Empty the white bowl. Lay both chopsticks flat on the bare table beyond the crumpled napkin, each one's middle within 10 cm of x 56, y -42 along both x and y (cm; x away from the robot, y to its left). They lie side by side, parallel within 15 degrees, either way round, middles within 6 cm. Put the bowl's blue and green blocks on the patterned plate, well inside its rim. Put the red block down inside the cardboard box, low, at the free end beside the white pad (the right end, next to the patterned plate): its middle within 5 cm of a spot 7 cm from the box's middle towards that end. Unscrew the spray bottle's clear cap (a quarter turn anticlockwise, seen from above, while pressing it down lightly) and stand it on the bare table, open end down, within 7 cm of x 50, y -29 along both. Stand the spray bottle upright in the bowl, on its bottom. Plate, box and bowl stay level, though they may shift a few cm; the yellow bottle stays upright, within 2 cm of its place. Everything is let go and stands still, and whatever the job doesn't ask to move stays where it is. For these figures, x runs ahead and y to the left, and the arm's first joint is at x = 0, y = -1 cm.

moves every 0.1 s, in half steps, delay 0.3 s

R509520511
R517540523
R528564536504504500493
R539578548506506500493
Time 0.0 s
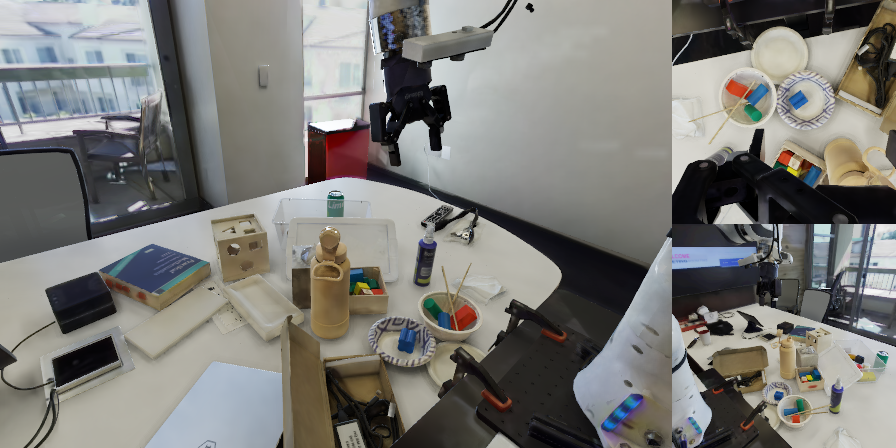C528 R541552393524596488417515447087e612452325

R545584553510508499494
R537564542508506499500
R537562540510508499494
R537562544514512499494
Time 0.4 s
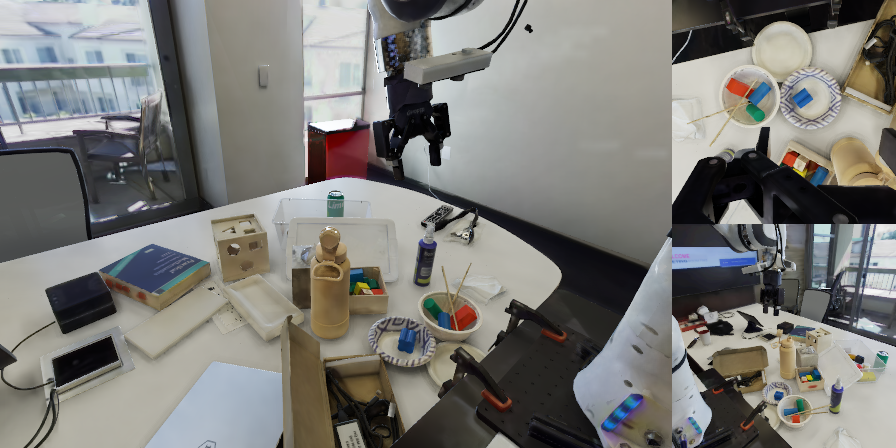C528 R544560397524596488415515449080e610452327

R541570549516514497495
R537558542514512497500
R539560542514514499493
R539564546516516499493
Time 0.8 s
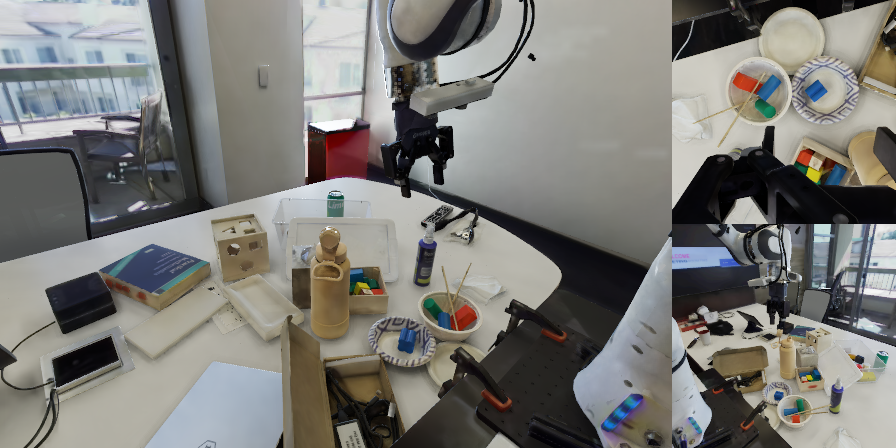C528 R548570403523597491413517453074e608452331

R543570551518518499495
R537558542514514499500
R537560544514516499494
R537564548516516501493
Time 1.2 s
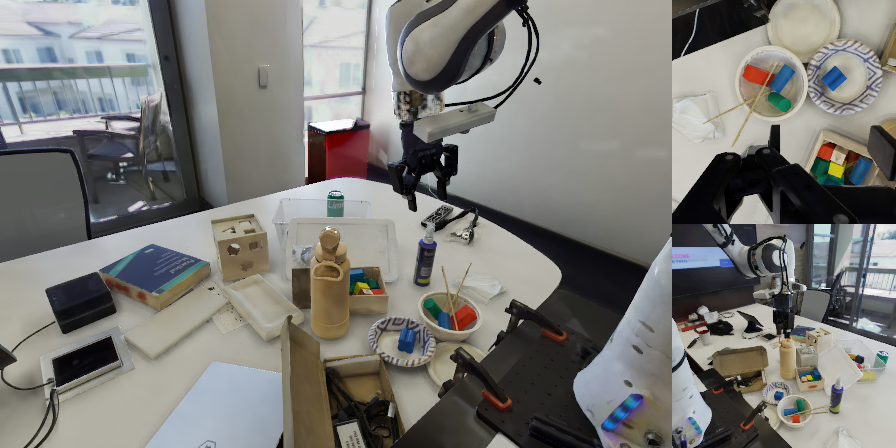C528 R553579409523597495410519460067e606452334

R541572553518518501494
R537560542514516501500
R537562542514516501494
R537564544516518501494
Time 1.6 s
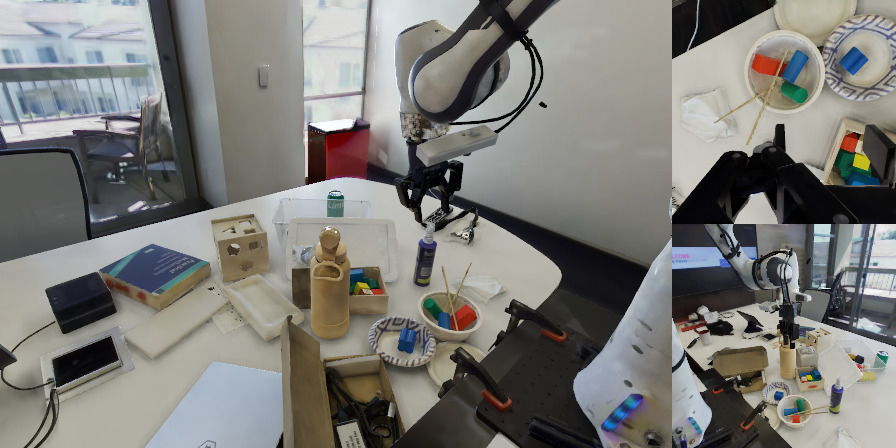C528 R558588415523597500407522469060e604453340

R539570550518518501493
R535560540514516501500
R535562540512516501493
R535566544514516503493
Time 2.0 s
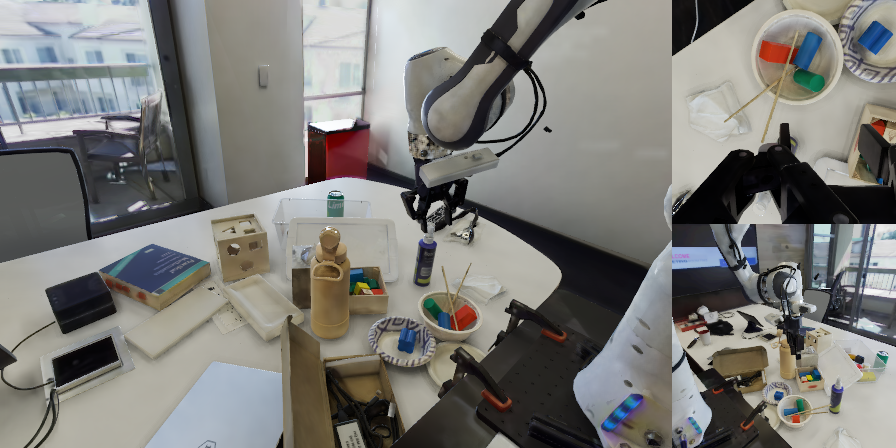C528 R563598421522597505405523478054e602455347

R537572552516518503493
R531560544512514503500
R531564546510514503494
R529566552512514503494
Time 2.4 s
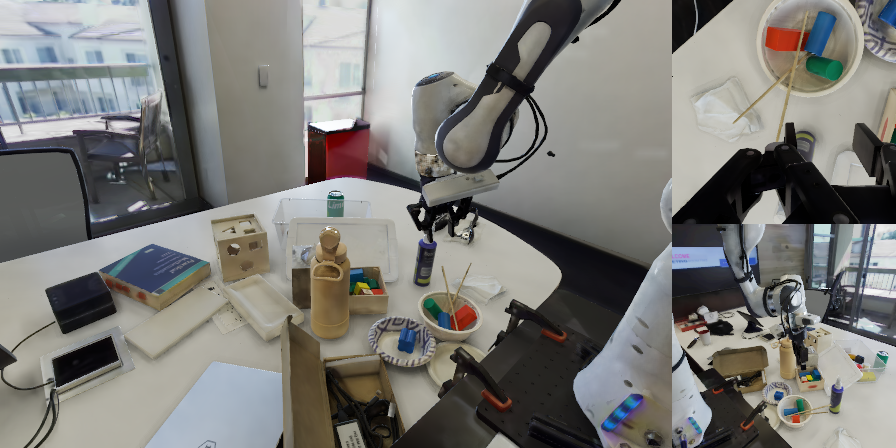C528 R568607426522597510404524487047e599458355

R532574558514516503495
R525562549512512503500
R521570543510512503493
R517570539510510501493
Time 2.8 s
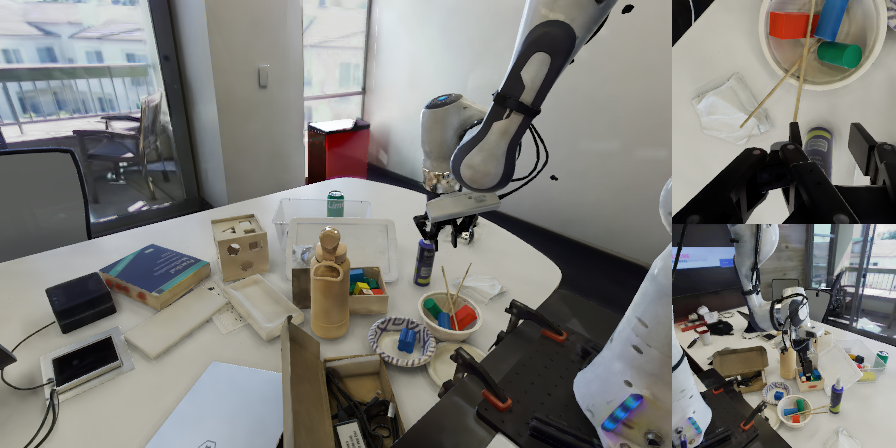C528 R573616431522597513403522495041e597462364

R514570537510510501495
R512566535510508501500
R508552532508506501500
R506542528506504500500
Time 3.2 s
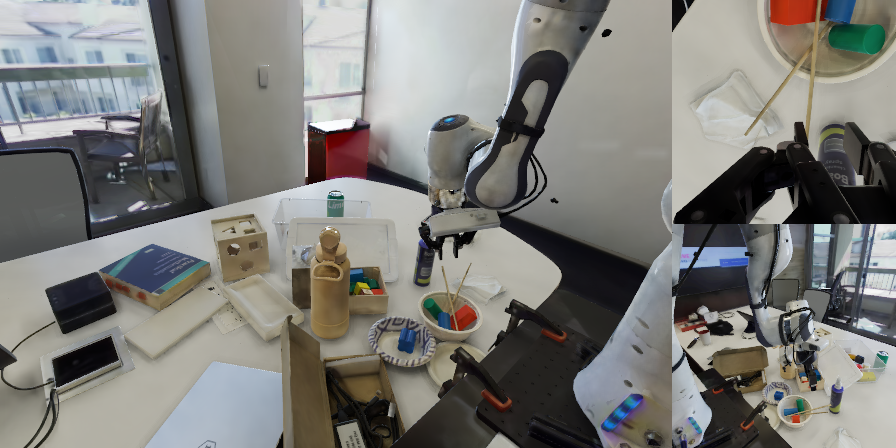C528 R578626436521596516402521503033e593468373

R504534524
R501528520
R501524518
R501522516
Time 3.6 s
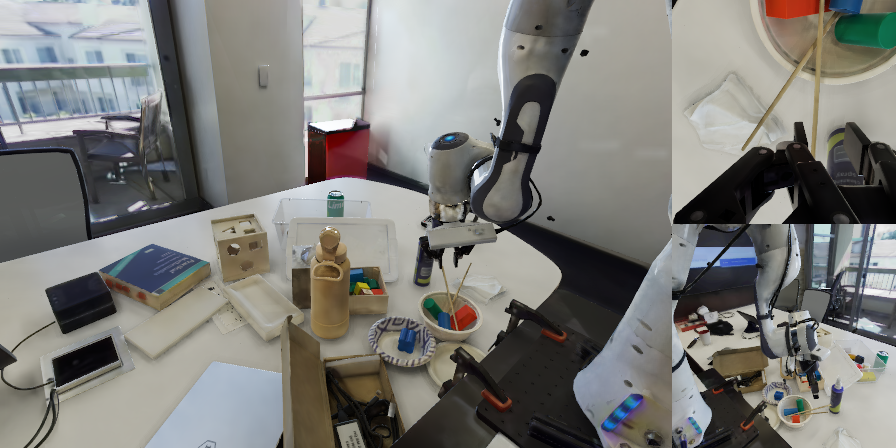C528 R580634438521596518402520507034e588474379

R503520516
R503520516504500502500
R503518516
R501512514
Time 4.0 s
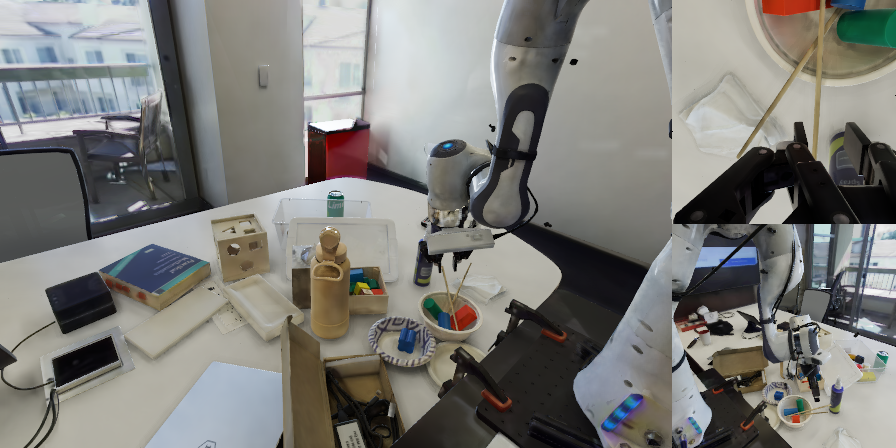C528 R580637440522596518402521507034e586477381

R501506512
R499502510
R499500510
R499498510
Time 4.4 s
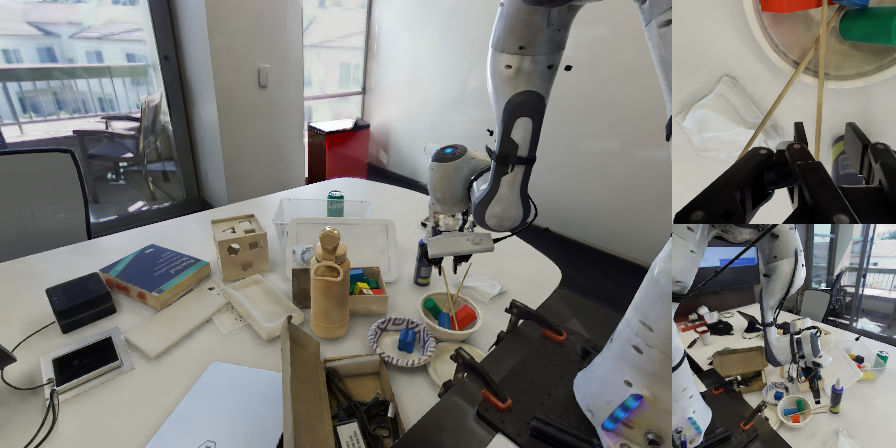C528 R581640440521596518402520507034e585479383

R499498510
R499500508
R498500504
hold
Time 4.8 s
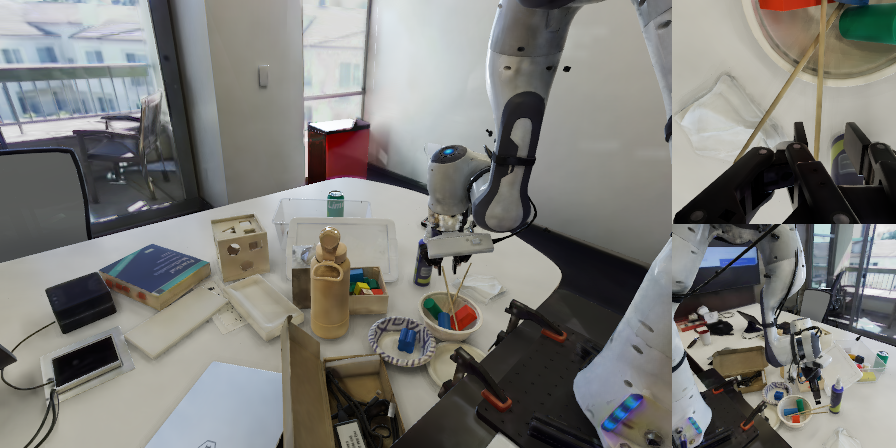C528 R581640441521596519402520507034e584479383

hold
hold
hold
R504510500
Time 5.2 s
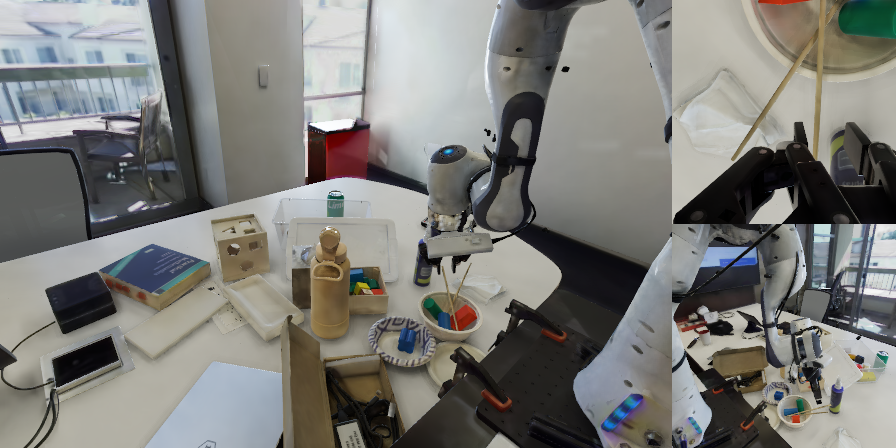C528 R581640442521596520402520507034e583480383

R504520500
R506534502
R508544505
R509550509
R509554511
R507548512
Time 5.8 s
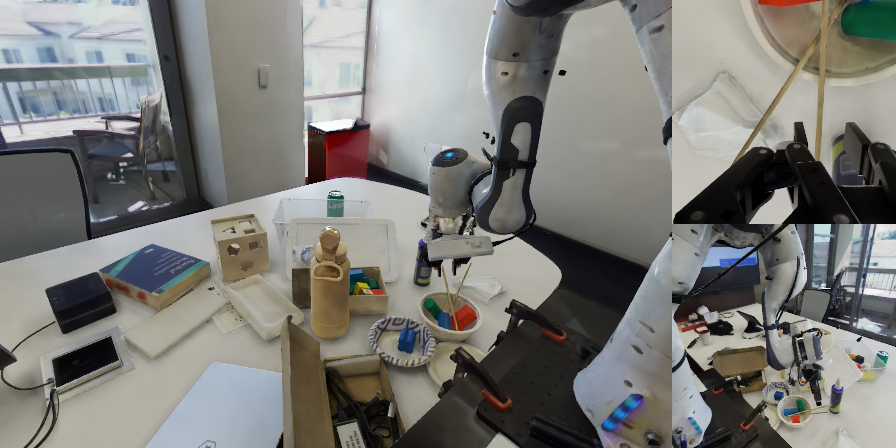C528 R581642441521596520402519507034e582482384

R505540512
R503526508
R500514506
R498504504502500500466
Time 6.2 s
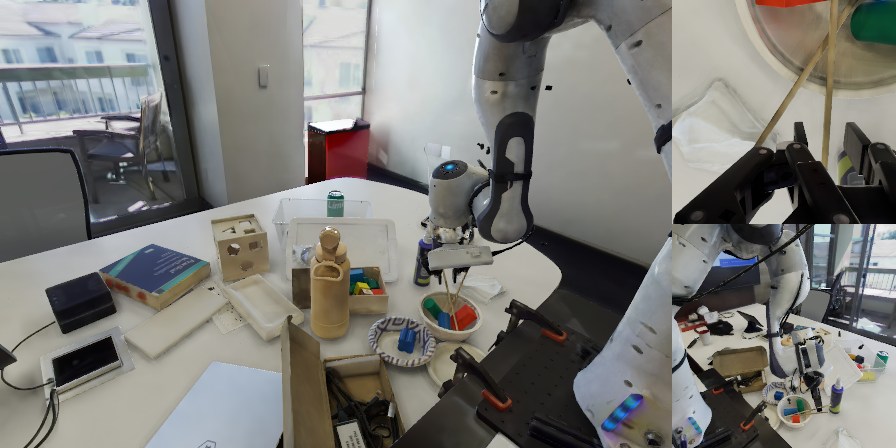C528 R583649442521596519402520507034e578488387

R498500504502500500466
R498498502502500500468
R498500500500500500478
R500500500500500500487
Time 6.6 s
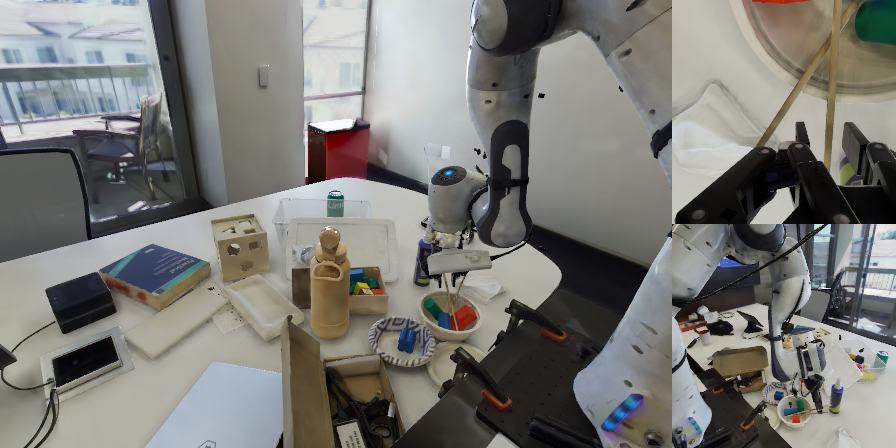C528 R583651443521596520402520507027e576491388

R502502500500500500495
R502502500500500500495
R500502500500500500495
R500500500
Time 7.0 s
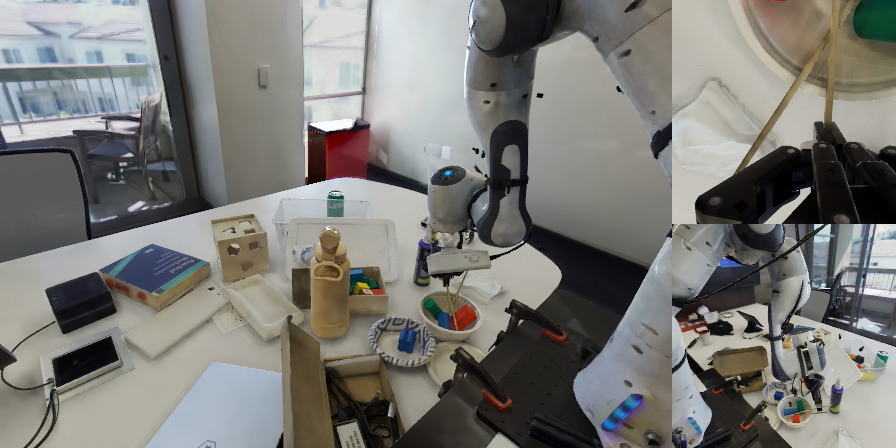C528 R583651443521596520402520507005e576491388

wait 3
R500478502
R500454506
R501410512500506502495
R503370514498510504495
R511342515497520508495
R521328511495526512495
R539356518495530512495
R552394525493528512495
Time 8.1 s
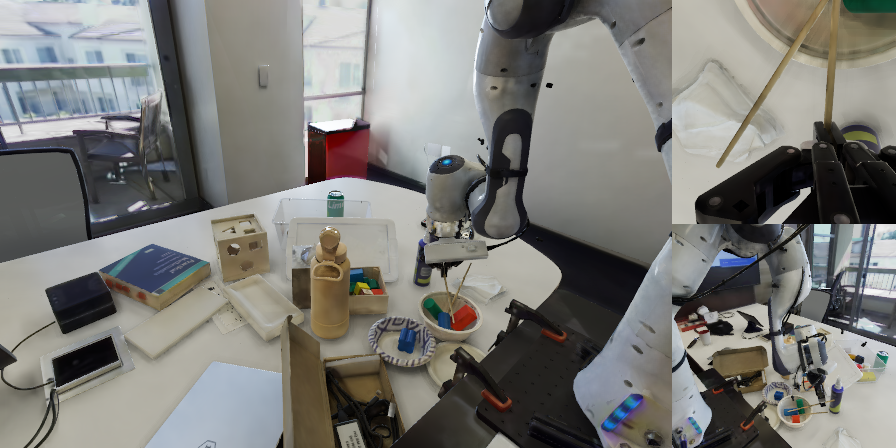C528 R581644448520596521402518511005e582485386

R547436515493522508495
R549474521491522509495
R548498531491524511495
R551510549491528511495
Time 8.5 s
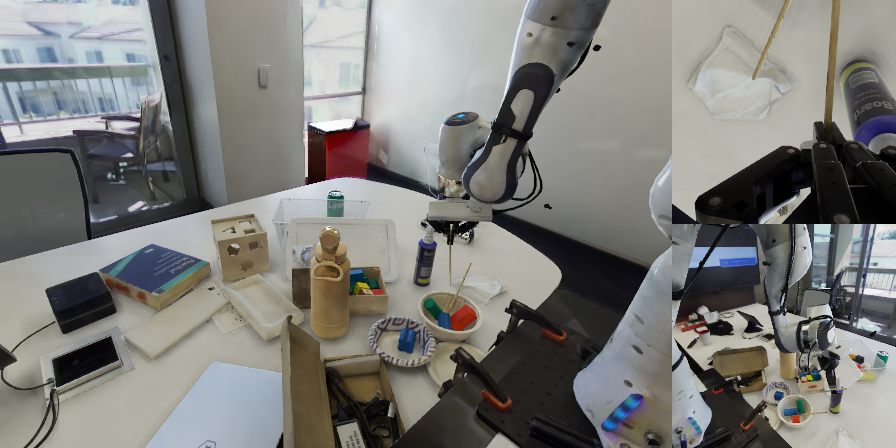C528 R587624457516597519404510528005e598472381

R537510540493520508495
R537518548491520509495
R537522552491524511495
R540524560491526513495
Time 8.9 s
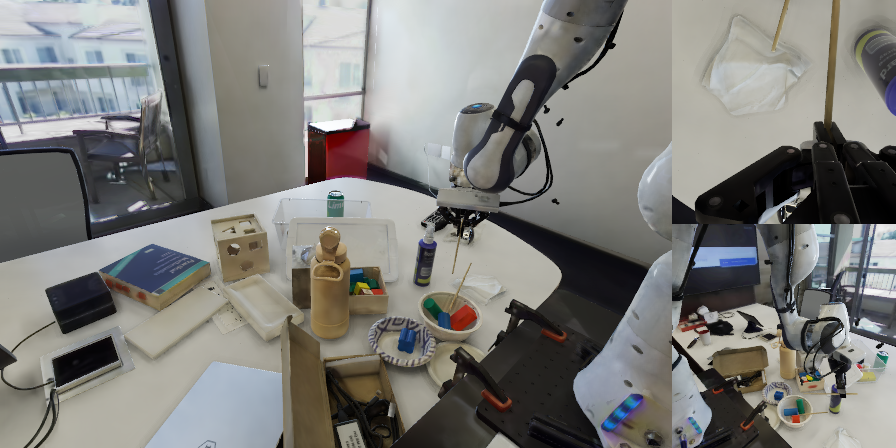C528 R593623462513598516408506539005e603472382

R546524567491528513495
R549526571489530515495
R544526567489530515495
R542526569489530515495
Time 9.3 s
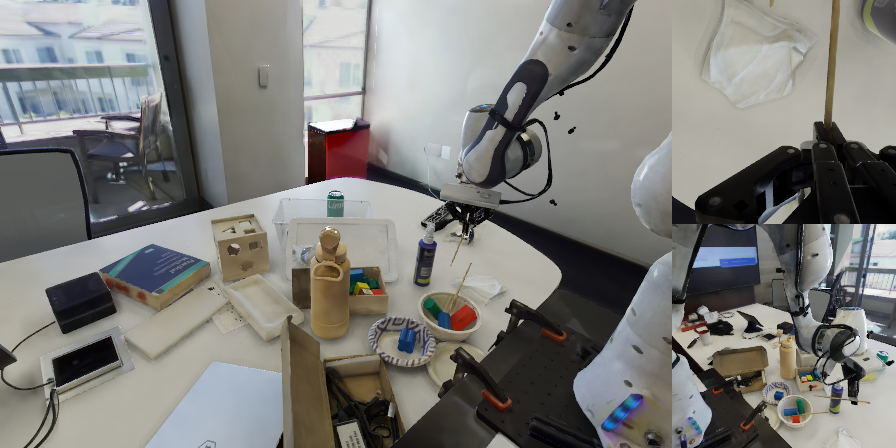C528 R601626472511599513415502552005e608477388

R543526571489530515495
R539526570489530517495
R539526574489530517495
R539526574489530517495
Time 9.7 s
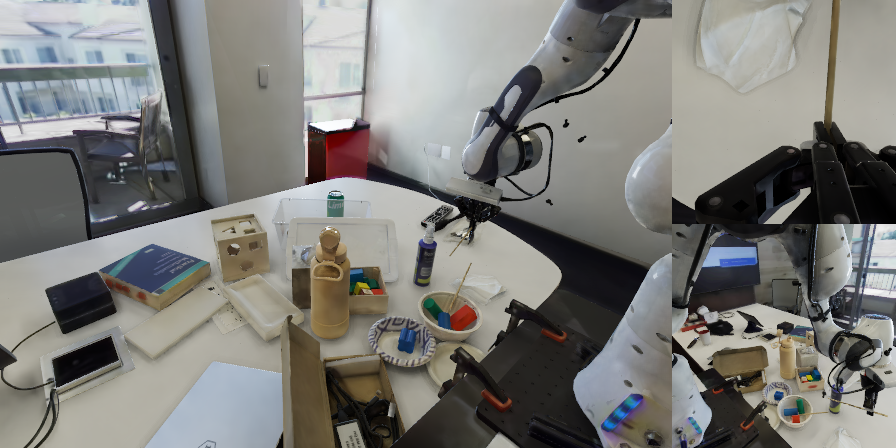C528 R609629481508599510424500565005e613483393

R539526578489530517495
R537534576489528517495
R533542576489530519495
R531548576489530519495
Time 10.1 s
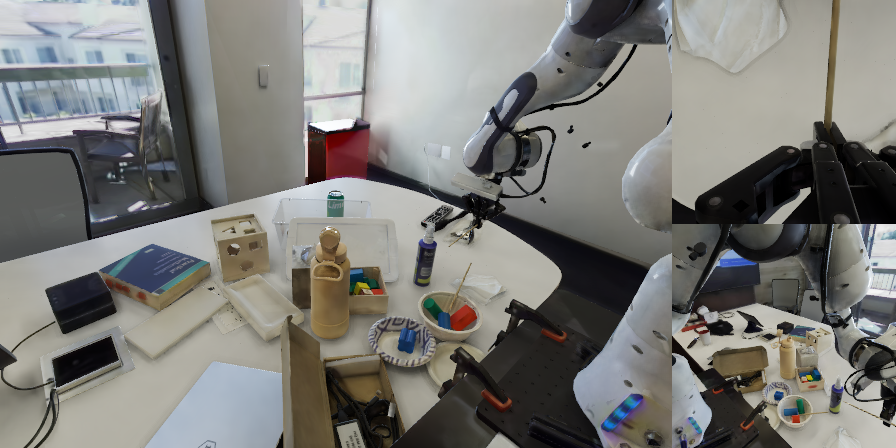C528 R618632491505600506435499576005e617492398

R520566563489530519495
R511580551489528517495
R503590540491528517495
R494590528493524514495
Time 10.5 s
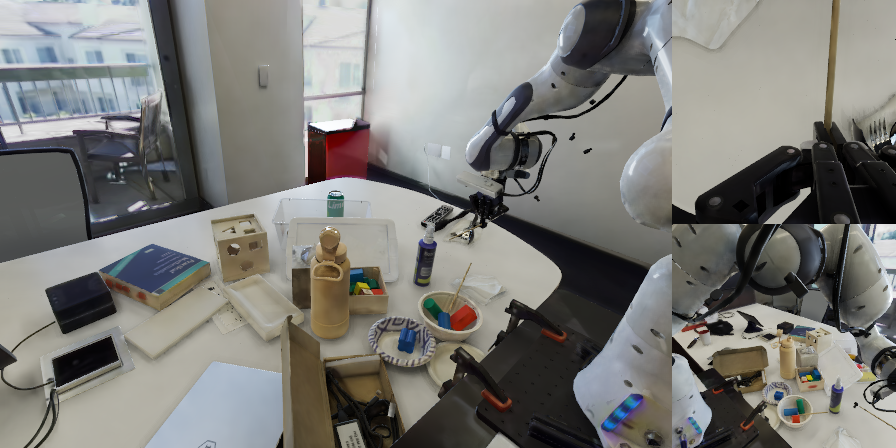C528 R626638501502600502447499585005e621503404

R489580521493518514495
R487564515495514512495
R489548511495512512495
R489532509495510510495
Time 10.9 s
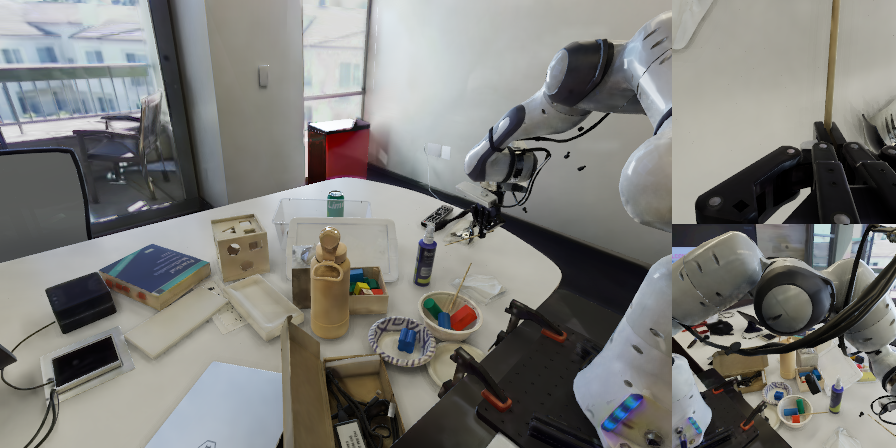C528 R628651506498600499458500591005e623518408

R488522507495506510495
R488516505497504510495
R486512503497504510495
R486512501497504510495
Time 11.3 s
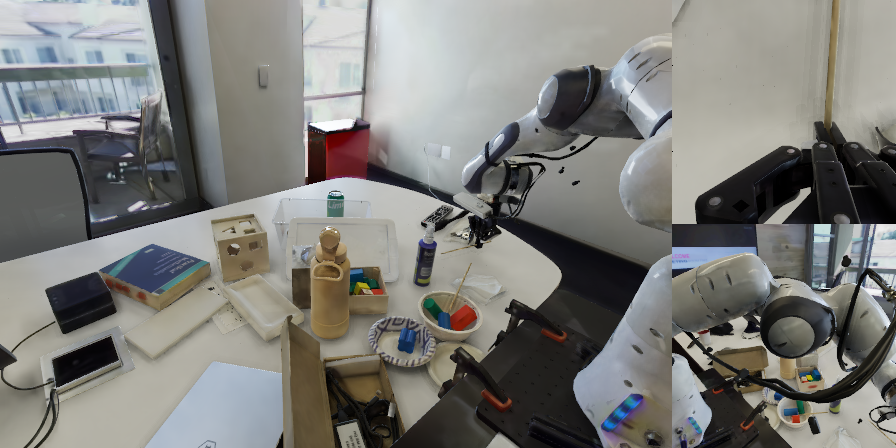C528 R628660507497600498462500592005e623528410

R486512501497504510495
R486512501497502510495
R486508501497502508495
R486502501497502508495
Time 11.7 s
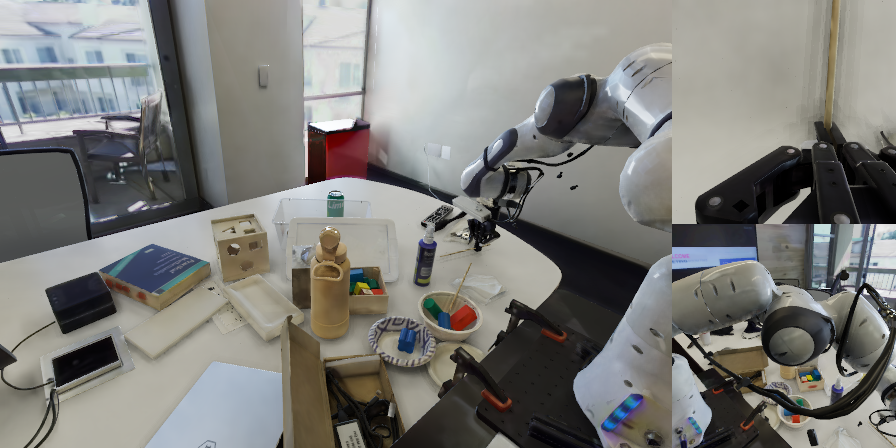C528 R628663507497600498462500593005e623531410

R500500500500500500495
hold
hold
hold
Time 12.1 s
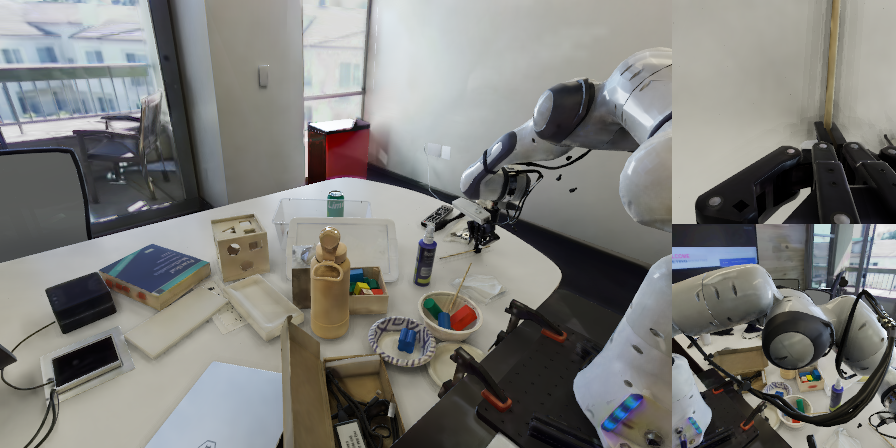C528 R629665507497600499463500593005e623533410

R500500498500500500517
R500500498500500500517
R500500498500500500516
R498500498500500500507
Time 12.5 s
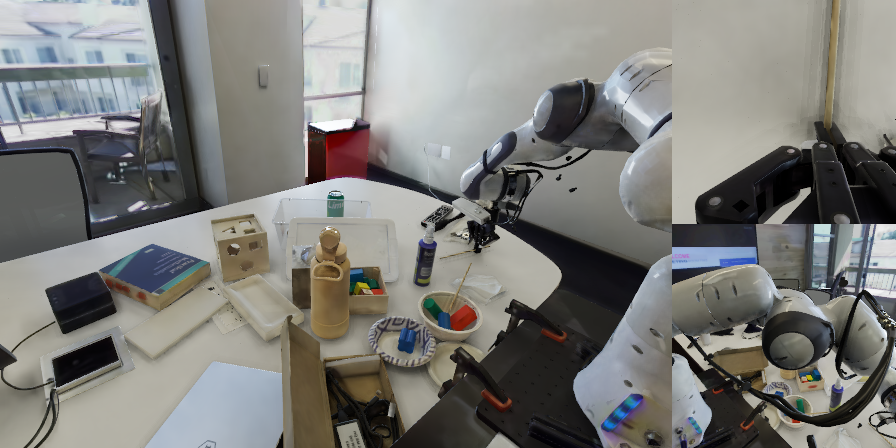C528 R629665508497600499462500593005e623533410

R496500498
R496500498
R496500498
R496500498
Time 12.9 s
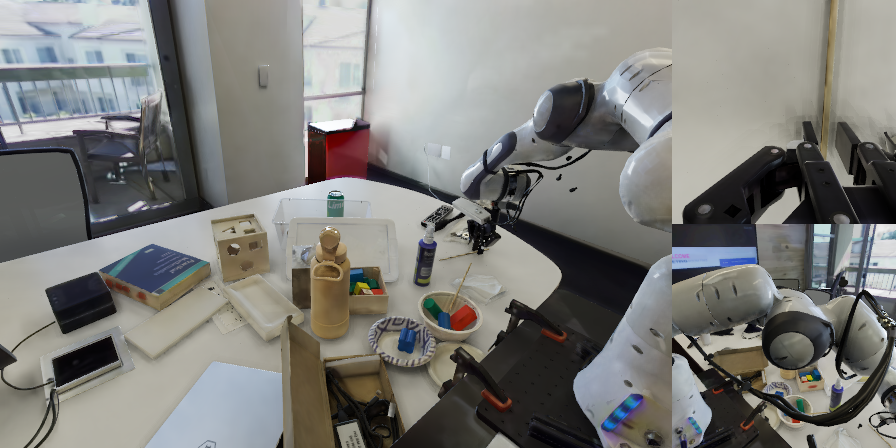C528 R629665508497600499462500593022e623533410

R496500498
R496500498
R498500498
R498476498
R498452498
R500408498500498500500
R502366496500496498500
R501338484502492496500
R498326468501488492500
R479350429501484490500
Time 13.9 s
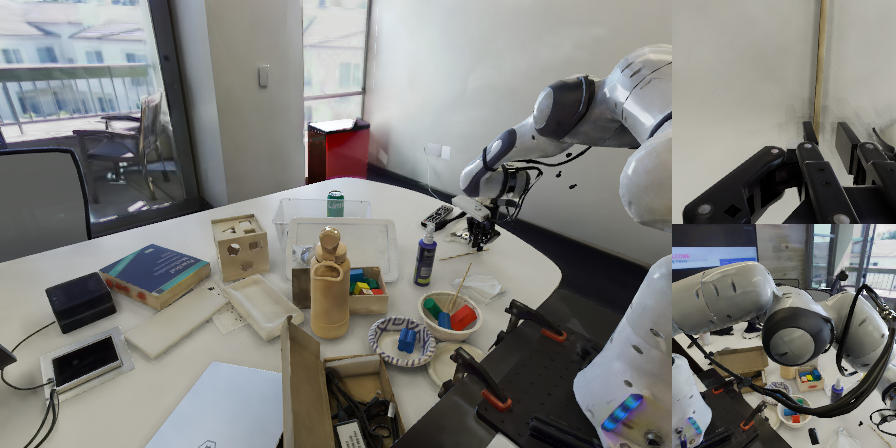C528 R628661509498600500462499593022e622529410

R465376398501480488500
R454420377501480488500
R452448369501482488500
R454464369501484490500
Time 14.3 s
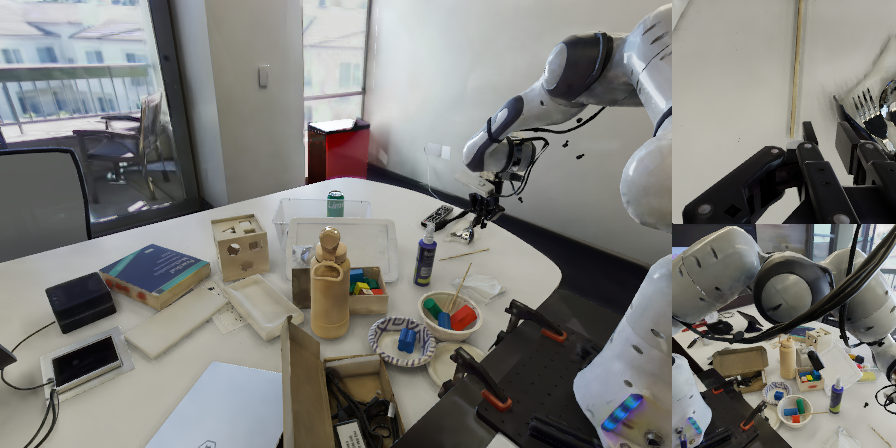C528 R627640510501600504458497591022e620512407

R471472398501488492500
R474470403501490492505
R472468408503488490505
R464468402503486490500
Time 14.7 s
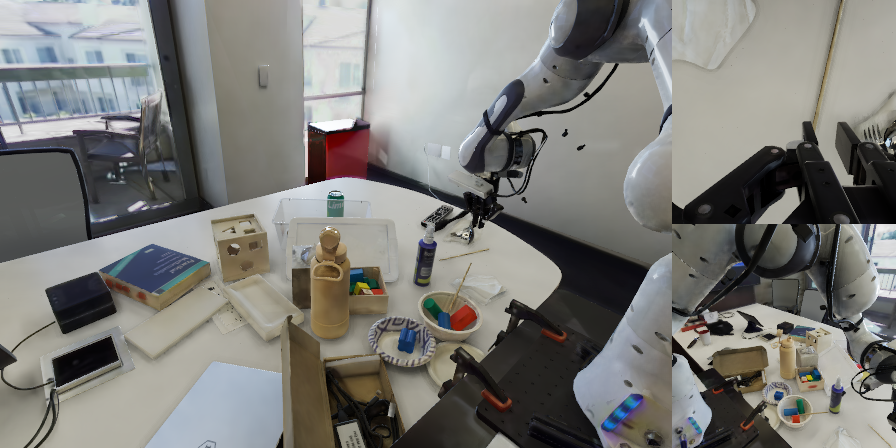C528 R619635496506600506450498586022e614496401

R469470420503490492500
R467468418503490492500
R467468418503488490500
R464470410505486490500
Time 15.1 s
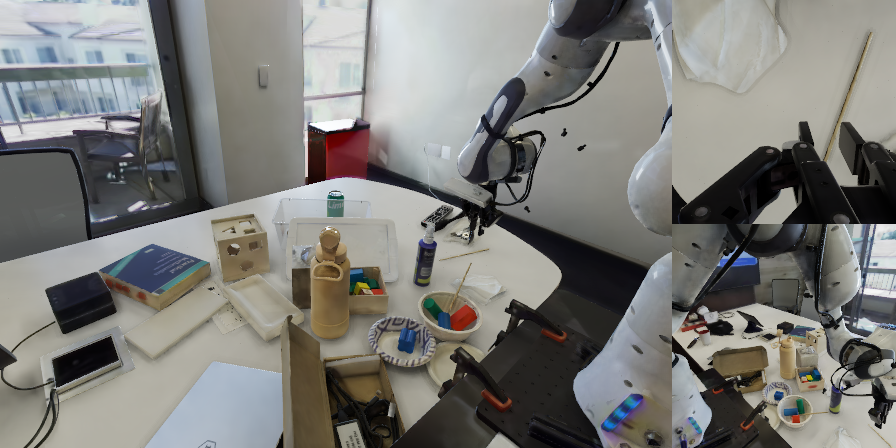C528 R614634485510599508445499583027e609489397

R471472426503490492500
R467472422503490492500
R467470420503488492500
R462470412503486490500
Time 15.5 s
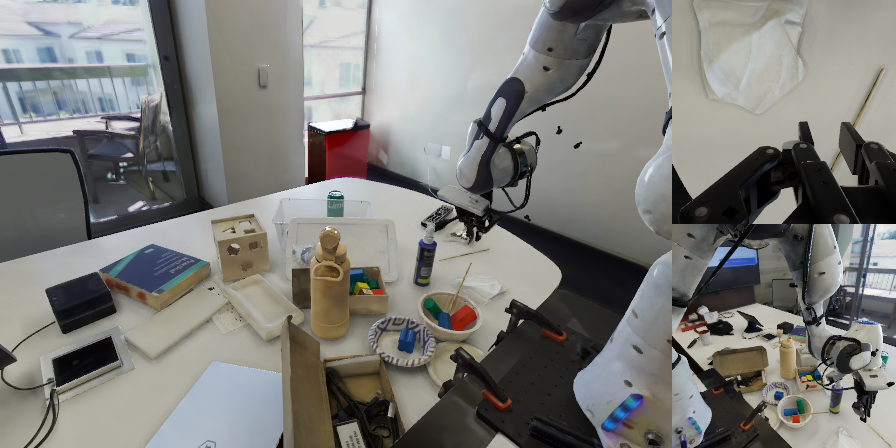C528 R608633474514598511440500580027e603483392

R469472430501490492500
R465474428501490492500
R465474426503488492500
R461474416503488492500
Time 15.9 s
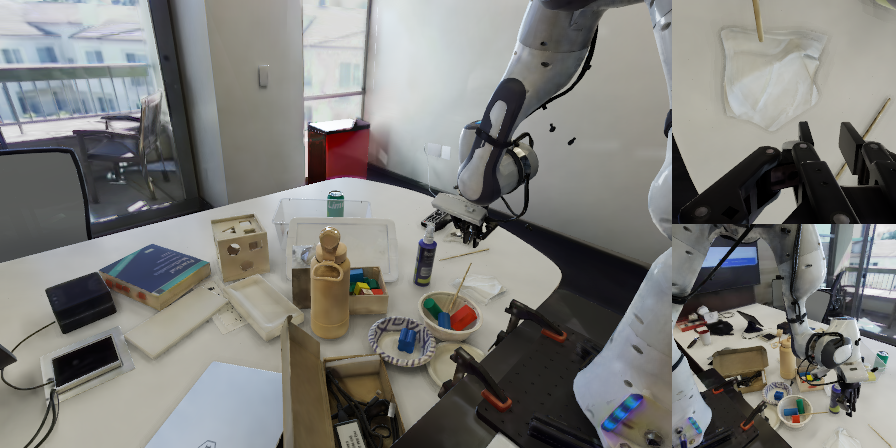C528 R602632464519597513436502576027e595479387

R470476432504490494500
R465476428502492494505
R465476428502490494505
R461476418501490492500
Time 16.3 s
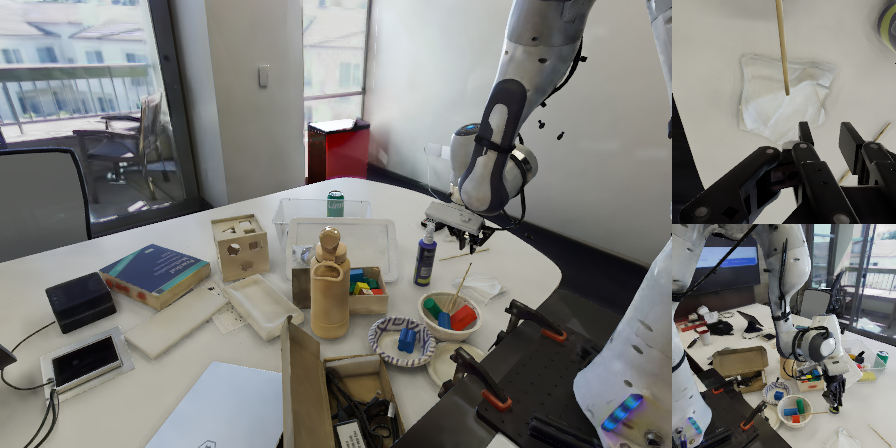C528 R596631454522596516432504573027e587476381

R468478436502492494500
R470488438502492496500
R474496444502492496500
R483500451500494498500
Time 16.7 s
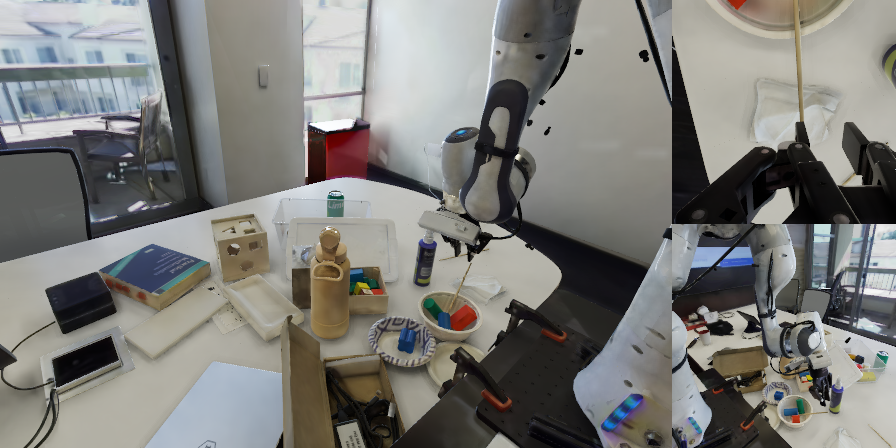C528 R591630444526595518429506570032e579474374

R492512468500494496500
R501522486
R508528497
R512528503
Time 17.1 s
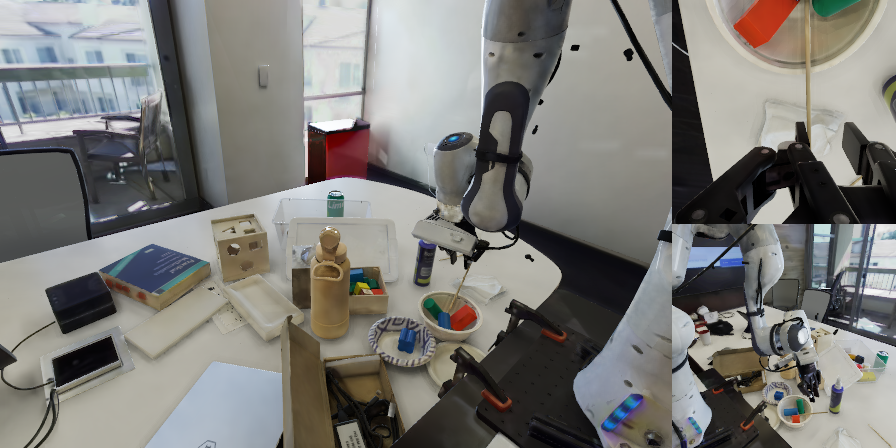C528 R586630435527594520427507568032e573474368

R510526507
R509524511
R507522516
R505520520
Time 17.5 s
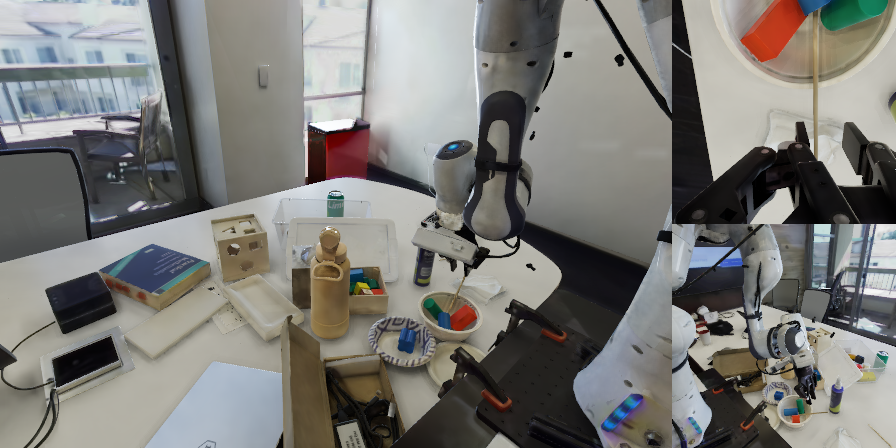C528 R586634433528594519426508567032e570476368

R505520520
R503516518
R503512516
R501508516
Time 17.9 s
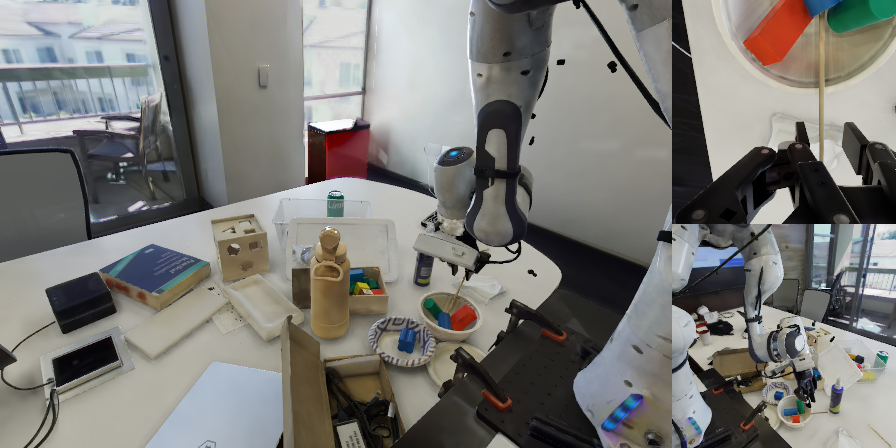C528 R588636432528594520426508567032e568479370

R499506514
R499504514
R499504514
R499504512
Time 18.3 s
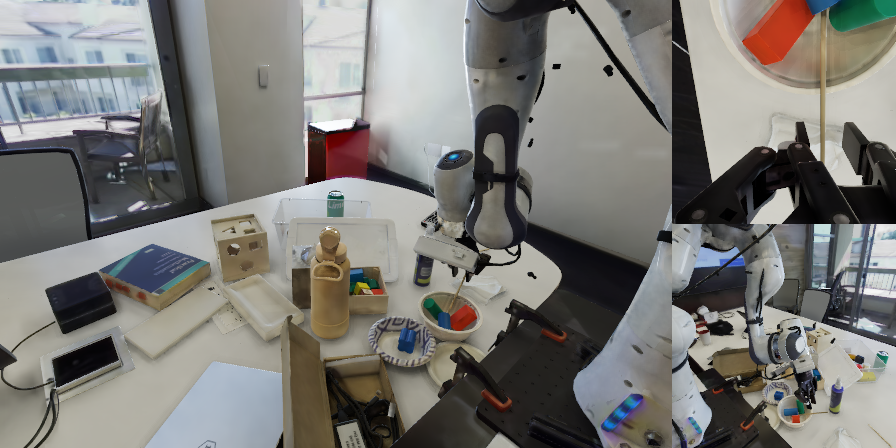C528 R588638433528594520426508567032e567480370

R498504506
R498504502
hold
hold
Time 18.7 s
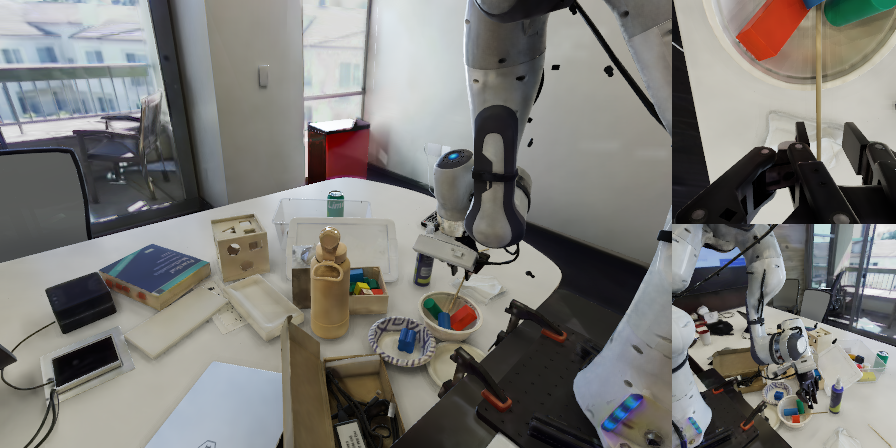C528 R588638435528594520426508567032e567480371

hold
hold
hold
hold
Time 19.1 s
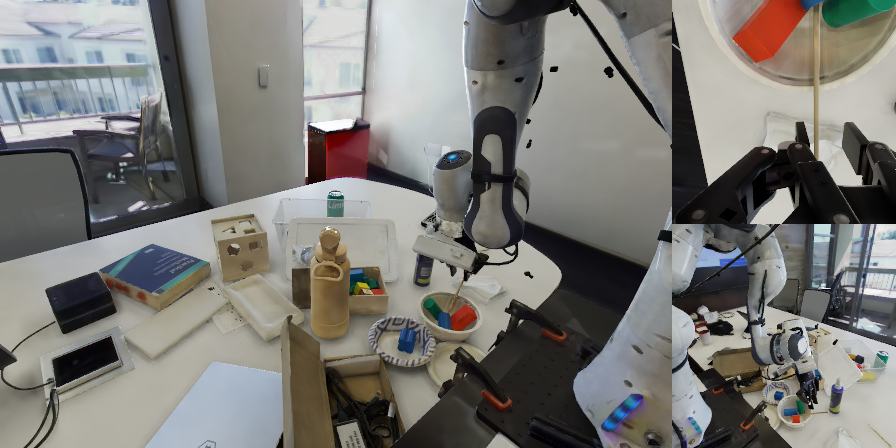C528 R588638435528594520426508567032e567481372

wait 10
R508512503502500498500
R512528507
R519544511
R519558517
R515560521
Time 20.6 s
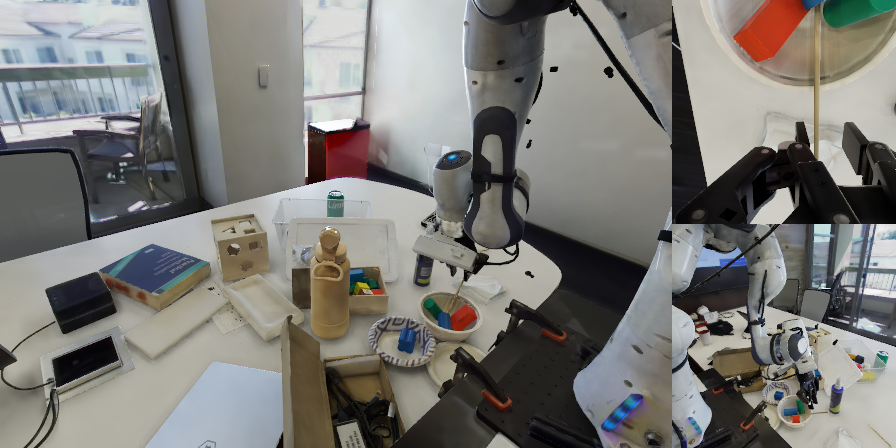C528 R588639435528594520425508566032e567481372

R509560519
R501546516
R495532512
R491520509504500504468
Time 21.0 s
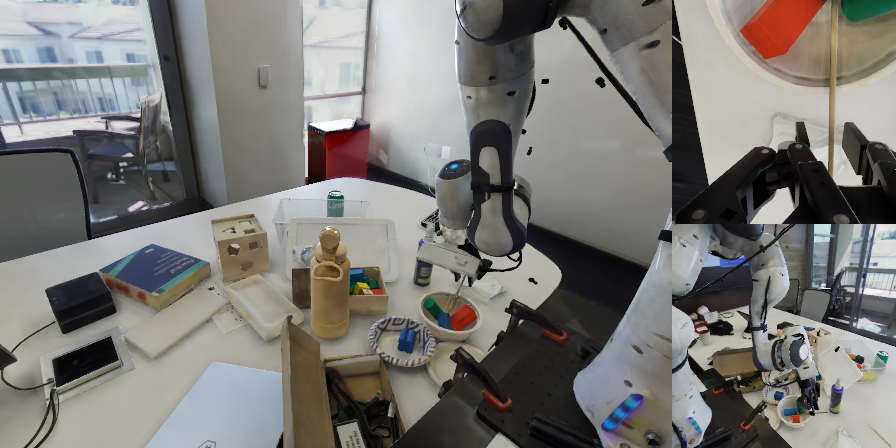C528 R592644435530593520425510566032e565486375

R488514507504500504468
R492510504502500502470
R494508502502500500480
R496504500500500500490
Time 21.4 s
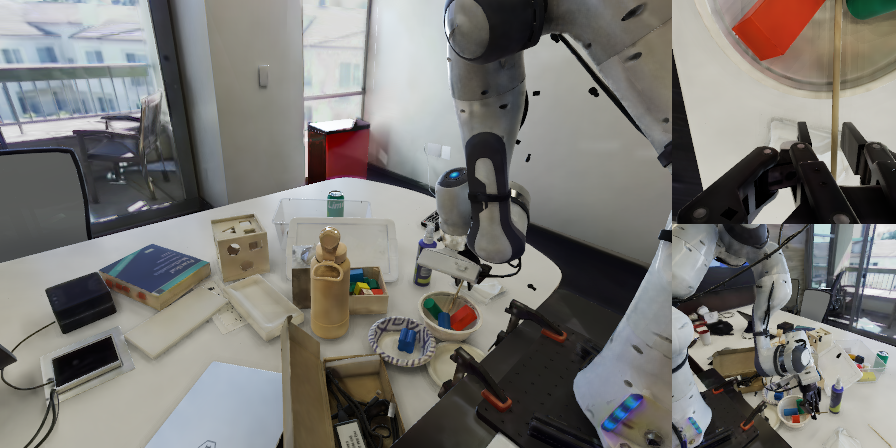C528 R592648437530593520425509565025e563491377

R498502498500502500495
R498500498500502500495
R500500498500500500495
hold
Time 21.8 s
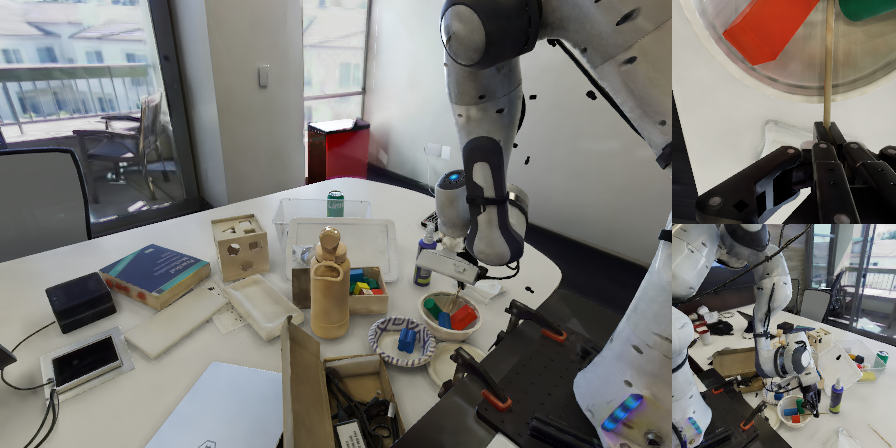C528 R592649438529593521425508565005e562492378

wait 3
R500492498
R500486498
R506468508
R515450517
R526428530500500502495
R532410536498502502495
R538400536494504506495
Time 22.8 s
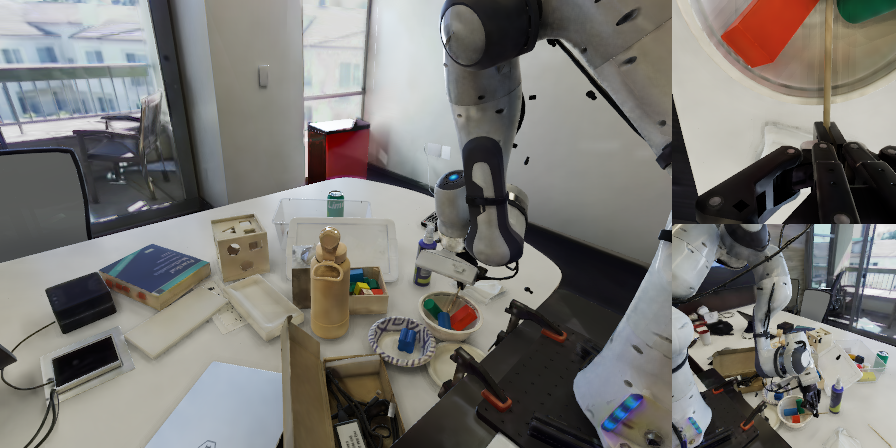C528 R592648438529593521425508566005e563492378

R540396536491506513495
R540396536489508519495
R540398538489508521495
R545412551489510523495
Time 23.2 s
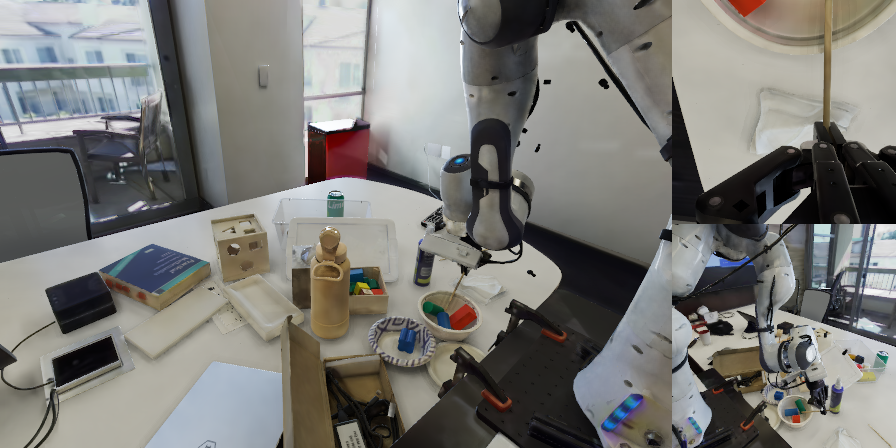C528 R596639445528594522427506568005e573484379

R548426563489510523495
R533448546491506517495
R533478550489508517495
R530504554487510519495
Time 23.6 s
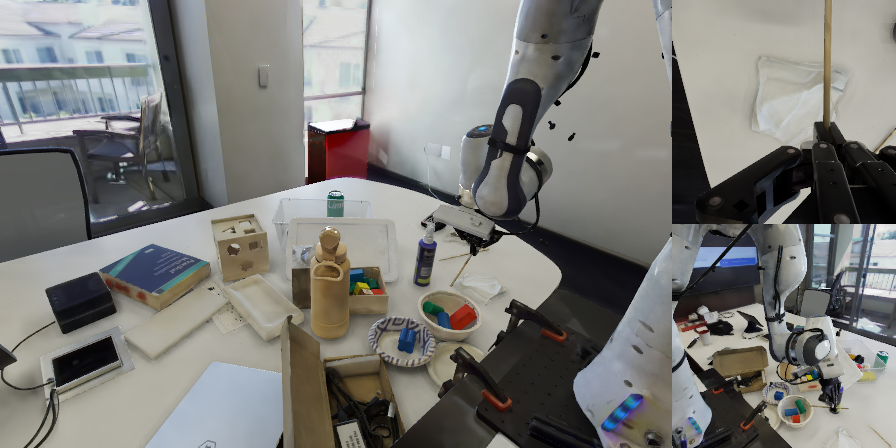C528 R601630452519597517431501572005e590475381

R530518564485512521495
R539532578485512523495
R541542584485512523495
R540548586486514525495
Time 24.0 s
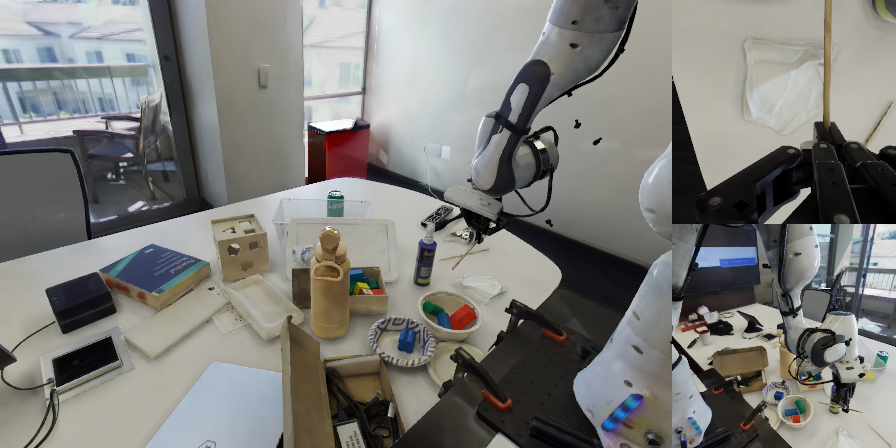C528 R606627460510599512436497577005e605474383

R538550586484514525495
R536550588484514525495
R534550590484514525495
R534548592484514525495
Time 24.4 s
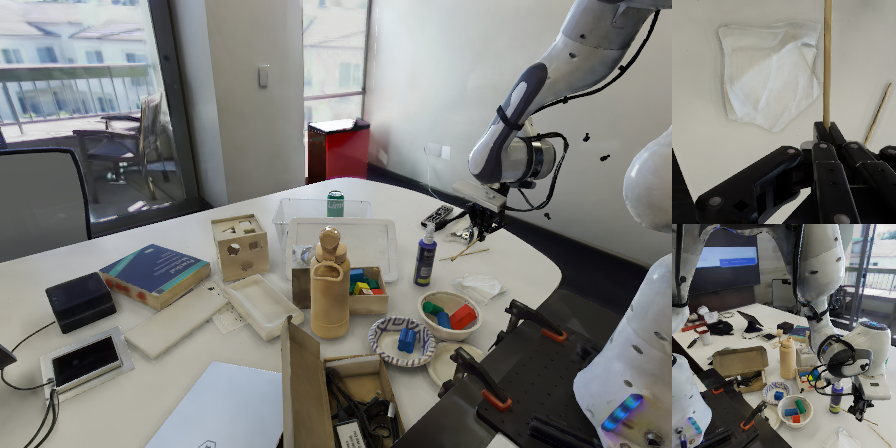C528 R611632470499600505444495583005e616481391

R534550592484512525495
R534550594484512525495
R532560586484512525495
R529566578485510523495
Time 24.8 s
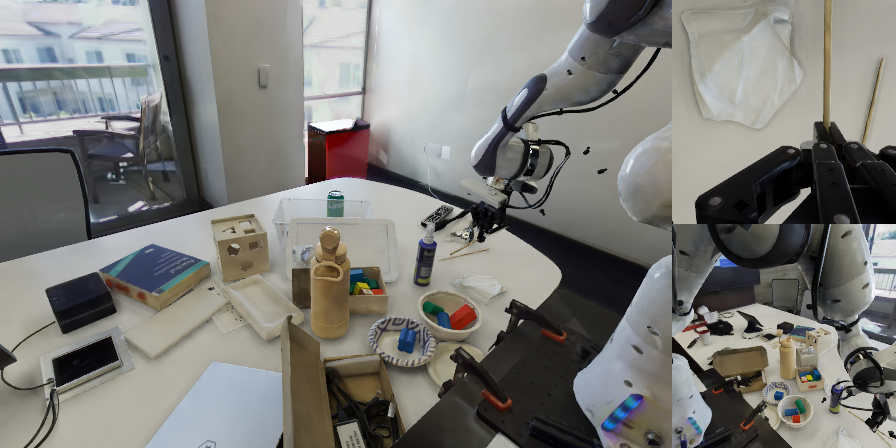C528 R617639481488599498453496588005e625493398

R526568568487508521495
R519564553491506517495
R513556539493504512495
R508544528495502510495
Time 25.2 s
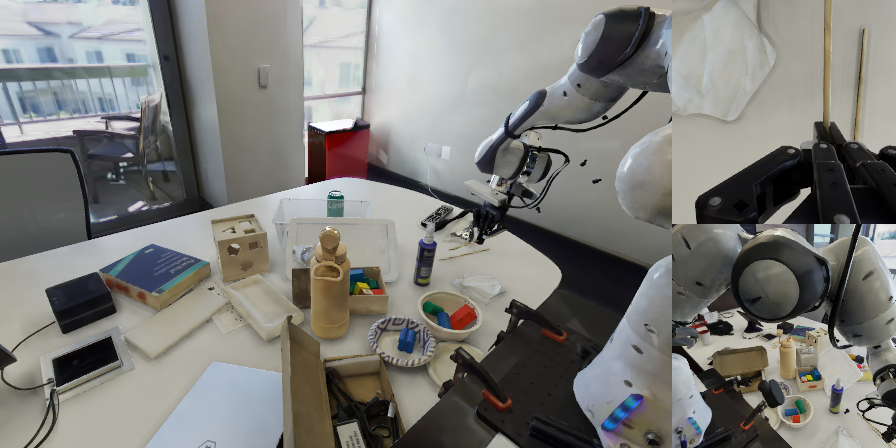C528 R621649492476597491461499592005e630510405

R505532522497500508495
R507520518497500508495
R507512514496498506495
R509508509498498504495
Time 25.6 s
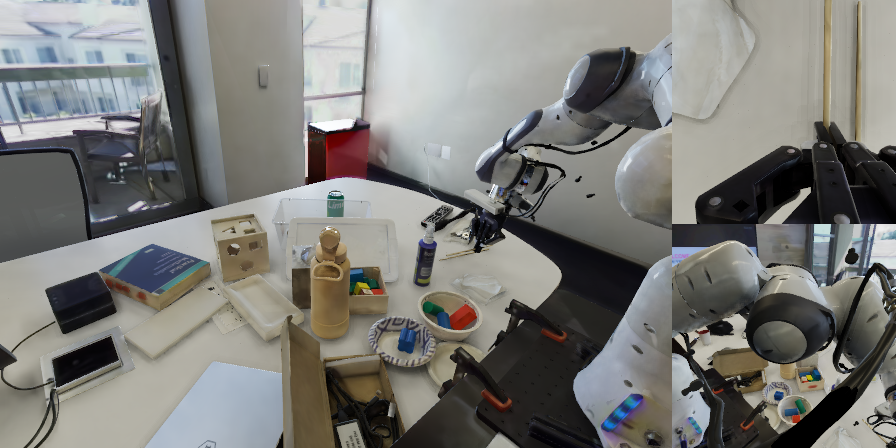C528 R622658495472595489464500593005e632522407

R506506508
R506506506
R506506506
R506502506
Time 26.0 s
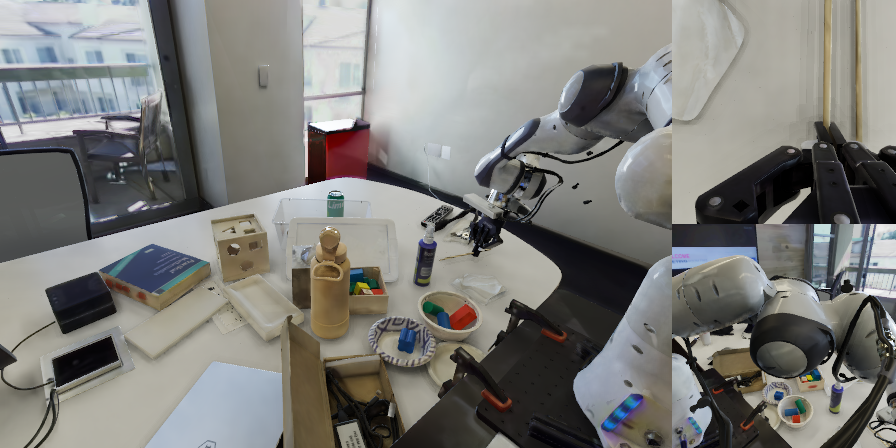C528 R622662497471595489465500594005e632528408

R506496506
R506492506
R506488504
R506488504498494502495
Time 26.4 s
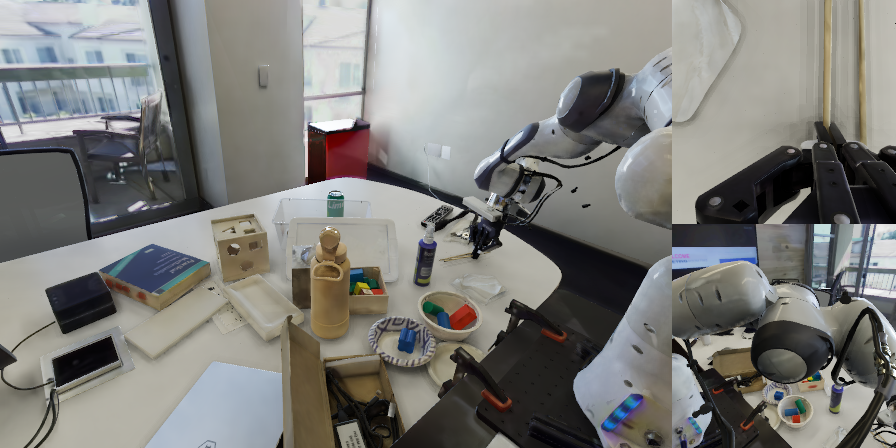C528 R622664497470595489465500594005e632531408

R506490502
R506494502
R504498500
R504502498
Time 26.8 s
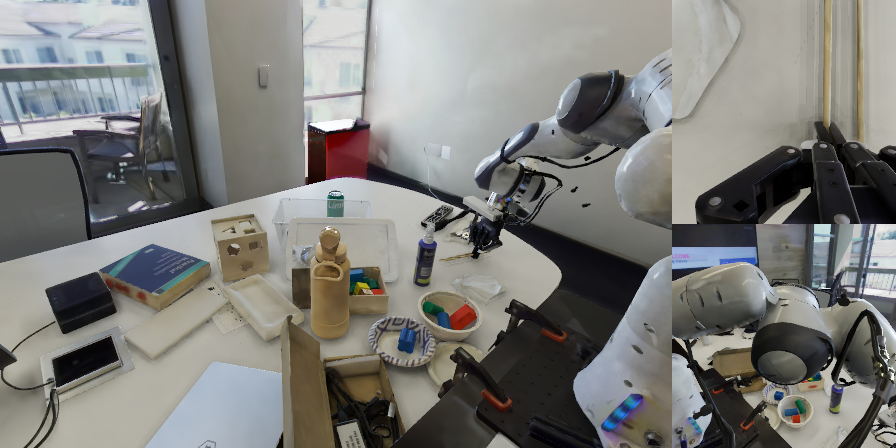C528 R622664497470595488464500593005e632531408

R504502496
R504502498
R504500498
hold
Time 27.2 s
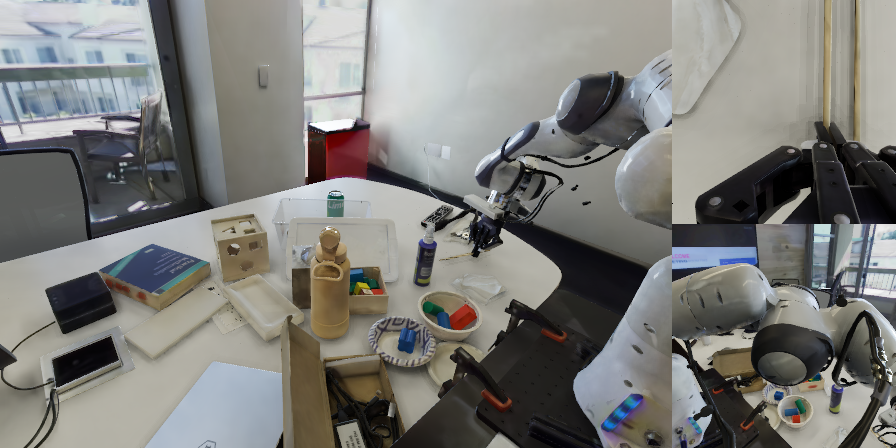C528 R622663498469594488463500593005e632531408

hold
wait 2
R500498500500500500517
R500498500500500500517
R500498500500500500517
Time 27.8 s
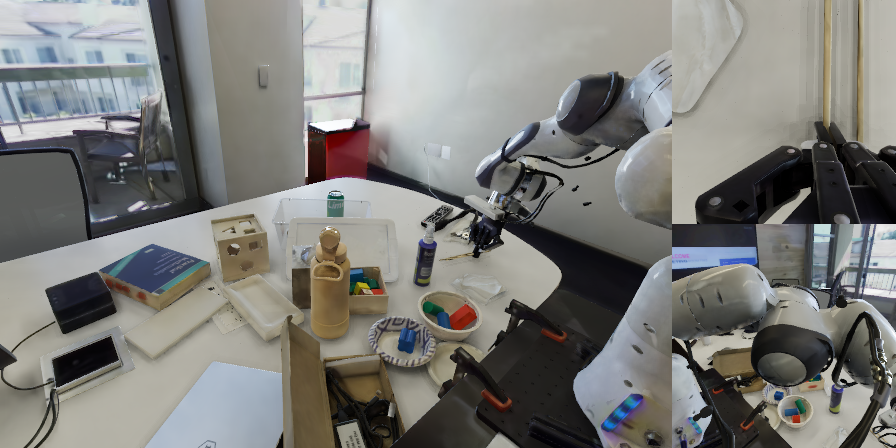C528 R623663497469594487463500593005e632532408

R500498500500500500508
hold
hold
hold
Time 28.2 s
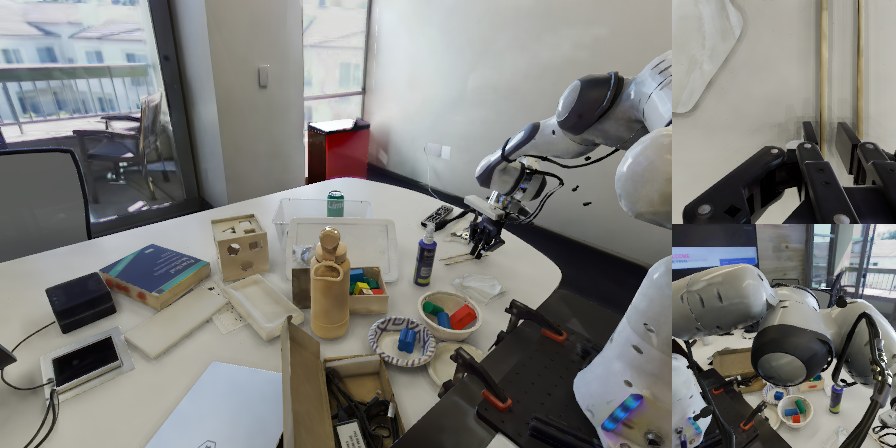C528 R623663497469594487463500593022e632532408

hold
hold
hold
hold
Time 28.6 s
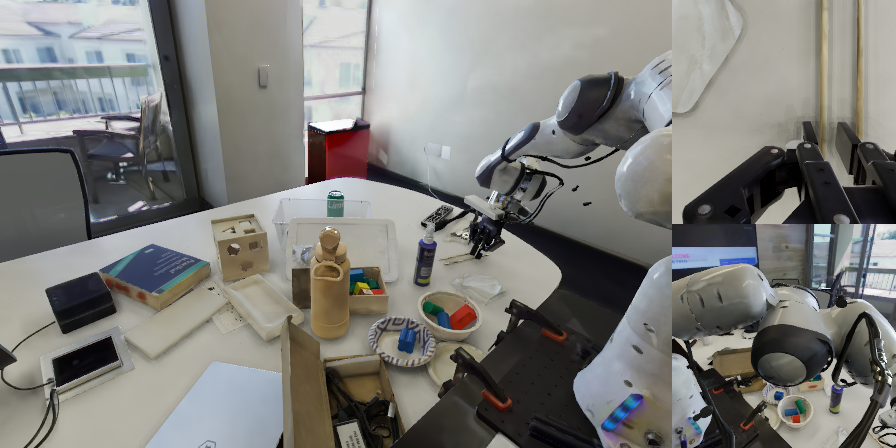C528 R623663498469594488463500593022e632530408

R504476500
R506452502
R505422490500504494500
R502400476499506490500
R484412443499508484506
R471430416499510480506
R462456404499510480505
R455472393501510478500
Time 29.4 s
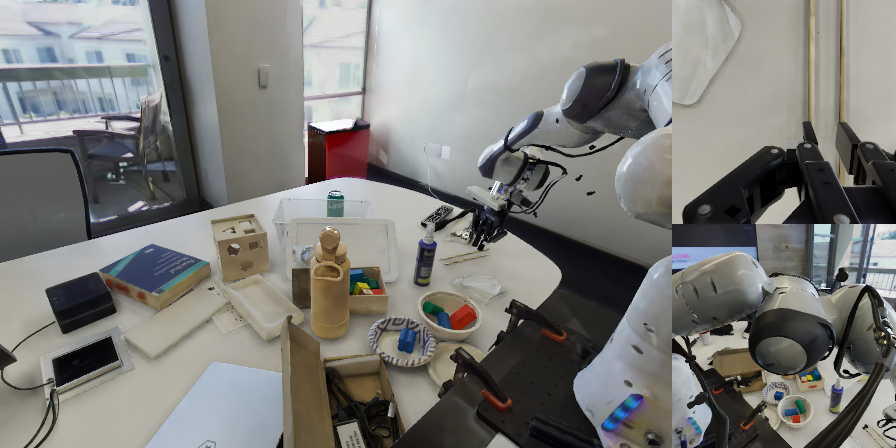C528 R624654499471595489464500593023e632524407

R455478389500512476500
R457480387502512474500
R468480412503510480500
R468476414505510480507
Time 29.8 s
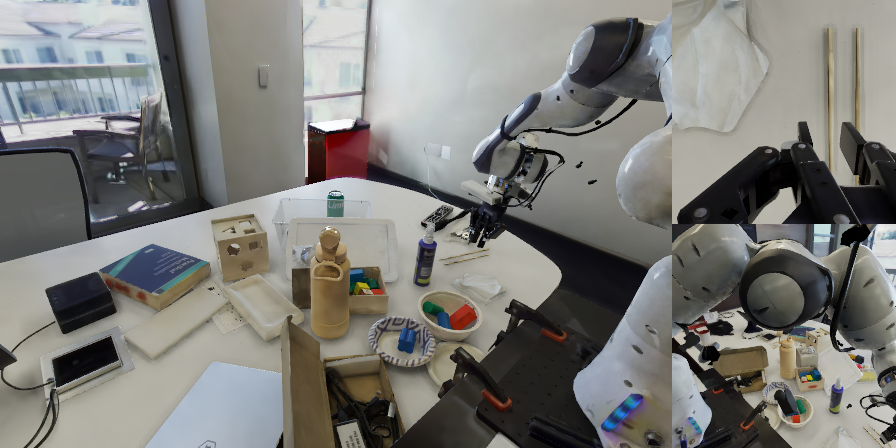C528 R618648490477597489467503594028e628509405

R468474412505512478507
R462476404506512474505
R467478424505508480500
R463478422507508478500
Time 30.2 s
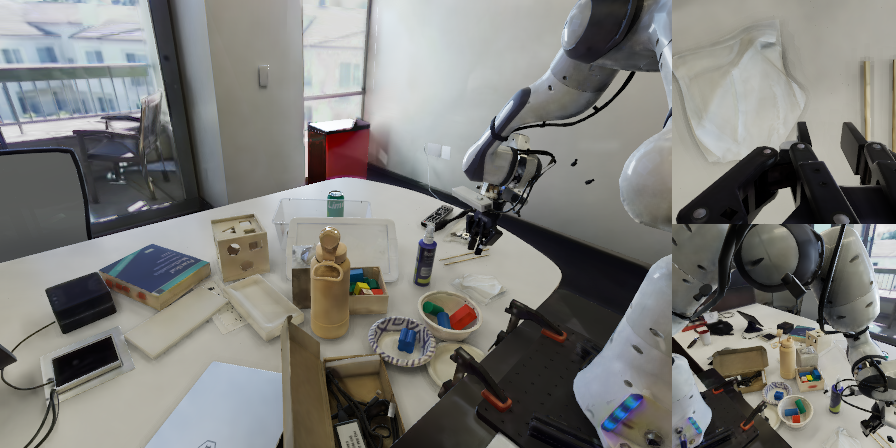C528 R613647478485598490471506596033e620499402

R465476420509508477500
R462476410508510473500
R467480428507506480500
R463478426509506479507
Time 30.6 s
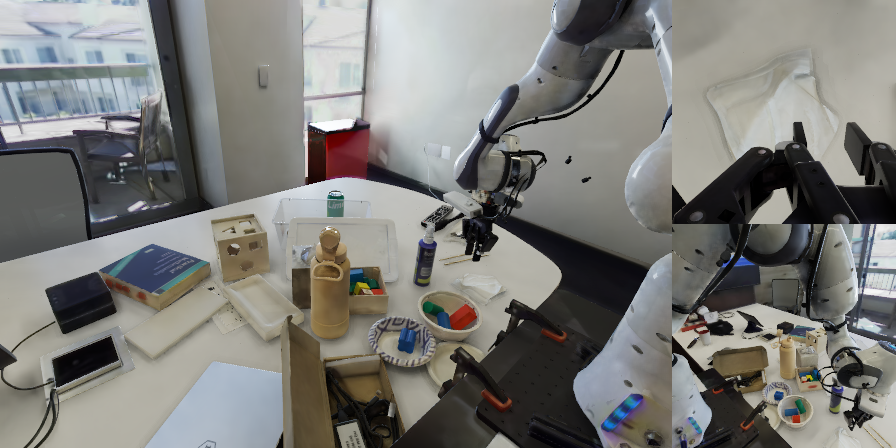C528 R607646468494599491477507597035e611492399

R463476424509506479507
R460476414511508477506
R465480430509506483500
R459480428511504483500
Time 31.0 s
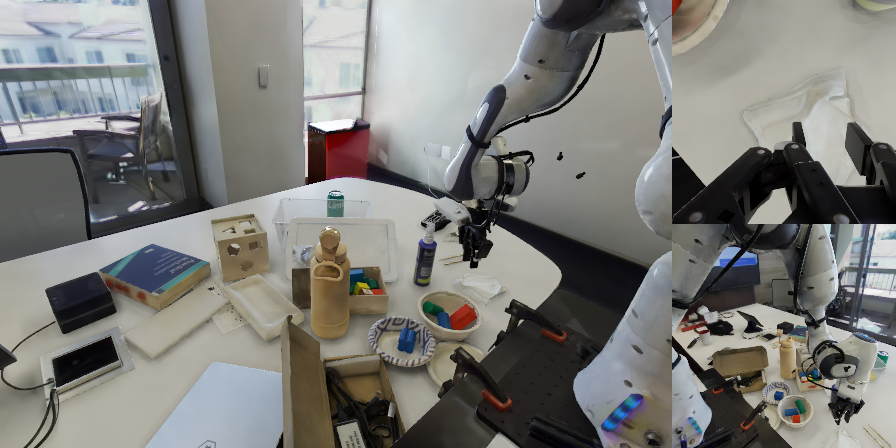C528 R602645457504600492482508598039e601487394

R459478424511506481500
R457478417511506479500
R462480434509504485500
R458480431509504487507
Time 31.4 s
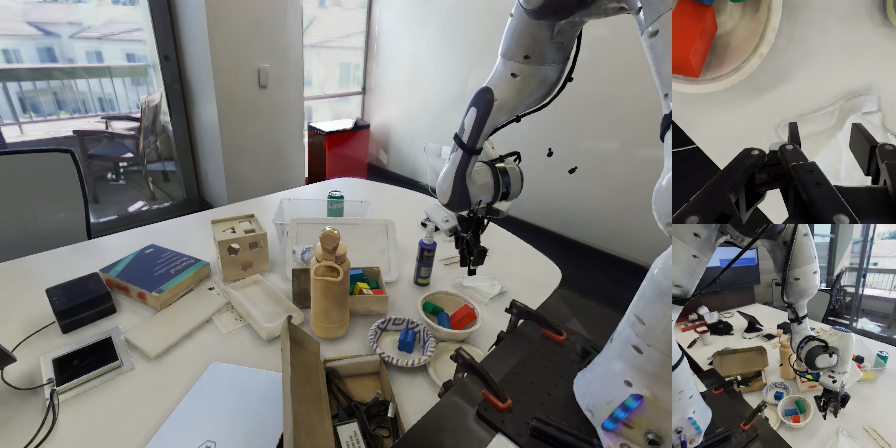C528 R597643447513599494487508599042e590483389

R459480428511504487507
R459480420511504485505
R464482436509502489500
R460484434509502489500
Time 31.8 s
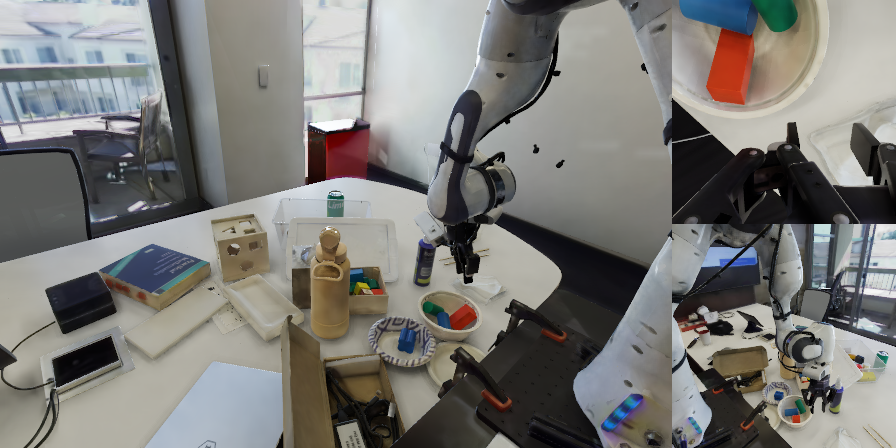C528 R592642437522597495492507599047e579481381

R464486438509502491500
R468486440509502491500
R470486446508500494500
R479496455506500496505
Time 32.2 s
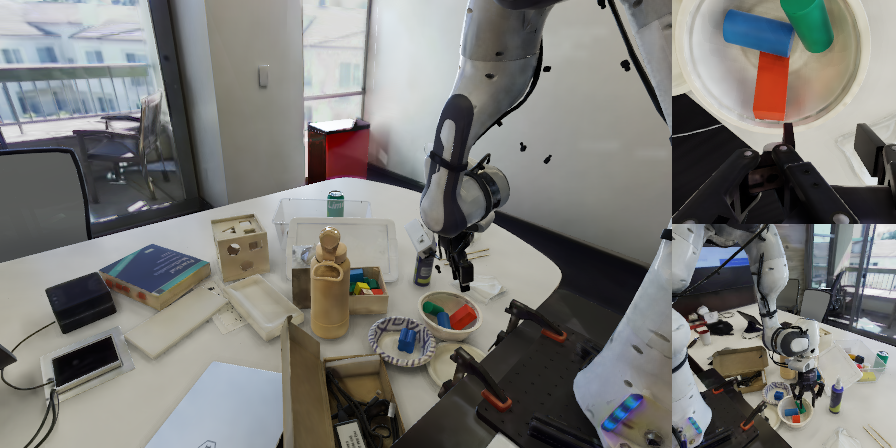C528 R586640428529596497495504600049e571479373

R488506465506500496505
R494512474
R497514480
R497514488
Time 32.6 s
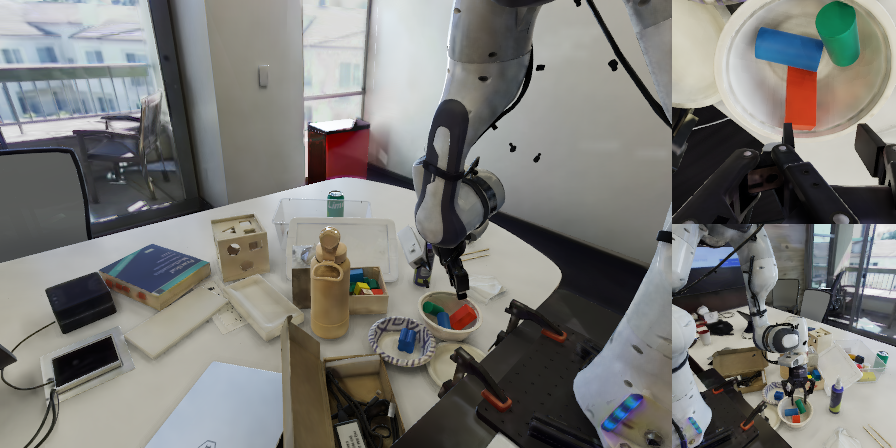C528 R583640420533594499497502600052e565479367

R498518494506498500500
R498522498506498500500
R498524498506496500500
R498528498504496500500
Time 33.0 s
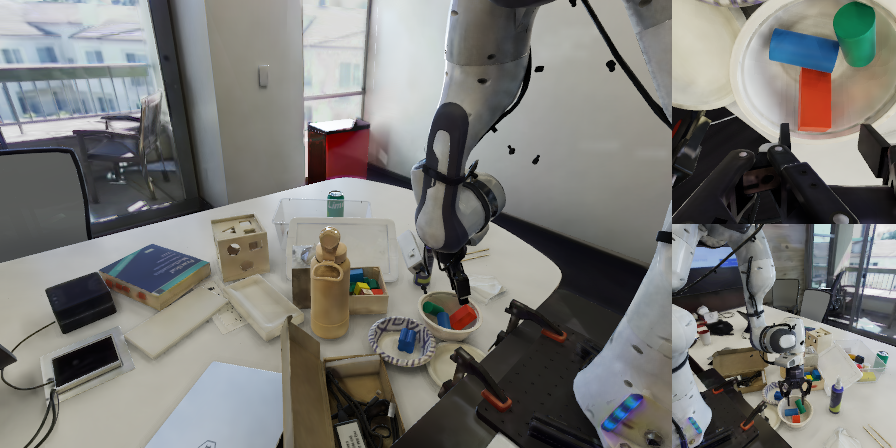C528 R583641417534594498499503600054e564479366

R494524498504496500500
R490520499
R486516501504496502500
R484514503504496504500
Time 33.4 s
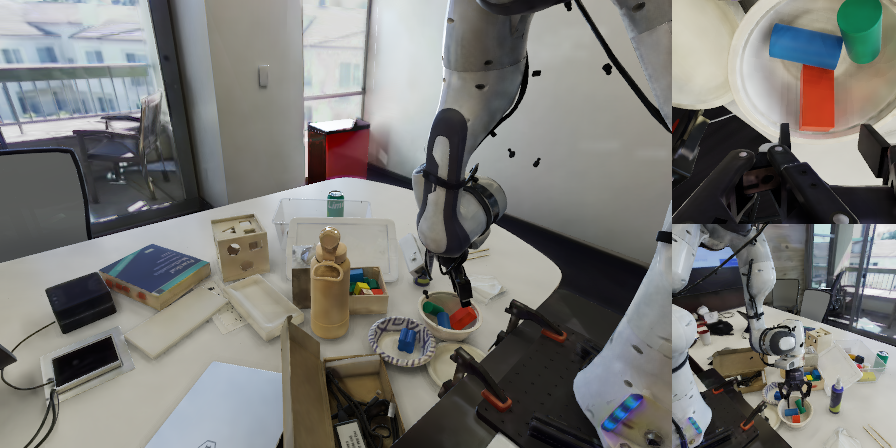C528 R585643417535594498499502600054e563480366

R482512503504496504500
R488512501
R494508500
R498504502
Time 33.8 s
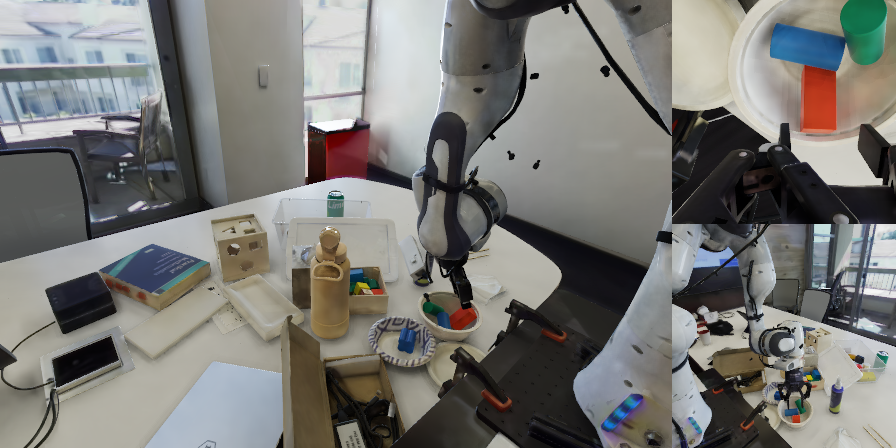C528 R584644417535594499498501600054e562481367

hold
hold
hold
hold
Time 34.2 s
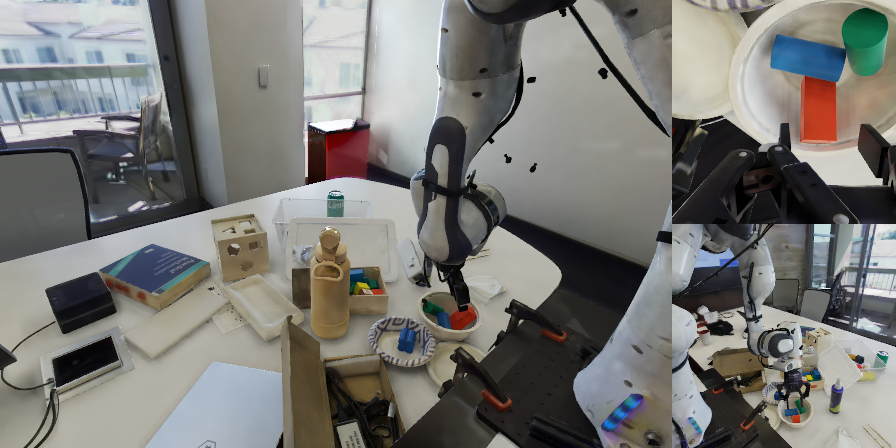C528 R583645417535594501497500600054e562482367

hold
hold
hold
hold
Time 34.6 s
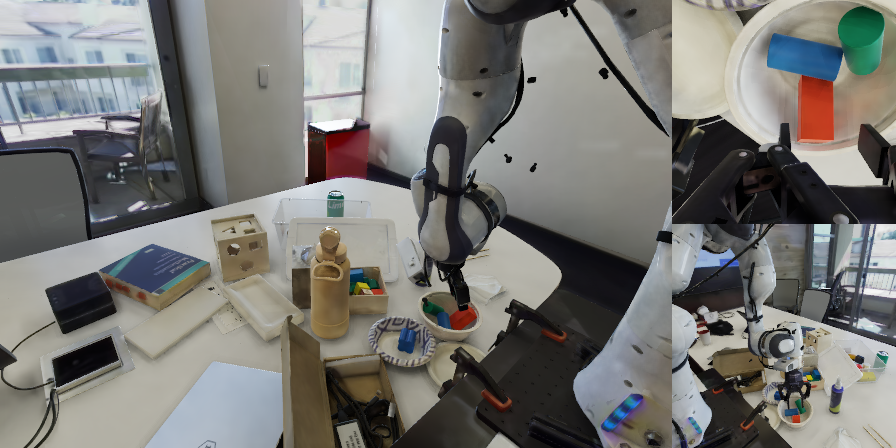C528 R583645417534594501497500600054e562483368

hold
R506512500
R510526499500502500500
R516542499
R522554503502504500500
R524562504
R524566504502504498500
R520560505
R516554505
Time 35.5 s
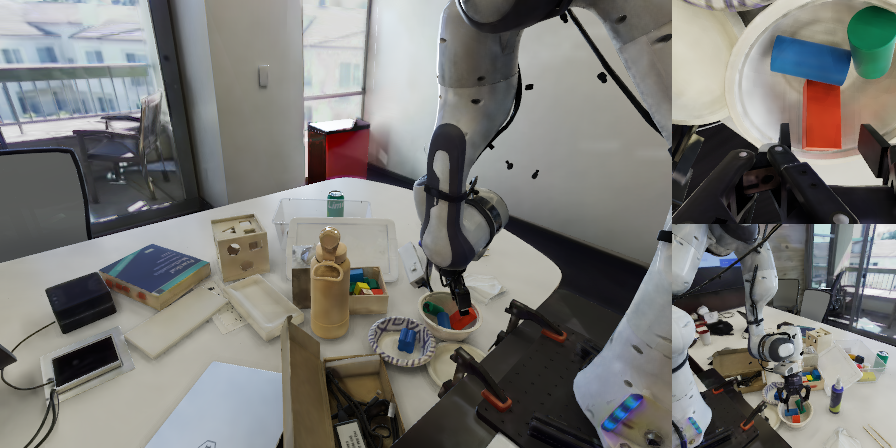C528 R585649417534594500497501600054e561486371

R510538505
R504524506
R502514506
R500508506
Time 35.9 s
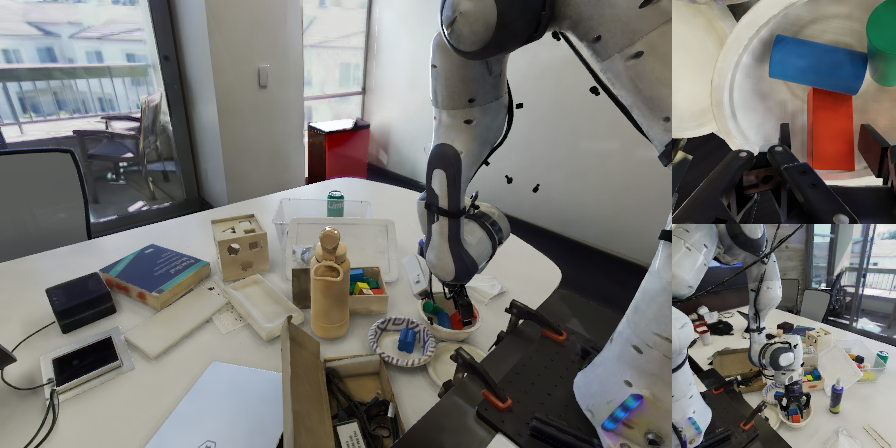C528 R588656417534594500498501600054e560492375

R502506504502504500460
R502506502500504500460
R504506502500504500460
R502506500500502500460
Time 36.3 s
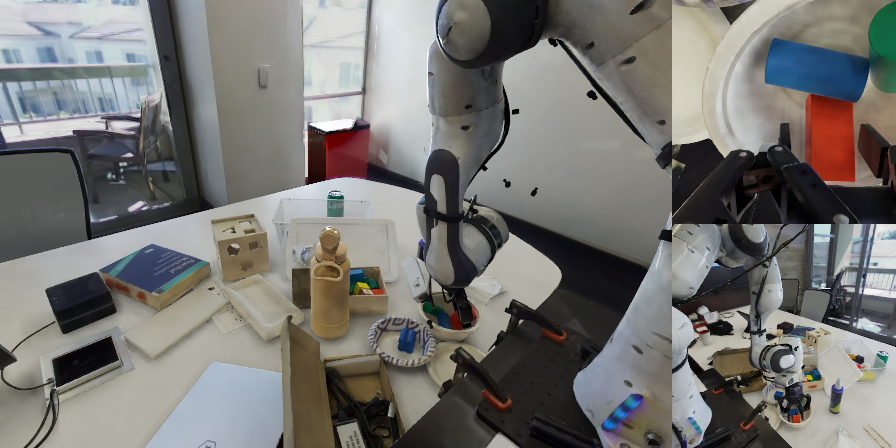C528 R588658417535594500498500600053e559494376

R502504500500500500468
R502502500498498500470
R502502500498498500470
R502502500498498500470
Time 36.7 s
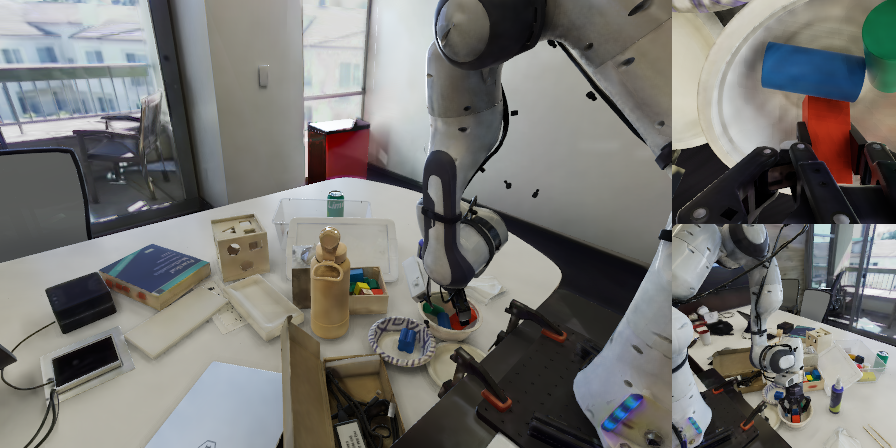C528 R588658417534594500501500600030e559494376

hold
hold
hold
hold
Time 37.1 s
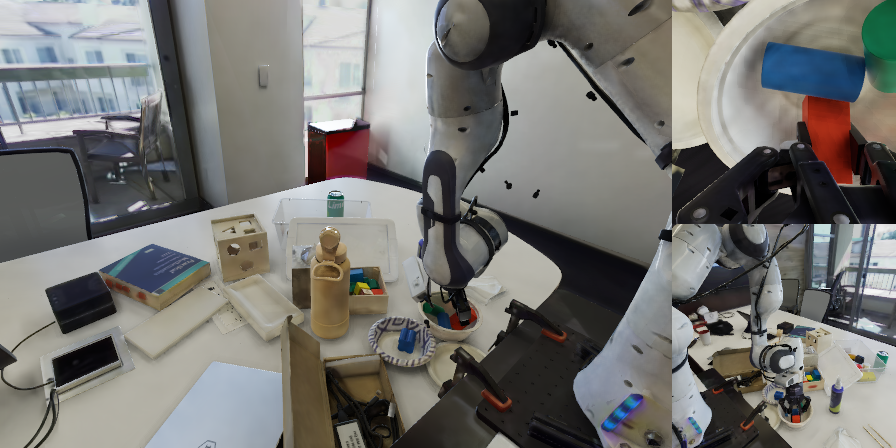C528 R588658417534594500500500600030e559494376

R502480504
R502456506
R501420510494492502490
R501386512490484505490
R484370493485478509490
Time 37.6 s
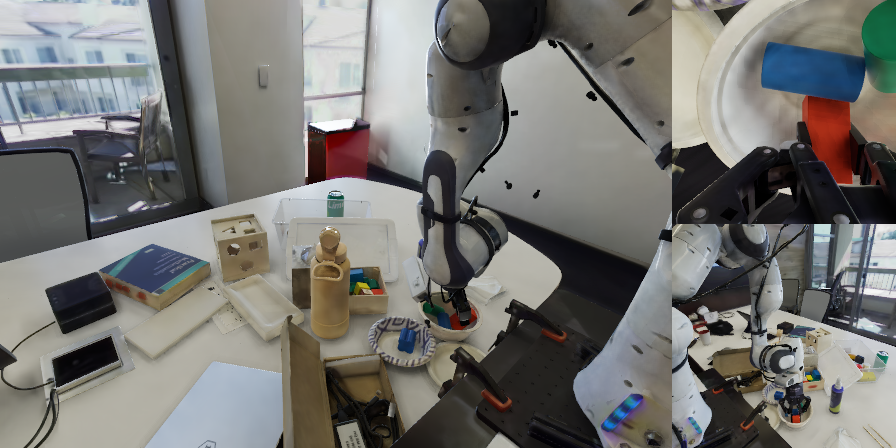C528 R588658417534594500500500600030e559494376

R468366470481472511490
R448394441477468513490
R435422424475466514490
R443450423479470511490
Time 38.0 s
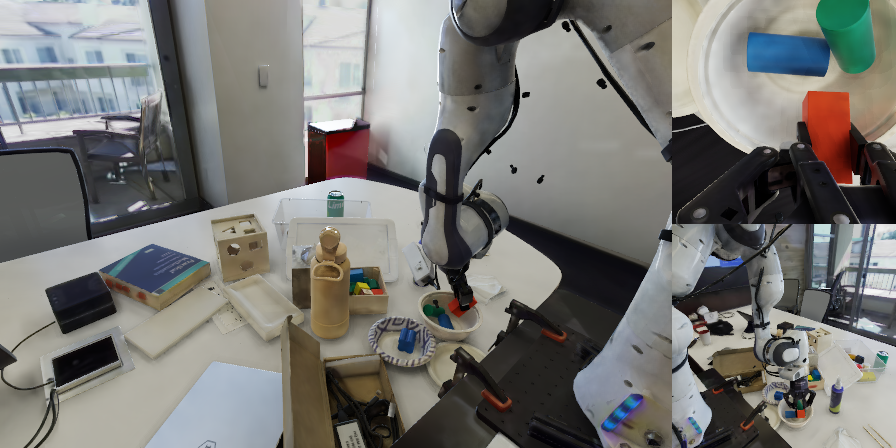C528 R587649422532595500492503600030e564486374

R441468424479468511490
R443478423479466513490
R456480437483472511490
R454478437483470513490
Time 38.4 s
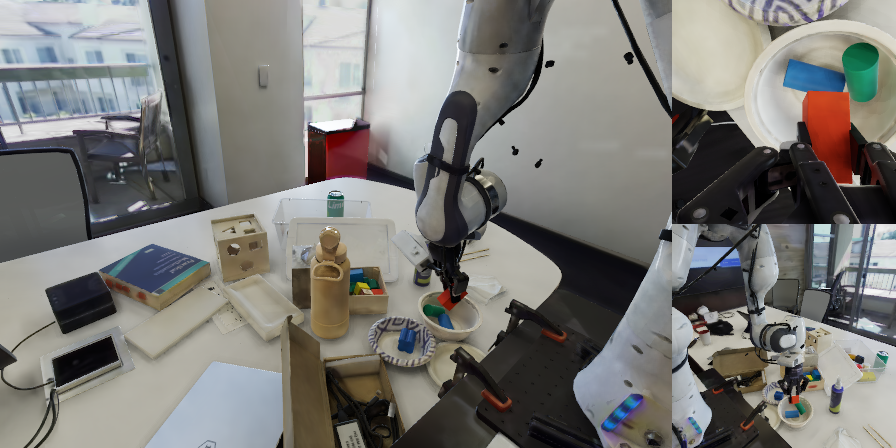C528 R576640415526597495476511596030e571476369

R448478435481468515490
R460476444485474513490
R456476443483472513490
R452478439483468515490
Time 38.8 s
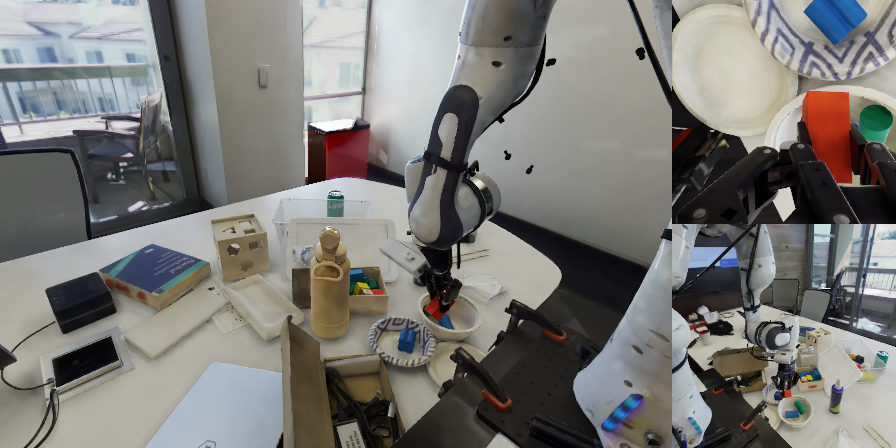C528 R567641407520597491460517590030e573475369

R465478446485474511490
R458478443485472513490
R454480439485468515490
R465480450489474513490
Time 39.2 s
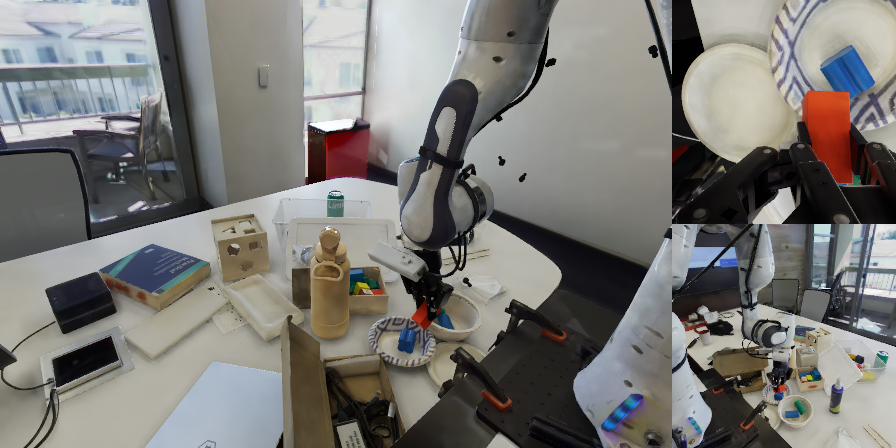C528 R558641400514598486445520581030e575474370

R461480448489472513490
R454484445487468517490
R463484454491474513490
R459488451491472515490
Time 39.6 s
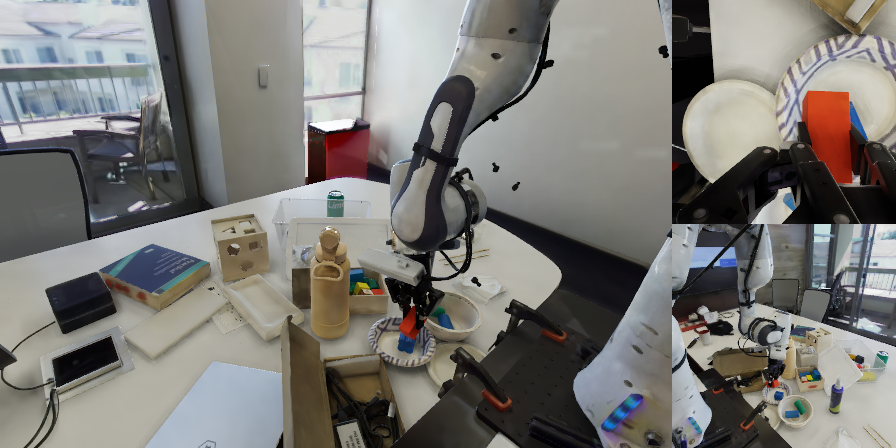C528 R550641393509598481432520571030e577474372

R453492447491470517490
R459494455491474515490
R453500451491474515490
R447504449493472516490
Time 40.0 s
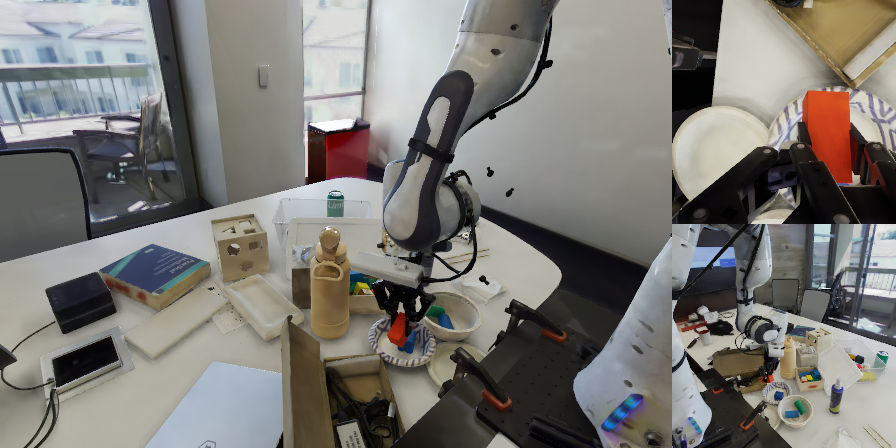C528 R541640386504597477421517559030e579474373

R449506451493474516490
R451518451493474516490
R453528453493476514490
R466532462495480512490
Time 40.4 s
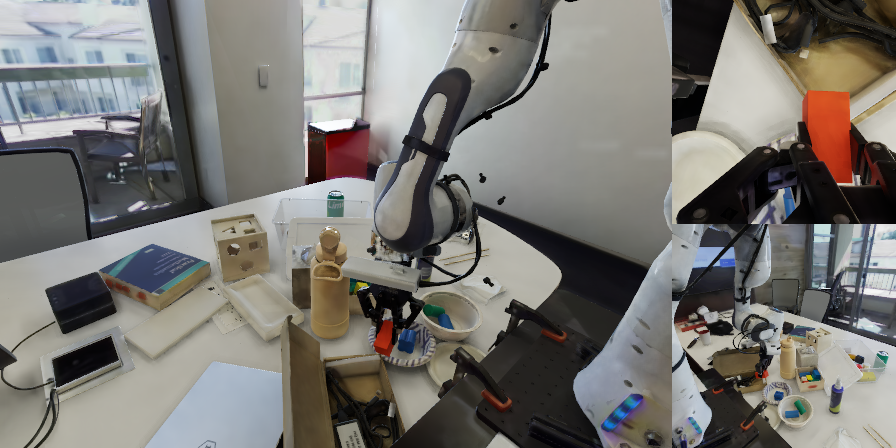C528 R533640379499596473412512546030e579475375

R476534471497486508490
R487532479496488506490
R493532484496490504490
R495530486498490504490
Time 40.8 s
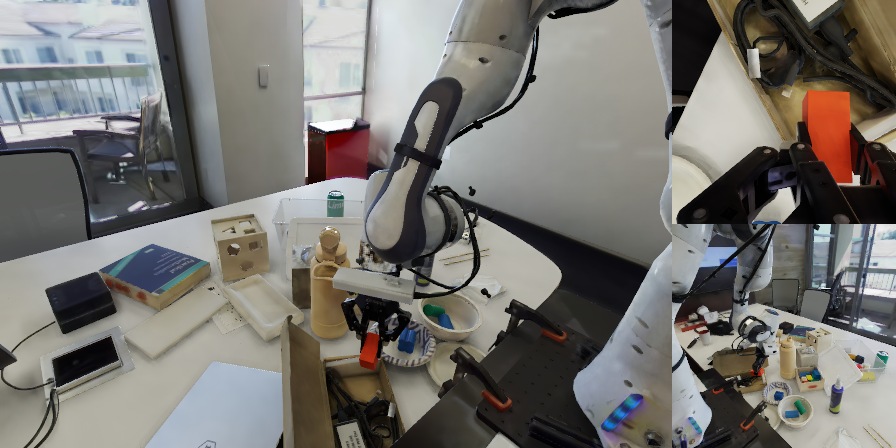C528 R525642373494595470407505535030e578479378

R497532488498490504490
R499532488498490504490
R503534488498490504490
R505534490498490504490
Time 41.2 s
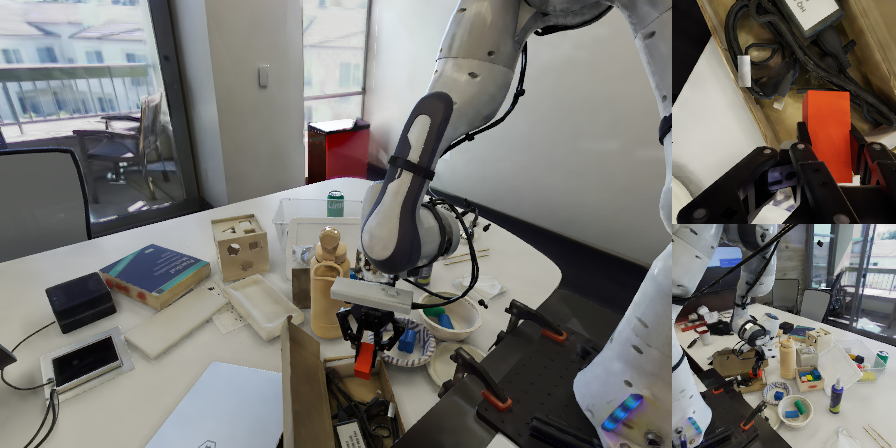C528 R523647371492594468405502531030e576484382

R505534492500492502490
R506526494500494500490
R508524494
R510522495502494498490
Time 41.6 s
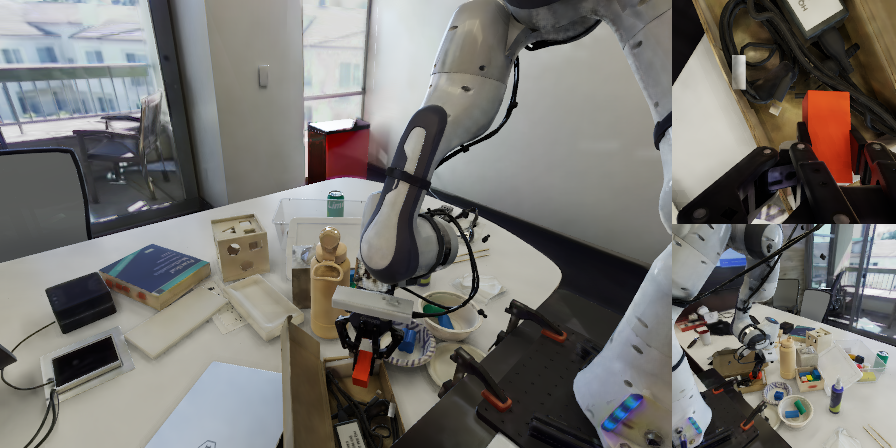C528 R522651370490594467404500528030e575488385

R512522497502494498490
R512524497502494498490
R512526497502494498490
R512526497502494498490
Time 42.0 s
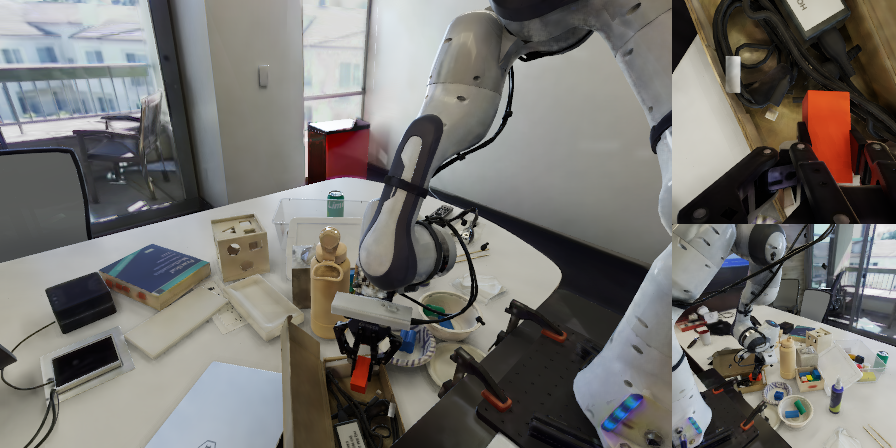C528 R522654369489594466404499528030e574491387

R514522497504496496490
R514516497504496496490
R514510497504494496490
R514506497504494496490
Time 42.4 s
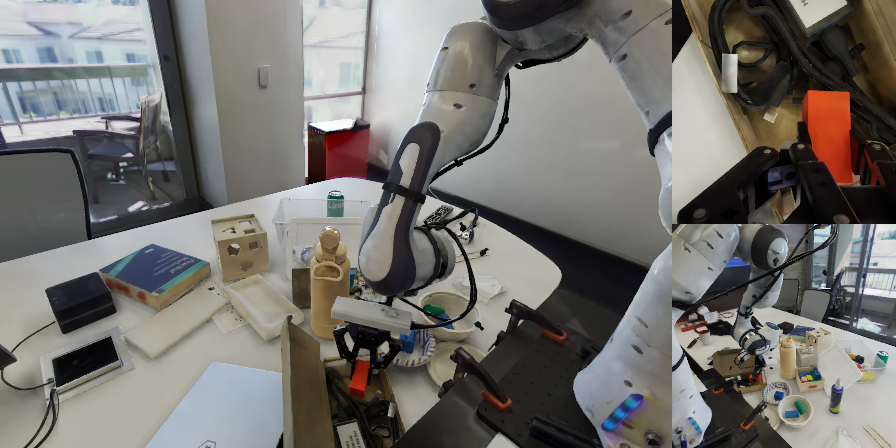C528 R521656369489593466404499528030e573494388

R514506499504494496490
R514506499504494496490
R512504497504496496490
R508502497
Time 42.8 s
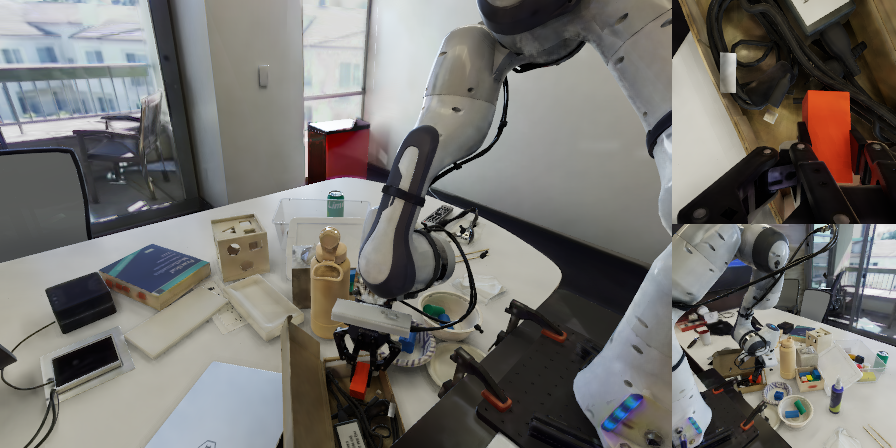C528 R521657369489593466404499528030e573495389

R504498498
R502496498
R502496500
R504496502
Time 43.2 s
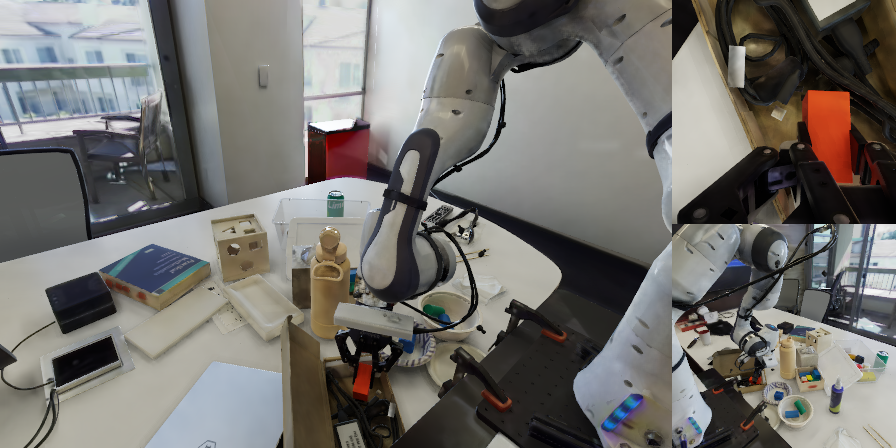C528 R523658369491594467403500525030e571495388

R504496502
R502494500
R502494500
R502494500
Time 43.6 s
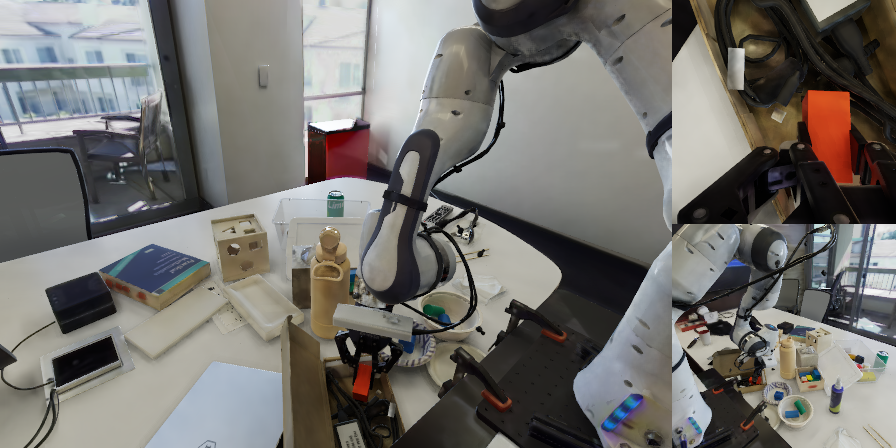C528 R523659369491594467403500526030e571495388

R502494500
R502496498
R502496498
hold
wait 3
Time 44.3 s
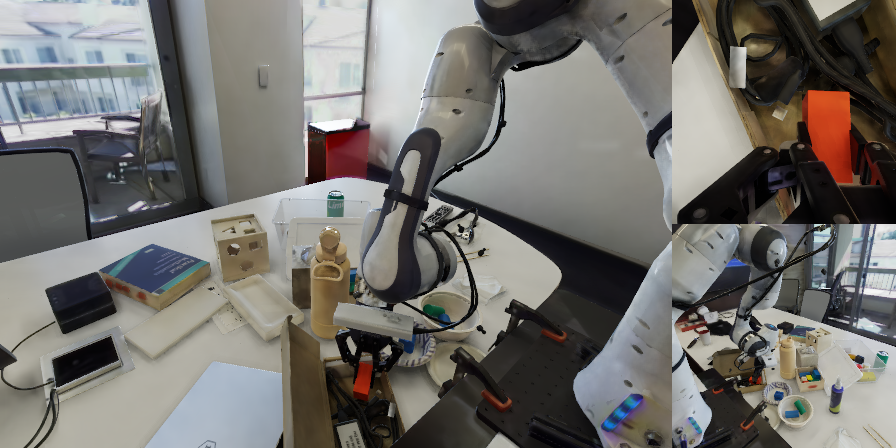C528 R523658369491594468403500526030e571494387

hold
R498504498
R498510498
R498510498
R498510498
R498510498498500500526
R498510498498500500526
R498510498498500500526
R498508500498500500519
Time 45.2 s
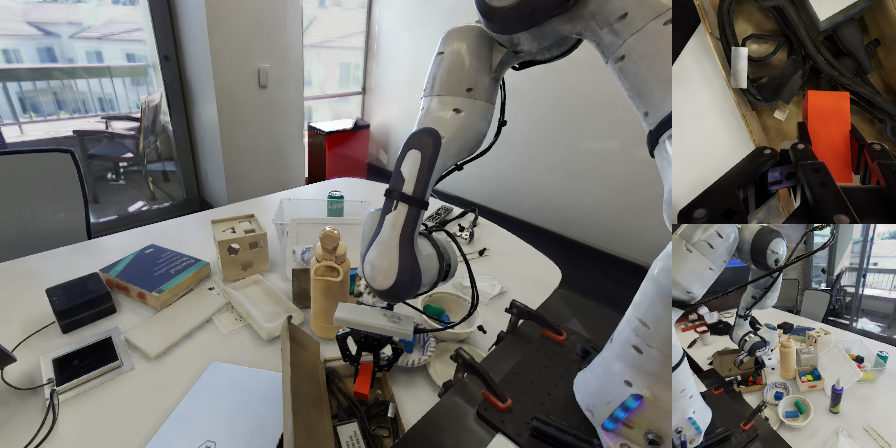C528 R523658369492594468403500526030e571494387

R498508500498500500510
R496506502
R496504504
R496502504
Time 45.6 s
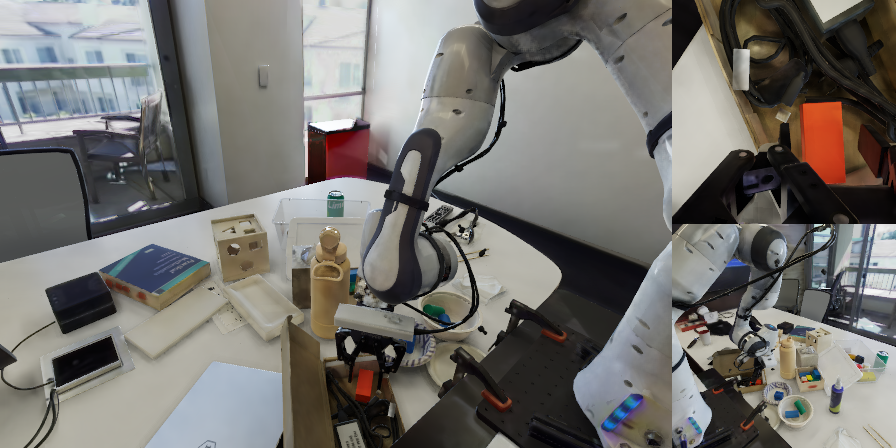C528 R524658368492594467403500526055e571495387

hold
hold
hold
hold
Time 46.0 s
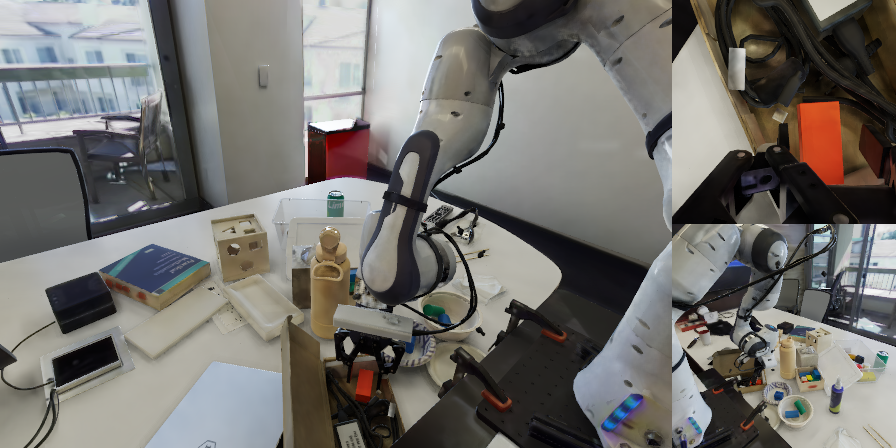C528 R523659369491594467403500526056e571495388

hold
R504480502
R504462504
R507440512500496502500
R513422517
R532416528502494502500
R548416533502492502500
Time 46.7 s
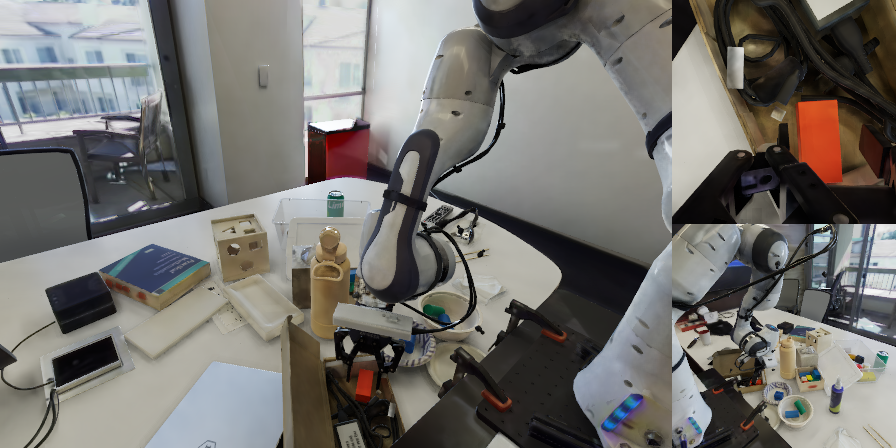C528 R522658369491594466403500526056e572495388

R569432544502488502500
R583448549502488504500
R588462553502488504500
R587470551502488504500
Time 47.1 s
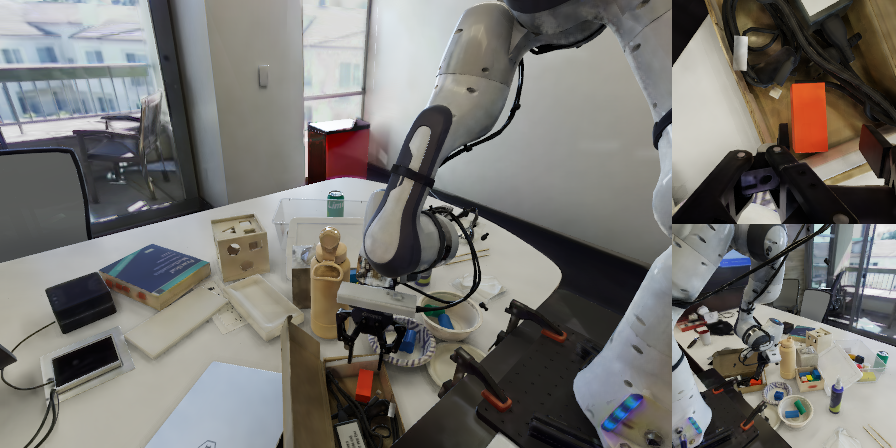C528 R524650374490593466403498524056e579488388

R583474551502486506500
R581476551502486506500
R579476551502484506500
R579476551502484506500
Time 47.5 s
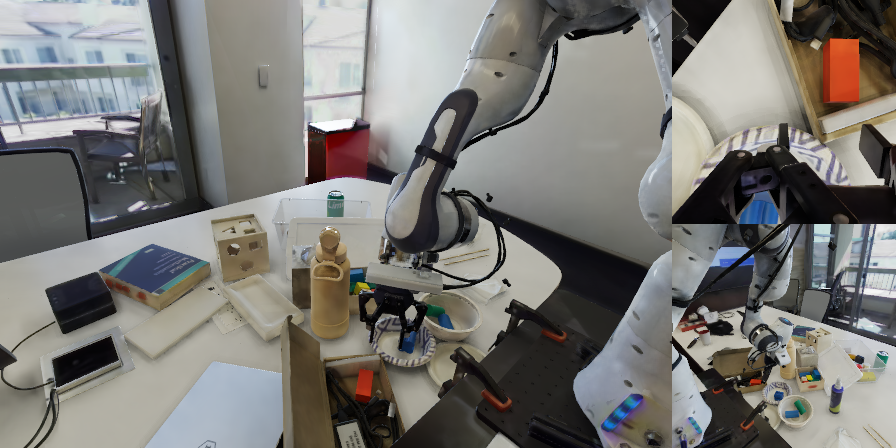C528 R536646384489593466402495519056e590484389

R579476551502484506500
R580476553502484506500
R578476557502484506500
R576478559502486506500
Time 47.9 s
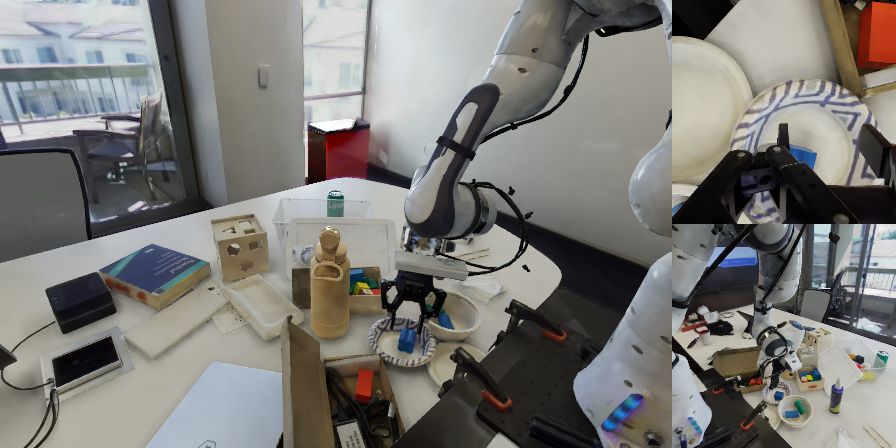C528 R549645394488593465401491511056e601482391

R572478562502486506500
R572480564502486506500
R572480564502486504500
R570482562502486504500
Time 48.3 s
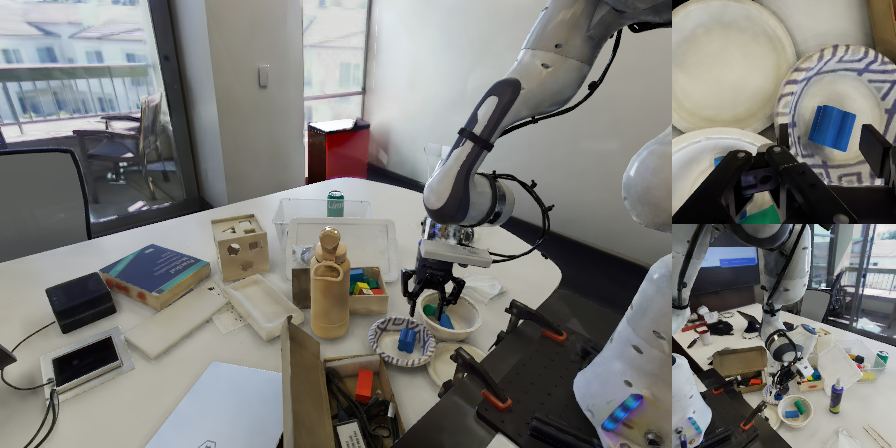C528 R559643402487593465401488505056e610481391

R564482556504488502500
R555484549504490502500
R545486539502492502500
R530488524502494500500
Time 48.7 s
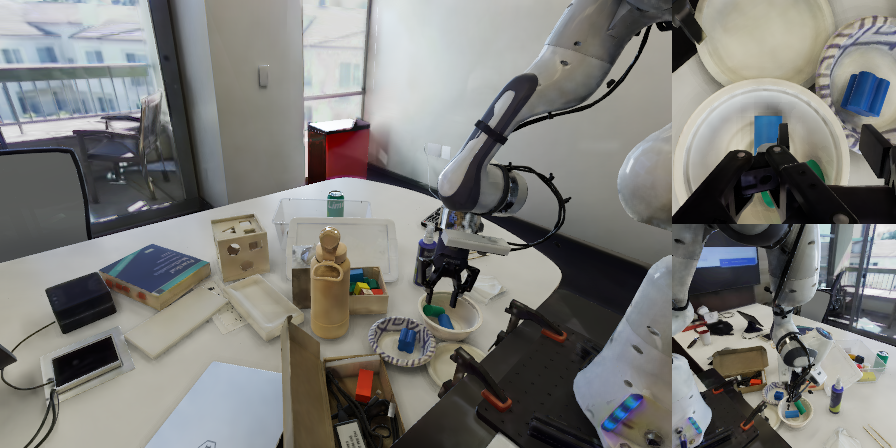C528 R571642412485592464401484499056e618481391

R523496519502494500500
R519502513502494498500
R519506513
R515508511
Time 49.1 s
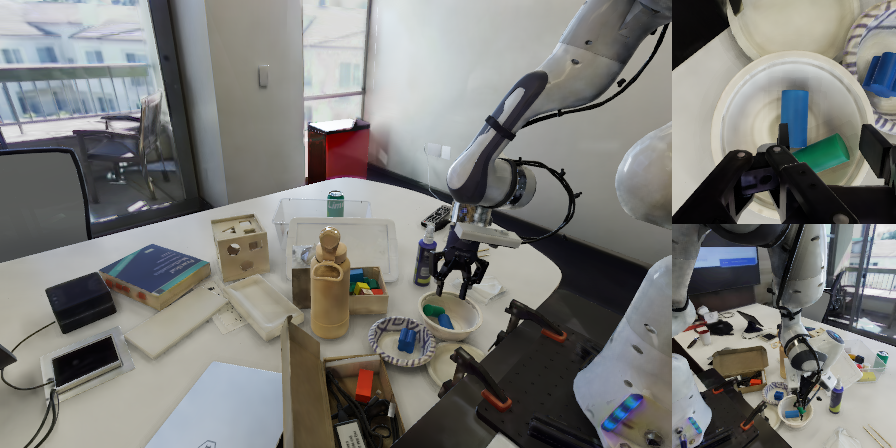C528 R577641417485592464402483497056e621481390

R508512507
R502516502500496500500
R498520498
R496522498
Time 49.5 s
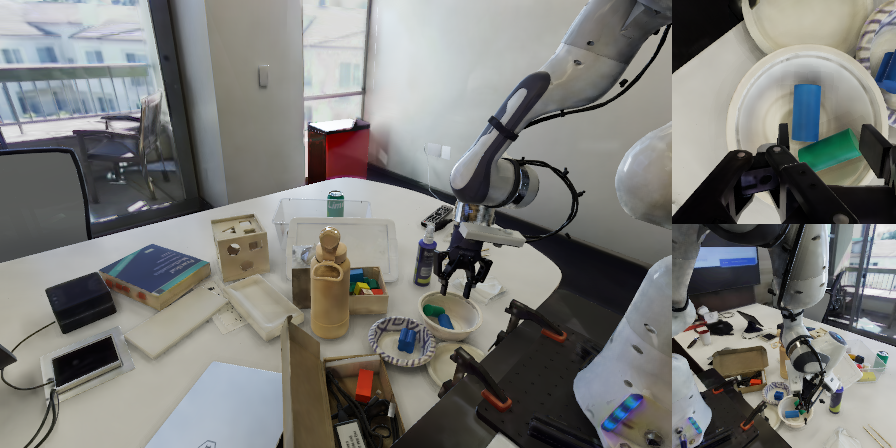C528 R580642418486592465402483495056e622481391

R494516502
R494512506
R495508508
R495506508
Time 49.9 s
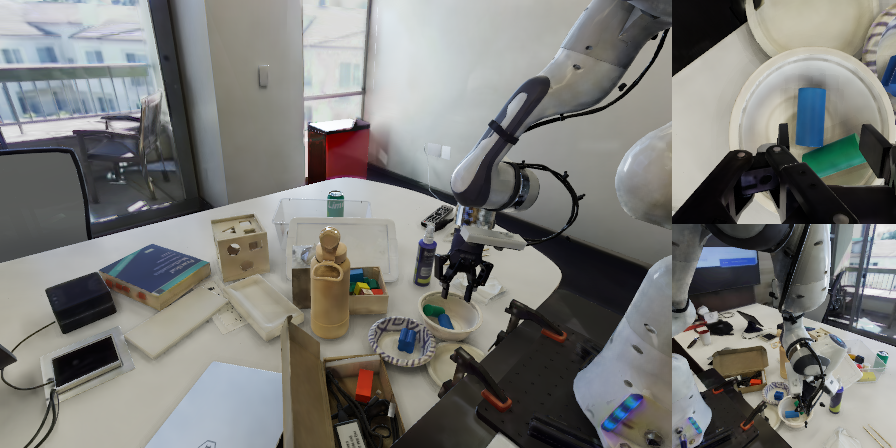C528 R580644417486592463402483495056e622483392

R495504508
R496504506
R496504506
R496504504
R496502504
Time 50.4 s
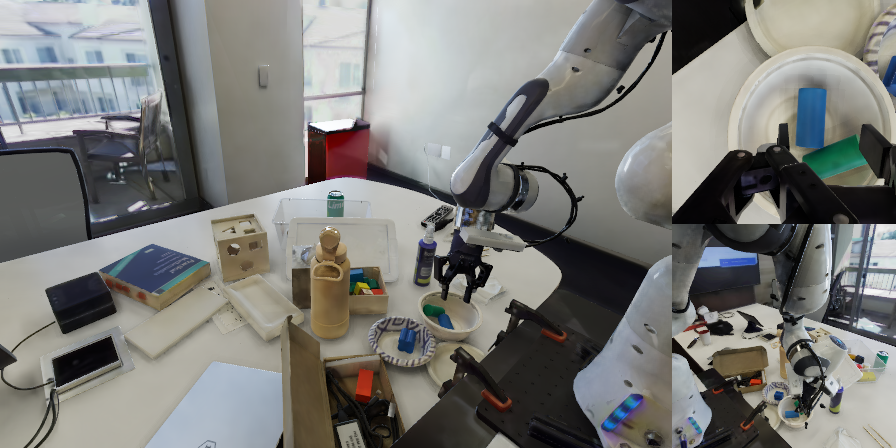C528 R580645417486592463402483494056e622483392

hold
hold
hold
hold
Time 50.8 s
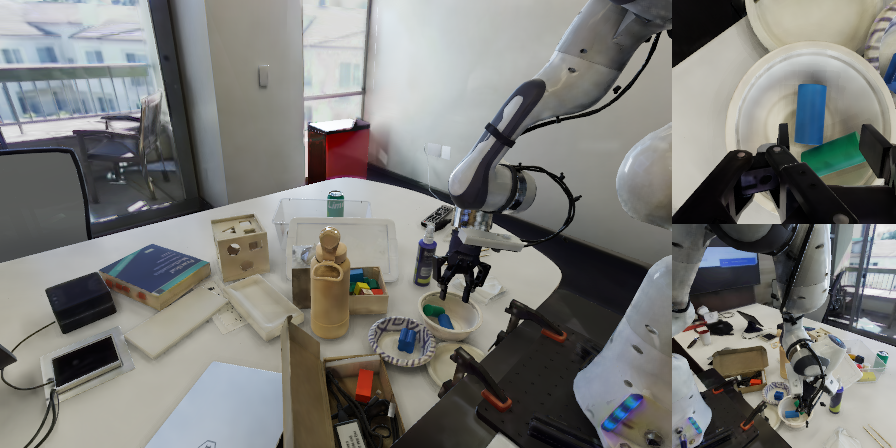C528 R579645418487592464402483493056e621483393

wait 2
R497514492500506502500
R497528488500512502500
R497542480500512502500
R494550474498512500500
R490552471498508500500
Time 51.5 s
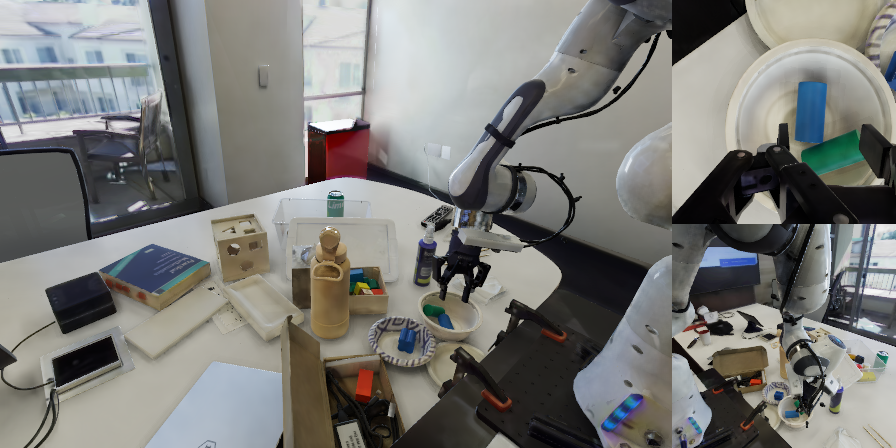C528 R580646418486593465402483494056e621485394

R486552471498506498500
R484552475
R485552479
R487548485
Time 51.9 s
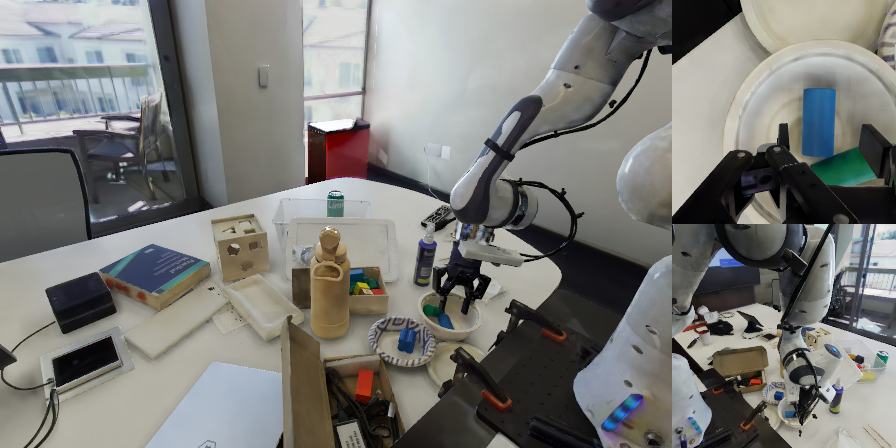C528 R579653415484592465402482497056e621489397

R489542489
R494528494
R496514500
R498506502
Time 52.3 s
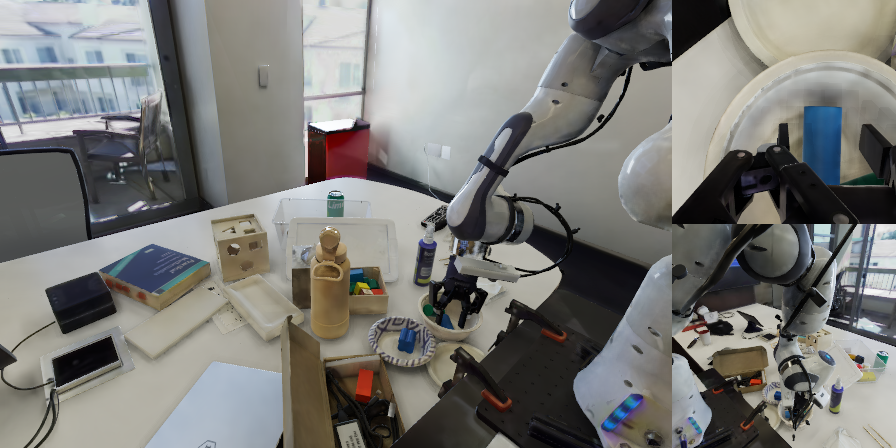C528 R578660411484592465402482497056e619495400

hold
R500498502500502498460
R498498500500502498460
R498498500500502498460
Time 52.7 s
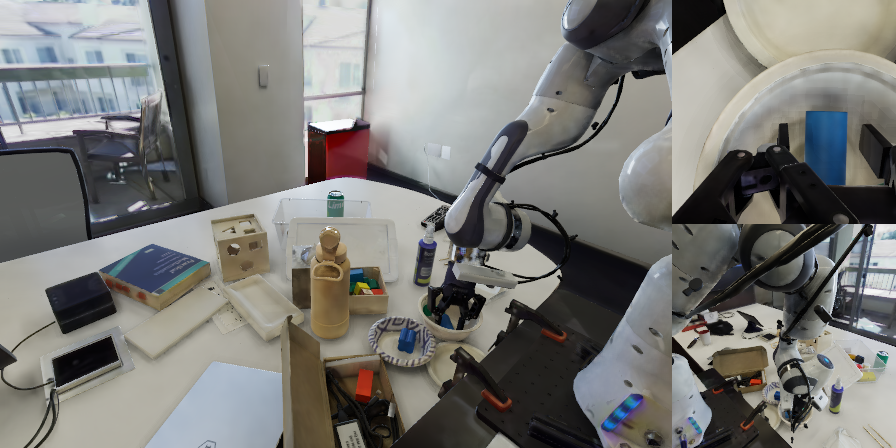C528 R577663411484592465402482498056e618497402

R498498500500502498460
R500498500500500500466
R502498500500500500470
R502498500500500500471
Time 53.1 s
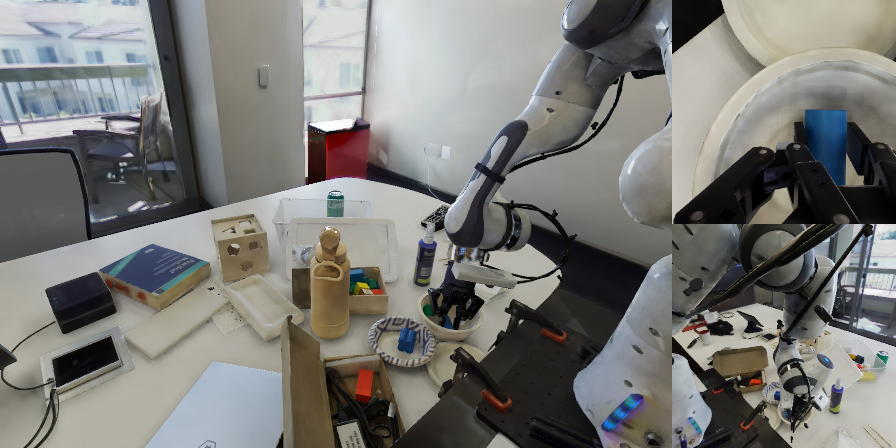C528 R577663411484592465402482499032e618497402

R502498500500500500471
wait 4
R506478500
R510456499
R516416497502502498490
R519378491502506496490
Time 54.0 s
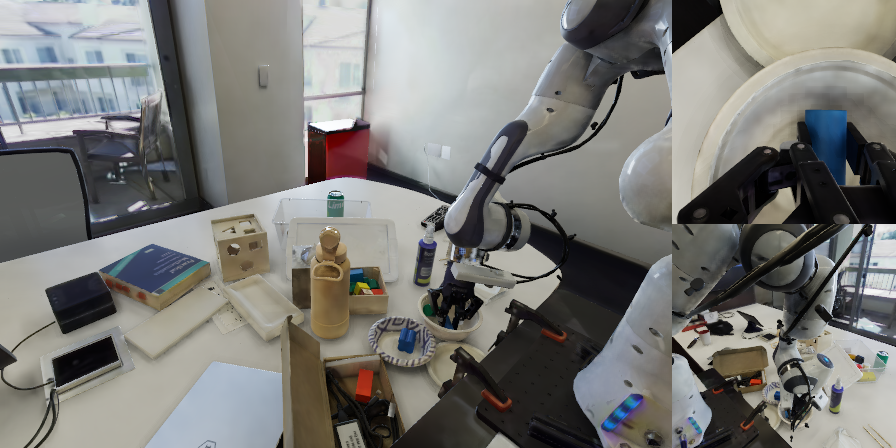C528 R577663411484592465402483499029e618496401

R498368476501508492490
R478370463499510490490
R447402451499512490490
R426432445499512490490
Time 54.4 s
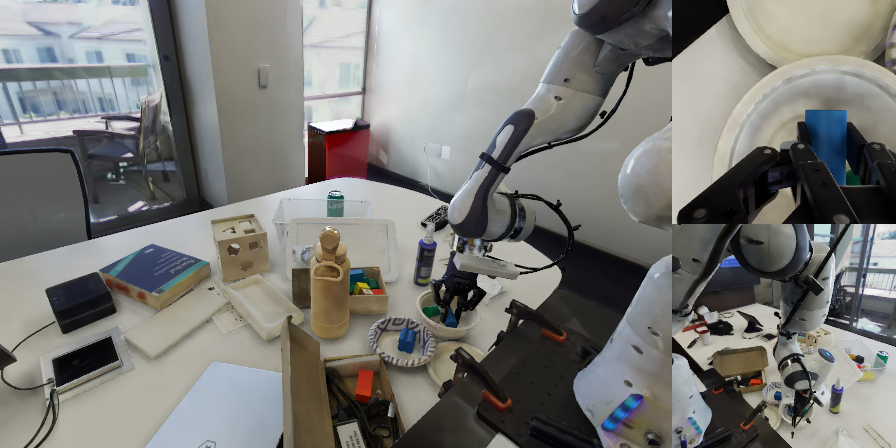C528 R578655413484593468401483500029e619491398

R418456443499512490490
R412472447501514490490
R409478454503514490490
R411480458505516490490
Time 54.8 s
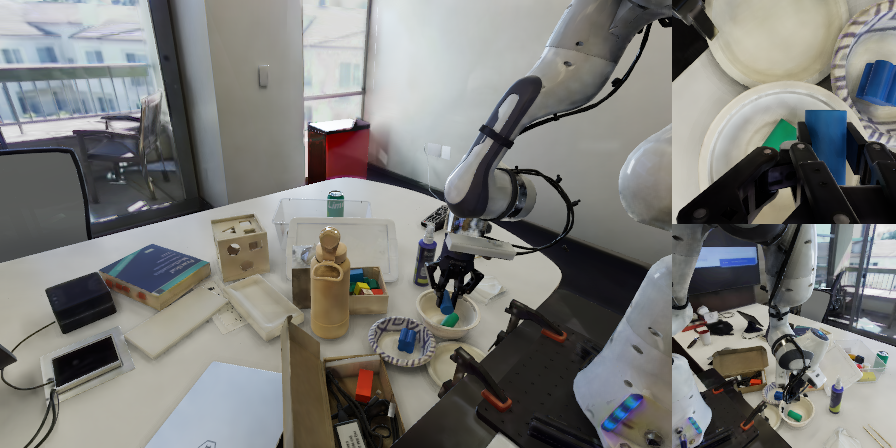C528 R571643410487595470401488505029e614479390

R411484460505516490490
R415488461507516490490
R424492467505514492490
R436510472505514492490
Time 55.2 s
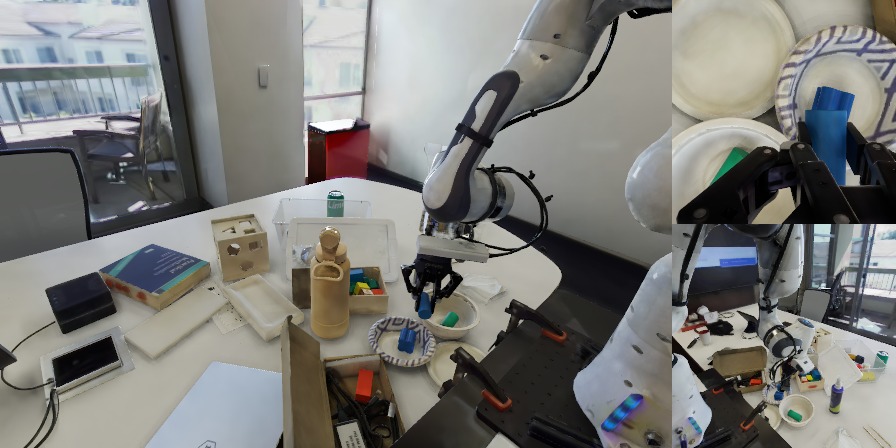C528 R556641403490595472401493510029e603477387

R444526477506514494490
R461548486504512494490
R471564488502512496490
R482558493500508496490
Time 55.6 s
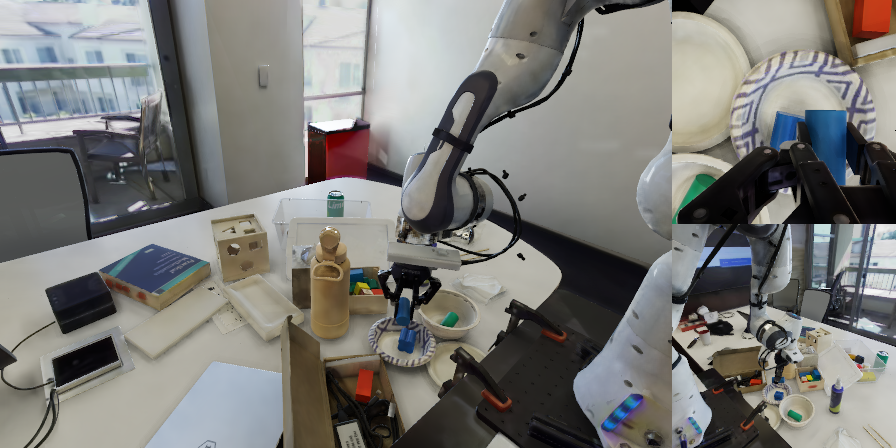C528 R544641398493597476401497515029e592477384

R488560497500508498490
R492556501500506498490
R492552501500506500490
R492544499
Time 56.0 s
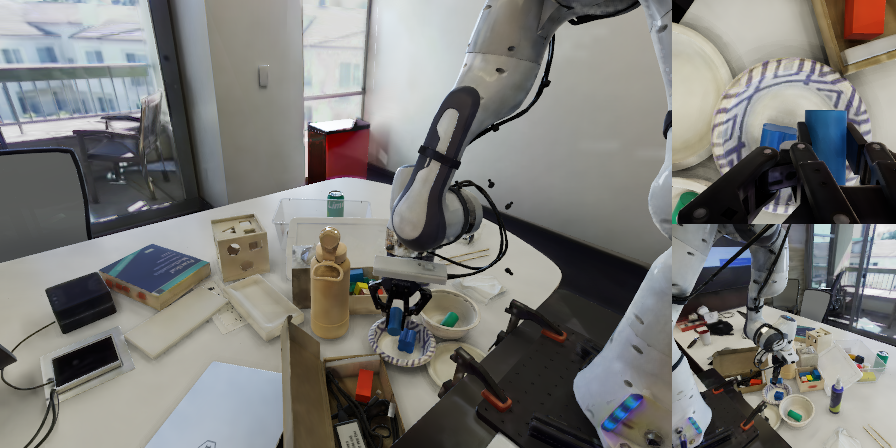C528 R541647396495597478402500519029e585481385

R492538499
R494534498
R494532498
R494530498
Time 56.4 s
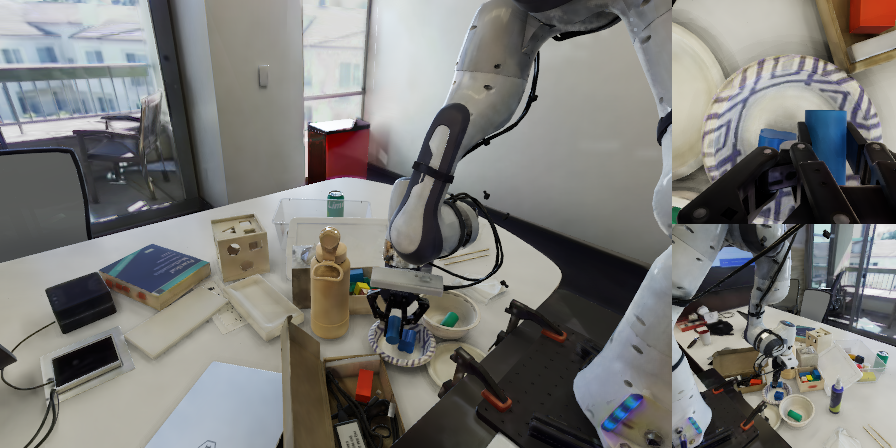C528 R541653396495598478402500520029e582486387

R494530498
R494528498
R494522498
R496518498
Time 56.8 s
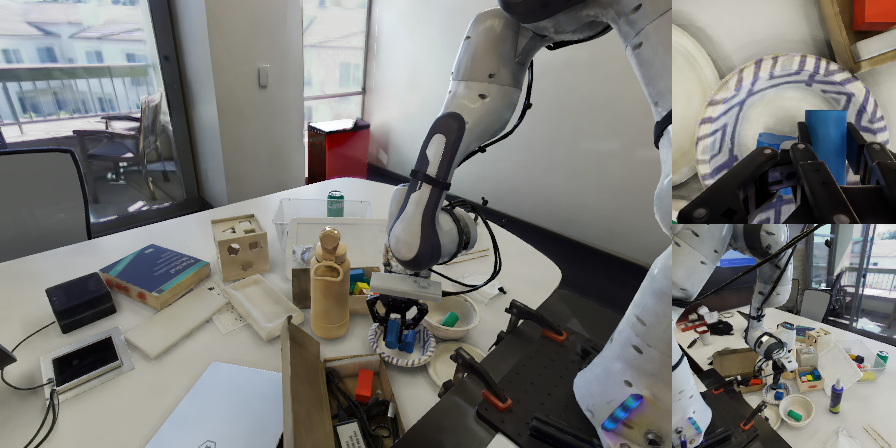C528 R540656396495597478402500521029e580489389

R496514498
R496510498
R496510498
R496508498
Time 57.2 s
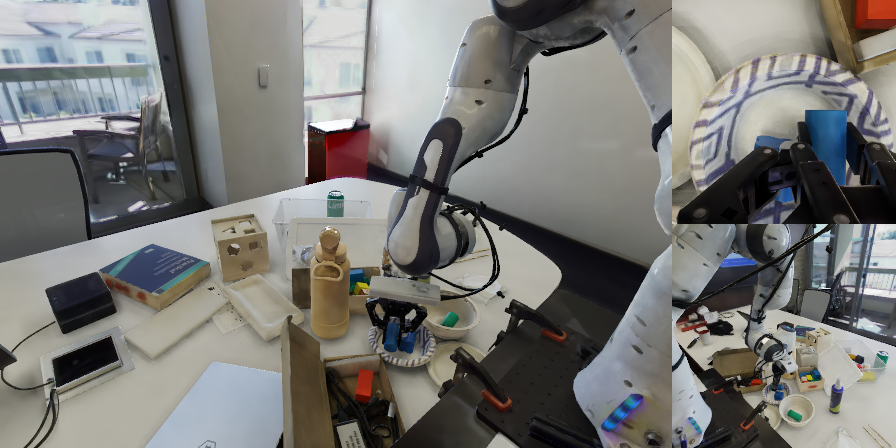C528 R540658396495597478402500521029e579491390

R498508498
R498506498
R500504500
hold
hold
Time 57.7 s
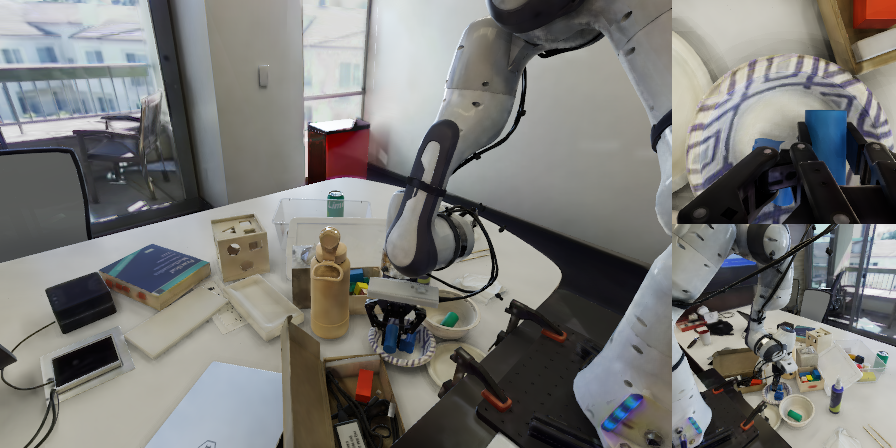C528 R540659395495597478402500522029e579491390

hold
hold
hold
hold
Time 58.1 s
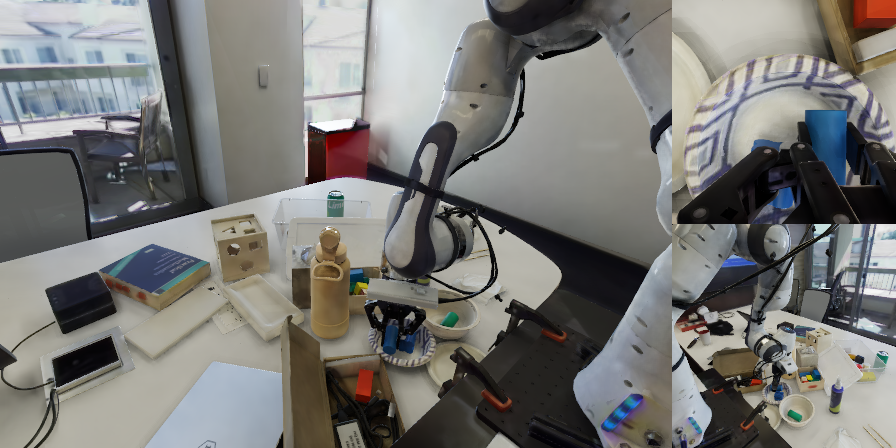C528 R540659395495597478402500522029e578492390

R500498500500500500514
R500498500500500500511
R500498500500500500511
R500498500500500500505
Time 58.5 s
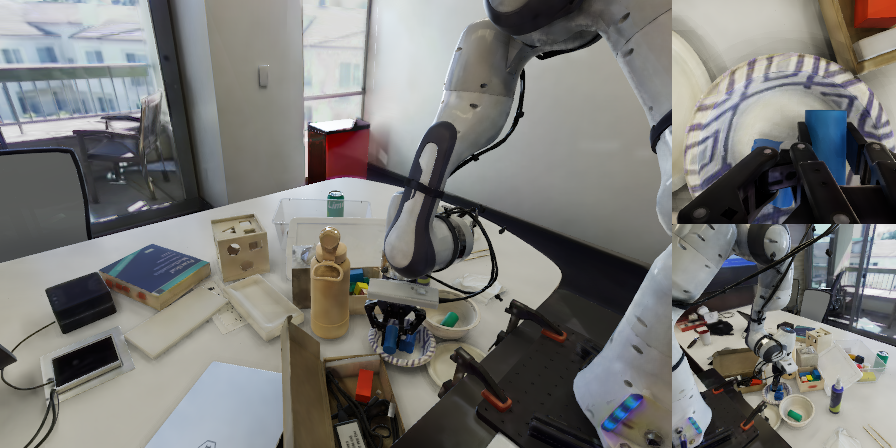C528 R540659395495597478402500522029e578492390

hold
hold
hold
hold
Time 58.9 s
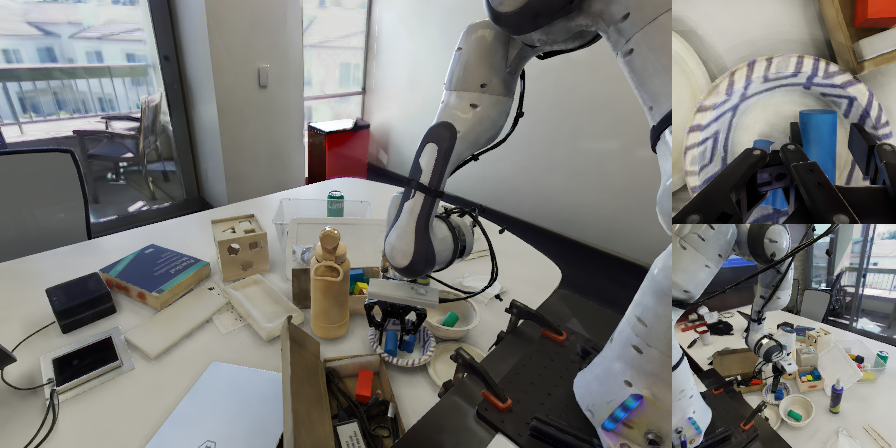C528 R540659395495597478402500522040e578492390

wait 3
R500474502
R502450504500496500500
R511424511500480500507
R525404512500464498507
R545410517500452498510
R562422522500446496500
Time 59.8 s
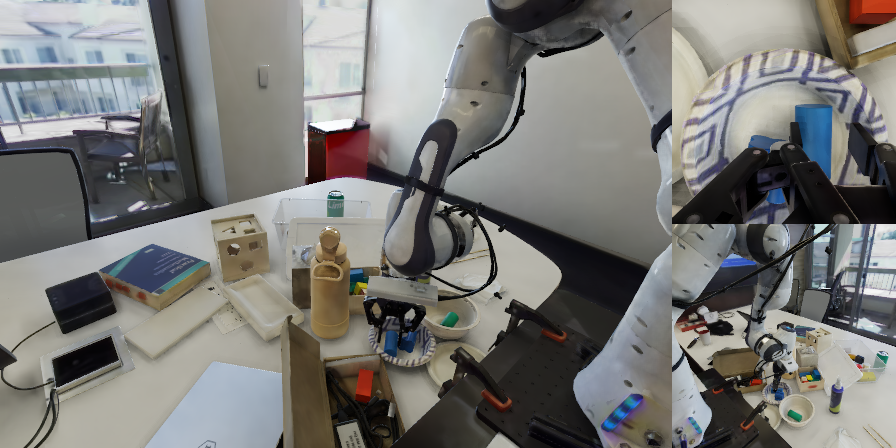C528 R539657397495598479402499520041e579490389

R574446523500444496507
R578466525500444496500
R580480527500444496507
R578488527498444494500
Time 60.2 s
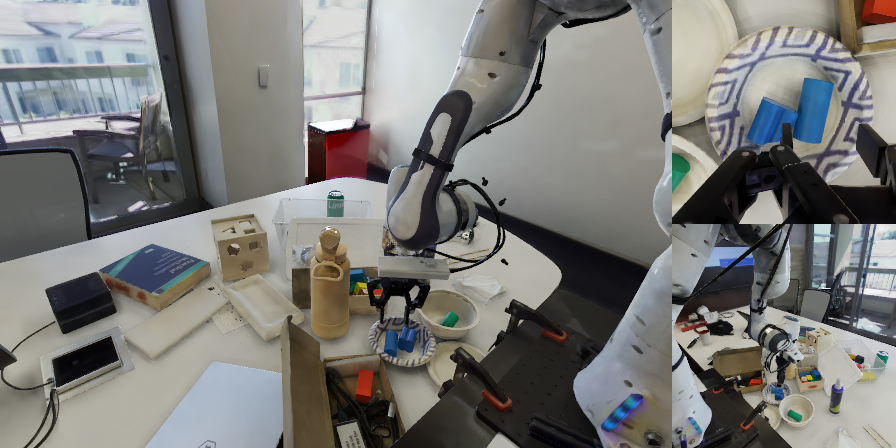C528 R542647402499598480400498499052e584482385

R576490527498444494508
R574490529496442494500
R572488535496442494507
R573488539496442494500
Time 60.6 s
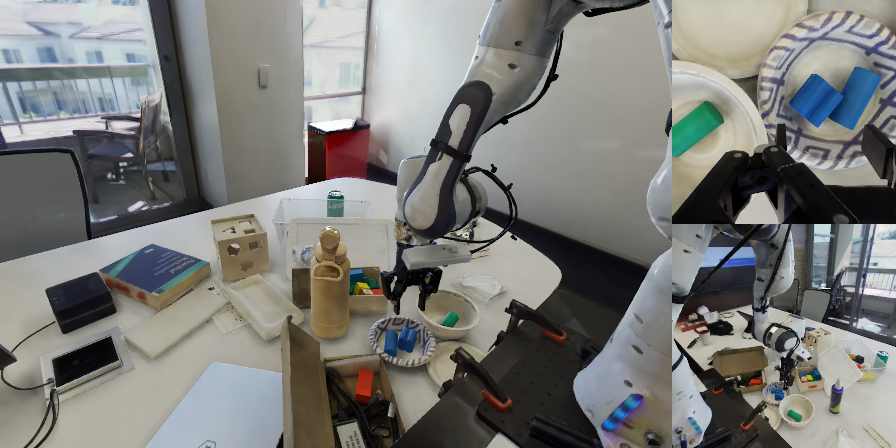C528 R553644407505598481405499468059e589479385

R573488545496444494508
R573490543496446494505
R558490534496460494500
R552492531498466494505
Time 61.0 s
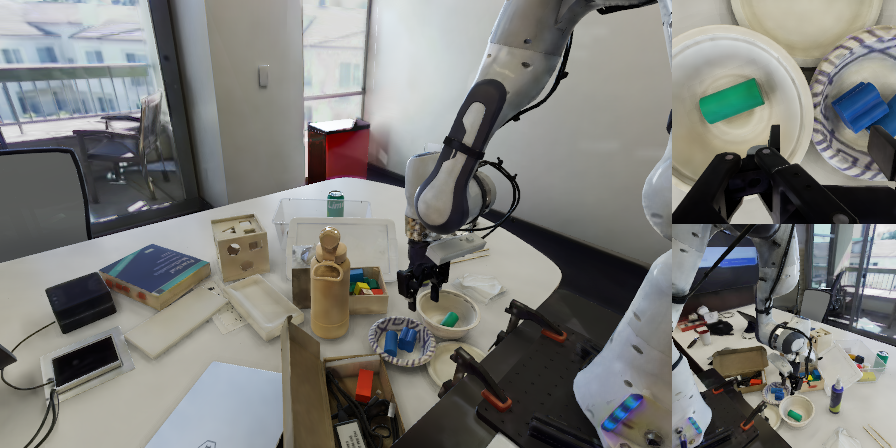C528 R561644411510598481416498446067e592478385

R546492525498472494505
R542494523498474494500
R539494522498478494500
R535494520498480494500
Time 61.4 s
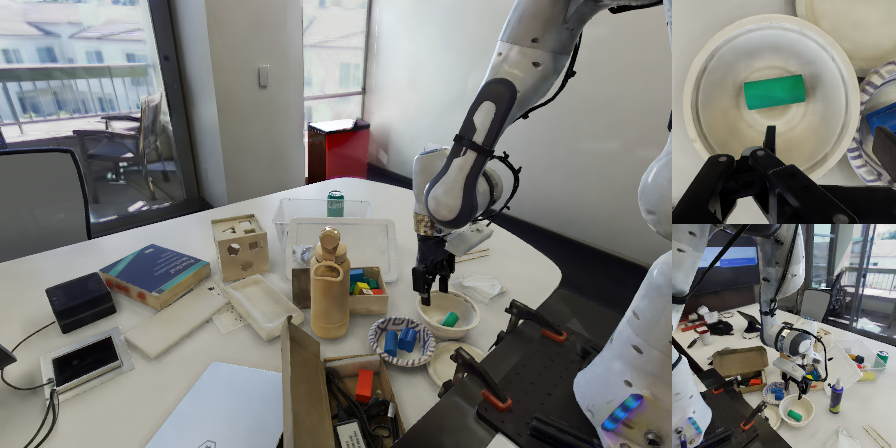C528 R569643416514597482428498430075e596478386

R529496514498486496500
R525502510498488496500
R522508507500490494500
R520514505500490494500
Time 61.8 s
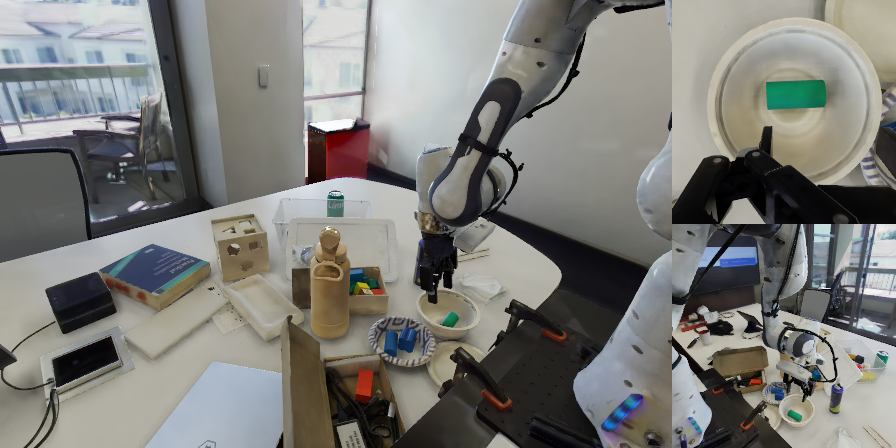C528 R572643419516597482435497424077e597478387

R520518503500490494500
R516518503498492496500
R512514503500494496500
R508512505
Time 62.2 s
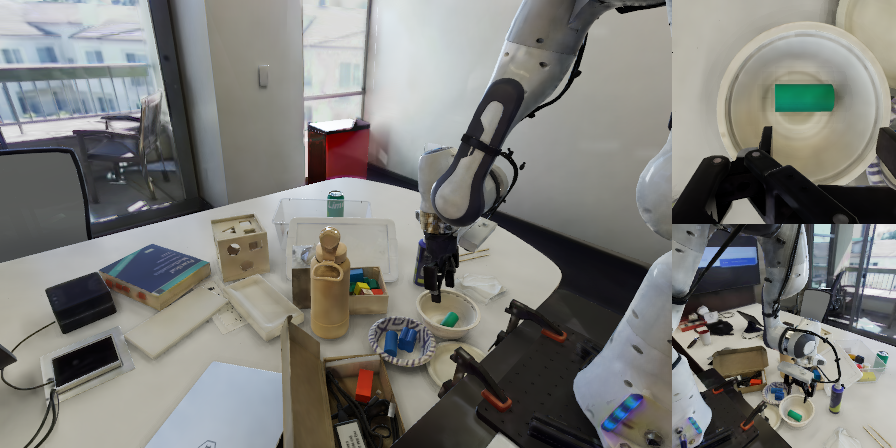C528 R574643419517597483438497422077e598478387

R508510507
R506508508
R506508508
R504508506
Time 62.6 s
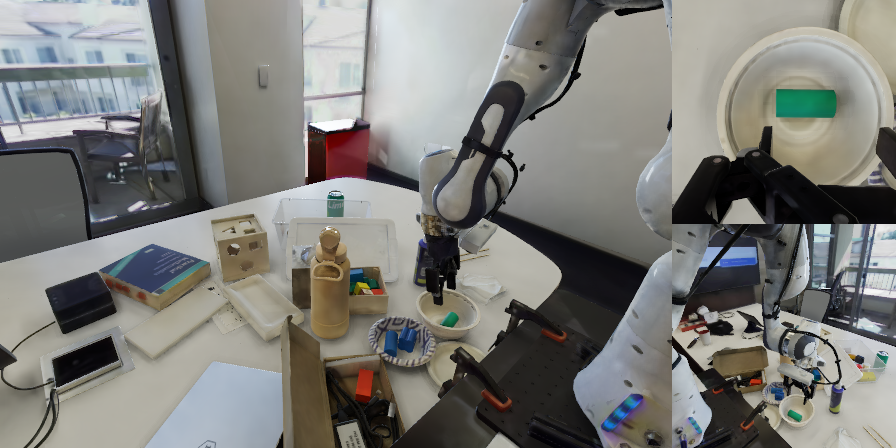C528 R575644419518597482439497421077e598479388

R504506504
R502504500
hold
hold
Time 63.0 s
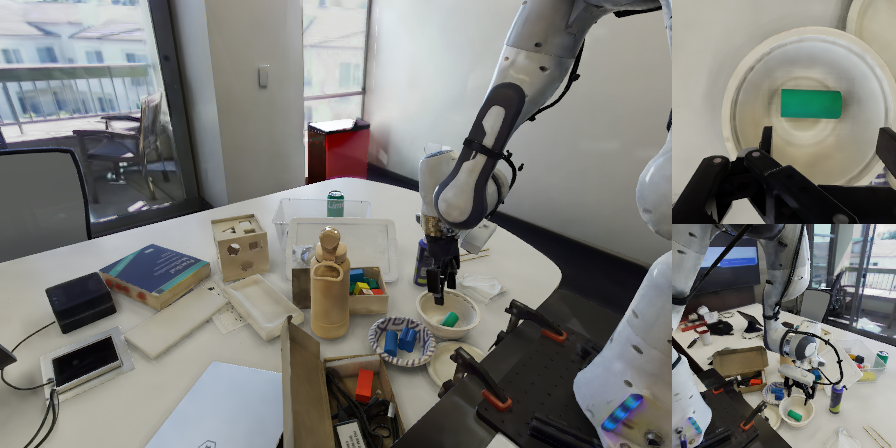C528 R576645420519597483441498420077e598480388

hold
hold
hold
hold
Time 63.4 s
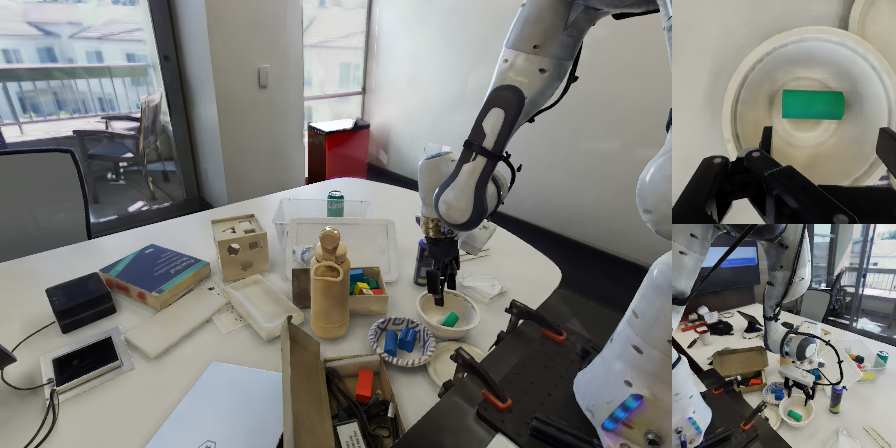C528 R576646420519597483440498420077e598480389

hold
R506510496506502504500
R509522491513504509500
R509536487515506511500
R509548479511506511500
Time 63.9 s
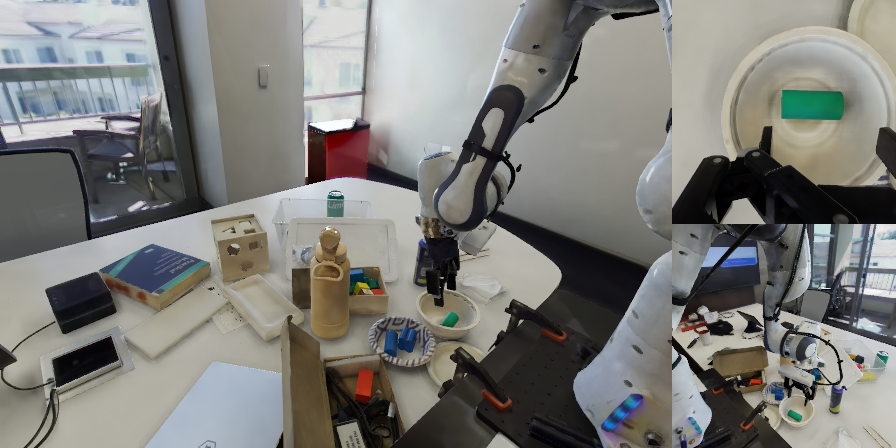C528 R576646420520597483440498420077e597480389

R505554478507504510500
R501556482504502508500
R499558486502500506500
R497560490
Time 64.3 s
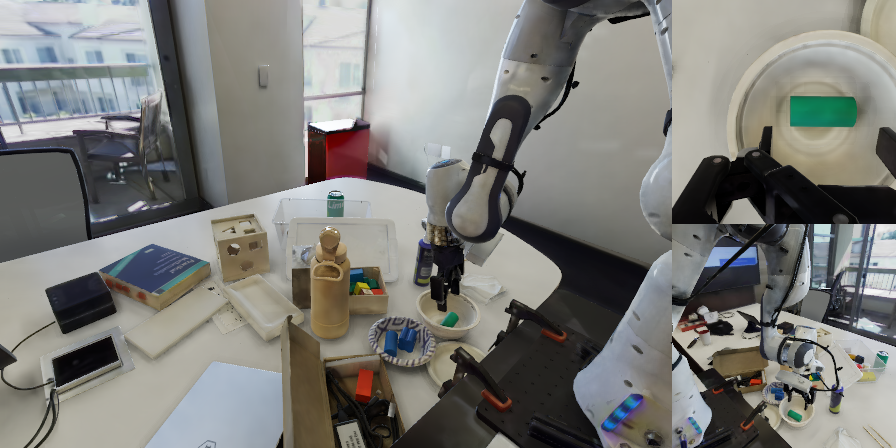C528 R579650419517598489438502421077e595483390

R496554496
R496548500502502506500
R494534502502502506500
R494522504502500506500
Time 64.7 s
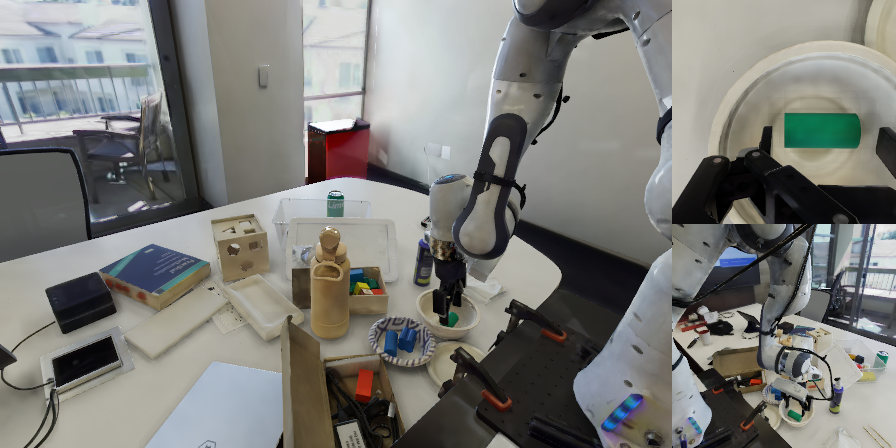C528 R580657417517598489438502421077e592488393

R492512504502500506500
R490506505502500506500
R490504503502500506460
R492504501502500506460
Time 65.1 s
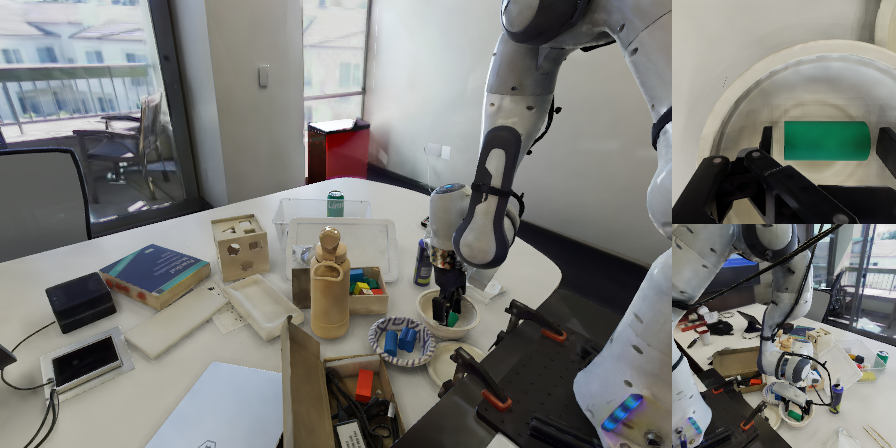C528 R581662416517598489438502421077e590492395

R494504498500500504460
R498504498500502502460
R498504496500502502460
R498504496500502502460
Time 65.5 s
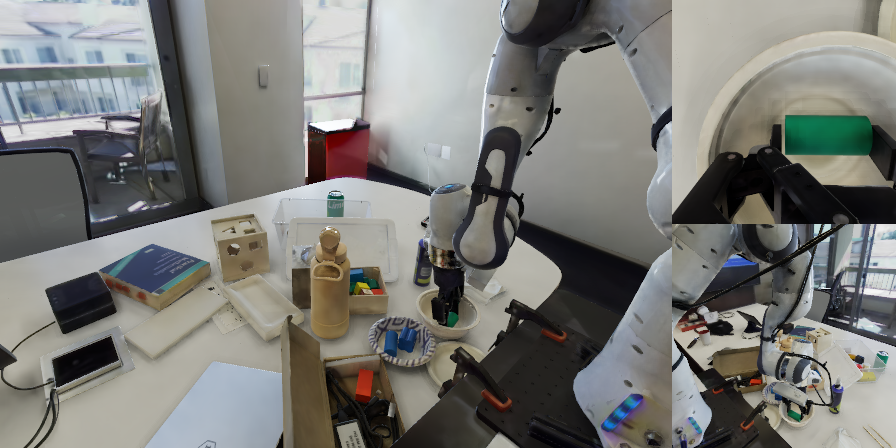C528 R580662417515598490438502421062e590492396

R498504496500502502460
R498504496
R498504496
R498504496
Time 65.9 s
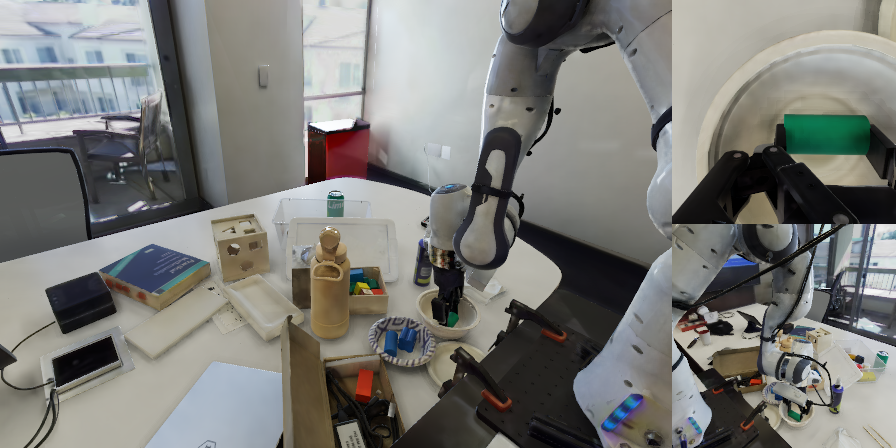C528 R580662417515598490438502421059e590492395

R498504496
R498482498
R496460498
R494426500500504502490
R492392499502510504490
R487370485504518504490
R486360471504524502490
R472382444502528502490
R459406424502530502490
R457432419502528502490
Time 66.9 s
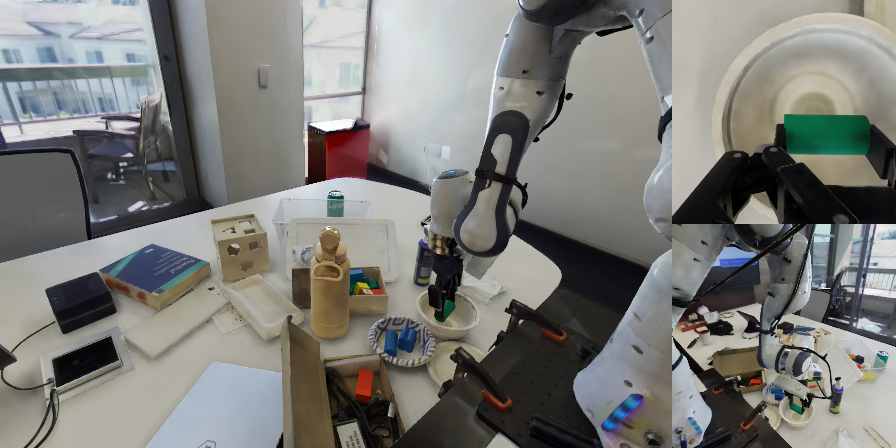C528 R576652420511599493435502424059e593485391

R452454415502528502490
R445466415504528504490
R443472417506530504490
R443478421506530506490
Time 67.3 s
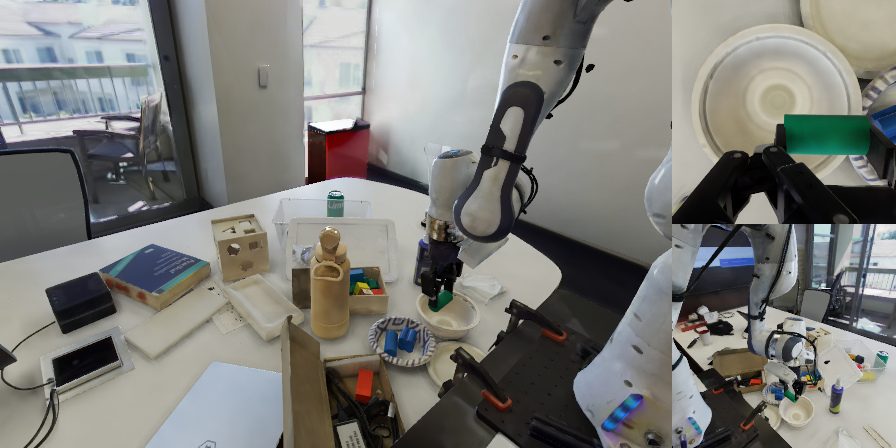C528 R569641413508599494425503434059e593475382

R443482423506530506490
R450484431506528506490
R460502442504526504490
R469518452504524504490
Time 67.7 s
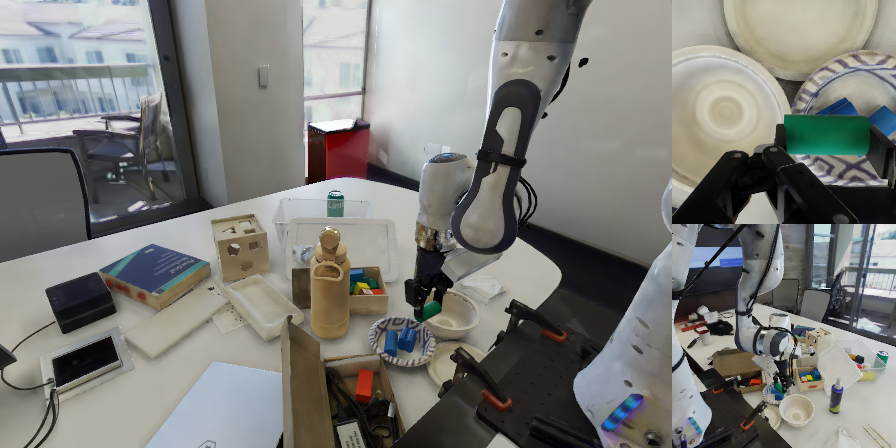C528 R559640401505600496417502444059e586473376

R482540467504522502490
R492556476502520502490
R503550488502514500490
R506550498502512500490
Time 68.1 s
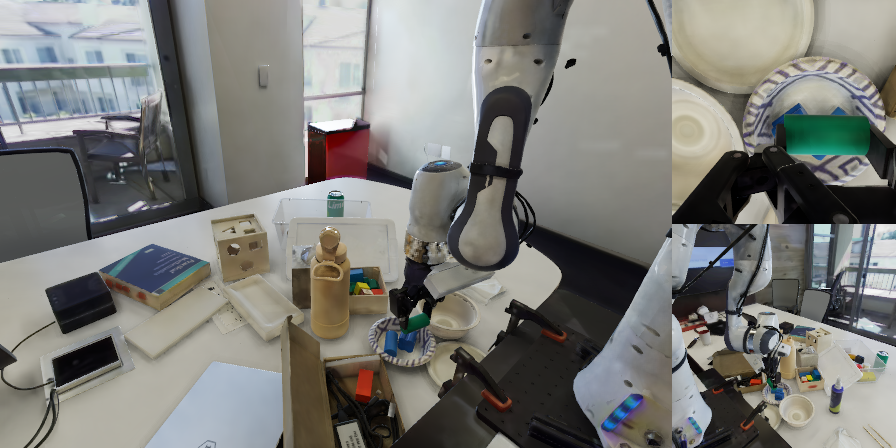C528 R550641393501600499411500454059e577474371

R504546508502510500490
R503544510502508500490
R503538508502506500490
R502534506
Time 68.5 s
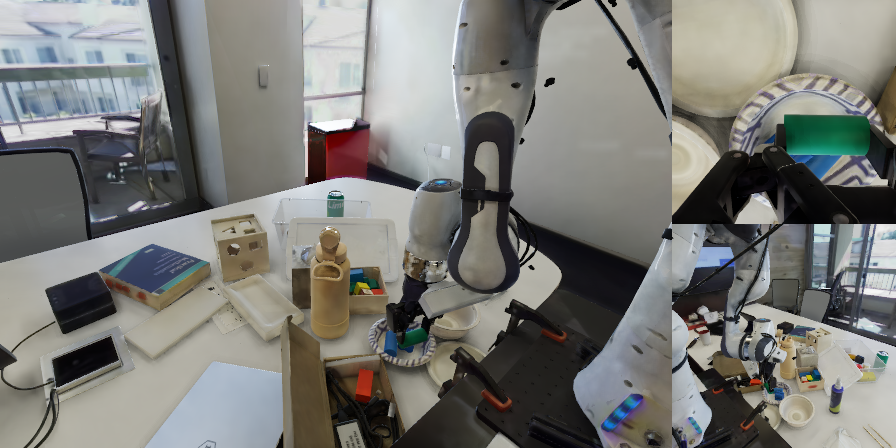C528 R550648389500600499408499461059e568481372

R502528506
R502526506
R500524506
R502522506
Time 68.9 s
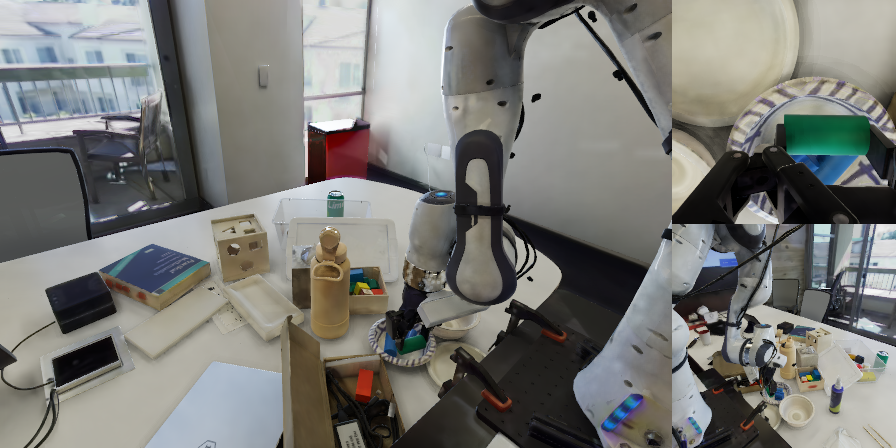C528 R550653390499600500408499462059e565485374

R502520506
R502514506
R502508506
R502504506
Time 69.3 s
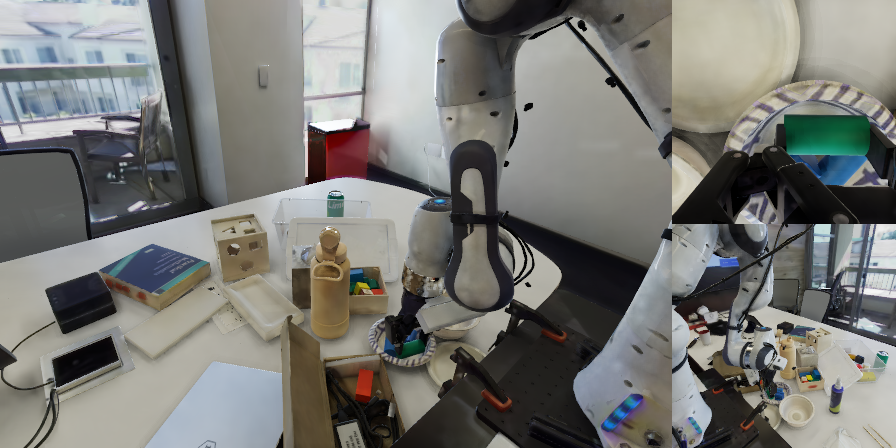C528 R550656390499600500408499462059e563489375

R502502504
hold
hold
hold
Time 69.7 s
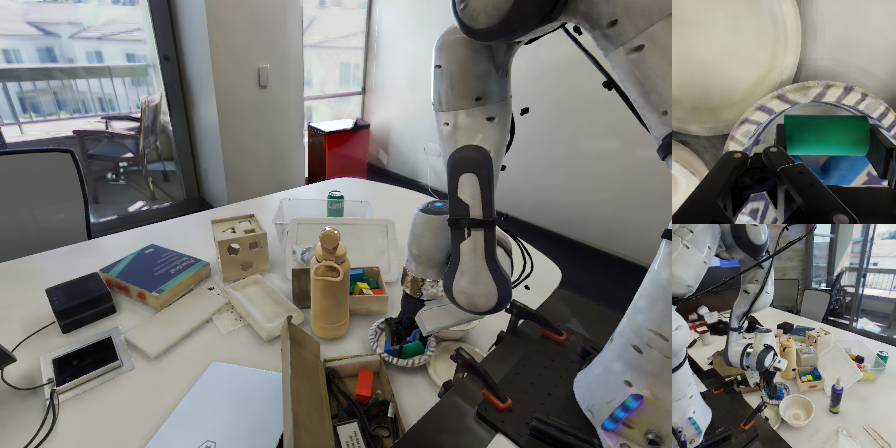C528 R550657390499600500407499463059e562490376

hold
hold
hold
hold
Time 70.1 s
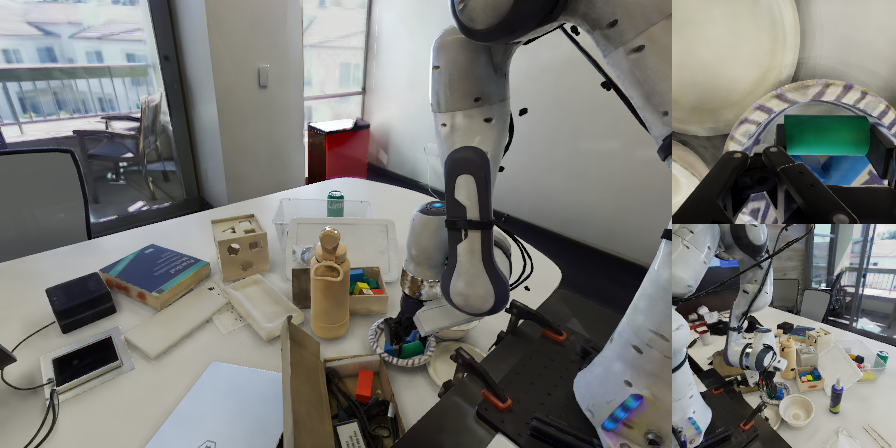C528 R550658390500600500407500464059e561490375

hold
R502500500498500500525
R502500500498500500525
R502500500498500500525
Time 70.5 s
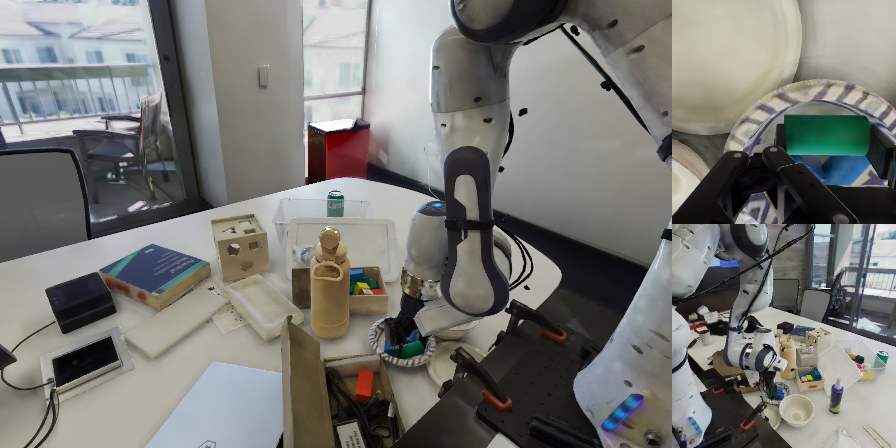C528 R550658390500600500407500463059e561490375

R502500500498500500519
R500500498498500500510
hold
R498498496
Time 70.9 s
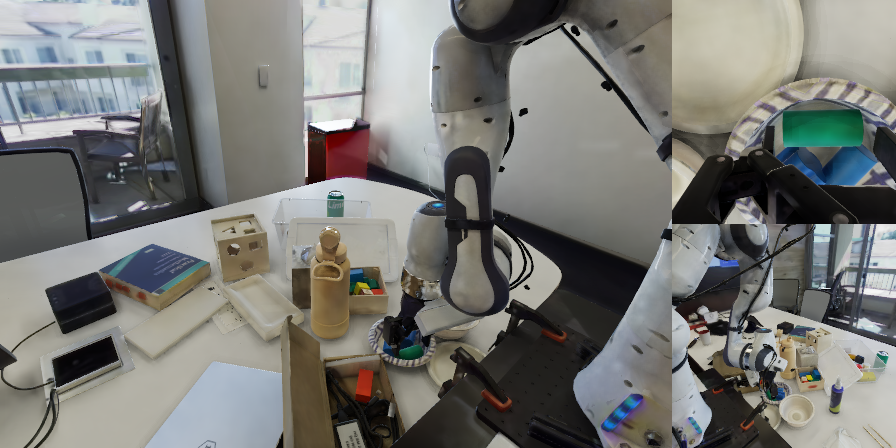C528 R550658391500600500407500463083e561490376

R498498496
hold
hold
hold
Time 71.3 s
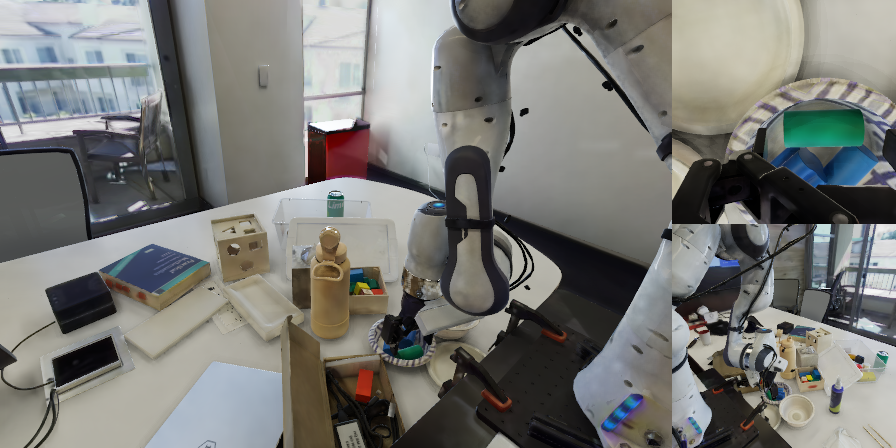C528 R550658390499600500407499463084e562490376

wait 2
R498472502
R500448502
R503406514500502500495
R511370521500502500495
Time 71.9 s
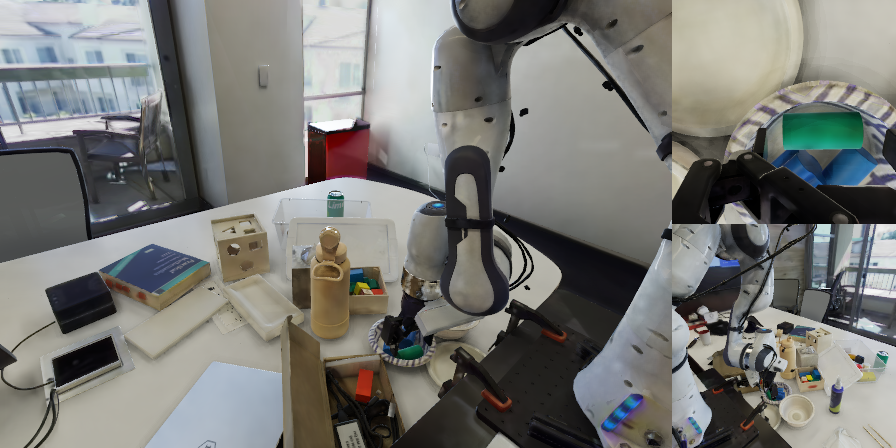C528 R550658390500600500407500463084e563489376

R525362552500502500492
R539366580
R546390589502502500491
R546416585502500502495
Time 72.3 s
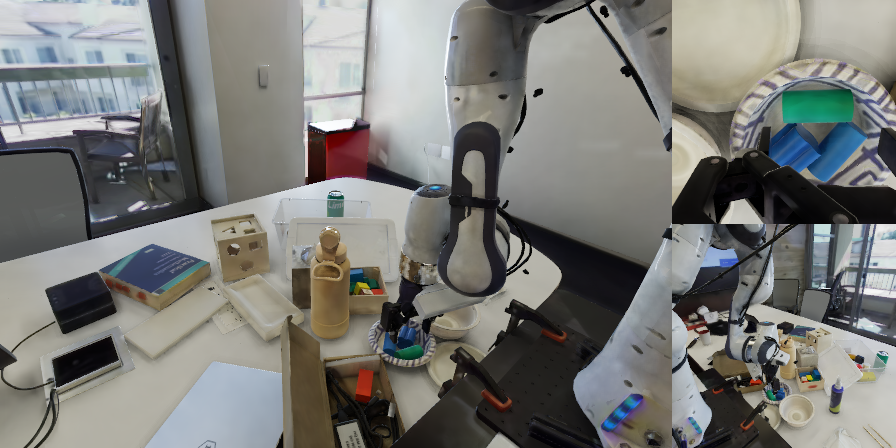C528 R549646395500600499407500463079e573480374

R537438574
R519462547
R511466549498500500496
R508466556
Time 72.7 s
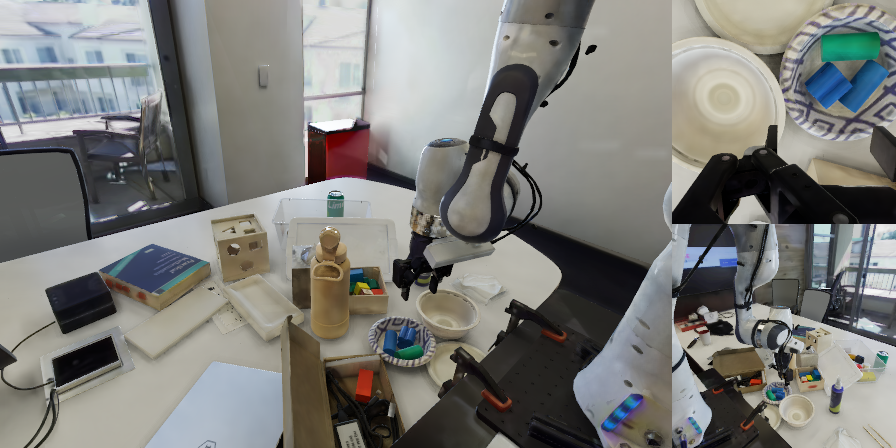C528 R556632409500600500407500464070e589469372

R508460570
R506468558
R508466560500502502495
R508466560498502502495
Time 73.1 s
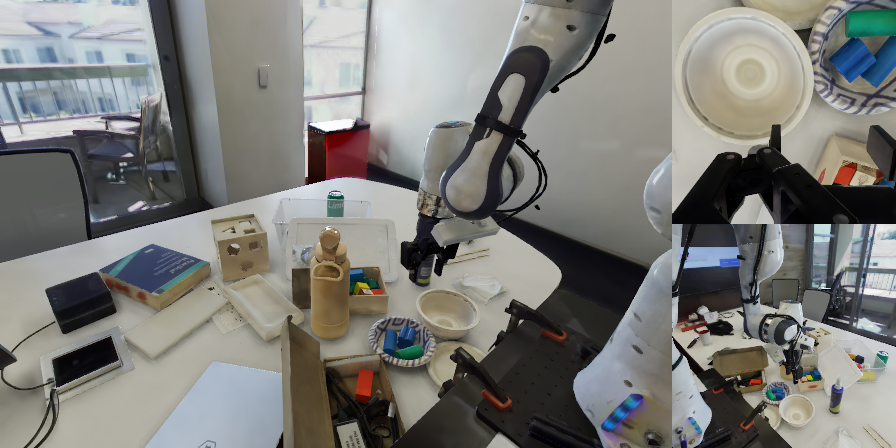C528 R560627418501600500407501463065e597466372

R508462568
R504468556
R504466558498502504495
R502466560498502504495
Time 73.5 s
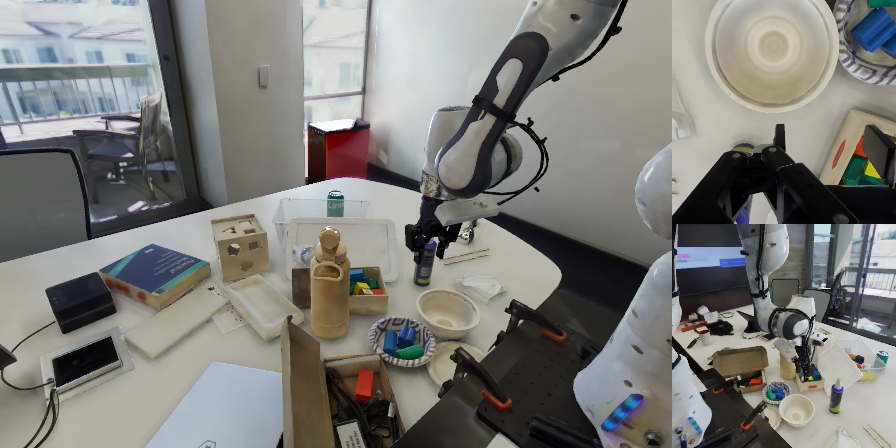C528 R564622428502600500407502463060e601465371

R504462570
R500470556
R500470558
R500468562
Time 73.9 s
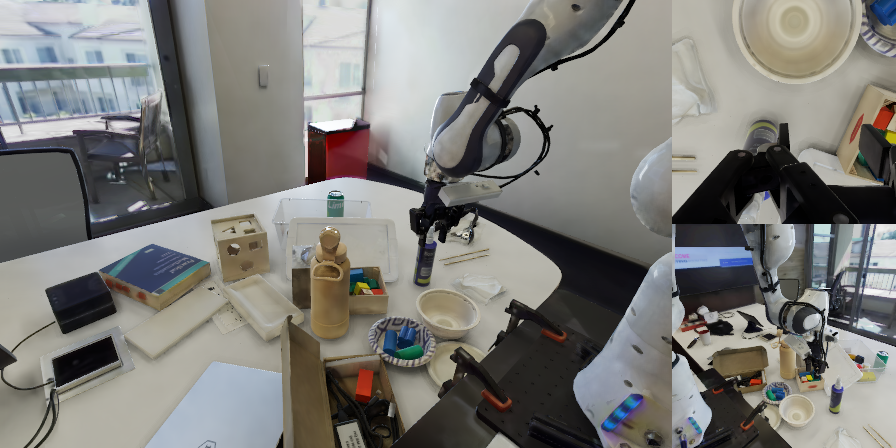C528 R567616438502600500407502463055e604465371

R500466570
R496474558
R494478559498502506492
R492486557496502506492
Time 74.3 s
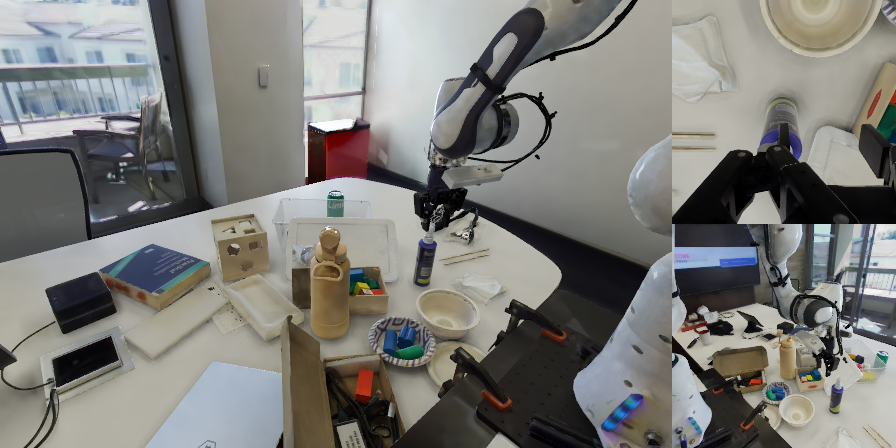C528 R571610449502600501407502463055e606464372

R489492555496502506494
R485500545496502506500
R480520533496502506500
R477536523496502506500
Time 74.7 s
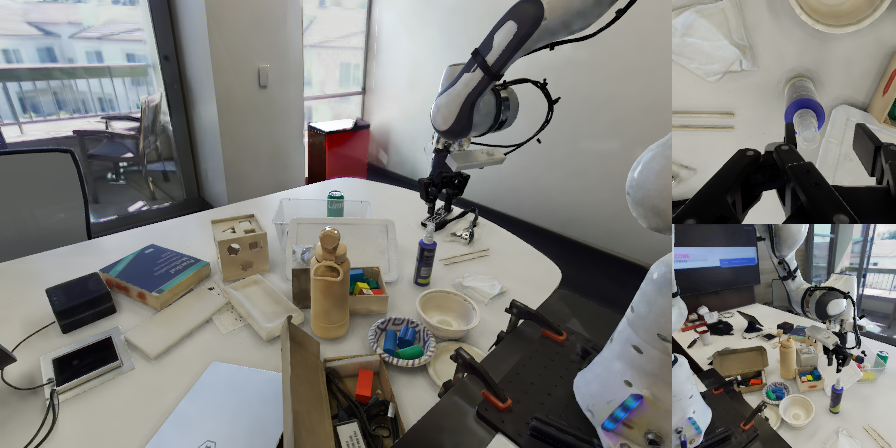C528 R574604458503600501407503463047e607465372

R477544519496502506500
R481544517496502506500
R481540515498500506500
R481538513
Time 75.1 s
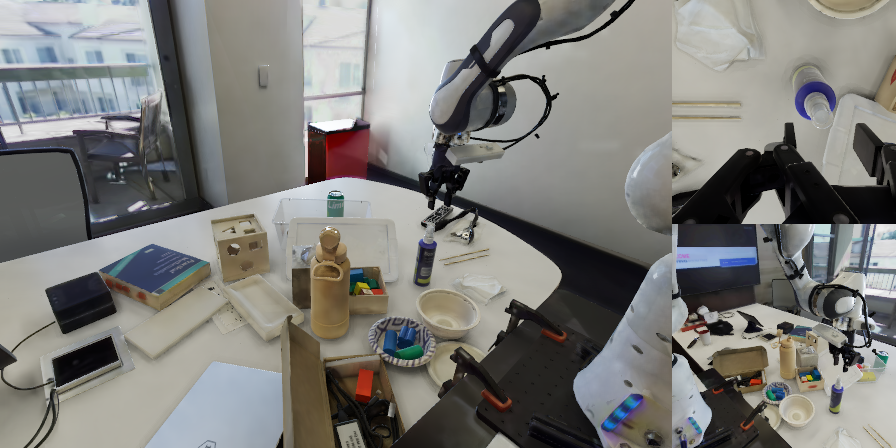C528 R575604462503600501407503463048e608466375

R479538511
R479538511
R479534511
R479530511
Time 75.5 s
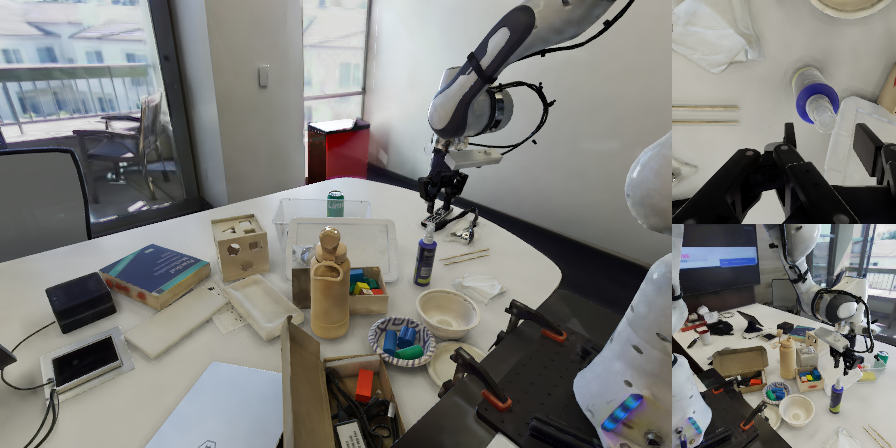C528 R575608463502600499407502463048e608468378

R479524511
R479520511
R481518511
R481518511
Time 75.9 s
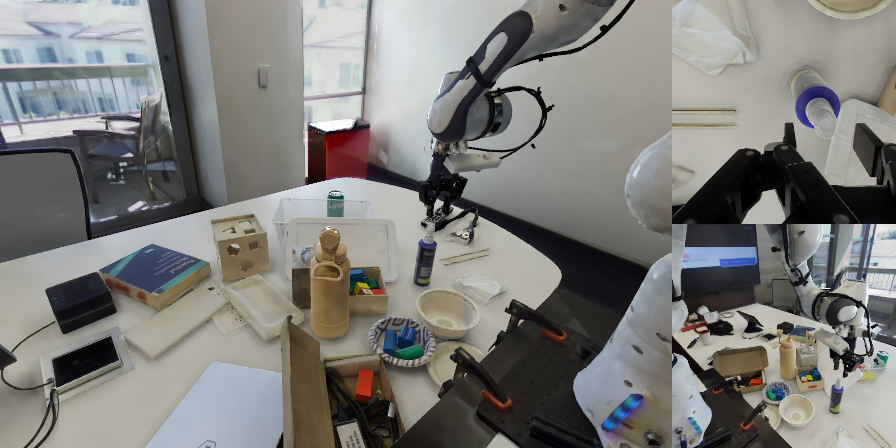C528 R575610463502600498407501463048e608470379

R483518509
R484514505
R488508503
R494500500
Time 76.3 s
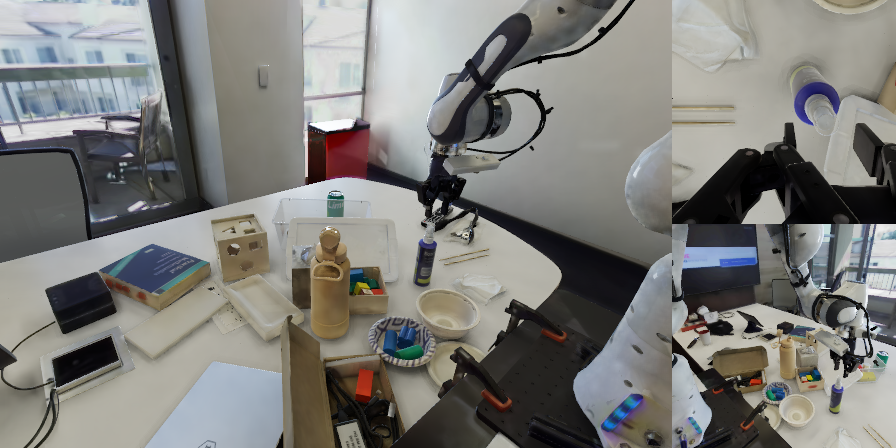C528 R574611464501600499407500463048e607470380

R498496500
R500494500
R502496498
R502496496
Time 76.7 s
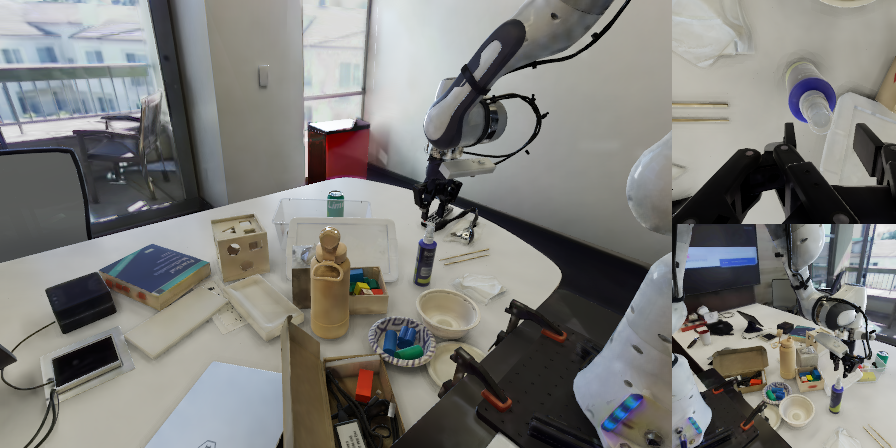C528 R573613465500600500407500463048e607472381

R502498496
R502498496
R502498496
R502498496
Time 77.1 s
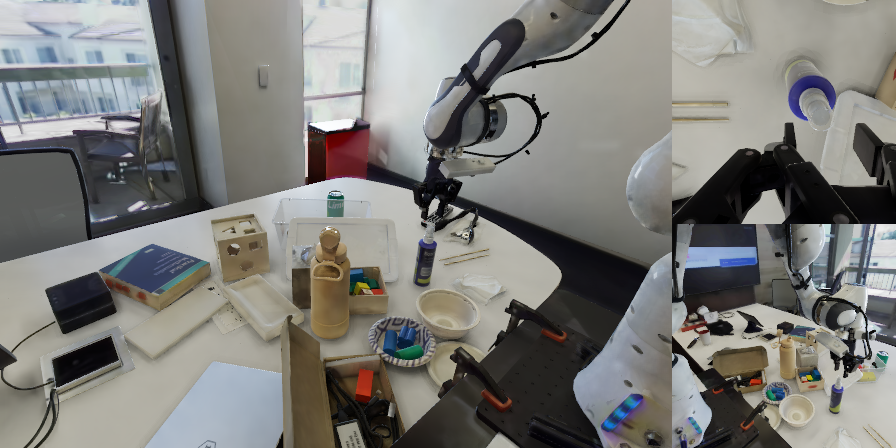C528 R573613465500600500407500464048e606472382

R502498496
R502498496
R502498496
R502498496
R502498496
R502498496
R502498496
R502498496
R502512496
R502526496
R500542496
R498556500
R494560506
R495558508
R495544512
R495530514
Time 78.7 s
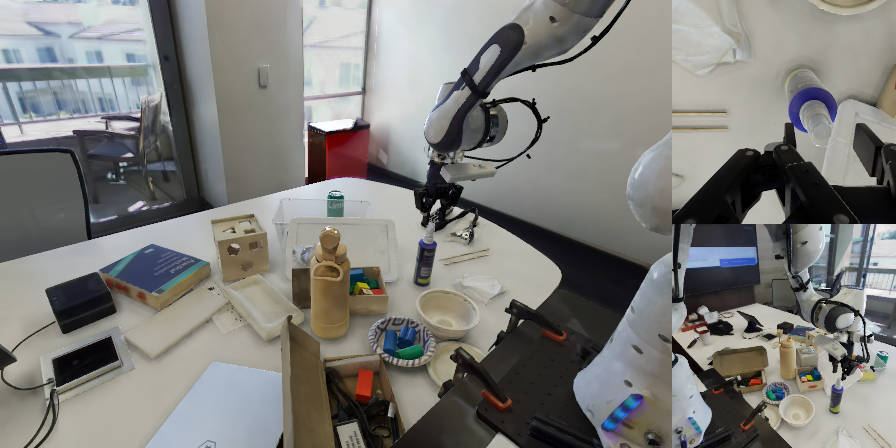C528 R573616463500600498407499463048e606472382

R495520516
R495514518
R495514518504500500460
R495514518504500500460
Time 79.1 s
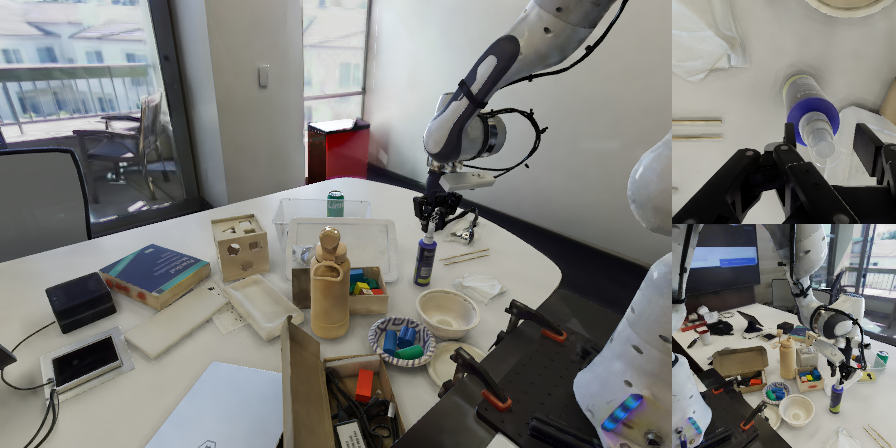C528 R573621462499600498407499464048e606475385

R495514516504500498460
R497512514502500498464
R497508510502502498474
R498508504500502500477
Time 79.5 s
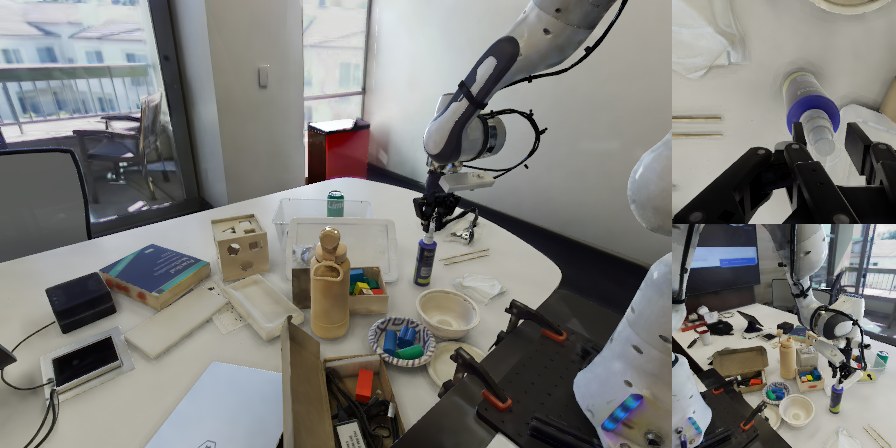C528 R573621463499600499407499463031e606475385

R500508502500502500477
R500508500500502500477
R500508498
R500508498
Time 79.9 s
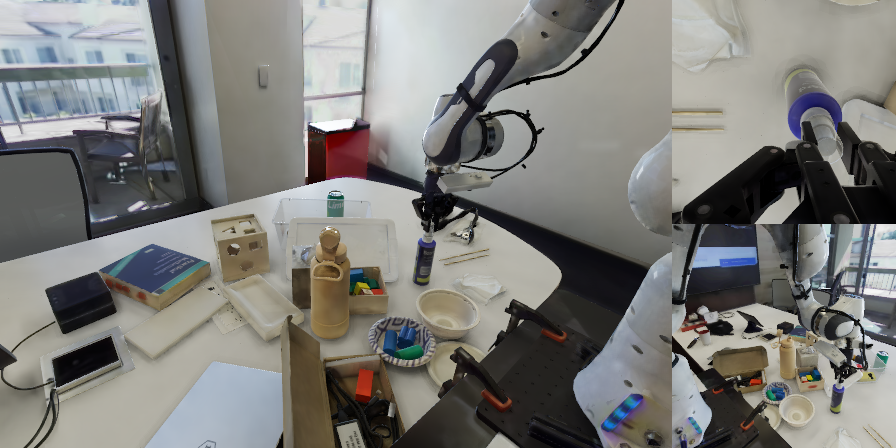C528 R573621464500600500407500463023e605476386

R500508498
R500508498
R502510494
R501514492
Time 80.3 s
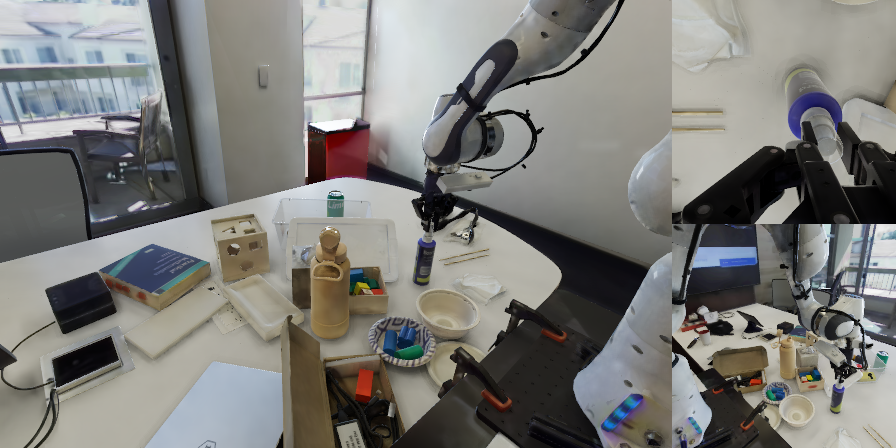C528 R573622464500600500407500464023e605476386

R501514492498484500490
R501514492498468500490
R501514492498424500490
R501512492498388502490
R501514490496364502490
R503514490494354502490
R501514490494350502490
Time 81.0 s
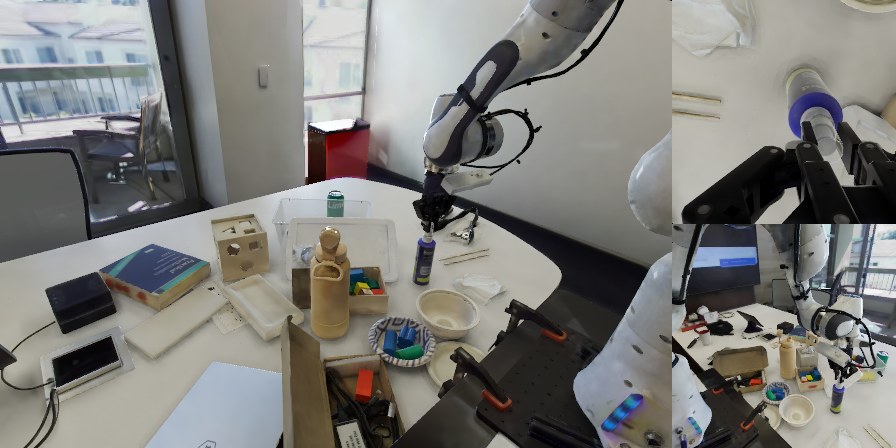C528 R573622464502600501417502444023e606476386

R499514490492346501490
R497506492492376501490
R496500494492408503490
R497488492492432503490
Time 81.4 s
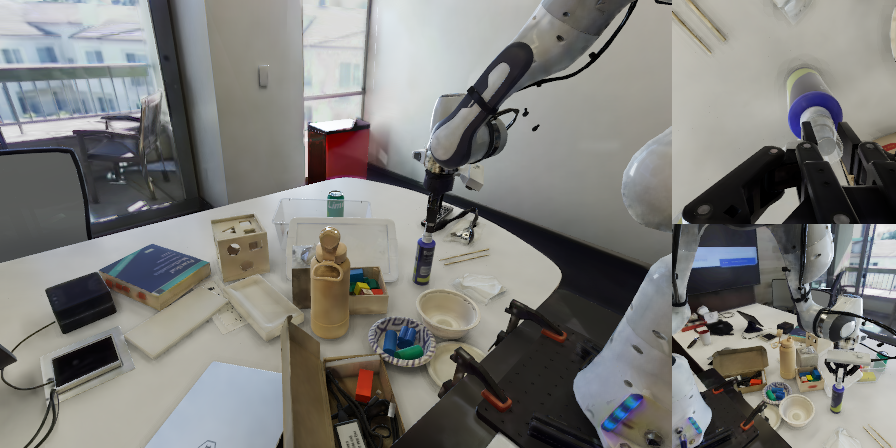C528 R573621465501600503475503403023e612477387

R499478490494444500490
R501458490494460500490
R503440492496474500490
R505428492496484498490
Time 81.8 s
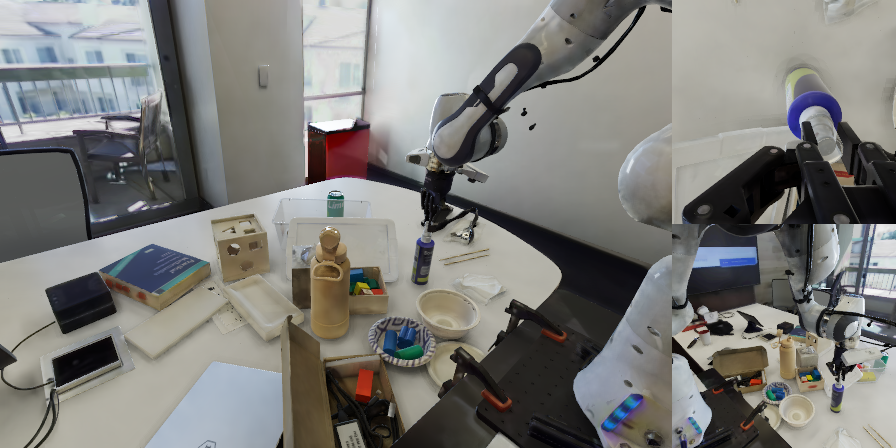C528 R572621465500600502522502402023e616478389

R507420490496490498490
R507432486496494498490
R507448484496496500490
R507464482
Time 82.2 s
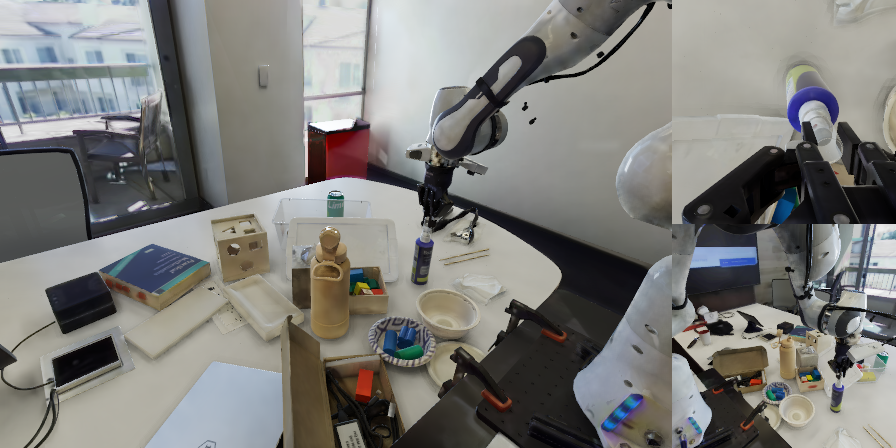C528 R572617466500600501534501406023e618477387

R507476478494496500490
R507478478494496500490
R507478478494496500490
R507480482
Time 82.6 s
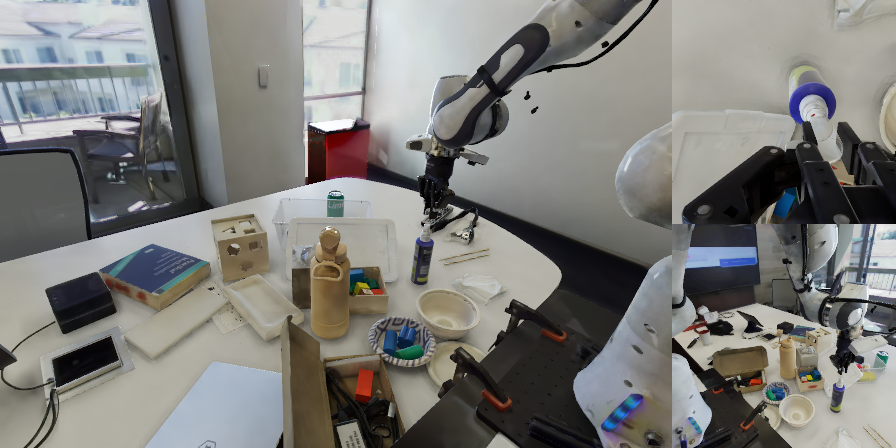C528 R572612467501600502535502406023e618475385

R507484486
R503490488
R501496492
hold
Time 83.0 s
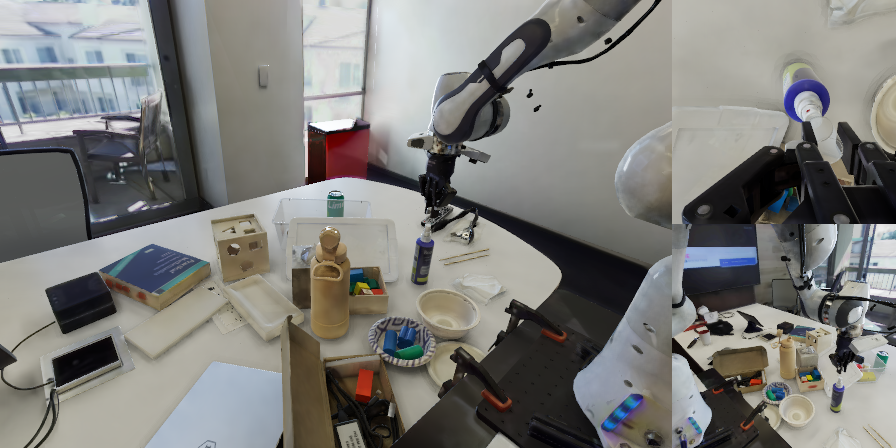C528 R572610465500600500536500407023e618474384

hold
R498504504
R498502504
R498502506
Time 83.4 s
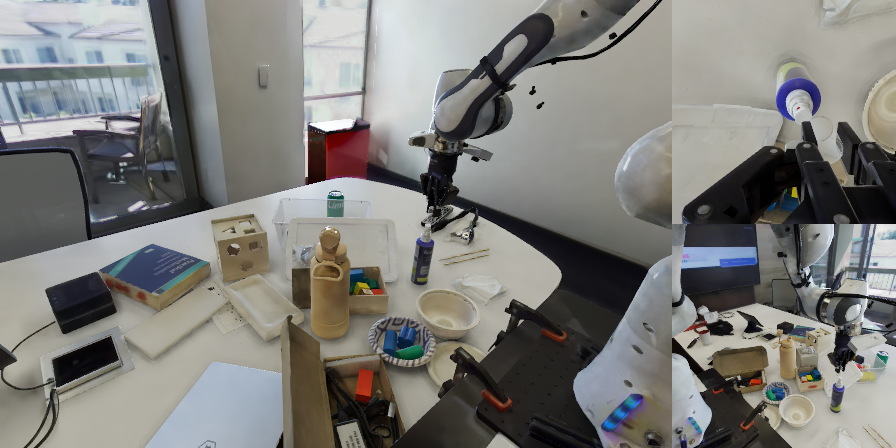C528 R573609463501600499537499407023e618472382

R498502506
R498502506
R498502504
R498502504
R498502504
R498502506
R498502504
R498502504
R498502504
R498504504
R515496517
R532488532
R551494549
R566502558
R551510545
R534540536
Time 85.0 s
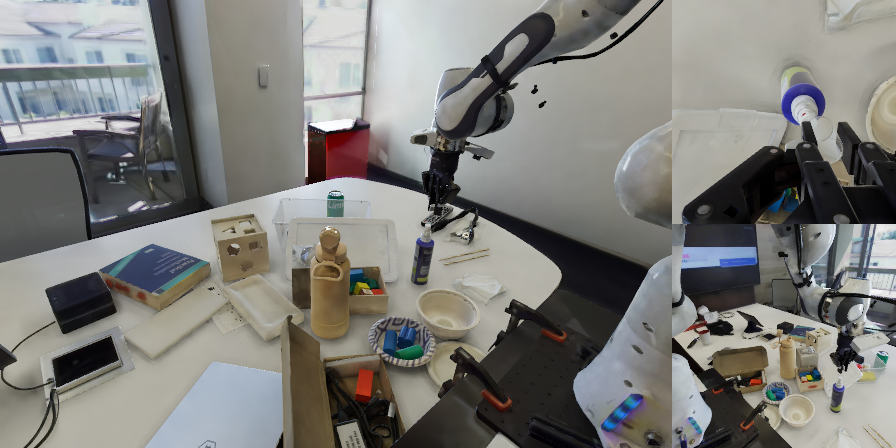C528 R575608466500600500536500407023e619473383

R522566527
R515578523
R512590527
R510596531
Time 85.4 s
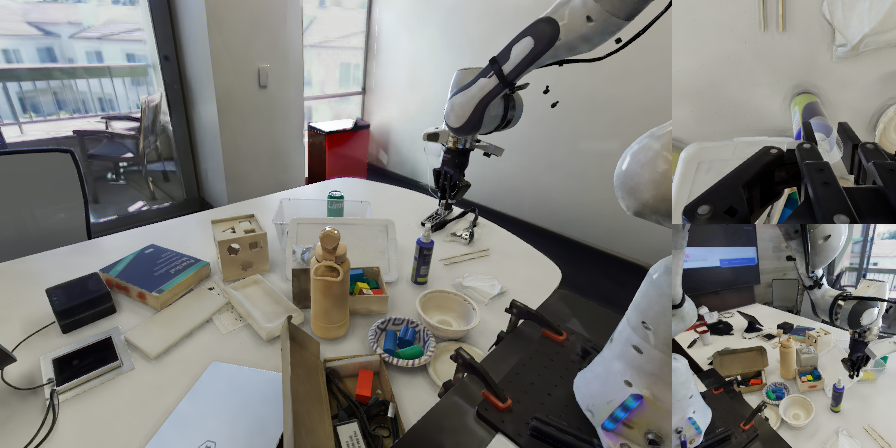C528 R584610473500600500535500406023e622476386

R508602534
R504576528
R502578528
R504580528506498498490
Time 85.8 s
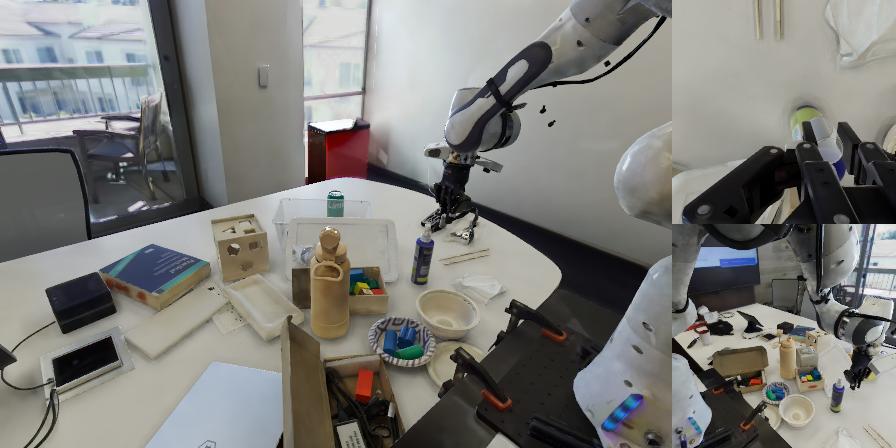C528 R586621475499600498535498406023e623483392

R506590528506498496490
R504572524506498496490
R501578520
R499580520506498496490
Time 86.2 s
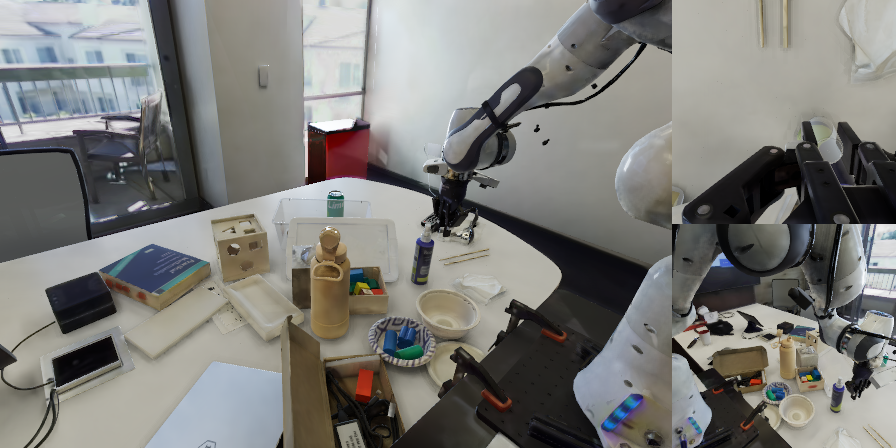C528 R587633477498600498536498407023e624491398

R499580518506500496490
R497568516
R497562514
R497552514
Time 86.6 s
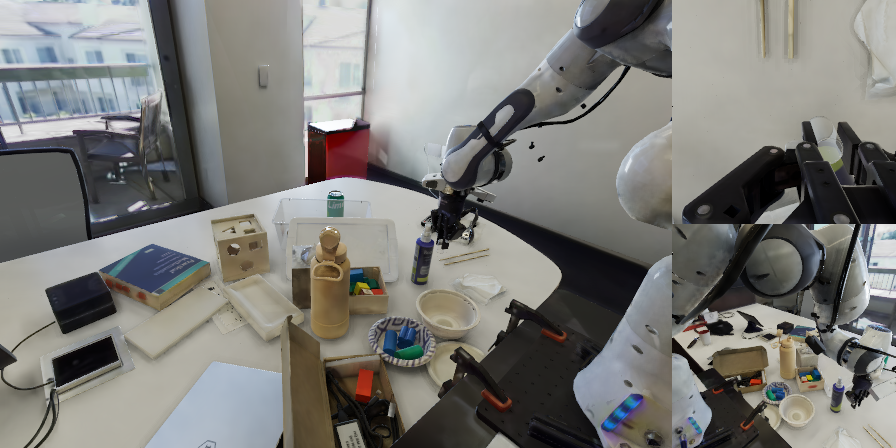C528 R588644478499600498536498407023e623499402

R497544514504498496490
R497538512504498496490
R497528512506498496490
R499524510506498496490
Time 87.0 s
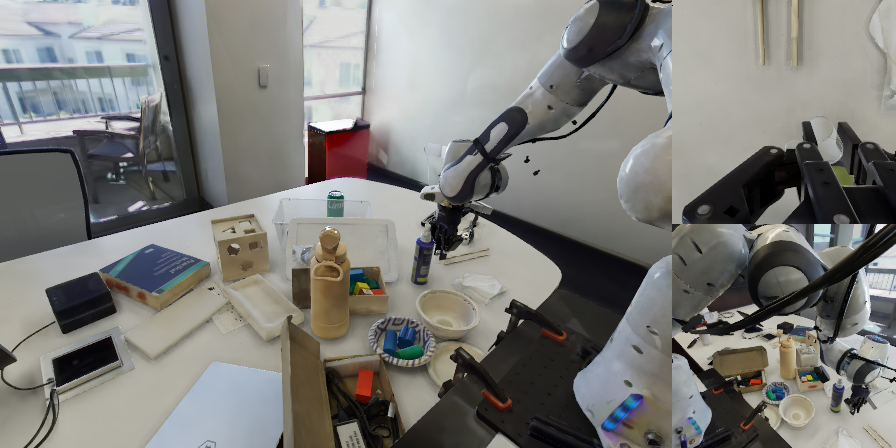C528 R588653479498600498536498407023e622506405

R499522510506498496490
R499522508506498496490
R499524508506498496490
R499526508504498496490
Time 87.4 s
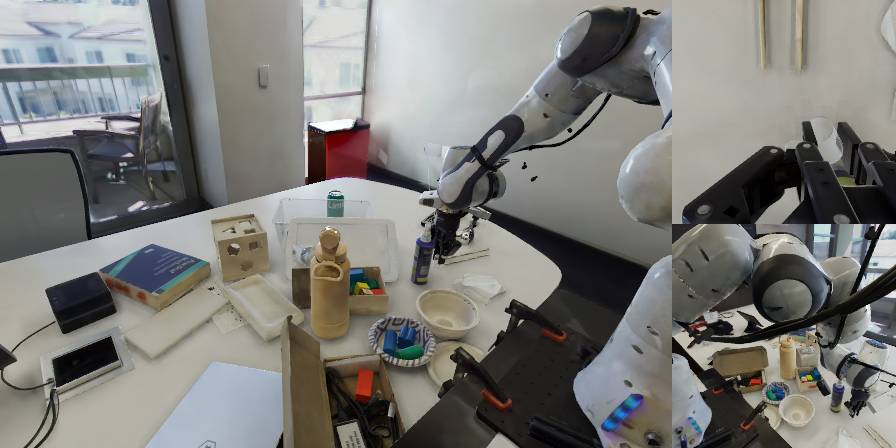C528 R588657479498600497536498407023e622509406

R499520508504500496490
R499514508506498496490
R499508508506498496490
R499504508506498496490
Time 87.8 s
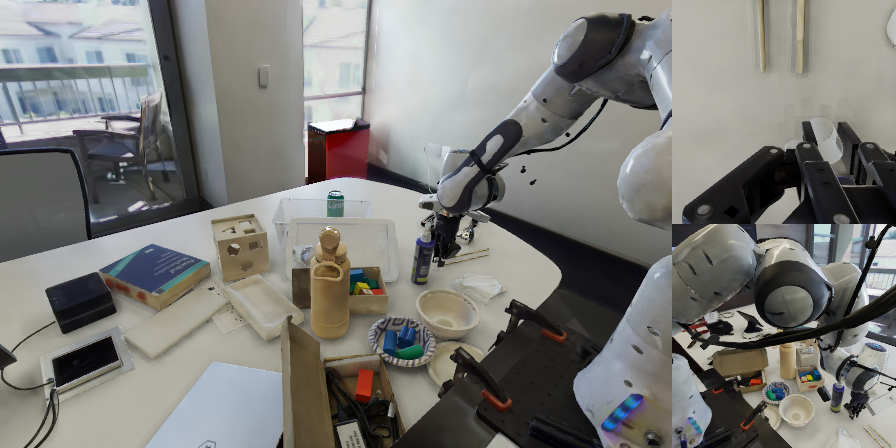C528 R588660479498600497536498407023e622511407

R498504506504498496490
R498504506504498496490
R498504504
R498504502
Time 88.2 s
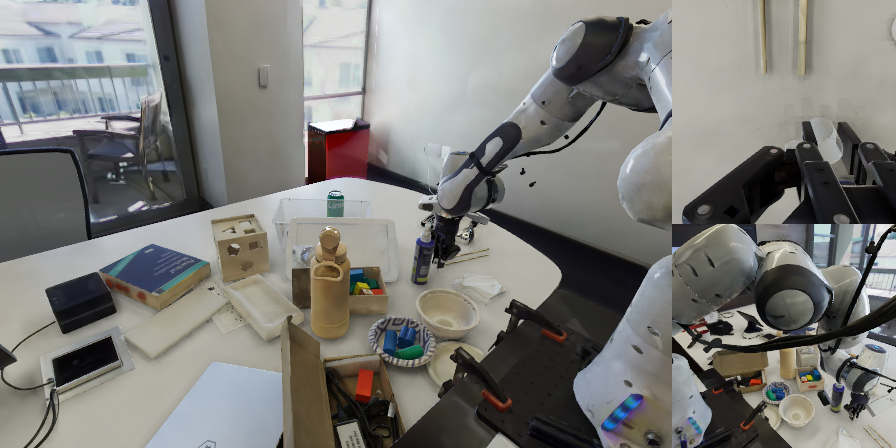C528 R588661480498600498536499407023e621512407

hold
hold
hold
hold
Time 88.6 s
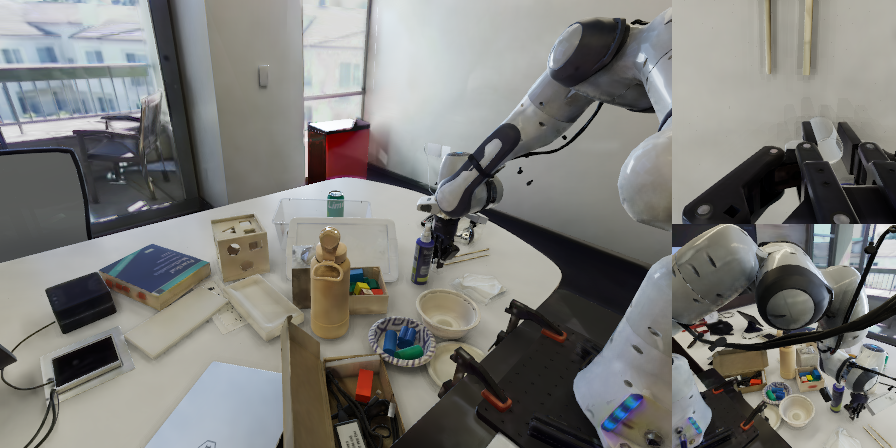C528 R588661480500600499537499407023e621513407

hold
hold
hold
R500500500500500500526
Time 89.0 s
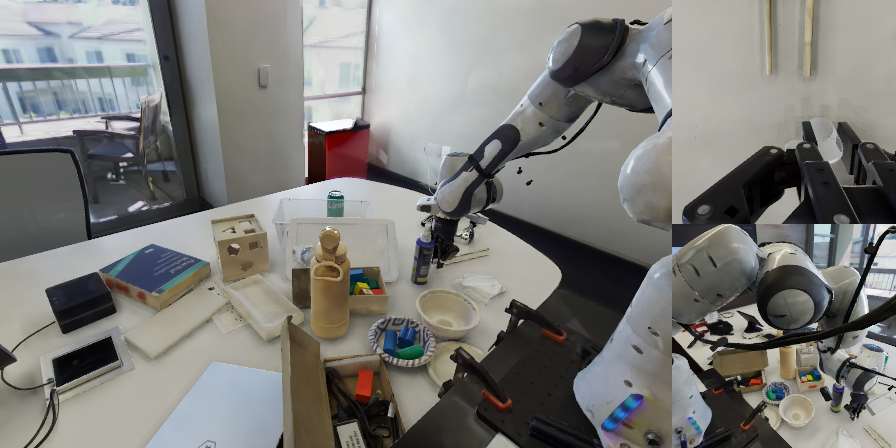C528 R588661480500600499537499407023e620513407

R500500500500500500526
R500500500500500500526
R500500500500500500518
R500500500500500500510
hold
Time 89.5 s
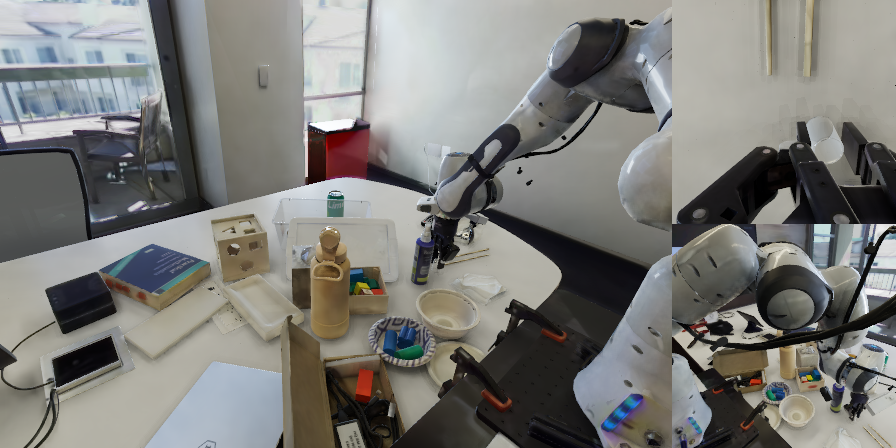C528 R588661480500600499537499407035e620513407

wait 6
R500476500
R500454500
R500412498
R500372494
R499344482
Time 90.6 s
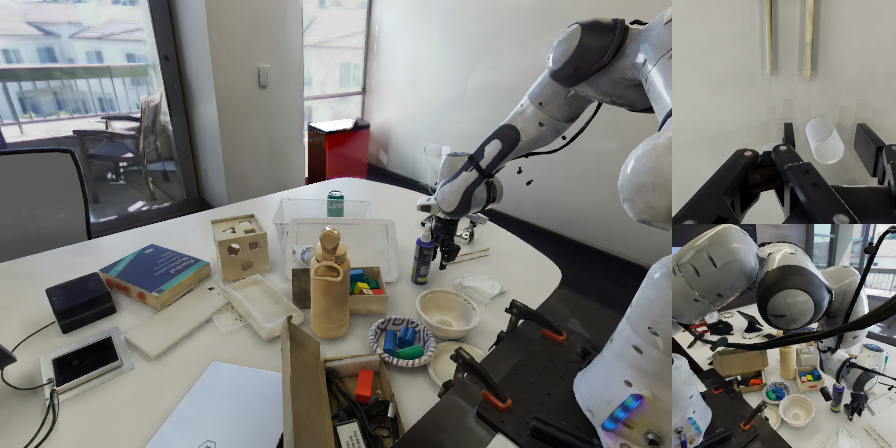C528 R588661481500600500537500407049e620512407

R502328468494502498500
R495326448492502499500
R486330435490500501500
R473338420490500501500
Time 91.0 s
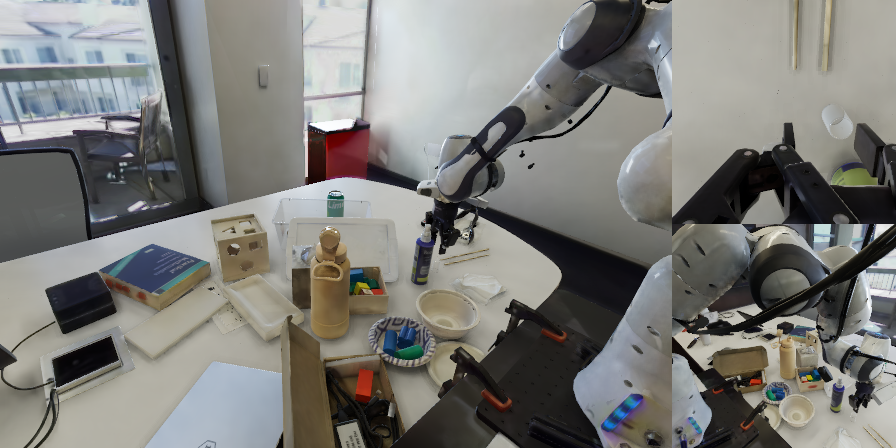C528 R587647486500600503537503407049e621504404

R464346412490498501500
R460352406492498499500
R460354404492498499500
R462364406492498499500
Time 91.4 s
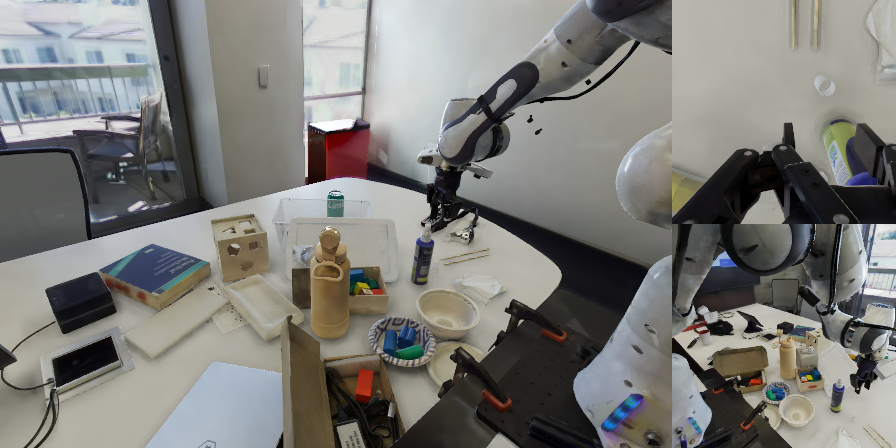C528 R583624484499600503535503406049e622488396

R466374408492498499500
R477424417492498499500
R483470425492498499500
R494524438492498499500
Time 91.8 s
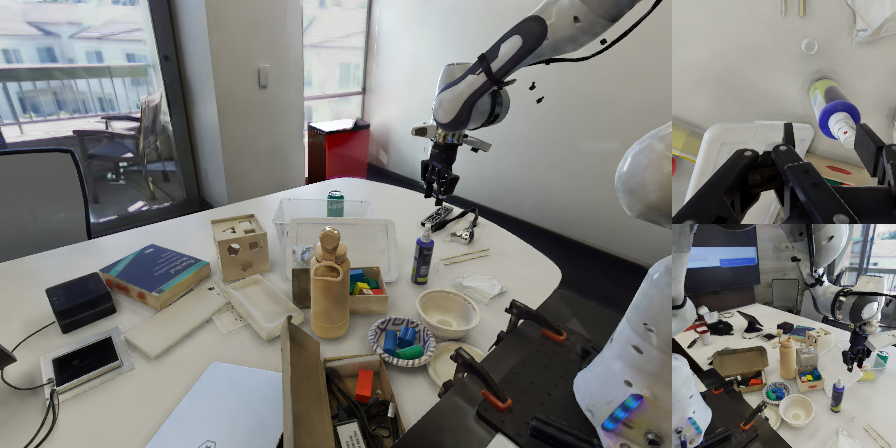C528 R574604476499600503535503406049e619475386

R499554452492500501500
R500562466
R499560480
R499546486
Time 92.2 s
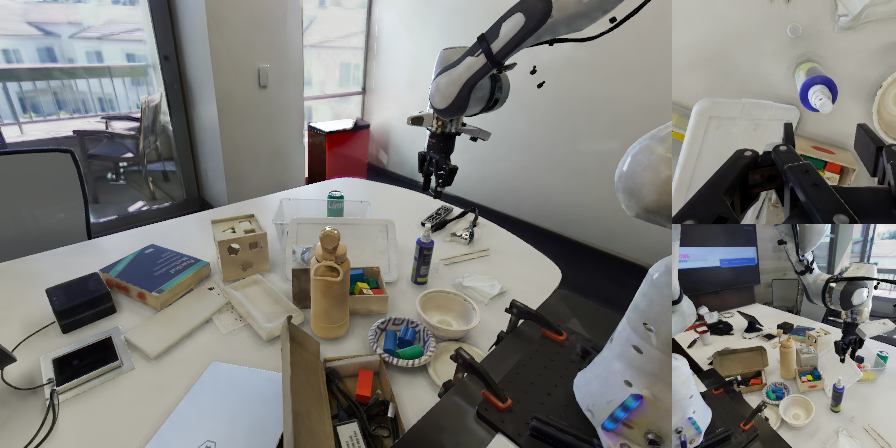C528 R571599469500600501536501407049e617470380

R497538490
R497530490
R497526492
R497522492
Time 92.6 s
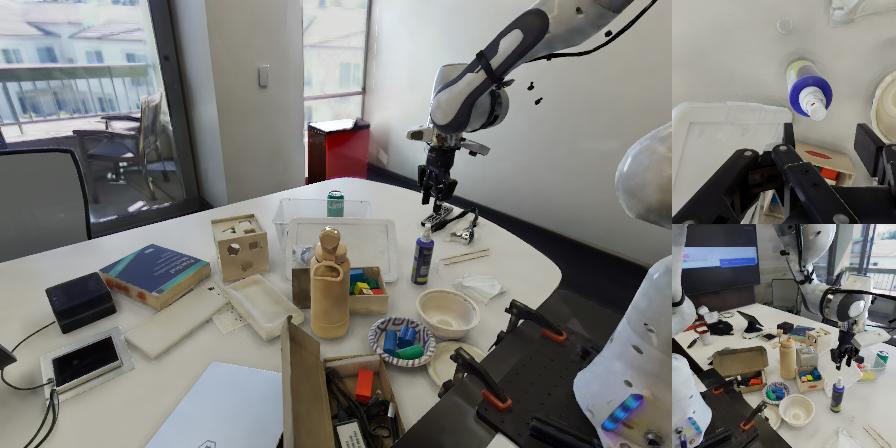C528 R571607467500600500536500407049e617473383

R497522492
R500522494
R500522494
R500518494
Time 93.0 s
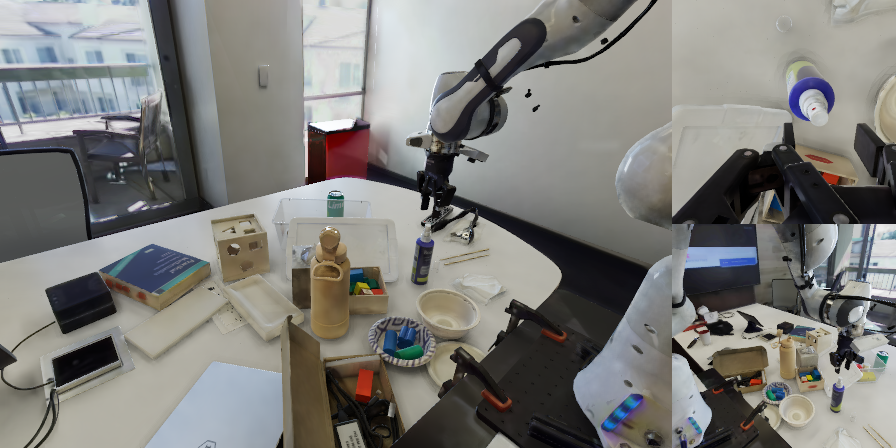C528 R571611467500600500536500407049e617475385

R498512494
R498506496
R498502496
hold
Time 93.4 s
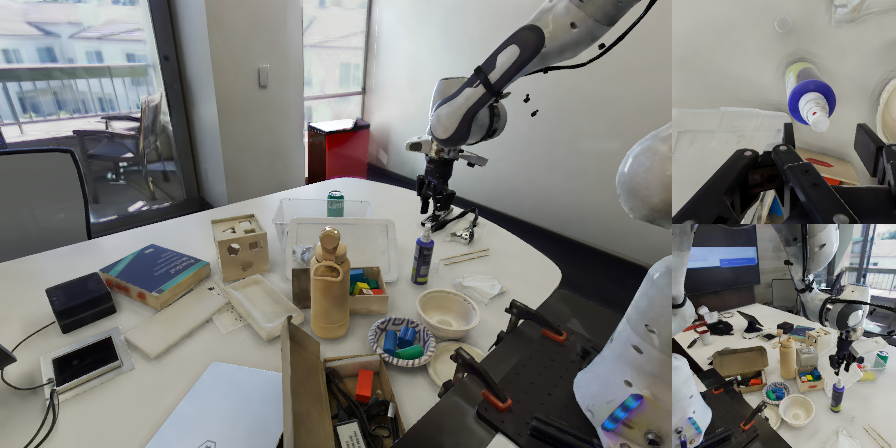C528 R571613466500600500536500407049e617476386

hold
hold
hold
hold
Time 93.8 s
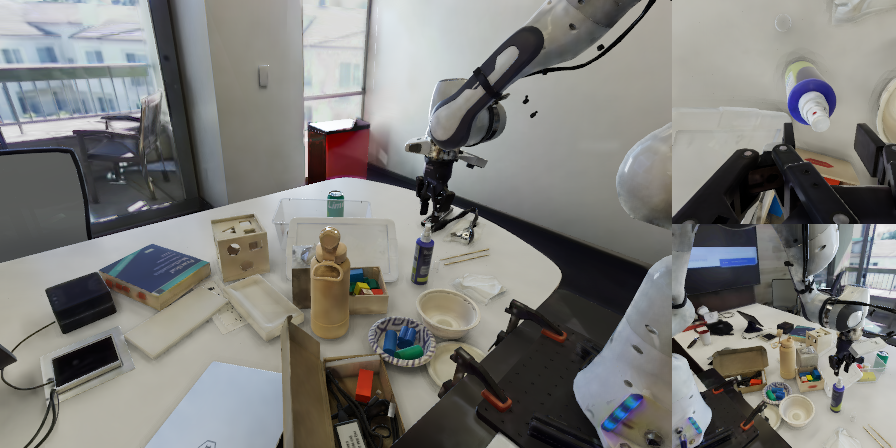C528 R571614466500600500536500407049e617476386

hold
R502512498
R502528498
R500544498
R498556496
R496562498
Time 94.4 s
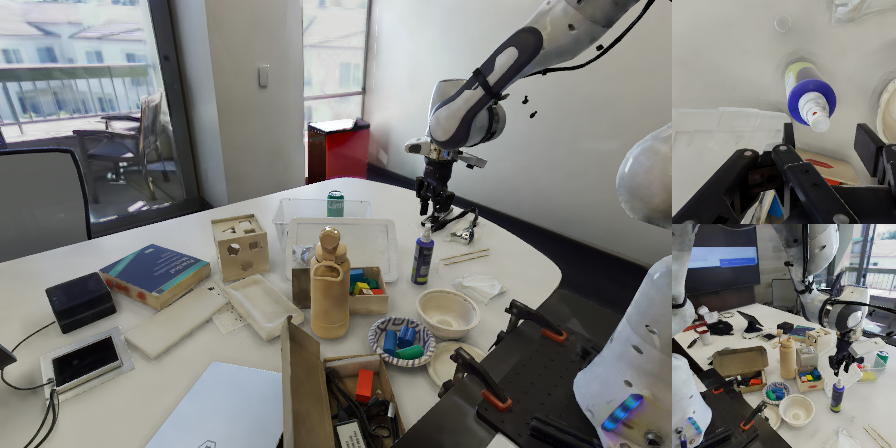C528 R571615466500600500536500407049e616476387

R496562500
R496554502
R496546506
R497530510
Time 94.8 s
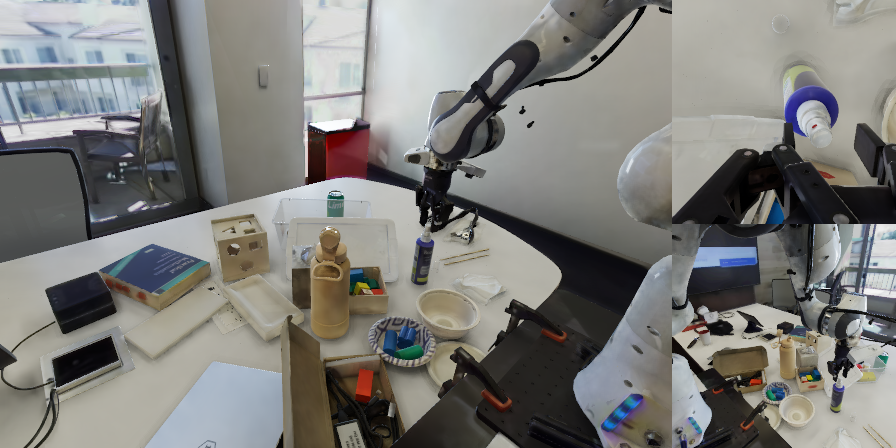C528 R572621465500600500536500407049e616479389

R497518510
R497508510
R497504510
R497504508500500500460
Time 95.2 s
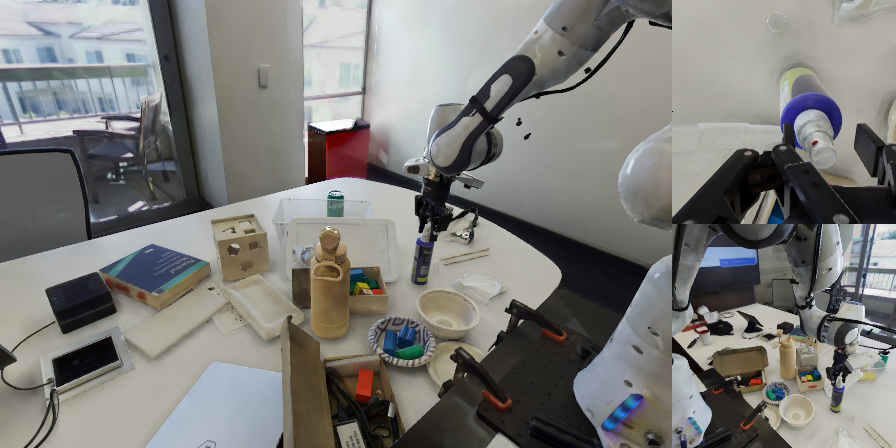C528 R572628464500600499536499407049e616482392

R497504508500500500460
R496504506500500500460
R498504504500500500463
R500504500500500500472
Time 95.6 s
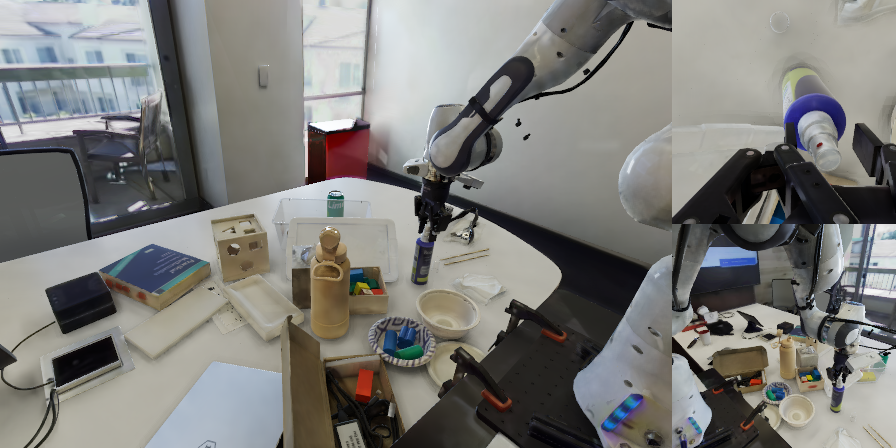C528 R572628465500600500536500407042e616483393

R500504500500500500472
R500504500500500500473
hold
hold
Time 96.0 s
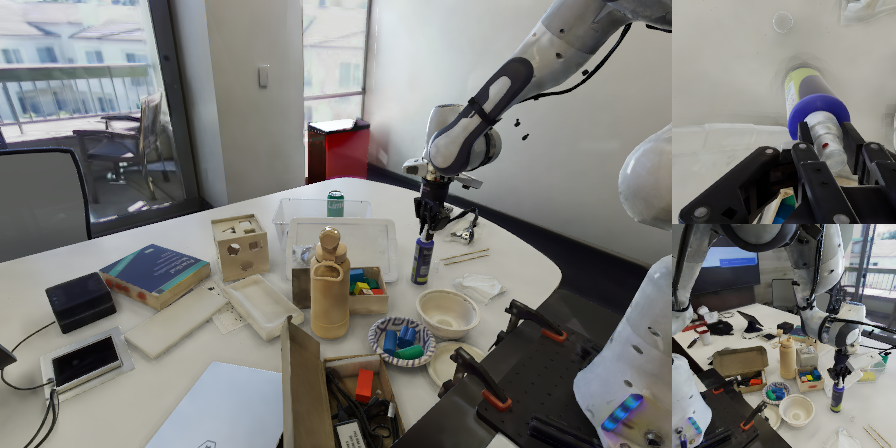C528 R571628466500600500536500407027e616483393

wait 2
R500480500
R500458500
R500420496
R501382492
R508366463
R516364435
R526398398
R532432374496496496490
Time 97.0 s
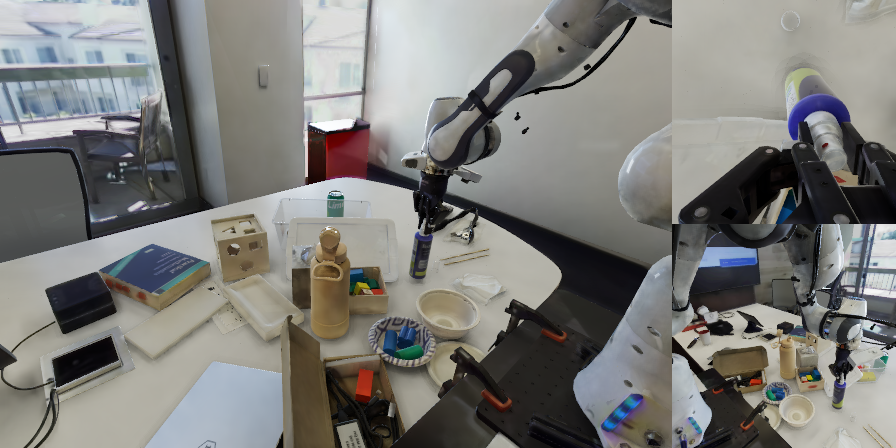C528 R570622468499600501535501406027e616480390

R535458363496496496490
R533470364
R532472368
R534472372
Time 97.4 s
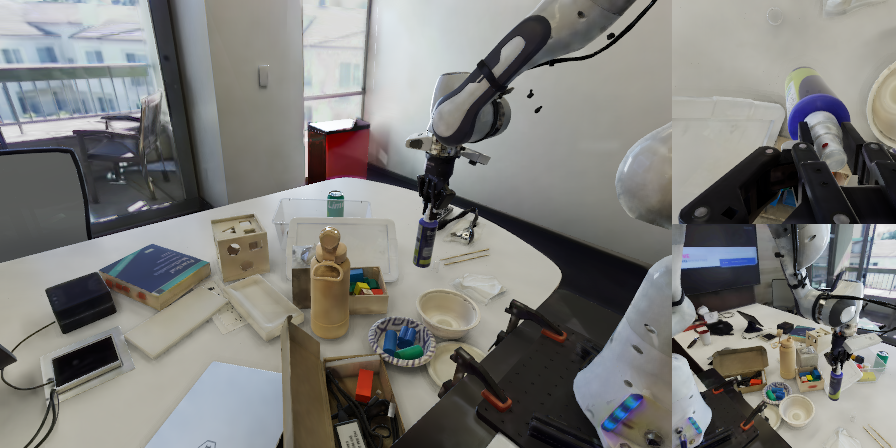C528 R570610460500600501535501406027e616471381

R536474373
R538476375
R538480377
R541500387
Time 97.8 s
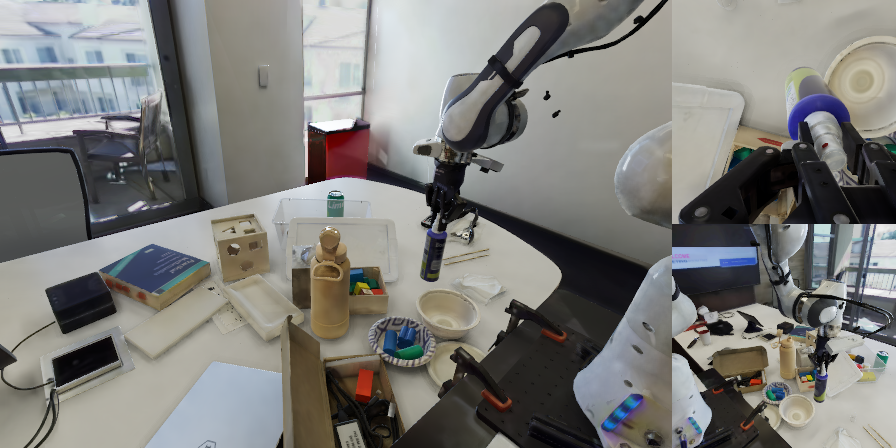C528 R572609444499600499536499407027e615464371

R542522397504498496490
R539524419
R533538446
R528544470
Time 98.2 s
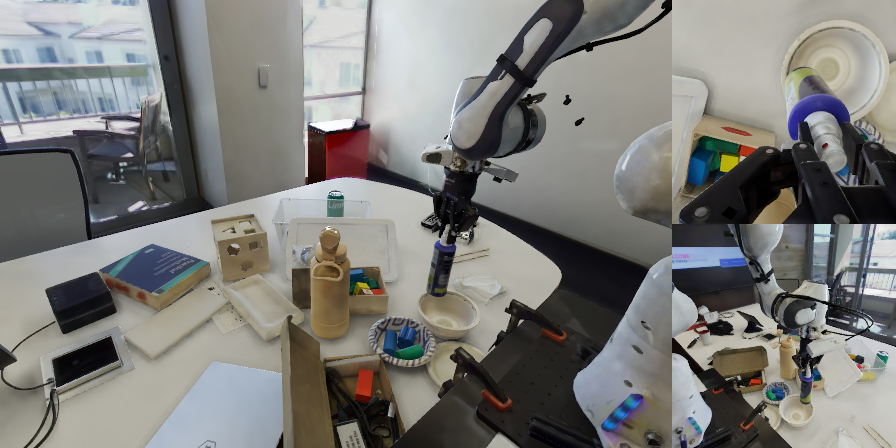C528 R574610427499600498537499407027e612459362

R521550483
R511550483
R503544486
R501534492
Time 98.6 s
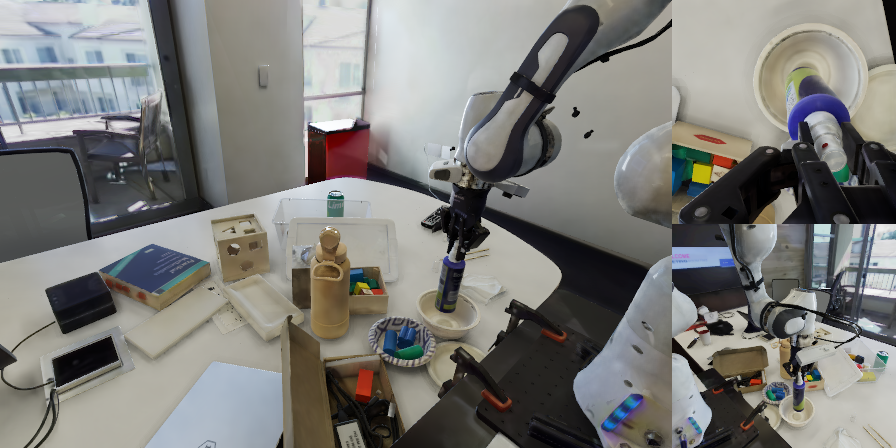C528 R577617421501600500537499407027e612460364

R500524498
R500518502
R502514504
R502514502
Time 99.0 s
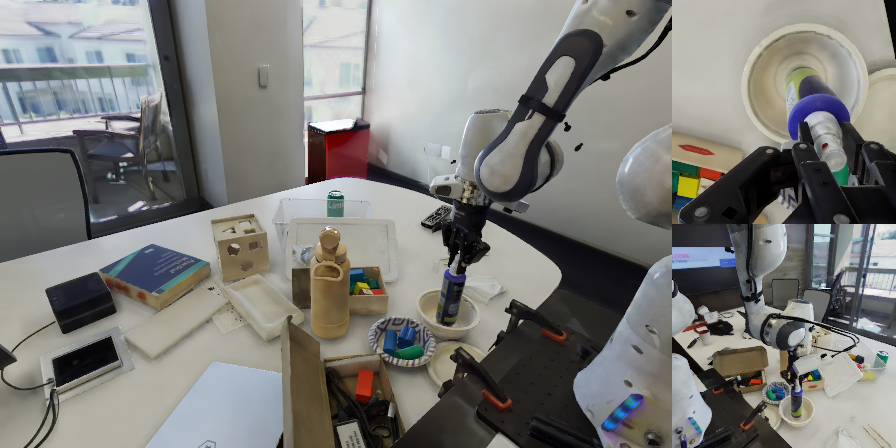C528 R578624419500600499537499407027e613463370

R502514502
R502508502
hold
hold
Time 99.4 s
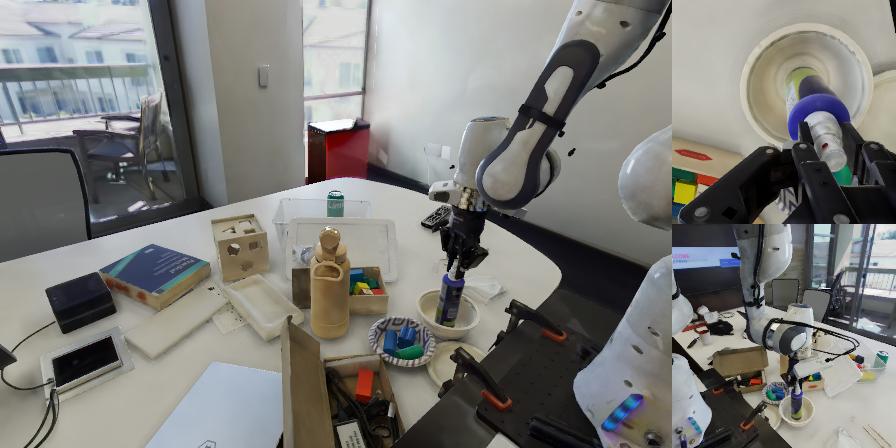C528 R578626419500600499537499407027e613465373

R502496502
R502496502
R502496502
R502496502
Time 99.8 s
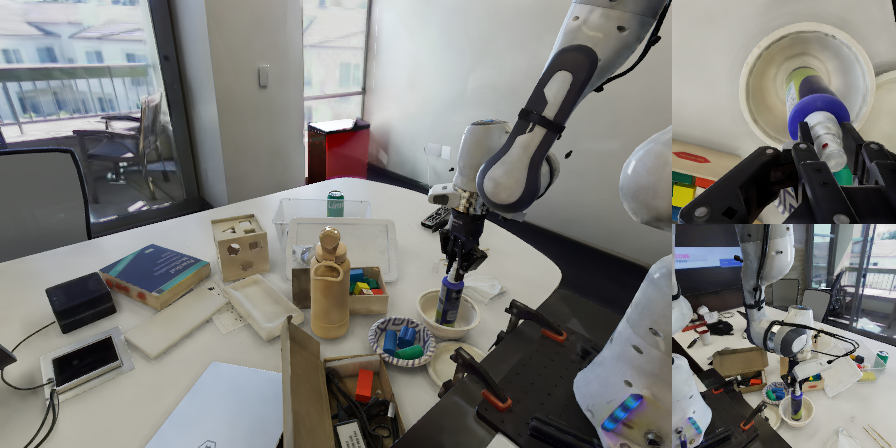C528 R578627419500600499537499407027e613466375

R504496502
R504496502
R504496502502502500529
R504496502502502500529
R504496502502502500529
R504496500502500500521
R504496498502500500512
R502496496
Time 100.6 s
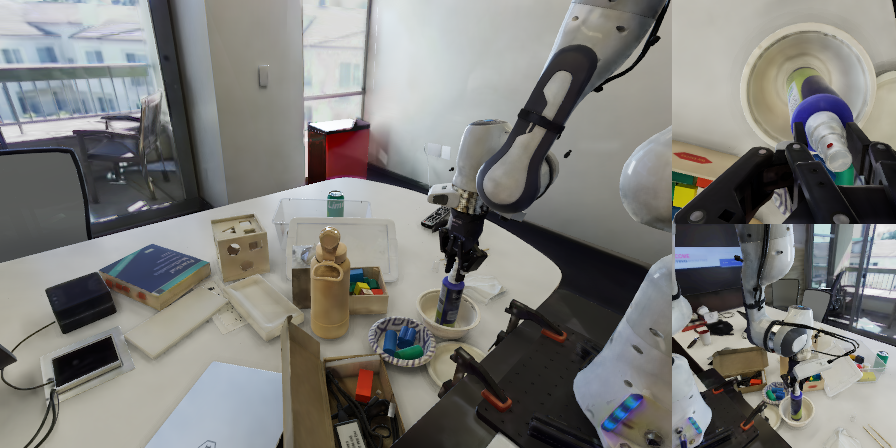C528 R578627420500600499536499407039e612466375

R502496496
R502496494
R502496494
R504496494
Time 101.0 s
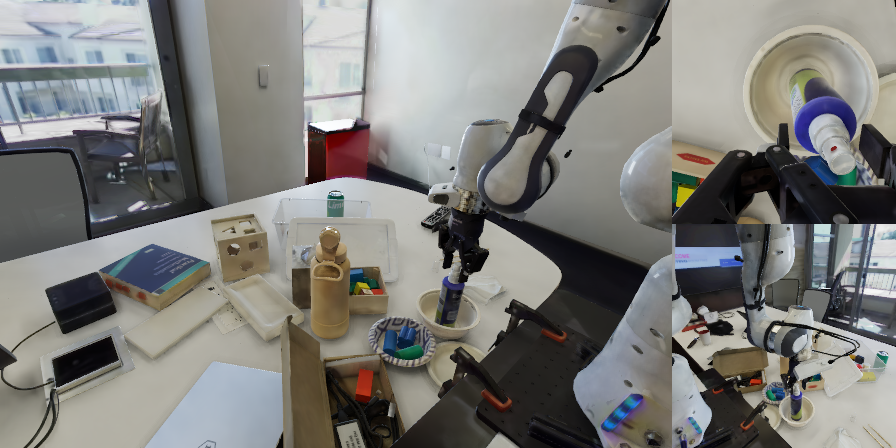C528 R578627420500600500536500407056e612466375

R504496496
R504496498
R502496500
R502472500
R502450500
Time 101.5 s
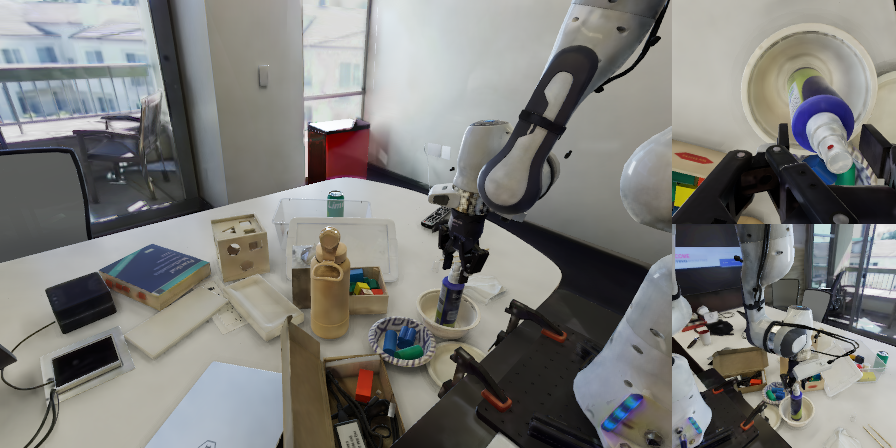C528 R578628419500600499536500407056e612466374

R502412498500500500511
R508382496498500498511
R516384493498498496512
R521396489498496494500
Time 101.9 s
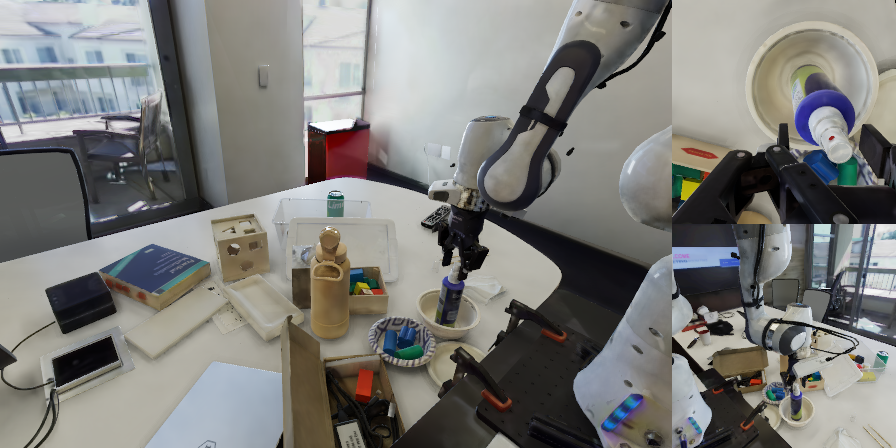C528 R576624420499600501536501407057e612464371

R521434485498494494500
R517466485498494496500
R511488487496496498500
R505498490494498500500
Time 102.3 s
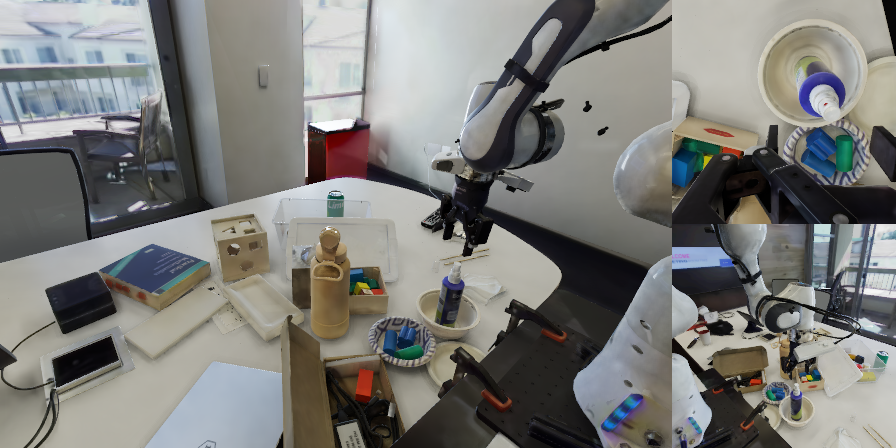C528 R576609421499600501534502406069e609456354

R499502492492498503500
R496502494494498502500
R492500499494498502500
R492498501
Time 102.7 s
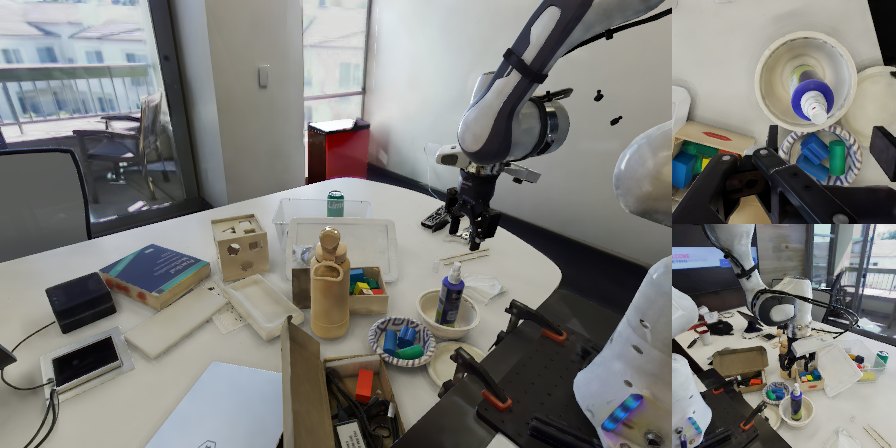C528 R579606420501600502535502406069e605454347

R492498503
R492498506
R494500504
R496500502
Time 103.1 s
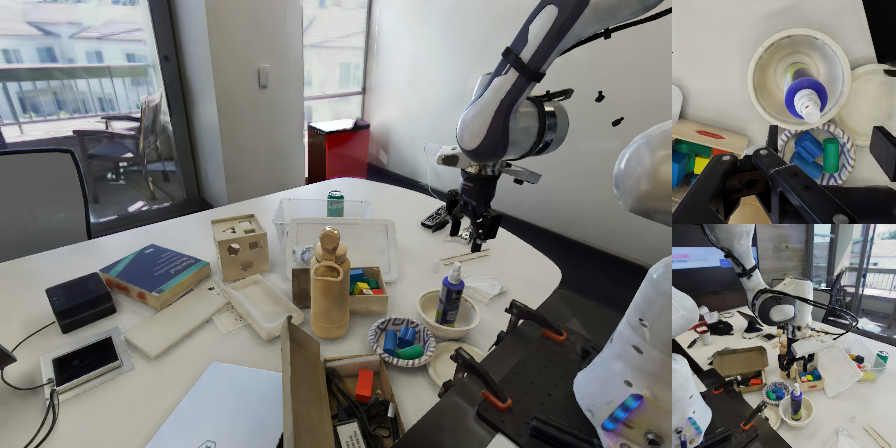C528 R579606419501600500536500407069e605454347

hold
hold
hold
hold
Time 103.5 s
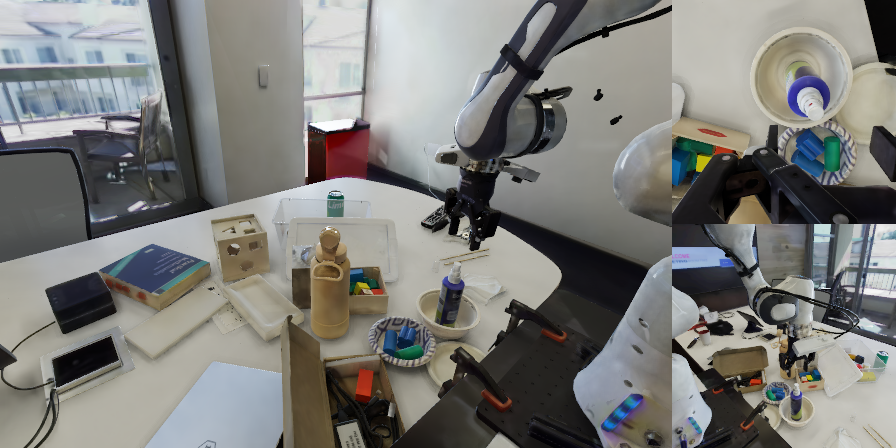C528 R578605419501600500536500407069e605454347

hold
hold
hold
hold
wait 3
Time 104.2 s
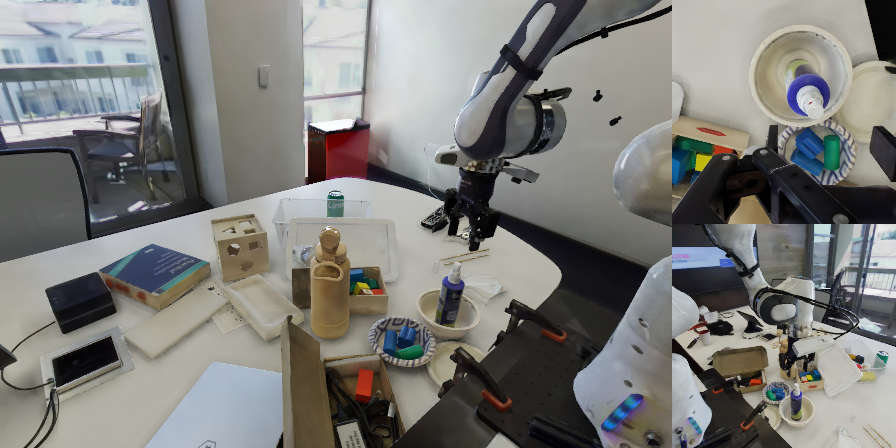C528 R578606419500600499536499407069e605455348

hold
hold
hold
hold
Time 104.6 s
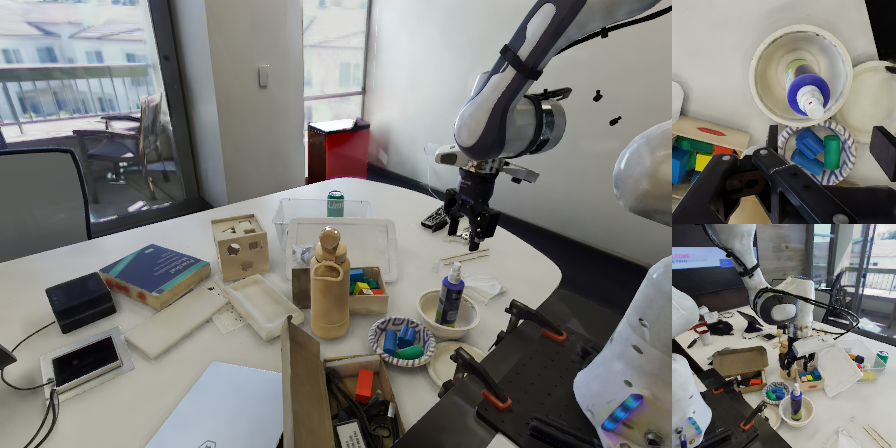C528 R578606419500600499536499407069e605455348

hold
hold
hold
hold
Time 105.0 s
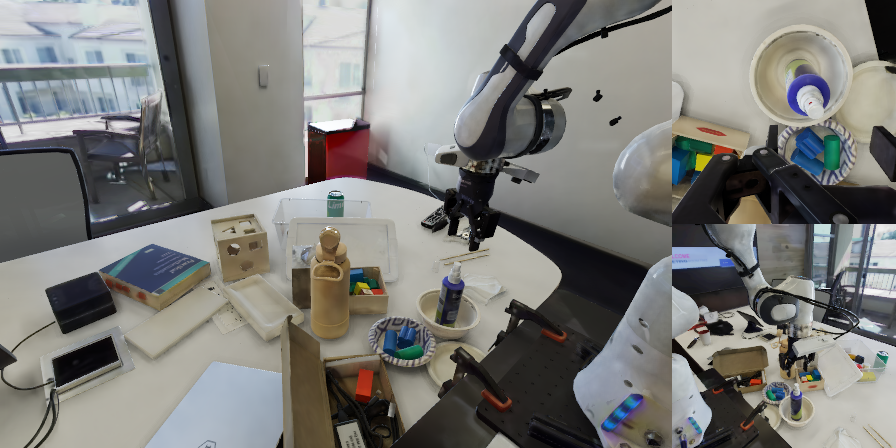C528 R578606419500600499536499407069e605455348

done
